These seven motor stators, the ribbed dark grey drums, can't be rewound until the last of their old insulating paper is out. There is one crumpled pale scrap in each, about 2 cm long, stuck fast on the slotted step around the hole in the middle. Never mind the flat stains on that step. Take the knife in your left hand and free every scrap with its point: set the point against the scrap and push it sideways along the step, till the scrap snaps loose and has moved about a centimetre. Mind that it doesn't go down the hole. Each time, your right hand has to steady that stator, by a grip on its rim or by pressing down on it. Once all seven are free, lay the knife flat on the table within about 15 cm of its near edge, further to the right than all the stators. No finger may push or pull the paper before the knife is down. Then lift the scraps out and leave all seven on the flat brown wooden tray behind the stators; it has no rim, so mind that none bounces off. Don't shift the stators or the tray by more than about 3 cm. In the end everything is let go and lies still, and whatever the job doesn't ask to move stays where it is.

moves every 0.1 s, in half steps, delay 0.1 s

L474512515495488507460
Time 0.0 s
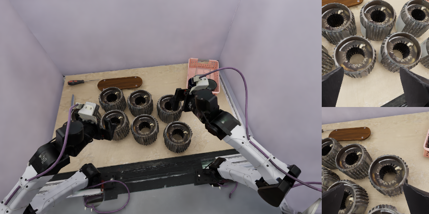C558 R520660363463534586592527529088 L440664336529539587596492471089

L450524528490478515460
L446524529490476517467
L441528535485476520494
L441524539483476522500
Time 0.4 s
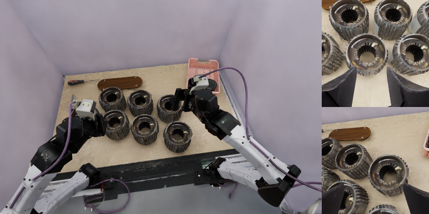C558 R520660363463534586592527529088 L433667339517544588599496483047

L447516534486480518500
L443510539484478516500
L442498541484480514500
L443488537489480511500
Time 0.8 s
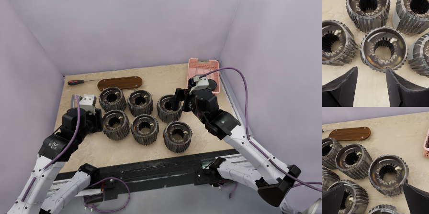C558 R520660363463534586592527529088 L426673344503554584600504494045

L438492540485482510500
L438498540483484510500
L432496542483484510500
L431498548481486508500
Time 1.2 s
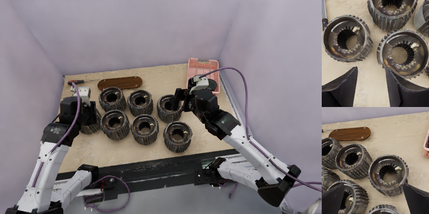C558 R520660363463534586592527529088 L414675351487563576599510509045

L429500547481488506500
L425498549481488506500
L447494536487494504500
L447492534490498503500
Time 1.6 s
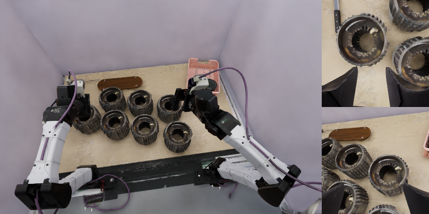C558 R520660363463534586592527529088 L404679358479573565598514516045

L443492535490498501500
L426496545486494500500
L445498537490496501500
L447502536490500499500
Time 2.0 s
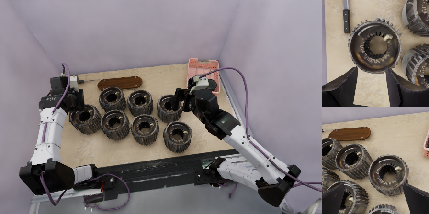C558 R520660363463534586592527529088 L393681365475578557597516520045

L445500533492502499500
L426496545492500497500
L441496537494500499500
L443502535492504497500
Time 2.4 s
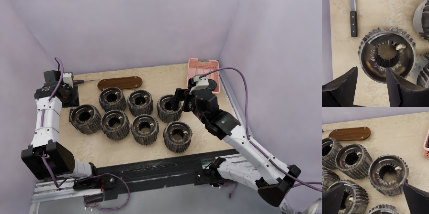C558 R520660363463534586592527529088 L384684371475582551596516522045

L445502535494506497500
L428500545497506496500
L441502535
L446512531495506495500
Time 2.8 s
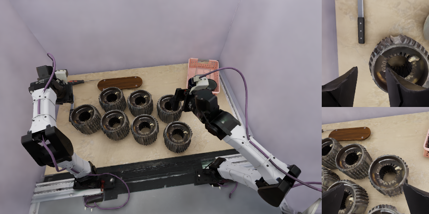C558 R520660363463534586592527529088 L374687377477585547597514521045

L450516532495508495500
L436518542495508495500
L448516532497508496500
L453530522493504493500
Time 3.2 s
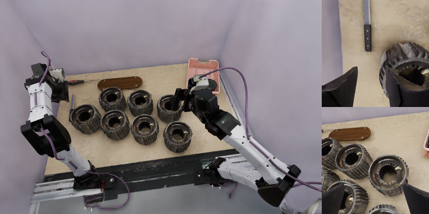C558 R520660363463534586592527529088 L366692382480588544597513519045

L460538517493502493500
L451546522493500493500
L460536517495498495500
L470546510491500493500
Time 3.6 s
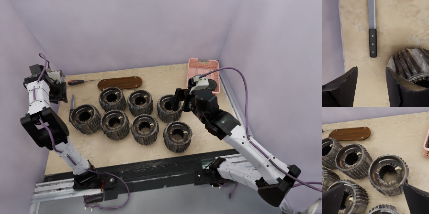C558 R520660363463534586592527529088 L360700385484591538598510518045

L485550508489500493500
L487556510489502491500
L489550505489500491500
L492546503491500493500
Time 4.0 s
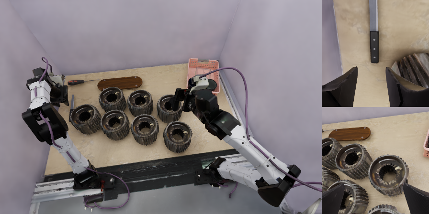C558 R520660363463534586592527529088 L357711386487594532598507518045

L492532503493500493500
L492524503497500496500
L491524505497500496500
L492522501497500496500
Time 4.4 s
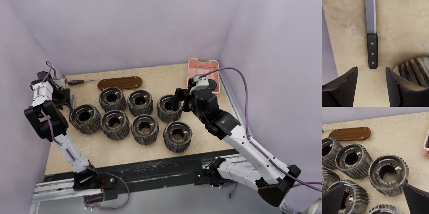C558 R520660363463534586592527529088 L357718386490596526598505518045

L492518503497500496500
L492514503
L491510505498500498500
L489506505
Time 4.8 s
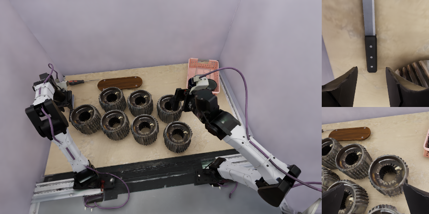C558 R520660363463534586592527529088 L358722386492597523598504518045

L489508505498500498500
L489504505
L489498505
L492492503
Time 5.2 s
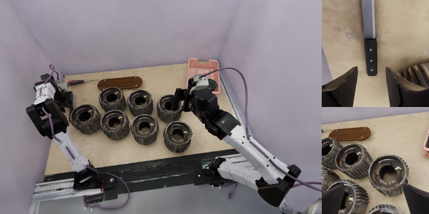C558 R520660363463534586592527529088 L357725386493597522598503518045

L492488501
L494490501
L497498496
L501502494
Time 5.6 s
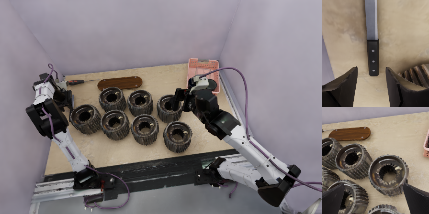C558 R520660363463534586592527529088 L356724387492597523598503518045

L502502496
L502502500
L502502500
hold
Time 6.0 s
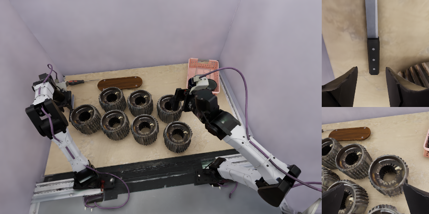C558 R520660363463534586592527529088 L356724386493597522598503518045

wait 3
L502516500498500498500
L502532498497500496500
L502532498
L502538500495500495500
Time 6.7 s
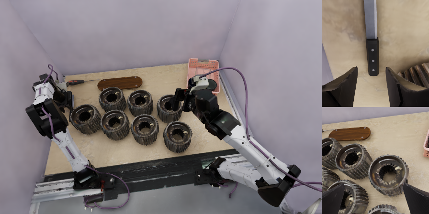C558 R520660363463534586592527529088 L357726386495598521598502518045

L500534500494500497500
L498530502
L498524504
L495518505500498500500
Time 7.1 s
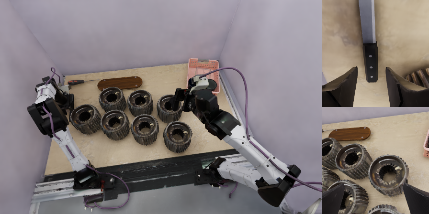C558 R520660363463534586592527529088 L357731385497598517598500518045

L495516507
L495516505
L495518505498500500500
L497518506
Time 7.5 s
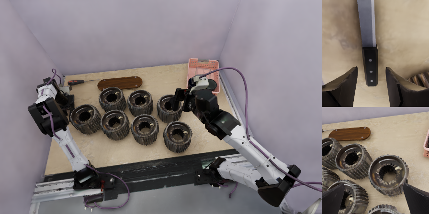C558 R520660363463534586592527529088 L357733385498599516598499518045

L497516506
L498512504
L498504504
L497504506
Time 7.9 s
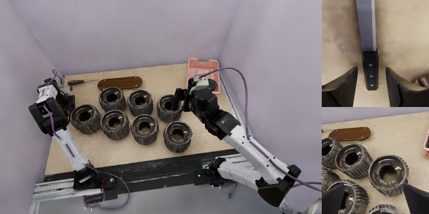C558 R520660363463534586592527529088 L357735385499599515598499518045

L498504504
L498504504502498502460
L498504504500500502460
L500504502500500500468
L500504500498498500479
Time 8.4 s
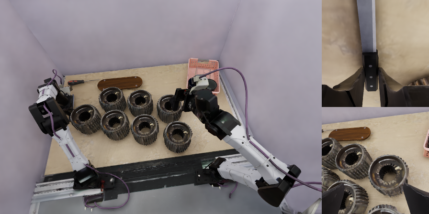C558 R520660363463534586592527529088 L357735386498599516598499518022

L500504500498498500479
L500504500498500500479
hold
hold
hold
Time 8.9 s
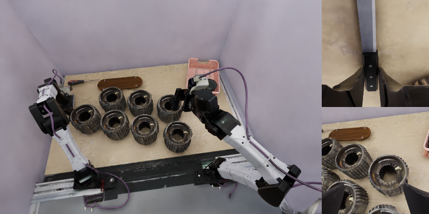C558 R520660363463534586592527529088 L357735386498599516598499518022

L500504498
hold
L501502496
L502502496
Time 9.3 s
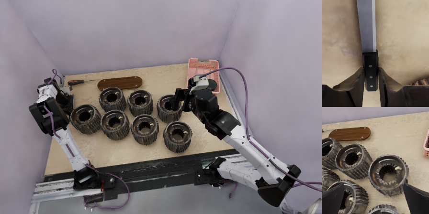C558 R520660363463534586592527529088 L357735386498599516598499518022

L502502496
L502502496
L502502496
L502502496
L502502496
L502502496
R491508493496494499460 L502482496504500502490
R484514484490486497460 L502462496508500503490
R480514483486482498468 L502432496513500508490
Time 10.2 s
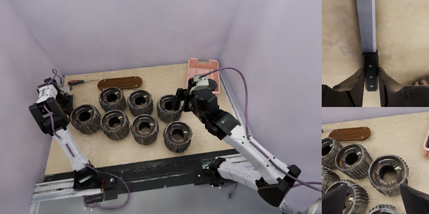C558 R520660363462535586592527529064 L357735386498599516598499518022

R480512485484482498495 L502404498519500510490
R481500490486482500500 L500378502523498513490
R483486492488484502500 L493352511530498518490
R485480494490484503500 L492340513534500520490
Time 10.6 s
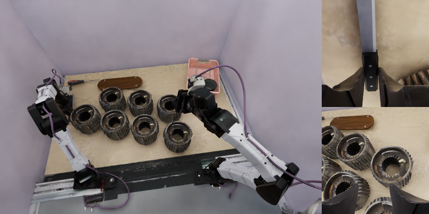C558 R518664361458542581590528533046 L358733384498599516598499518022

R484480496488484502500 L495342507534500520490
R486484496492486503500 L498376502526500515490
R488486496490486503500 L500382500526500515490
R489486494490486503500 L500384498526500515490
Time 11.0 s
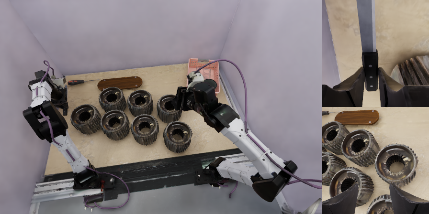C558 R516662362453546575588531536046 L357714386490595530598505518022

R486480496487484504500 L502372496528500516490
R484478496487482504500 L516358498538508521490
R482478496483480506500 L533354496543516524490
R485482494487482504500 L533378498537516523490
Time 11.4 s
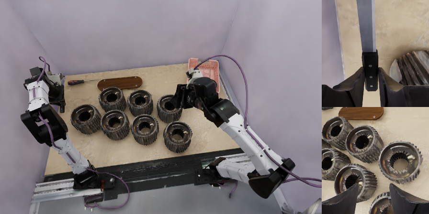C558 R515661362449551570586535537046 L358704384486592536598508518022

R485484492485482506500 L537378507543522524490
R485484490483480506500 L540382517547528526490
R487482490487482506500 L534404515540524521490
R487480494487482506500 L544394516545528524490
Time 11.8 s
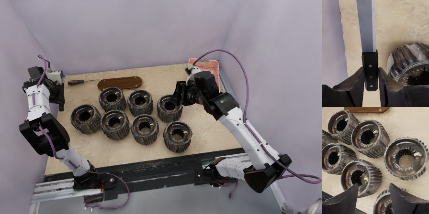C558 R514660363444555562583540539046 L364694381483586547598514511022

R485484490485482506500 L552384519551530527490
R487482492487484506500 L546402516546526522490
R485482494487482508500 L557396513547528524490
R485484490485482508500 L560392518553530525490
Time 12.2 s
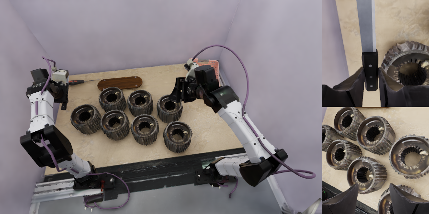C558 R512658364440557556580545540046 L371688380483580557598519503022

R487482490487484508500 L553412515546526522490
R487480492487482508500 L563408512548528522490
R487482490485482510500 L566402517553528525490
R487482490487484508500 L557416515548524522490
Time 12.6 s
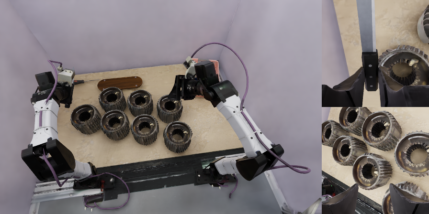C558 R511657364436559548577551540046 L381681379485570570596527494022

R487482490487482510500 L565410510549526524490
R485482488484482512500 L565402512555526525490
R489482491487484510500 L551414511548522522490
R487482490484484512500 L560408508552524523490
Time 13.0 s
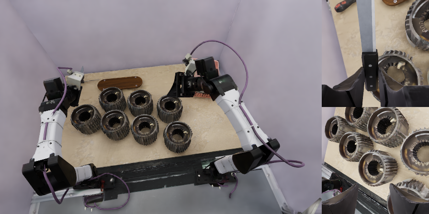C558 R510656365431560541573556539046 L392678378491559580593535485022

R485482488482482512500 L561402510555524525490
R487482488486484512500 L551414509550518521490
R487480490486484512500 L562410504552522523490
R488482486484482514500 L562400504555522523490
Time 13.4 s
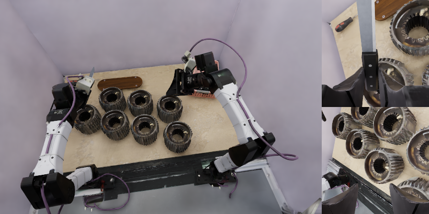C558 R509655366428560534569562537046 L403674377498548588587543478022

R489480489486484512500 L546410504550516521490
R489482491486484514500 L559408499552520519490
R489482489482484516500 L563406500556520519490
R490480487486484514500 L549416498550514517490
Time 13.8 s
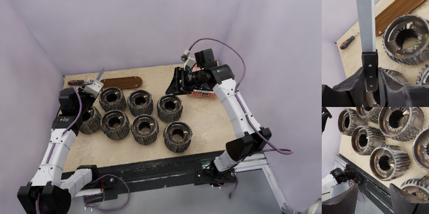C558 R508655366424559527565568535046 L412671377506537593581553474022

R487478488486484516500 L561416496552518517490
R488480486484484516500 L561410496556518517490
R490480487486486514500 L547416496553514515490
R489480489484484516500 L559418494555518515490
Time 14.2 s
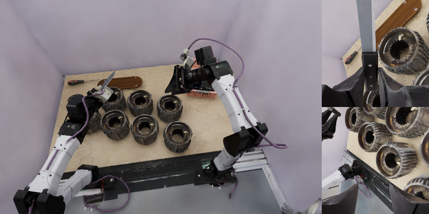C558 R507654367421557520561572533046 L421669376513528595574561472022

R490480487482484518500 L562414492559518514490
R490478487486486516500 L547418492553514511490
R490480487484486516500 L560418488555518511490
R490478487482484518500 L560412488559518510490
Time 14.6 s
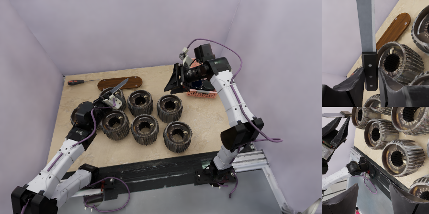C558 R506653368417554513556578529046 L435670374526517595563572470022

R492478487484486516500 L548416490556514505490
R492482487482486518500 L560420486556518507490
R490482485479486520500 L562418488558520505490
R490478485484486518500 L548422488552514503490
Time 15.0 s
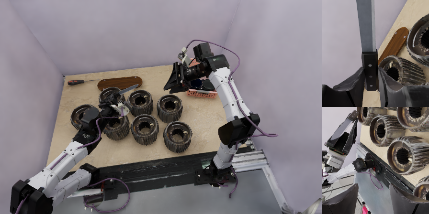C558 R505652368414551506551582525046 L444669373536506593554580474022

R490476487483486520500 L561426484554520505490
R490478487481486520500 L565418482558522505490
R492478485484488518500 L550416484552518501490
R492478487482488518500 L561422480554522503490
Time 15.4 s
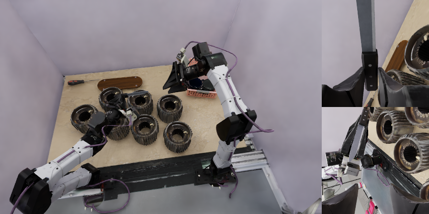C558 R503652369412547500546587520046 L455670373545498589545587479022

R492478487479488520500 L568418476556524501490
R494476487484488518500 L555418477553520499490
R494478487479488520500 L566424472552526501490
R494478487479488520500 L560418471554526501490
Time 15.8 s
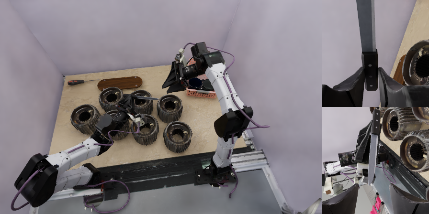C558 R502652369410543494542590515046 L465671372556492582536592485022

R494478487481490520500 L552416474551522496490
R487490494484490516500 L552422472549522498490
R484498500486490512500 L546418470547520496490
R481504506489490511500 L540416471545520494490
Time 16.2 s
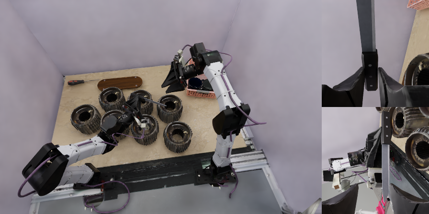C558 R501652370408539490538592510046 L474671371565487575528596492022

R484500502491492509500 L527416475539514491490
R481494490493490509500 L515414480536512488490
R477484479495488509500 L507412481532508486490
R473482476494486511500 L504412482530506484490
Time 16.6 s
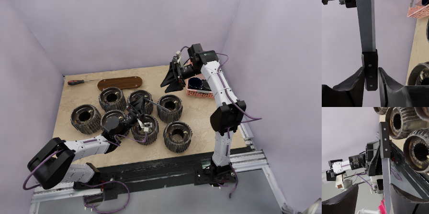C558 R500655373409539488538592507046 L479671369570485569524597497022

R469486476495486509500 L504418484528506485490
R471490474493486509500 L504420484526506485490
R473490476493486509500 L504420484526506485490
R473488476493486509500 L504418486526506485490
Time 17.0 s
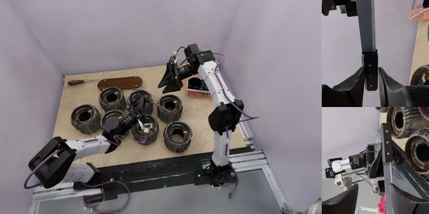C558 R497656372409538485538592508046 L480671369572484568524597498022

R478486479495488509500 L504418486526504483490
R485486478495490509500 L502420486524504483490
R489482478495492509500 L500418488524504483490
R491482479495492509500 L498416488524502483490
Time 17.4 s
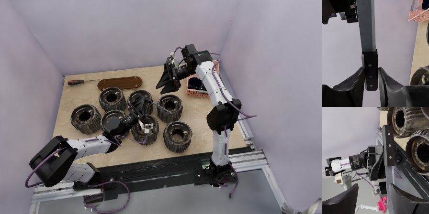C558 R495656372409538483537592509046 L481671369573484567523597499022

R491482479495492509500 L498416488524502483490
R491482479495492509500 L496420487522502483490
R492484481495492509500 L495434489518502486490
R494486485497494506500 L493454489513502490490
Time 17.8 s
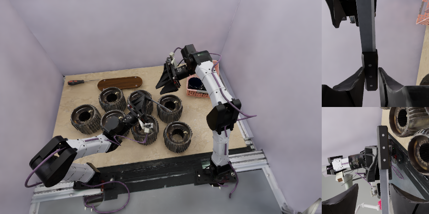C558 R495656371409536481536593508046 L481665368572477565527596505022

R497492492 L495476493507500495490
R500496498 L498496500
L500508502
L501512504
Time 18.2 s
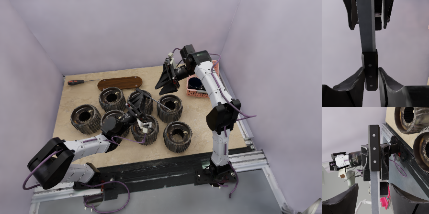C558 R494654369408534479533594508046 L480659367572470563531594510022

R499502504 L501510504
R499504504 L502510502
R499504504 L502510502
R499504504 L502510502
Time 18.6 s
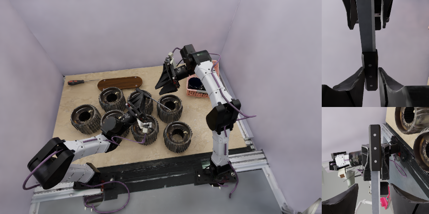C558 R494654369408534479533594508046 L480659367572470563531594510022

R500504502 L502510502
R502502502 L502508502
L500506502
hold
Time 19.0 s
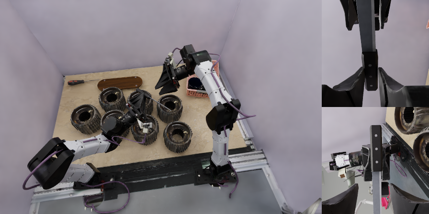C558 R494654369408534479533594508046 L481660367572471563530595509022

hold
hold
R485512494502504502500
R473522488502506502500
R468524484504506502500
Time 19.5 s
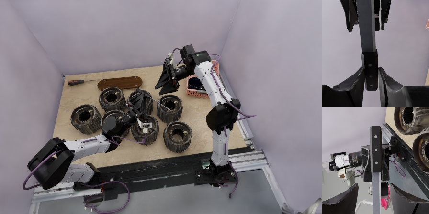C558 R493656369408534479533594506046 L481660367572471563530595509022

R464500481511504506500
R467484488517504506500
R473486490515506506500
R479490493514506504500
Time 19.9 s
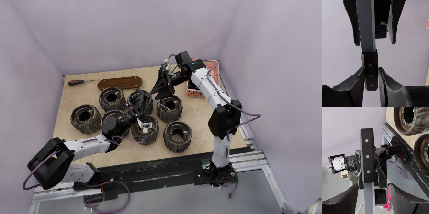C558 R488660366408532478532595506046 L481660367572471563530595509022

R483496494510504501500
R483492494508502501500
R483494492508500499500
R483498490506498499500
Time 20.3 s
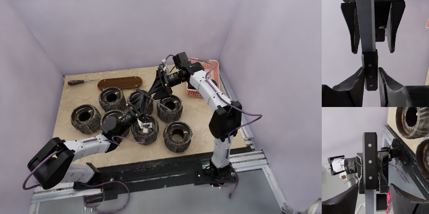C558 R485660365407531479530595507046 L481660367572471563530595509022

R487498490
R493498495
R496498499
R498498502504504499500
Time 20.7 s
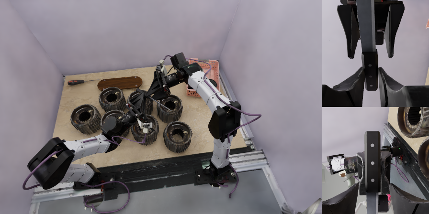C558 R484660364408531477530595508046 L481660367572471563530595509022

R498498502504504499500
R498498502504504499487
R498498500504502499487
R500498498502502498491
R501498496
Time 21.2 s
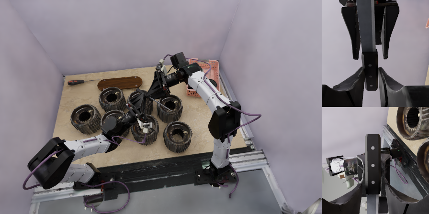C558 R483660365408532479531595509034 L481660367572471563530595509022

R503496494
R503494494
R502494496502500500466
R500496498502500500466
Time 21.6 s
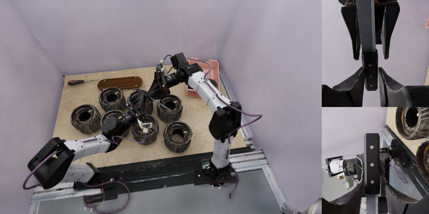C558 R483660364408533479531595509028 L481660367572471563530595509022

R500500500500500500478
R500500500500500500479
R500500500500500500479
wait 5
L500500500500500500523
L500500500500500500523
L500500500500500500522
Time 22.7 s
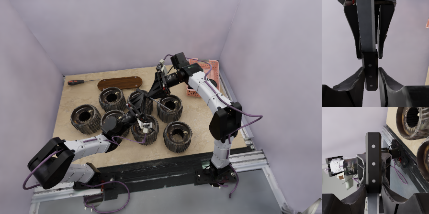C558 R484660364408533480531595510022 L481660367572471563530595509022

hold
L502506500
L502506500
L502506500
L500506502
L500506502
L485512488
L471520472
L457526458
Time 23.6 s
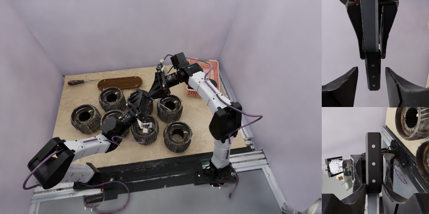C558 R484660364408533480532594510022 L480661367572471563530595509044

L448518451
R504508486510492501490 L459512456501508506500
R505516474522488501490 L473514460498514514500
R509524461532482502490 L489522460495520522500
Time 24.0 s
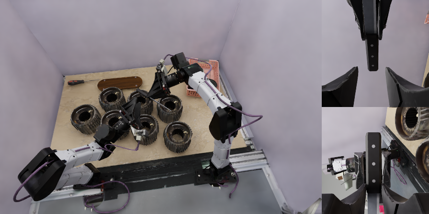C558 R484661364408533480532594512022 L473663360571471564530595510044

R512526453538480501490 L497532457492524527500
R514526455544478502490 L499546458490524531500
R513528459546478502490 L499554460488524533500
R515534462546478500490 L497560459486524532500
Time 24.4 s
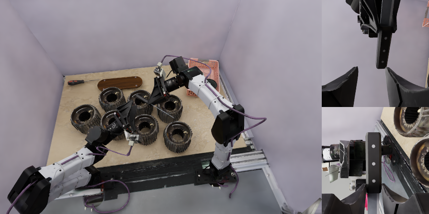C558 R484663358409535476528592527022 L470661355577474558525596510044

R515538462544476500490 L497560457484526530500
R515540462545476498490 L495562457484526528500
R515540462544474500490 L498562455482526528500
R515540460544474500490 L498564455480526528500
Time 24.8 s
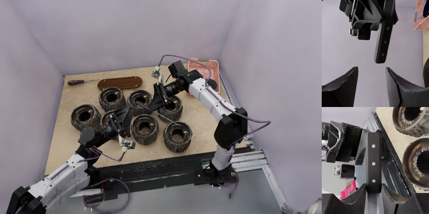C558 R486667350412538472521584551022 L467663348584484552514599508044

R515540460544472500490 L500560454479526525500
R517542462542472499490 L502558456475526525500
R517544462542470499490 L502550454473526523500
R517548462540470499490 L506538452471528520500
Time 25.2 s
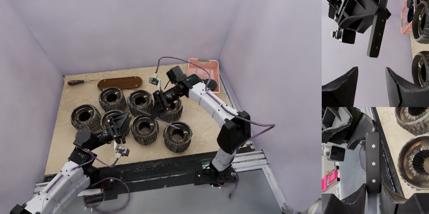C558 R487671343415542468511572568022 L465668342589495545505600501044

R517550462538468499490 L506530450472530517500
R517550460538466499490 L513530449466534516500
R519552462536466501490 L515534447460536515500
R519552462532466500490 L520530452458536513500
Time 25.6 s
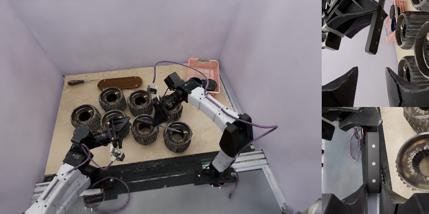C558 R488677337420547463497559581022 L465672337593507535497599490044

R518550468528470500490 L521528458459532509500
R515542474524474499490 L519530464461528507500
R514532484517482496490 L512522471471520504500
R513520492511490495490 L512512469471522502500
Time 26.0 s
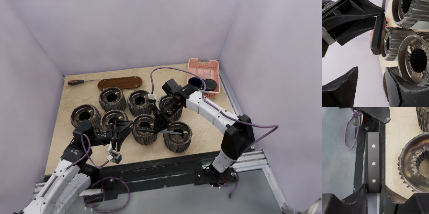C558 R489682332424550458485549586022 L467675334596516523490597476044

R510514497507494495490 L514508472471522502500
R510512499503498494490 L516506472469522502500
R510510499501498494490 L514510472469522502500
R508510497499500494490 L514510468469522502500
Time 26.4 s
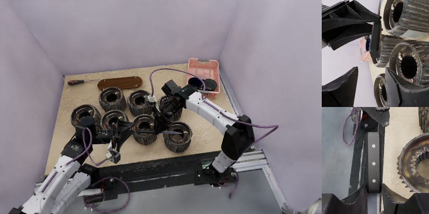C558 R490683331425551458481544588022 L469677332597520514486592465044

R508510497 L515506466470524500500
R506508499 L514502468474522501500
R504506501 L510500471480518499500
L508496473486514498500
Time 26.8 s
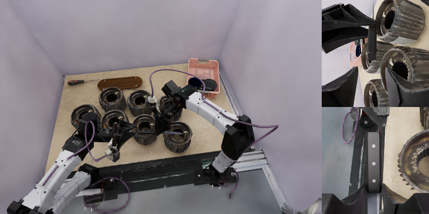C558 R491684331427553457482545587022 L470679331597524506481588456044

L505494476490512497500
L505492478493512495500
L505490478493510495500
L504490482495510495500
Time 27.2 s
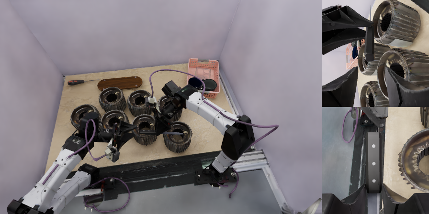C558 R491685331427553457482545587022 L470679329597524503480586454044

L504494486494506497500
L501496494
hold
hold
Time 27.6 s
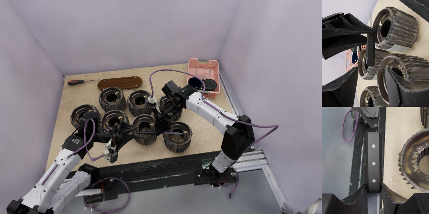C558 R491685331427553457482545587022 L471678327597522499480586453044

hold
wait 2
L518502498
L539502495
L553506499
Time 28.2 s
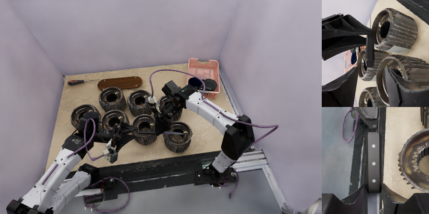C558 R491685331427553457482545587022 L472678326597522497479585452044

L551516513502492500500
L541524525500486502500
L524524531500484502500
L520518529502484500500
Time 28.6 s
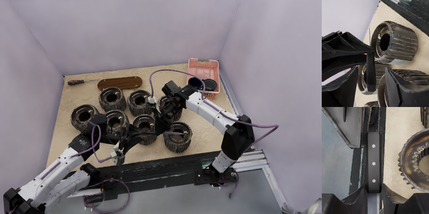C558 R491685331427553457482545587022 L481678324597522493477585453044

L517516524502486498500
L518516518502488498500
L518518516500490500500
L516516518502490500500
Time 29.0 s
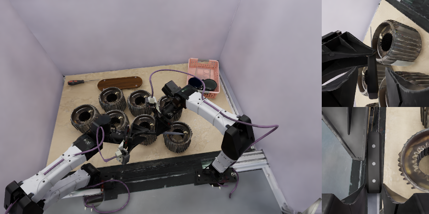C558 R491685331427553457482545587022 L483679325597522495478586453044

L514516518502490500500
L514516516502490500500
L510514515502490500500
L504512513502490498500
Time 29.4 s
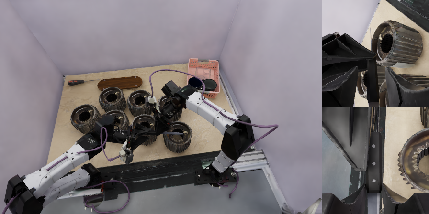C558 R491685331427553457482545587022 L487680326597523495477585453044

L498510514502490498500
L496510514502490500500
L496508512502492500500
L497508510502492500460
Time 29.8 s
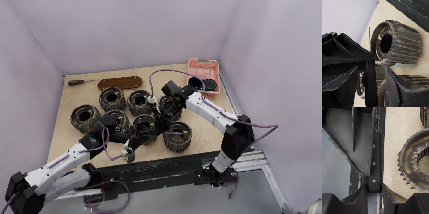C558 R491685331427553457482545587022 L487681326597523495477585452044

L497508508502492500460
L497506506500494500469
L498504504500496500485
L498504502500498500485
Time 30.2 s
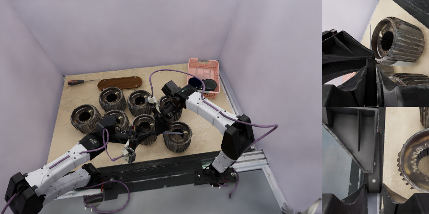C558 R491685331427553457482545588022 L487682327597523498479585452016

L498504502500500500485
L500504500
hold
L500504498
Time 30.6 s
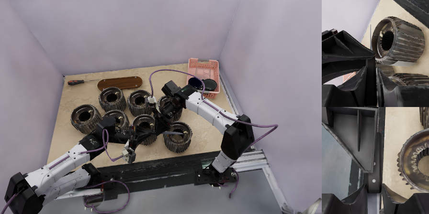C558 R491685331427553457482545588022 L487682327597523499480585452016

L500504500
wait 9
L500502498500500502514
L500502498500500500512
L500502500500500500511
hold
L500492502
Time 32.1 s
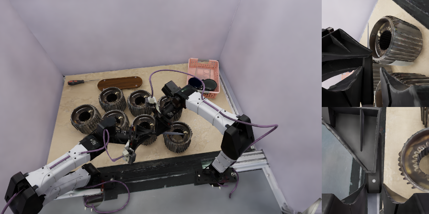C558 R491685331427553457482546587022 L487683327597524499479585451027

L500490500
L506492503
L509496507
L513498512
L514498514
L514494514
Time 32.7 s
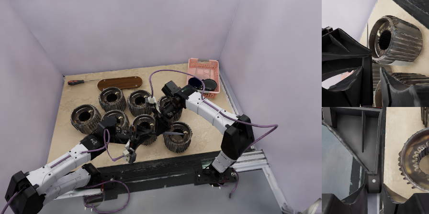C558 R491685331427553457482546587022 L488684328597524499479585451027

L511490509
L505492505
L504492502
R498496500 L502490502
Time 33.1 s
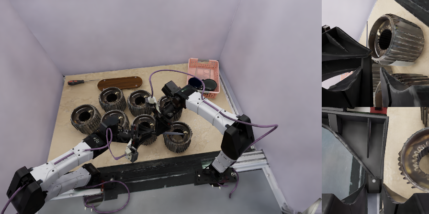C558 R491685331427554457482546587022 L489685329597524499478585451027

L502490502500500498473
L504490502500500498473
L500498498498500500483
L500500498496500501485
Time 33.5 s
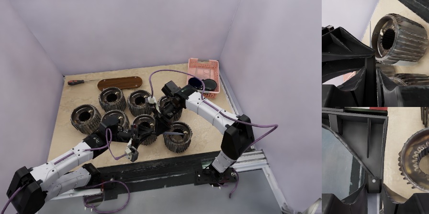C558 R491685331427554457482545587022 L489684330597523500480586453016

L500500498498500502485
L500500498498500502485
hold
hold
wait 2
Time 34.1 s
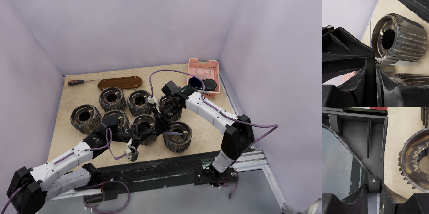C558 R491685330427553457482546587022 L489684330597523500479586453016

hold
hold
hold
R500500502502500500521
R500500502502500500521
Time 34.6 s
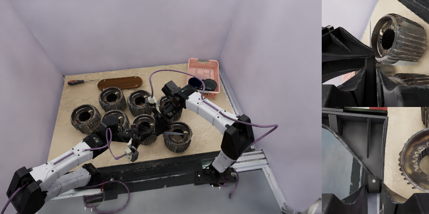C558 R491685330427553457482546587021 L489684330597523500479585452016

R500500502502500500520
L501494504
R504504497 L501488508507500495490
R504504497 L501488506507500495490
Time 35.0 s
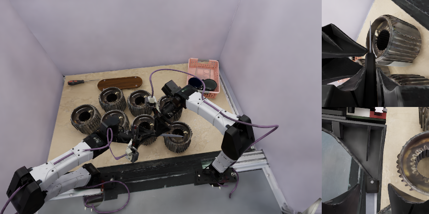C558 R490684331426553458481544588041 L489685328597525498477583450016

R504504497 L501488506507500495490
R521490509 L501488504507500495490
R538474519 L502490502504500497490
R549462528 L500494502
R556460533
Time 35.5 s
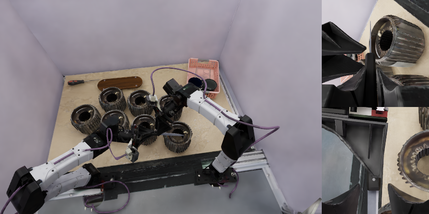C558 R493681333426553459482543588041 L489684329597524499479585451016

R539488545499502496488 L498494498495492495490
R521512559501506496488 L499490494489482493490
R505526571504512499491 L499488492483474492490
R501526585512516500500 L499488492479468491490
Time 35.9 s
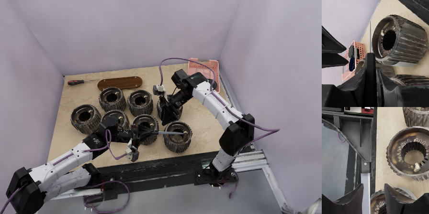C558 R498676341424554464485540590030 L489682329598521502482585450016

R499522599520522503500 L500490498475462491490
R500518597522522503500 L497496506475460493490
R509516602526528501500 L499496508471454490490
R517516605528532500500 L498490512467448490490
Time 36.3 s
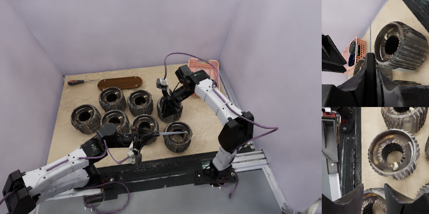C558 R499676352419553475492533594030 L491679325598517511493581442016

R526514610530538500500 L502486514466444485490
R532512611532542502500 L501482520464440485490
R528508592528538502500 L502476531466436483490
R522504579526532501500 L506468535466434480490
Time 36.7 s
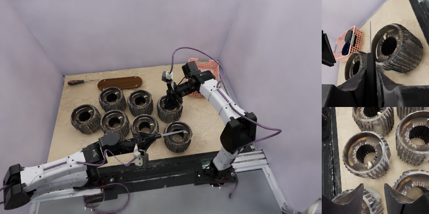C558 R502677365415552494507522597030 L493679323595517527506572431016

R516504567520526501500 L509460539469432478490
R514508560518524498500 L511460542469432476490
R519512559514524498500 L512462544471432474490
R521512557514524498500 L512456544471434472490
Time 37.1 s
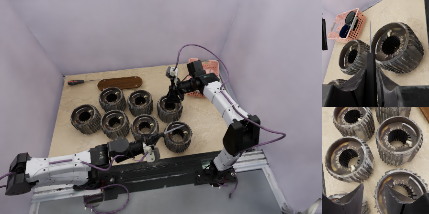C558 R504676373414550508517514598030 L497678325586520547527561425016

R521510557514524500500 L514456544471434472490
R521510557514524500500 L515456542471436472490
R521508557514524500500 L517460540471436474490
R521506559516524500500 L515472540469438478490
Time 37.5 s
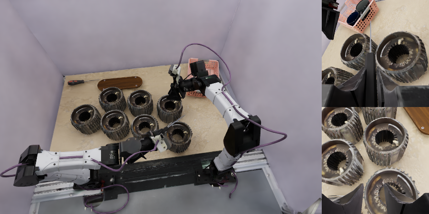C558 R506677379414548517525510596030 L502674330573519565552547428016

R521508557514524500500 L515484540468438480490
R521510557514524500500 L513494538468440482490
R521510557514524500500 L514504536470440484490
R523510557514524502500 L514512532470442486490
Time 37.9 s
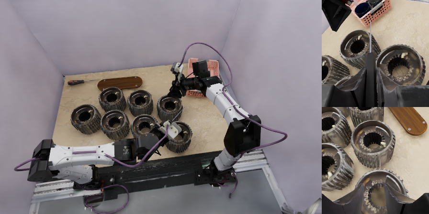C558 R508677384414546524531507595030 L507670335559523578570533437016

R523514555512524502500 L512516532470442486490
R523516553510524501500 L510518534470442486490
R525530542504520499500 L506518533471442488490
R524544531499518496500 L500518534473444490490
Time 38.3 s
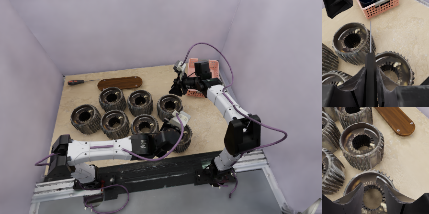C558 R510678389415543532537505593030 L515672339543531585585517450016

R525558523493516493500 L491520539474444495490
R526568519489514491500 L485520540476446497490
R525570525489514491500 L482518542478448497490
R524576533487514490500 L481520540480450499490
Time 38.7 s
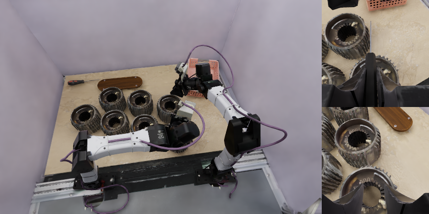C558 R512681390417543534541507591030 L521673343528542586595503468016

R523578541487514490500 L475518537484454502490
R521574543489512491500 L472516533485460506490
R519562541493512493500 L467516524489466509490
R517546539497512494500 L463518517491474511490
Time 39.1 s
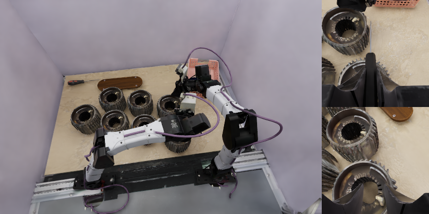C558 R514689392418548533544513589030 L525675349513551585599494488016

R515534538499510494500 L462520511494480511490
R513532538499510494500 L463522509496484512490
R513532538499510494500 L468520510499486510490
R513532538499510494500 L474518513499488508490
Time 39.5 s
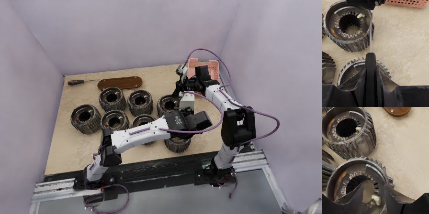C558 R515693394419549533545515588030 L524678351507554584600493496016

R514528536501510494500 L478518513499490508490
R512522534503508494500 L478512511499490510490
R510518532503508494500 L477508509501492510490
R508516529503508494500 L477504505503494510490
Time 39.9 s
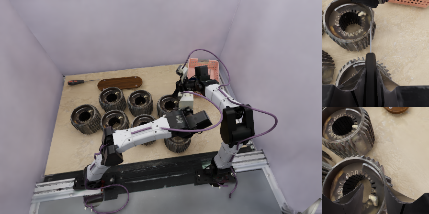C558 R516695395420550533545516588030 L524680352505556583600493499016

R509516527503508494500 L473502505503494510490
R509518525503508494500 L473502505503494510490
R509518525503508494500 L473500505503494510490
R509516523503508494500 L473500505503496510490
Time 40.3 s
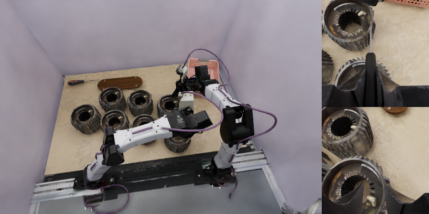C558 R516694396420550533546516588030 L524680352505556583600492499016

R508508517502506496500 L477500505503496510490
R505500511 L483498506503496506490
R501496506 L487496504505496505490
L493494505
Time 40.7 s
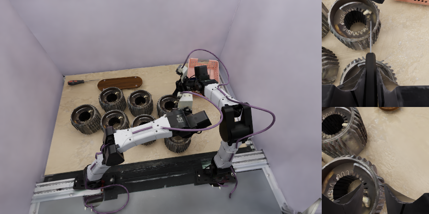C558 R517697399422552536549514586030 L522681352501557582600497501016

L498494504
hold
hold
hold
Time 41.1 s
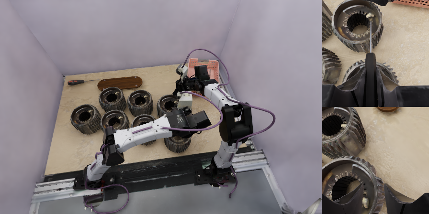C558 R517697399422551537549513586030 L521680353500555584600497502016

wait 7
R498514500496498499500 L506506499498502500490
R498528502 L508512499498502502490
R498538502492498499500 L509518505
R498542500492498499500 L511524509498500504490
R498536500492498499500 L510528513
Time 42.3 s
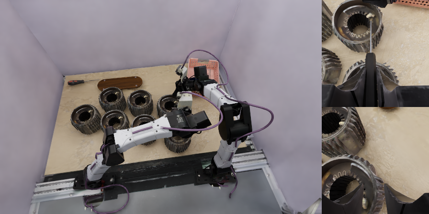C558 R517700400423553535549515586030 L521680353500555584600497502016

R498532498494498499500 L510532517497498506490
R498522498 L510532519497496506490
R498514498 L510528519498498504490
R498510498 L508522519498498504490
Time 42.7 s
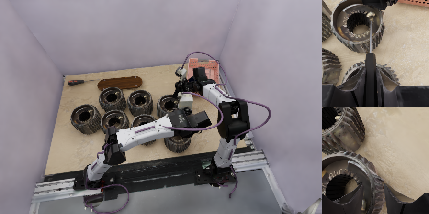C558 R517703400423554534550518585030 L521684354498555583600500503016

R498508498 L504516517
R498508498 L504516517
R498508498 L506518515498498502490
R499508496 L508518513
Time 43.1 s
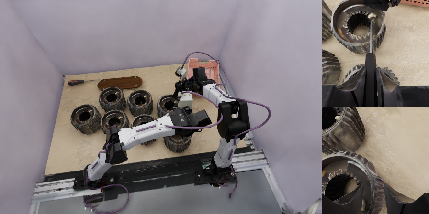C558 R517704400423554534550518585030 L521685356496555583600500504016

R499506496 L506520513
R499506496498500500490 L507516511
R501506496498500500490 L505510511
R501506494498500500472 L507508509
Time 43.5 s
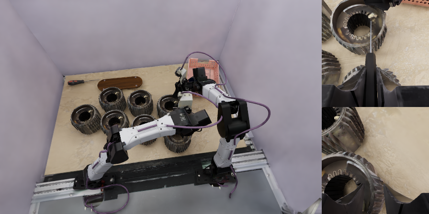C558 R517704400423554534550517585024 L521686357495555583600501505016

R501506494498500500479 L507508507
R502506496498500500485 L507508507
R502506496498500500485 L507508507
R502506498498500500485 L507508507
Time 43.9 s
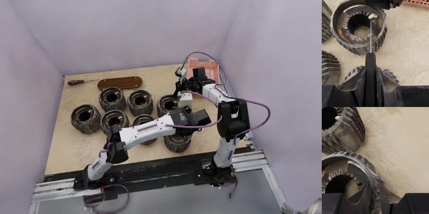C558 R516704400422554533549518585015 L521686357495555583600501506016

R501506496 L507508505
R501506496 L506502501
R501506496 L504500499
R502506498 L502500496
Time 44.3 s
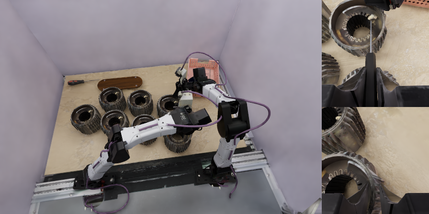C558 R516704400422553533549518586015 L521687358495555583600501506016

R502506498 L502500496
R504506499
R502506498
R504504499
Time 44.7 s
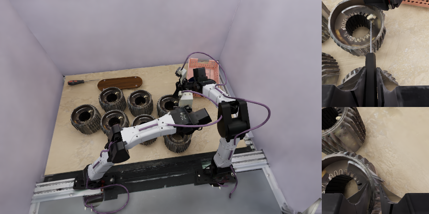C558 R517704400422553533548518586015 L522687358495556583600501505016

R502506498
R502504498
R502504498
R502504498
R502504498
R500502500 L498504500500498502490
R500500500500500500490 L498504502
L498504504
L496504503
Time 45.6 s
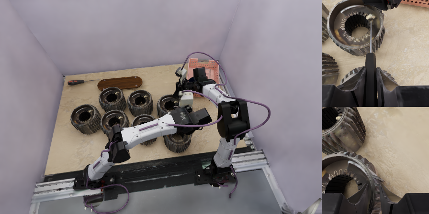C558 R517704400422553533548518586015 L522687358496556583600501505016

L493504505
L493504507
L495504509500496502490
L494504511
L494504511
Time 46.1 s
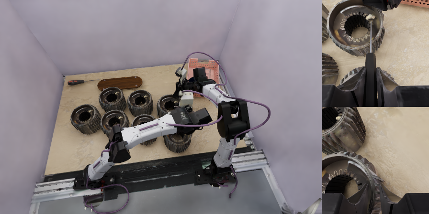C558 R517704400422553533548518586015 L522687358495556583600500505016

L491502511500496500490
L489500509
L489500511
L488500513
L490500513500494500490
L490500515
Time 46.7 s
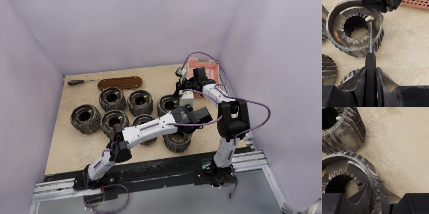C558 R517704400422553533548518586015 L523687359495556583600500506016

L490498517500494498490
L488500517502494498490
L488500517502494498490
L488500517502494498490
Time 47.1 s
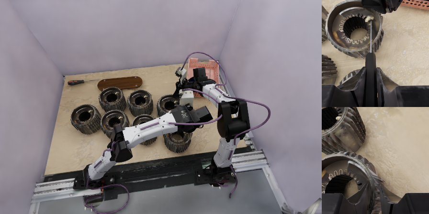C558 R517704400422553533548518586015 L523687360495556583600500506016

L488500517502494500490
L486500514502494500490
L486500514502494500490
L486500514
L488500513
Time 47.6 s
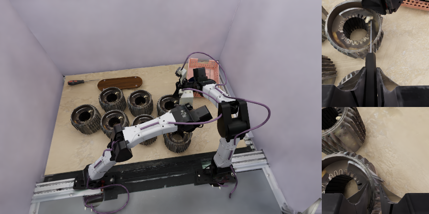C558 R517704400422553533548518586015 L523687361495556583600499507016

L487500508
L487500504
L490500503
L490500501
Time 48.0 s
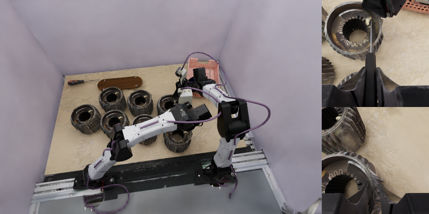C558 R517704400422553533548518586015 L523687362495556583600497508016

L490500501
L490500499
L492500499
L492500499
L494496499
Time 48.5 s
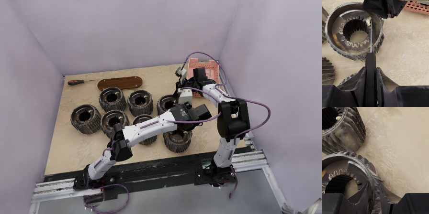C558 R517704400422553533548518586015 L523687362494556583600497509016

L494498497
L494498497
L494498497
L494496497
L494498497
L494496497
L494496499
L494496497
L492484497500500500490
L491472495502500496490
L490460483502504496490
L489452472503506494490
L488448466503506494490
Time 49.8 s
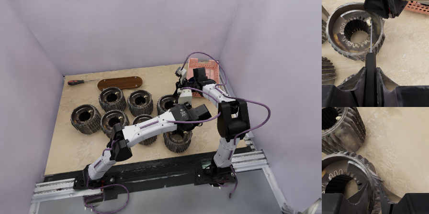C558 R517704400422553533548518586015 L522687362494556583600497509016

L491452463502508496490
L503460464501508492490
L529474463500512484490
L541484465498512482490
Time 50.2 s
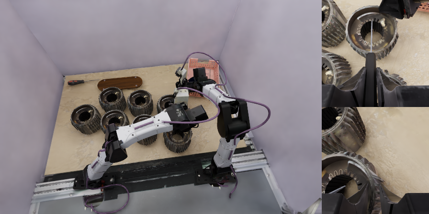C558 R517704400422553533548518586015 L515683360489554583599505509016

L547486462499514480490
L549480464499514478490
L549480466499512476490
L550476472499512474490
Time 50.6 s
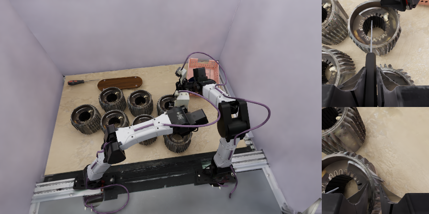C558 R517704400422553533548518586015 L514683356489554583599509507016

L549476478499510474490
L547478482499510474490
L548478484499508474490
L548478484499508474490
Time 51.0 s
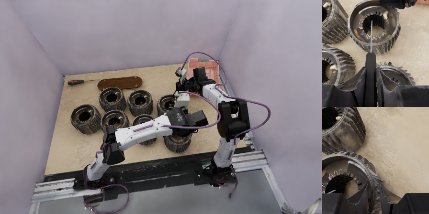C558 R517704400422553533548518586015 L514683355490554583599509506016

L550478484499508474490
L550478486499508474490
L545478492499506474490
L537480497499504476490
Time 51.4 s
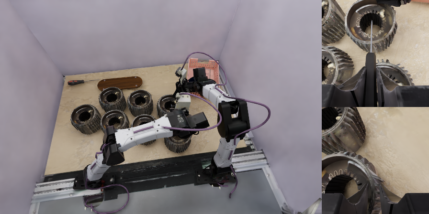C558 R517704400422553533548518586015 L516683353493554584600507504016

L526486501498502482490
L518494500497502490490
L510502501
L504508501
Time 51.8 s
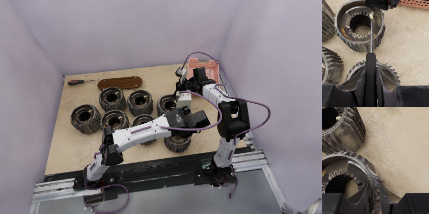C558 R517704400422553533548518586015 L520679353500555584600497502016

L500512502
L498512500
L498512502
L498512500
L498512500
L498512500
L498512502
L498510502
L502520500
L506528501499500506490
L507532507499498508490
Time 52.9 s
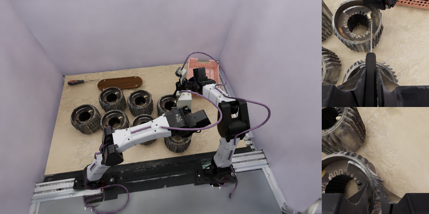C558 R517704400422553533548518586015 L521679353501555583600496502016

L506534513499498508490
L506528517499496506490
L504518519
L499506520
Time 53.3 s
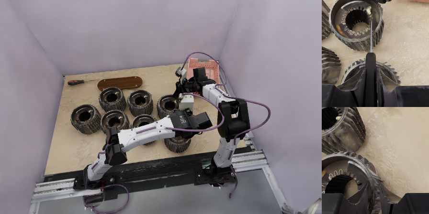C558 R517704400422553533548518586015 L522685353498556583600501502016

L497508520500496500490
L497510520
L497512520500494500490
L499510520
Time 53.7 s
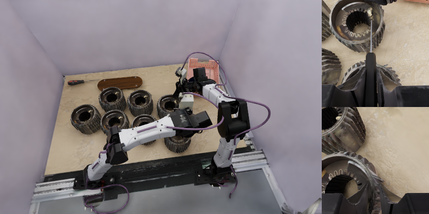C558 R517704400422553533548518586015 L522685354497556583600502503016

L499508520
L498506518
L498502516
L498502514
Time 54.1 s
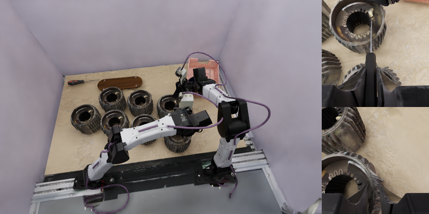C558 R517704400422553533548518586015 L521687356495556583600503504016

L498502514500496498490
L498502514
L498502512
L499502510
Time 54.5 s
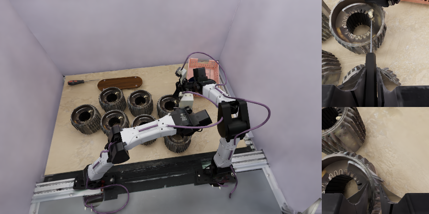C558 R517704400422553533548518586015 L522687357495556583600502504016

L497500510
L497500510
L495500507
L497500506
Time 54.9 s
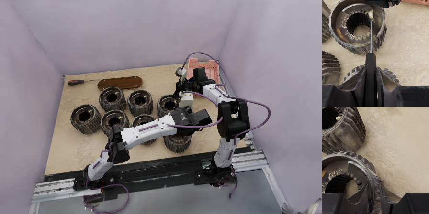C558 R517704400422553533548518586015 L521687357495556583600502505016

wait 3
L502502500
L502506502
L503506504
L503504506
L503504508500498498490
L503504508
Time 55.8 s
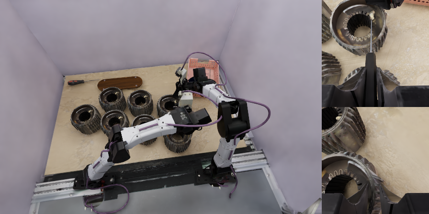C558 R517704400422553533548518586015 L521687358494556583600502505016

L503504508
L501504508
L501502510500496498490
L500502512
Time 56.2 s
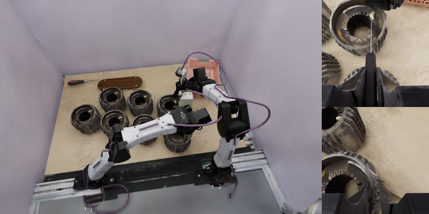C558 R517704400422553533548518586015 L521687359494556583600502506016

L500500514
L498500514502496496490
L498500516502496496490
L498500518502496496490
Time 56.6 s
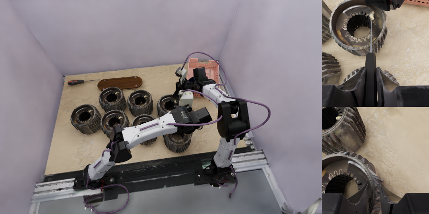C558 R517704400422553533548518586015 L521687359494557582600502506016

L497500520503494494490
L499500522503494494490
L499500522503494494490
L499500524503494494490
L499502524504494497490
L499502522504494497490
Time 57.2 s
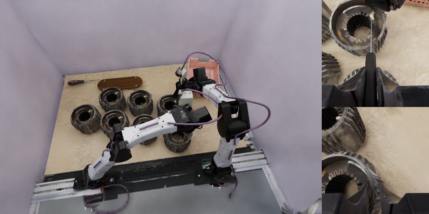C558 R517704400422553533548518586015 L521687359494557582600502506016

L499502522504494497490
L499502522504494497490
L499502522504494497490
L499502522504494497490
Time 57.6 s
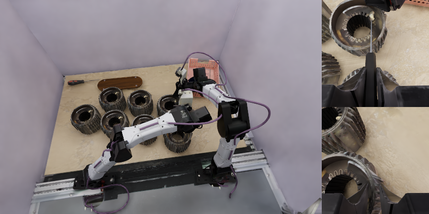C558 R517704400422553533548518586015 L521687359494557582600502506016

L497502520504494497490
L497502520504496497490
L498502518504496497490
L498502516504496497490
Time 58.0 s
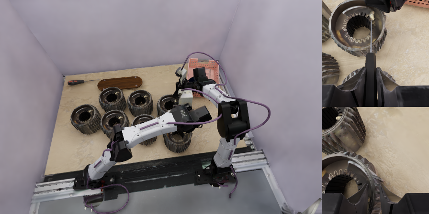C558 R517704400422553533548518586015 L521687360494557582600501507016

L496502512
L502502488
L506500472499506506490
L508496471497508506490
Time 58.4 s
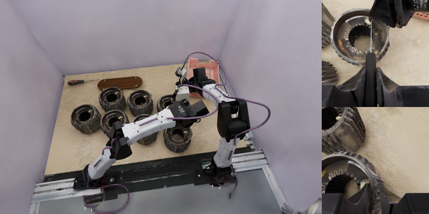C558 R517704400422553533548518586015 L520688366491555583599498513016

L503496476498506504490
L496496487
L490496497
L490496499
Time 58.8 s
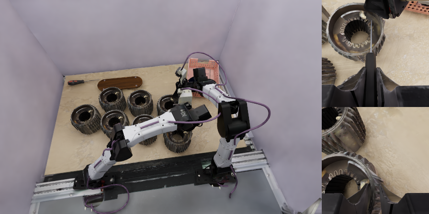C558 R517704400422553533548518586015 L522688362493555583600498509016

L492496499
L494496497
L496496498
L498496498
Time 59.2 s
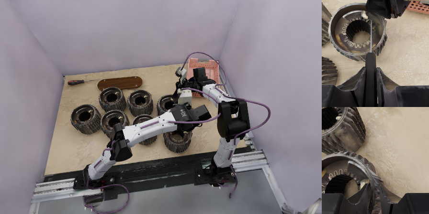C558 R517704400422553533548518586015 L521688362493555583600500509016

hold
L500496498
L500496498
L500496498
L500496498
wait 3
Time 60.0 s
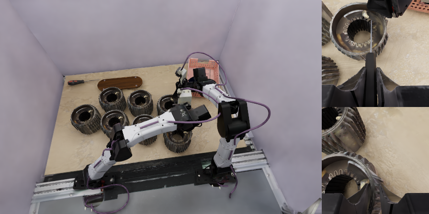C558 R517704400422553533548518586015 L521688362492555583600500509016

hold
hold
hold
L501500504
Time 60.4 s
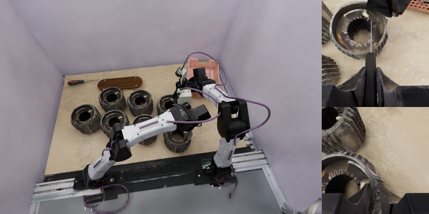C558 R517704400422553533548518586015 L521687362493556583600500509016

R500492500502500500490 L501492494
R500482500504500501490 L500482484502504498490
R500472500508500501514 L496464471502506496490
R500460500510500501511 L491446459503508494490
R500432498518500504520 L491424461506508487490
R498400500525498507510 L491412461508508483490
R496368501535498511514 L488418470508506483490
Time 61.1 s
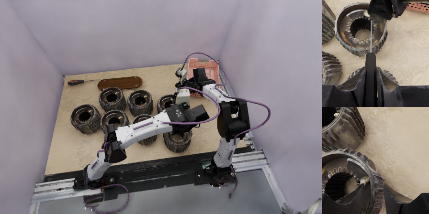C558 R517705399423555533550519585027 L519682358496556583600497507016

R494346503543496512507 L490424481508502483490
R493370505537496511505 L497454490507502489490
R493400507529496508500 L505482493504502497490
R491428509523496507500 L509496495
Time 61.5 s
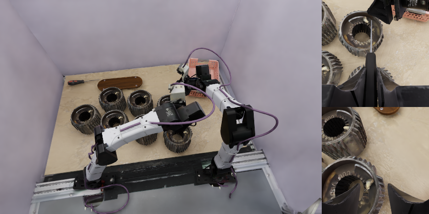C558 R517693398422550538549511586041 L516669355503553585599488504016

R491436511519496507500 L511500495
R493436511519496507500 L511500495
R492436513519498507500 L511500495
R493440511519498507500 L510500497
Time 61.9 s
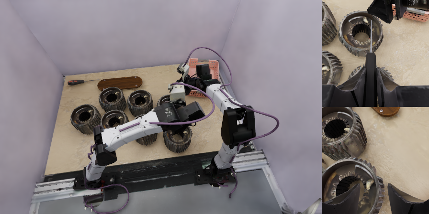C558 R517691398422549539549510586041 L516669354503553585599487504016

R493450507517496506500 L508500501
R495464505513498506500 L505500505
R496482503508498503500 L503500506
R494496501 L503500506
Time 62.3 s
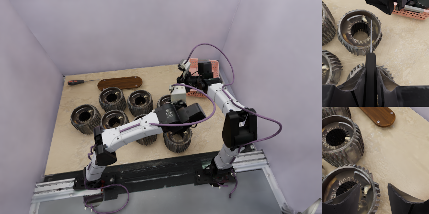C558 R517685400421545543549504587041 L517669354504553585599488503016

R496504498 L503500506
R498504498 L503500506
R498506500 L501500504
R500506500 L501502504
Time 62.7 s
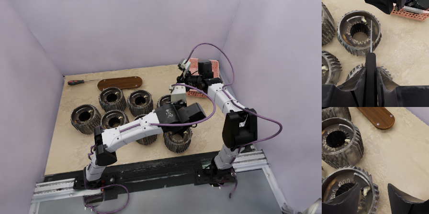C558 R517684400421544543549503587041 L517669354504553585599487503016

R500506500
R500506500
R500506500
R500506500
R500506500
R511522475493500493489 L506500471498504498490
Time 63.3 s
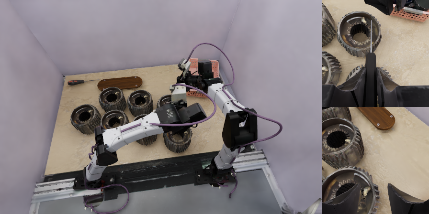C558 R517684400421544542548503587041 L517669354504552585599488503016

R520538452490500485489 L511498443496508498490
R533554430487500478491 L516496419494512497490
R531550435488500480500 L509498431494508499490
R531542429491498475500 L497494429494506499490
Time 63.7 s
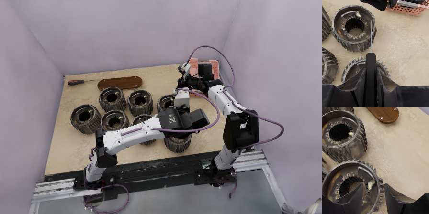C558 R518687395422548540548505588030 L521669347508553585599487498016

R530540425494496469500 L491492428494506497490
R534546412492494465500 L488494420492508499490
R529544401495488461500 L486492405492510499490
R525540398495484459500 L481488399492510499490
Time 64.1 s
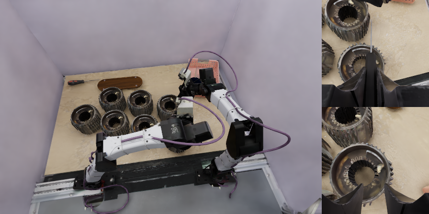C558 R522689386426555538546501589030 L524669336513554583599487493016

R523540400495482459500 L474484406492510499490
R513534401497480463500 L469488409494508501490
R504528404498478469500 L467490415494508503490
R497522413499478474500 L466494421494506503490
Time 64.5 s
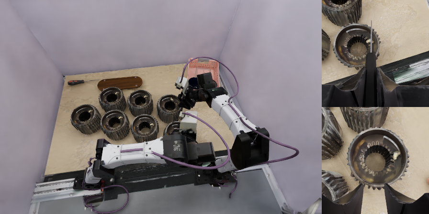C558 R522690374431564533538493592030 L525671321519556580598488485016

R501522434499484478500 L467492443496504503490
R507536442494488481500 L471504462495500505490
R513550447490492483500 L475512477497498508490
R515556447488494484500 L480520483499498510490
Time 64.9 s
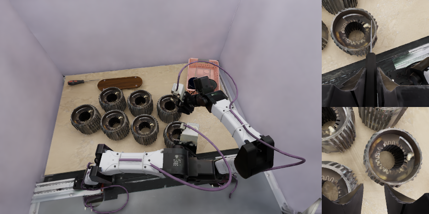C558 R520689366432567529529489595030 L524671311522558579598490480016

R512548451490496487500 L484524484498498512490
R512540457491496489500 L486530484498500514490
R511534463493496489500 L488532484498500514490
R511534465493496489500 L488528486498500512490
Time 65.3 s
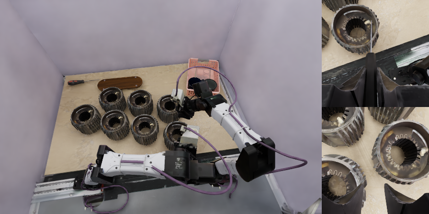C558 R520693361433570525527491596030 L524674309521558578598492480016

R509536465491496489500 L485524488498500512490
R509536465491496489500 L485528488498500512490
R510534467491496489500 L485530488498498514490
R512530471493498489500 L485526490498498512490
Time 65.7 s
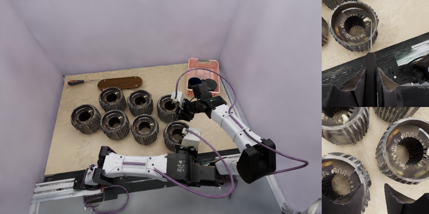C558 R520694359433570523525492596030 L525675308521559578598493479016

R511528475493498491500 L483522494498498512490
R511526479495498491500 L482514496499498508490
R511524479495498491500 L480508497499498506490
R510524481495498491500 L480508495499498506490
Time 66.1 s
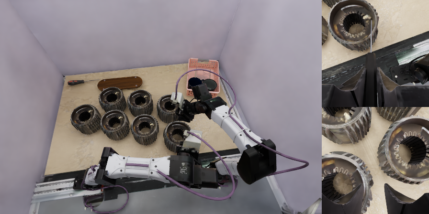C558 R520695358433571523525493597030 L525677307520559578598495479016

R510524481495498491500 L482506498499498508490
R510520483495498491500 L484504498499500506490
R507514489497500494500 L488500498
R505508495 L496500499
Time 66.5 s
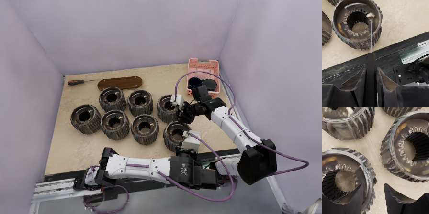C558 R521697356435573521524494597030 L523678307517559579598498480016

R502504498 L498496500
L498492500
L498492500
L498492500
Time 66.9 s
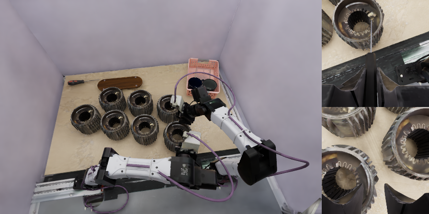C558 R522698355436574521524494597030 L523679307516560579598499480016

L500494500
L500494498
hold
hold
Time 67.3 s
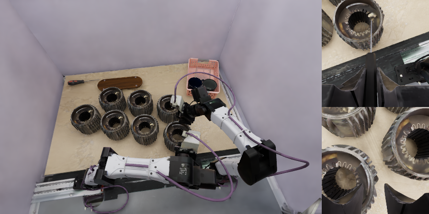C558 R522698355436574521524494597030 L523678307517559579598498480016

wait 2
R496510499496500499500 L504514501499498504490
R492522499492498497500 L508528503499498508490
R492530499488500496500 L511532507499498508490
R496538501487500494500 L515536510499496508490
R498538504487502494500 L519540510501496508490
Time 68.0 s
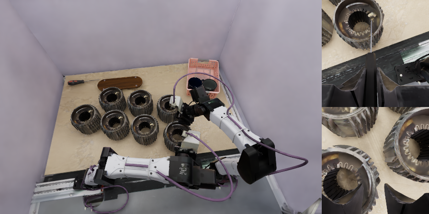C558 R521699355436575519523495597030 L523678307517560578598498480016

R499534504489502494500 L520542515501494508490
R499526504490502497500 L516536514501496508490
R499518504494502497500 L514528518499494506490
R499512504 L512524518499494504490
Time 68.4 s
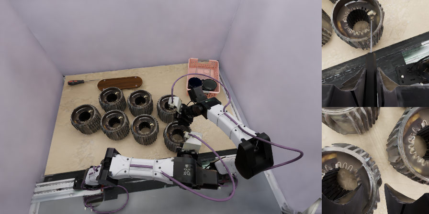C558 R521703355438577515523499597030 L524681307515560579598501480016

R499510504 L514524518499494504490
R499510504 L512528518501494506490
R499510504 L512530516501496506490
R499510504 L512530516501496506490
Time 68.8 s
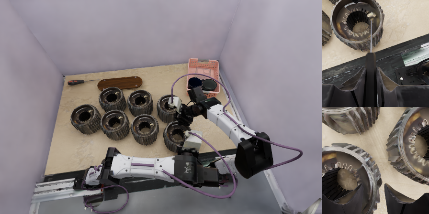C558 R521704355438577514523500597030 L525682309514560579598500482016

R500506502 L510528515501496506490
L510528517501494506490
R500500500500500500489 L510528515501496506490
R500500500500500500489 L510526515501496506490
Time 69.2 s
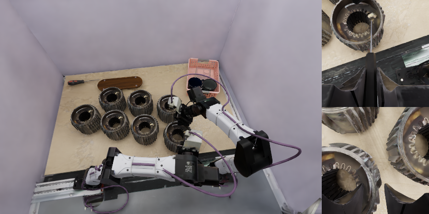C558 R521705355439578514523501597030 L525682309514560579598501483016

R500500500500500500472 L510524513501496504490
R500500500500500500479 L509522511
R500500500500500500488 L509522511
R500500498498500502488 L509522511
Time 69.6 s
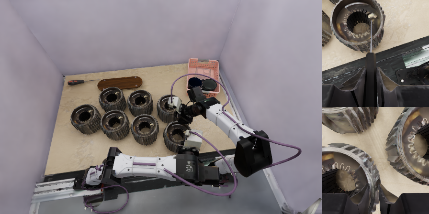C558 R521705356439578515524500597012 L525683310513560579599501483016

R500500498498500502488 L509520511
L507512507
L506502503
hold
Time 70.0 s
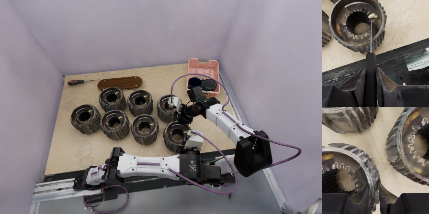C558 R521705356439578515524500597012 L526686311510560579599504484016

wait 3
L500502502
R500500500500500500490 L498506504500498502490
L499506506
L499506508
L499504508
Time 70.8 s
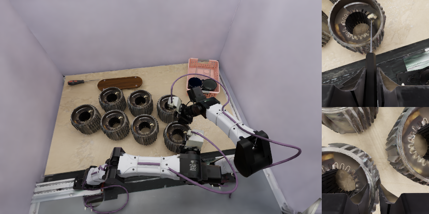C558 R521705356439578515524500597012 L526686312510560579599503485016

L499504506
L499504506500498502490
L501504506
L499502508
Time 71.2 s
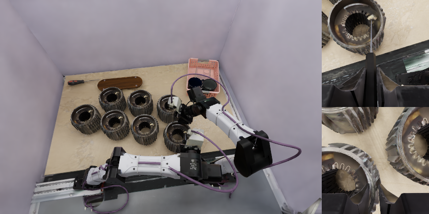C558 R521705356439578515524500597012 L527686312510560579599503485016

L499502510500498500490
L498500512
L498498512500496498490
L498498514
L498498516
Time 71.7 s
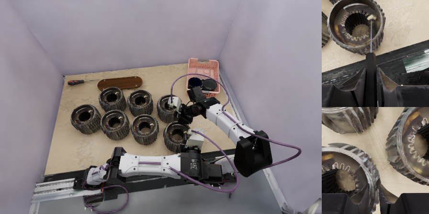C558 R521705356439578515524500597012 L527686312510560579599503486016

L500498518
L502500518500496498490
L501500520
L501500522
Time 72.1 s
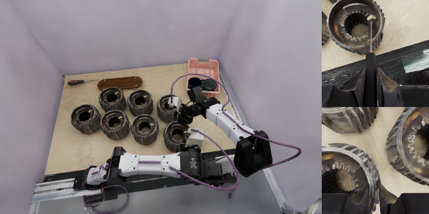C558 R521705356439578515523500597012 L527685313510561579599502486016

L499500520
L499500520
L499500520
L498502518
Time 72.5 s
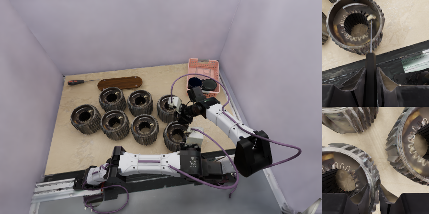C558 R521705356439578515523500597012 L527685313510562578599501487016

L498502518
L498502518
L498502516
L498502516
L498502514
L498502512
L496502512
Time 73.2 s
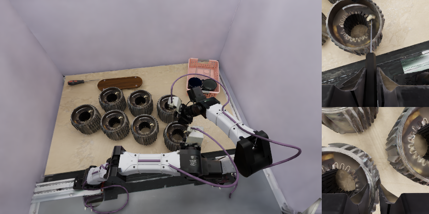C558 R521705356439578515523500597012 L527685314510562578599500487016

L497502510
L496502499
L501502476501506504490
L502502470499506504490
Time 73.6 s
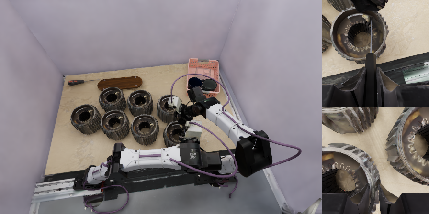C558 R521705356439578515523500597012 L527685320507560580600500492016

L502502472500506502490
L500500484
L497496496
L496496501
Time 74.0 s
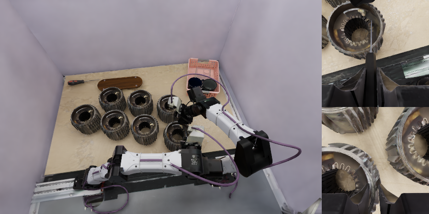C558 R521705356439578515523500597012 L528686316509559580599501488016

L496496501
L496496501
L496496499
R500494500502500500490 L491486491498502498490
R500486500506500503490 L486478480498504498490
R500476500510500503514 L480460469497506494490
R500466500511500506514 L477440463496508487490
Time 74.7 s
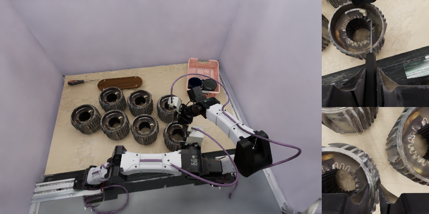C558 R521705356439578515523500597012 L527686315508559580599503488016

R500438498523500509523 L473416462495510479490
R502412498532500514512 L470398470494508471490
R502392498538498515514 L470398480494504469490
R502384498542498518507 L475408487494504471490
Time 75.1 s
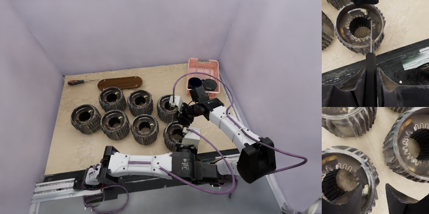C558 R521700355437575519524495597034 L524678311514559580599498484016

R474418515525500511493 L466440496495502477490
R446448531509500505489 L457464503496502483490
R430470543500502500491 L453478508496502485490
R418484544496502498500 L448478511496502481490
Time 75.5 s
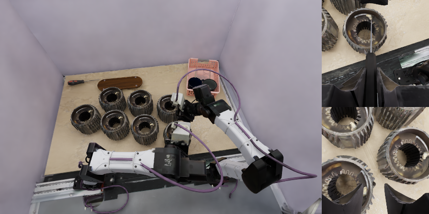C558 R519688355431567527524486596030 L517668311520558579598490483016

R418488544500506498500 L444480511497502479490
R422474544506508501500 L444486515496502483490
R417474548508510501500 L441484519496500481490
R415476548508512501500 L441488519497500479490
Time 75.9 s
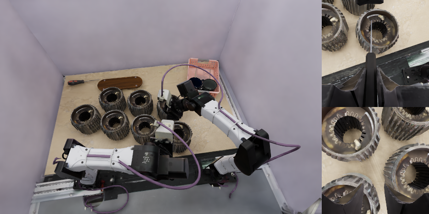C558 R505691358432571518522496597030 L503667312522557579598486483016

R417478548508514501500 L439496516497500479490
R416482540510508501500 L438502514496500483490
R421486534512502502500 L440508514496498487490
R423486530512496502500 L446516511497498494490
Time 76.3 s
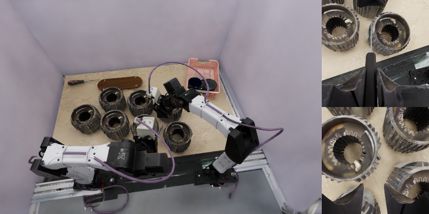C558 R493693361434573516524500597030 L490667315524556579597481484016

R434484528514496502500 L459518509
R444488529514496502500 L477526505496500501490
R454490528514498500500 L493528505497500506490
R458490531514498500500 L501532504497500508490
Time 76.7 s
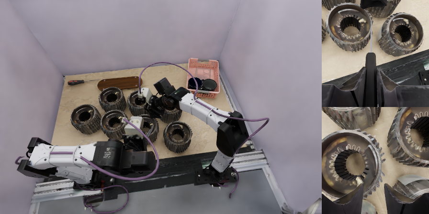C558 R484696362434575512520502598030 L480670317522556580597482486016

R460490529514498500500 L506532503497500508490
R466488526514498502500 L508528503497500508490
R471484524514500502500 L510524501495500505490
R471482524516500502500 L510524501495500505490
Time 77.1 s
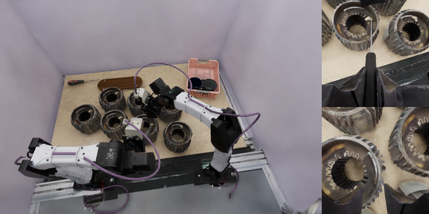C558 R481699363435576510519503598030 L478674317519557580598486486016

R468482526516500502500 L508526501495500505490
R469484524516498502500 L508528501495500505490
R473482525516500502500 L510524501495502505490
R479478523516500504500 L512518500
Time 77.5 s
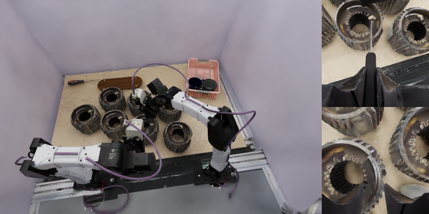C558 R478701363436576508518504598030 L477677318516557580599490487016

R481472524516500504500 L516512498
R481470524518500504500 L516510498
R481470522516500504500 L516508498
R483474520516500504500 L516510498
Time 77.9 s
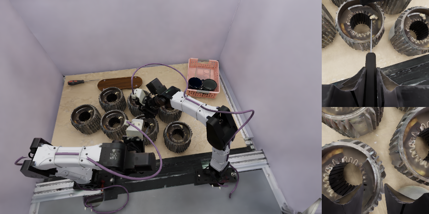C558 R478701364436576509518504598030 L477677318516558580599491487016

R486476518514500504500 L514508498
R492486513512500502500 L512506498
R497492510508500501500 L506502497
R499496506
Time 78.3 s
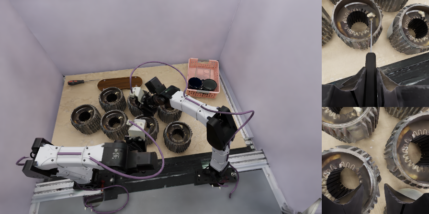C558 R476698366435575513518499598030 L479679318516559579599491486016

hold
hold
hold
hold
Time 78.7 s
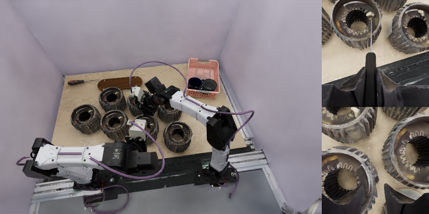C558 R476698367435575514518497598030 L479679318517559579599491486016

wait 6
R500512498496500498500 L505506505501498504490
R499524496495500495500 L511514507501496508490
R499532496493500495500 L517522510500494512490
R498540498491500493500 L518524514500494512490
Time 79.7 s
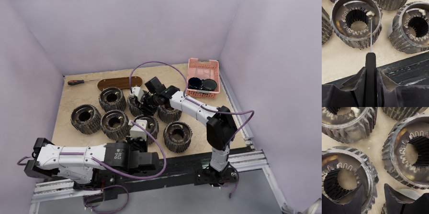C558 R476698367435575514518497598030 L480680318515560579599493486016

R498538498493500493500 L513514512501494508490
R499540496493500493500 L509508511501494504490
R499534496493500495500 L511502511502494502490
R501530496495500495500 L508504513502494502490
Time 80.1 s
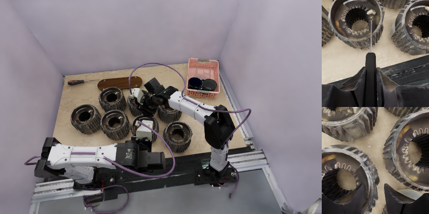C558 R475701367437576512518499598030 L482684319510561579599499488016

R501528496495500495500 L508506515502494502490
R501526496495500495500 L506504513502494502490
R501524496495500495500 L507502511
R501524494495500495500 L507500509
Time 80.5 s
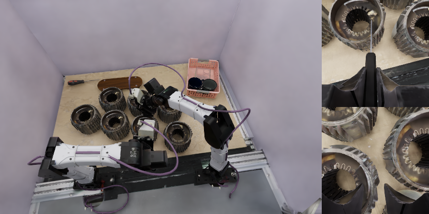C558 R475702367437576512518499598030 L483685321507561579600502490016

R501524494495500495500 L505500509502496500490
R501520496494500497500 L507502511
R501514496 L507502511502494502490
R502508496 L507502511
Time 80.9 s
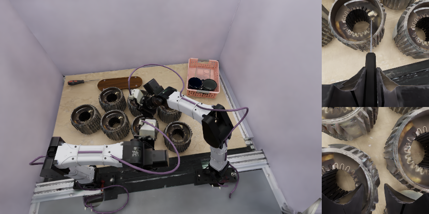C558 R475704367438577511518500598030 L483686321505561579600503491016

R502504496 L507500511
R501502496498500500490 L503500508
R501502496498500500490 L503500508
R501502496498500500472 L503500506
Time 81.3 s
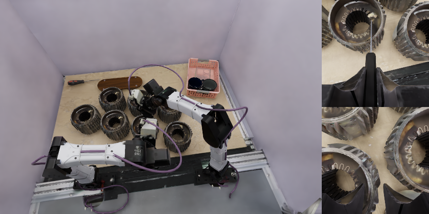C558 R475705367438578511518500598024 L484686322504561579600503492016

R501502496498500500479 L503500506
R501502496500500500488 L501500506
R502502498500502500488 L503500506
R502502498500502500488 L503500504
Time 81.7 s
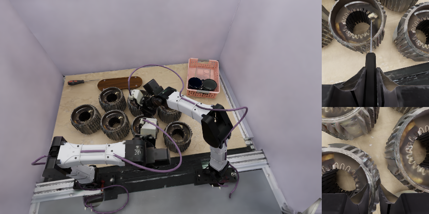C558 R475705366438578510517501598012 L484686323504561579600503493016

L503500504
L503500504
hold
hold
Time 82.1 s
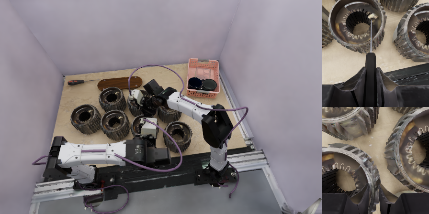C558 R475705366438577511517500598012 L484686323503561579600503493016

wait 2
R500500500 L502502502500498500490
R500500500500500500490 L504504502
L503504504500496502490
L503504504
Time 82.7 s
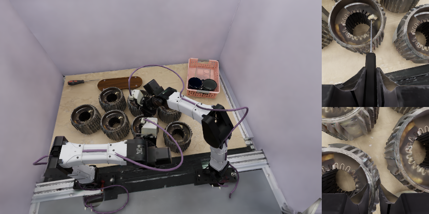C558 R475705366437577511517500598012 L484686323503560580600503494016

L503504504
L501504506
L501502506
L501502508498496498490
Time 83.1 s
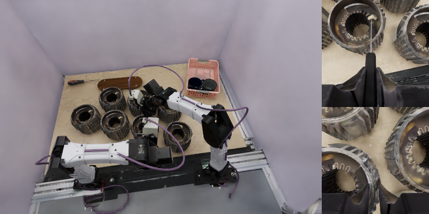C558 R475705366437577511517500598012 L485686324502560580600505494016

L503500510498494498490
L502500512500494498490
L502500512500494498490
L502500512502494496490
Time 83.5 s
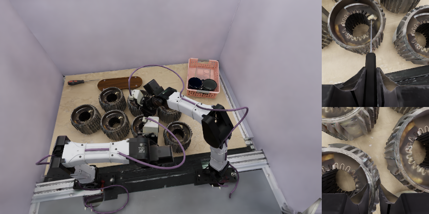C558 R475705366437577511517500598012 L485686324501561579600504495016

L504500515502494496490
L504500517502494496490
L506500519502492496490
L506500519502492496490
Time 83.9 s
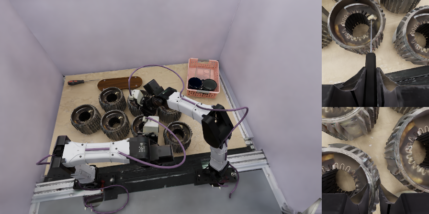C558 R475705366437577511517500598012 L485685324501561579600504495016

L506500519502492496490
L504502517504494497490
L504502517504494497490
L502502516504494497490
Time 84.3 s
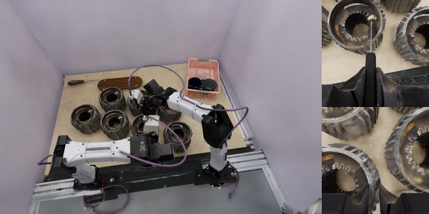C558 R475705366437577511517500598012 L486685325500562578600504496016

L502502516504494497490
L502502514504494497490
L502502514504494497490
L502502514504494497490
L501502508
L499498494
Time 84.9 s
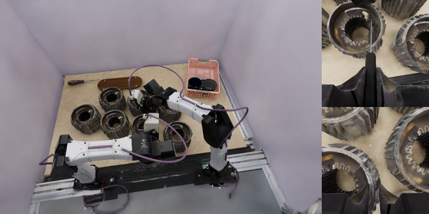C558 R475705366437577511517500598012 L486686328498561579600502500016

L496498487
L495498489
L493498491
L493498493
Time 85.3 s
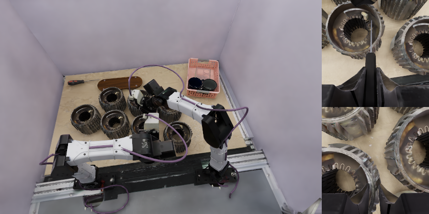C558 R475705366437577511517500598012 L487686328499560580600501501016

L492498497
L492498499
L492498499
L494498499
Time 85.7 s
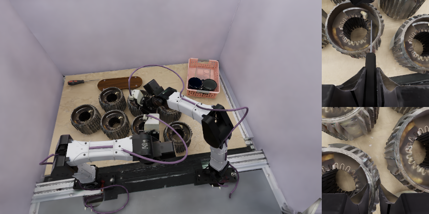C558 R475705366437577511517500598012 L487686327499560580600501500016

L496498499
hold
hold
hold
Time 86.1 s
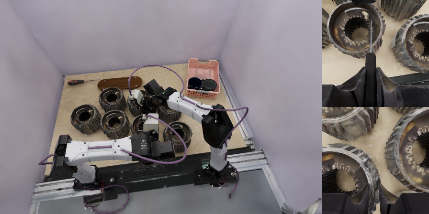C558 R475705366437577511517500598012 L486685327499560580600502500016

hold
R500492500502500502490 L493492489500506498490
R500484500 L487484478501508494490
R500474500505500505514 L476466469502512486490
R500464500505500507514 L470448464501514478490
R500436500511500511523 L465436471502512470490
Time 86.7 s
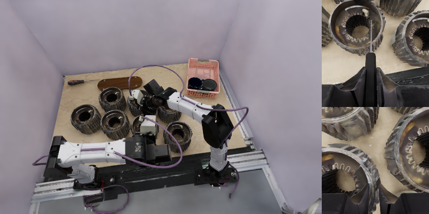C558 R475705366438577511518501598018 L484683324505560580600498496016

R499400504520498517512 L463428477502510466490
R499370506527498524514 L470434484502508468490
R499352504531496526507 L475440489502506472490
R470388498522488521493 L464470499500498482490
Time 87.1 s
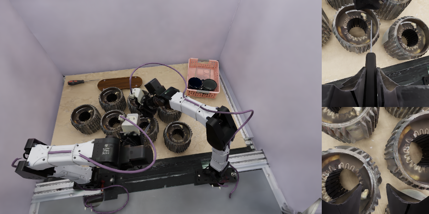C558 R476698365434574514519498598038 L477671320520557580597479491016

R440430494510478515489 L451496508499492490490
R418464492503472510492 L440512512499488496490
R405486498497468508500 L431516517499482496490
R407498502495468507500 L428514523497478492490
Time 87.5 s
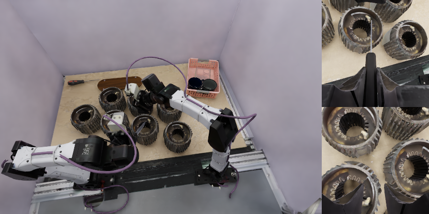C558 R468689364428568513513496599030 L468668320523555580596472492016

R412488509499470510500 L433514522499476492490
R412480511502470514500 L430516523499474492490
R410476511504470517500 L432516524499470494490
R420474510504472517500 L442516525499472496490
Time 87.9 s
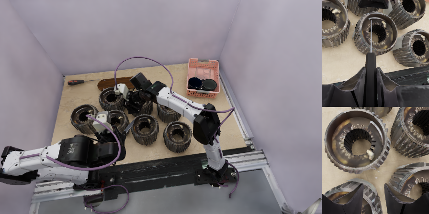C558 R454692366426567502504501600030 L456670323516554582595468502016

R421482518508476517500 L453520524498472502490
R428486525510480515500 L463522523498476504490
R429484531514484518500 L471526522497476508490
R449480522512486514500 L484520516497484506490
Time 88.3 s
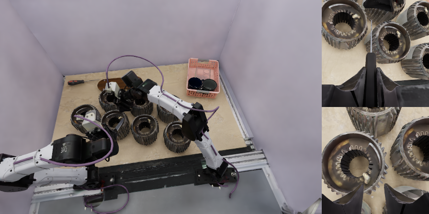C558 R442693369423563498497500600030 L446672326506555584593467515016

R460490511511488511500 L496518512497490506490
R465490508511488509500 L507518509497494508490
R463490507511488511500 L509520509497494510490
R463492509511488511500 L513520510496494512490
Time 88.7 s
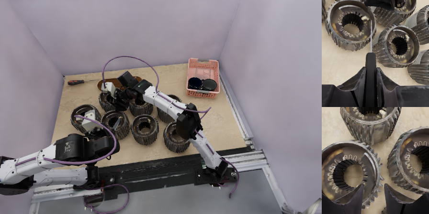C558 R437696371422562497495499600030 L444675327500555583593470520016

R469494508511488509500 L511518509497494510490
R470486510511488511500 L509518509497494510490
R472480511513488512500 L507514509497494508490
R477480509513488512500 L507514509497494508490
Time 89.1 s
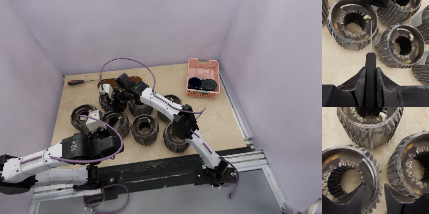C558 R433699372421562496494499600030 L445677328497556582594475521016

R477482507511488509500 L509514509497494508490
R479482505511490509500 L509514509497494508490
R481480506511490509500 L507510507498496504490
R490480501509490507500 L505508507
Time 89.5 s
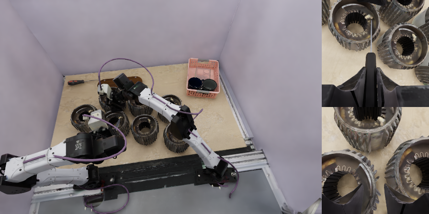C558 R431700372421561496493498600030 L445678328494557582595478522016

R492478503509490507500 L505506507
R493478505509490507500 L507506505
R493478505509492507500 L507504505
R495480505507492507500 L510504503
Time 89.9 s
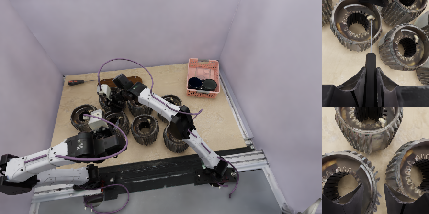C558 R430699372420560496492497600030 L445678329492557582595479524016

R498486504505494505500 L508502501
R498488504503496504500 L506502501
R501494504 L502500498
R503504504
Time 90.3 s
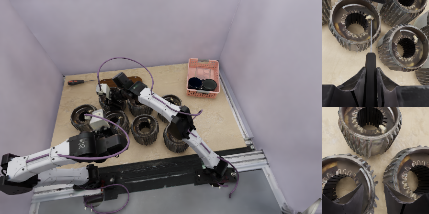C558 R429697372419558495489493599030 L445679329492557582595478524016

R503504504
R503504504
R503504504
R503504504
R502504502
R502504502
R502504500
R502504500
hold
R502516502 L508510501497500510490
R501528504497502496500 L515520506496498518490
R499532504 L523528509493498523490
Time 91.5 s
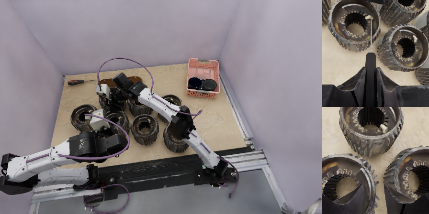C558 R429699372419559494488494599030 L446679329492557581595480524016

R498522504498500498500 L527528512493498525490
R498514504 L519514509496498514490
R497516506 L515502510499496506490
R497516506500502498500 L511492511500494500490
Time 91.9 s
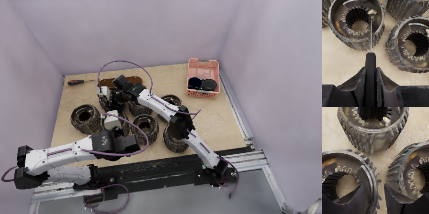C558 R429703372421560493488496599030 L449686331482559579597497525016

R498510504 L512494516500492502490
R497506506 L512498518500492502490
R497504506 L510496513500492500490
R497504506 L511494511500494498490
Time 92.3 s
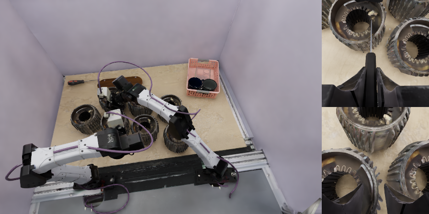C558 R429704372421561492488497599030 L450686332478559578596500527016

R497502506 L511494509500494498490
R497500506 L509496509500494498490
R499500506 L507496509498494498490
R497498506 L507498511498494498490
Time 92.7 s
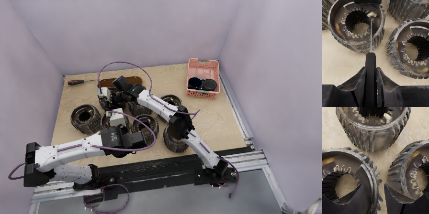C558 R429705372421561492488497599030 L451687333476558577596502528016

R497498506 L507498511498492498490
R499498504 L507498509498494498490
R499498504500500502490 L507498507498494498490
R500496502500500502490 L503498504498494498490
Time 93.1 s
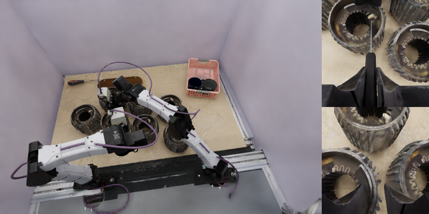C558 R429705372421561493488496599029 L452687335474558577595503530016

R500498500500500500472 L503498504499496496490
R500498500500500500478 L504498502499496496490
R502500496498500500487 L502498502499496496490
R502500496496500499488
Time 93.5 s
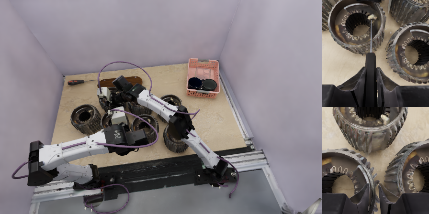C558 R429704373421560494488495599013 L452687335473558577595504530016

R502500496496500499487
R502500496
R501500496 L504498499
R502500496
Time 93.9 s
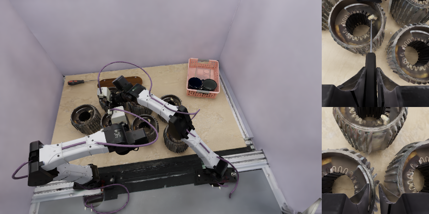C558 R429704373421560494488495599013 L452687335473558576595503532016

R501500496
R501500496
R501500496
hold
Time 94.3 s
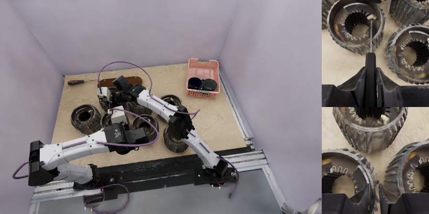C558 R429704373421560494488495599013 L452687335473559576595502532016

hold
hold
hold
hold
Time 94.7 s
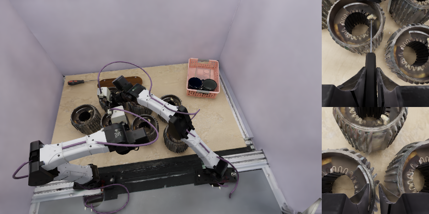C558 R429704373421561493488495599013 L452687335473559576595502533016

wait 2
R500500498 L498502502
R500500500500500500490 L499504504498498504490
L501504506
L503504508
L501502510500496502490
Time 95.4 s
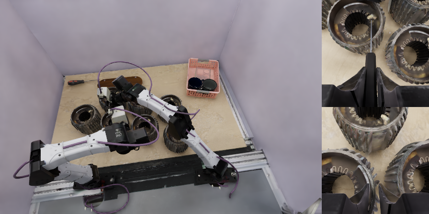C558 R429704373421561493488495599013 L452687335472559576595503533016

L501502510
L500500512500494500490
L500498512
L500498514
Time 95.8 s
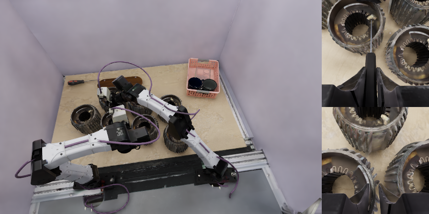C558 R429704373421561493488495599013 L453686336471559575594503534016

L500498514502494500490
L500500516502494500490
L500500518502494500490
L500500518502494500490
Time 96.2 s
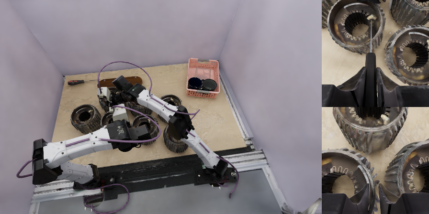C558 R429704373421561493488495599013 L453686337470560574594503535016

L499500520504494501490
L500502518504494502490
L500502518506496503490
L500502518506496503490
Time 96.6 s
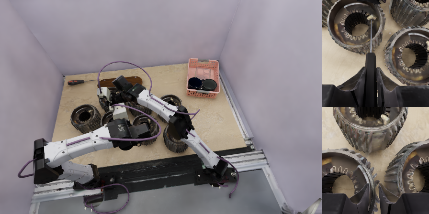C558 R429704373421561493488495599013 L453686337469561573593504536016

L498502516506496501490
L498502516506496501490
L498502516506496501490
L498502516506496501490
L496502514504496502490
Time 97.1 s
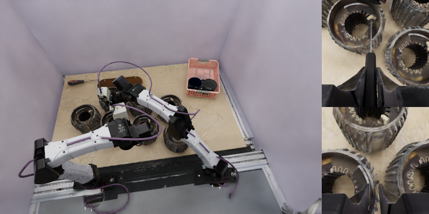C558 R429704373421561493488495599013 L453686337469561573593503536016

L496502514504496502490
L496502514504496502490
L496502512
L496502512
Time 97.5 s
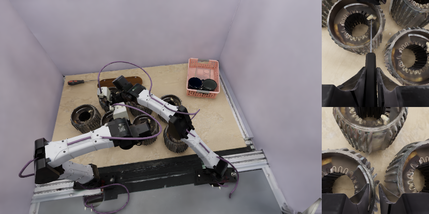C558 R429704373421560493488496599013 L453686338469561573593503537016

L496502512
L496502512
L496502512
L496502512
L496502512
L496502512
L497502510
L497502510
L496504512503498504490
L496506514503496504490
L496506516503496504490
L496506518503496504490
L496502514
L499498506502498500490
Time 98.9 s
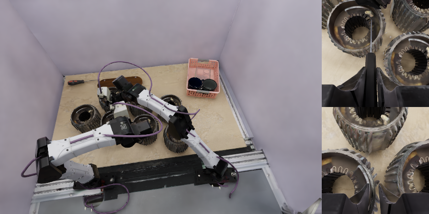C558 R429704373421560493488496599013 L453686340466560572592504539016

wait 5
R500496500 L497488490502504496490
R500494500 L495480477505508493490
R500490500502500502490 L489462462508512483490
R500486500 L480444449511514477490
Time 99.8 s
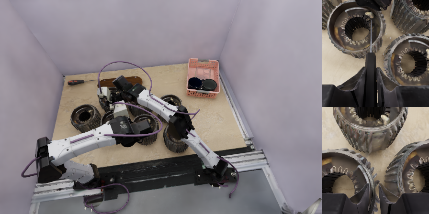C558 R429704373421560493488496599013 L453686340467560573592502539016

R502482502502500502514 L468430450514512470490
R502476500502500502513 L459424454512508469490
R500472500503500504513 L462426467512506469490
R498464502509498507500 L467426476512504471490
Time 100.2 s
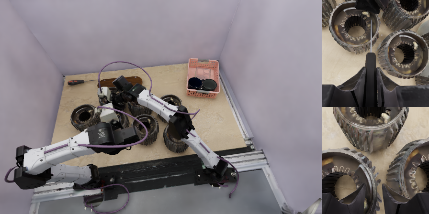C558 R429705372421561493490499599024 L450675333482559579593485533016

R495448505513496510511 L487462476498514484490
R495426507516496514510 L503496476484524498490
R493402509522494519507 L521520475475538509490
R493388511523494521500 L536530472470546512490
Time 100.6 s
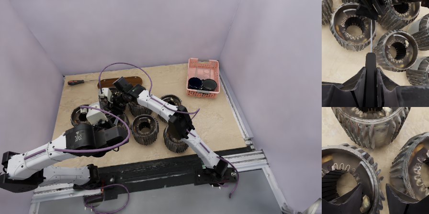C558 R430707372422563492491502600035 L447669330491561579593477529016

R493374509525494523507 L545526476470552510490
R493368509527494524507 L549522476473558507490
R491364509527494526505 L538494503482552498490
R493364509527494526500 L526468530491546489490
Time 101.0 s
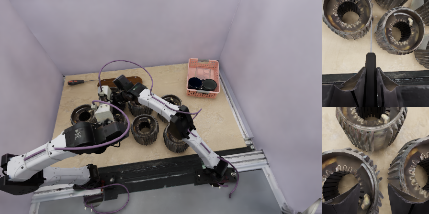C558 R430702372420560494491499600041 L451673327501572570598487513016

R493378509527494524500 L520460535498534486490
R495386507525494521500 L511444542510536483490
R495392507525494521500 L502438545518538484490
R495396507524494519500 L494438550522534485490
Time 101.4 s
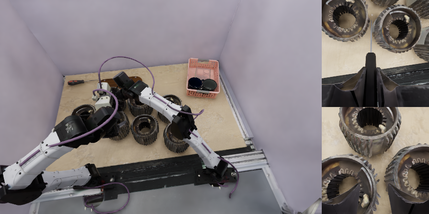C558 R430695372418557495492496600041 L449670332509575565599485504016

R484374512529502528488 L479436550532536490490
R473350519532512534488 L480436548539542495490
R471352522534514537491 L482442542539540497490
R467338524535520539500 L483454536540540503490
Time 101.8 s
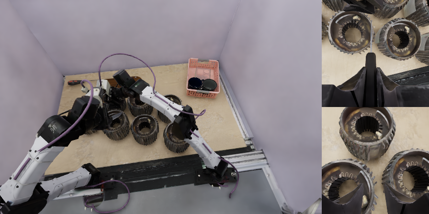C558 R430691373416555498493494600030 L442665338515571569598483497016

R463338517535520541500 L490468531539542509490
R462342513533522541500 L490472531539540511490
R464334510531522542500 L488472529541538513490
R477356509528518536500 L503470527535532511490
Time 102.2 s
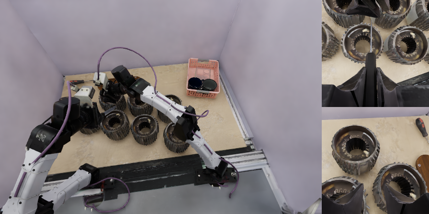C558 R425677376411543511506487599030 L433661341519560577598489485016

R481346510527518538500 L503470523537532513490
R485340510529520540500 L503470523539530513490
R489350507528516536500 L501474522533524508490
R490332501529516542500 L486484516529512508490
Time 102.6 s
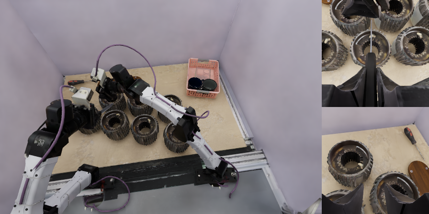C558 R422670377409536520516487598030 L429661342521555581597498476016

R494348497528512536500 L498482516524510503490
R494336497527516540500 L479496509524502505490
R495338495527516540500 L473496507524498505490
R493334495524518545500 L458512501522488505490
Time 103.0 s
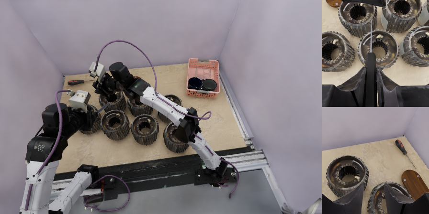C558 R421660377407526526523486596030 L424663342518552584598502478016

R497346494525514542500 L475502505520494503490
R503356494526512536500 L496492512518502500490
R505348495525514540500 L489496509516498500490
R505346495525516542500 L477508503516492500490
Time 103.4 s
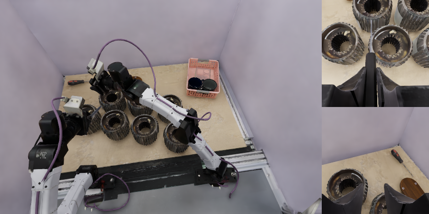C558 R419653377406516531529488595030 L418667339509551585599504487016

R488360496526516546500 L461528493514482502490
R476372497528516548500 L459536487514480502490
R470382500528514550500 L461538487514480502490
R457424509524516549500 L462538513500484498490
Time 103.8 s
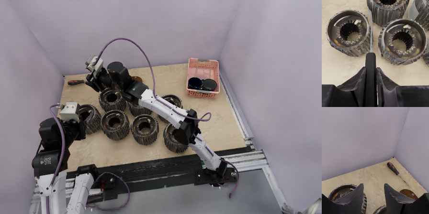C558 R416644377407502536536489593030 L411674335496552585600504503016

R443466519518520549500 L463534540488488496490
R445512523508520535500 L480518548488498496490
R453536520501520524500 L490506543
R468534516496520516500 L498482530512506504490
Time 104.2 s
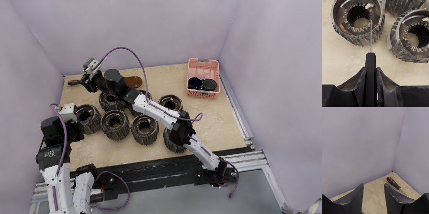C558 R408647380410489541542494591030 L405683336489562577599502513016

R487492510502518516500 L504472519518508504490
R489498509500518512500 L506472519518508504490
R485516506497516508500 L504474519516508502490
R481538506493518505500 L506476519516508502490
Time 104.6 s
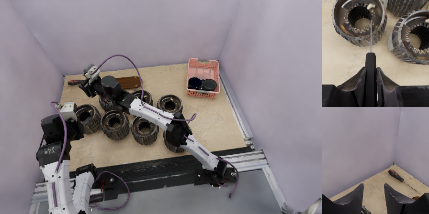C558 R405656381412492547547500588030 L404683337488562577599502513016

R481532504496514503500 L506478517514506502490
R483542504496516501500 L504484513510504501490
R485546504494516499500 L503492508
R485556504492518497500 L501500504
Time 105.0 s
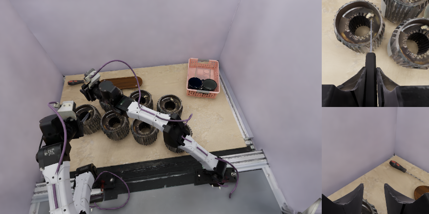C558 R403666382415497552552508585030 L404679339489557581599503511016

R486546502494514497500
R486562500493514493500 L502504498
R488566498493516493500 L500506498
R490558499493518493500 L500506498
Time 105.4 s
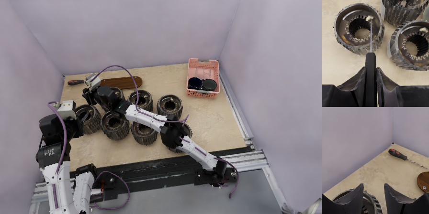C558 R402676383417504556556513582030 L404679340489556582599503511016

R492544499497516496500 L500506498
R492548497497514494500 L500506498
R494538499499512494500 L500506498
R494526499502512496500 L498506498
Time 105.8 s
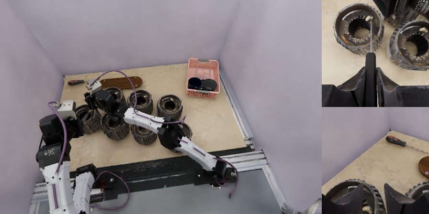C558 R401688382421513560561518577030 L405679340490556582599503511016

R494522499504512497500 L498506498
R494514497504510499500 L498506498
R493508495506508499500 L500506498
R493502495506508499500 L500506498
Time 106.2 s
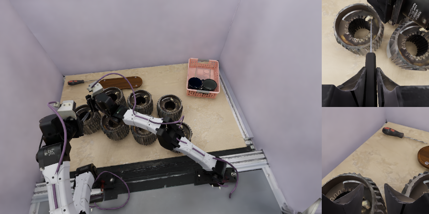C558 R401694383424517562564520574030 L405679340490556582599503511016

R494506497508506497500 L500506498
R494510497506506497500 L498506498
R492508497508506497500 L498504498
R492502497508506497500 L498504498
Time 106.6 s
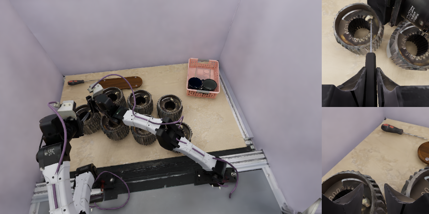C558 R401696383425519563566521572030 L405679340490556582599503511016

R492500497510506497500
R492492497510504499500
R492478497512504502500
R492470497514502502500
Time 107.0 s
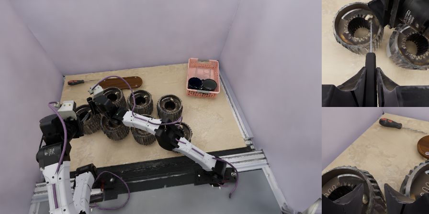C558 R402700382426522563567521571030 L405679340490557582599502511016

R492470497514502502500
R492472497514502502500
R492474499512502502500
R496482503508502501500
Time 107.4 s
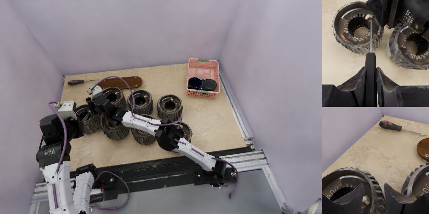C558 R401698382426520565567519571030 L405680339490557582599502511016

R499492506
R503504506
R503508504
R502508502
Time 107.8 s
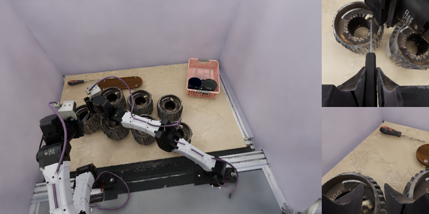C558 R400695382426517566568517571030 L405680339490557582599502511016

R502506502
R502508502
R502506502
R502506502
R502506502
R502506502
R502506502
R500520500 L499504508494500499490
R498532498498500498500 L496510514490500499490
R499540496499500496500 L493514521486500496490
R498538498499500496500 L491512523486500496490
R498530500 L489500523490498497490
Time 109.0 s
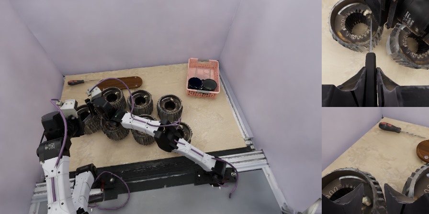C558 R400700381427519565568516571030 L404684341492563577599501510016

R496524499498500498500 L491486521496498499490
R498514500 L492484517
R498506500 L492486513498498500490
R498496498 L491488511
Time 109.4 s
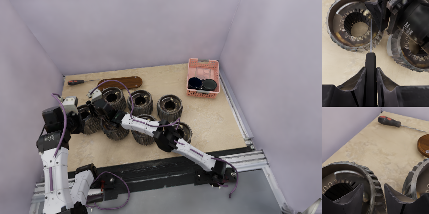C558 R400704381427521565568516571030 L403685344493566574599500510016

R498496498 L493488507496498499490
R498496500 L493490507
R498496500 L491492505
R498496500 L492492503496496499490
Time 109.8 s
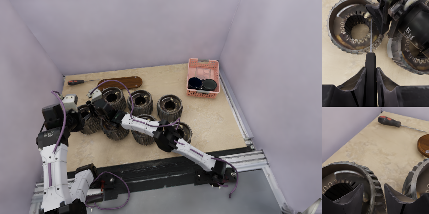C558 R400704381427521565568516571030 L403684346493567574599500510016

R500496498 L492494503
R500496498 L492494503496496499490
R500496498 L492494501
R500496498500500500490 L492494499496496499490
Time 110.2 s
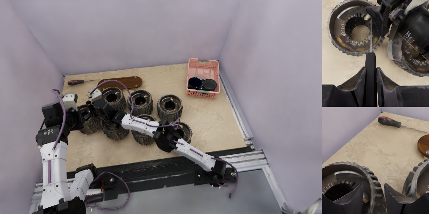C558 R400704382427521565568516571030 L402684348493568573599499510016

R500496498500500500490 L490494499496496499490
R500496500500500500472 L492494497496496499490
R504498502500500498478 L493494495
R504500502502500498481 L493496493
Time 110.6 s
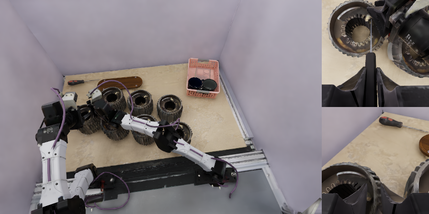C558 R399704381427520565568518571019 L402684348493568573599499510016

R504500502502498496482 L493496493
R504500502502498496482 L493496493
L495496493
L497496496
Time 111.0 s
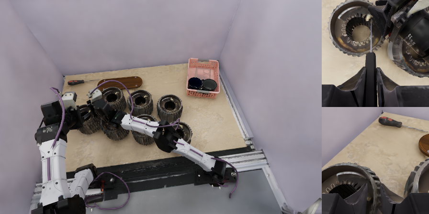C558 R400704381427520566569518570018 L401684348493569572599499511016

L499498496
hold
hold
hold
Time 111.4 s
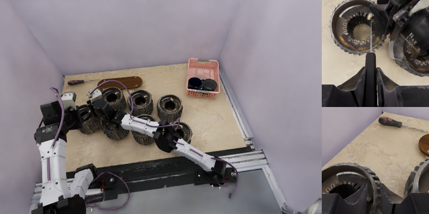C558 R400704381427520566569518570018 L401684348492569571599499512016

R502500500502500498490 L496500501498498500490
R500500500500500500490 L494504503
L493502505
L493502507
L493502509498498500490
L493500511
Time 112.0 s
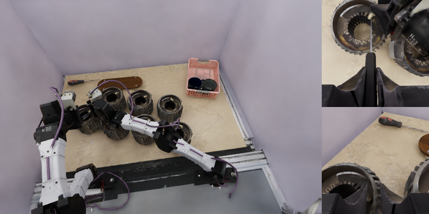C558 R400704381427520566569518570018 L401683348492570571599499512016

L493500511
L492500513
L492500515
L492498515
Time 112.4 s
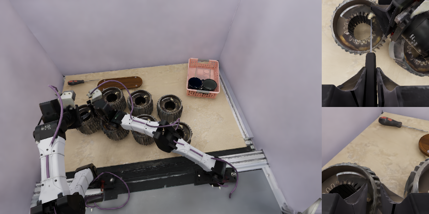C558 R400704381427520566569518570018 L401683348492571570599499512016

L492498517
L490498519500498500490
L489498521
L489498523
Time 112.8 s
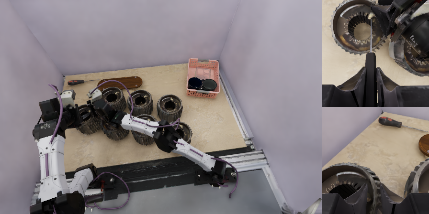C558 R400704381427520566569518570018 L400683348492572569599498512016

L489500521
L490500519
L491502519
L491502519
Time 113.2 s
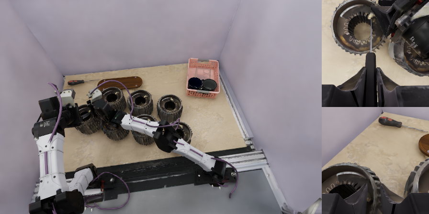C558 R400704381427520566569518570018 L400682349493573568599498513016

L490500519
L490502519
L492502517
L492502517
L492502517
L492502517
L492502517
L492502517
L492502517
L491502519
L489504521502498502490
L489504523
L489502525
L489502523
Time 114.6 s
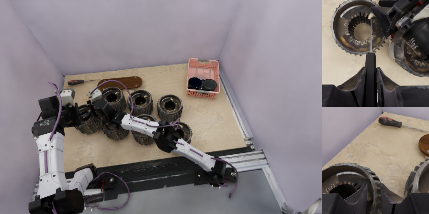C558 R400704381427520566569518570018 L400682349493573568599498513016

L489500523
L490500519
L499498506
L504500497
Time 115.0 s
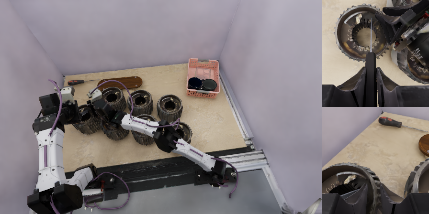C558 R400704381427520566569518570018 L398683353491573568599499514016

L507502493
L507502493
L507502493
L507502493
L507502493
L507502493
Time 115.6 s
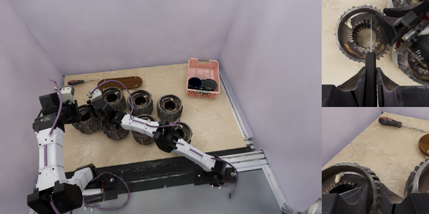C558 R400704381427520566569518570018 L398683353491573568599500514016

L504502497
L504502499
L504502501
hold
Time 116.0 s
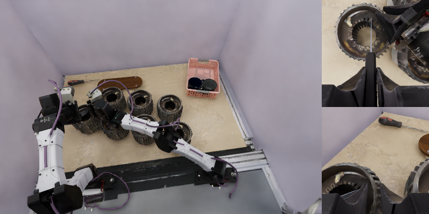C558 R400704381427520566569518570018 L398683352491573568599500514016

R500492500 L506498487506500501490
R500486500502500502490 L510494471510500501490
R500476500501500504514 L514484453520500505490
R500466500501500504510 L515474443527500508490
R502438500505500509518 L512452455527500508490
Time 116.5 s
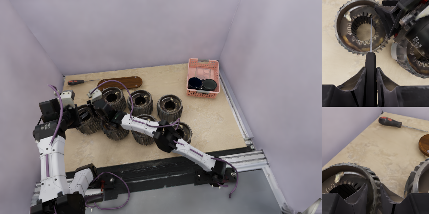C558 R400704381427521566569518571023 L399682347489570571599500515016

R500408500506500517507 L510434467523502507490
R500376500507500523512 L506424489514504504490
R500344500508502529507 L502418500508504503490
R500346500508502529505 L499432506506504503490
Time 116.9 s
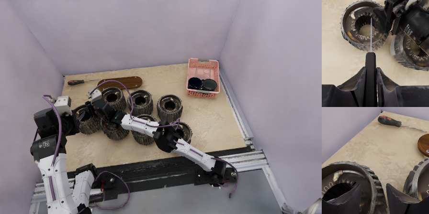C558 R400704381427521565569516571038 L401675340486562577599502517016

R500354500508500529500 L501456508506504503490
R504374501507502525500 L490476517502490496490
R504392499505500523500 L478476527503474492490
R507404507506498519489 L468468542505460491490
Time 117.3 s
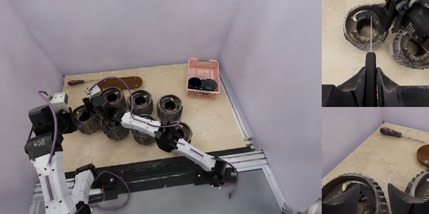C558 R400695381427516566568518571041 L401670339486562577599501517016

R512406520508496517489 L461462549509450491490
R521412537510488513491 L488456561515452492490
R531418556511484509500 L511450572523456493490
R533420557511484509500 L521446569527466495490
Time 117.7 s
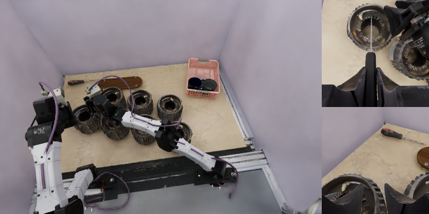C558 R400694383425516564566516574030 L400671345477567570594496535016

R533424555511484509500 L527444570531464494490
R529432540509480507500 L529444570533460492490
R526436532509478505500 L541446576535460492490
R523438523509476505500 L553448577539462491490
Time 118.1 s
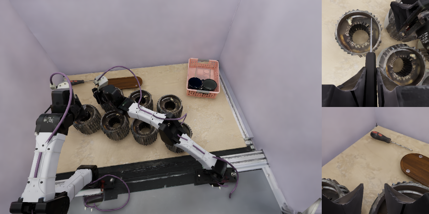C558 R408694396422516561563512577030 L408670353472566569590492544016

R525442525509476505500 L551448573543458491490
R529444526510476503500 L553448571545456492490
R534446531510478503500 L558458564539468495490
R540450535510478503500 L561470556529482498490
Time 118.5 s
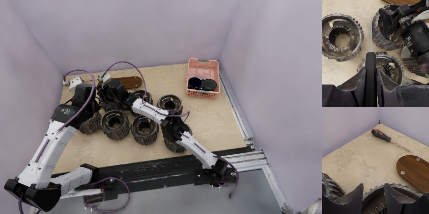C558 R411695401417518553555508583030 L420669361466561572584485552016

R540452531508478503500 L565480547520494501490
R537454525508478503500 L568490537514502504490
R534458520507478505500 L570498533509508505490
R528462514505480505500 L567504529505510505490
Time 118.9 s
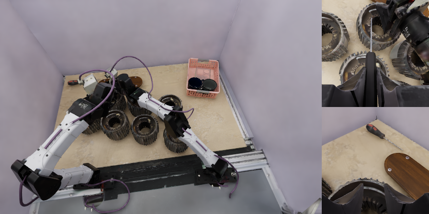C558 R419698409414521547549505587030 L431672365467559573585486550016

R518458504505482507500 L549496526507506505490
R514452502507484507500 L536496531505502505490
R510454499505486507500 L526492534507500505490
R512460502505488507500 L521492537507498505490
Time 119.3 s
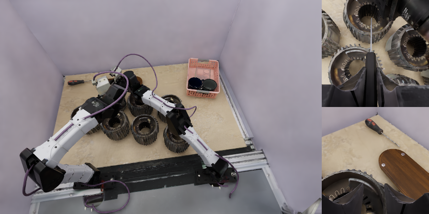C558 R423701412412522542544503590030 L440678366470562572589491545016

R510462501503490506500 L520494535507498505490
R510464501503490506500 L518488533507498505490
R510462503503492508500 L516484532510498503490
R508464503501494506500 L514480530510498503490
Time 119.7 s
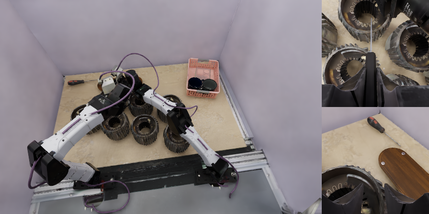C558 R425701413411523539540502592030 L442682369469564570590495544016

R506468501501494506500 L515482528510498503490
R504468501501494506500 L515484528510498503490
R502466500501494508500 L513484526510498503490
R500466500501496508500 L509482523510498503490
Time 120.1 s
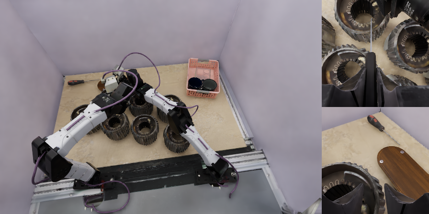C558 R426702414410523537539502592030 L444683370468565569590497544016

R500464500501496508500 L510478519510498501490
R498464498501496508500 L510478519510498501490
R496464498501496508500 L508478517510498501490
R496464499503498508500 L506478517510498501490
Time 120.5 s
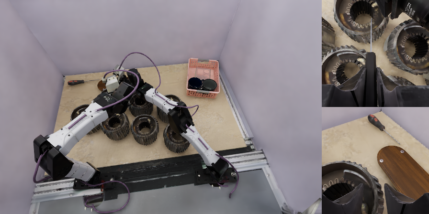C558 R427702414410524536538502593030 L444683371468564569590497544016

R496464499503498508500 L506478515510498501490
R498470502501500506500 L504478515510498501490
R498472502501500506500 L500482512508498501490
R498474502501500506500 L497490508506498501490
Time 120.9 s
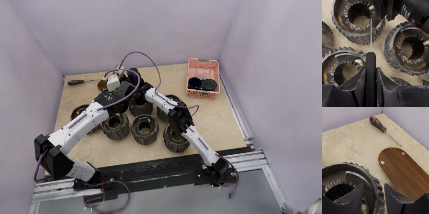C558 R426700414409522535536502593030 L445682372468563571590496544016

R500492500 L497496506
hold
hold
hold
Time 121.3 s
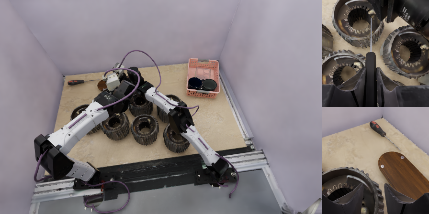C558 R426698414409520535536503593030 L445680373467561572589495544016

hold
hold
R502504498
hold
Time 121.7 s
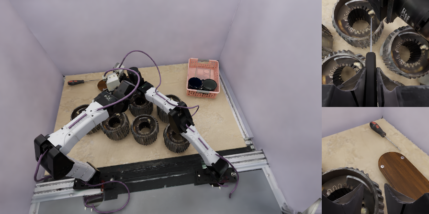C558 R426698414409520535536503593030 L445680373467561572589495544016

R500494500
R500486500
R500482500
R500484500
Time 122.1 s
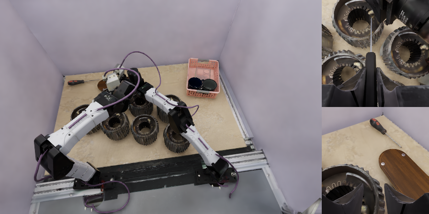C558 R426700414409521535536503593030 L445680373467561572589495544016

R500484500
R500488500
R500494502
hold
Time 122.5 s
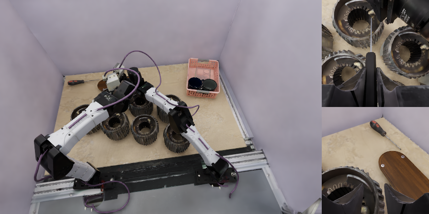C558 R426698414409520535536503593030 L445680373467561572590495544016

hold
hold
R500504500
R500508500
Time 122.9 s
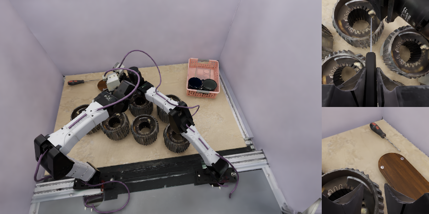C558 R426697414408519535536502593030 L445680373467561572590495544016

R500510500
R500510500
R500520502499502496500 L501510504498500502490
R502532502497502496500 L505518509496500503490
R502542502495500495500 L506522515494498503490
R502550502495500493500 L506522519494498503490
R502556502493500493500 L503512521496496501490
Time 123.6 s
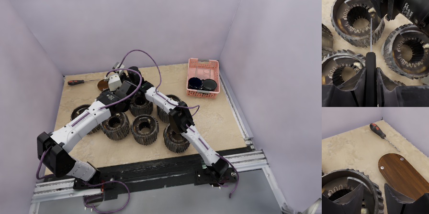C558 R426696414408519535536502593030 L446684374466562570590499544016

R500562502493500493500 L499500522
R500562502493500493500 L500496518500496498490
R498560500493500493500 L498496516
R498560500493500493500 L500494516
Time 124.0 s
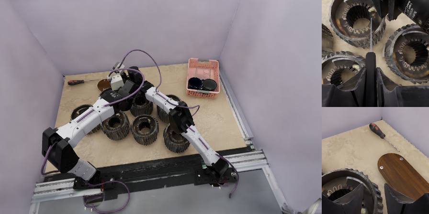C558 R426696414408519535537502593030 L446686376464563569589502545016

R498562500493500493500 L500494516500496498490
R498560500493500493500 L500494516
R500562500493500493500 L500494516
R500558500493500493500 L496494514
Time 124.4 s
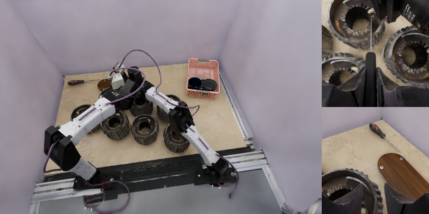C558 R426697414409519535537502593030 L446687378463563568589502546016

R500550500495500493500 L494496513498496498490
R500534500497500496489 L494496513
R500518500498500498489 L496494512
R500504500500500498472 L495496505
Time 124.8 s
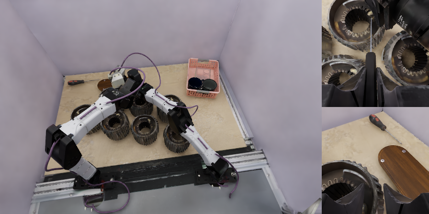C558 R426704414409522534536504593024 L446687379462563568588502547016

R502502502500502498479 L496494503
R502506498498500498486 L496496503
R502506496498500498488 L496496503
R502506496498500498488 L498496502
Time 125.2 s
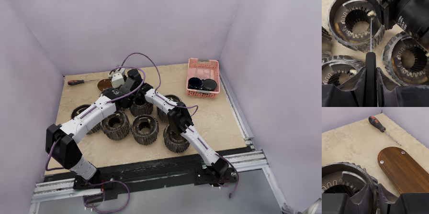C558 R426703415409521535537504593012 L445687379462563568588502547016

R502508496498500498488 L498496500
R502508496
R502508496
R502508498
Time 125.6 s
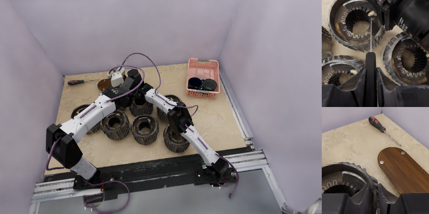C558 R426703415409521535537503593012 L445686380462564567588502548016

R502508496
R502508496
R502508498
R502508498
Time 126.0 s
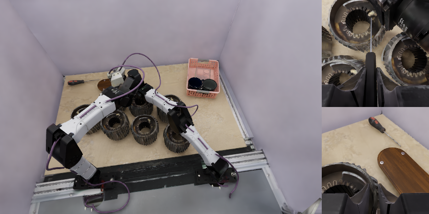C558 R426703415409520536537503593012 L445686380462564567588502548016

R502508498
R502506498
R502508498
R500504498
R500504498
R500504498
R500504498
R500504498
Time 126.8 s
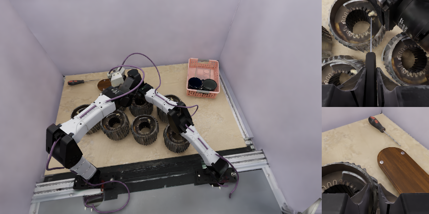C558 R426703415409521536537502593011 L445686380462564567588502548016

hold
R500504500
hold
hold
hold
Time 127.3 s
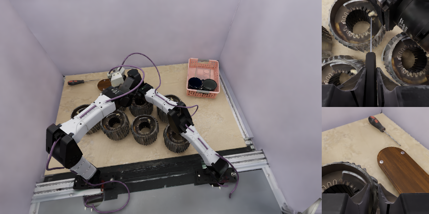C558 R426703415409522536537502593011 L445686380462564567588502548016

hold
R500502500 L500502502
R500500500500500500490 L501504504
L501504506
L501504508500498500490
L501504510
L501504510
L501504510
L501502510500498500490
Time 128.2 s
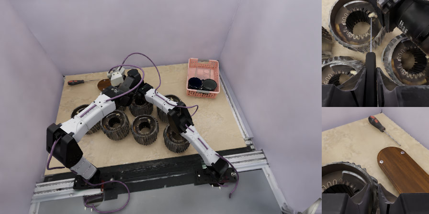C558 R426703414409522536537502593011 L445686380462564567588502548016

L501500510
L500500512
L498500512502496500490
L498500514
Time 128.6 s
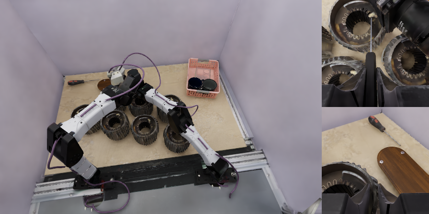C558 R426703414409522536537502593011 L445686381462564566588502548016

L498500516
L498500518504496499490
L498500518504496499490
L497500520506496499490
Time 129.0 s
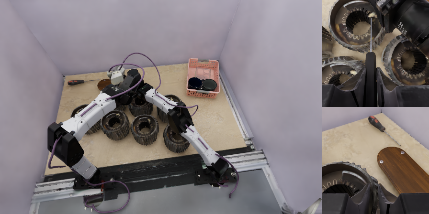C558 R426703414409522536537502593011 L445686381462565566587502548016

L497502520506496501490
L497502520506496501490
L497502520506496501490
L497502520506496501490
L497502520506496501490
L497502520506496501490
L498502518506496501490
L498502518506496501490
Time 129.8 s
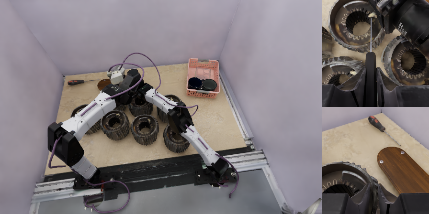C558 R426703414409522536537502593011 L445686381462565566587502549016

L498502516506496501490
L498500516506496499490
L498500516506496499490
L498502516506496499490
L498500516506496499490
L498502514506496501490
L498500512
L503498494
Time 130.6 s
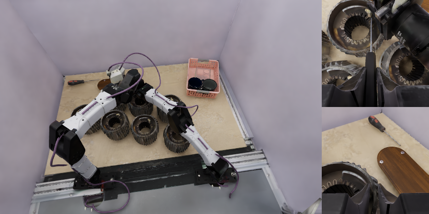C558 R426703414409522536537502593011 L444686385460563567586500551016

L504496482
L504496482
L500496482
L500496484
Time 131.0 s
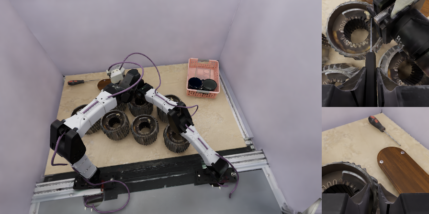C558 R426703414409522536537502593011 L444687386460562567586500551016

L498496486
L495496489
L497496492
L499498496
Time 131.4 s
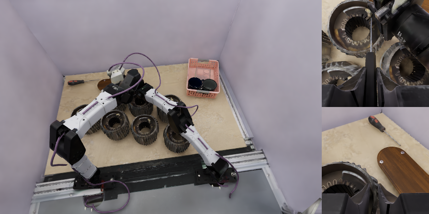C558 R426703414409522536537502593011 L444686384460563567586502551016

hold
L500504500
L502504500
L502504502
L502504502
L502504500
L502504500
L502504500
L502504500
R500492500 L503496490500502498490
R500484500502500502490 L505488478502506496490
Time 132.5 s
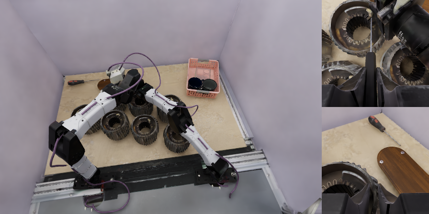C558 R426703414409522536537502593011 L444686383460563567586501551016

R500474500504500502515 L505470464507508493490
R500462500505500505515 L504452454511510489490
R500434500509500509524 L504428456518508486490
R498404500514500514512 L499422460520508484490
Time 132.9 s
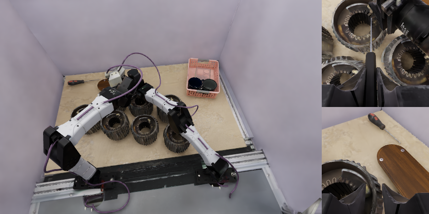C558 R427704414410524536537503593023 L444684379462562569587500549016

R498372500520500519514 L496430469518506484490
R496340501525500525508 L493442475516504488490
R494338503527500526505 L496466485509502491490
R493338507531500528500 L503486494502502496490
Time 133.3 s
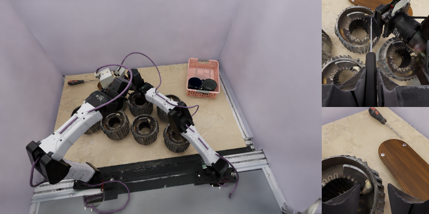C558 R428705413410528535537505593041 L443670373469556577588485545016

R491336509532500530500 L504500499
R491338511532500530500 L506506501
R489338511532500530500 L506504503
R489340511532500530500 L506504503
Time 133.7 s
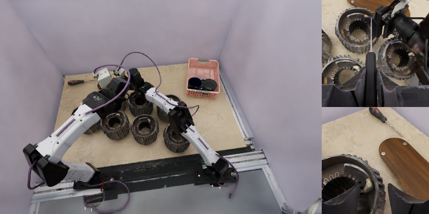C558 R428705413411529534537506593041 L443669372470555578588484545016

R489344511532500530500 L504504502
R491354509531500528500 L519514478492502501490
R491380511527500526500 L532524454483504504490
R493428511520500519500 L530522455485504504490
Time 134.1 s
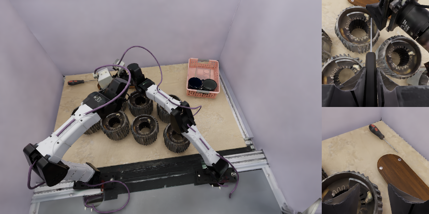C558 R428688414409519536537501593041 L445670371471556577588485544016

R515482510514490504488 L541508465487500504490
R535520509509480489488 L551490476492496503490
R536528505508478487491 L546482488496494501490
R552532507508474483500 L556484489496496503490
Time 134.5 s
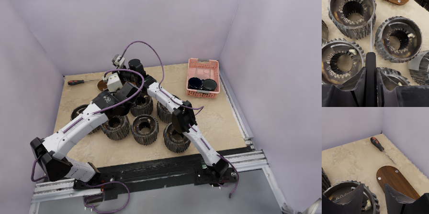C558 R429681413407514533533497594030 L454672366473562574590490541016

R559540499506470483500 L552484491495494505490
R546542490504470482500 L545478496499494504490
R551550482500464484500 L557482497501498504490
R557554479498462484500 L555490497501500504490
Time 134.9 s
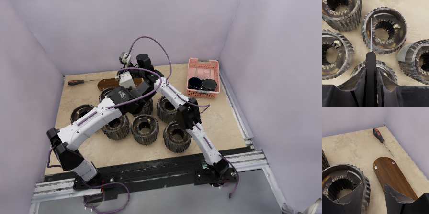C558 R439681415405521524523493597030 L466671365475564572591490541016

R551554478498464486500 L548486502
R560554475495462489500 L555494509503502504490
R560554473493462493500 L551500511503504506490
R554554471492462497500 L549502512503504504490
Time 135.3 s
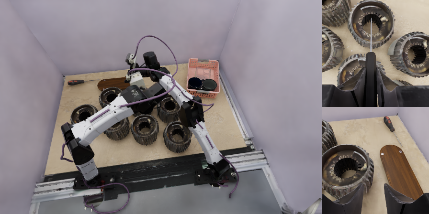C558 R448686413404527510509495599030 L476671365476565572592491538016

R546560472488466498500 L539508509503504506490
R536566472488472498500 L523512507501502508490
R526564473486476498500 L513512506501500510490
R519564476488480500500 L509508505501500508490
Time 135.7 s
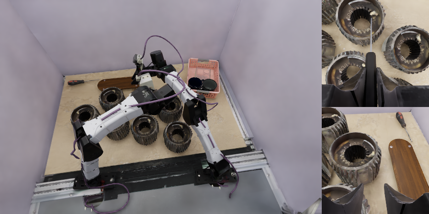C558 R456688412404528497497498600030 L484675365478566572593493535016

R515556480490482501500 L507506505503500508490
R514556486490484501500 L503502504503500506490
R513550490492486501500 L503502504503500506490
R513550492492488501500 L503502506503500506490
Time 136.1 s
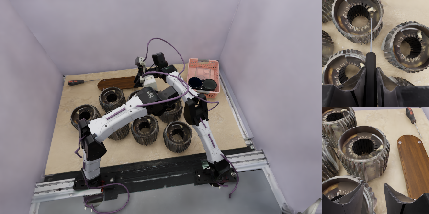C558 R459691409405528491491502600030 L486677365477566571594495534016

R511554493492488501500 L505502507503500506490
R507552495492488501500 L503500506503500506490
R503552494492490501500 L501494506505498505490
R500552498494492501500 L497490508505498505490
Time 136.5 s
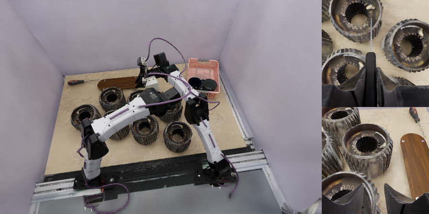C558 R461690408405528488488503599030 L487679365476566571594497534016

R498564498492492501500 L495486507506498503490
R498568500490494499500 L493486507505498505490
R498566500490494499500 L491488505505498505490
R498562502492496499500 L491490505
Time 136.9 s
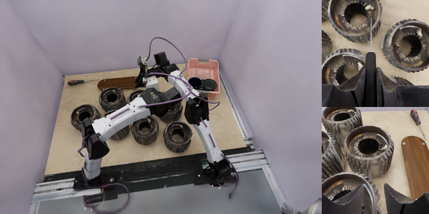C558 R461690408405527486487502599030 L488679366476566571594497534016

R498560504492496499500 L494496503
R498544504494498497500 L496498501
R498516504
R498490502
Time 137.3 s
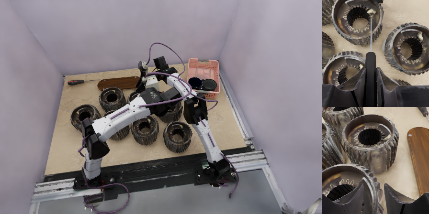C558 R461700408405528483485508599030 L487678366475564572594498535016

R498468500506500503500
R500468500506500503500
R500470500
R500476498
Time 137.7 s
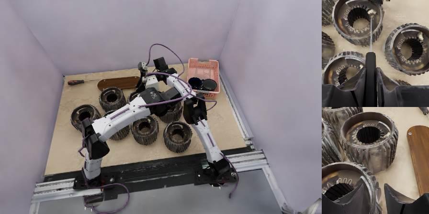C558 R461701408405527483485507599030 L487678366474564573594498535016

R501482496
R501486496
R501486496
R500486498
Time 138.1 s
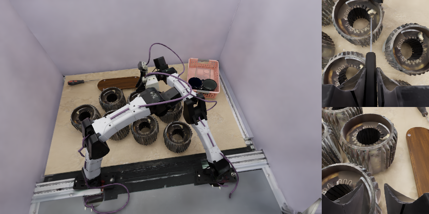C558 R461700408405527483485507599030 L487678366474564572594498535016

R500486498
R500490498
R500494500
hold
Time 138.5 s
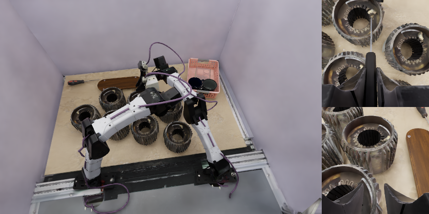C558 R461698408405527484485507599030 L487678366474564572594498535016

R500504500
R500508500
R500508500
R500506502
R500508500
R500506500
R500506500
R500506500
R498518500496500499500 L501512504498500502490
R496530499496500498500 L503526510495498505490
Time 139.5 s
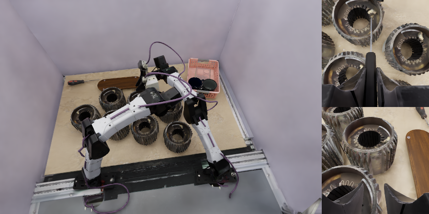C558 R461698408405527484485506599030 L487678366474564572594498535016

R496534499494500497500 L502530514495498505490
R496536501494502497500 L504530517495498505490
R498540502494502497500 L500522516496496503490
R500546502492502497500 L497514520
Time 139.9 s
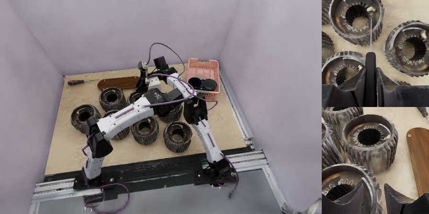C558 R461700408405527483485507599030 L488682367472565571594502535016

R499528504494502497500 L493510519
R497516506 L492512515498496502490
R497512506 L492510513
R497514506 L494512513
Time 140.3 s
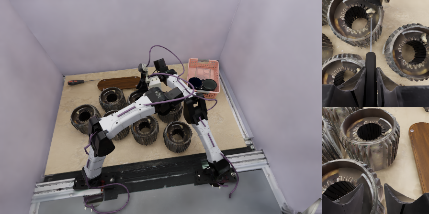C558 R461703407405528483485509598030 L488683369471564571593502536016

R499514506 L492510513498496502490
R497512506 L494508515
R497512506 L494508513
R497514506 L493508511
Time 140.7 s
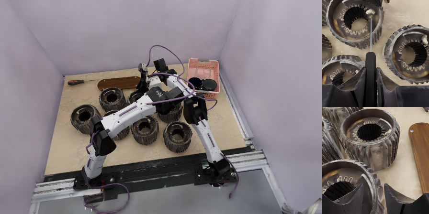C558 R461702407405528483485509598030 L488684371470564570593503537016

R499522504496500498490 L491506509498496500490
R502528502494500497490 L491504509
R502524498494500497472 L491504509
R503514494496500498479 L491504507
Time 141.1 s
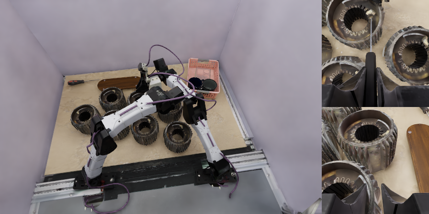C558 R461703408405527483485509598018 L488685371469565570593503538016

R502510500501502496485 L493502505
R502510500501502496485 L493502505
R502510500501502496485 L493502505
R502510500 L496502501
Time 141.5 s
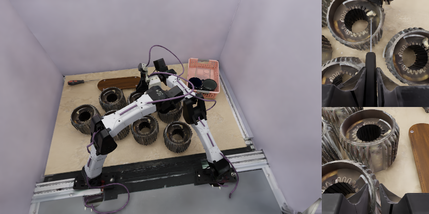C558 R461703408405527482484510598015 L487685372469564570592503538016

R504510501
R504508502 L502502496
R504508501 L502502496
R502508500
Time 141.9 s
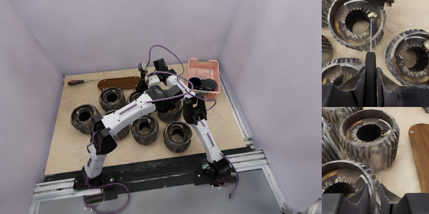C558 R461703408405527482484510598015 L487685373468565569592503539016

R502508500
R502508498
R504508501
R502508500
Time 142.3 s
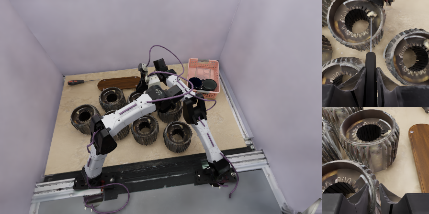C558 R461703408405527482484509598015 L487685372469565569592503539016

R502506500
R500506500
R502506500
R502506500
R502506500
R500506500
R500506500
R502506500
R500502500 L498504502
R500500500500500500490 L496508503498498502490
L495508505
L495508505
L495504507
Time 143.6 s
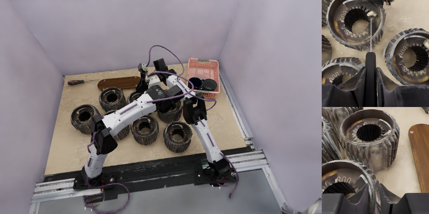C558 R461703408405527482484509598015 L487686373469565569592503539016

L493504507
L493502509500498500490
L493502511
L491500511
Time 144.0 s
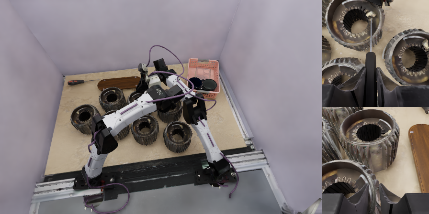C558 R461703408405527482484509598015 L488686373469565569592503539016

L491500511500496500490
L490500513
L490498513
L490500513
L490500515502496500490
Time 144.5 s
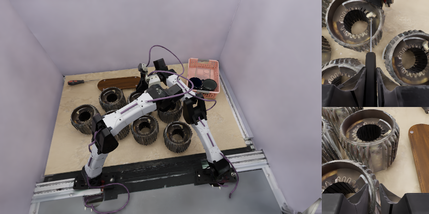C558 R461703408405527482484509598015 L487685374468565569592503540016

L490500517
L490500517
L490500517
L488500517
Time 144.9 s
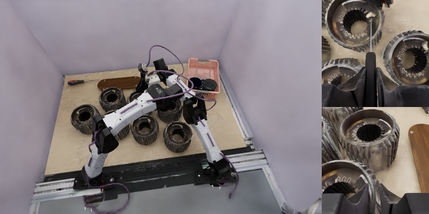C558 R461703408405527482484509598015 L488685374469566569592502540016

L488500517
L488500515
L488500515
L488500515
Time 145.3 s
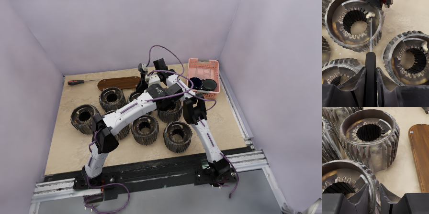C558 R461703408405527482484509598015 L488685374469566569592502540016

L490500513
L491500511
L491500509
L491500509
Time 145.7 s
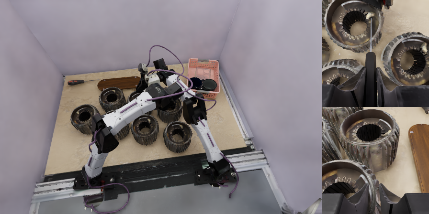C558 R461703408405527482484509598015 L487685375469566569591501540016

L491500507
L491500507
L492500503
L492500503
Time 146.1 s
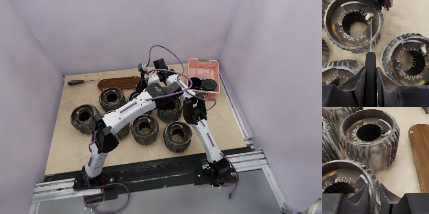C558 R461703408405527482484509598015 L487685375469566569591501541016

L492500501
L492500501
L494500499
L494500499
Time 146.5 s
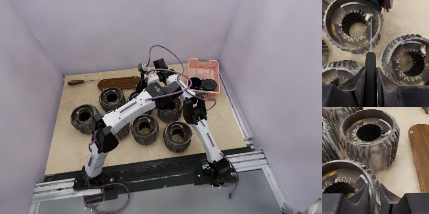C558 R461703408405527482484508598015 L487685376469566569591500541016

L494500497
L496500498
L501500494
L518502482495504493490
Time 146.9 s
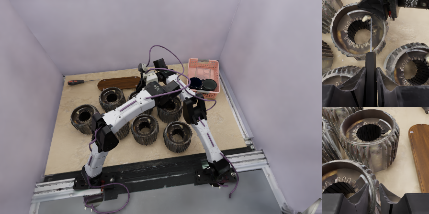C558 R461703408405527482484508598015 L483685379464562569590503544016

L525504479495506491490
L525504481495506491490
L522502483495506491490
L518502486495504491490
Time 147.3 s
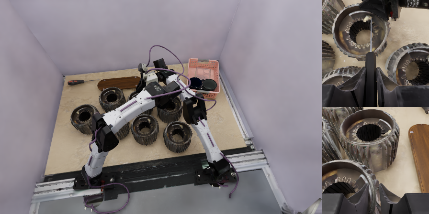C558 R461703408405527482484508598015 L484685378464562569590504543016

L509500493495502491490
L504498499499500494490
L500496500
L502496498
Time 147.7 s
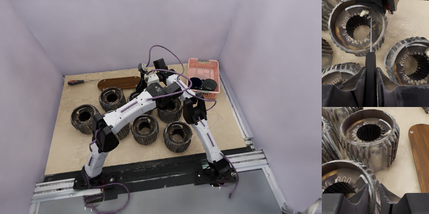C558 R461703408405527482484508598015 L485686376466564569591504542016

R500490500 L504488488501502494490
R500482500504500502490 L505478478501504494490
R500470500506500503514 L502460466503506490490
R500460500505500505512 L502444456506508489490
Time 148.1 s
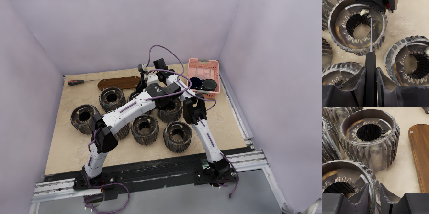C558 R461703408405527482484508598015 L486685375467565569591503541016

R500432498511500507521 L493422457512508485490
R499402494515498512510 L487404462516506482490
R497374490520496517513 L481406473516502482490
R495340491529494522507 L480414481516500482490
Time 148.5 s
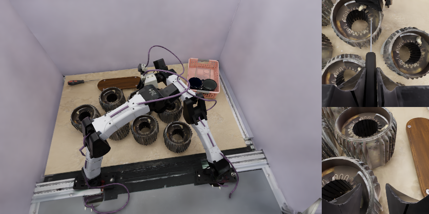C558 R462705409406531486488509599035 L486676368476565572593494536016

R493342491531492524505 L485446492511498489490
R493354491529490526500 L492470497507498495490
R491368493527490526500 L518488488500514500490
R491378493525488525500 L539494479496528501490
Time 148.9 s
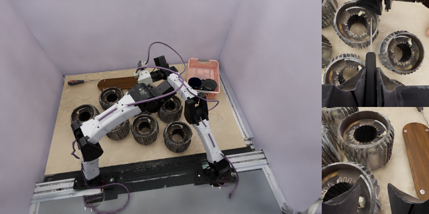C558 R462699409406532488490506599040 L484668367480563575593487535016

R491382493525488523500 L538488471492544501490
R491376493525488525500 L530478468492552499490
R499382480520490521507 L510466471494556497490
R510394467514490516507 L501454474499558496490
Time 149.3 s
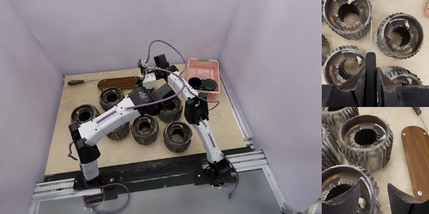C558 R462696409406531489490505599041 L488670361493569572598491518016

R520400452506490513505 L499458480502558496490
R527396449507490511500 L498466486506558499490
R529394445507490511500 L501476490510558501490
R531398444507492509500 L505478491512560502490
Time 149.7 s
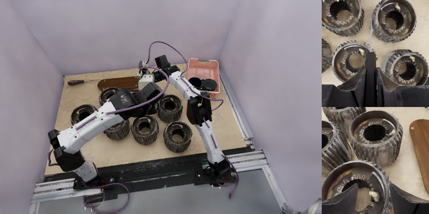C558 R465696403407534487490511599047 L486666355510571570599490496016

R536402442505492509500 L509478493516560500490
R538404442505494509500 L509476493518560498490
R538402442507494511500 L509476493523560497490
R538404442507494511500 L511476495525560497490
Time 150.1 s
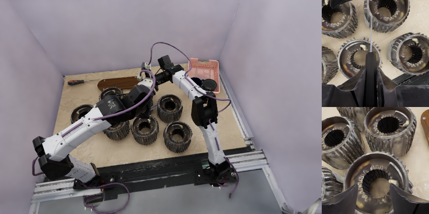C558 R472692394410540484492519598047 L483666350529570565594493466016

R538402442507494511500 L513476496529558498490
R535404444509492511500 L516476498531558496490
R536410442507492511500 L518478498535558496490
R534412442507492511500 L516478498537556497490
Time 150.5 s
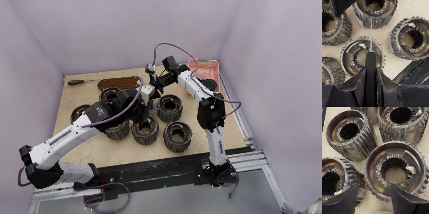C558 R480688386412544483494525597047 L481667346545567560581498442016

R534416440507494511500 L518478500539556495490
R534416440507494511500 L520476501541554495490
R534418440509494511500 L520476503543554493490
R533418444509494511500 L522476501545552494490
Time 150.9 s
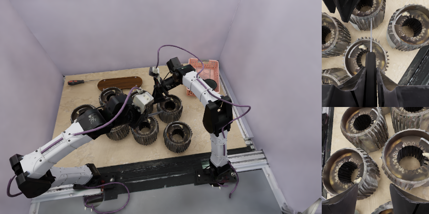C558 R487685377414548481495529595047 L479669343557561554565507424016

R533422444508494513500 L522476501547552492490
R533424444508496513500 L524474501549550492490
R534428442506496513500 L524474501549550492490
R531428444508496513500 L524474501551550493490
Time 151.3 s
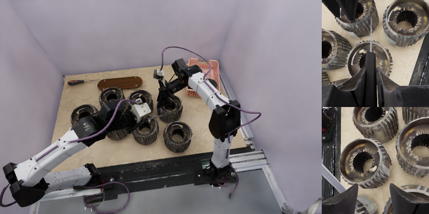C558 R494682368416551480497532595047 L479671340569554548546520413016

R531428444508496513500 L526474501553548493490
R529432443508496513500 L526476499554548491490
R531434444508496513500 L526474499556546491490
R529436443508496513500 L526474499556546489490
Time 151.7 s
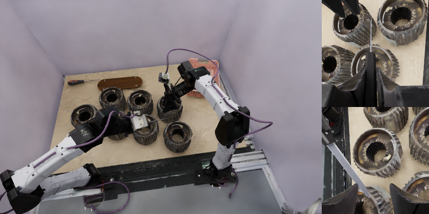C558 R501678360418554479499534594047 L479673337578547541526535410016

R529438443508496513500 L526472499558546489490
R529440443508496513500 L528472500558544489490
R525444445506496513500 L529470498560544490490
R521446446506496513500 L529470498560544490490
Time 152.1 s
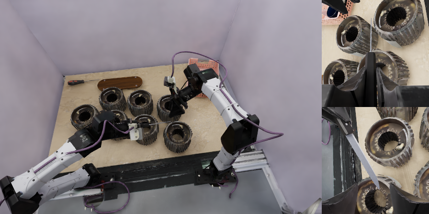C558 R507675352420556479500535594047 L479676336585540535511550414016

R498458451504490515500 L527470497562542490490
R479470459502486514500 L527472497562542488490
R462478465500482516500 L527472495562540488490
R456482468500480516500 L527470495558538487490
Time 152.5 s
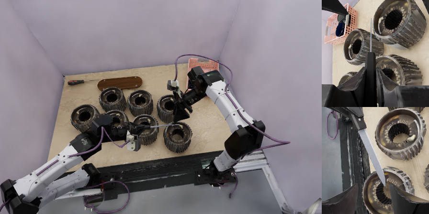C558 R512673345422558477500537593047 L480678334590534527497567426016

R457482474500482516500 L524466499550532488490
R458486482500486516500 L522468501542526489490
R461486491500488516500 L518474504534520490490
R461486493500488518500 L516484504529516492490
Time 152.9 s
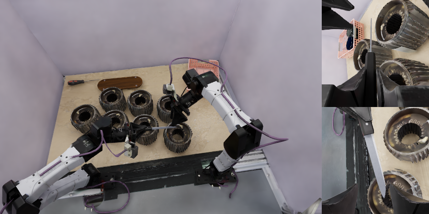C558 R509675340425559470495540592047 L482678332594528519488579440016

R458486495500490518500 L511490506525514493490
R458484495500490518500 L511490506523514493490
R459482493502490518500 L511490507523514493490
R462480497501492520500 L511486507519512494490
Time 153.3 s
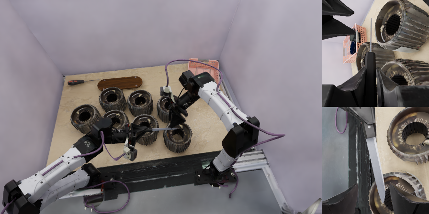C558 R507677339427559466492543590047 L482680332595527516485584448016

R466478500503494521500 L511484506515510494490
R469476504503496521500 L511478506513508494490
R469474504503496521500 L511478507511506493490
R469474504503496521500 L509480509509504493490
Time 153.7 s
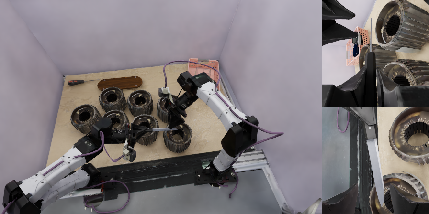C558 R506678338428559464491544589047 L483680331596525514484586452016

R469472504505496521500 L509480509509504493490
R469472502503496521500 L509480507509502493490
R473472503503496521500 L507484505507502495490
R478472501502498518500 L504488502
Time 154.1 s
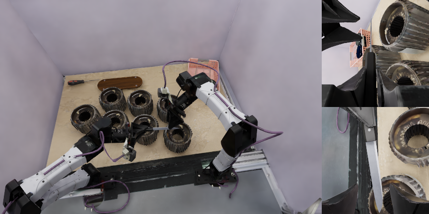C558 R505677338428558463489543590047 L483679332596523513485588455016

R484476502500500514500 L502494500
R490484499501500510500
R496490498
R500496498
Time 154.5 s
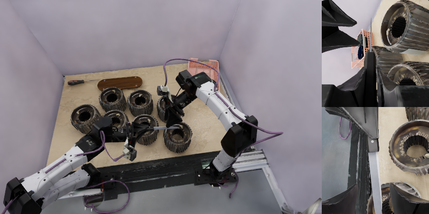C558 R502675339424554463485541590047 L484678333597522513486588456016

R502498496
R504498497
R504500499
R504500499
R504500499
R504500499
R504500499
R502500498
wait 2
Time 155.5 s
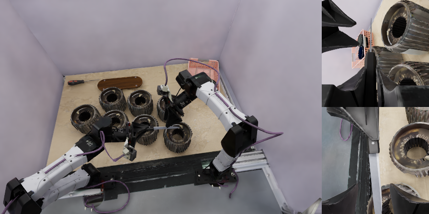C558 R502674339423553463485541590047 L484678333597522513486589456016

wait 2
R502504500
R497508496497498496500 L507510495496502503490
R493512493497496496500 L513516492493506505490
R491514493495494495500 L518520488493508507490
R489516493495494495500 L520520488493508507490
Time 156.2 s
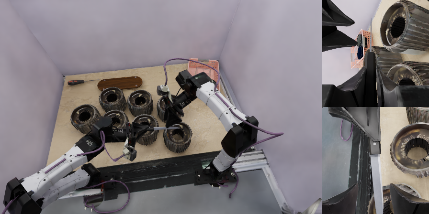C558 R502674338423553463485541590047 L484679332597523513485588455016

R488518496495494495500 L520516488495508505490
R488520498495494495500 L517510490496506503490
R488522500495494495500 L517508492498506504490
R488522500495494495500 L515502492498506502490
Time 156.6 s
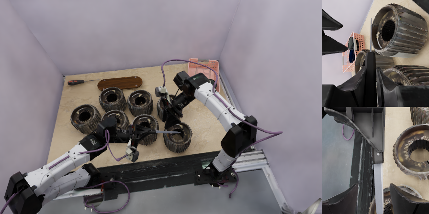C558 R500675336425553461482542589047 L486684331596527508480585452016

R490518501495496495500 L515502494
R492516503495496495500 L510498497
R494514503 L508492497
R495514505 L508490499
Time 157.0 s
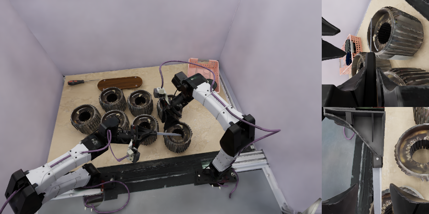C558 R500676336426553459482543588047 L488685330596529505478584451016

R495512505 L506490501
R495510505 L506490501
R495510505 L506492503
R498506502 L504494502
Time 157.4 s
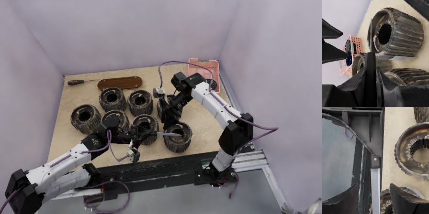C558 R499677336426553457482545587047 L488685329596528505478584451016

L504496502
L502496502
L502496502
L500496502
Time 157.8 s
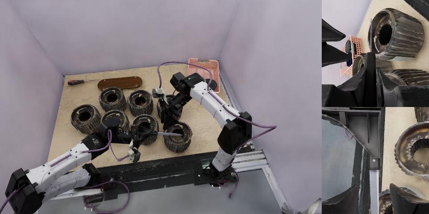C558 R499677336427553457481546587047 L488684330596529505477584451016

hold
hold
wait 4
R485510490504504502500
R474520485505506505500
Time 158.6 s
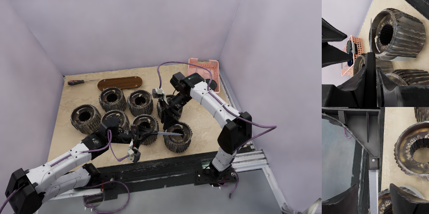C558 R499677336427553457481545587047 L489684330596528505478585452016

R470524480505508505500
R472522484505508505500
R472518496503508504500
R476520499502508502500
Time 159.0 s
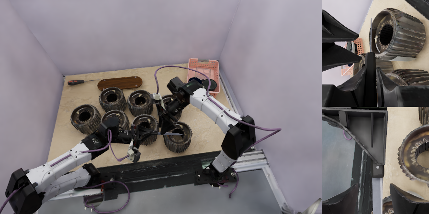C558 R496681332426553458481544588047 L489684330596528505478585452016

R480520499502506502500
R484518496500504500500
R486514496500502500500
R487514494498500498500
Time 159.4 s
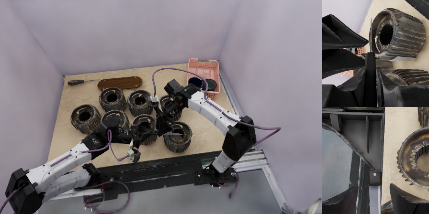C558 R493683331426553459482543588047 L489684330596528505478585452016

R487516492496498498500
R491516495
R494516499
R496516503
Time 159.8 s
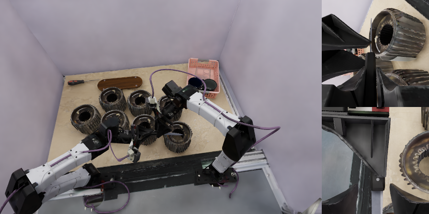C558 R491683330427553457480543588047 L489684330596528505478585452016

R496516503
R495516505
R496516503496502498486
R498516504496502498486
R500512500496502498490
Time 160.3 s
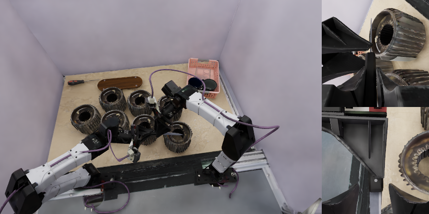C558 R491684330427553457481544588039 L488684330596528505478585452016

R500506500
hold
hold
R500500500500500500466
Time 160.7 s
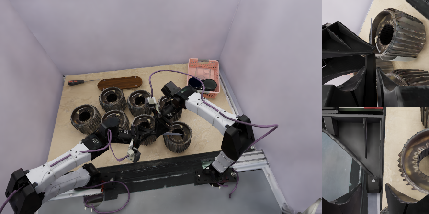C558 R491685330427553457482545587034 L488684330596528505478585452016

R500500500500500500466
R500500500500500500478
R500500500500500500479
R500500500500500500479
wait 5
L500500498500500500525
L500500498500500500525
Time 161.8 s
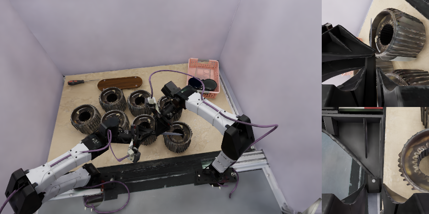C558 R491685330427553457482545587022 L488684330596528505478585452016

L500500498500500500523
L500504502
L500508502
L500508502
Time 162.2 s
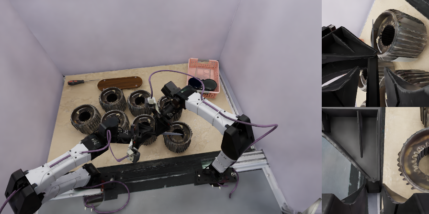C558 R491686331427554457482545587022 L489683329596527505478585452040

L500508502
L500508502
L500508502
L470498500
L442488497
L420482492
L409480484
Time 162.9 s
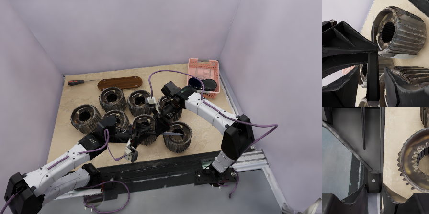C558 R491686331427554457482545587022 L484682331596526507480585452040

L413486475496510503500
L417492471495512505500
R529502510506502499490 L443506476487508506493
R557506524510506497490 L471526476475504509493
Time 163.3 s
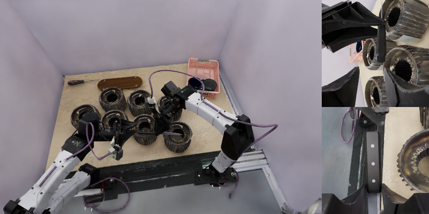C558 R490686331427553458482545588022 L471676332596525512483587454040

R582508535517510496490 L488542480466498510494
R600504539521510497490 L493542493462492511500
R605498534527508495490 L492536503462486511500
R604500523527504495490 L491534509462480513500
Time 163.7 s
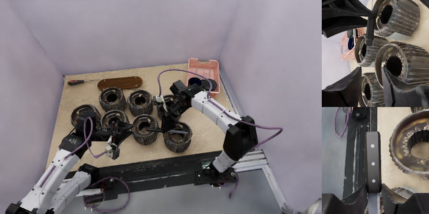C558 R500688336425556464487542590022 L468678331595530511481582445033

R605504512525502493490 L493530509460478513500
R608506506523502491490 L495526507460476513500
R609506500521502491490 L497522510460474513500
R609506502522502489490 L497522510460472513500
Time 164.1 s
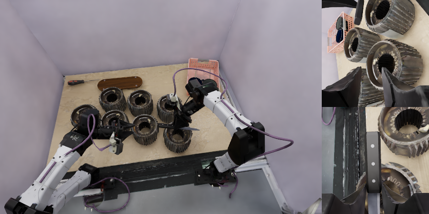C558 R513688339425560472492533594022 L468680333593534513482573435033

R606508504524500487490 L495522509460472513500
R606508506524500487490 L495520509460470513500
R606510508522500485490 L494520511460468513500
R606510510522500483490 L494520511460466513500
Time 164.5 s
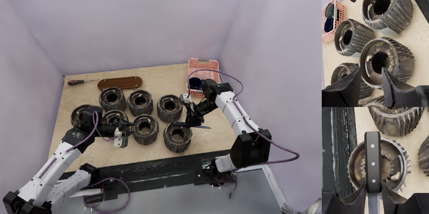C558 R529689343426565484498521598022 L469681335589541517487560421033

R588510507518500484490 L493520509464470512500
R586508503516498482490 L493520511464468512500
R589506499516498482490 L493520511464466512500
R583504497514498484490 L495518509468468510500
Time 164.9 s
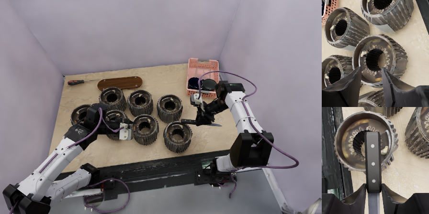C558 R542691347430571493503512599022 L470682337585548521496547412033

R589510495512498481490 L494516511468464510500
R588516491512496481490 L493518511466462510500
R576516490510496485490 L493512511471466508500
R572534485506494485490 L492512513471462508500
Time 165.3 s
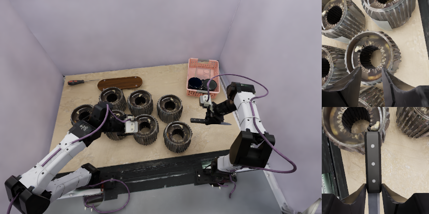C558 R555693349434575501506504600022 L471684339580554525506534406033

R565552482504490486490 L492516513468460510500
R549548482499490490490 L493516509475466509500
R537562491499490492490 L493514511475464507500
R525574495499488494490 L491514511475462507500
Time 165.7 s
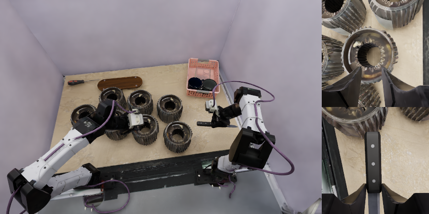C558 R562698347437578502506502600022 L472685341575559529518524405033

R519574494499488496490 L493512509477464507500
R517582496499490494490 L493512511477462507500
R514584500503490494490 L491516511477460507500
R514576498503492494490 L491514511481462506500
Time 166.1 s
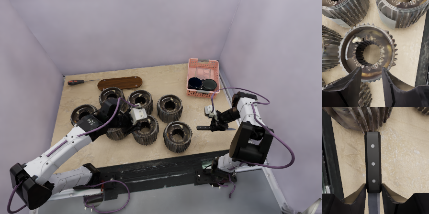C558 R563710346437578498501503600022 L473687343569564534533514407033

R512582498503492492490 L490514513479458505500
R514584500505494493490 L490514513479454505500
R512570500503496492490 L490510513483460506500
R514562500503496492490 L490514513483458506500
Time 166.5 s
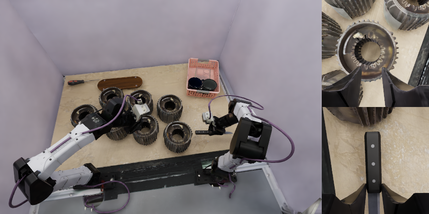C558 R563722345438578497499503600022 L473688344562568539548506413033

R514554504505496493490 L488516513483452506500
R512546500503496492490 L490516515481446504500
R511540495499496494490 L492516517481442504500
R510530497 L493518519483440504500
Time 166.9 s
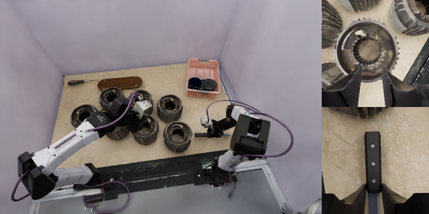C558 R564730346439579499499500600022 L474690346553573544564499423033

R508524497 L496518518485442504500
R507520493 L499526520487456506500
R506514489 L499528522491468509500
R506510489 L499528524493480511500
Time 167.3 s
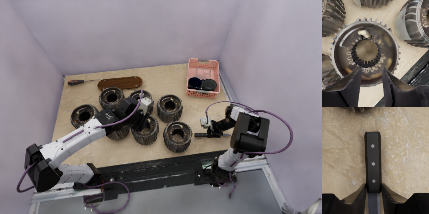C558 R565733347439580500499499600022 L476694348543577548579494439033

R504510486494498497490 L499524522494488511500
R504508484494498497490 L498516518497492510500
R504508484494498497490 L496512516499494510500
R504508484494498497490 L496512514499494510500
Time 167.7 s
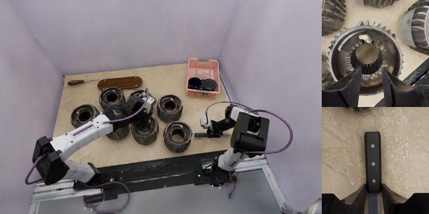C558 R565733347440580501499498600022 L478698350538580546582495443033

R504506486494498497490 L496512514499494510500
R504506486494498497490 L494514513499494510500
R504504488 L493510509499496510500
R501504490 L489506507499496508500
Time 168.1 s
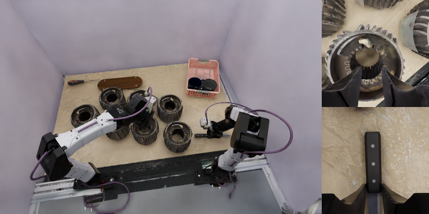C558 R565734347440580500498499600022 L479700352536582545582495444033

R501502492 L489500505501496506500
R499500492 L486500502501496506500
R501500494 L486500502501496506500
R501500494 L486500502501496506500
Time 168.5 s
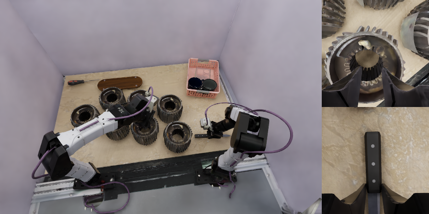C558 R565734346441581499498499600022 L480700353535582545583496444033

R499500494 L488500502501496506500
R499500494 L490500501
R499500494 L494500501
R501500494
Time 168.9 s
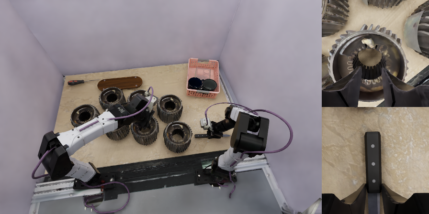C558 R565734346441581499497499600022 L478700353533583546583498445033

R501502494
hold
hold
R498500500498500502529
R498500498498500502529
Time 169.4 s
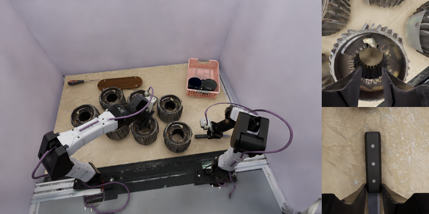C558 R565734346441581498497500600022 L478700353532583546584499445033

R498500498498500502527
R502502512506500499500
R504502517508500499500
R504502515506500499500
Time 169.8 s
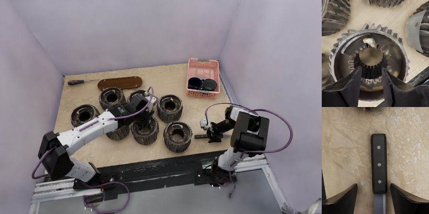C558 R565734344440580495498504600049 L478700353532583546584499445033

R504502515506500499500
R502502514506500499500
R502502514506500499500
R504494515510500497500
R504486515513500496500
R502466514523500493500
R502444512532500490500
R501424508538500489500
R501416504536500488500
R497420494531500492500
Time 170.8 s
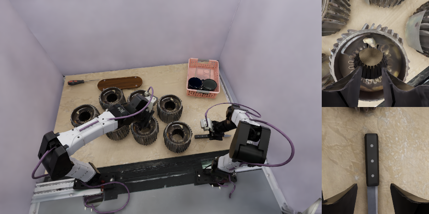C558 R565727346444583508497488599049 L478700353532583546584499445033

R494424487525500493500
R494418485529500492500
R492408485534500490500
R495400489538500489500
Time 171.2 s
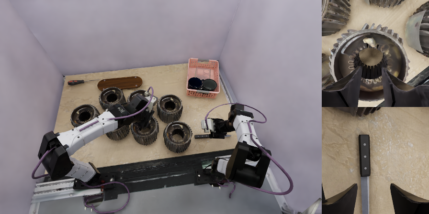C558 R565716346449583522496473596049 L478700353532583546584499445033

R495394491540498489500
R496392498540498487500
R498390500542498487500
R498418498531500492500
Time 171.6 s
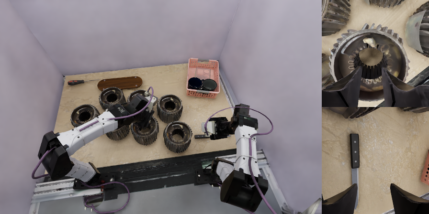C558 R565704345453581535494457590049 L478700353532583546584499445033

R498448498519500494500
R498472500510500499500
R498480504
R499480504506498499500
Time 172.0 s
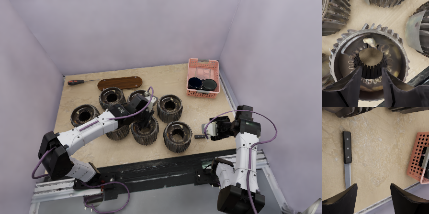C558 R564696344456578544492448585049 L478700353532583546584499445033

R499480506506498499500
R499480506506498499500
R499486504506500501500
R498492502
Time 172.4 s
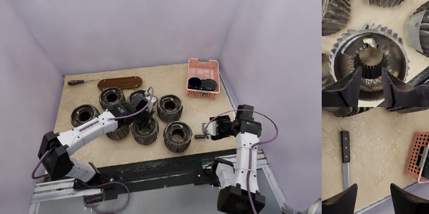C558 R565694344457578545492447584049 L478700353532583546584499445033

R498496500
R496496499
R496498499
R496498501
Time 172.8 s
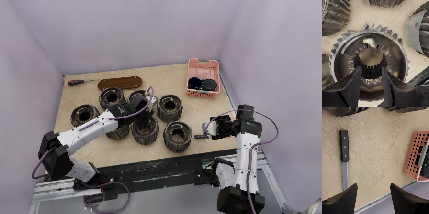C558 R565694344457578546492446584049 L478700353532583546584499445033

hold
hold
hold
hold
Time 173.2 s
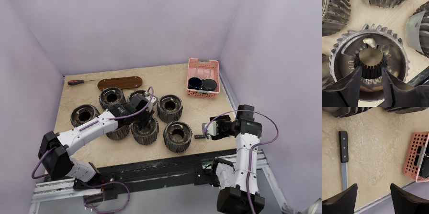C558 R564693344456577546492445583049 L478700353532583546584499445033

hold
L510502519
L519506537500498502500
L519506537
L519516539498498504500
L512522534
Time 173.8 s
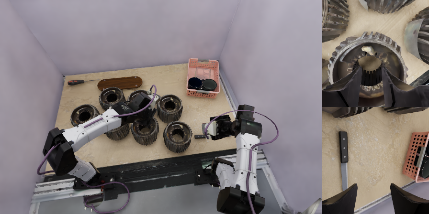C558 R564693344456577546492445583049 L481701356531583546584499445033

L506514529
L507520525498498504500
L504520519495500505500
L506518519497500506500
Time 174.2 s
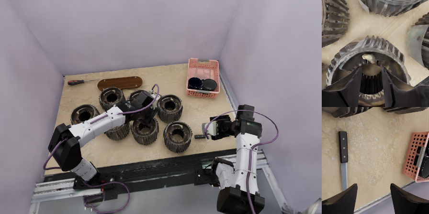C558 R564693344456577546492445583049 L482704359530584545584499446033

L502520516495500505500
L500520514495500505500
L500518514
L498520514497500506500
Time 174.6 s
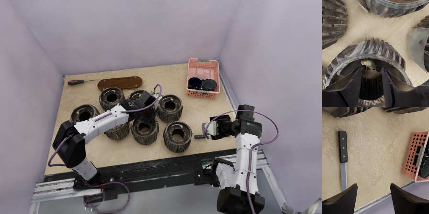C558 R564693345456577547492445583049 L483707360528586543584499446033

L498520512497500506500
L498516512497500506500
L498512512
L497508510
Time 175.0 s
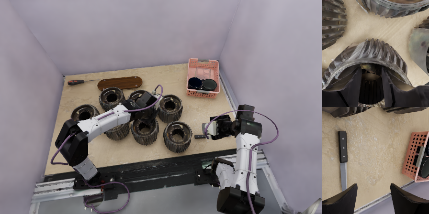C558 R564693345456577547492445583049 L484709360527587542584500446033

L495508507
L495508507
L495508507498500504495
L495508507498500504495
L493508505499500504495
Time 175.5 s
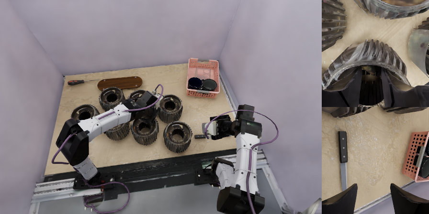C558 R564693345456577547492445583049 L484709360527587541584499446030

L493508505499500504495
L493508505500500502495
L494508503500500502495
L494508501
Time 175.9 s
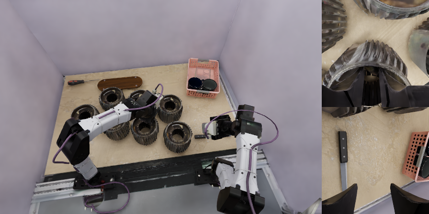C558 R564693345456577547492445583049 L484709361527587541584499446024

L496508499
L496508499
L496508499
L496506499
L496508499500498502495
L496508498500500502495
L496506499500498502495
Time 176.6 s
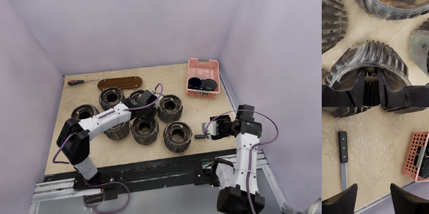C558 R564693345456577546492445583049 L484709361527587541584499446021

L496506499500498502508
L496506499
L496506499
L496506499
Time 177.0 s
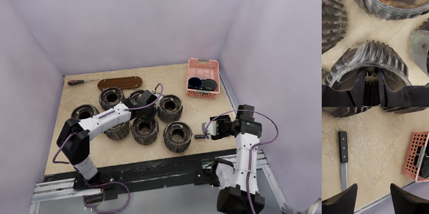C558 R564693345456577546492445583049 L484709361527587541584499446021

L496506499
L496506498
L496506498
L496506499
L496506499
L496506498
L496506499
L496506499
L496506498
L496506499
L496506498
L496476498506498497500
L494446497513498490500
L495402495523498481500
L495360495530500474500
L501324494535500464500
L505350495528502469500
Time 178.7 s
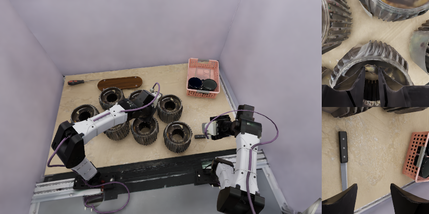C558 R564693345456577546492445583049 L482705361529584545585500447021

L505352495528502469500
L486394516521498478500
L463416536516492484500
L445428553514488486500
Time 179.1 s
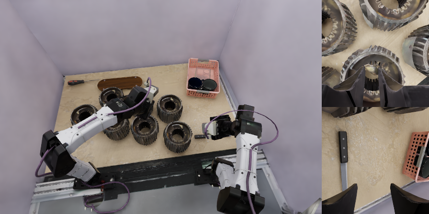C558 R564693345456577546492445583049 L480690363536575555585498448021

L465434540512494487500
L471436537512498487500
L473438537512500487500
L457444549512496487500
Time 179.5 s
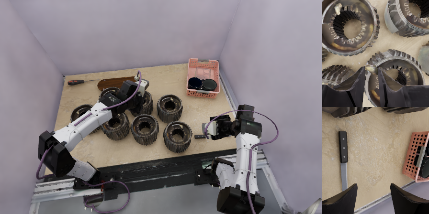C558 R564693345456577546492445583049 L471689371530574560590499456021

L471446539512498487500
L477448539512500487500
L480450544511502489500
L467452556511498489500
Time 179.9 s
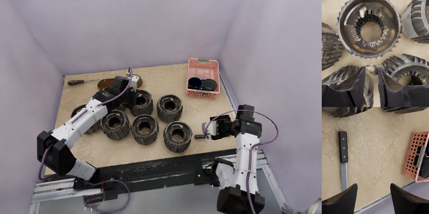C558 R564693345456577546492445583049 L461689377525574562593500463021

L460450574511496489500
L470448577513500490500
L480446580513502490500
L487446583515506490500
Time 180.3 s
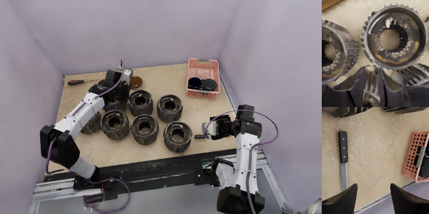C558 R564693345456577546492445583049 L452690387520574564595501470021

L493444586517508490500
L494442590517508490500
L506442563517510490500
L506440563517510490500
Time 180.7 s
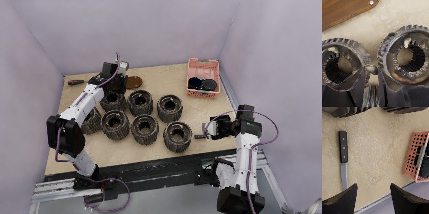C558 R564693345456577546492445583049 L445691401517573566596502473021

L504440565519512490500
L499436585521512491500
L492442592521510491500
L492444592521512493500
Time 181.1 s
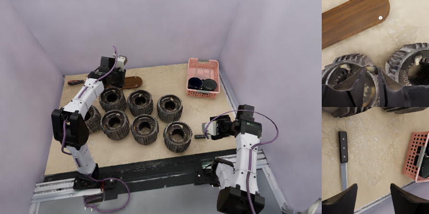C558 R564693345456577546492445583049 L442690412517571569596503473021

L494442590523512493500
L506436563521514493500
L506438561523514493500
L503438567523514493500
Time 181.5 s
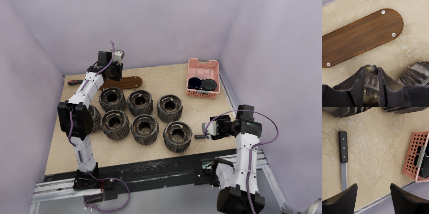C558 R564693345456577546492445583049 L437692425516568571596505473021

L499436585527514493500
L498468578519514492500
L501498559511514493500
L509514539505516495500
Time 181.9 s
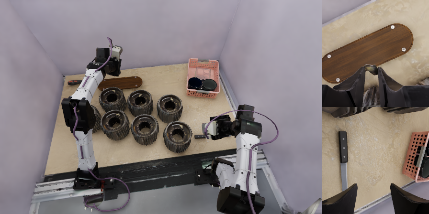C558 R564693345456577546492445583049 L433694436517565574596507472021

L519520525501514494500
L524518519501514494500
L526518515499512492500
L529520524501512492500
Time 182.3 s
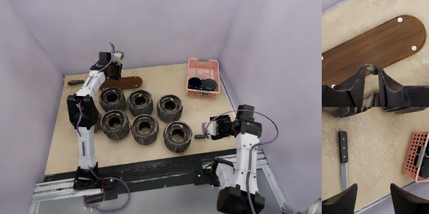C558 R564693345456577546492445583049 L431708439517571569595505470021

L530520532503510492500
L532512534505510493500
L532498534507510491500
L533482528509510491500
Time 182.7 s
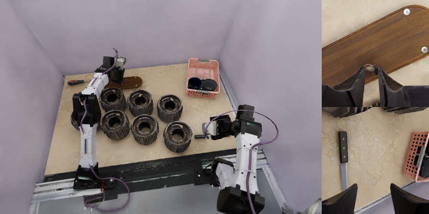C558 R564693345456577546492445583049 L432721441517575564595504469021

L531468524509510491500
L532462518509510491500
L532458516509510491500
L531460512507510491500
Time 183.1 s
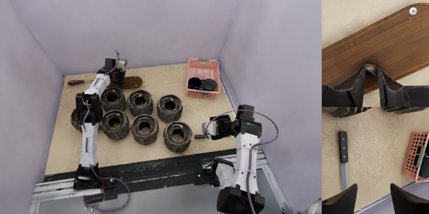C558 R564693345456577546492445583049 L432727442517576562595504469021

L531456512509510491500
L531460512509510491500
L531466510507510491500
L531472510505510491500
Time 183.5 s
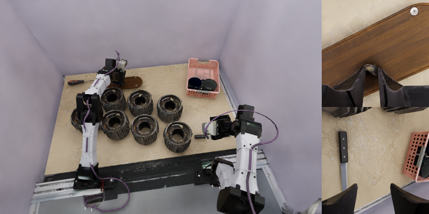C558 R564693345456577546492445583049 L432727443517576562595504469021

L531472510505510491500
L531472508505510491500
L529472506505508491500
L530472504505508491500
L530472504505508491500
L530472504503508492500
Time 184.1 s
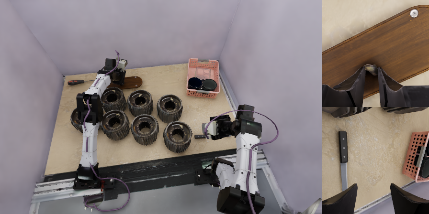C558 R564693345456577546492445583049 L432727443518576563595504469021

L528474504503508492500
L524474503503506494500
L516476500502504496500
L508480499
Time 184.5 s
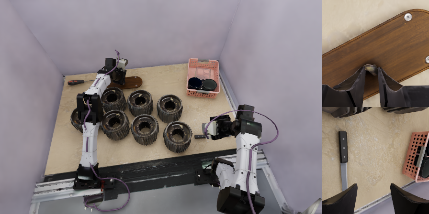C558 R564693345456577546492445583049 L434726444521575563594501467021

L506484499
L502484500
L500484502
L498486502
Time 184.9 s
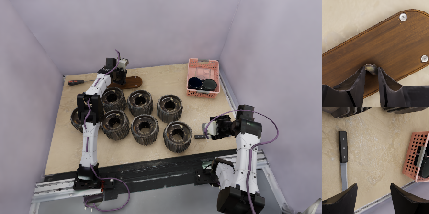C558 R564693345456577546492445583049 L435726444523575562594500466021

L498488502
L498490502
L498490502
L498490502
L498490502
L498490502
L498490502
L498490502
L498490502
L498490502
L498492502
L498494502
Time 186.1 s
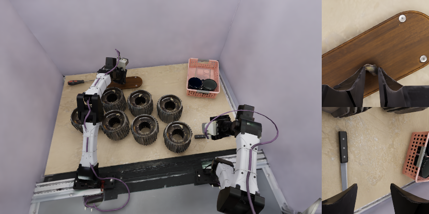C558 R564693345456577546492445583049 L435725444523574563594500466021

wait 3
L500512500
L500520500496500499500
L500520500
L500520500
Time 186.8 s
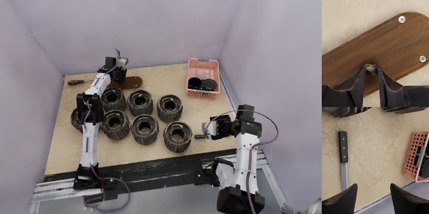C558 R564693345456577546492445583049 L435724444523574563594501466021

L500524498496500499514
L499530496494500499512
L499530496494500499509
L501530496
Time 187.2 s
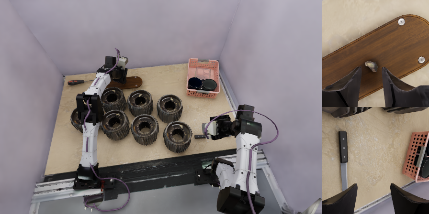C558 R564693345456577546492445583049 L435723444523573564594501466033

L501530496
L501530496
L501514494496500499500
L501498492498500500500
L498456484504500499500
L493414475510500499500
L487368478518490498500
L485314494531480496500
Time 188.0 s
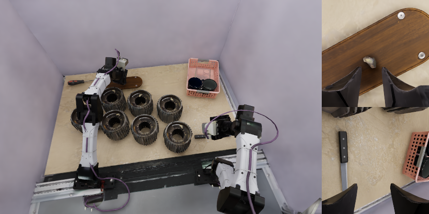C558 R564693345456577546492445583049 L435723442522575562594500466033

L485336504531480496500
L499350490527480495500
L515372474521480495500
L536412454511482493500
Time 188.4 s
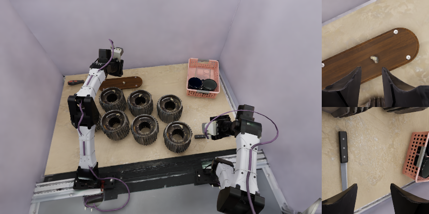C558 R564693345456577546492445583049 L433700442518565573596503473033

L556432439507486495500
L565450432503490494500
L543464451502492496500
L538470454502490496500
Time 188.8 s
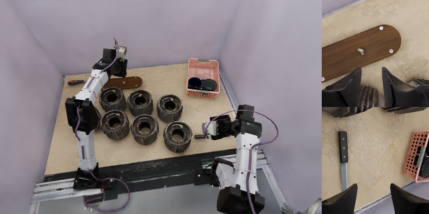C558 R564693345456577546492445583049 L443693433517565574597501477033

L539476451502490496500
L545482435500490498500
L537472450504492497500
L545464451508494497500
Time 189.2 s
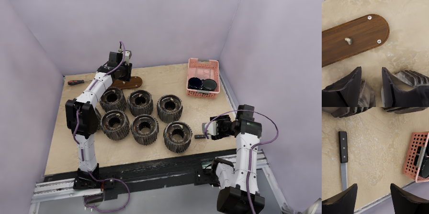C558 R564693345456577546492445583049 L448694426515568572598500479033

L543466451508494497500
L546474439506494497500
L534474456506492497500
L542472453507494495500
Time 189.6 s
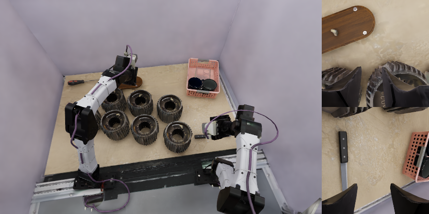C558 R564693345456577546492445583049 L457693417516569571598500478033

L542474453509494495500
L548480440506494497500
L532478454506494497500
L542474453509496495500
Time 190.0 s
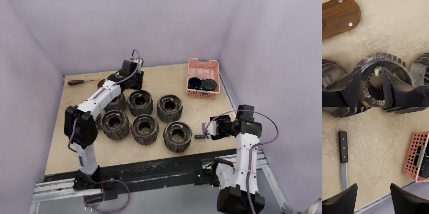C558 R564693345456577546492445583049 L467692408518569570597499477033

L541478451509496495500
L544484441507494495500
L534482454507494495500
L540478453509496495500
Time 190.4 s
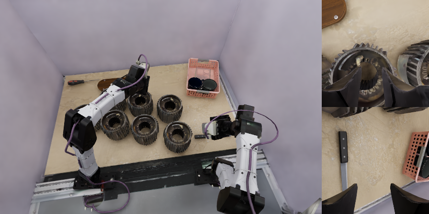C558 R564693345456577546492445583049 L475692399519569570597498475033

L538480453509496495500
L544482443509496495500
L534482456509496495500
L538480453509496493500
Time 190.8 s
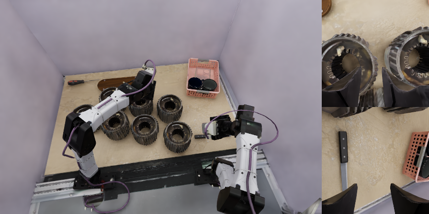C558 R564693345456577546492445583049 L484691391522568570596497473033

L538482454509496493500
L543484445509496493500
L534484458509496493500
L538484454509496493500
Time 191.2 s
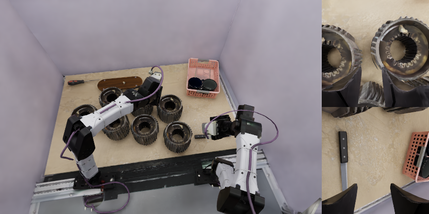C558 R564693345456577546492445583049 L492691382525567570595496470033

L538484454509496491500
L543484447511496491500
L534484456509496493500
L538482454509496491500
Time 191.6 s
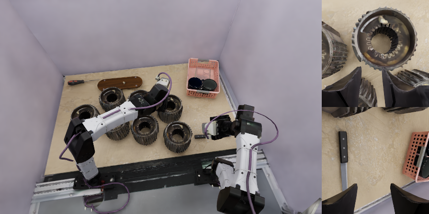C558 R564693345456577546492445583049 L499691375527566570595495468033

L538482458509496491500
L545482451511496489500
L535484460509496491500
L538492456507500493500
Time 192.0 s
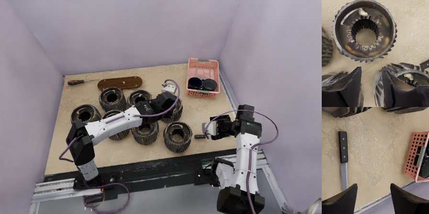C558 R564693345456577546492445583049 L507690367531565570593494465033

L536504458504502497500
L540512457504504501500
L535514464504504501500
L534526470503504504500
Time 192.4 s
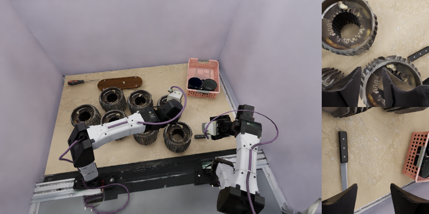C558 R564693345456577546492445583049 L515690357536563569591492459033

L526532483501502504500
L521532491503500504500
L519528492503500504500
L519520494
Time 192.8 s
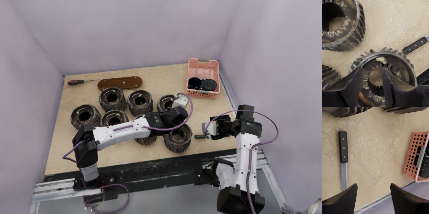C558 R564693345456577546492445583049 L519694352537565566589494455033

L517518494504500502500
L514516498
L512514500504498502500
L514510500
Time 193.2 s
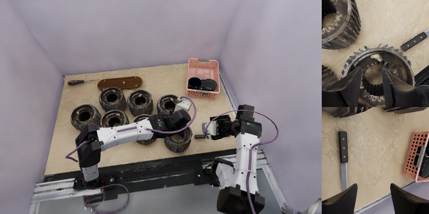C558 R564693345456577546492445583049 L521697349537566565588496453033

L514510500504498501500
L512506504
L507500507504496499500
L505496509504496499500
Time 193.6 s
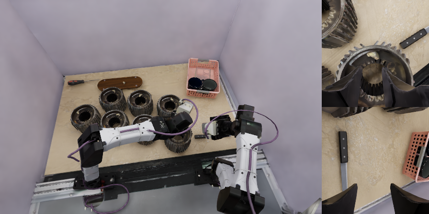C558 R564693345456577546492445583049 L523699348537567564588497452033

L505496509504496499500
L505496509504496499500
L505498509504496499500
L503498508504496499500
L503498506
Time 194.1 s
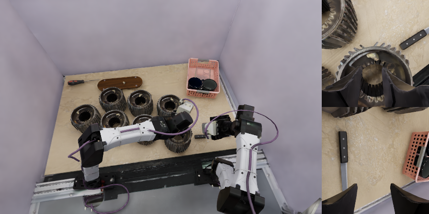C558 R564693345456577546492445583049 L523699348537567564588497453033

L503496504
L504496502
hold
hold
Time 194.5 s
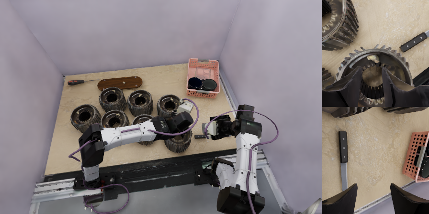C558 R564693345456577546492445583049 L523699349537566566589497454033

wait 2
L507516505498500502500
L513528510498500504500
L513528510
L509532509497500506500
L503526508497500506500
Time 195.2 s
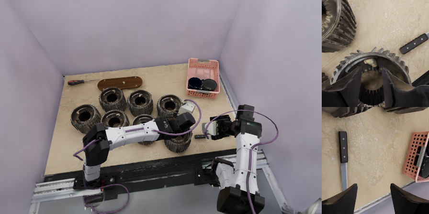C558 R564693345456577546492445583049 L525702350535567566589498454033

L503516508
L503516508498500504500
L501518508
L501518508498498504500
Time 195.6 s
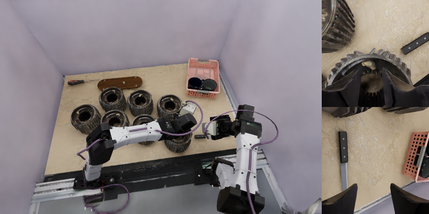C558 R564693345456577546492445583049 L526705350534568565589500454033

L497514508
L495514507498498504500
L493516507497498506500
L491514507
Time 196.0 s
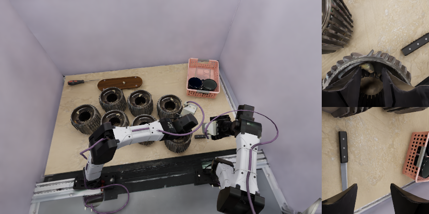C558 R564693345456577546492445583049 L527707351533568565589500454033

L491512507
L489512505
L487510504
L487510504
L487510504498500504495
L488510502498500504495
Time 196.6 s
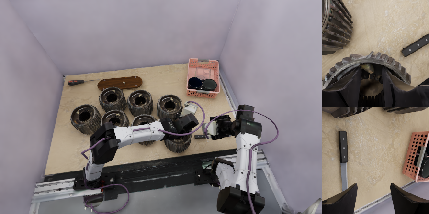C558 R564693345456577546492445583049 L528708351533568565589500454033

L490510501498500504495
L492510497498502504495
L495510495498502504495
L495510495498502504495
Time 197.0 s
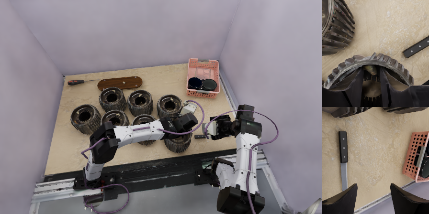C558 R564693345456577546492445583049 L527708352532569565589500455026

L495510495
L495510495
L495510495
L495510495
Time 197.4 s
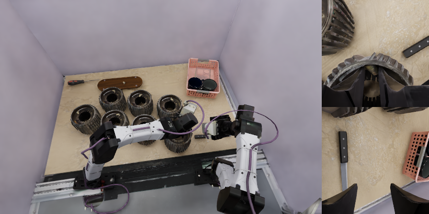C558 R564693345456577546492445583049 L527708352533569565589500455022

L495510495
L495508495498502504495
L495508495498502504495
L492508497499502504495
L492508497499500504495
L492508497499500504495
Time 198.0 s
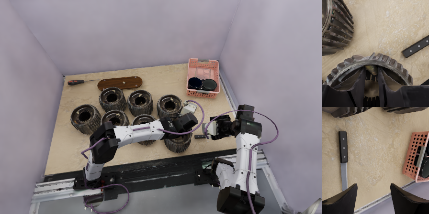C558 R564693345456577546492445583049 L528708352533569565589500455020

L494508497499500506495
L494508497499500504508
L494506499
L494506499
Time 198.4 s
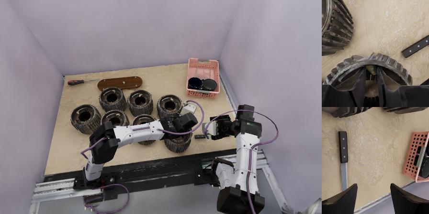C558 R564693345456577546492445583049 L528708352533569565589499455019

L494506499
L494506499
L494506499
L494506499
L494506499
L494506499
L494506499
L494506499
L494506499
L494506499
L494506499499500504516
L494506499499500504516
L496506498499500504513
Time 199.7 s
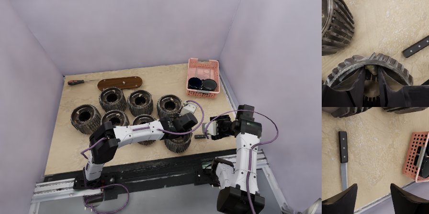C558 R564693344456577546492445583049 L527708352533568565589500455021

L505508495
L507506493
L507506493
L507506493
L505488493499502496500
L503470490501502492500
L498458486501504490500
L495448479502504488500
L491438475504506486500
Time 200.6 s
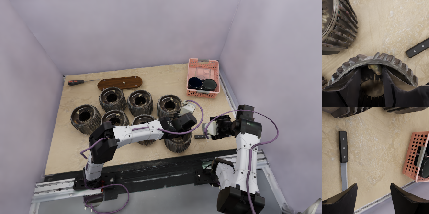C558 R564693344456577546492445583049 L526708352532569565589501455034

L492426471504506486500
L499426480506504485500
L507428489508502483500
L516424502511500479500
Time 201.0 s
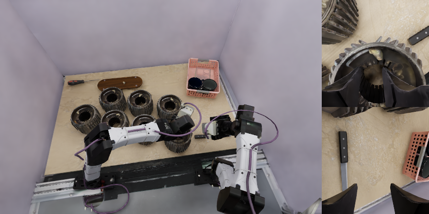C558 R564693344456577546492445583049 L522708348531572562588503453034

L517424506511498479500
L519424507511498477500
L519424507511498477500
L521426509511498477500
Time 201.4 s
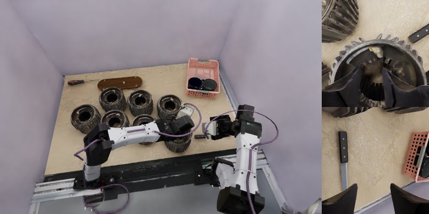C558 R564693344456577546492445583049 L521708347531572562588503452034

L519432510511498479500
L519450512508498483500
L517470512507498489500
L515486512505498493500
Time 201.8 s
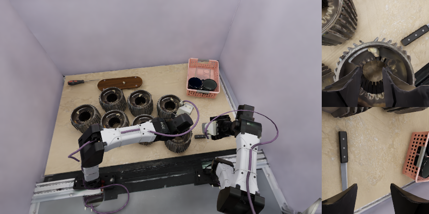C558 R564693344456577546492445583049 L522700347536568564588498452034

L511492509504498497500
L507494507
L503500504
L502508502
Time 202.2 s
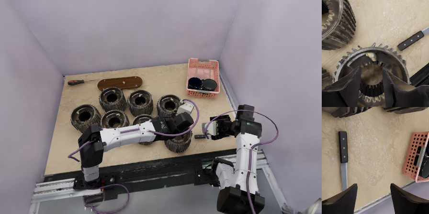C558 R564693344456577546492445583049 L524698348538565565588496452034

L498512500
L498512498
L500512498
L498512498
L498512500
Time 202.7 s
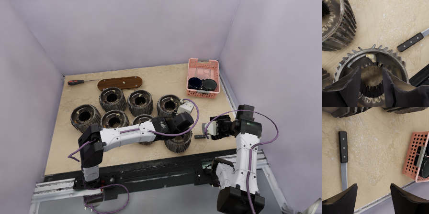C558 R564693344456577546492445583049 L524698348538565566588496453034

L498508500
L498506500
L498504500
hold
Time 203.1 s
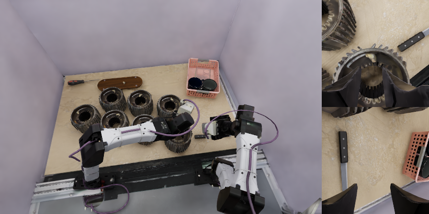C558 R564693344456577546492445583049 L524699348537565566588497453034

hold
L500500498500488500495
L501498496502474498495
L501496494502464496495
L499496492502456496500
L493498495502450496500
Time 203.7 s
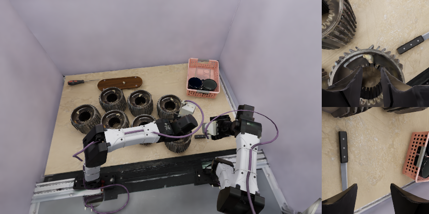C558 R564693344456577546492445583049 L526698347533564569591498459029

L488502498504448497500
L482508498504446499500
L476512497504446501500
L474508499504458501500
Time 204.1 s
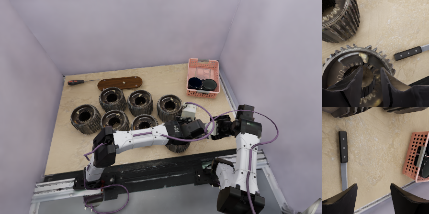C558 R564693344456577546492445583049 L529698346519562576598496479029

L470506500504472502500
L467502502502482502500
L475496503502488502500
L479496503502490502500
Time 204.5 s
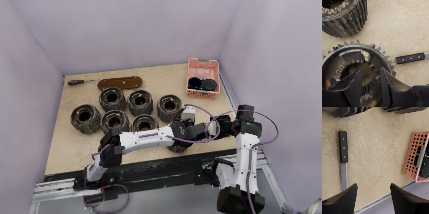C558 R564693344456577546492445583049 L528699346510562578599496490029

L484496502502492502500
L486496502502494500500
L490496503
L494498501
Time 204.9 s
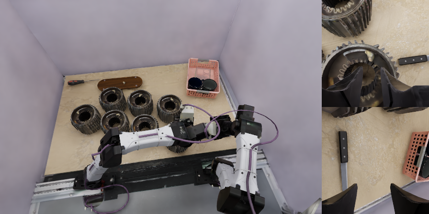C558 R564693344456577546492445583049 L526699346508561579600496494029

L494498499
L494500497
L494500497
L496500499
L496500499
L496500498
L496500498
L496500498
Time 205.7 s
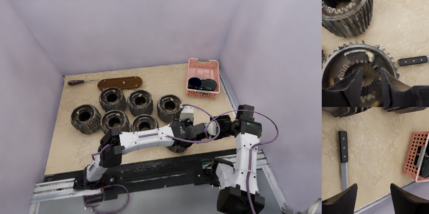C558 R565693344457577546492445583049 L526699346507561579600496494029

hold
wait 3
R522486515502510500500
R544472532506520499500
R544472532506520499500
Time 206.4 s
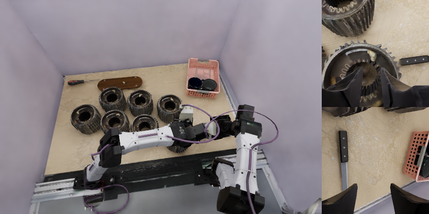C558 R565693344457577546492445583049 L525699346507561579600497494029

R553460541510524497500 L504496501
R559456544512526498500 L504496501
R553458539512522498500 L504496501
R561458540513524496500 L503506508500498500500
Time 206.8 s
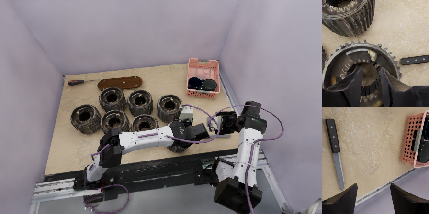C558 R573690349463577553503444583049 L525699346507561579600497494029

R554462535510522497500 L504514515500498502500
R554458533513522496500 L504520519499496504500
R547462528511518495500 L506522517
R530472520508512497500 L505532521499496506500
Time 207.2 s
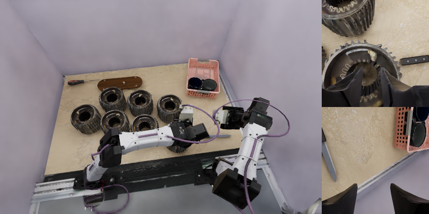C558 R580686353469575558512442581049 L525699346507561579600497494029

R518480514506506497500 L507542523499496508500
R511482509506504497500 L507546523499496508500
R511482509506504497500 L507546521499496508500
R509482509506504497500 L509540521499496508500
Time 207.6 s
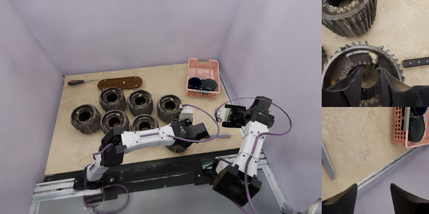C558 R582686354470575559514442581049 L525702347504562578600499495029

R509482509506504497500 L509538521499496506500
R509482507506504497500 L510534519
R507488505504502497500 L506536517499496506500
R504492502 L506536517499498506500
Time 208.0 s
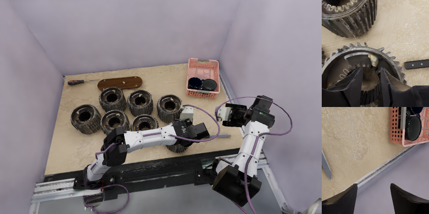C558 R583684355472574561514441579049 L525704349503562578600500496029

L506536515499498506500
L506534515499498506500
L506530515
L506528513
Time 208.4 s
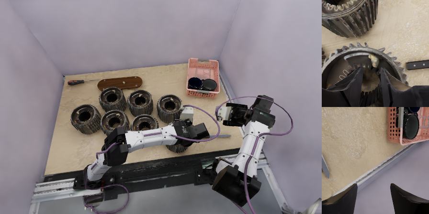C558 R584684356472574562515440578049 L525706349502563578600502496029

L506526513
L506526513499498504495
L506524513500498502495
L505512509500498500495
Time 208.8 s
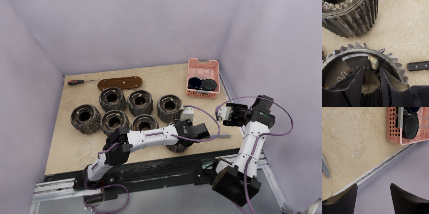C558 R584684356472574562515440578049 L525707350501563578600503496026

L501510506500498502495
L499510504498500502495
L498510500498500502495
L494510497
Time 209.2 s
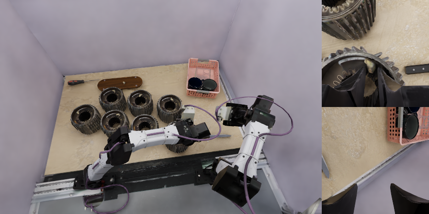C558 R584684356472574562515440578049 L526708351501562579600502497019

L494510497
L495510495
L495510495
L495510495
L495510495498500504495
L495510495498500504495
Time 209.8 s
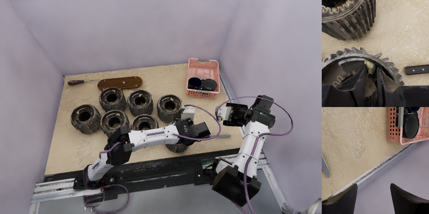C558 R584684356473574562515440578049 L526708351501562579600501497017

L495510495498500504495
L493508495498500504495
L495508495498500504495
L493508495498500504495
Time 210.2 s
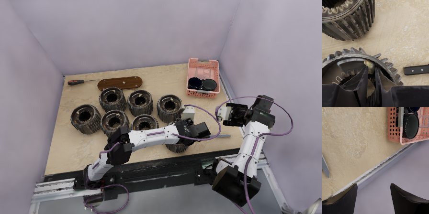C558 R584684356473574562515440578049 L527708351502562579600501497012

L493508495498500504508
L493508495
L493508495
L493508495
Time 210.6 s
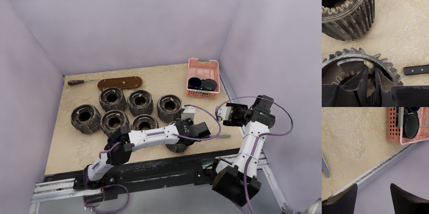C558 R584684356473574562515440578049 L527708351502562579600501497012

L493508495
L493508495
L493508495
L493508495
L493508495
L493508495
L493508495
L493508495
L493508495
L493508495
L493508495
L493492495498500502500
L491474493500502498500
L491474493
L491476493
L493476493
L495476493
L495476493
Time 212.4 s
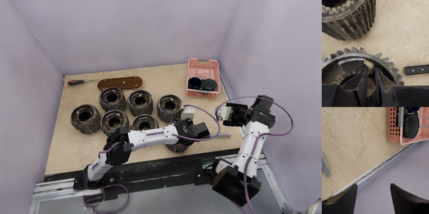C558 R584684356473574562515440578049 L526708351502562579600500497012

L495476493
L495476493
L499476494
L502476496
L508476499501500492500
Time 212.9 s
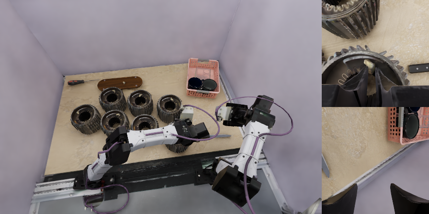C558 R584684355473574562515440578049 L524708350500563578600503497012

L512478502503500490500
L516478504503500490500
L516480504505500491500
L516484504505500491500
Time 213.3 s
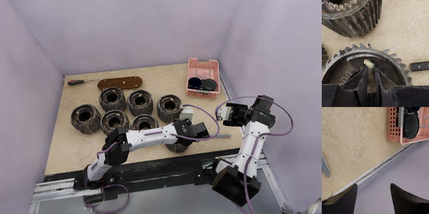C558 R584684355473574562515440578049 L523707350500564577600504497012

L516484504503500490500
L511486506503498492500
L507490505
L506494503
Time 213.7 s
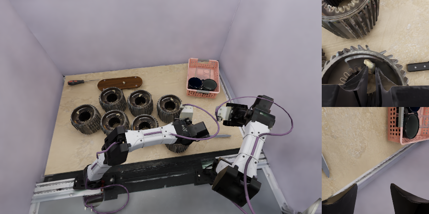C558 R584684355473574562515440578049 L525705350502563578600501497012

L504498502
hold
hold
L500504502
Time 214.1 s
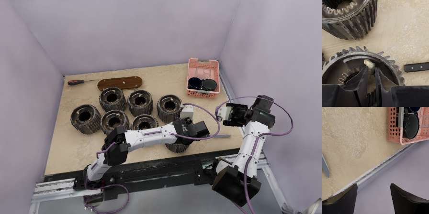C558 R584684355473574562515440578049 L525704350503562578600500497012

L498506502
L498506500
L496494498502500500500
L495480495502500496500
L493438495506500487500
L491396495509500477500
L489362494510500467500
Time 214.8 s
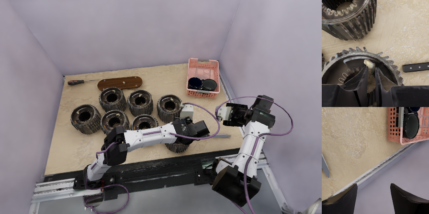C558 R584684355473574562515440578049 L525702350504562579600497497012

L489348494513500463500
L475398521507498477500
L464450546503498490500
L453496569498496502500
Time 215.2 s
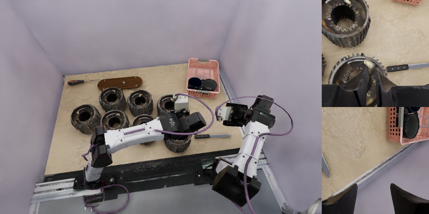C558 R584684355473574562515440578049 L524680350514556582598480496012

L439520579495496509500
L434528574493498509500
L435524564493502509500
L461514539494506503500
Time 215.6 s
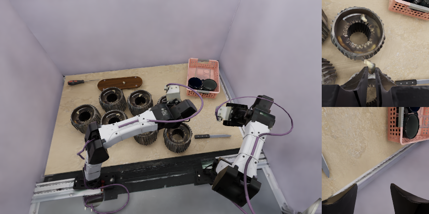C558 R584684355473574562515440578049 L514681363507556582598483503012

L464506542496506501500
L462510547496504501500
L450516560496502503500
L460516547496502503500
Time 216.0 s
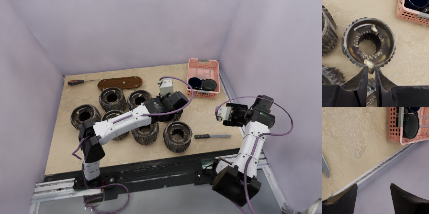C558 R584684355473574562515440578049 L508680369506557582598483504012

L461512549
L465510550496506501500
L456510563498504502500
L463508552
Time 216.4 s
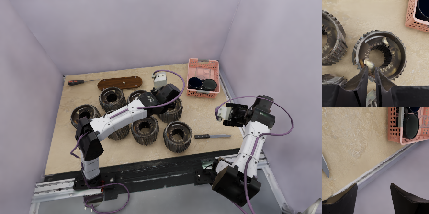C558 R584684355473574562515440578049 L500681379503558582598484508012

L463508552500504500500
L467510550498506500500
L458512563498504500500
L465510552
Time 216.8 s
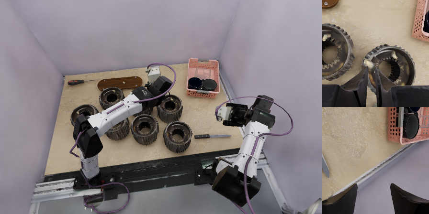C558 R584684355473574562515440578049 L493681388500557582598484511012

L467510556500504502500
L472510557502508502500
L466512572502508502500
L474512561502506500500
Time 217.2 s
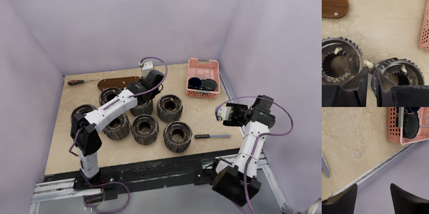C558 R584684355473574562515440578049 L485680396498556583598484513012

L473516567502506500500
L479518568504508502500
L471518581504508502500
L477518568504508502500
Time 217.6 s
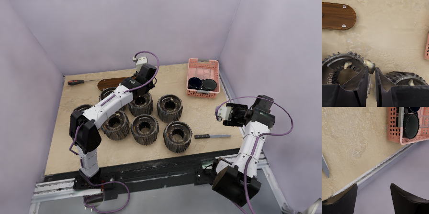C558 R584684355473574562515440578049 L478680404496555584598485515012

L475516569504508502500
L477514570506510503500
L471512581508510501500
L475516569506508501500
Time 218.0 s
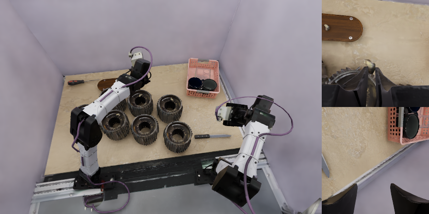C558 R584684355473574562515440578049 L472680413494552585598485515012

L473516571506508503500
L477512572508510503500
L471510585510512503500
L475514569508510503500
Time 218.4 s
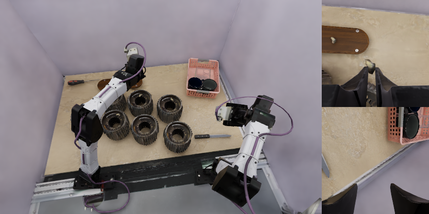C558 R584684355473574562515440578049 L465680422493550586598486516012

L471520571507510505500
L475526571507512507500
L471524581509514507500
L469554571501514508500
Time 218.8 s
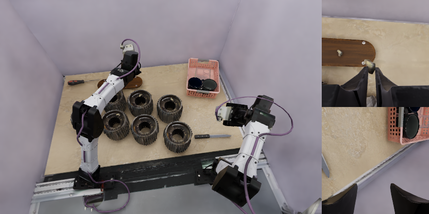C558 R584684355473574562515440578049 L459681431492547588598488515012

L475580553495514509500
L487596535489514509500
L501608524485514508500
L504620517483512508500
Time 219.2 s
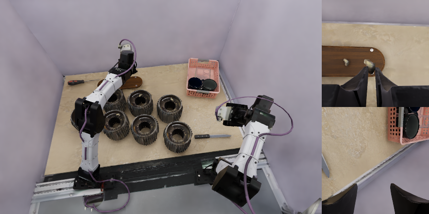C558 R584684355473574562515440578049 L453688438491548587599492514012

L501630510479510507500
L497634520481506506500
L497630526483506506500
L496620532485506504500
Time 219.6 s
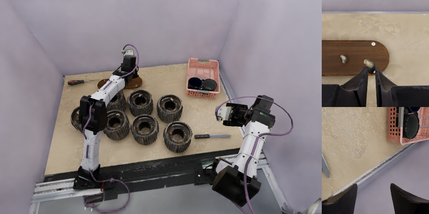C558 R584684355473574562515440578049 L453701439491555583599496514012

L496596534490506503500
L500564530496506499500
L501546522498506500500
L502542514496506499500
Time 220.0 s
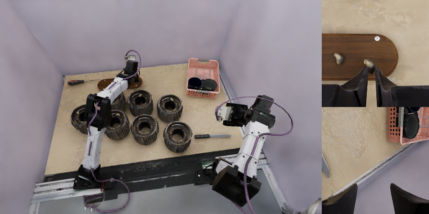C558 R584684355473574562515440578049 L452715442488560579599500515012

L504542515496506499500
L502546512496506499500
L503542508496506499500
L501542506496506499500
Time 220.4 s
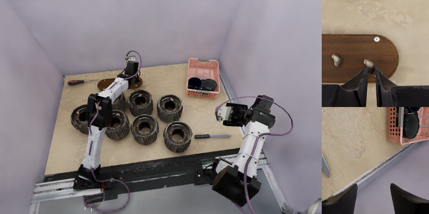C558 R584684355473574562515440578049 L452717443488560579599500515012

L501544508496506499500
L501548508494506499500
L501550508494506499500
L503544508496506499500
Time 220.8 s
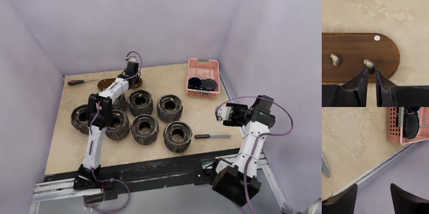C558 R584684355473574562515440578049 L452719443488561578599501515012

L501532506496506499500
L501526508498506498500
L501524508498506498500
L501524508498506498500
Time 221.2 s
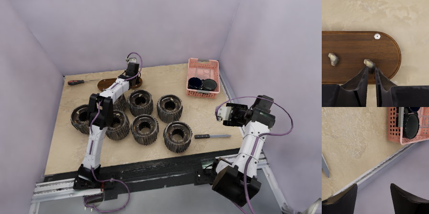C558 R584684355473574562515440578049 L452721443488562578599501514012

L501524506498506500500
L501518506
L503506504
L503496504
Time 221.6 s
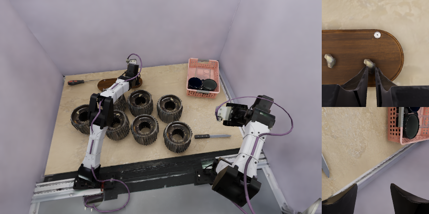C558 R584684355473574562515440578049 L452725443490563577599501512012

L501490504
L502492502
L500496500
hold
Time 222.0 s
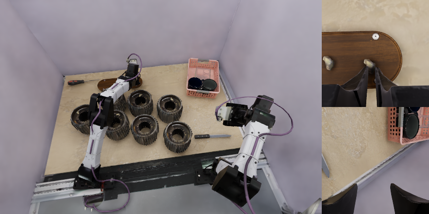C558 R584684355473574562515440578049 L453724444491563577599501511012

hold
L500506498
L500514498
L500514498
L498514498
L499518494496500501514
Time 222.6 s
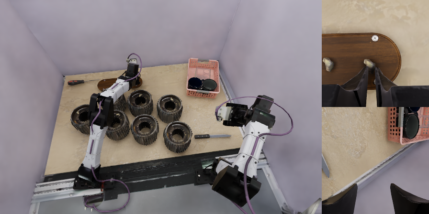C558 R584684355473574562515440578049 L453724444491562578599500511012

L497518494494500501512
L497520492494500501509
L497520492
L497518492
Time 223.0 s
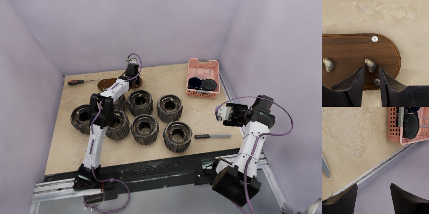C558 R584684355473574562515440578049 L453724445491561578599500511024

L497516494
L497500492498500502500
L500484488
L500438482506500499500
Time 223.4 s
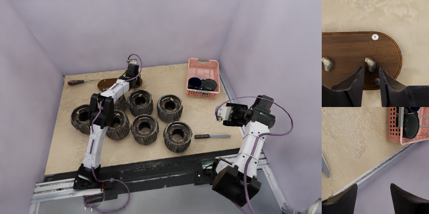C558 R584684355473574562515440578049 L453725444491562578599500511024

L502398472511502495500
L497356461513498494507
L501350476517498492507
L501328478519496490505
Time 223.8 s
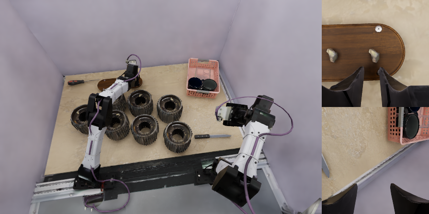C558 R584684355473574562515440578049 L452721440491563577599501511028

L518344470516496488500
L533356460509498489500
L558380453506502489500
L579396448505506491500
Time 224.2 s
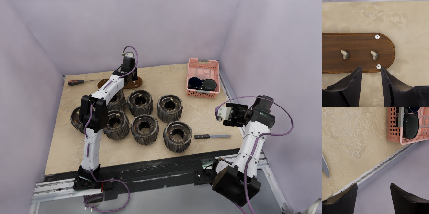C558 R584684355473574562515440578049 L451706439492560579599498512031

L586418441501508492500
L587436437499508494500
L580440440499508496500
L574440443499506496500
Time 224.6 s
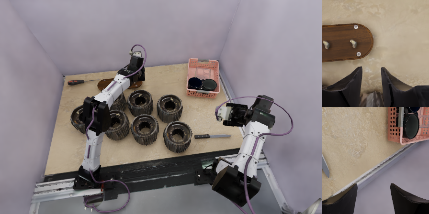C558 R584684355473574562515440578049 L466700431499563577600496505031

L572436441501506496500
L574436441501506496500
L570446438501506496500
L569448434498506498500
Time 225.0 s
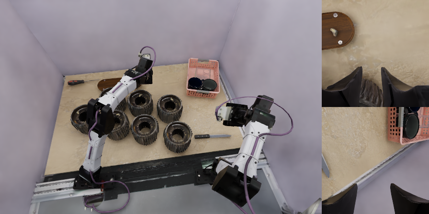C558 R584684355473574562515440578049 L478699423504567574600496498031

L565450432498506498500
L559450431498506498500
L558452427498506500500
L556454423498506500500
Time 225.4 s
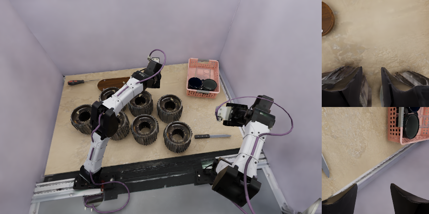C558 R584684355473574562515440578049 L489698414509570571600497491031

L554448424498504500500
L563448432502506496500
L566448442505508495500
L565458452507508495500
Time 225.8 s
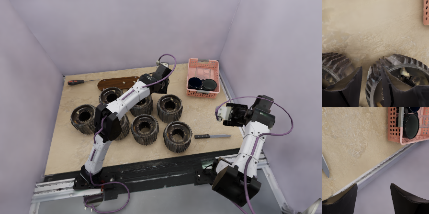C558 R584684355473574562515440578049 L500697403513573567599498484031

L545464465506504497500
L536482474504502499500
L525502479500500502500
L523516479
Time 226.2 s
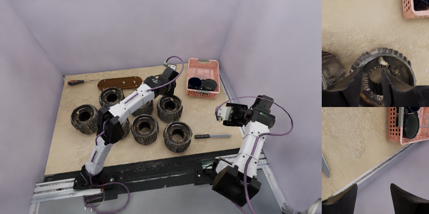C558 R584684355473574562515440578049 L508694398519572567597496477031

L521518480498498504500
L516514482499498504500
L517510480
L516504484502500502500
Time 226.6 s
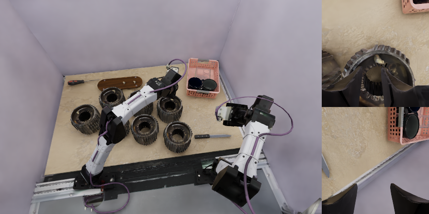C558 R584684355473574562515440578049 L510697396518574565597497476031

L514504486
L512508487500498502500
L512510487
L511510489
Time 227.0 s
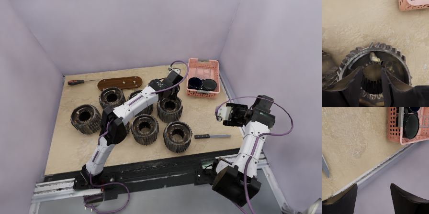C558 R584684355473574562515440578049 L512698394519574565597498475031

L507504491
L505494493
L505490495
L505490495
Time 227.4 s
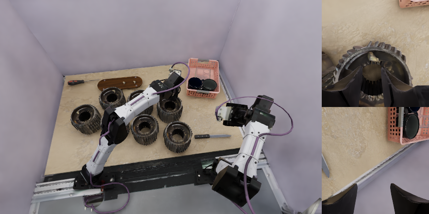C558 R584684355473574562515440578049 L513700394518575564597498474031

L505490495
L503490494
L502492496
L498494500
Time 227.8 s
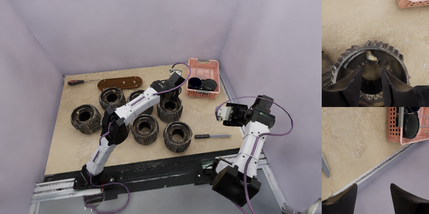C558 R584684355473574562515440578049 L514700393518574565597498475031

L498494502
L498496502
hold
hold
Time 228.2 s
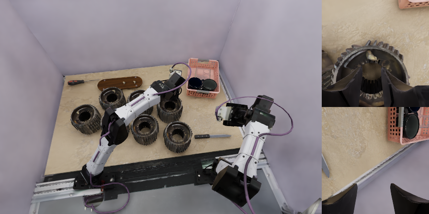C558 R584684355473574562515440578049 L513699393517574565597499476031

hold
L502510512
L505522521500500502500
L505524521
L506538519498500504500
L498544514495500507500
L496536514497500506500
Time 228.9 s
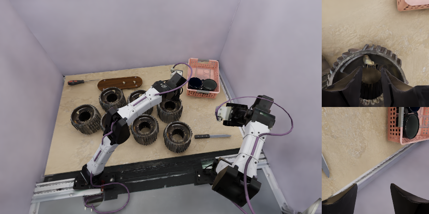C558 R584684355473574562515440578049 L515702395517574565597499476031

L496532514
L493528511498500504500
L494530513
L492530515
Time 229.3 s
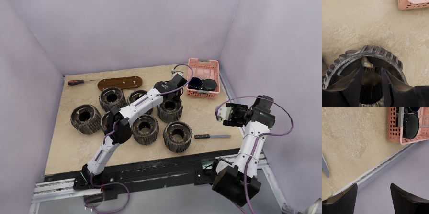C558 R584684355473574562515440578049 L516704395516575565597499477031

L494534515497498506500
L494534513
L496530514
L493524509
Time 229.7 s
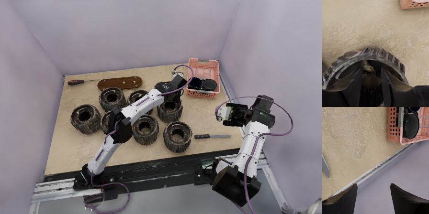C558 R584684355473574562515440578049 L516707396515575564597500477031

L493516509
L493516509
L493516509
L493516509498500502495
L493516509498500502495
L495514507498500502495
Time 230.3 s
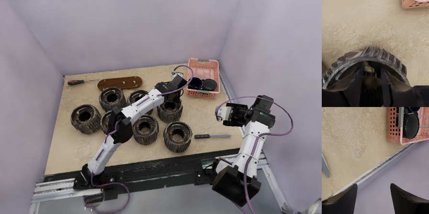C558 R584684355473574562515440578049 L515708397514576564597501477028

L499510504498502502495
L502510500498502502495
L500508498498502502495
L498508498
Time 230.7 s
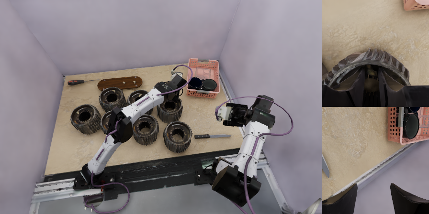C558 R584684355473574562515440578049 L515708398514575564598500478021

L499510496
L499508496
L499508496
L499508496
L499508496498502502495
L499508496498502502495
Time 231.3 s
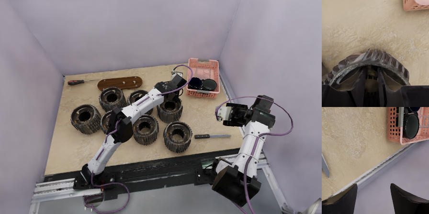C558 R584684355473574562515440578049 L515708398514575564597500478020

L497508496498500502495
L497508496498500502508
L497508496
L497508496
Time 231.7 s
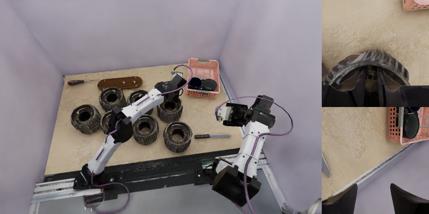C558 R584684355473574562515440578049 L515708398515575564597501477019

L497508496
L497508496
L497508496
L497508496
L497508496
L497508496
L497508496
L497508496
L497508496
L497508496
L497508496
L497508496
L497478494502500498500
L495448493505500495500
L495406491512500487500
L495362491517500480500
L495324491523500475500
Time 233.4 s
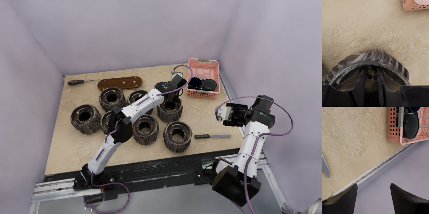C558 R584684355473574562515440578049 L515708398515575564597500477019

L501326496526500473500
L504342501523500475500
L504330501528500471500
L506356501523500475500
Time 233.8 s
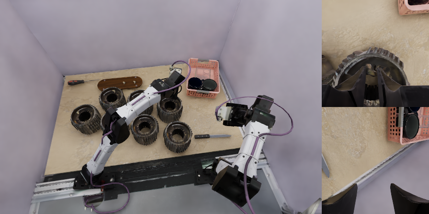C558 R584684355473574562515440578049 L514699396517573566597498477019

L483364520523502477500
L460370541523504479500
L442376559523504481500
L451386552523504481500
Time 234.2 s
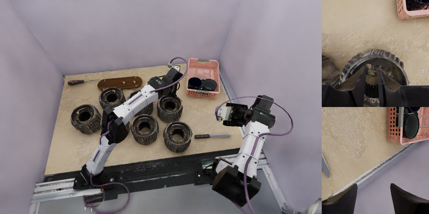C558 R584684355473574562515440578049 L511694399519571567597497476019

L453394548522504483500
L458400541522508483500
L452398544522508483500
L463394538524508483500
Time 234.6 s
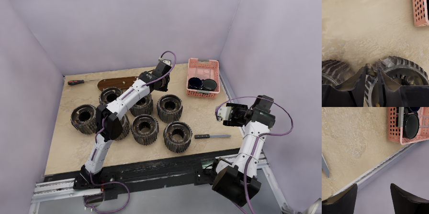C558 R584684355473574562515440578049 L500694407519572567597497476019

L456388547526506483500
L456390547528506483500
L449394550528508483500
L458396541526506485500
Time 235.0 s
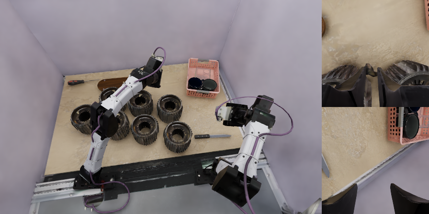C558 R584684355473574562515440578049 L490694413519572567597497475019

L456392545528506485500
L458390547530508486500
L451390552532508486500
L460392543532506486500
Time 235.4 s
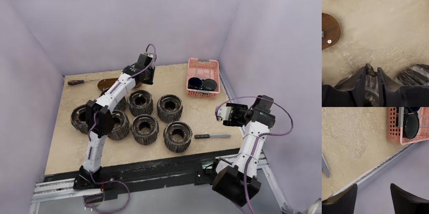C558 R584684355473574562515440578049 L481694419520571568597497474019

L454392544532506488500
L456390545534508488500
L451386552536510488500
L460388545536508488500
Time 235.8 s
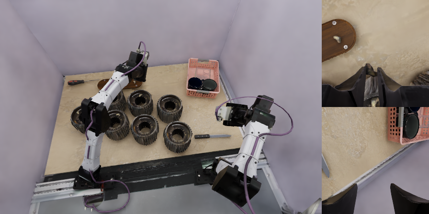C558 R584684355473574562515440578049 L471695425520570569596498474019

L456390547536508490500
L458394547537510493500
L451394552537510493500
L460398547535508492500
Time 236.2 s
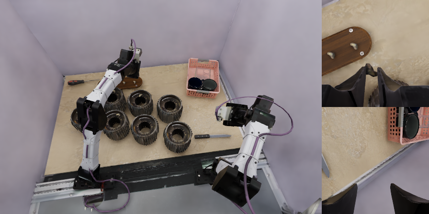C558 R584684355473574562515440578049 L461694432521566572596500472019

L455406549535508494500
L457412553535510496500
L452420560537512497500
L463424552533510496500
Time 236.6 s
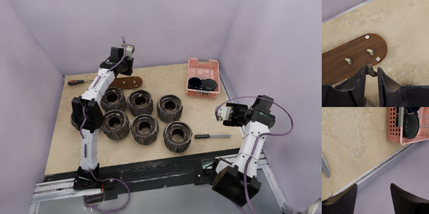C558 R584684355473574562515440578049 L451692437522563575596502471019

L474456545525510497500
L489482535518510498500
L498502532514512500500
L501490526514510498500
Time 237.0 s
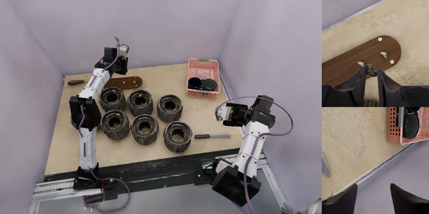C558 R584684355473574562515440578049 L443694441522561576595503470019

L499504522508508499500
L502512518506504499500
L508526519502504498500
L510512517504504497500
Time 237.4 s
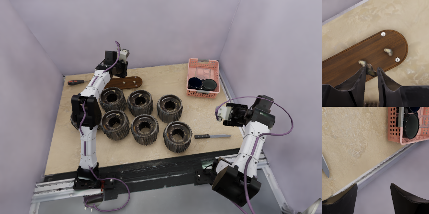C558 R584684355473574562515440578049 L441705442523566572594503467019

L515516528506504497500
L517512537511504495500
L518506545513502496500
L520496549515502494500
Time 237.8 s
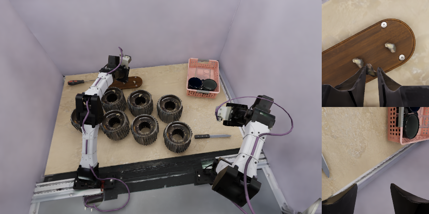C558 R584684355473574562515440578049 L441718441522572566594502466019

L520462549521502495500
L518446545523502495500
L519438541523502493500
L519440541523502493500
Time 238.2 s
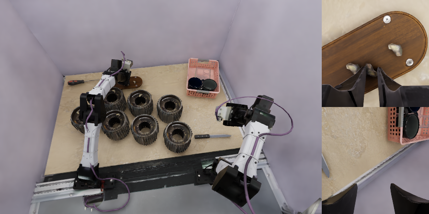C558 R584684355473574562515440578049 L441727442522575563594501466019

L519448539521502495500
L517452537519502494500
L518452535519502494500
L518458531517502494500
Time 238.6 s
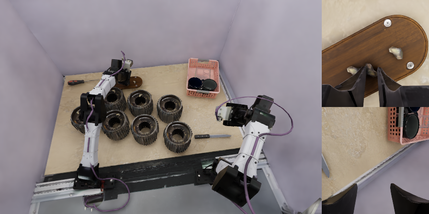C558 R584684355473574562515440578049 L442727444522574564594501466019

L517464528515502494500
L516470530515502496500
L517472528515502496500
L517472528513502496500
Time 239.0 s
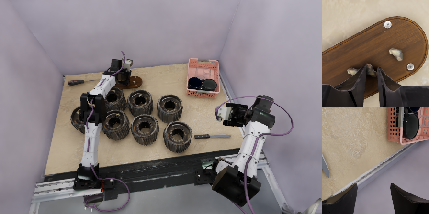C558 R584684355473574562515440578049 L442727444522573564594501466019

L517472524513502496500
L517472524513502496500
L516472520511502495500
L516472520511502495500
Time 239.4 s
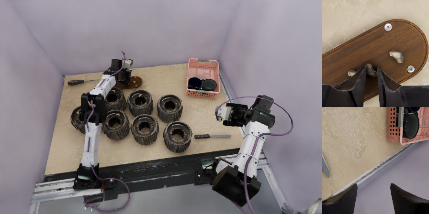C558 R584684355473574562515440578049 L442727445522573565594501466019

L516472520511502495500
L514472516511502495500
L511474511508502497500
L509474509506502497500
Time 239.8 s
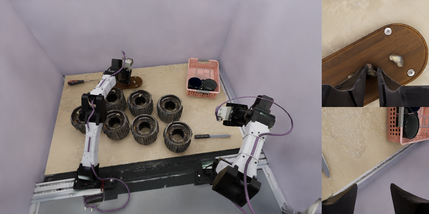C558 R584684355473574562515440578049 L442727447523571566594501466019

L505476507
L503478504
L502484502
L500490500
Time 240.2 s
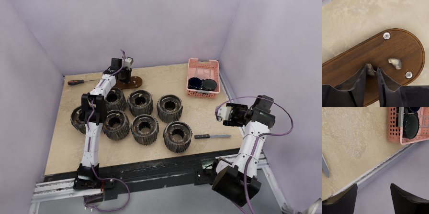C558 R584684355473574562515440578049 L443725448524570567594501465019

L500490500
L500490500
L500492498
L500492498
L498494498
L498494498
L498494498
L500494498
L500494498
L500494498
L500494498
L500494498
L498494498
L498502498
L498508498
L500510498
L500508500
L500504502500500500514
L500504502500500500512
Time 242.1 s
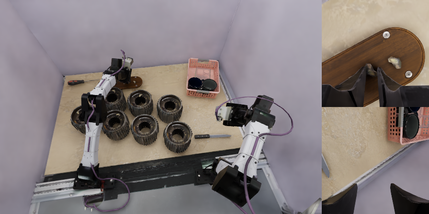C558 R584684355473574562515440578049 L443726447524570567594501465020

L502504502500500500509
L502504502
hold
L500504502
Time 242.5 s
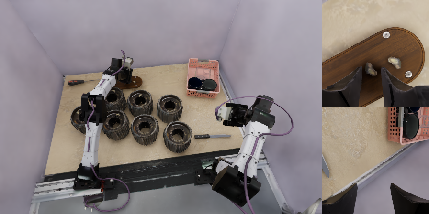C558 R584684355473574562515440578049 L443726447524570567594501465031

L500488500502500500500
L498474498504500501500
L495434489508498499500
L492394481514498500500
L491354477518498498500
L492330481524498499500
L504344466520500501500
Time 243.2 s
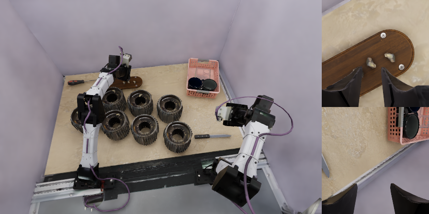C558 R584684355473574562515440578049 L443711446525565571594502465031

L517380444510502501500
L528444421496504503500
L540490410485508506500
L545522405479508507500
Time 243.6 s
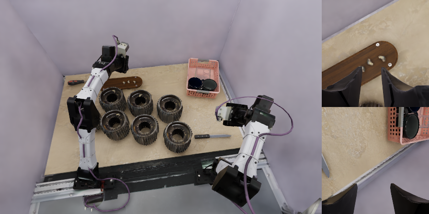C558 R584684355473574562514440578049 L446688439528557577593504463031

L527532431481506508500
L521532430481504508500
L521524428485504508500
L527520413483506510500
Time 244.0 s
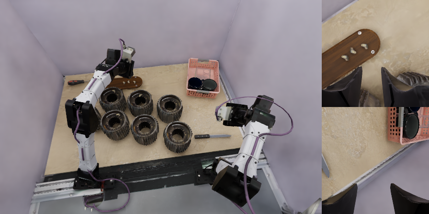C558 R584684355473574562514440578049 L453689428532563571590502457031

L519512432487504508500
L529510433489508507500
L529522431489508507500
L531536419485510508500
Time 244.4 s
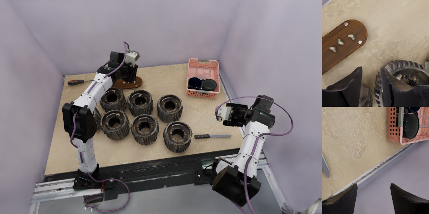C558 R584684355473574562514440578049 L459688418534566567588502453031

L522532436487508508500
L521534448489506509500
L511542459489504509500
L505554460487502510500
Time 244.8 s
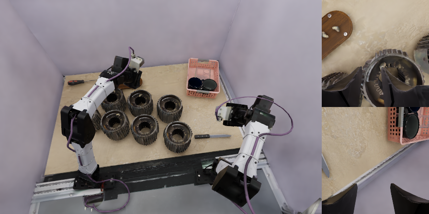C558 R584684355473574562514440578049 L465690409537569562585501447031

L502552468487502508500
L502542472489502509500
L501534476491502507500
L499534476491500507500
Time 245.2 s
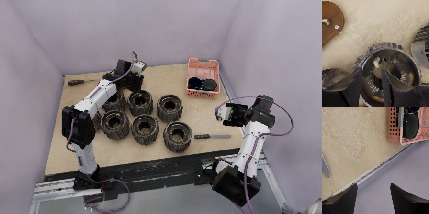C558 R584684355473574562514440578049 L466694405537572558584501446031

L497534475491500507500
L497534475491500507500
L499532478491500507500
L496526481493500507500
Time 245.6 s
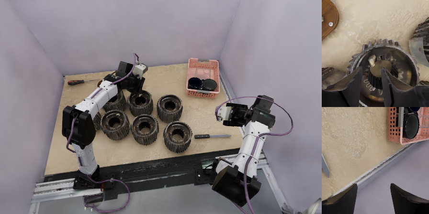C558 R584684355473574562514440578049 L467696403537574556583500445031

L494524483495500505500
L492522485495498505500
L490522487495498505500
L493516493495498505500
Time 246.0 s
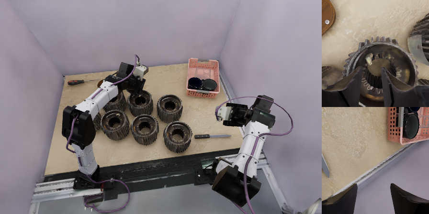C558 R584684355473574562514440578049 L468698402537575555583500444031

L493516493497498506500
L493516493497498506500
L493514493
L496508498
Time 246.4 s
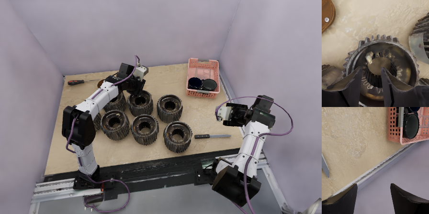C558 R584684355473574562514440578049 L467699401536576554583501445031

hold
hold
hold
hold
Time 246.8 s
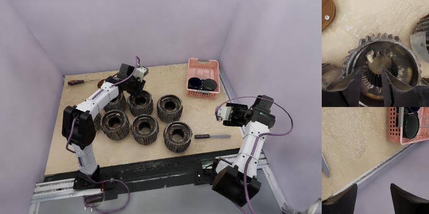C558 R584684355473574562514440578049 L467700401535576554583501445031

L507512509
L514522516498500500500
L514524518
L511534522
L509540525496498499500
L509536525
L509534527
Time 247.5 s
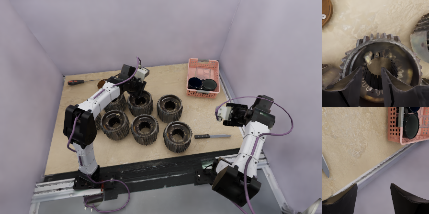C558 R584684355473574562514440578049 L468703401534578553583501445031

L509530527498498500500
L509528527
L507524527
L507524525
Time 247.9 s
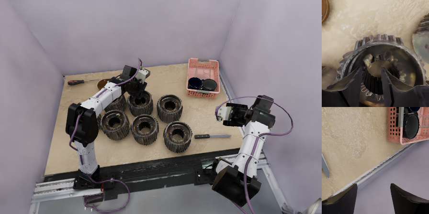C558 R584684355473574562514440578049 L468706402534579551583500445031

L507524525500496498500
L507522525
L507522523
L505518521
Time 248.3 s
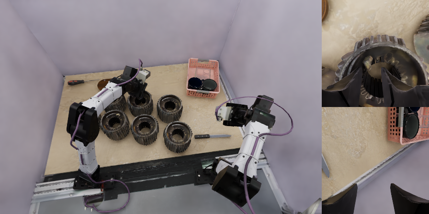C558 R584684355473574562514440578049 L468708402533580551583500445031

L507514521
L505514521
L506514519500498498495
L506512517500500500495
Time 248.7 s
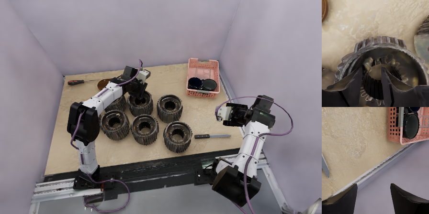C558 R584684355473574562514440578049 L468708403533579551584500445031

L504506513500500500495
L503506506500500500495
L501506504498500500495
L501508504500500500495
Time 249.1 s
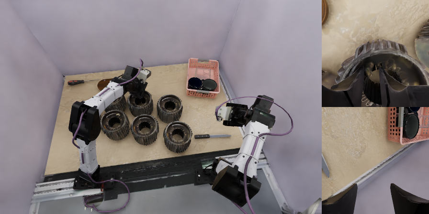C558 R584684355473574562514440578049 L469709404533579551584500445025

L499506504500500500495
L499506506500500500495
L497506506500500500495
L496506503
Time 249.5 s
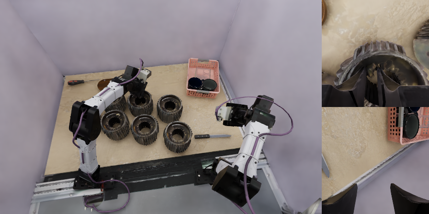C558 R584684355473574562514440578049 L470709404534579551584499445017

L492506497
L493506493
L493508493
L493508493498500504495
L493508493498500502495
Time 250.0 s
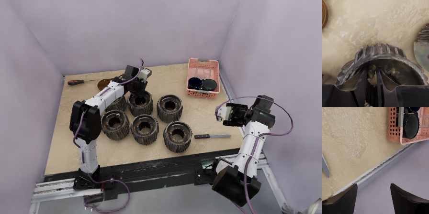C558 R584684355473574562514440578049 L470709405535578552584499445016

L493508493498500502495
L493506493498500502508
L493506493
L493508493
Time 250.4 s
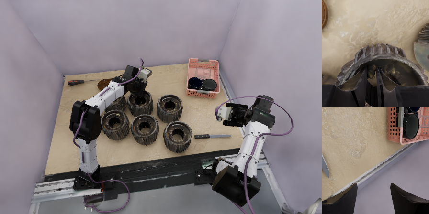C558 R584684355473574562514440578049 L470709405535578552584499445016

L493506493
L493508493
L493506493
L493506493
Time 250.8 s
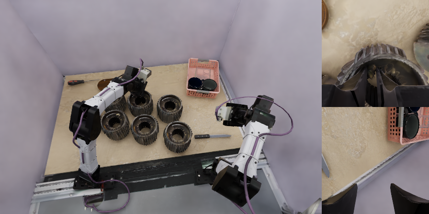C558 R584684355473574562514440578049 L470709405535578552584499445016

L493506493
L495506493
L495506493
L495506493
L495506493
L495506495
L495506495
L497504496
L496504498
L495504495
L496504498
L496504498
L496504498
L496504498
L497504496
L497504496
L497474496504498501500
L495444495510498497500
L495400495519498492500
L502358498530500486500
L517320508541502479500
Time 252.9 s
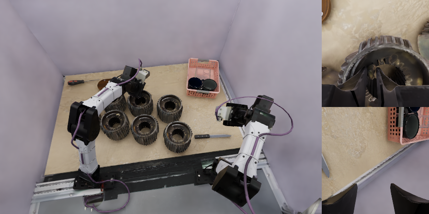C558 R584684355473574562514440578049 L467709403532580551584501446016

L534328520544504475500
L539354525541504477500
L543346530544506475500
L542366532539506477500
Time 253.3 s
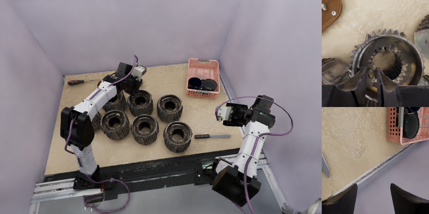C558 R584684355473574562514440578049 L464698400531577555585503447016

L518370547539502477500
L492376563539498479500
L468384577537494481500
L483388568537496481500
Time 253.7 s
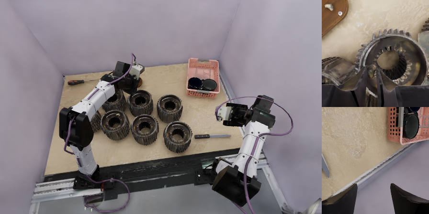C558 R584684355473574562514440578049 L461696401530576557586504449016

L489396569535500480500
L493408570533502482500
L484410581533502482500
L490416575533502482500
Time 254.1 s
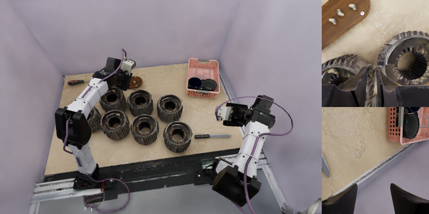C558 R584684355473574562514440578049 L449692408525574562589506456016

L490424575530502484500
L492426576530504484500
L481422586532504484500
L490422577532504486500
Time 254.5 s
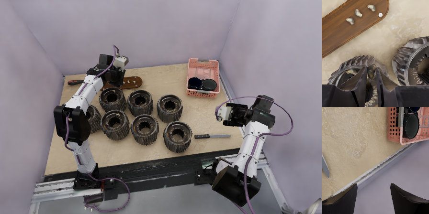C558 R584684355473574562514440578049 L440693414522574563592507460016

L486422577532504486500
L488420577534504488500
L479418586536504486500
L488420577534504488500
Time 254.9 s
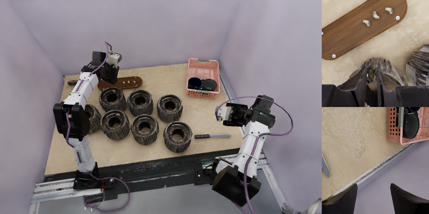C558 R584684355473574562514440578049 L430693420519574565593507464016

L484424579534504488500
L486426581536506488500
L476426590538506489500
L486424579536506490500
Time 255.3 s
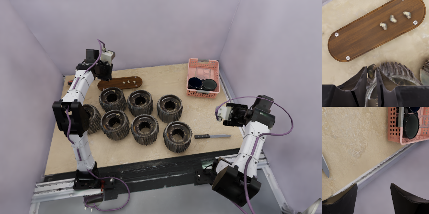C558 R584684355473574562514440578049 L421694426516573566595508468016

L495446574532508490500
L509466568525510491500
L513484568521512491500
L515502569517510490500
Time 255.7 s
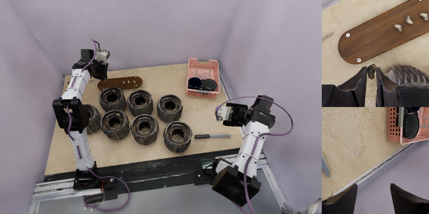C558 R584684355473574562514440578049 L413699430515574566595508470016

L520512561515510490500
L529514556516510488500
L537482557522510489500
L542484566524512489500
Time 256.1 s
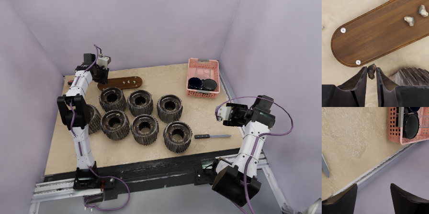C558 R584684355473574562514440578049 L411712431515579559595504470016

L543484576526510489500
L544488580526510489500
L546488579526510489500
L547466571528510489500
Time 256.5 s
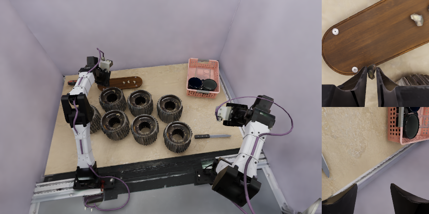C558 R584684355473574562514440578049 L411720433515582556595503470016

L548454569530510490500
L548446567532510490500
L548446567532510490500
L548452563530510490500
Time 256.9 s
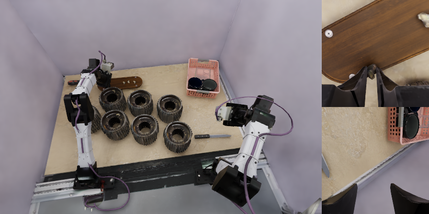C558 R584684355473574562514440578049 L411727433516584553595502470016

L546454564530510490500
L546450564530510490500
L548456565530510490500
L549462561528510489500
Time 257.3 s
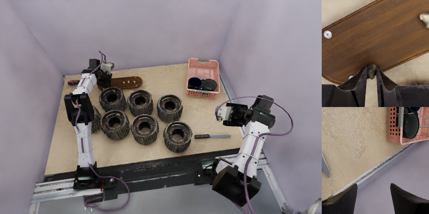C558 R584684355473574562514440578049 L411728434516584553595501469016

L547468558526510489500
L547470558526510489500
L547470558526510489500
L547470556526510489500
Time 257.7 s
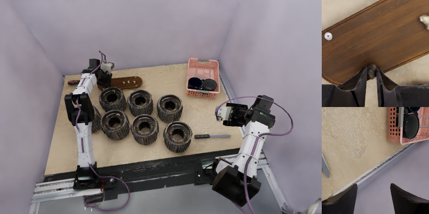C558 R584684355473574562514440578049 L411728434516583553595501469016

L547470556526510489500
L547470556526510489500
L547470556526510489500
L547470556526510489500
L541470554524508489500
L535470545521506493500
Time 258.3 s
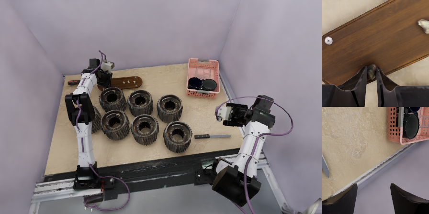C558 R584684355473574562514440578049 L412728436518582555595501468016

L528472534517504494500
L517472524513502496500
L504474517510498497500
L488474513508496499500
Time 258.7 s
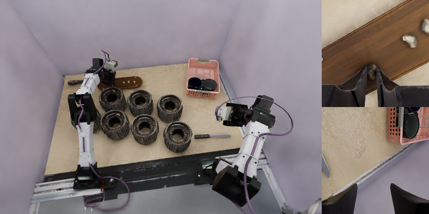C558 R584684355473574562514440578049 L418728440523578558593499464015

L485476508506496501500
L483480504504496502500
L484482502
L484482502
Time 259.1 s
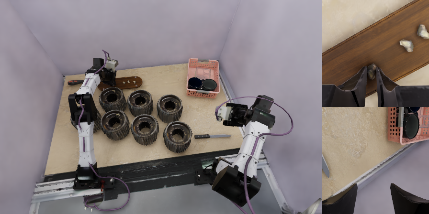C558 R584684355473574562514440578049 L419727441524577559593499464015

L488484500
L492484499
L496488498
L498488498
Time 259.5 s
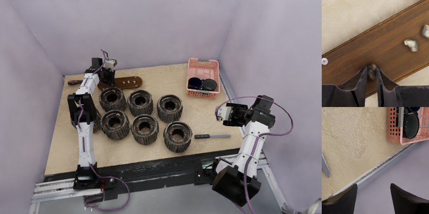C558 R584684355473574562514440578049 L417726442523577560594499465015

L500488498
L500488498
L502488498
L502490498
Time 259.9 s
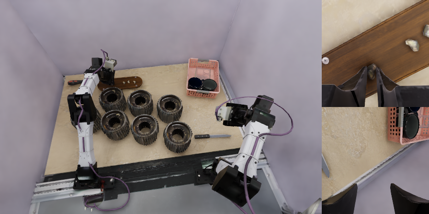C558 R584684355473574562514440578049 L416726442522577560594500466015

L502494498
hold
L502504498
L502506498
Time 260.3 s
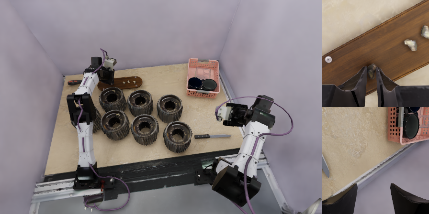C558 R584684355473574562514440578049 L416724442522576561594501466015

L502506498
L502504500
L502504500
L502504500
L502504500
L502504500
L502504500
L502514500
L502524500496500499500
L502524500
L502522500
L500526498496500499514
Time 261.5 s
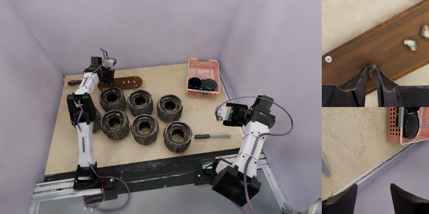C558 R584684355473574562514440578049 L416724442522576561594501466015

L500528498496500499512
L501528496496500499509
L502528496
L502528496
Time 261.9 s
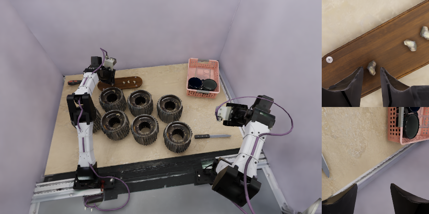C558 R584684355473574562514440578049 L416723442522576561594501466028

L501528496
L499514496
L499498494500500500500
L498450488506500501500
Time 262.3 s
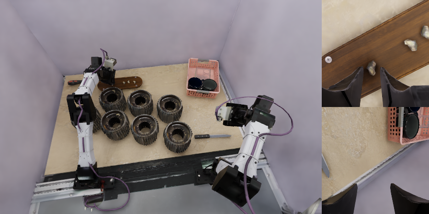C558 R584684355473574562514440578049 L416724442522576561594501466028

L495408479512500502500
L485352494526488501500
L485342506530488502500
L475318525540476503500
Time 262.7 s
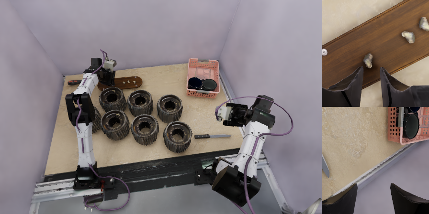C558 R584684355473574562514440578049 L416724438522578559594500466028

L472326511540468499500
L471332492537458497500
L465360459529456496500
L459378440525454495500
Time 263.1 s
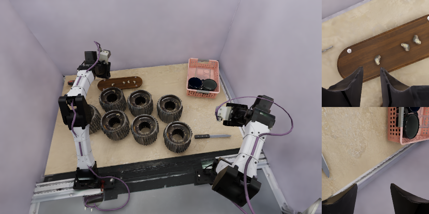C558 R584684355473574562514440578049 L413702439512567573598506479028

L454408432519456494500
L455434428515458494500
L451452429513458494500
L445462422513456494500
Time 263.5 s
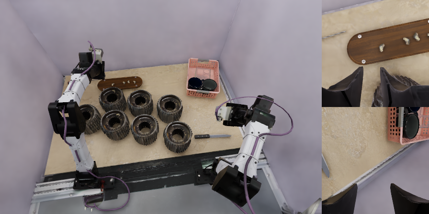C558 R584684355473574562514440578049 L409693428500564577600505496028

L451458445513464496500
L447452445517462496500
L447450443521462497500
L443462422519458496500
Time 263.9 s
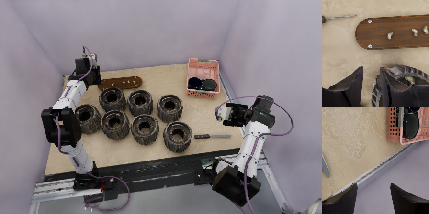C558 R584684355473574562514440578049 L405692419491564577600503509028

L451458441516466498500
L450452447522464499500
L451456443525462497500
L445472422521458497500
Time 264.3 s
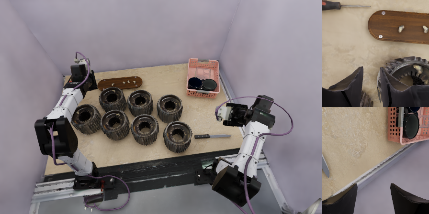C558 R584684355473574562514440578049 L400691407480561577597501524028

L440466416525456495500
L440458420529454498500
L443462424531456498500
L453480425522462499500
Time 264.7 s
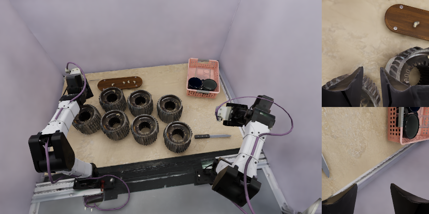C558 R584684355473574562514440578049 L394691393468557576591498540028

L459496424516470498500
L463508425510474499500
L469504444508480499500
L471506456506482501500
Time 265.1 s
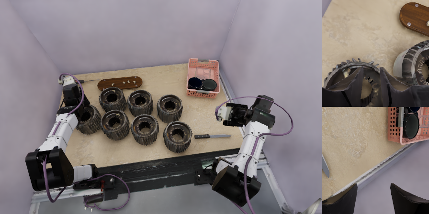C558 R584684355473574562514440578049 L390692381460554574586495550028

L472510466504484501500
L474518466500486500500
L474516468500486500500
L477506475502488500500
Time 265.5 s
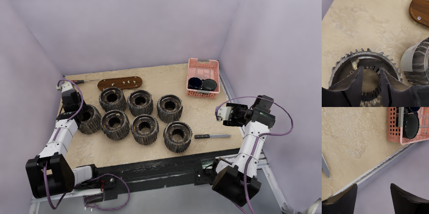C558 R584684355473574562514440578049 L388696376457555572584495554028

L478504479502488500500
L480502481504488501500
L482502482502490500500
L482504482502490500500
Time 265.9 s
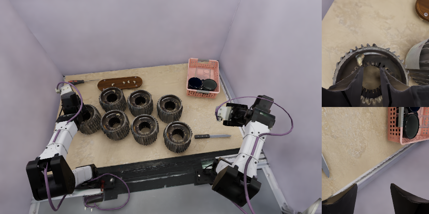C558 R584684355473574562514440578049 L387699373456557570583496556028

L480500481504490501500
L482500486504490501500
L485496490504492501500
L488490496506492503500
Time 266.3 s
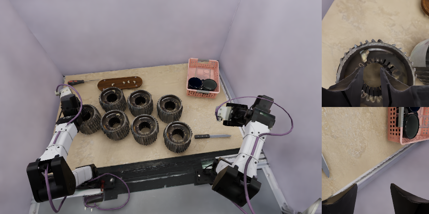C558 R584684355473574562514440578049 L386700371455557568582496557028

L488490496506492503500
L488490496506492503500
L488490496506492501500
L490490497504494501500
L492492499504496501500
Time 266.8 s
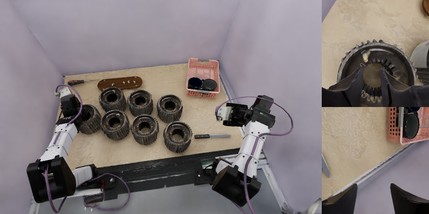C558 R584684355473574562514440578049 L385700370454557568581496558028

L494496499
L496498499
hold
hold
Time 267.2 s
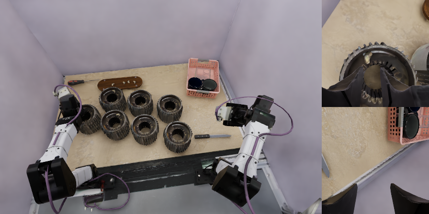C558 R584684355473574562514440578049 L384699370453555568580495559028

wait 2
L491514507494498499500
L480526514488496498500
L480526514488496498500
L484528518488498498500
L489512523494500499500
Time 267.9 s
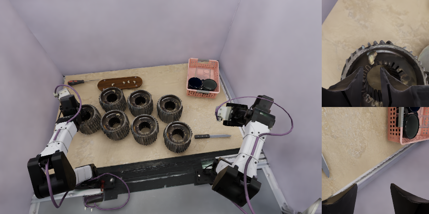C558 R584684355473574562514440578049 L382704370452559564579498561028

L491502523496500499500
L491502525496500499500
L491500523
L491500523496502499500
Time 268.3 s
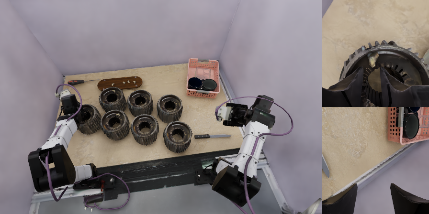C558 R584684355473574562514440578049 L381708371452563561578500562028

L493498521
L495502520
L498508516494502499500
L498510514494502499500
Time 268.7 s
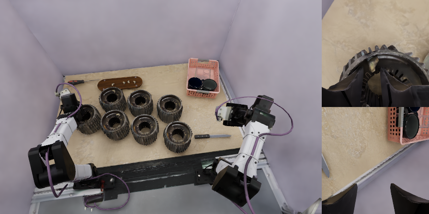C558 R584684355473574562514440578049 L380708372452563560578500563028

L498510512492502499500
L501510508492502499500
L501510504492502499500
L502510502492502499500
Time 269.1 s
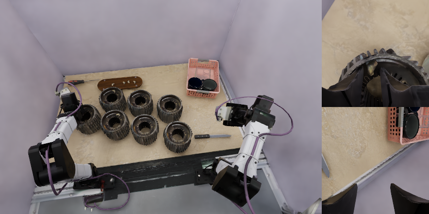C558 R584684355473574562514440578049 L380708374451563560578500563027

L502510502492502499495
L502510502494502499495
L502510500494502499495
L502510496494502499495
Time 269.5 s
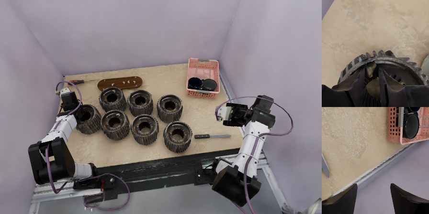C558 R584684355473574562514440578049 L380708374452564560578500563023

L503510494494502499495
L503510494496502499495
L503510492
L503510492
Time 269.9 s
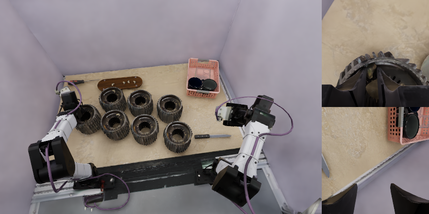C558 R584684355473574562514440578049 L379708375452564560578500563017

L503510492
L503510492
L503510492
L503508492496502499495
L503508492496502499495
L503508492496500499495
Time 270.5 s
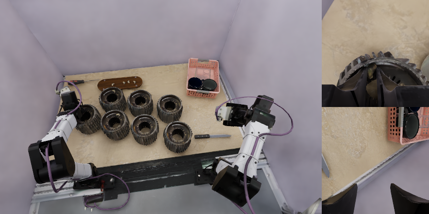C558 R584684355473574562514440578049 L380708375452564560578500562016

L503508492496500499508
L501508492
L501508492
L503508492
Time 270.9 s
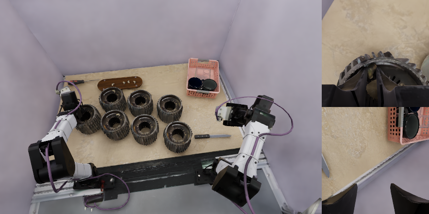C558 R584684355473574562514440578049 L380708375452564560578500562015

L501508492
L501508492
L501508492
L501506494
L501506494
L501506494
L501506494
L501506494
L501506494
L501506494
L501506494
L501506494
L501506494
L505476493506500501500
L507444491516502504500
L509402491529502508500
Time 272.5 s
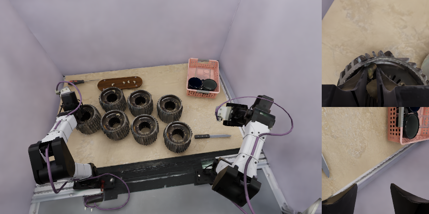C558 R584684355473574562514440578049 L380708374452564560579500562015

L506360503545502510500
L501322526561502514500
L494330548563500514500
L493360556555502513500
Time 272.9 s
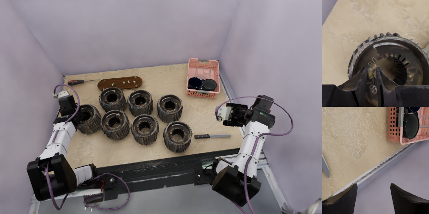C558 R584684355473574562514440578049 L382702366452562562579500562015

L493346558557502513500
L491356557555500511500
L491356557555500511500
L490360559553500511500
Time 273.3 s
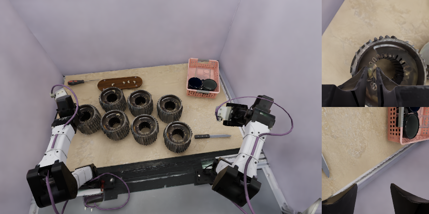C558 R584684355473574562514440578049 L382698365451559564579499562015

L490366561551500511500
L501372589547504508500
L499372589547504508500
L506384612541504507500
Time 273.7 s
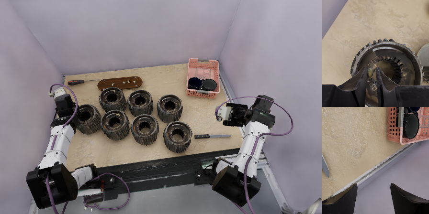C558 R584684355473574562514440578049 L382694367451557566579497561015

L513410619536504505500
L510414610534504504500
L515414617536502503500
L515408621538500501500
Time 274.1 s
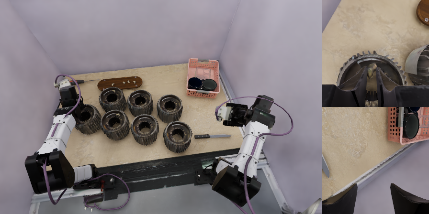C558 R584684355473574562514440578049 L386694377454559567582499557015

L510402608542498501500
L518410613538500499500
L509414590538498499500
L514410611540498499500
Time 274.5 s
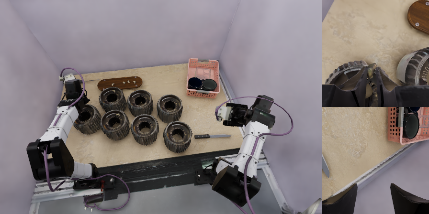C558 R584684355473574562514440578049 L388693386456559567583500555015

L521416622540500499500
L529418637538500499500
L523418618538500499500
L521416618540498499500
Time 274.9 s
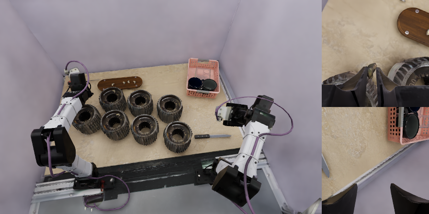C558 R584684355473574562514440578049 L392694397457560568585500553015

L521414618543496497500
L527414635543496497500
L523418618541496497500
L526424614541496497500
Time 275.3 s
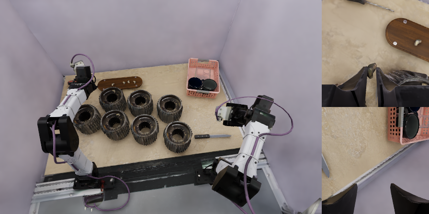C558 R584684355473574562514440578049 L394693407458558569585499553015

L526422614541494495500
L530418631545494496500
L526420614543496495500
L525448600537496495500
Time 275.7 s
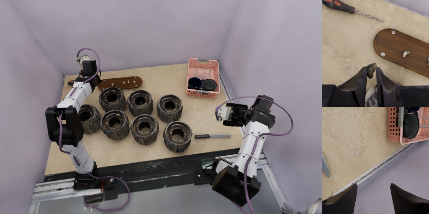C558 R584684355473574562514440578049 L399694420458557571585498552015

L521468589531494496500
L522480598531494496500
L517500587525494495500
L515512571521494495500
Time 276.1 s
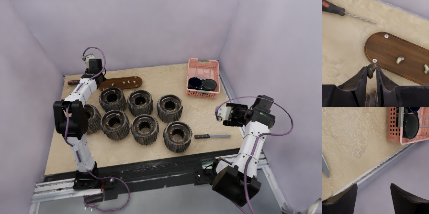C558 R584684355473574562514440578049 L402701427458558569585499552015

L510512562521494497500
L506484561525494497500
L499482572529494498500
L493482582531494496500
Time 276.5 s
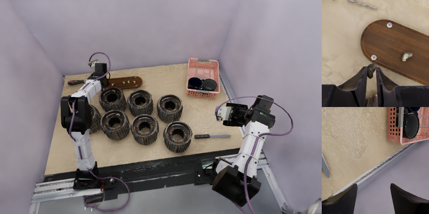C558 R584684355473574562514440578049 L402715427457565563585505552015

L491486586531492496500
L491486586531492496500
L494470578533494496500
L493462570533494496500
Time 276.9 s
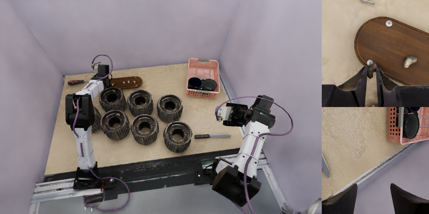C558 R584684355473574562514440578049 L402723430457567561585507552015

L494452566535494496500
L493450568535494496500
L493454568535494496500
L493456568533494496500
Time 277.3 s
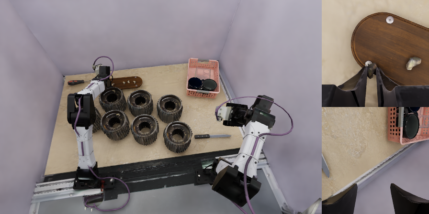C558 R584684355473574562514440578049 L402727431457568559585508552015

L494456564533494496500
L494462562533494496500
L494468560531494496500
L494474560529494496500
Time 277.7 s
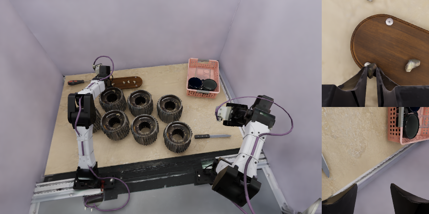C558 R584684355473574562514440578049 L402727432457568559585508553015

L494476560529494496500
L495476558529494496500
L495476554529494496500
L495476554529494496500
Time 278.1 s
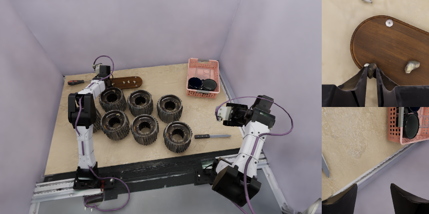C558 R584684355473574562514440578049 L402727432456568559585508553015

L495476554529494496500
L495476554529494496500
L496476550527496495500
L497476542523498495500
L498476534519498496500
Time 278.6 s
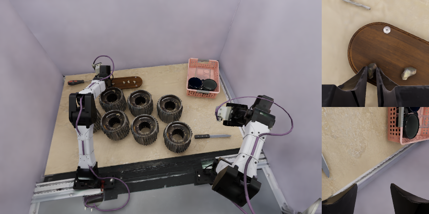C558 R584684355473574562514440578049 L402727435455565562584505555015

L499476526514500498500
L501478520512502498500
L504478513508502499500
L505478509506502499500
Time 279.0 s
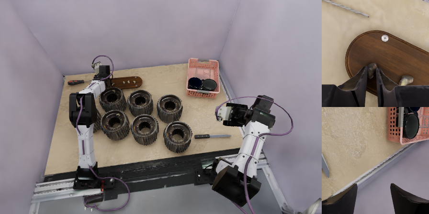C558 R584684355473574562514440578049 L401727438455562564583501556015

L505480505
L505482505
L503482504
L504482502
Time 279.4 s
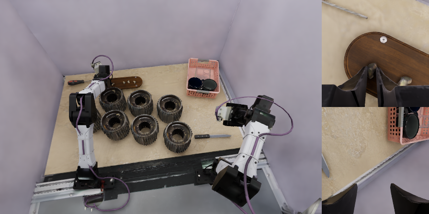C558 R584684355473574562514440578049 L401727439456562565583500556015

L504482502
L504482502
L504484502
L504484502
L504484502
L502484502
L502484502
L500486502
L500488502
L500494500
hold
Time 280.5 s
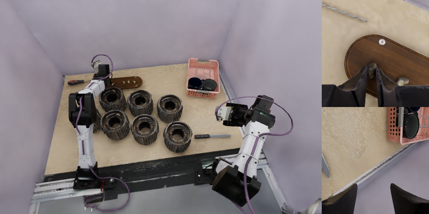C558 R584684355473574562514440578049 L401724439456561566583500556015

L500506498
L498506498
L498506498
L498506498
L500506498
L500506498
L500506498
L498506498
L498516498
L498526498496500501500
L500526498
L500526498
L498524498496500501514
L498526498496500501512
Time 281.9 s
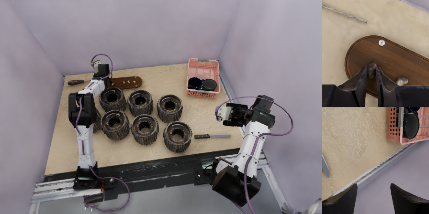C558 R584684355473574562514440578049 L401724439456561566583499556016

L498526498496500501509
L500524498
L498524498
L498518498
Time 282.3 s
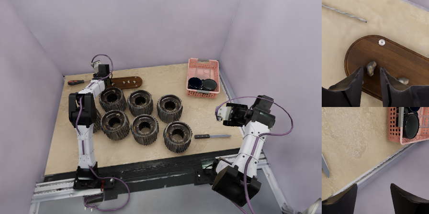C558 R584684355473574562514440578049 L401725439456561566583500556027

L499496496
L501474494504500501500
L506432487510502501500
L511392477516502500500
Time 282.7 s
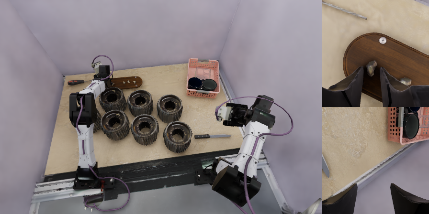C558 R584684355473574562514440578049 L401727439456562565583500556027

L520350482520512499508
L519354492522512499508
L524340503526522499506
L526354485520528499500
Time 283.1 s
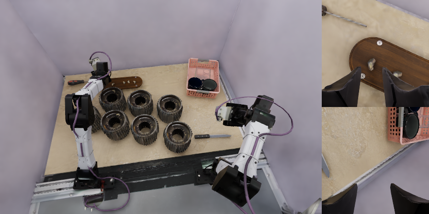C558 R584684355473574562514440578049 L402713438457556571585497553035

L530356470518536500500
L540382443512538502500
L548406426506538501500
L551436416502538502500
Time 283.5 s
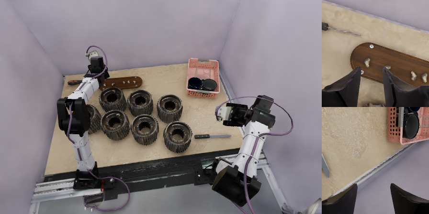C558 R584684355473574562514440578049 L406697434467551579591495542035

L554462412498538502500
L558478411496538501500
L560480409498540502500
L558474411502540500500
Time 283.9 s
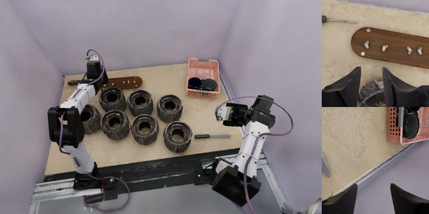C558 R584684355473574562514440578049 L411694421478554581596498528035

L556470410504540501500
L556470412506538501500
L546472439506530499500
L546478437506530499500
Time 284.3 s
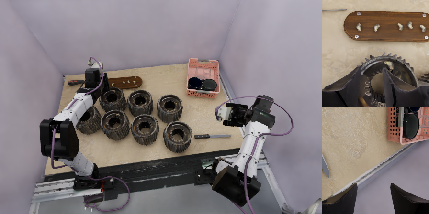C558 R584684355473574562514440578049 L417692407489555583599500513035

L547484433506532499500
L552494412504536501500
L556486406508540501500
L556478408512542500500
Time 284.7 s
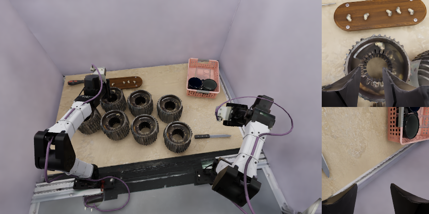C558 R584684355473574562514440578049 L423692397499554584600501501035

L556482408512542500500
L545488435508532499500
L541500435508528499500
L537512428506526499500
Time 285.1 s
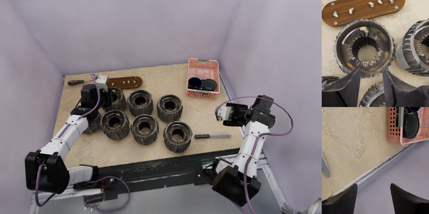C558 R584684355473574562514440578049 L428689385511550586599502486035

L535526414504524499500
L531512431504520497500
L529512449502518496500
L525524461496516498500
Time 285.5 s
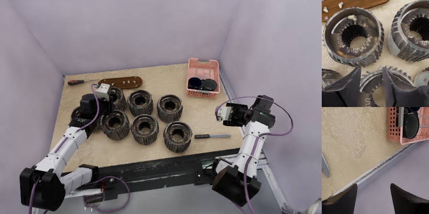C558 R584684355473574562514440578049 L432691376517548586598503479035

L525542459492516497500
L523538461494514497500
L521528464496512498500
L520518470498512498500
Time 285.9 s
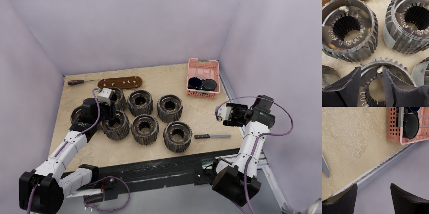C558 R584684355473574562514440578049 L434695371521550584597503475035

L519516476498510498500
L517520476496510498500
L515522474496510498500
L513520475496510498500
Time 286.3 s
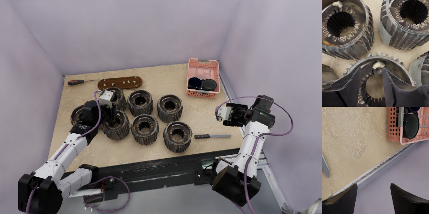C558 R584684355473574562514440578049 L435697369522551583596503472035

L513514479499508496500
L512510483499508496500
L514510486499508496500
L512508485499508496500
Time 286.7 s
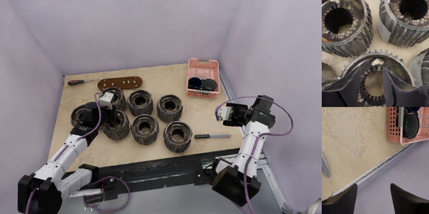C558 R584684355473574562514440578049 L435698367523551583596503472035

L512508485499508496500
L512508485499508496500
L511506489499506496500
L509502495
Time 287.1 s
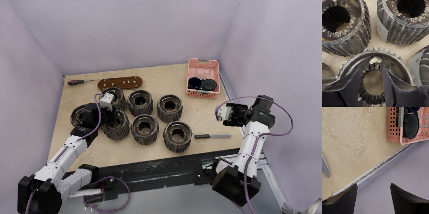C558 R584684355473574562514440578049 L436699366525551582595502470035

L504502497
L502502498
hold
hold
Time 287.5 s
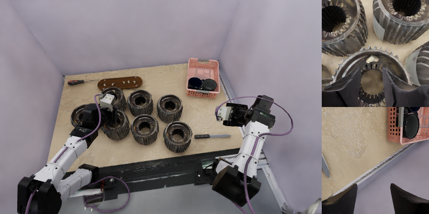C558 R584684355473574562514440578049 L437699366527551582595501468035

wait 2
L504512513494500503500
L509522521487500504500
L509522523487500504500
L507512527492498503500
L503504525496498501500
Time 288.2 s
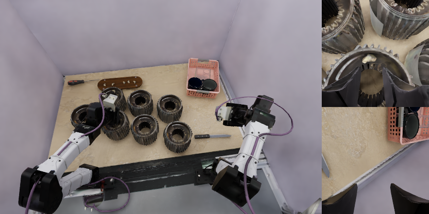C558 R584684355473574562514440578049 L438706366527558577594500467035

L503490527500498502500
L503494527498498502500
L503494527
L501496524498498502500
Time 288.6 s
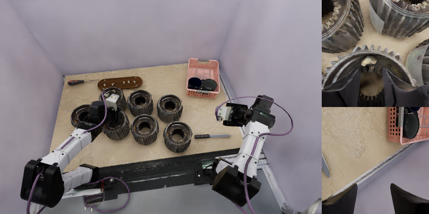C558 R584684355473574562514440578049 L439708367526561574594500467035

L500498518
L500504516496496503500
L498510512494496503500
L499512510494498503500
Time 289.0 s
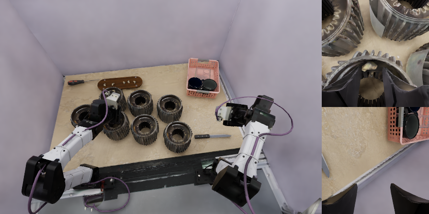C558 R584684355473574562514440578049 L439708369527562574594499467035

L497512508494496503500
L496512503494496503500
L494512503494496503500
L494510503494496503500
L494512501494496503495
L494512501494498503495
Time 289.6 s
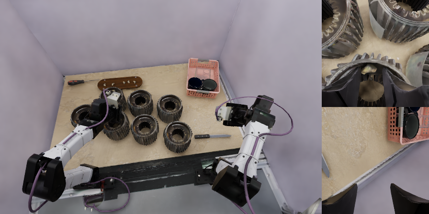C558 R584684355473574562514440578049 L440708370527562574594499466034

L496510501494498503495
L494512499494498503495
L494512499494498503495
L494510499494498503495
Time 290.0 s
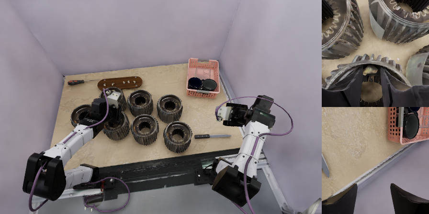C558 R584684355473574562514440578049 L440708371527562574594499467029

L494510497494498503500
L495510495496498503500
L495510495
L495510495
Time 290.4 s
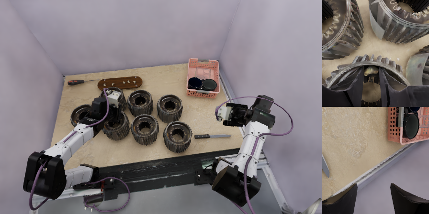C558 R584684355473574562514440578049 L440708371526563573594499467025

L495510495496498501495
L495510495496498501495
L495510495496498501495
L497510496496498501508
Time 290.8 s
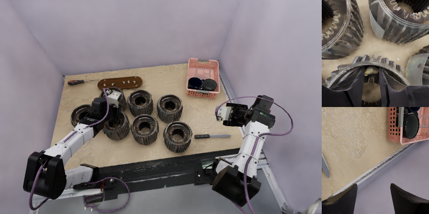C558 R584684355473574562514440578049 L440708371526563573594499467024

L497510496
L497510496
L497510496
L497510496
L497510496
L497510496
L497510496
L497510496
L497510496
L497510496
L497510496
L497510496
L497510496
L497510496
L495480489508498499500
L492448483519498496500
L492406481533498492500
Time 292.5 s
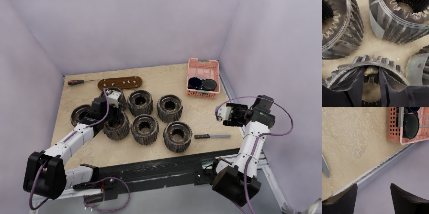C558 R584684355473574562514440578049 L440708371526563574594500467024

L494366483546500488500
L501342492552502485500
L502344496550502486500
L508390529529504492500
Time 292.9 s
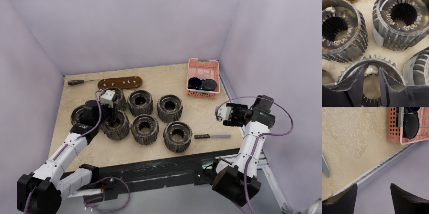C558 R584684355473574562514440578049 L438693368527547584595502468024

L514424562515506496500
L515448569506506499500
L512472578502506500500
L510470580504508501500
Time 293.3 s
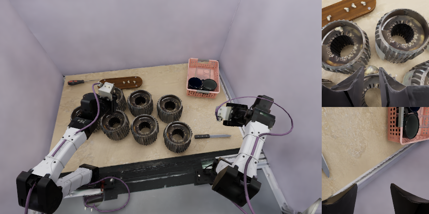C558 R584684355473574562514440578049 L439687375527546585595502469024

L508444580512508500500
L508440592514510500500
L508450592512512500500
L508454594512512500500
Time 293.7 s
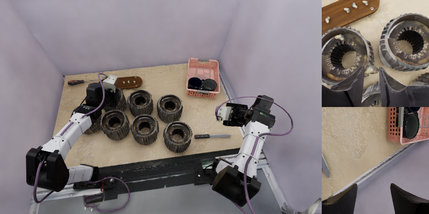C558 R584684355473574562514440578049 L440689387526551582595502468024

L506454598514512498500
L504452595516512498500
L500450595516512498500
L491446598518512498500
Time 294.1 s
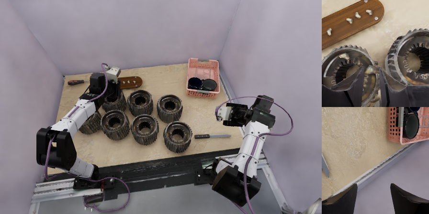C558 R584684355473574562514440578049 L440690399527553580594502467024

L482446596520510499500
L476446592520510499500
L470448589520508499500
L470446591522510499500
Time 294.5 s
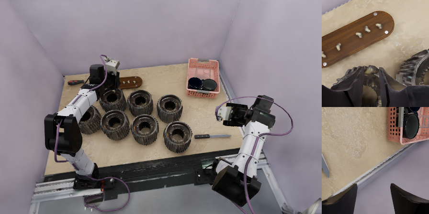C558 R584684355473574562514440578049 L436691415527552581594504466024

L468446589522510499500
L466450588522510499500
L467454586522510501500
L469456585522510501500
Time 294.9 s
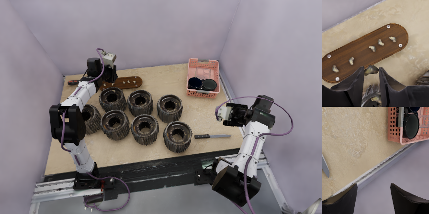C558 R584684355473574562514440578049 L430691428527550583594505466024

L475480567516512500500
L481506550510512499500
L485520536506512499500
L492530529502510498500
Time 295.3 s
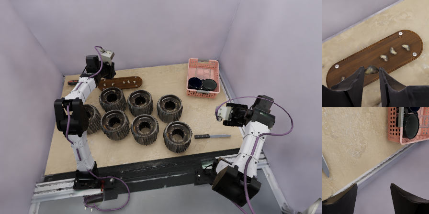C558 R584684355473574562514440578049 L425697438527550582594505466024

L496528528502510498500
L499524524502508498500
L506524533504508499500
L509520539506510499500
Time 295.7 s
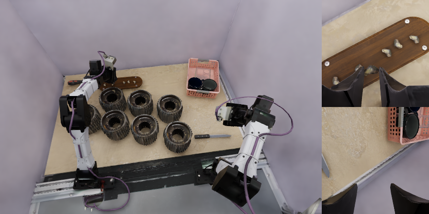C558 R584684355473574562514440578049 L424711439528557577593502464024

L512514544508510497500
L513502540510510497500
L514490530510510497500
L515476526512510498500
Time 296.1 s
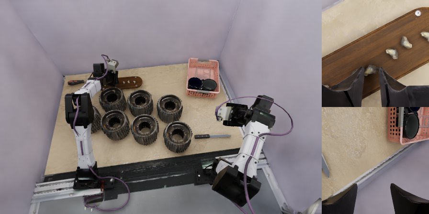C558 R584684355473574562514440578049 L424723442528561574593500464024

L513470524512510498500
L513468522512510498500
L514470520512510498500
L514466518512510498500
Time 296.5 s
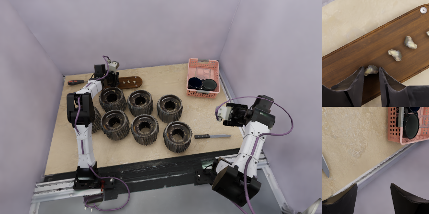C558 R584684355473574562514440578049 L424726443528562573593500464024

L514464518513508496500
L514470518513508496500
L514476518510508497500
L514478518510508497500
L514476518510508497500
L512478516510508497500
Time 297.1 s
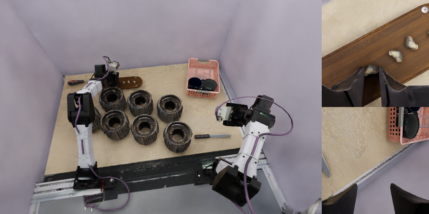C558 R584684355473574562514440578049 L424727443528562573593500464024

L512476514510508497500
L510476513510508497500
L512476514510508497500
L510478513510508497500
L509478511508506497500
L505478511508504497500
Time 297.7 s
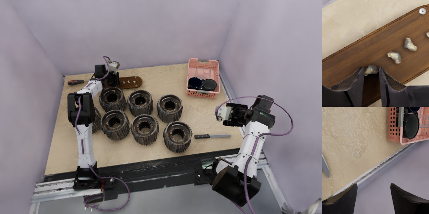C558 R584684355473574562515440578049 L424727444530561573593500463024

L503478508506502499500
L501480508
L501484506
L500488502
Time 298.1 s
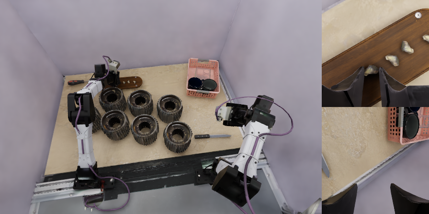C558 R584684355473574562515440578049 L426725445532559574592499460024

L498494500
L498494500
L498494500
L498496500
L498496500
L498496500
L498496500
L498496500
L498496500
L500496498
L500502500
L498510500498500500500
L498510500
L498510500
L500510498498500500514
L500510500498500500512
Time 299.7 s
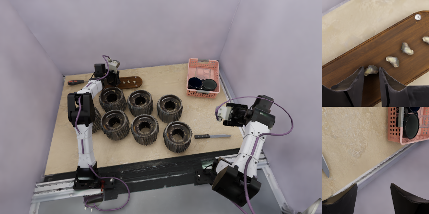C558 R584684355473574562515440578049 L426725445532559574592500460026

L500510500498500500509
L500510498
L500510498
L500510498
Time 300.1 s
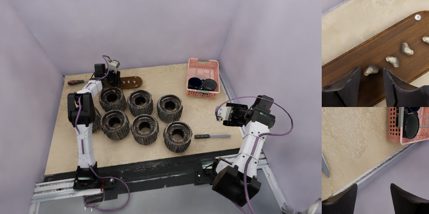C558 R584684355473574562515440578049 L426725445532559574592500460037

L501496496
L499482494502500500500
L496442485508498501500
L491402475512498500500
L475388475512482500495
L458378484510466499495
L449390491508452497495
L445418487501442492500
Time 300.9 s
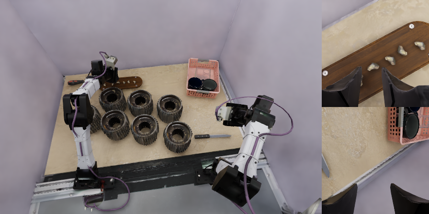C558 R584684355473574562515440578049 L424714444529555578593502464032

L456426480499438490500
L469418476504438488500
L481404461506436487500
L493398445508438485500
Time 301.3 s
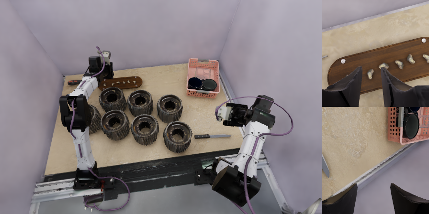C558 R584684355473574562515440578049 L417703444508553584600500491031

L494422419504436484500
L490450402500434486500
L486478391498432488500
L484492387497432490500
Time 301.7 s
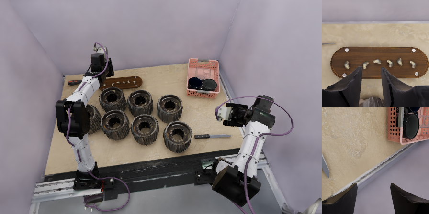C558 R584684355473574562515440578049 L420690435489550586599494516031

L481498413499446492500
L496502421499464496500
L513506427498478498500
L526516423494488499500
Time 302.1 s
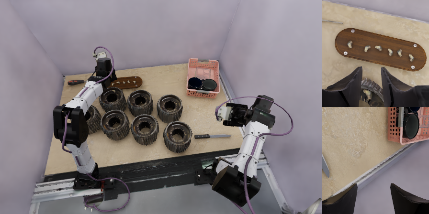C558 R584684355473574562515440578049 L422690423475551582594492534031

L520508438496492499500
L511512447494494501500
L494520451494492503500
L486532450489492505500
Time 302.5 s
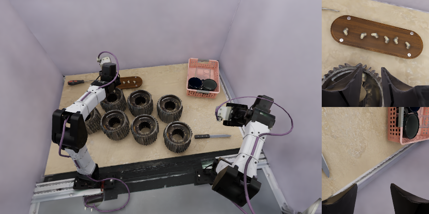C558 R584684355473574562515440578049 L428692416475553581594492534031

L488532452489494505500
L489522458492494503500
L493516463494494503500
L493512463496494501500
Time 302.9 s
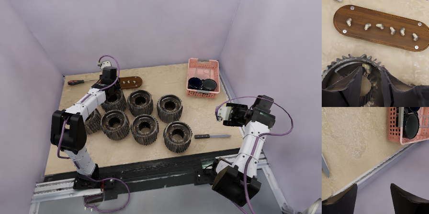C558 R584684355473574562515440578049 L427696412474557578594495534031

L492514465496494503500
L490516464496494503500
L490514468496494503500
L489508472498494502500
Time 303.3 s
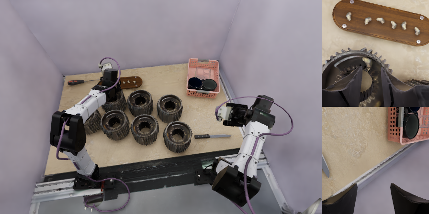C558 R584684355473574562515440578049 L428698410475558577594496534031

L489502476498494502500
L489498478500494502500
L488498480500494502500
L488498480500494502500
L488500480500494502500
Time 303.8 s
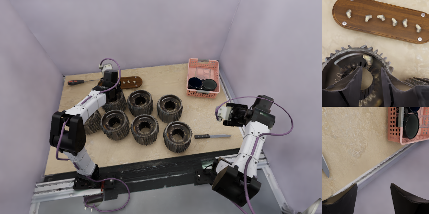C558 R584684355473574562515440578049 L428699409475559577594497533031

L490498485500494502500
L493500489
L497502496
L499506496
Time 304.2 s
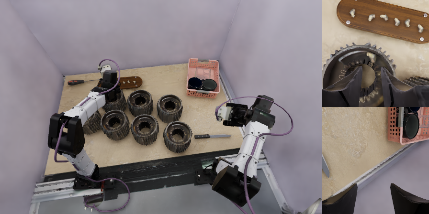C558 R584684355473574562515440578049 L427698407473558577594497535031

L498506498
L498506498
L500504500
L500504500
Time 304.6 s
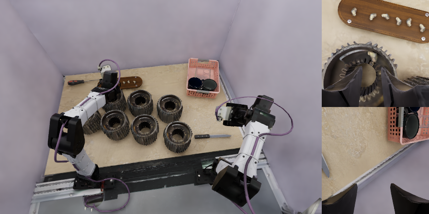C558 R584684355473574562515440578049 L427699406472558576593497536031

hold
hold
L498516512496498499495
L499528522494498501495
L499528522494498501495
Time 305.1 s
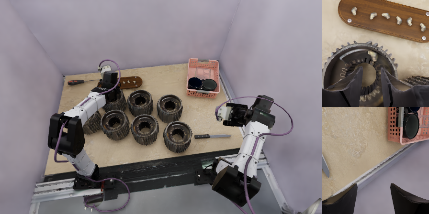C558 R584684355473574562515440578049 L427699406472559576593498536028

L501534526494498501500
L499528524496498501500
L499518526
L497514526498498500500
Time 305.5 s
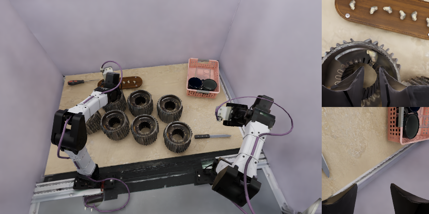C558 R584684355473574562515440578049 L427705407471562573593501536025

L496512528
L494510529500496500500
L493508525
L493510523
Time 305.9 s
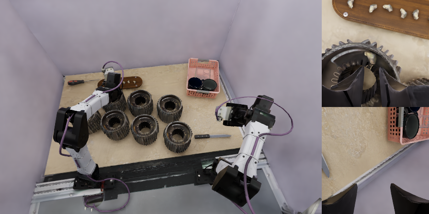C558 R584684355473574562515440578049 L427707408471563572593501536025

L491512521500496500500
L491512519
L491510519
L490510519
L491510519
L491510519
L491510519500498500495
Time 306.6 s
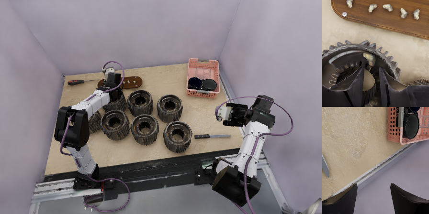C558 R584684355473574562515440578049 L428708409471563571593502537025

L492510515498498500495
L493510507498498500495
L496510499
L499510496
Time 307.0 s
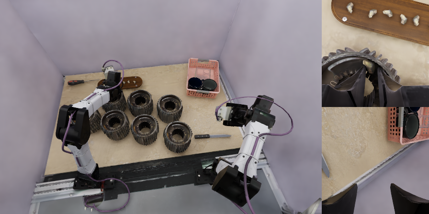C558 R584684355473574562515440578049 L427708412470563572592501538019

L499510496
L499510496496500501495
L499510496496500501495
L499510496496500501495
L497510494496502501495
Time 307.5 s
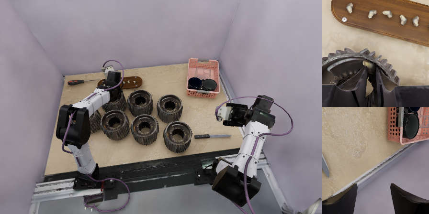C558 R584684355473574562515440578049 L427708412470562572592501538015

L497510494496502501495
L499510494496502501495
L499510494496502501495
L499510494496502501495
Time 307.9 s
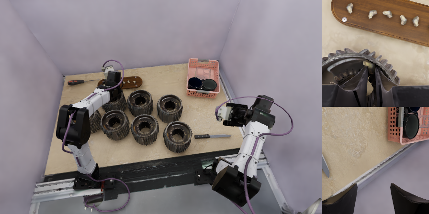C558 R584684355473574562515440578049 L427708412470562572592501538013

L499510494496502501508
L499508494
L499508494
L499508494
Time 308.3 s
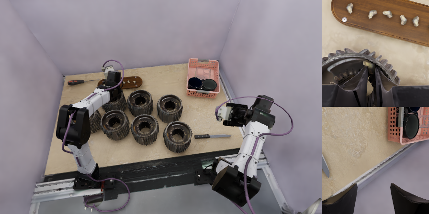C558 R584684355473574562515440578049 L427708412470562572592501538013

L499508494
L499508494
L499508494
L499510494
L499508494
L499508494
L499508494
L499508494
L499508494
L499492492500500500500
L497474490504502499500
L497474490
L497476490
L499476490
L499476490
L499476490
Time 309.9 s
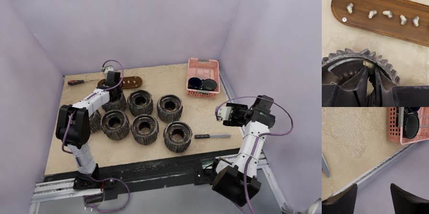C558 R584684355473574562515440578049 L427708412470563572592500538013

L499476490
L501476492
L504476497
L506478503
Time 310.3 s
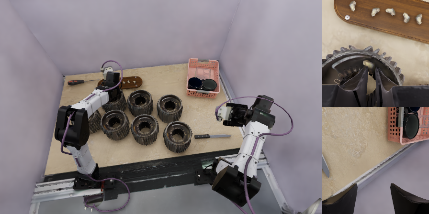C558 R584684355473574562515440578049 L425708410470563571592501538013

L507478507506500499500
L509478509508500497500
L509480511508500497500
L509480511508500497500
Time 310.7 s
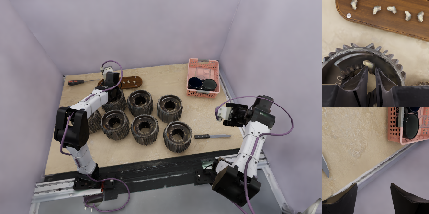C558 R584684355473574562515440578049 L425708409470564571592502538013

L509484511506500497500
L507488511506500499500
L505490511
L505490511
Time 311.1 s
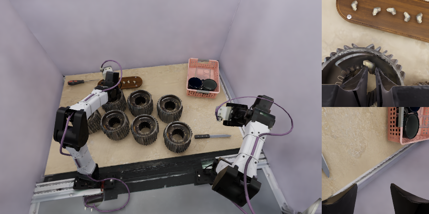C558 R584684355473574562515440578049 L425707409470563571592501538013

L503490510
L501492508
L501494506
L501498504
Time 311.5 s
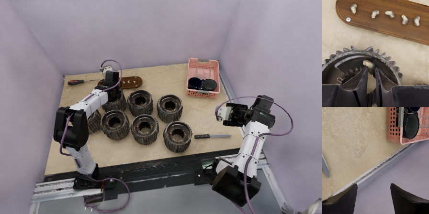C558 R584684355473574562515440578049 L425706410470562572592500538013

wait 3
L498504500
L498504500
L498504498
L498504498
L498504498
L498504498
L499492496502500498500
L499478492504500499500
L497436490515500496500
L498394486525500493500
L498358486533500492500
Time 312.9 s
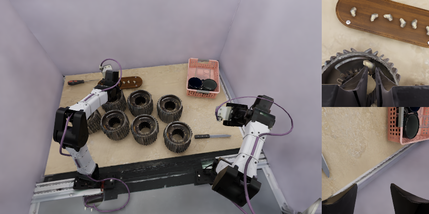C558 R584684355473574562515440578049 L426704411470561574592500538013

L498346486536500490500
L482400514523512495500
L466452544510524499500
L462498560498534504500
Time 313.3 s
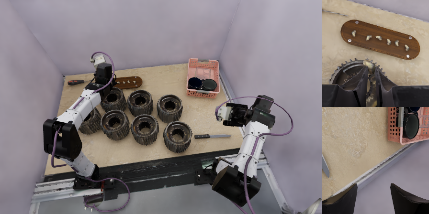C558 R584684355473574562515440578049 L426682410472547584592489537013

L451520570491542507500
L462528578491550509500
L472522573493552509500
L472518573493554509500
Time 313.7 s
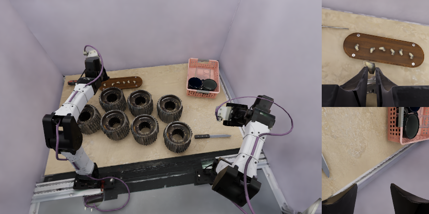C558 R584684355473574562515440578049 L415681421483548586596490525013

L472514573495556509500
L473516565493552507500
L472536561491554509500
L473552555487556508500
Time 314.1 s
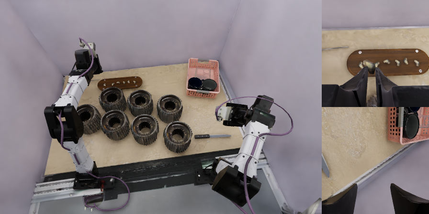C558 R584684355473574562515440578049 L408680434497547588600493507013

L480556546487552506500
L490580527485552506500
L501598506485554506500
L510598497487552504500
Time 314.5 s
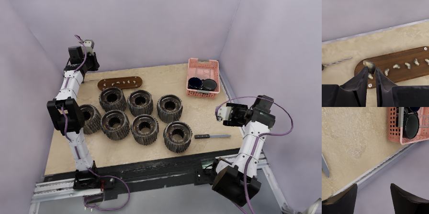C558 R584684355473574562515440578049 L403686442511550586599497489013

L512602498491554505500
L512602498493554505500
L514592498495550505500
L519592509498548504500
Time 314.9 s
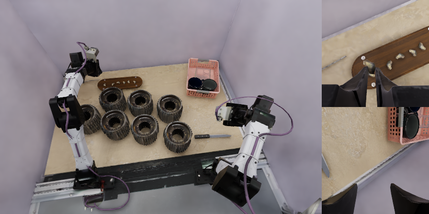C558 R584684355473574562515440578049 L403700442526555579595499469013

L524584515498542502500
L526576517500538500500
L523568509498532500500
L520560499494526497500
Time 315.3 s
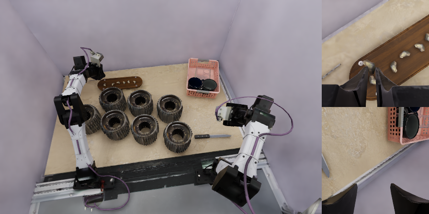C558 R584684355473574562515440578049 L405710446535556575590501457013

L517550494495520495500
L515542490493516495500
L514540488493514493500
L514540488493512493500
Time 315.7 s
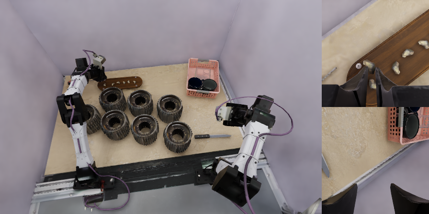C558 R584684355473574562515440578049 L406717447538558572588502452013

L514536488493512493500
L514536488493512493500
L514538488493512493500
L514540488493512493500
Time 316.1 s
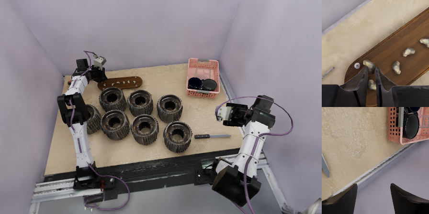C558 R584684355473574562515440578049 L406719447539558571588501452013

L514536488493512493500
L513530490495512493500
L513524490495512493500
L513520490497512494500
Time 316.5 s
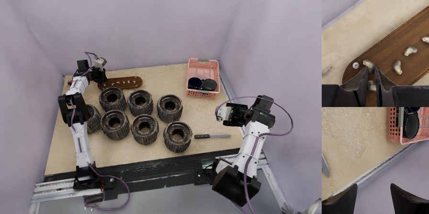C558 R584684355473574562515440578049 L406722447539560570588500452013

L514518488497512494500
L514520488495512493500
L512520487495510493500
L507518489495508495500
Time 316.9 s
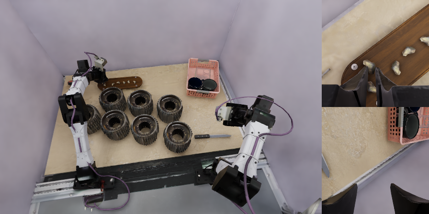C558 R584684355473574562515440578049 L407722447542559569586499449013

L503510492
L499500496
L494494499
L494492503
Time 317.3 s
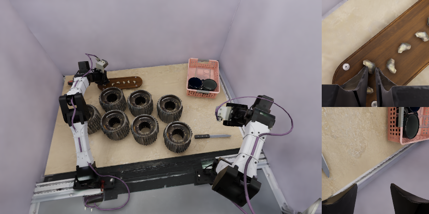C558 R584684355473574562515440578049 L408725445545560566584496446013

L494494503
L496494503
L498496502
hold
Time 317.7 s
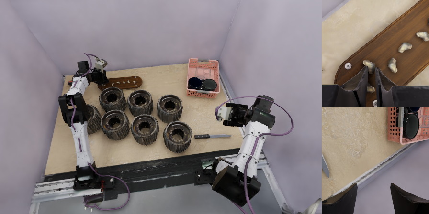C558 R584684355473574562515440578049 L408724445545560566584496447013

hold
L498506502
L498512502498498500500
L498512502
L500512502
L500512500498498500514
L500512500498498500512
L498512500498498500509
L498512500
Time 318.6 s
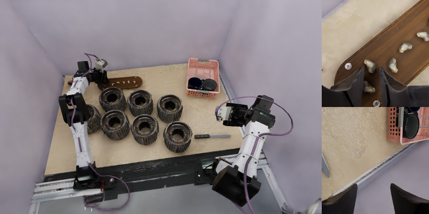C558 R584684355473574562515440578049 L408724445545560566584496447025

L498510500
L498510500
L498494500502498500500
L496476498
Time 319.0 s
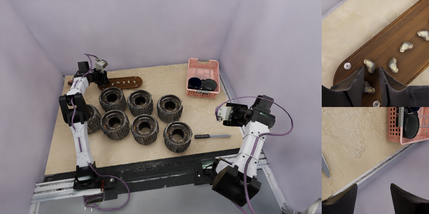C558 R584684355473574562515440578049 L408726445545560566584495447025

L491436489510496503500
L487396478514496504500
L483370474518494504500
L480338483526494505500
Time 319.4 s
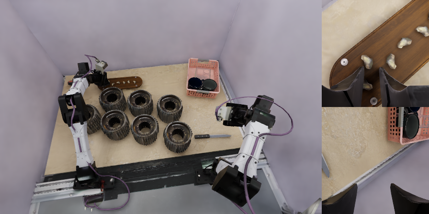C558 R584684355473574562515440578049 L407725443545561566585495447025

L485360492524496505500
L489378489520496505500
L492400483516496504500
L491388475518496504500
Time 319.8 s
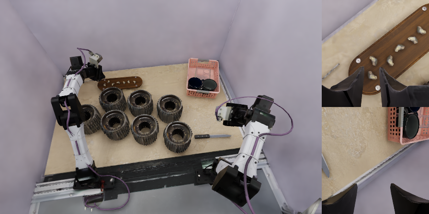C558 R584684355473574562515440578049 L405708442542555572586502448025

L489360472524496505500
L487330472529496508500
L491356479526496505500
L493362477526496505500
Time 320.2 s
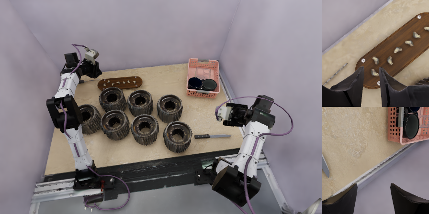C558 R584684355473574562515440578049 L403694440541549577586507450025

L496410481516498504500
L498440486510498503500
L498458488506498501500
L500460488506498501500
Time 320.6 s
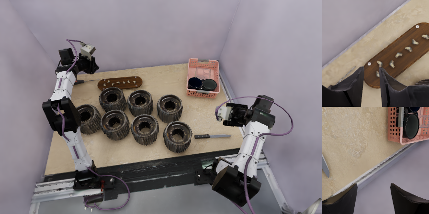C558 R584684355473574562515440578049 L403684439539545580586512451025

L500460488506498501500
L500460488506498501500
L500462488
L499470490
L499488492
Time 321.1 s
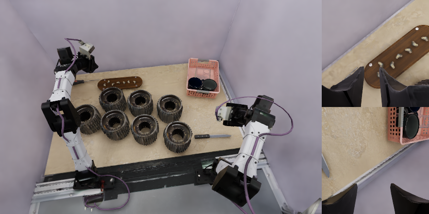C558 R584684355473574562515440578049 L403680438539543581586514451025

L500508498
L500522500
L500522502
L499518504
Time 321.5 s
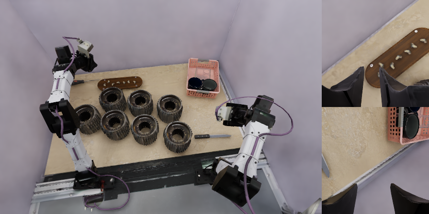C558 R584684355473574562515440578049 L403677437539542582587514452025

L499516504
L499514504
L499512504
L499512504
L499512504
L499512504
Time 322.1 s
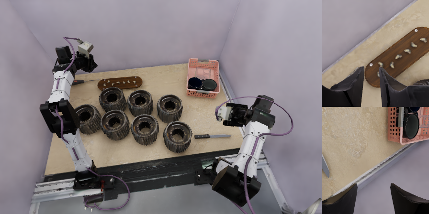C558 R584684355473574562515440578049 L403678437538543582587514452025

L500508502
hold
L500496500
L500494500
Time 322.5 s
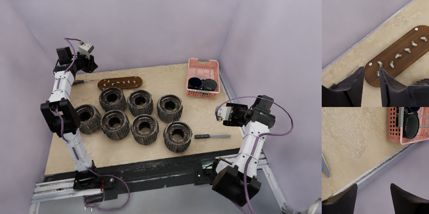C558 R584684355473574562515440578049 L403680438539543581587513452025

L500494500
L500494500
L500494500
L500494500
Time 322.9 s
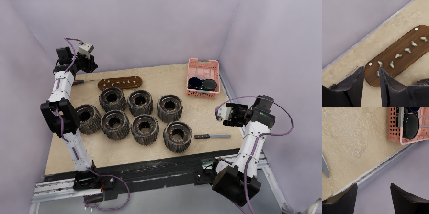C558 R584684355473574562515440578049 L403680438539543581587513452025

L500494500
L500494500
L500494500
L500494500
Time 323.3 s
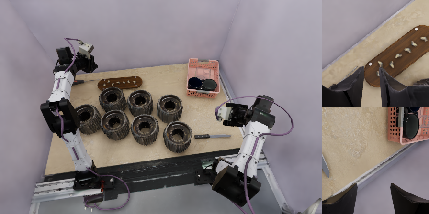C558 R584684355473574562515440578049 L403680438539543581587513452025

L500494500
L500496500
L500494500
L500494500
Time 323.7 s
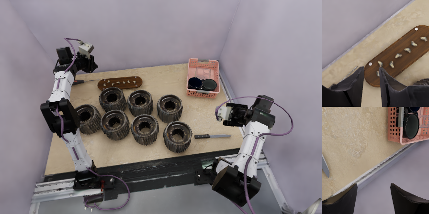C558 R584684355473574562515440578049 L403680438539543581587513452025

L500496500
L502496500
L500494500
L500496500
L500496500
done
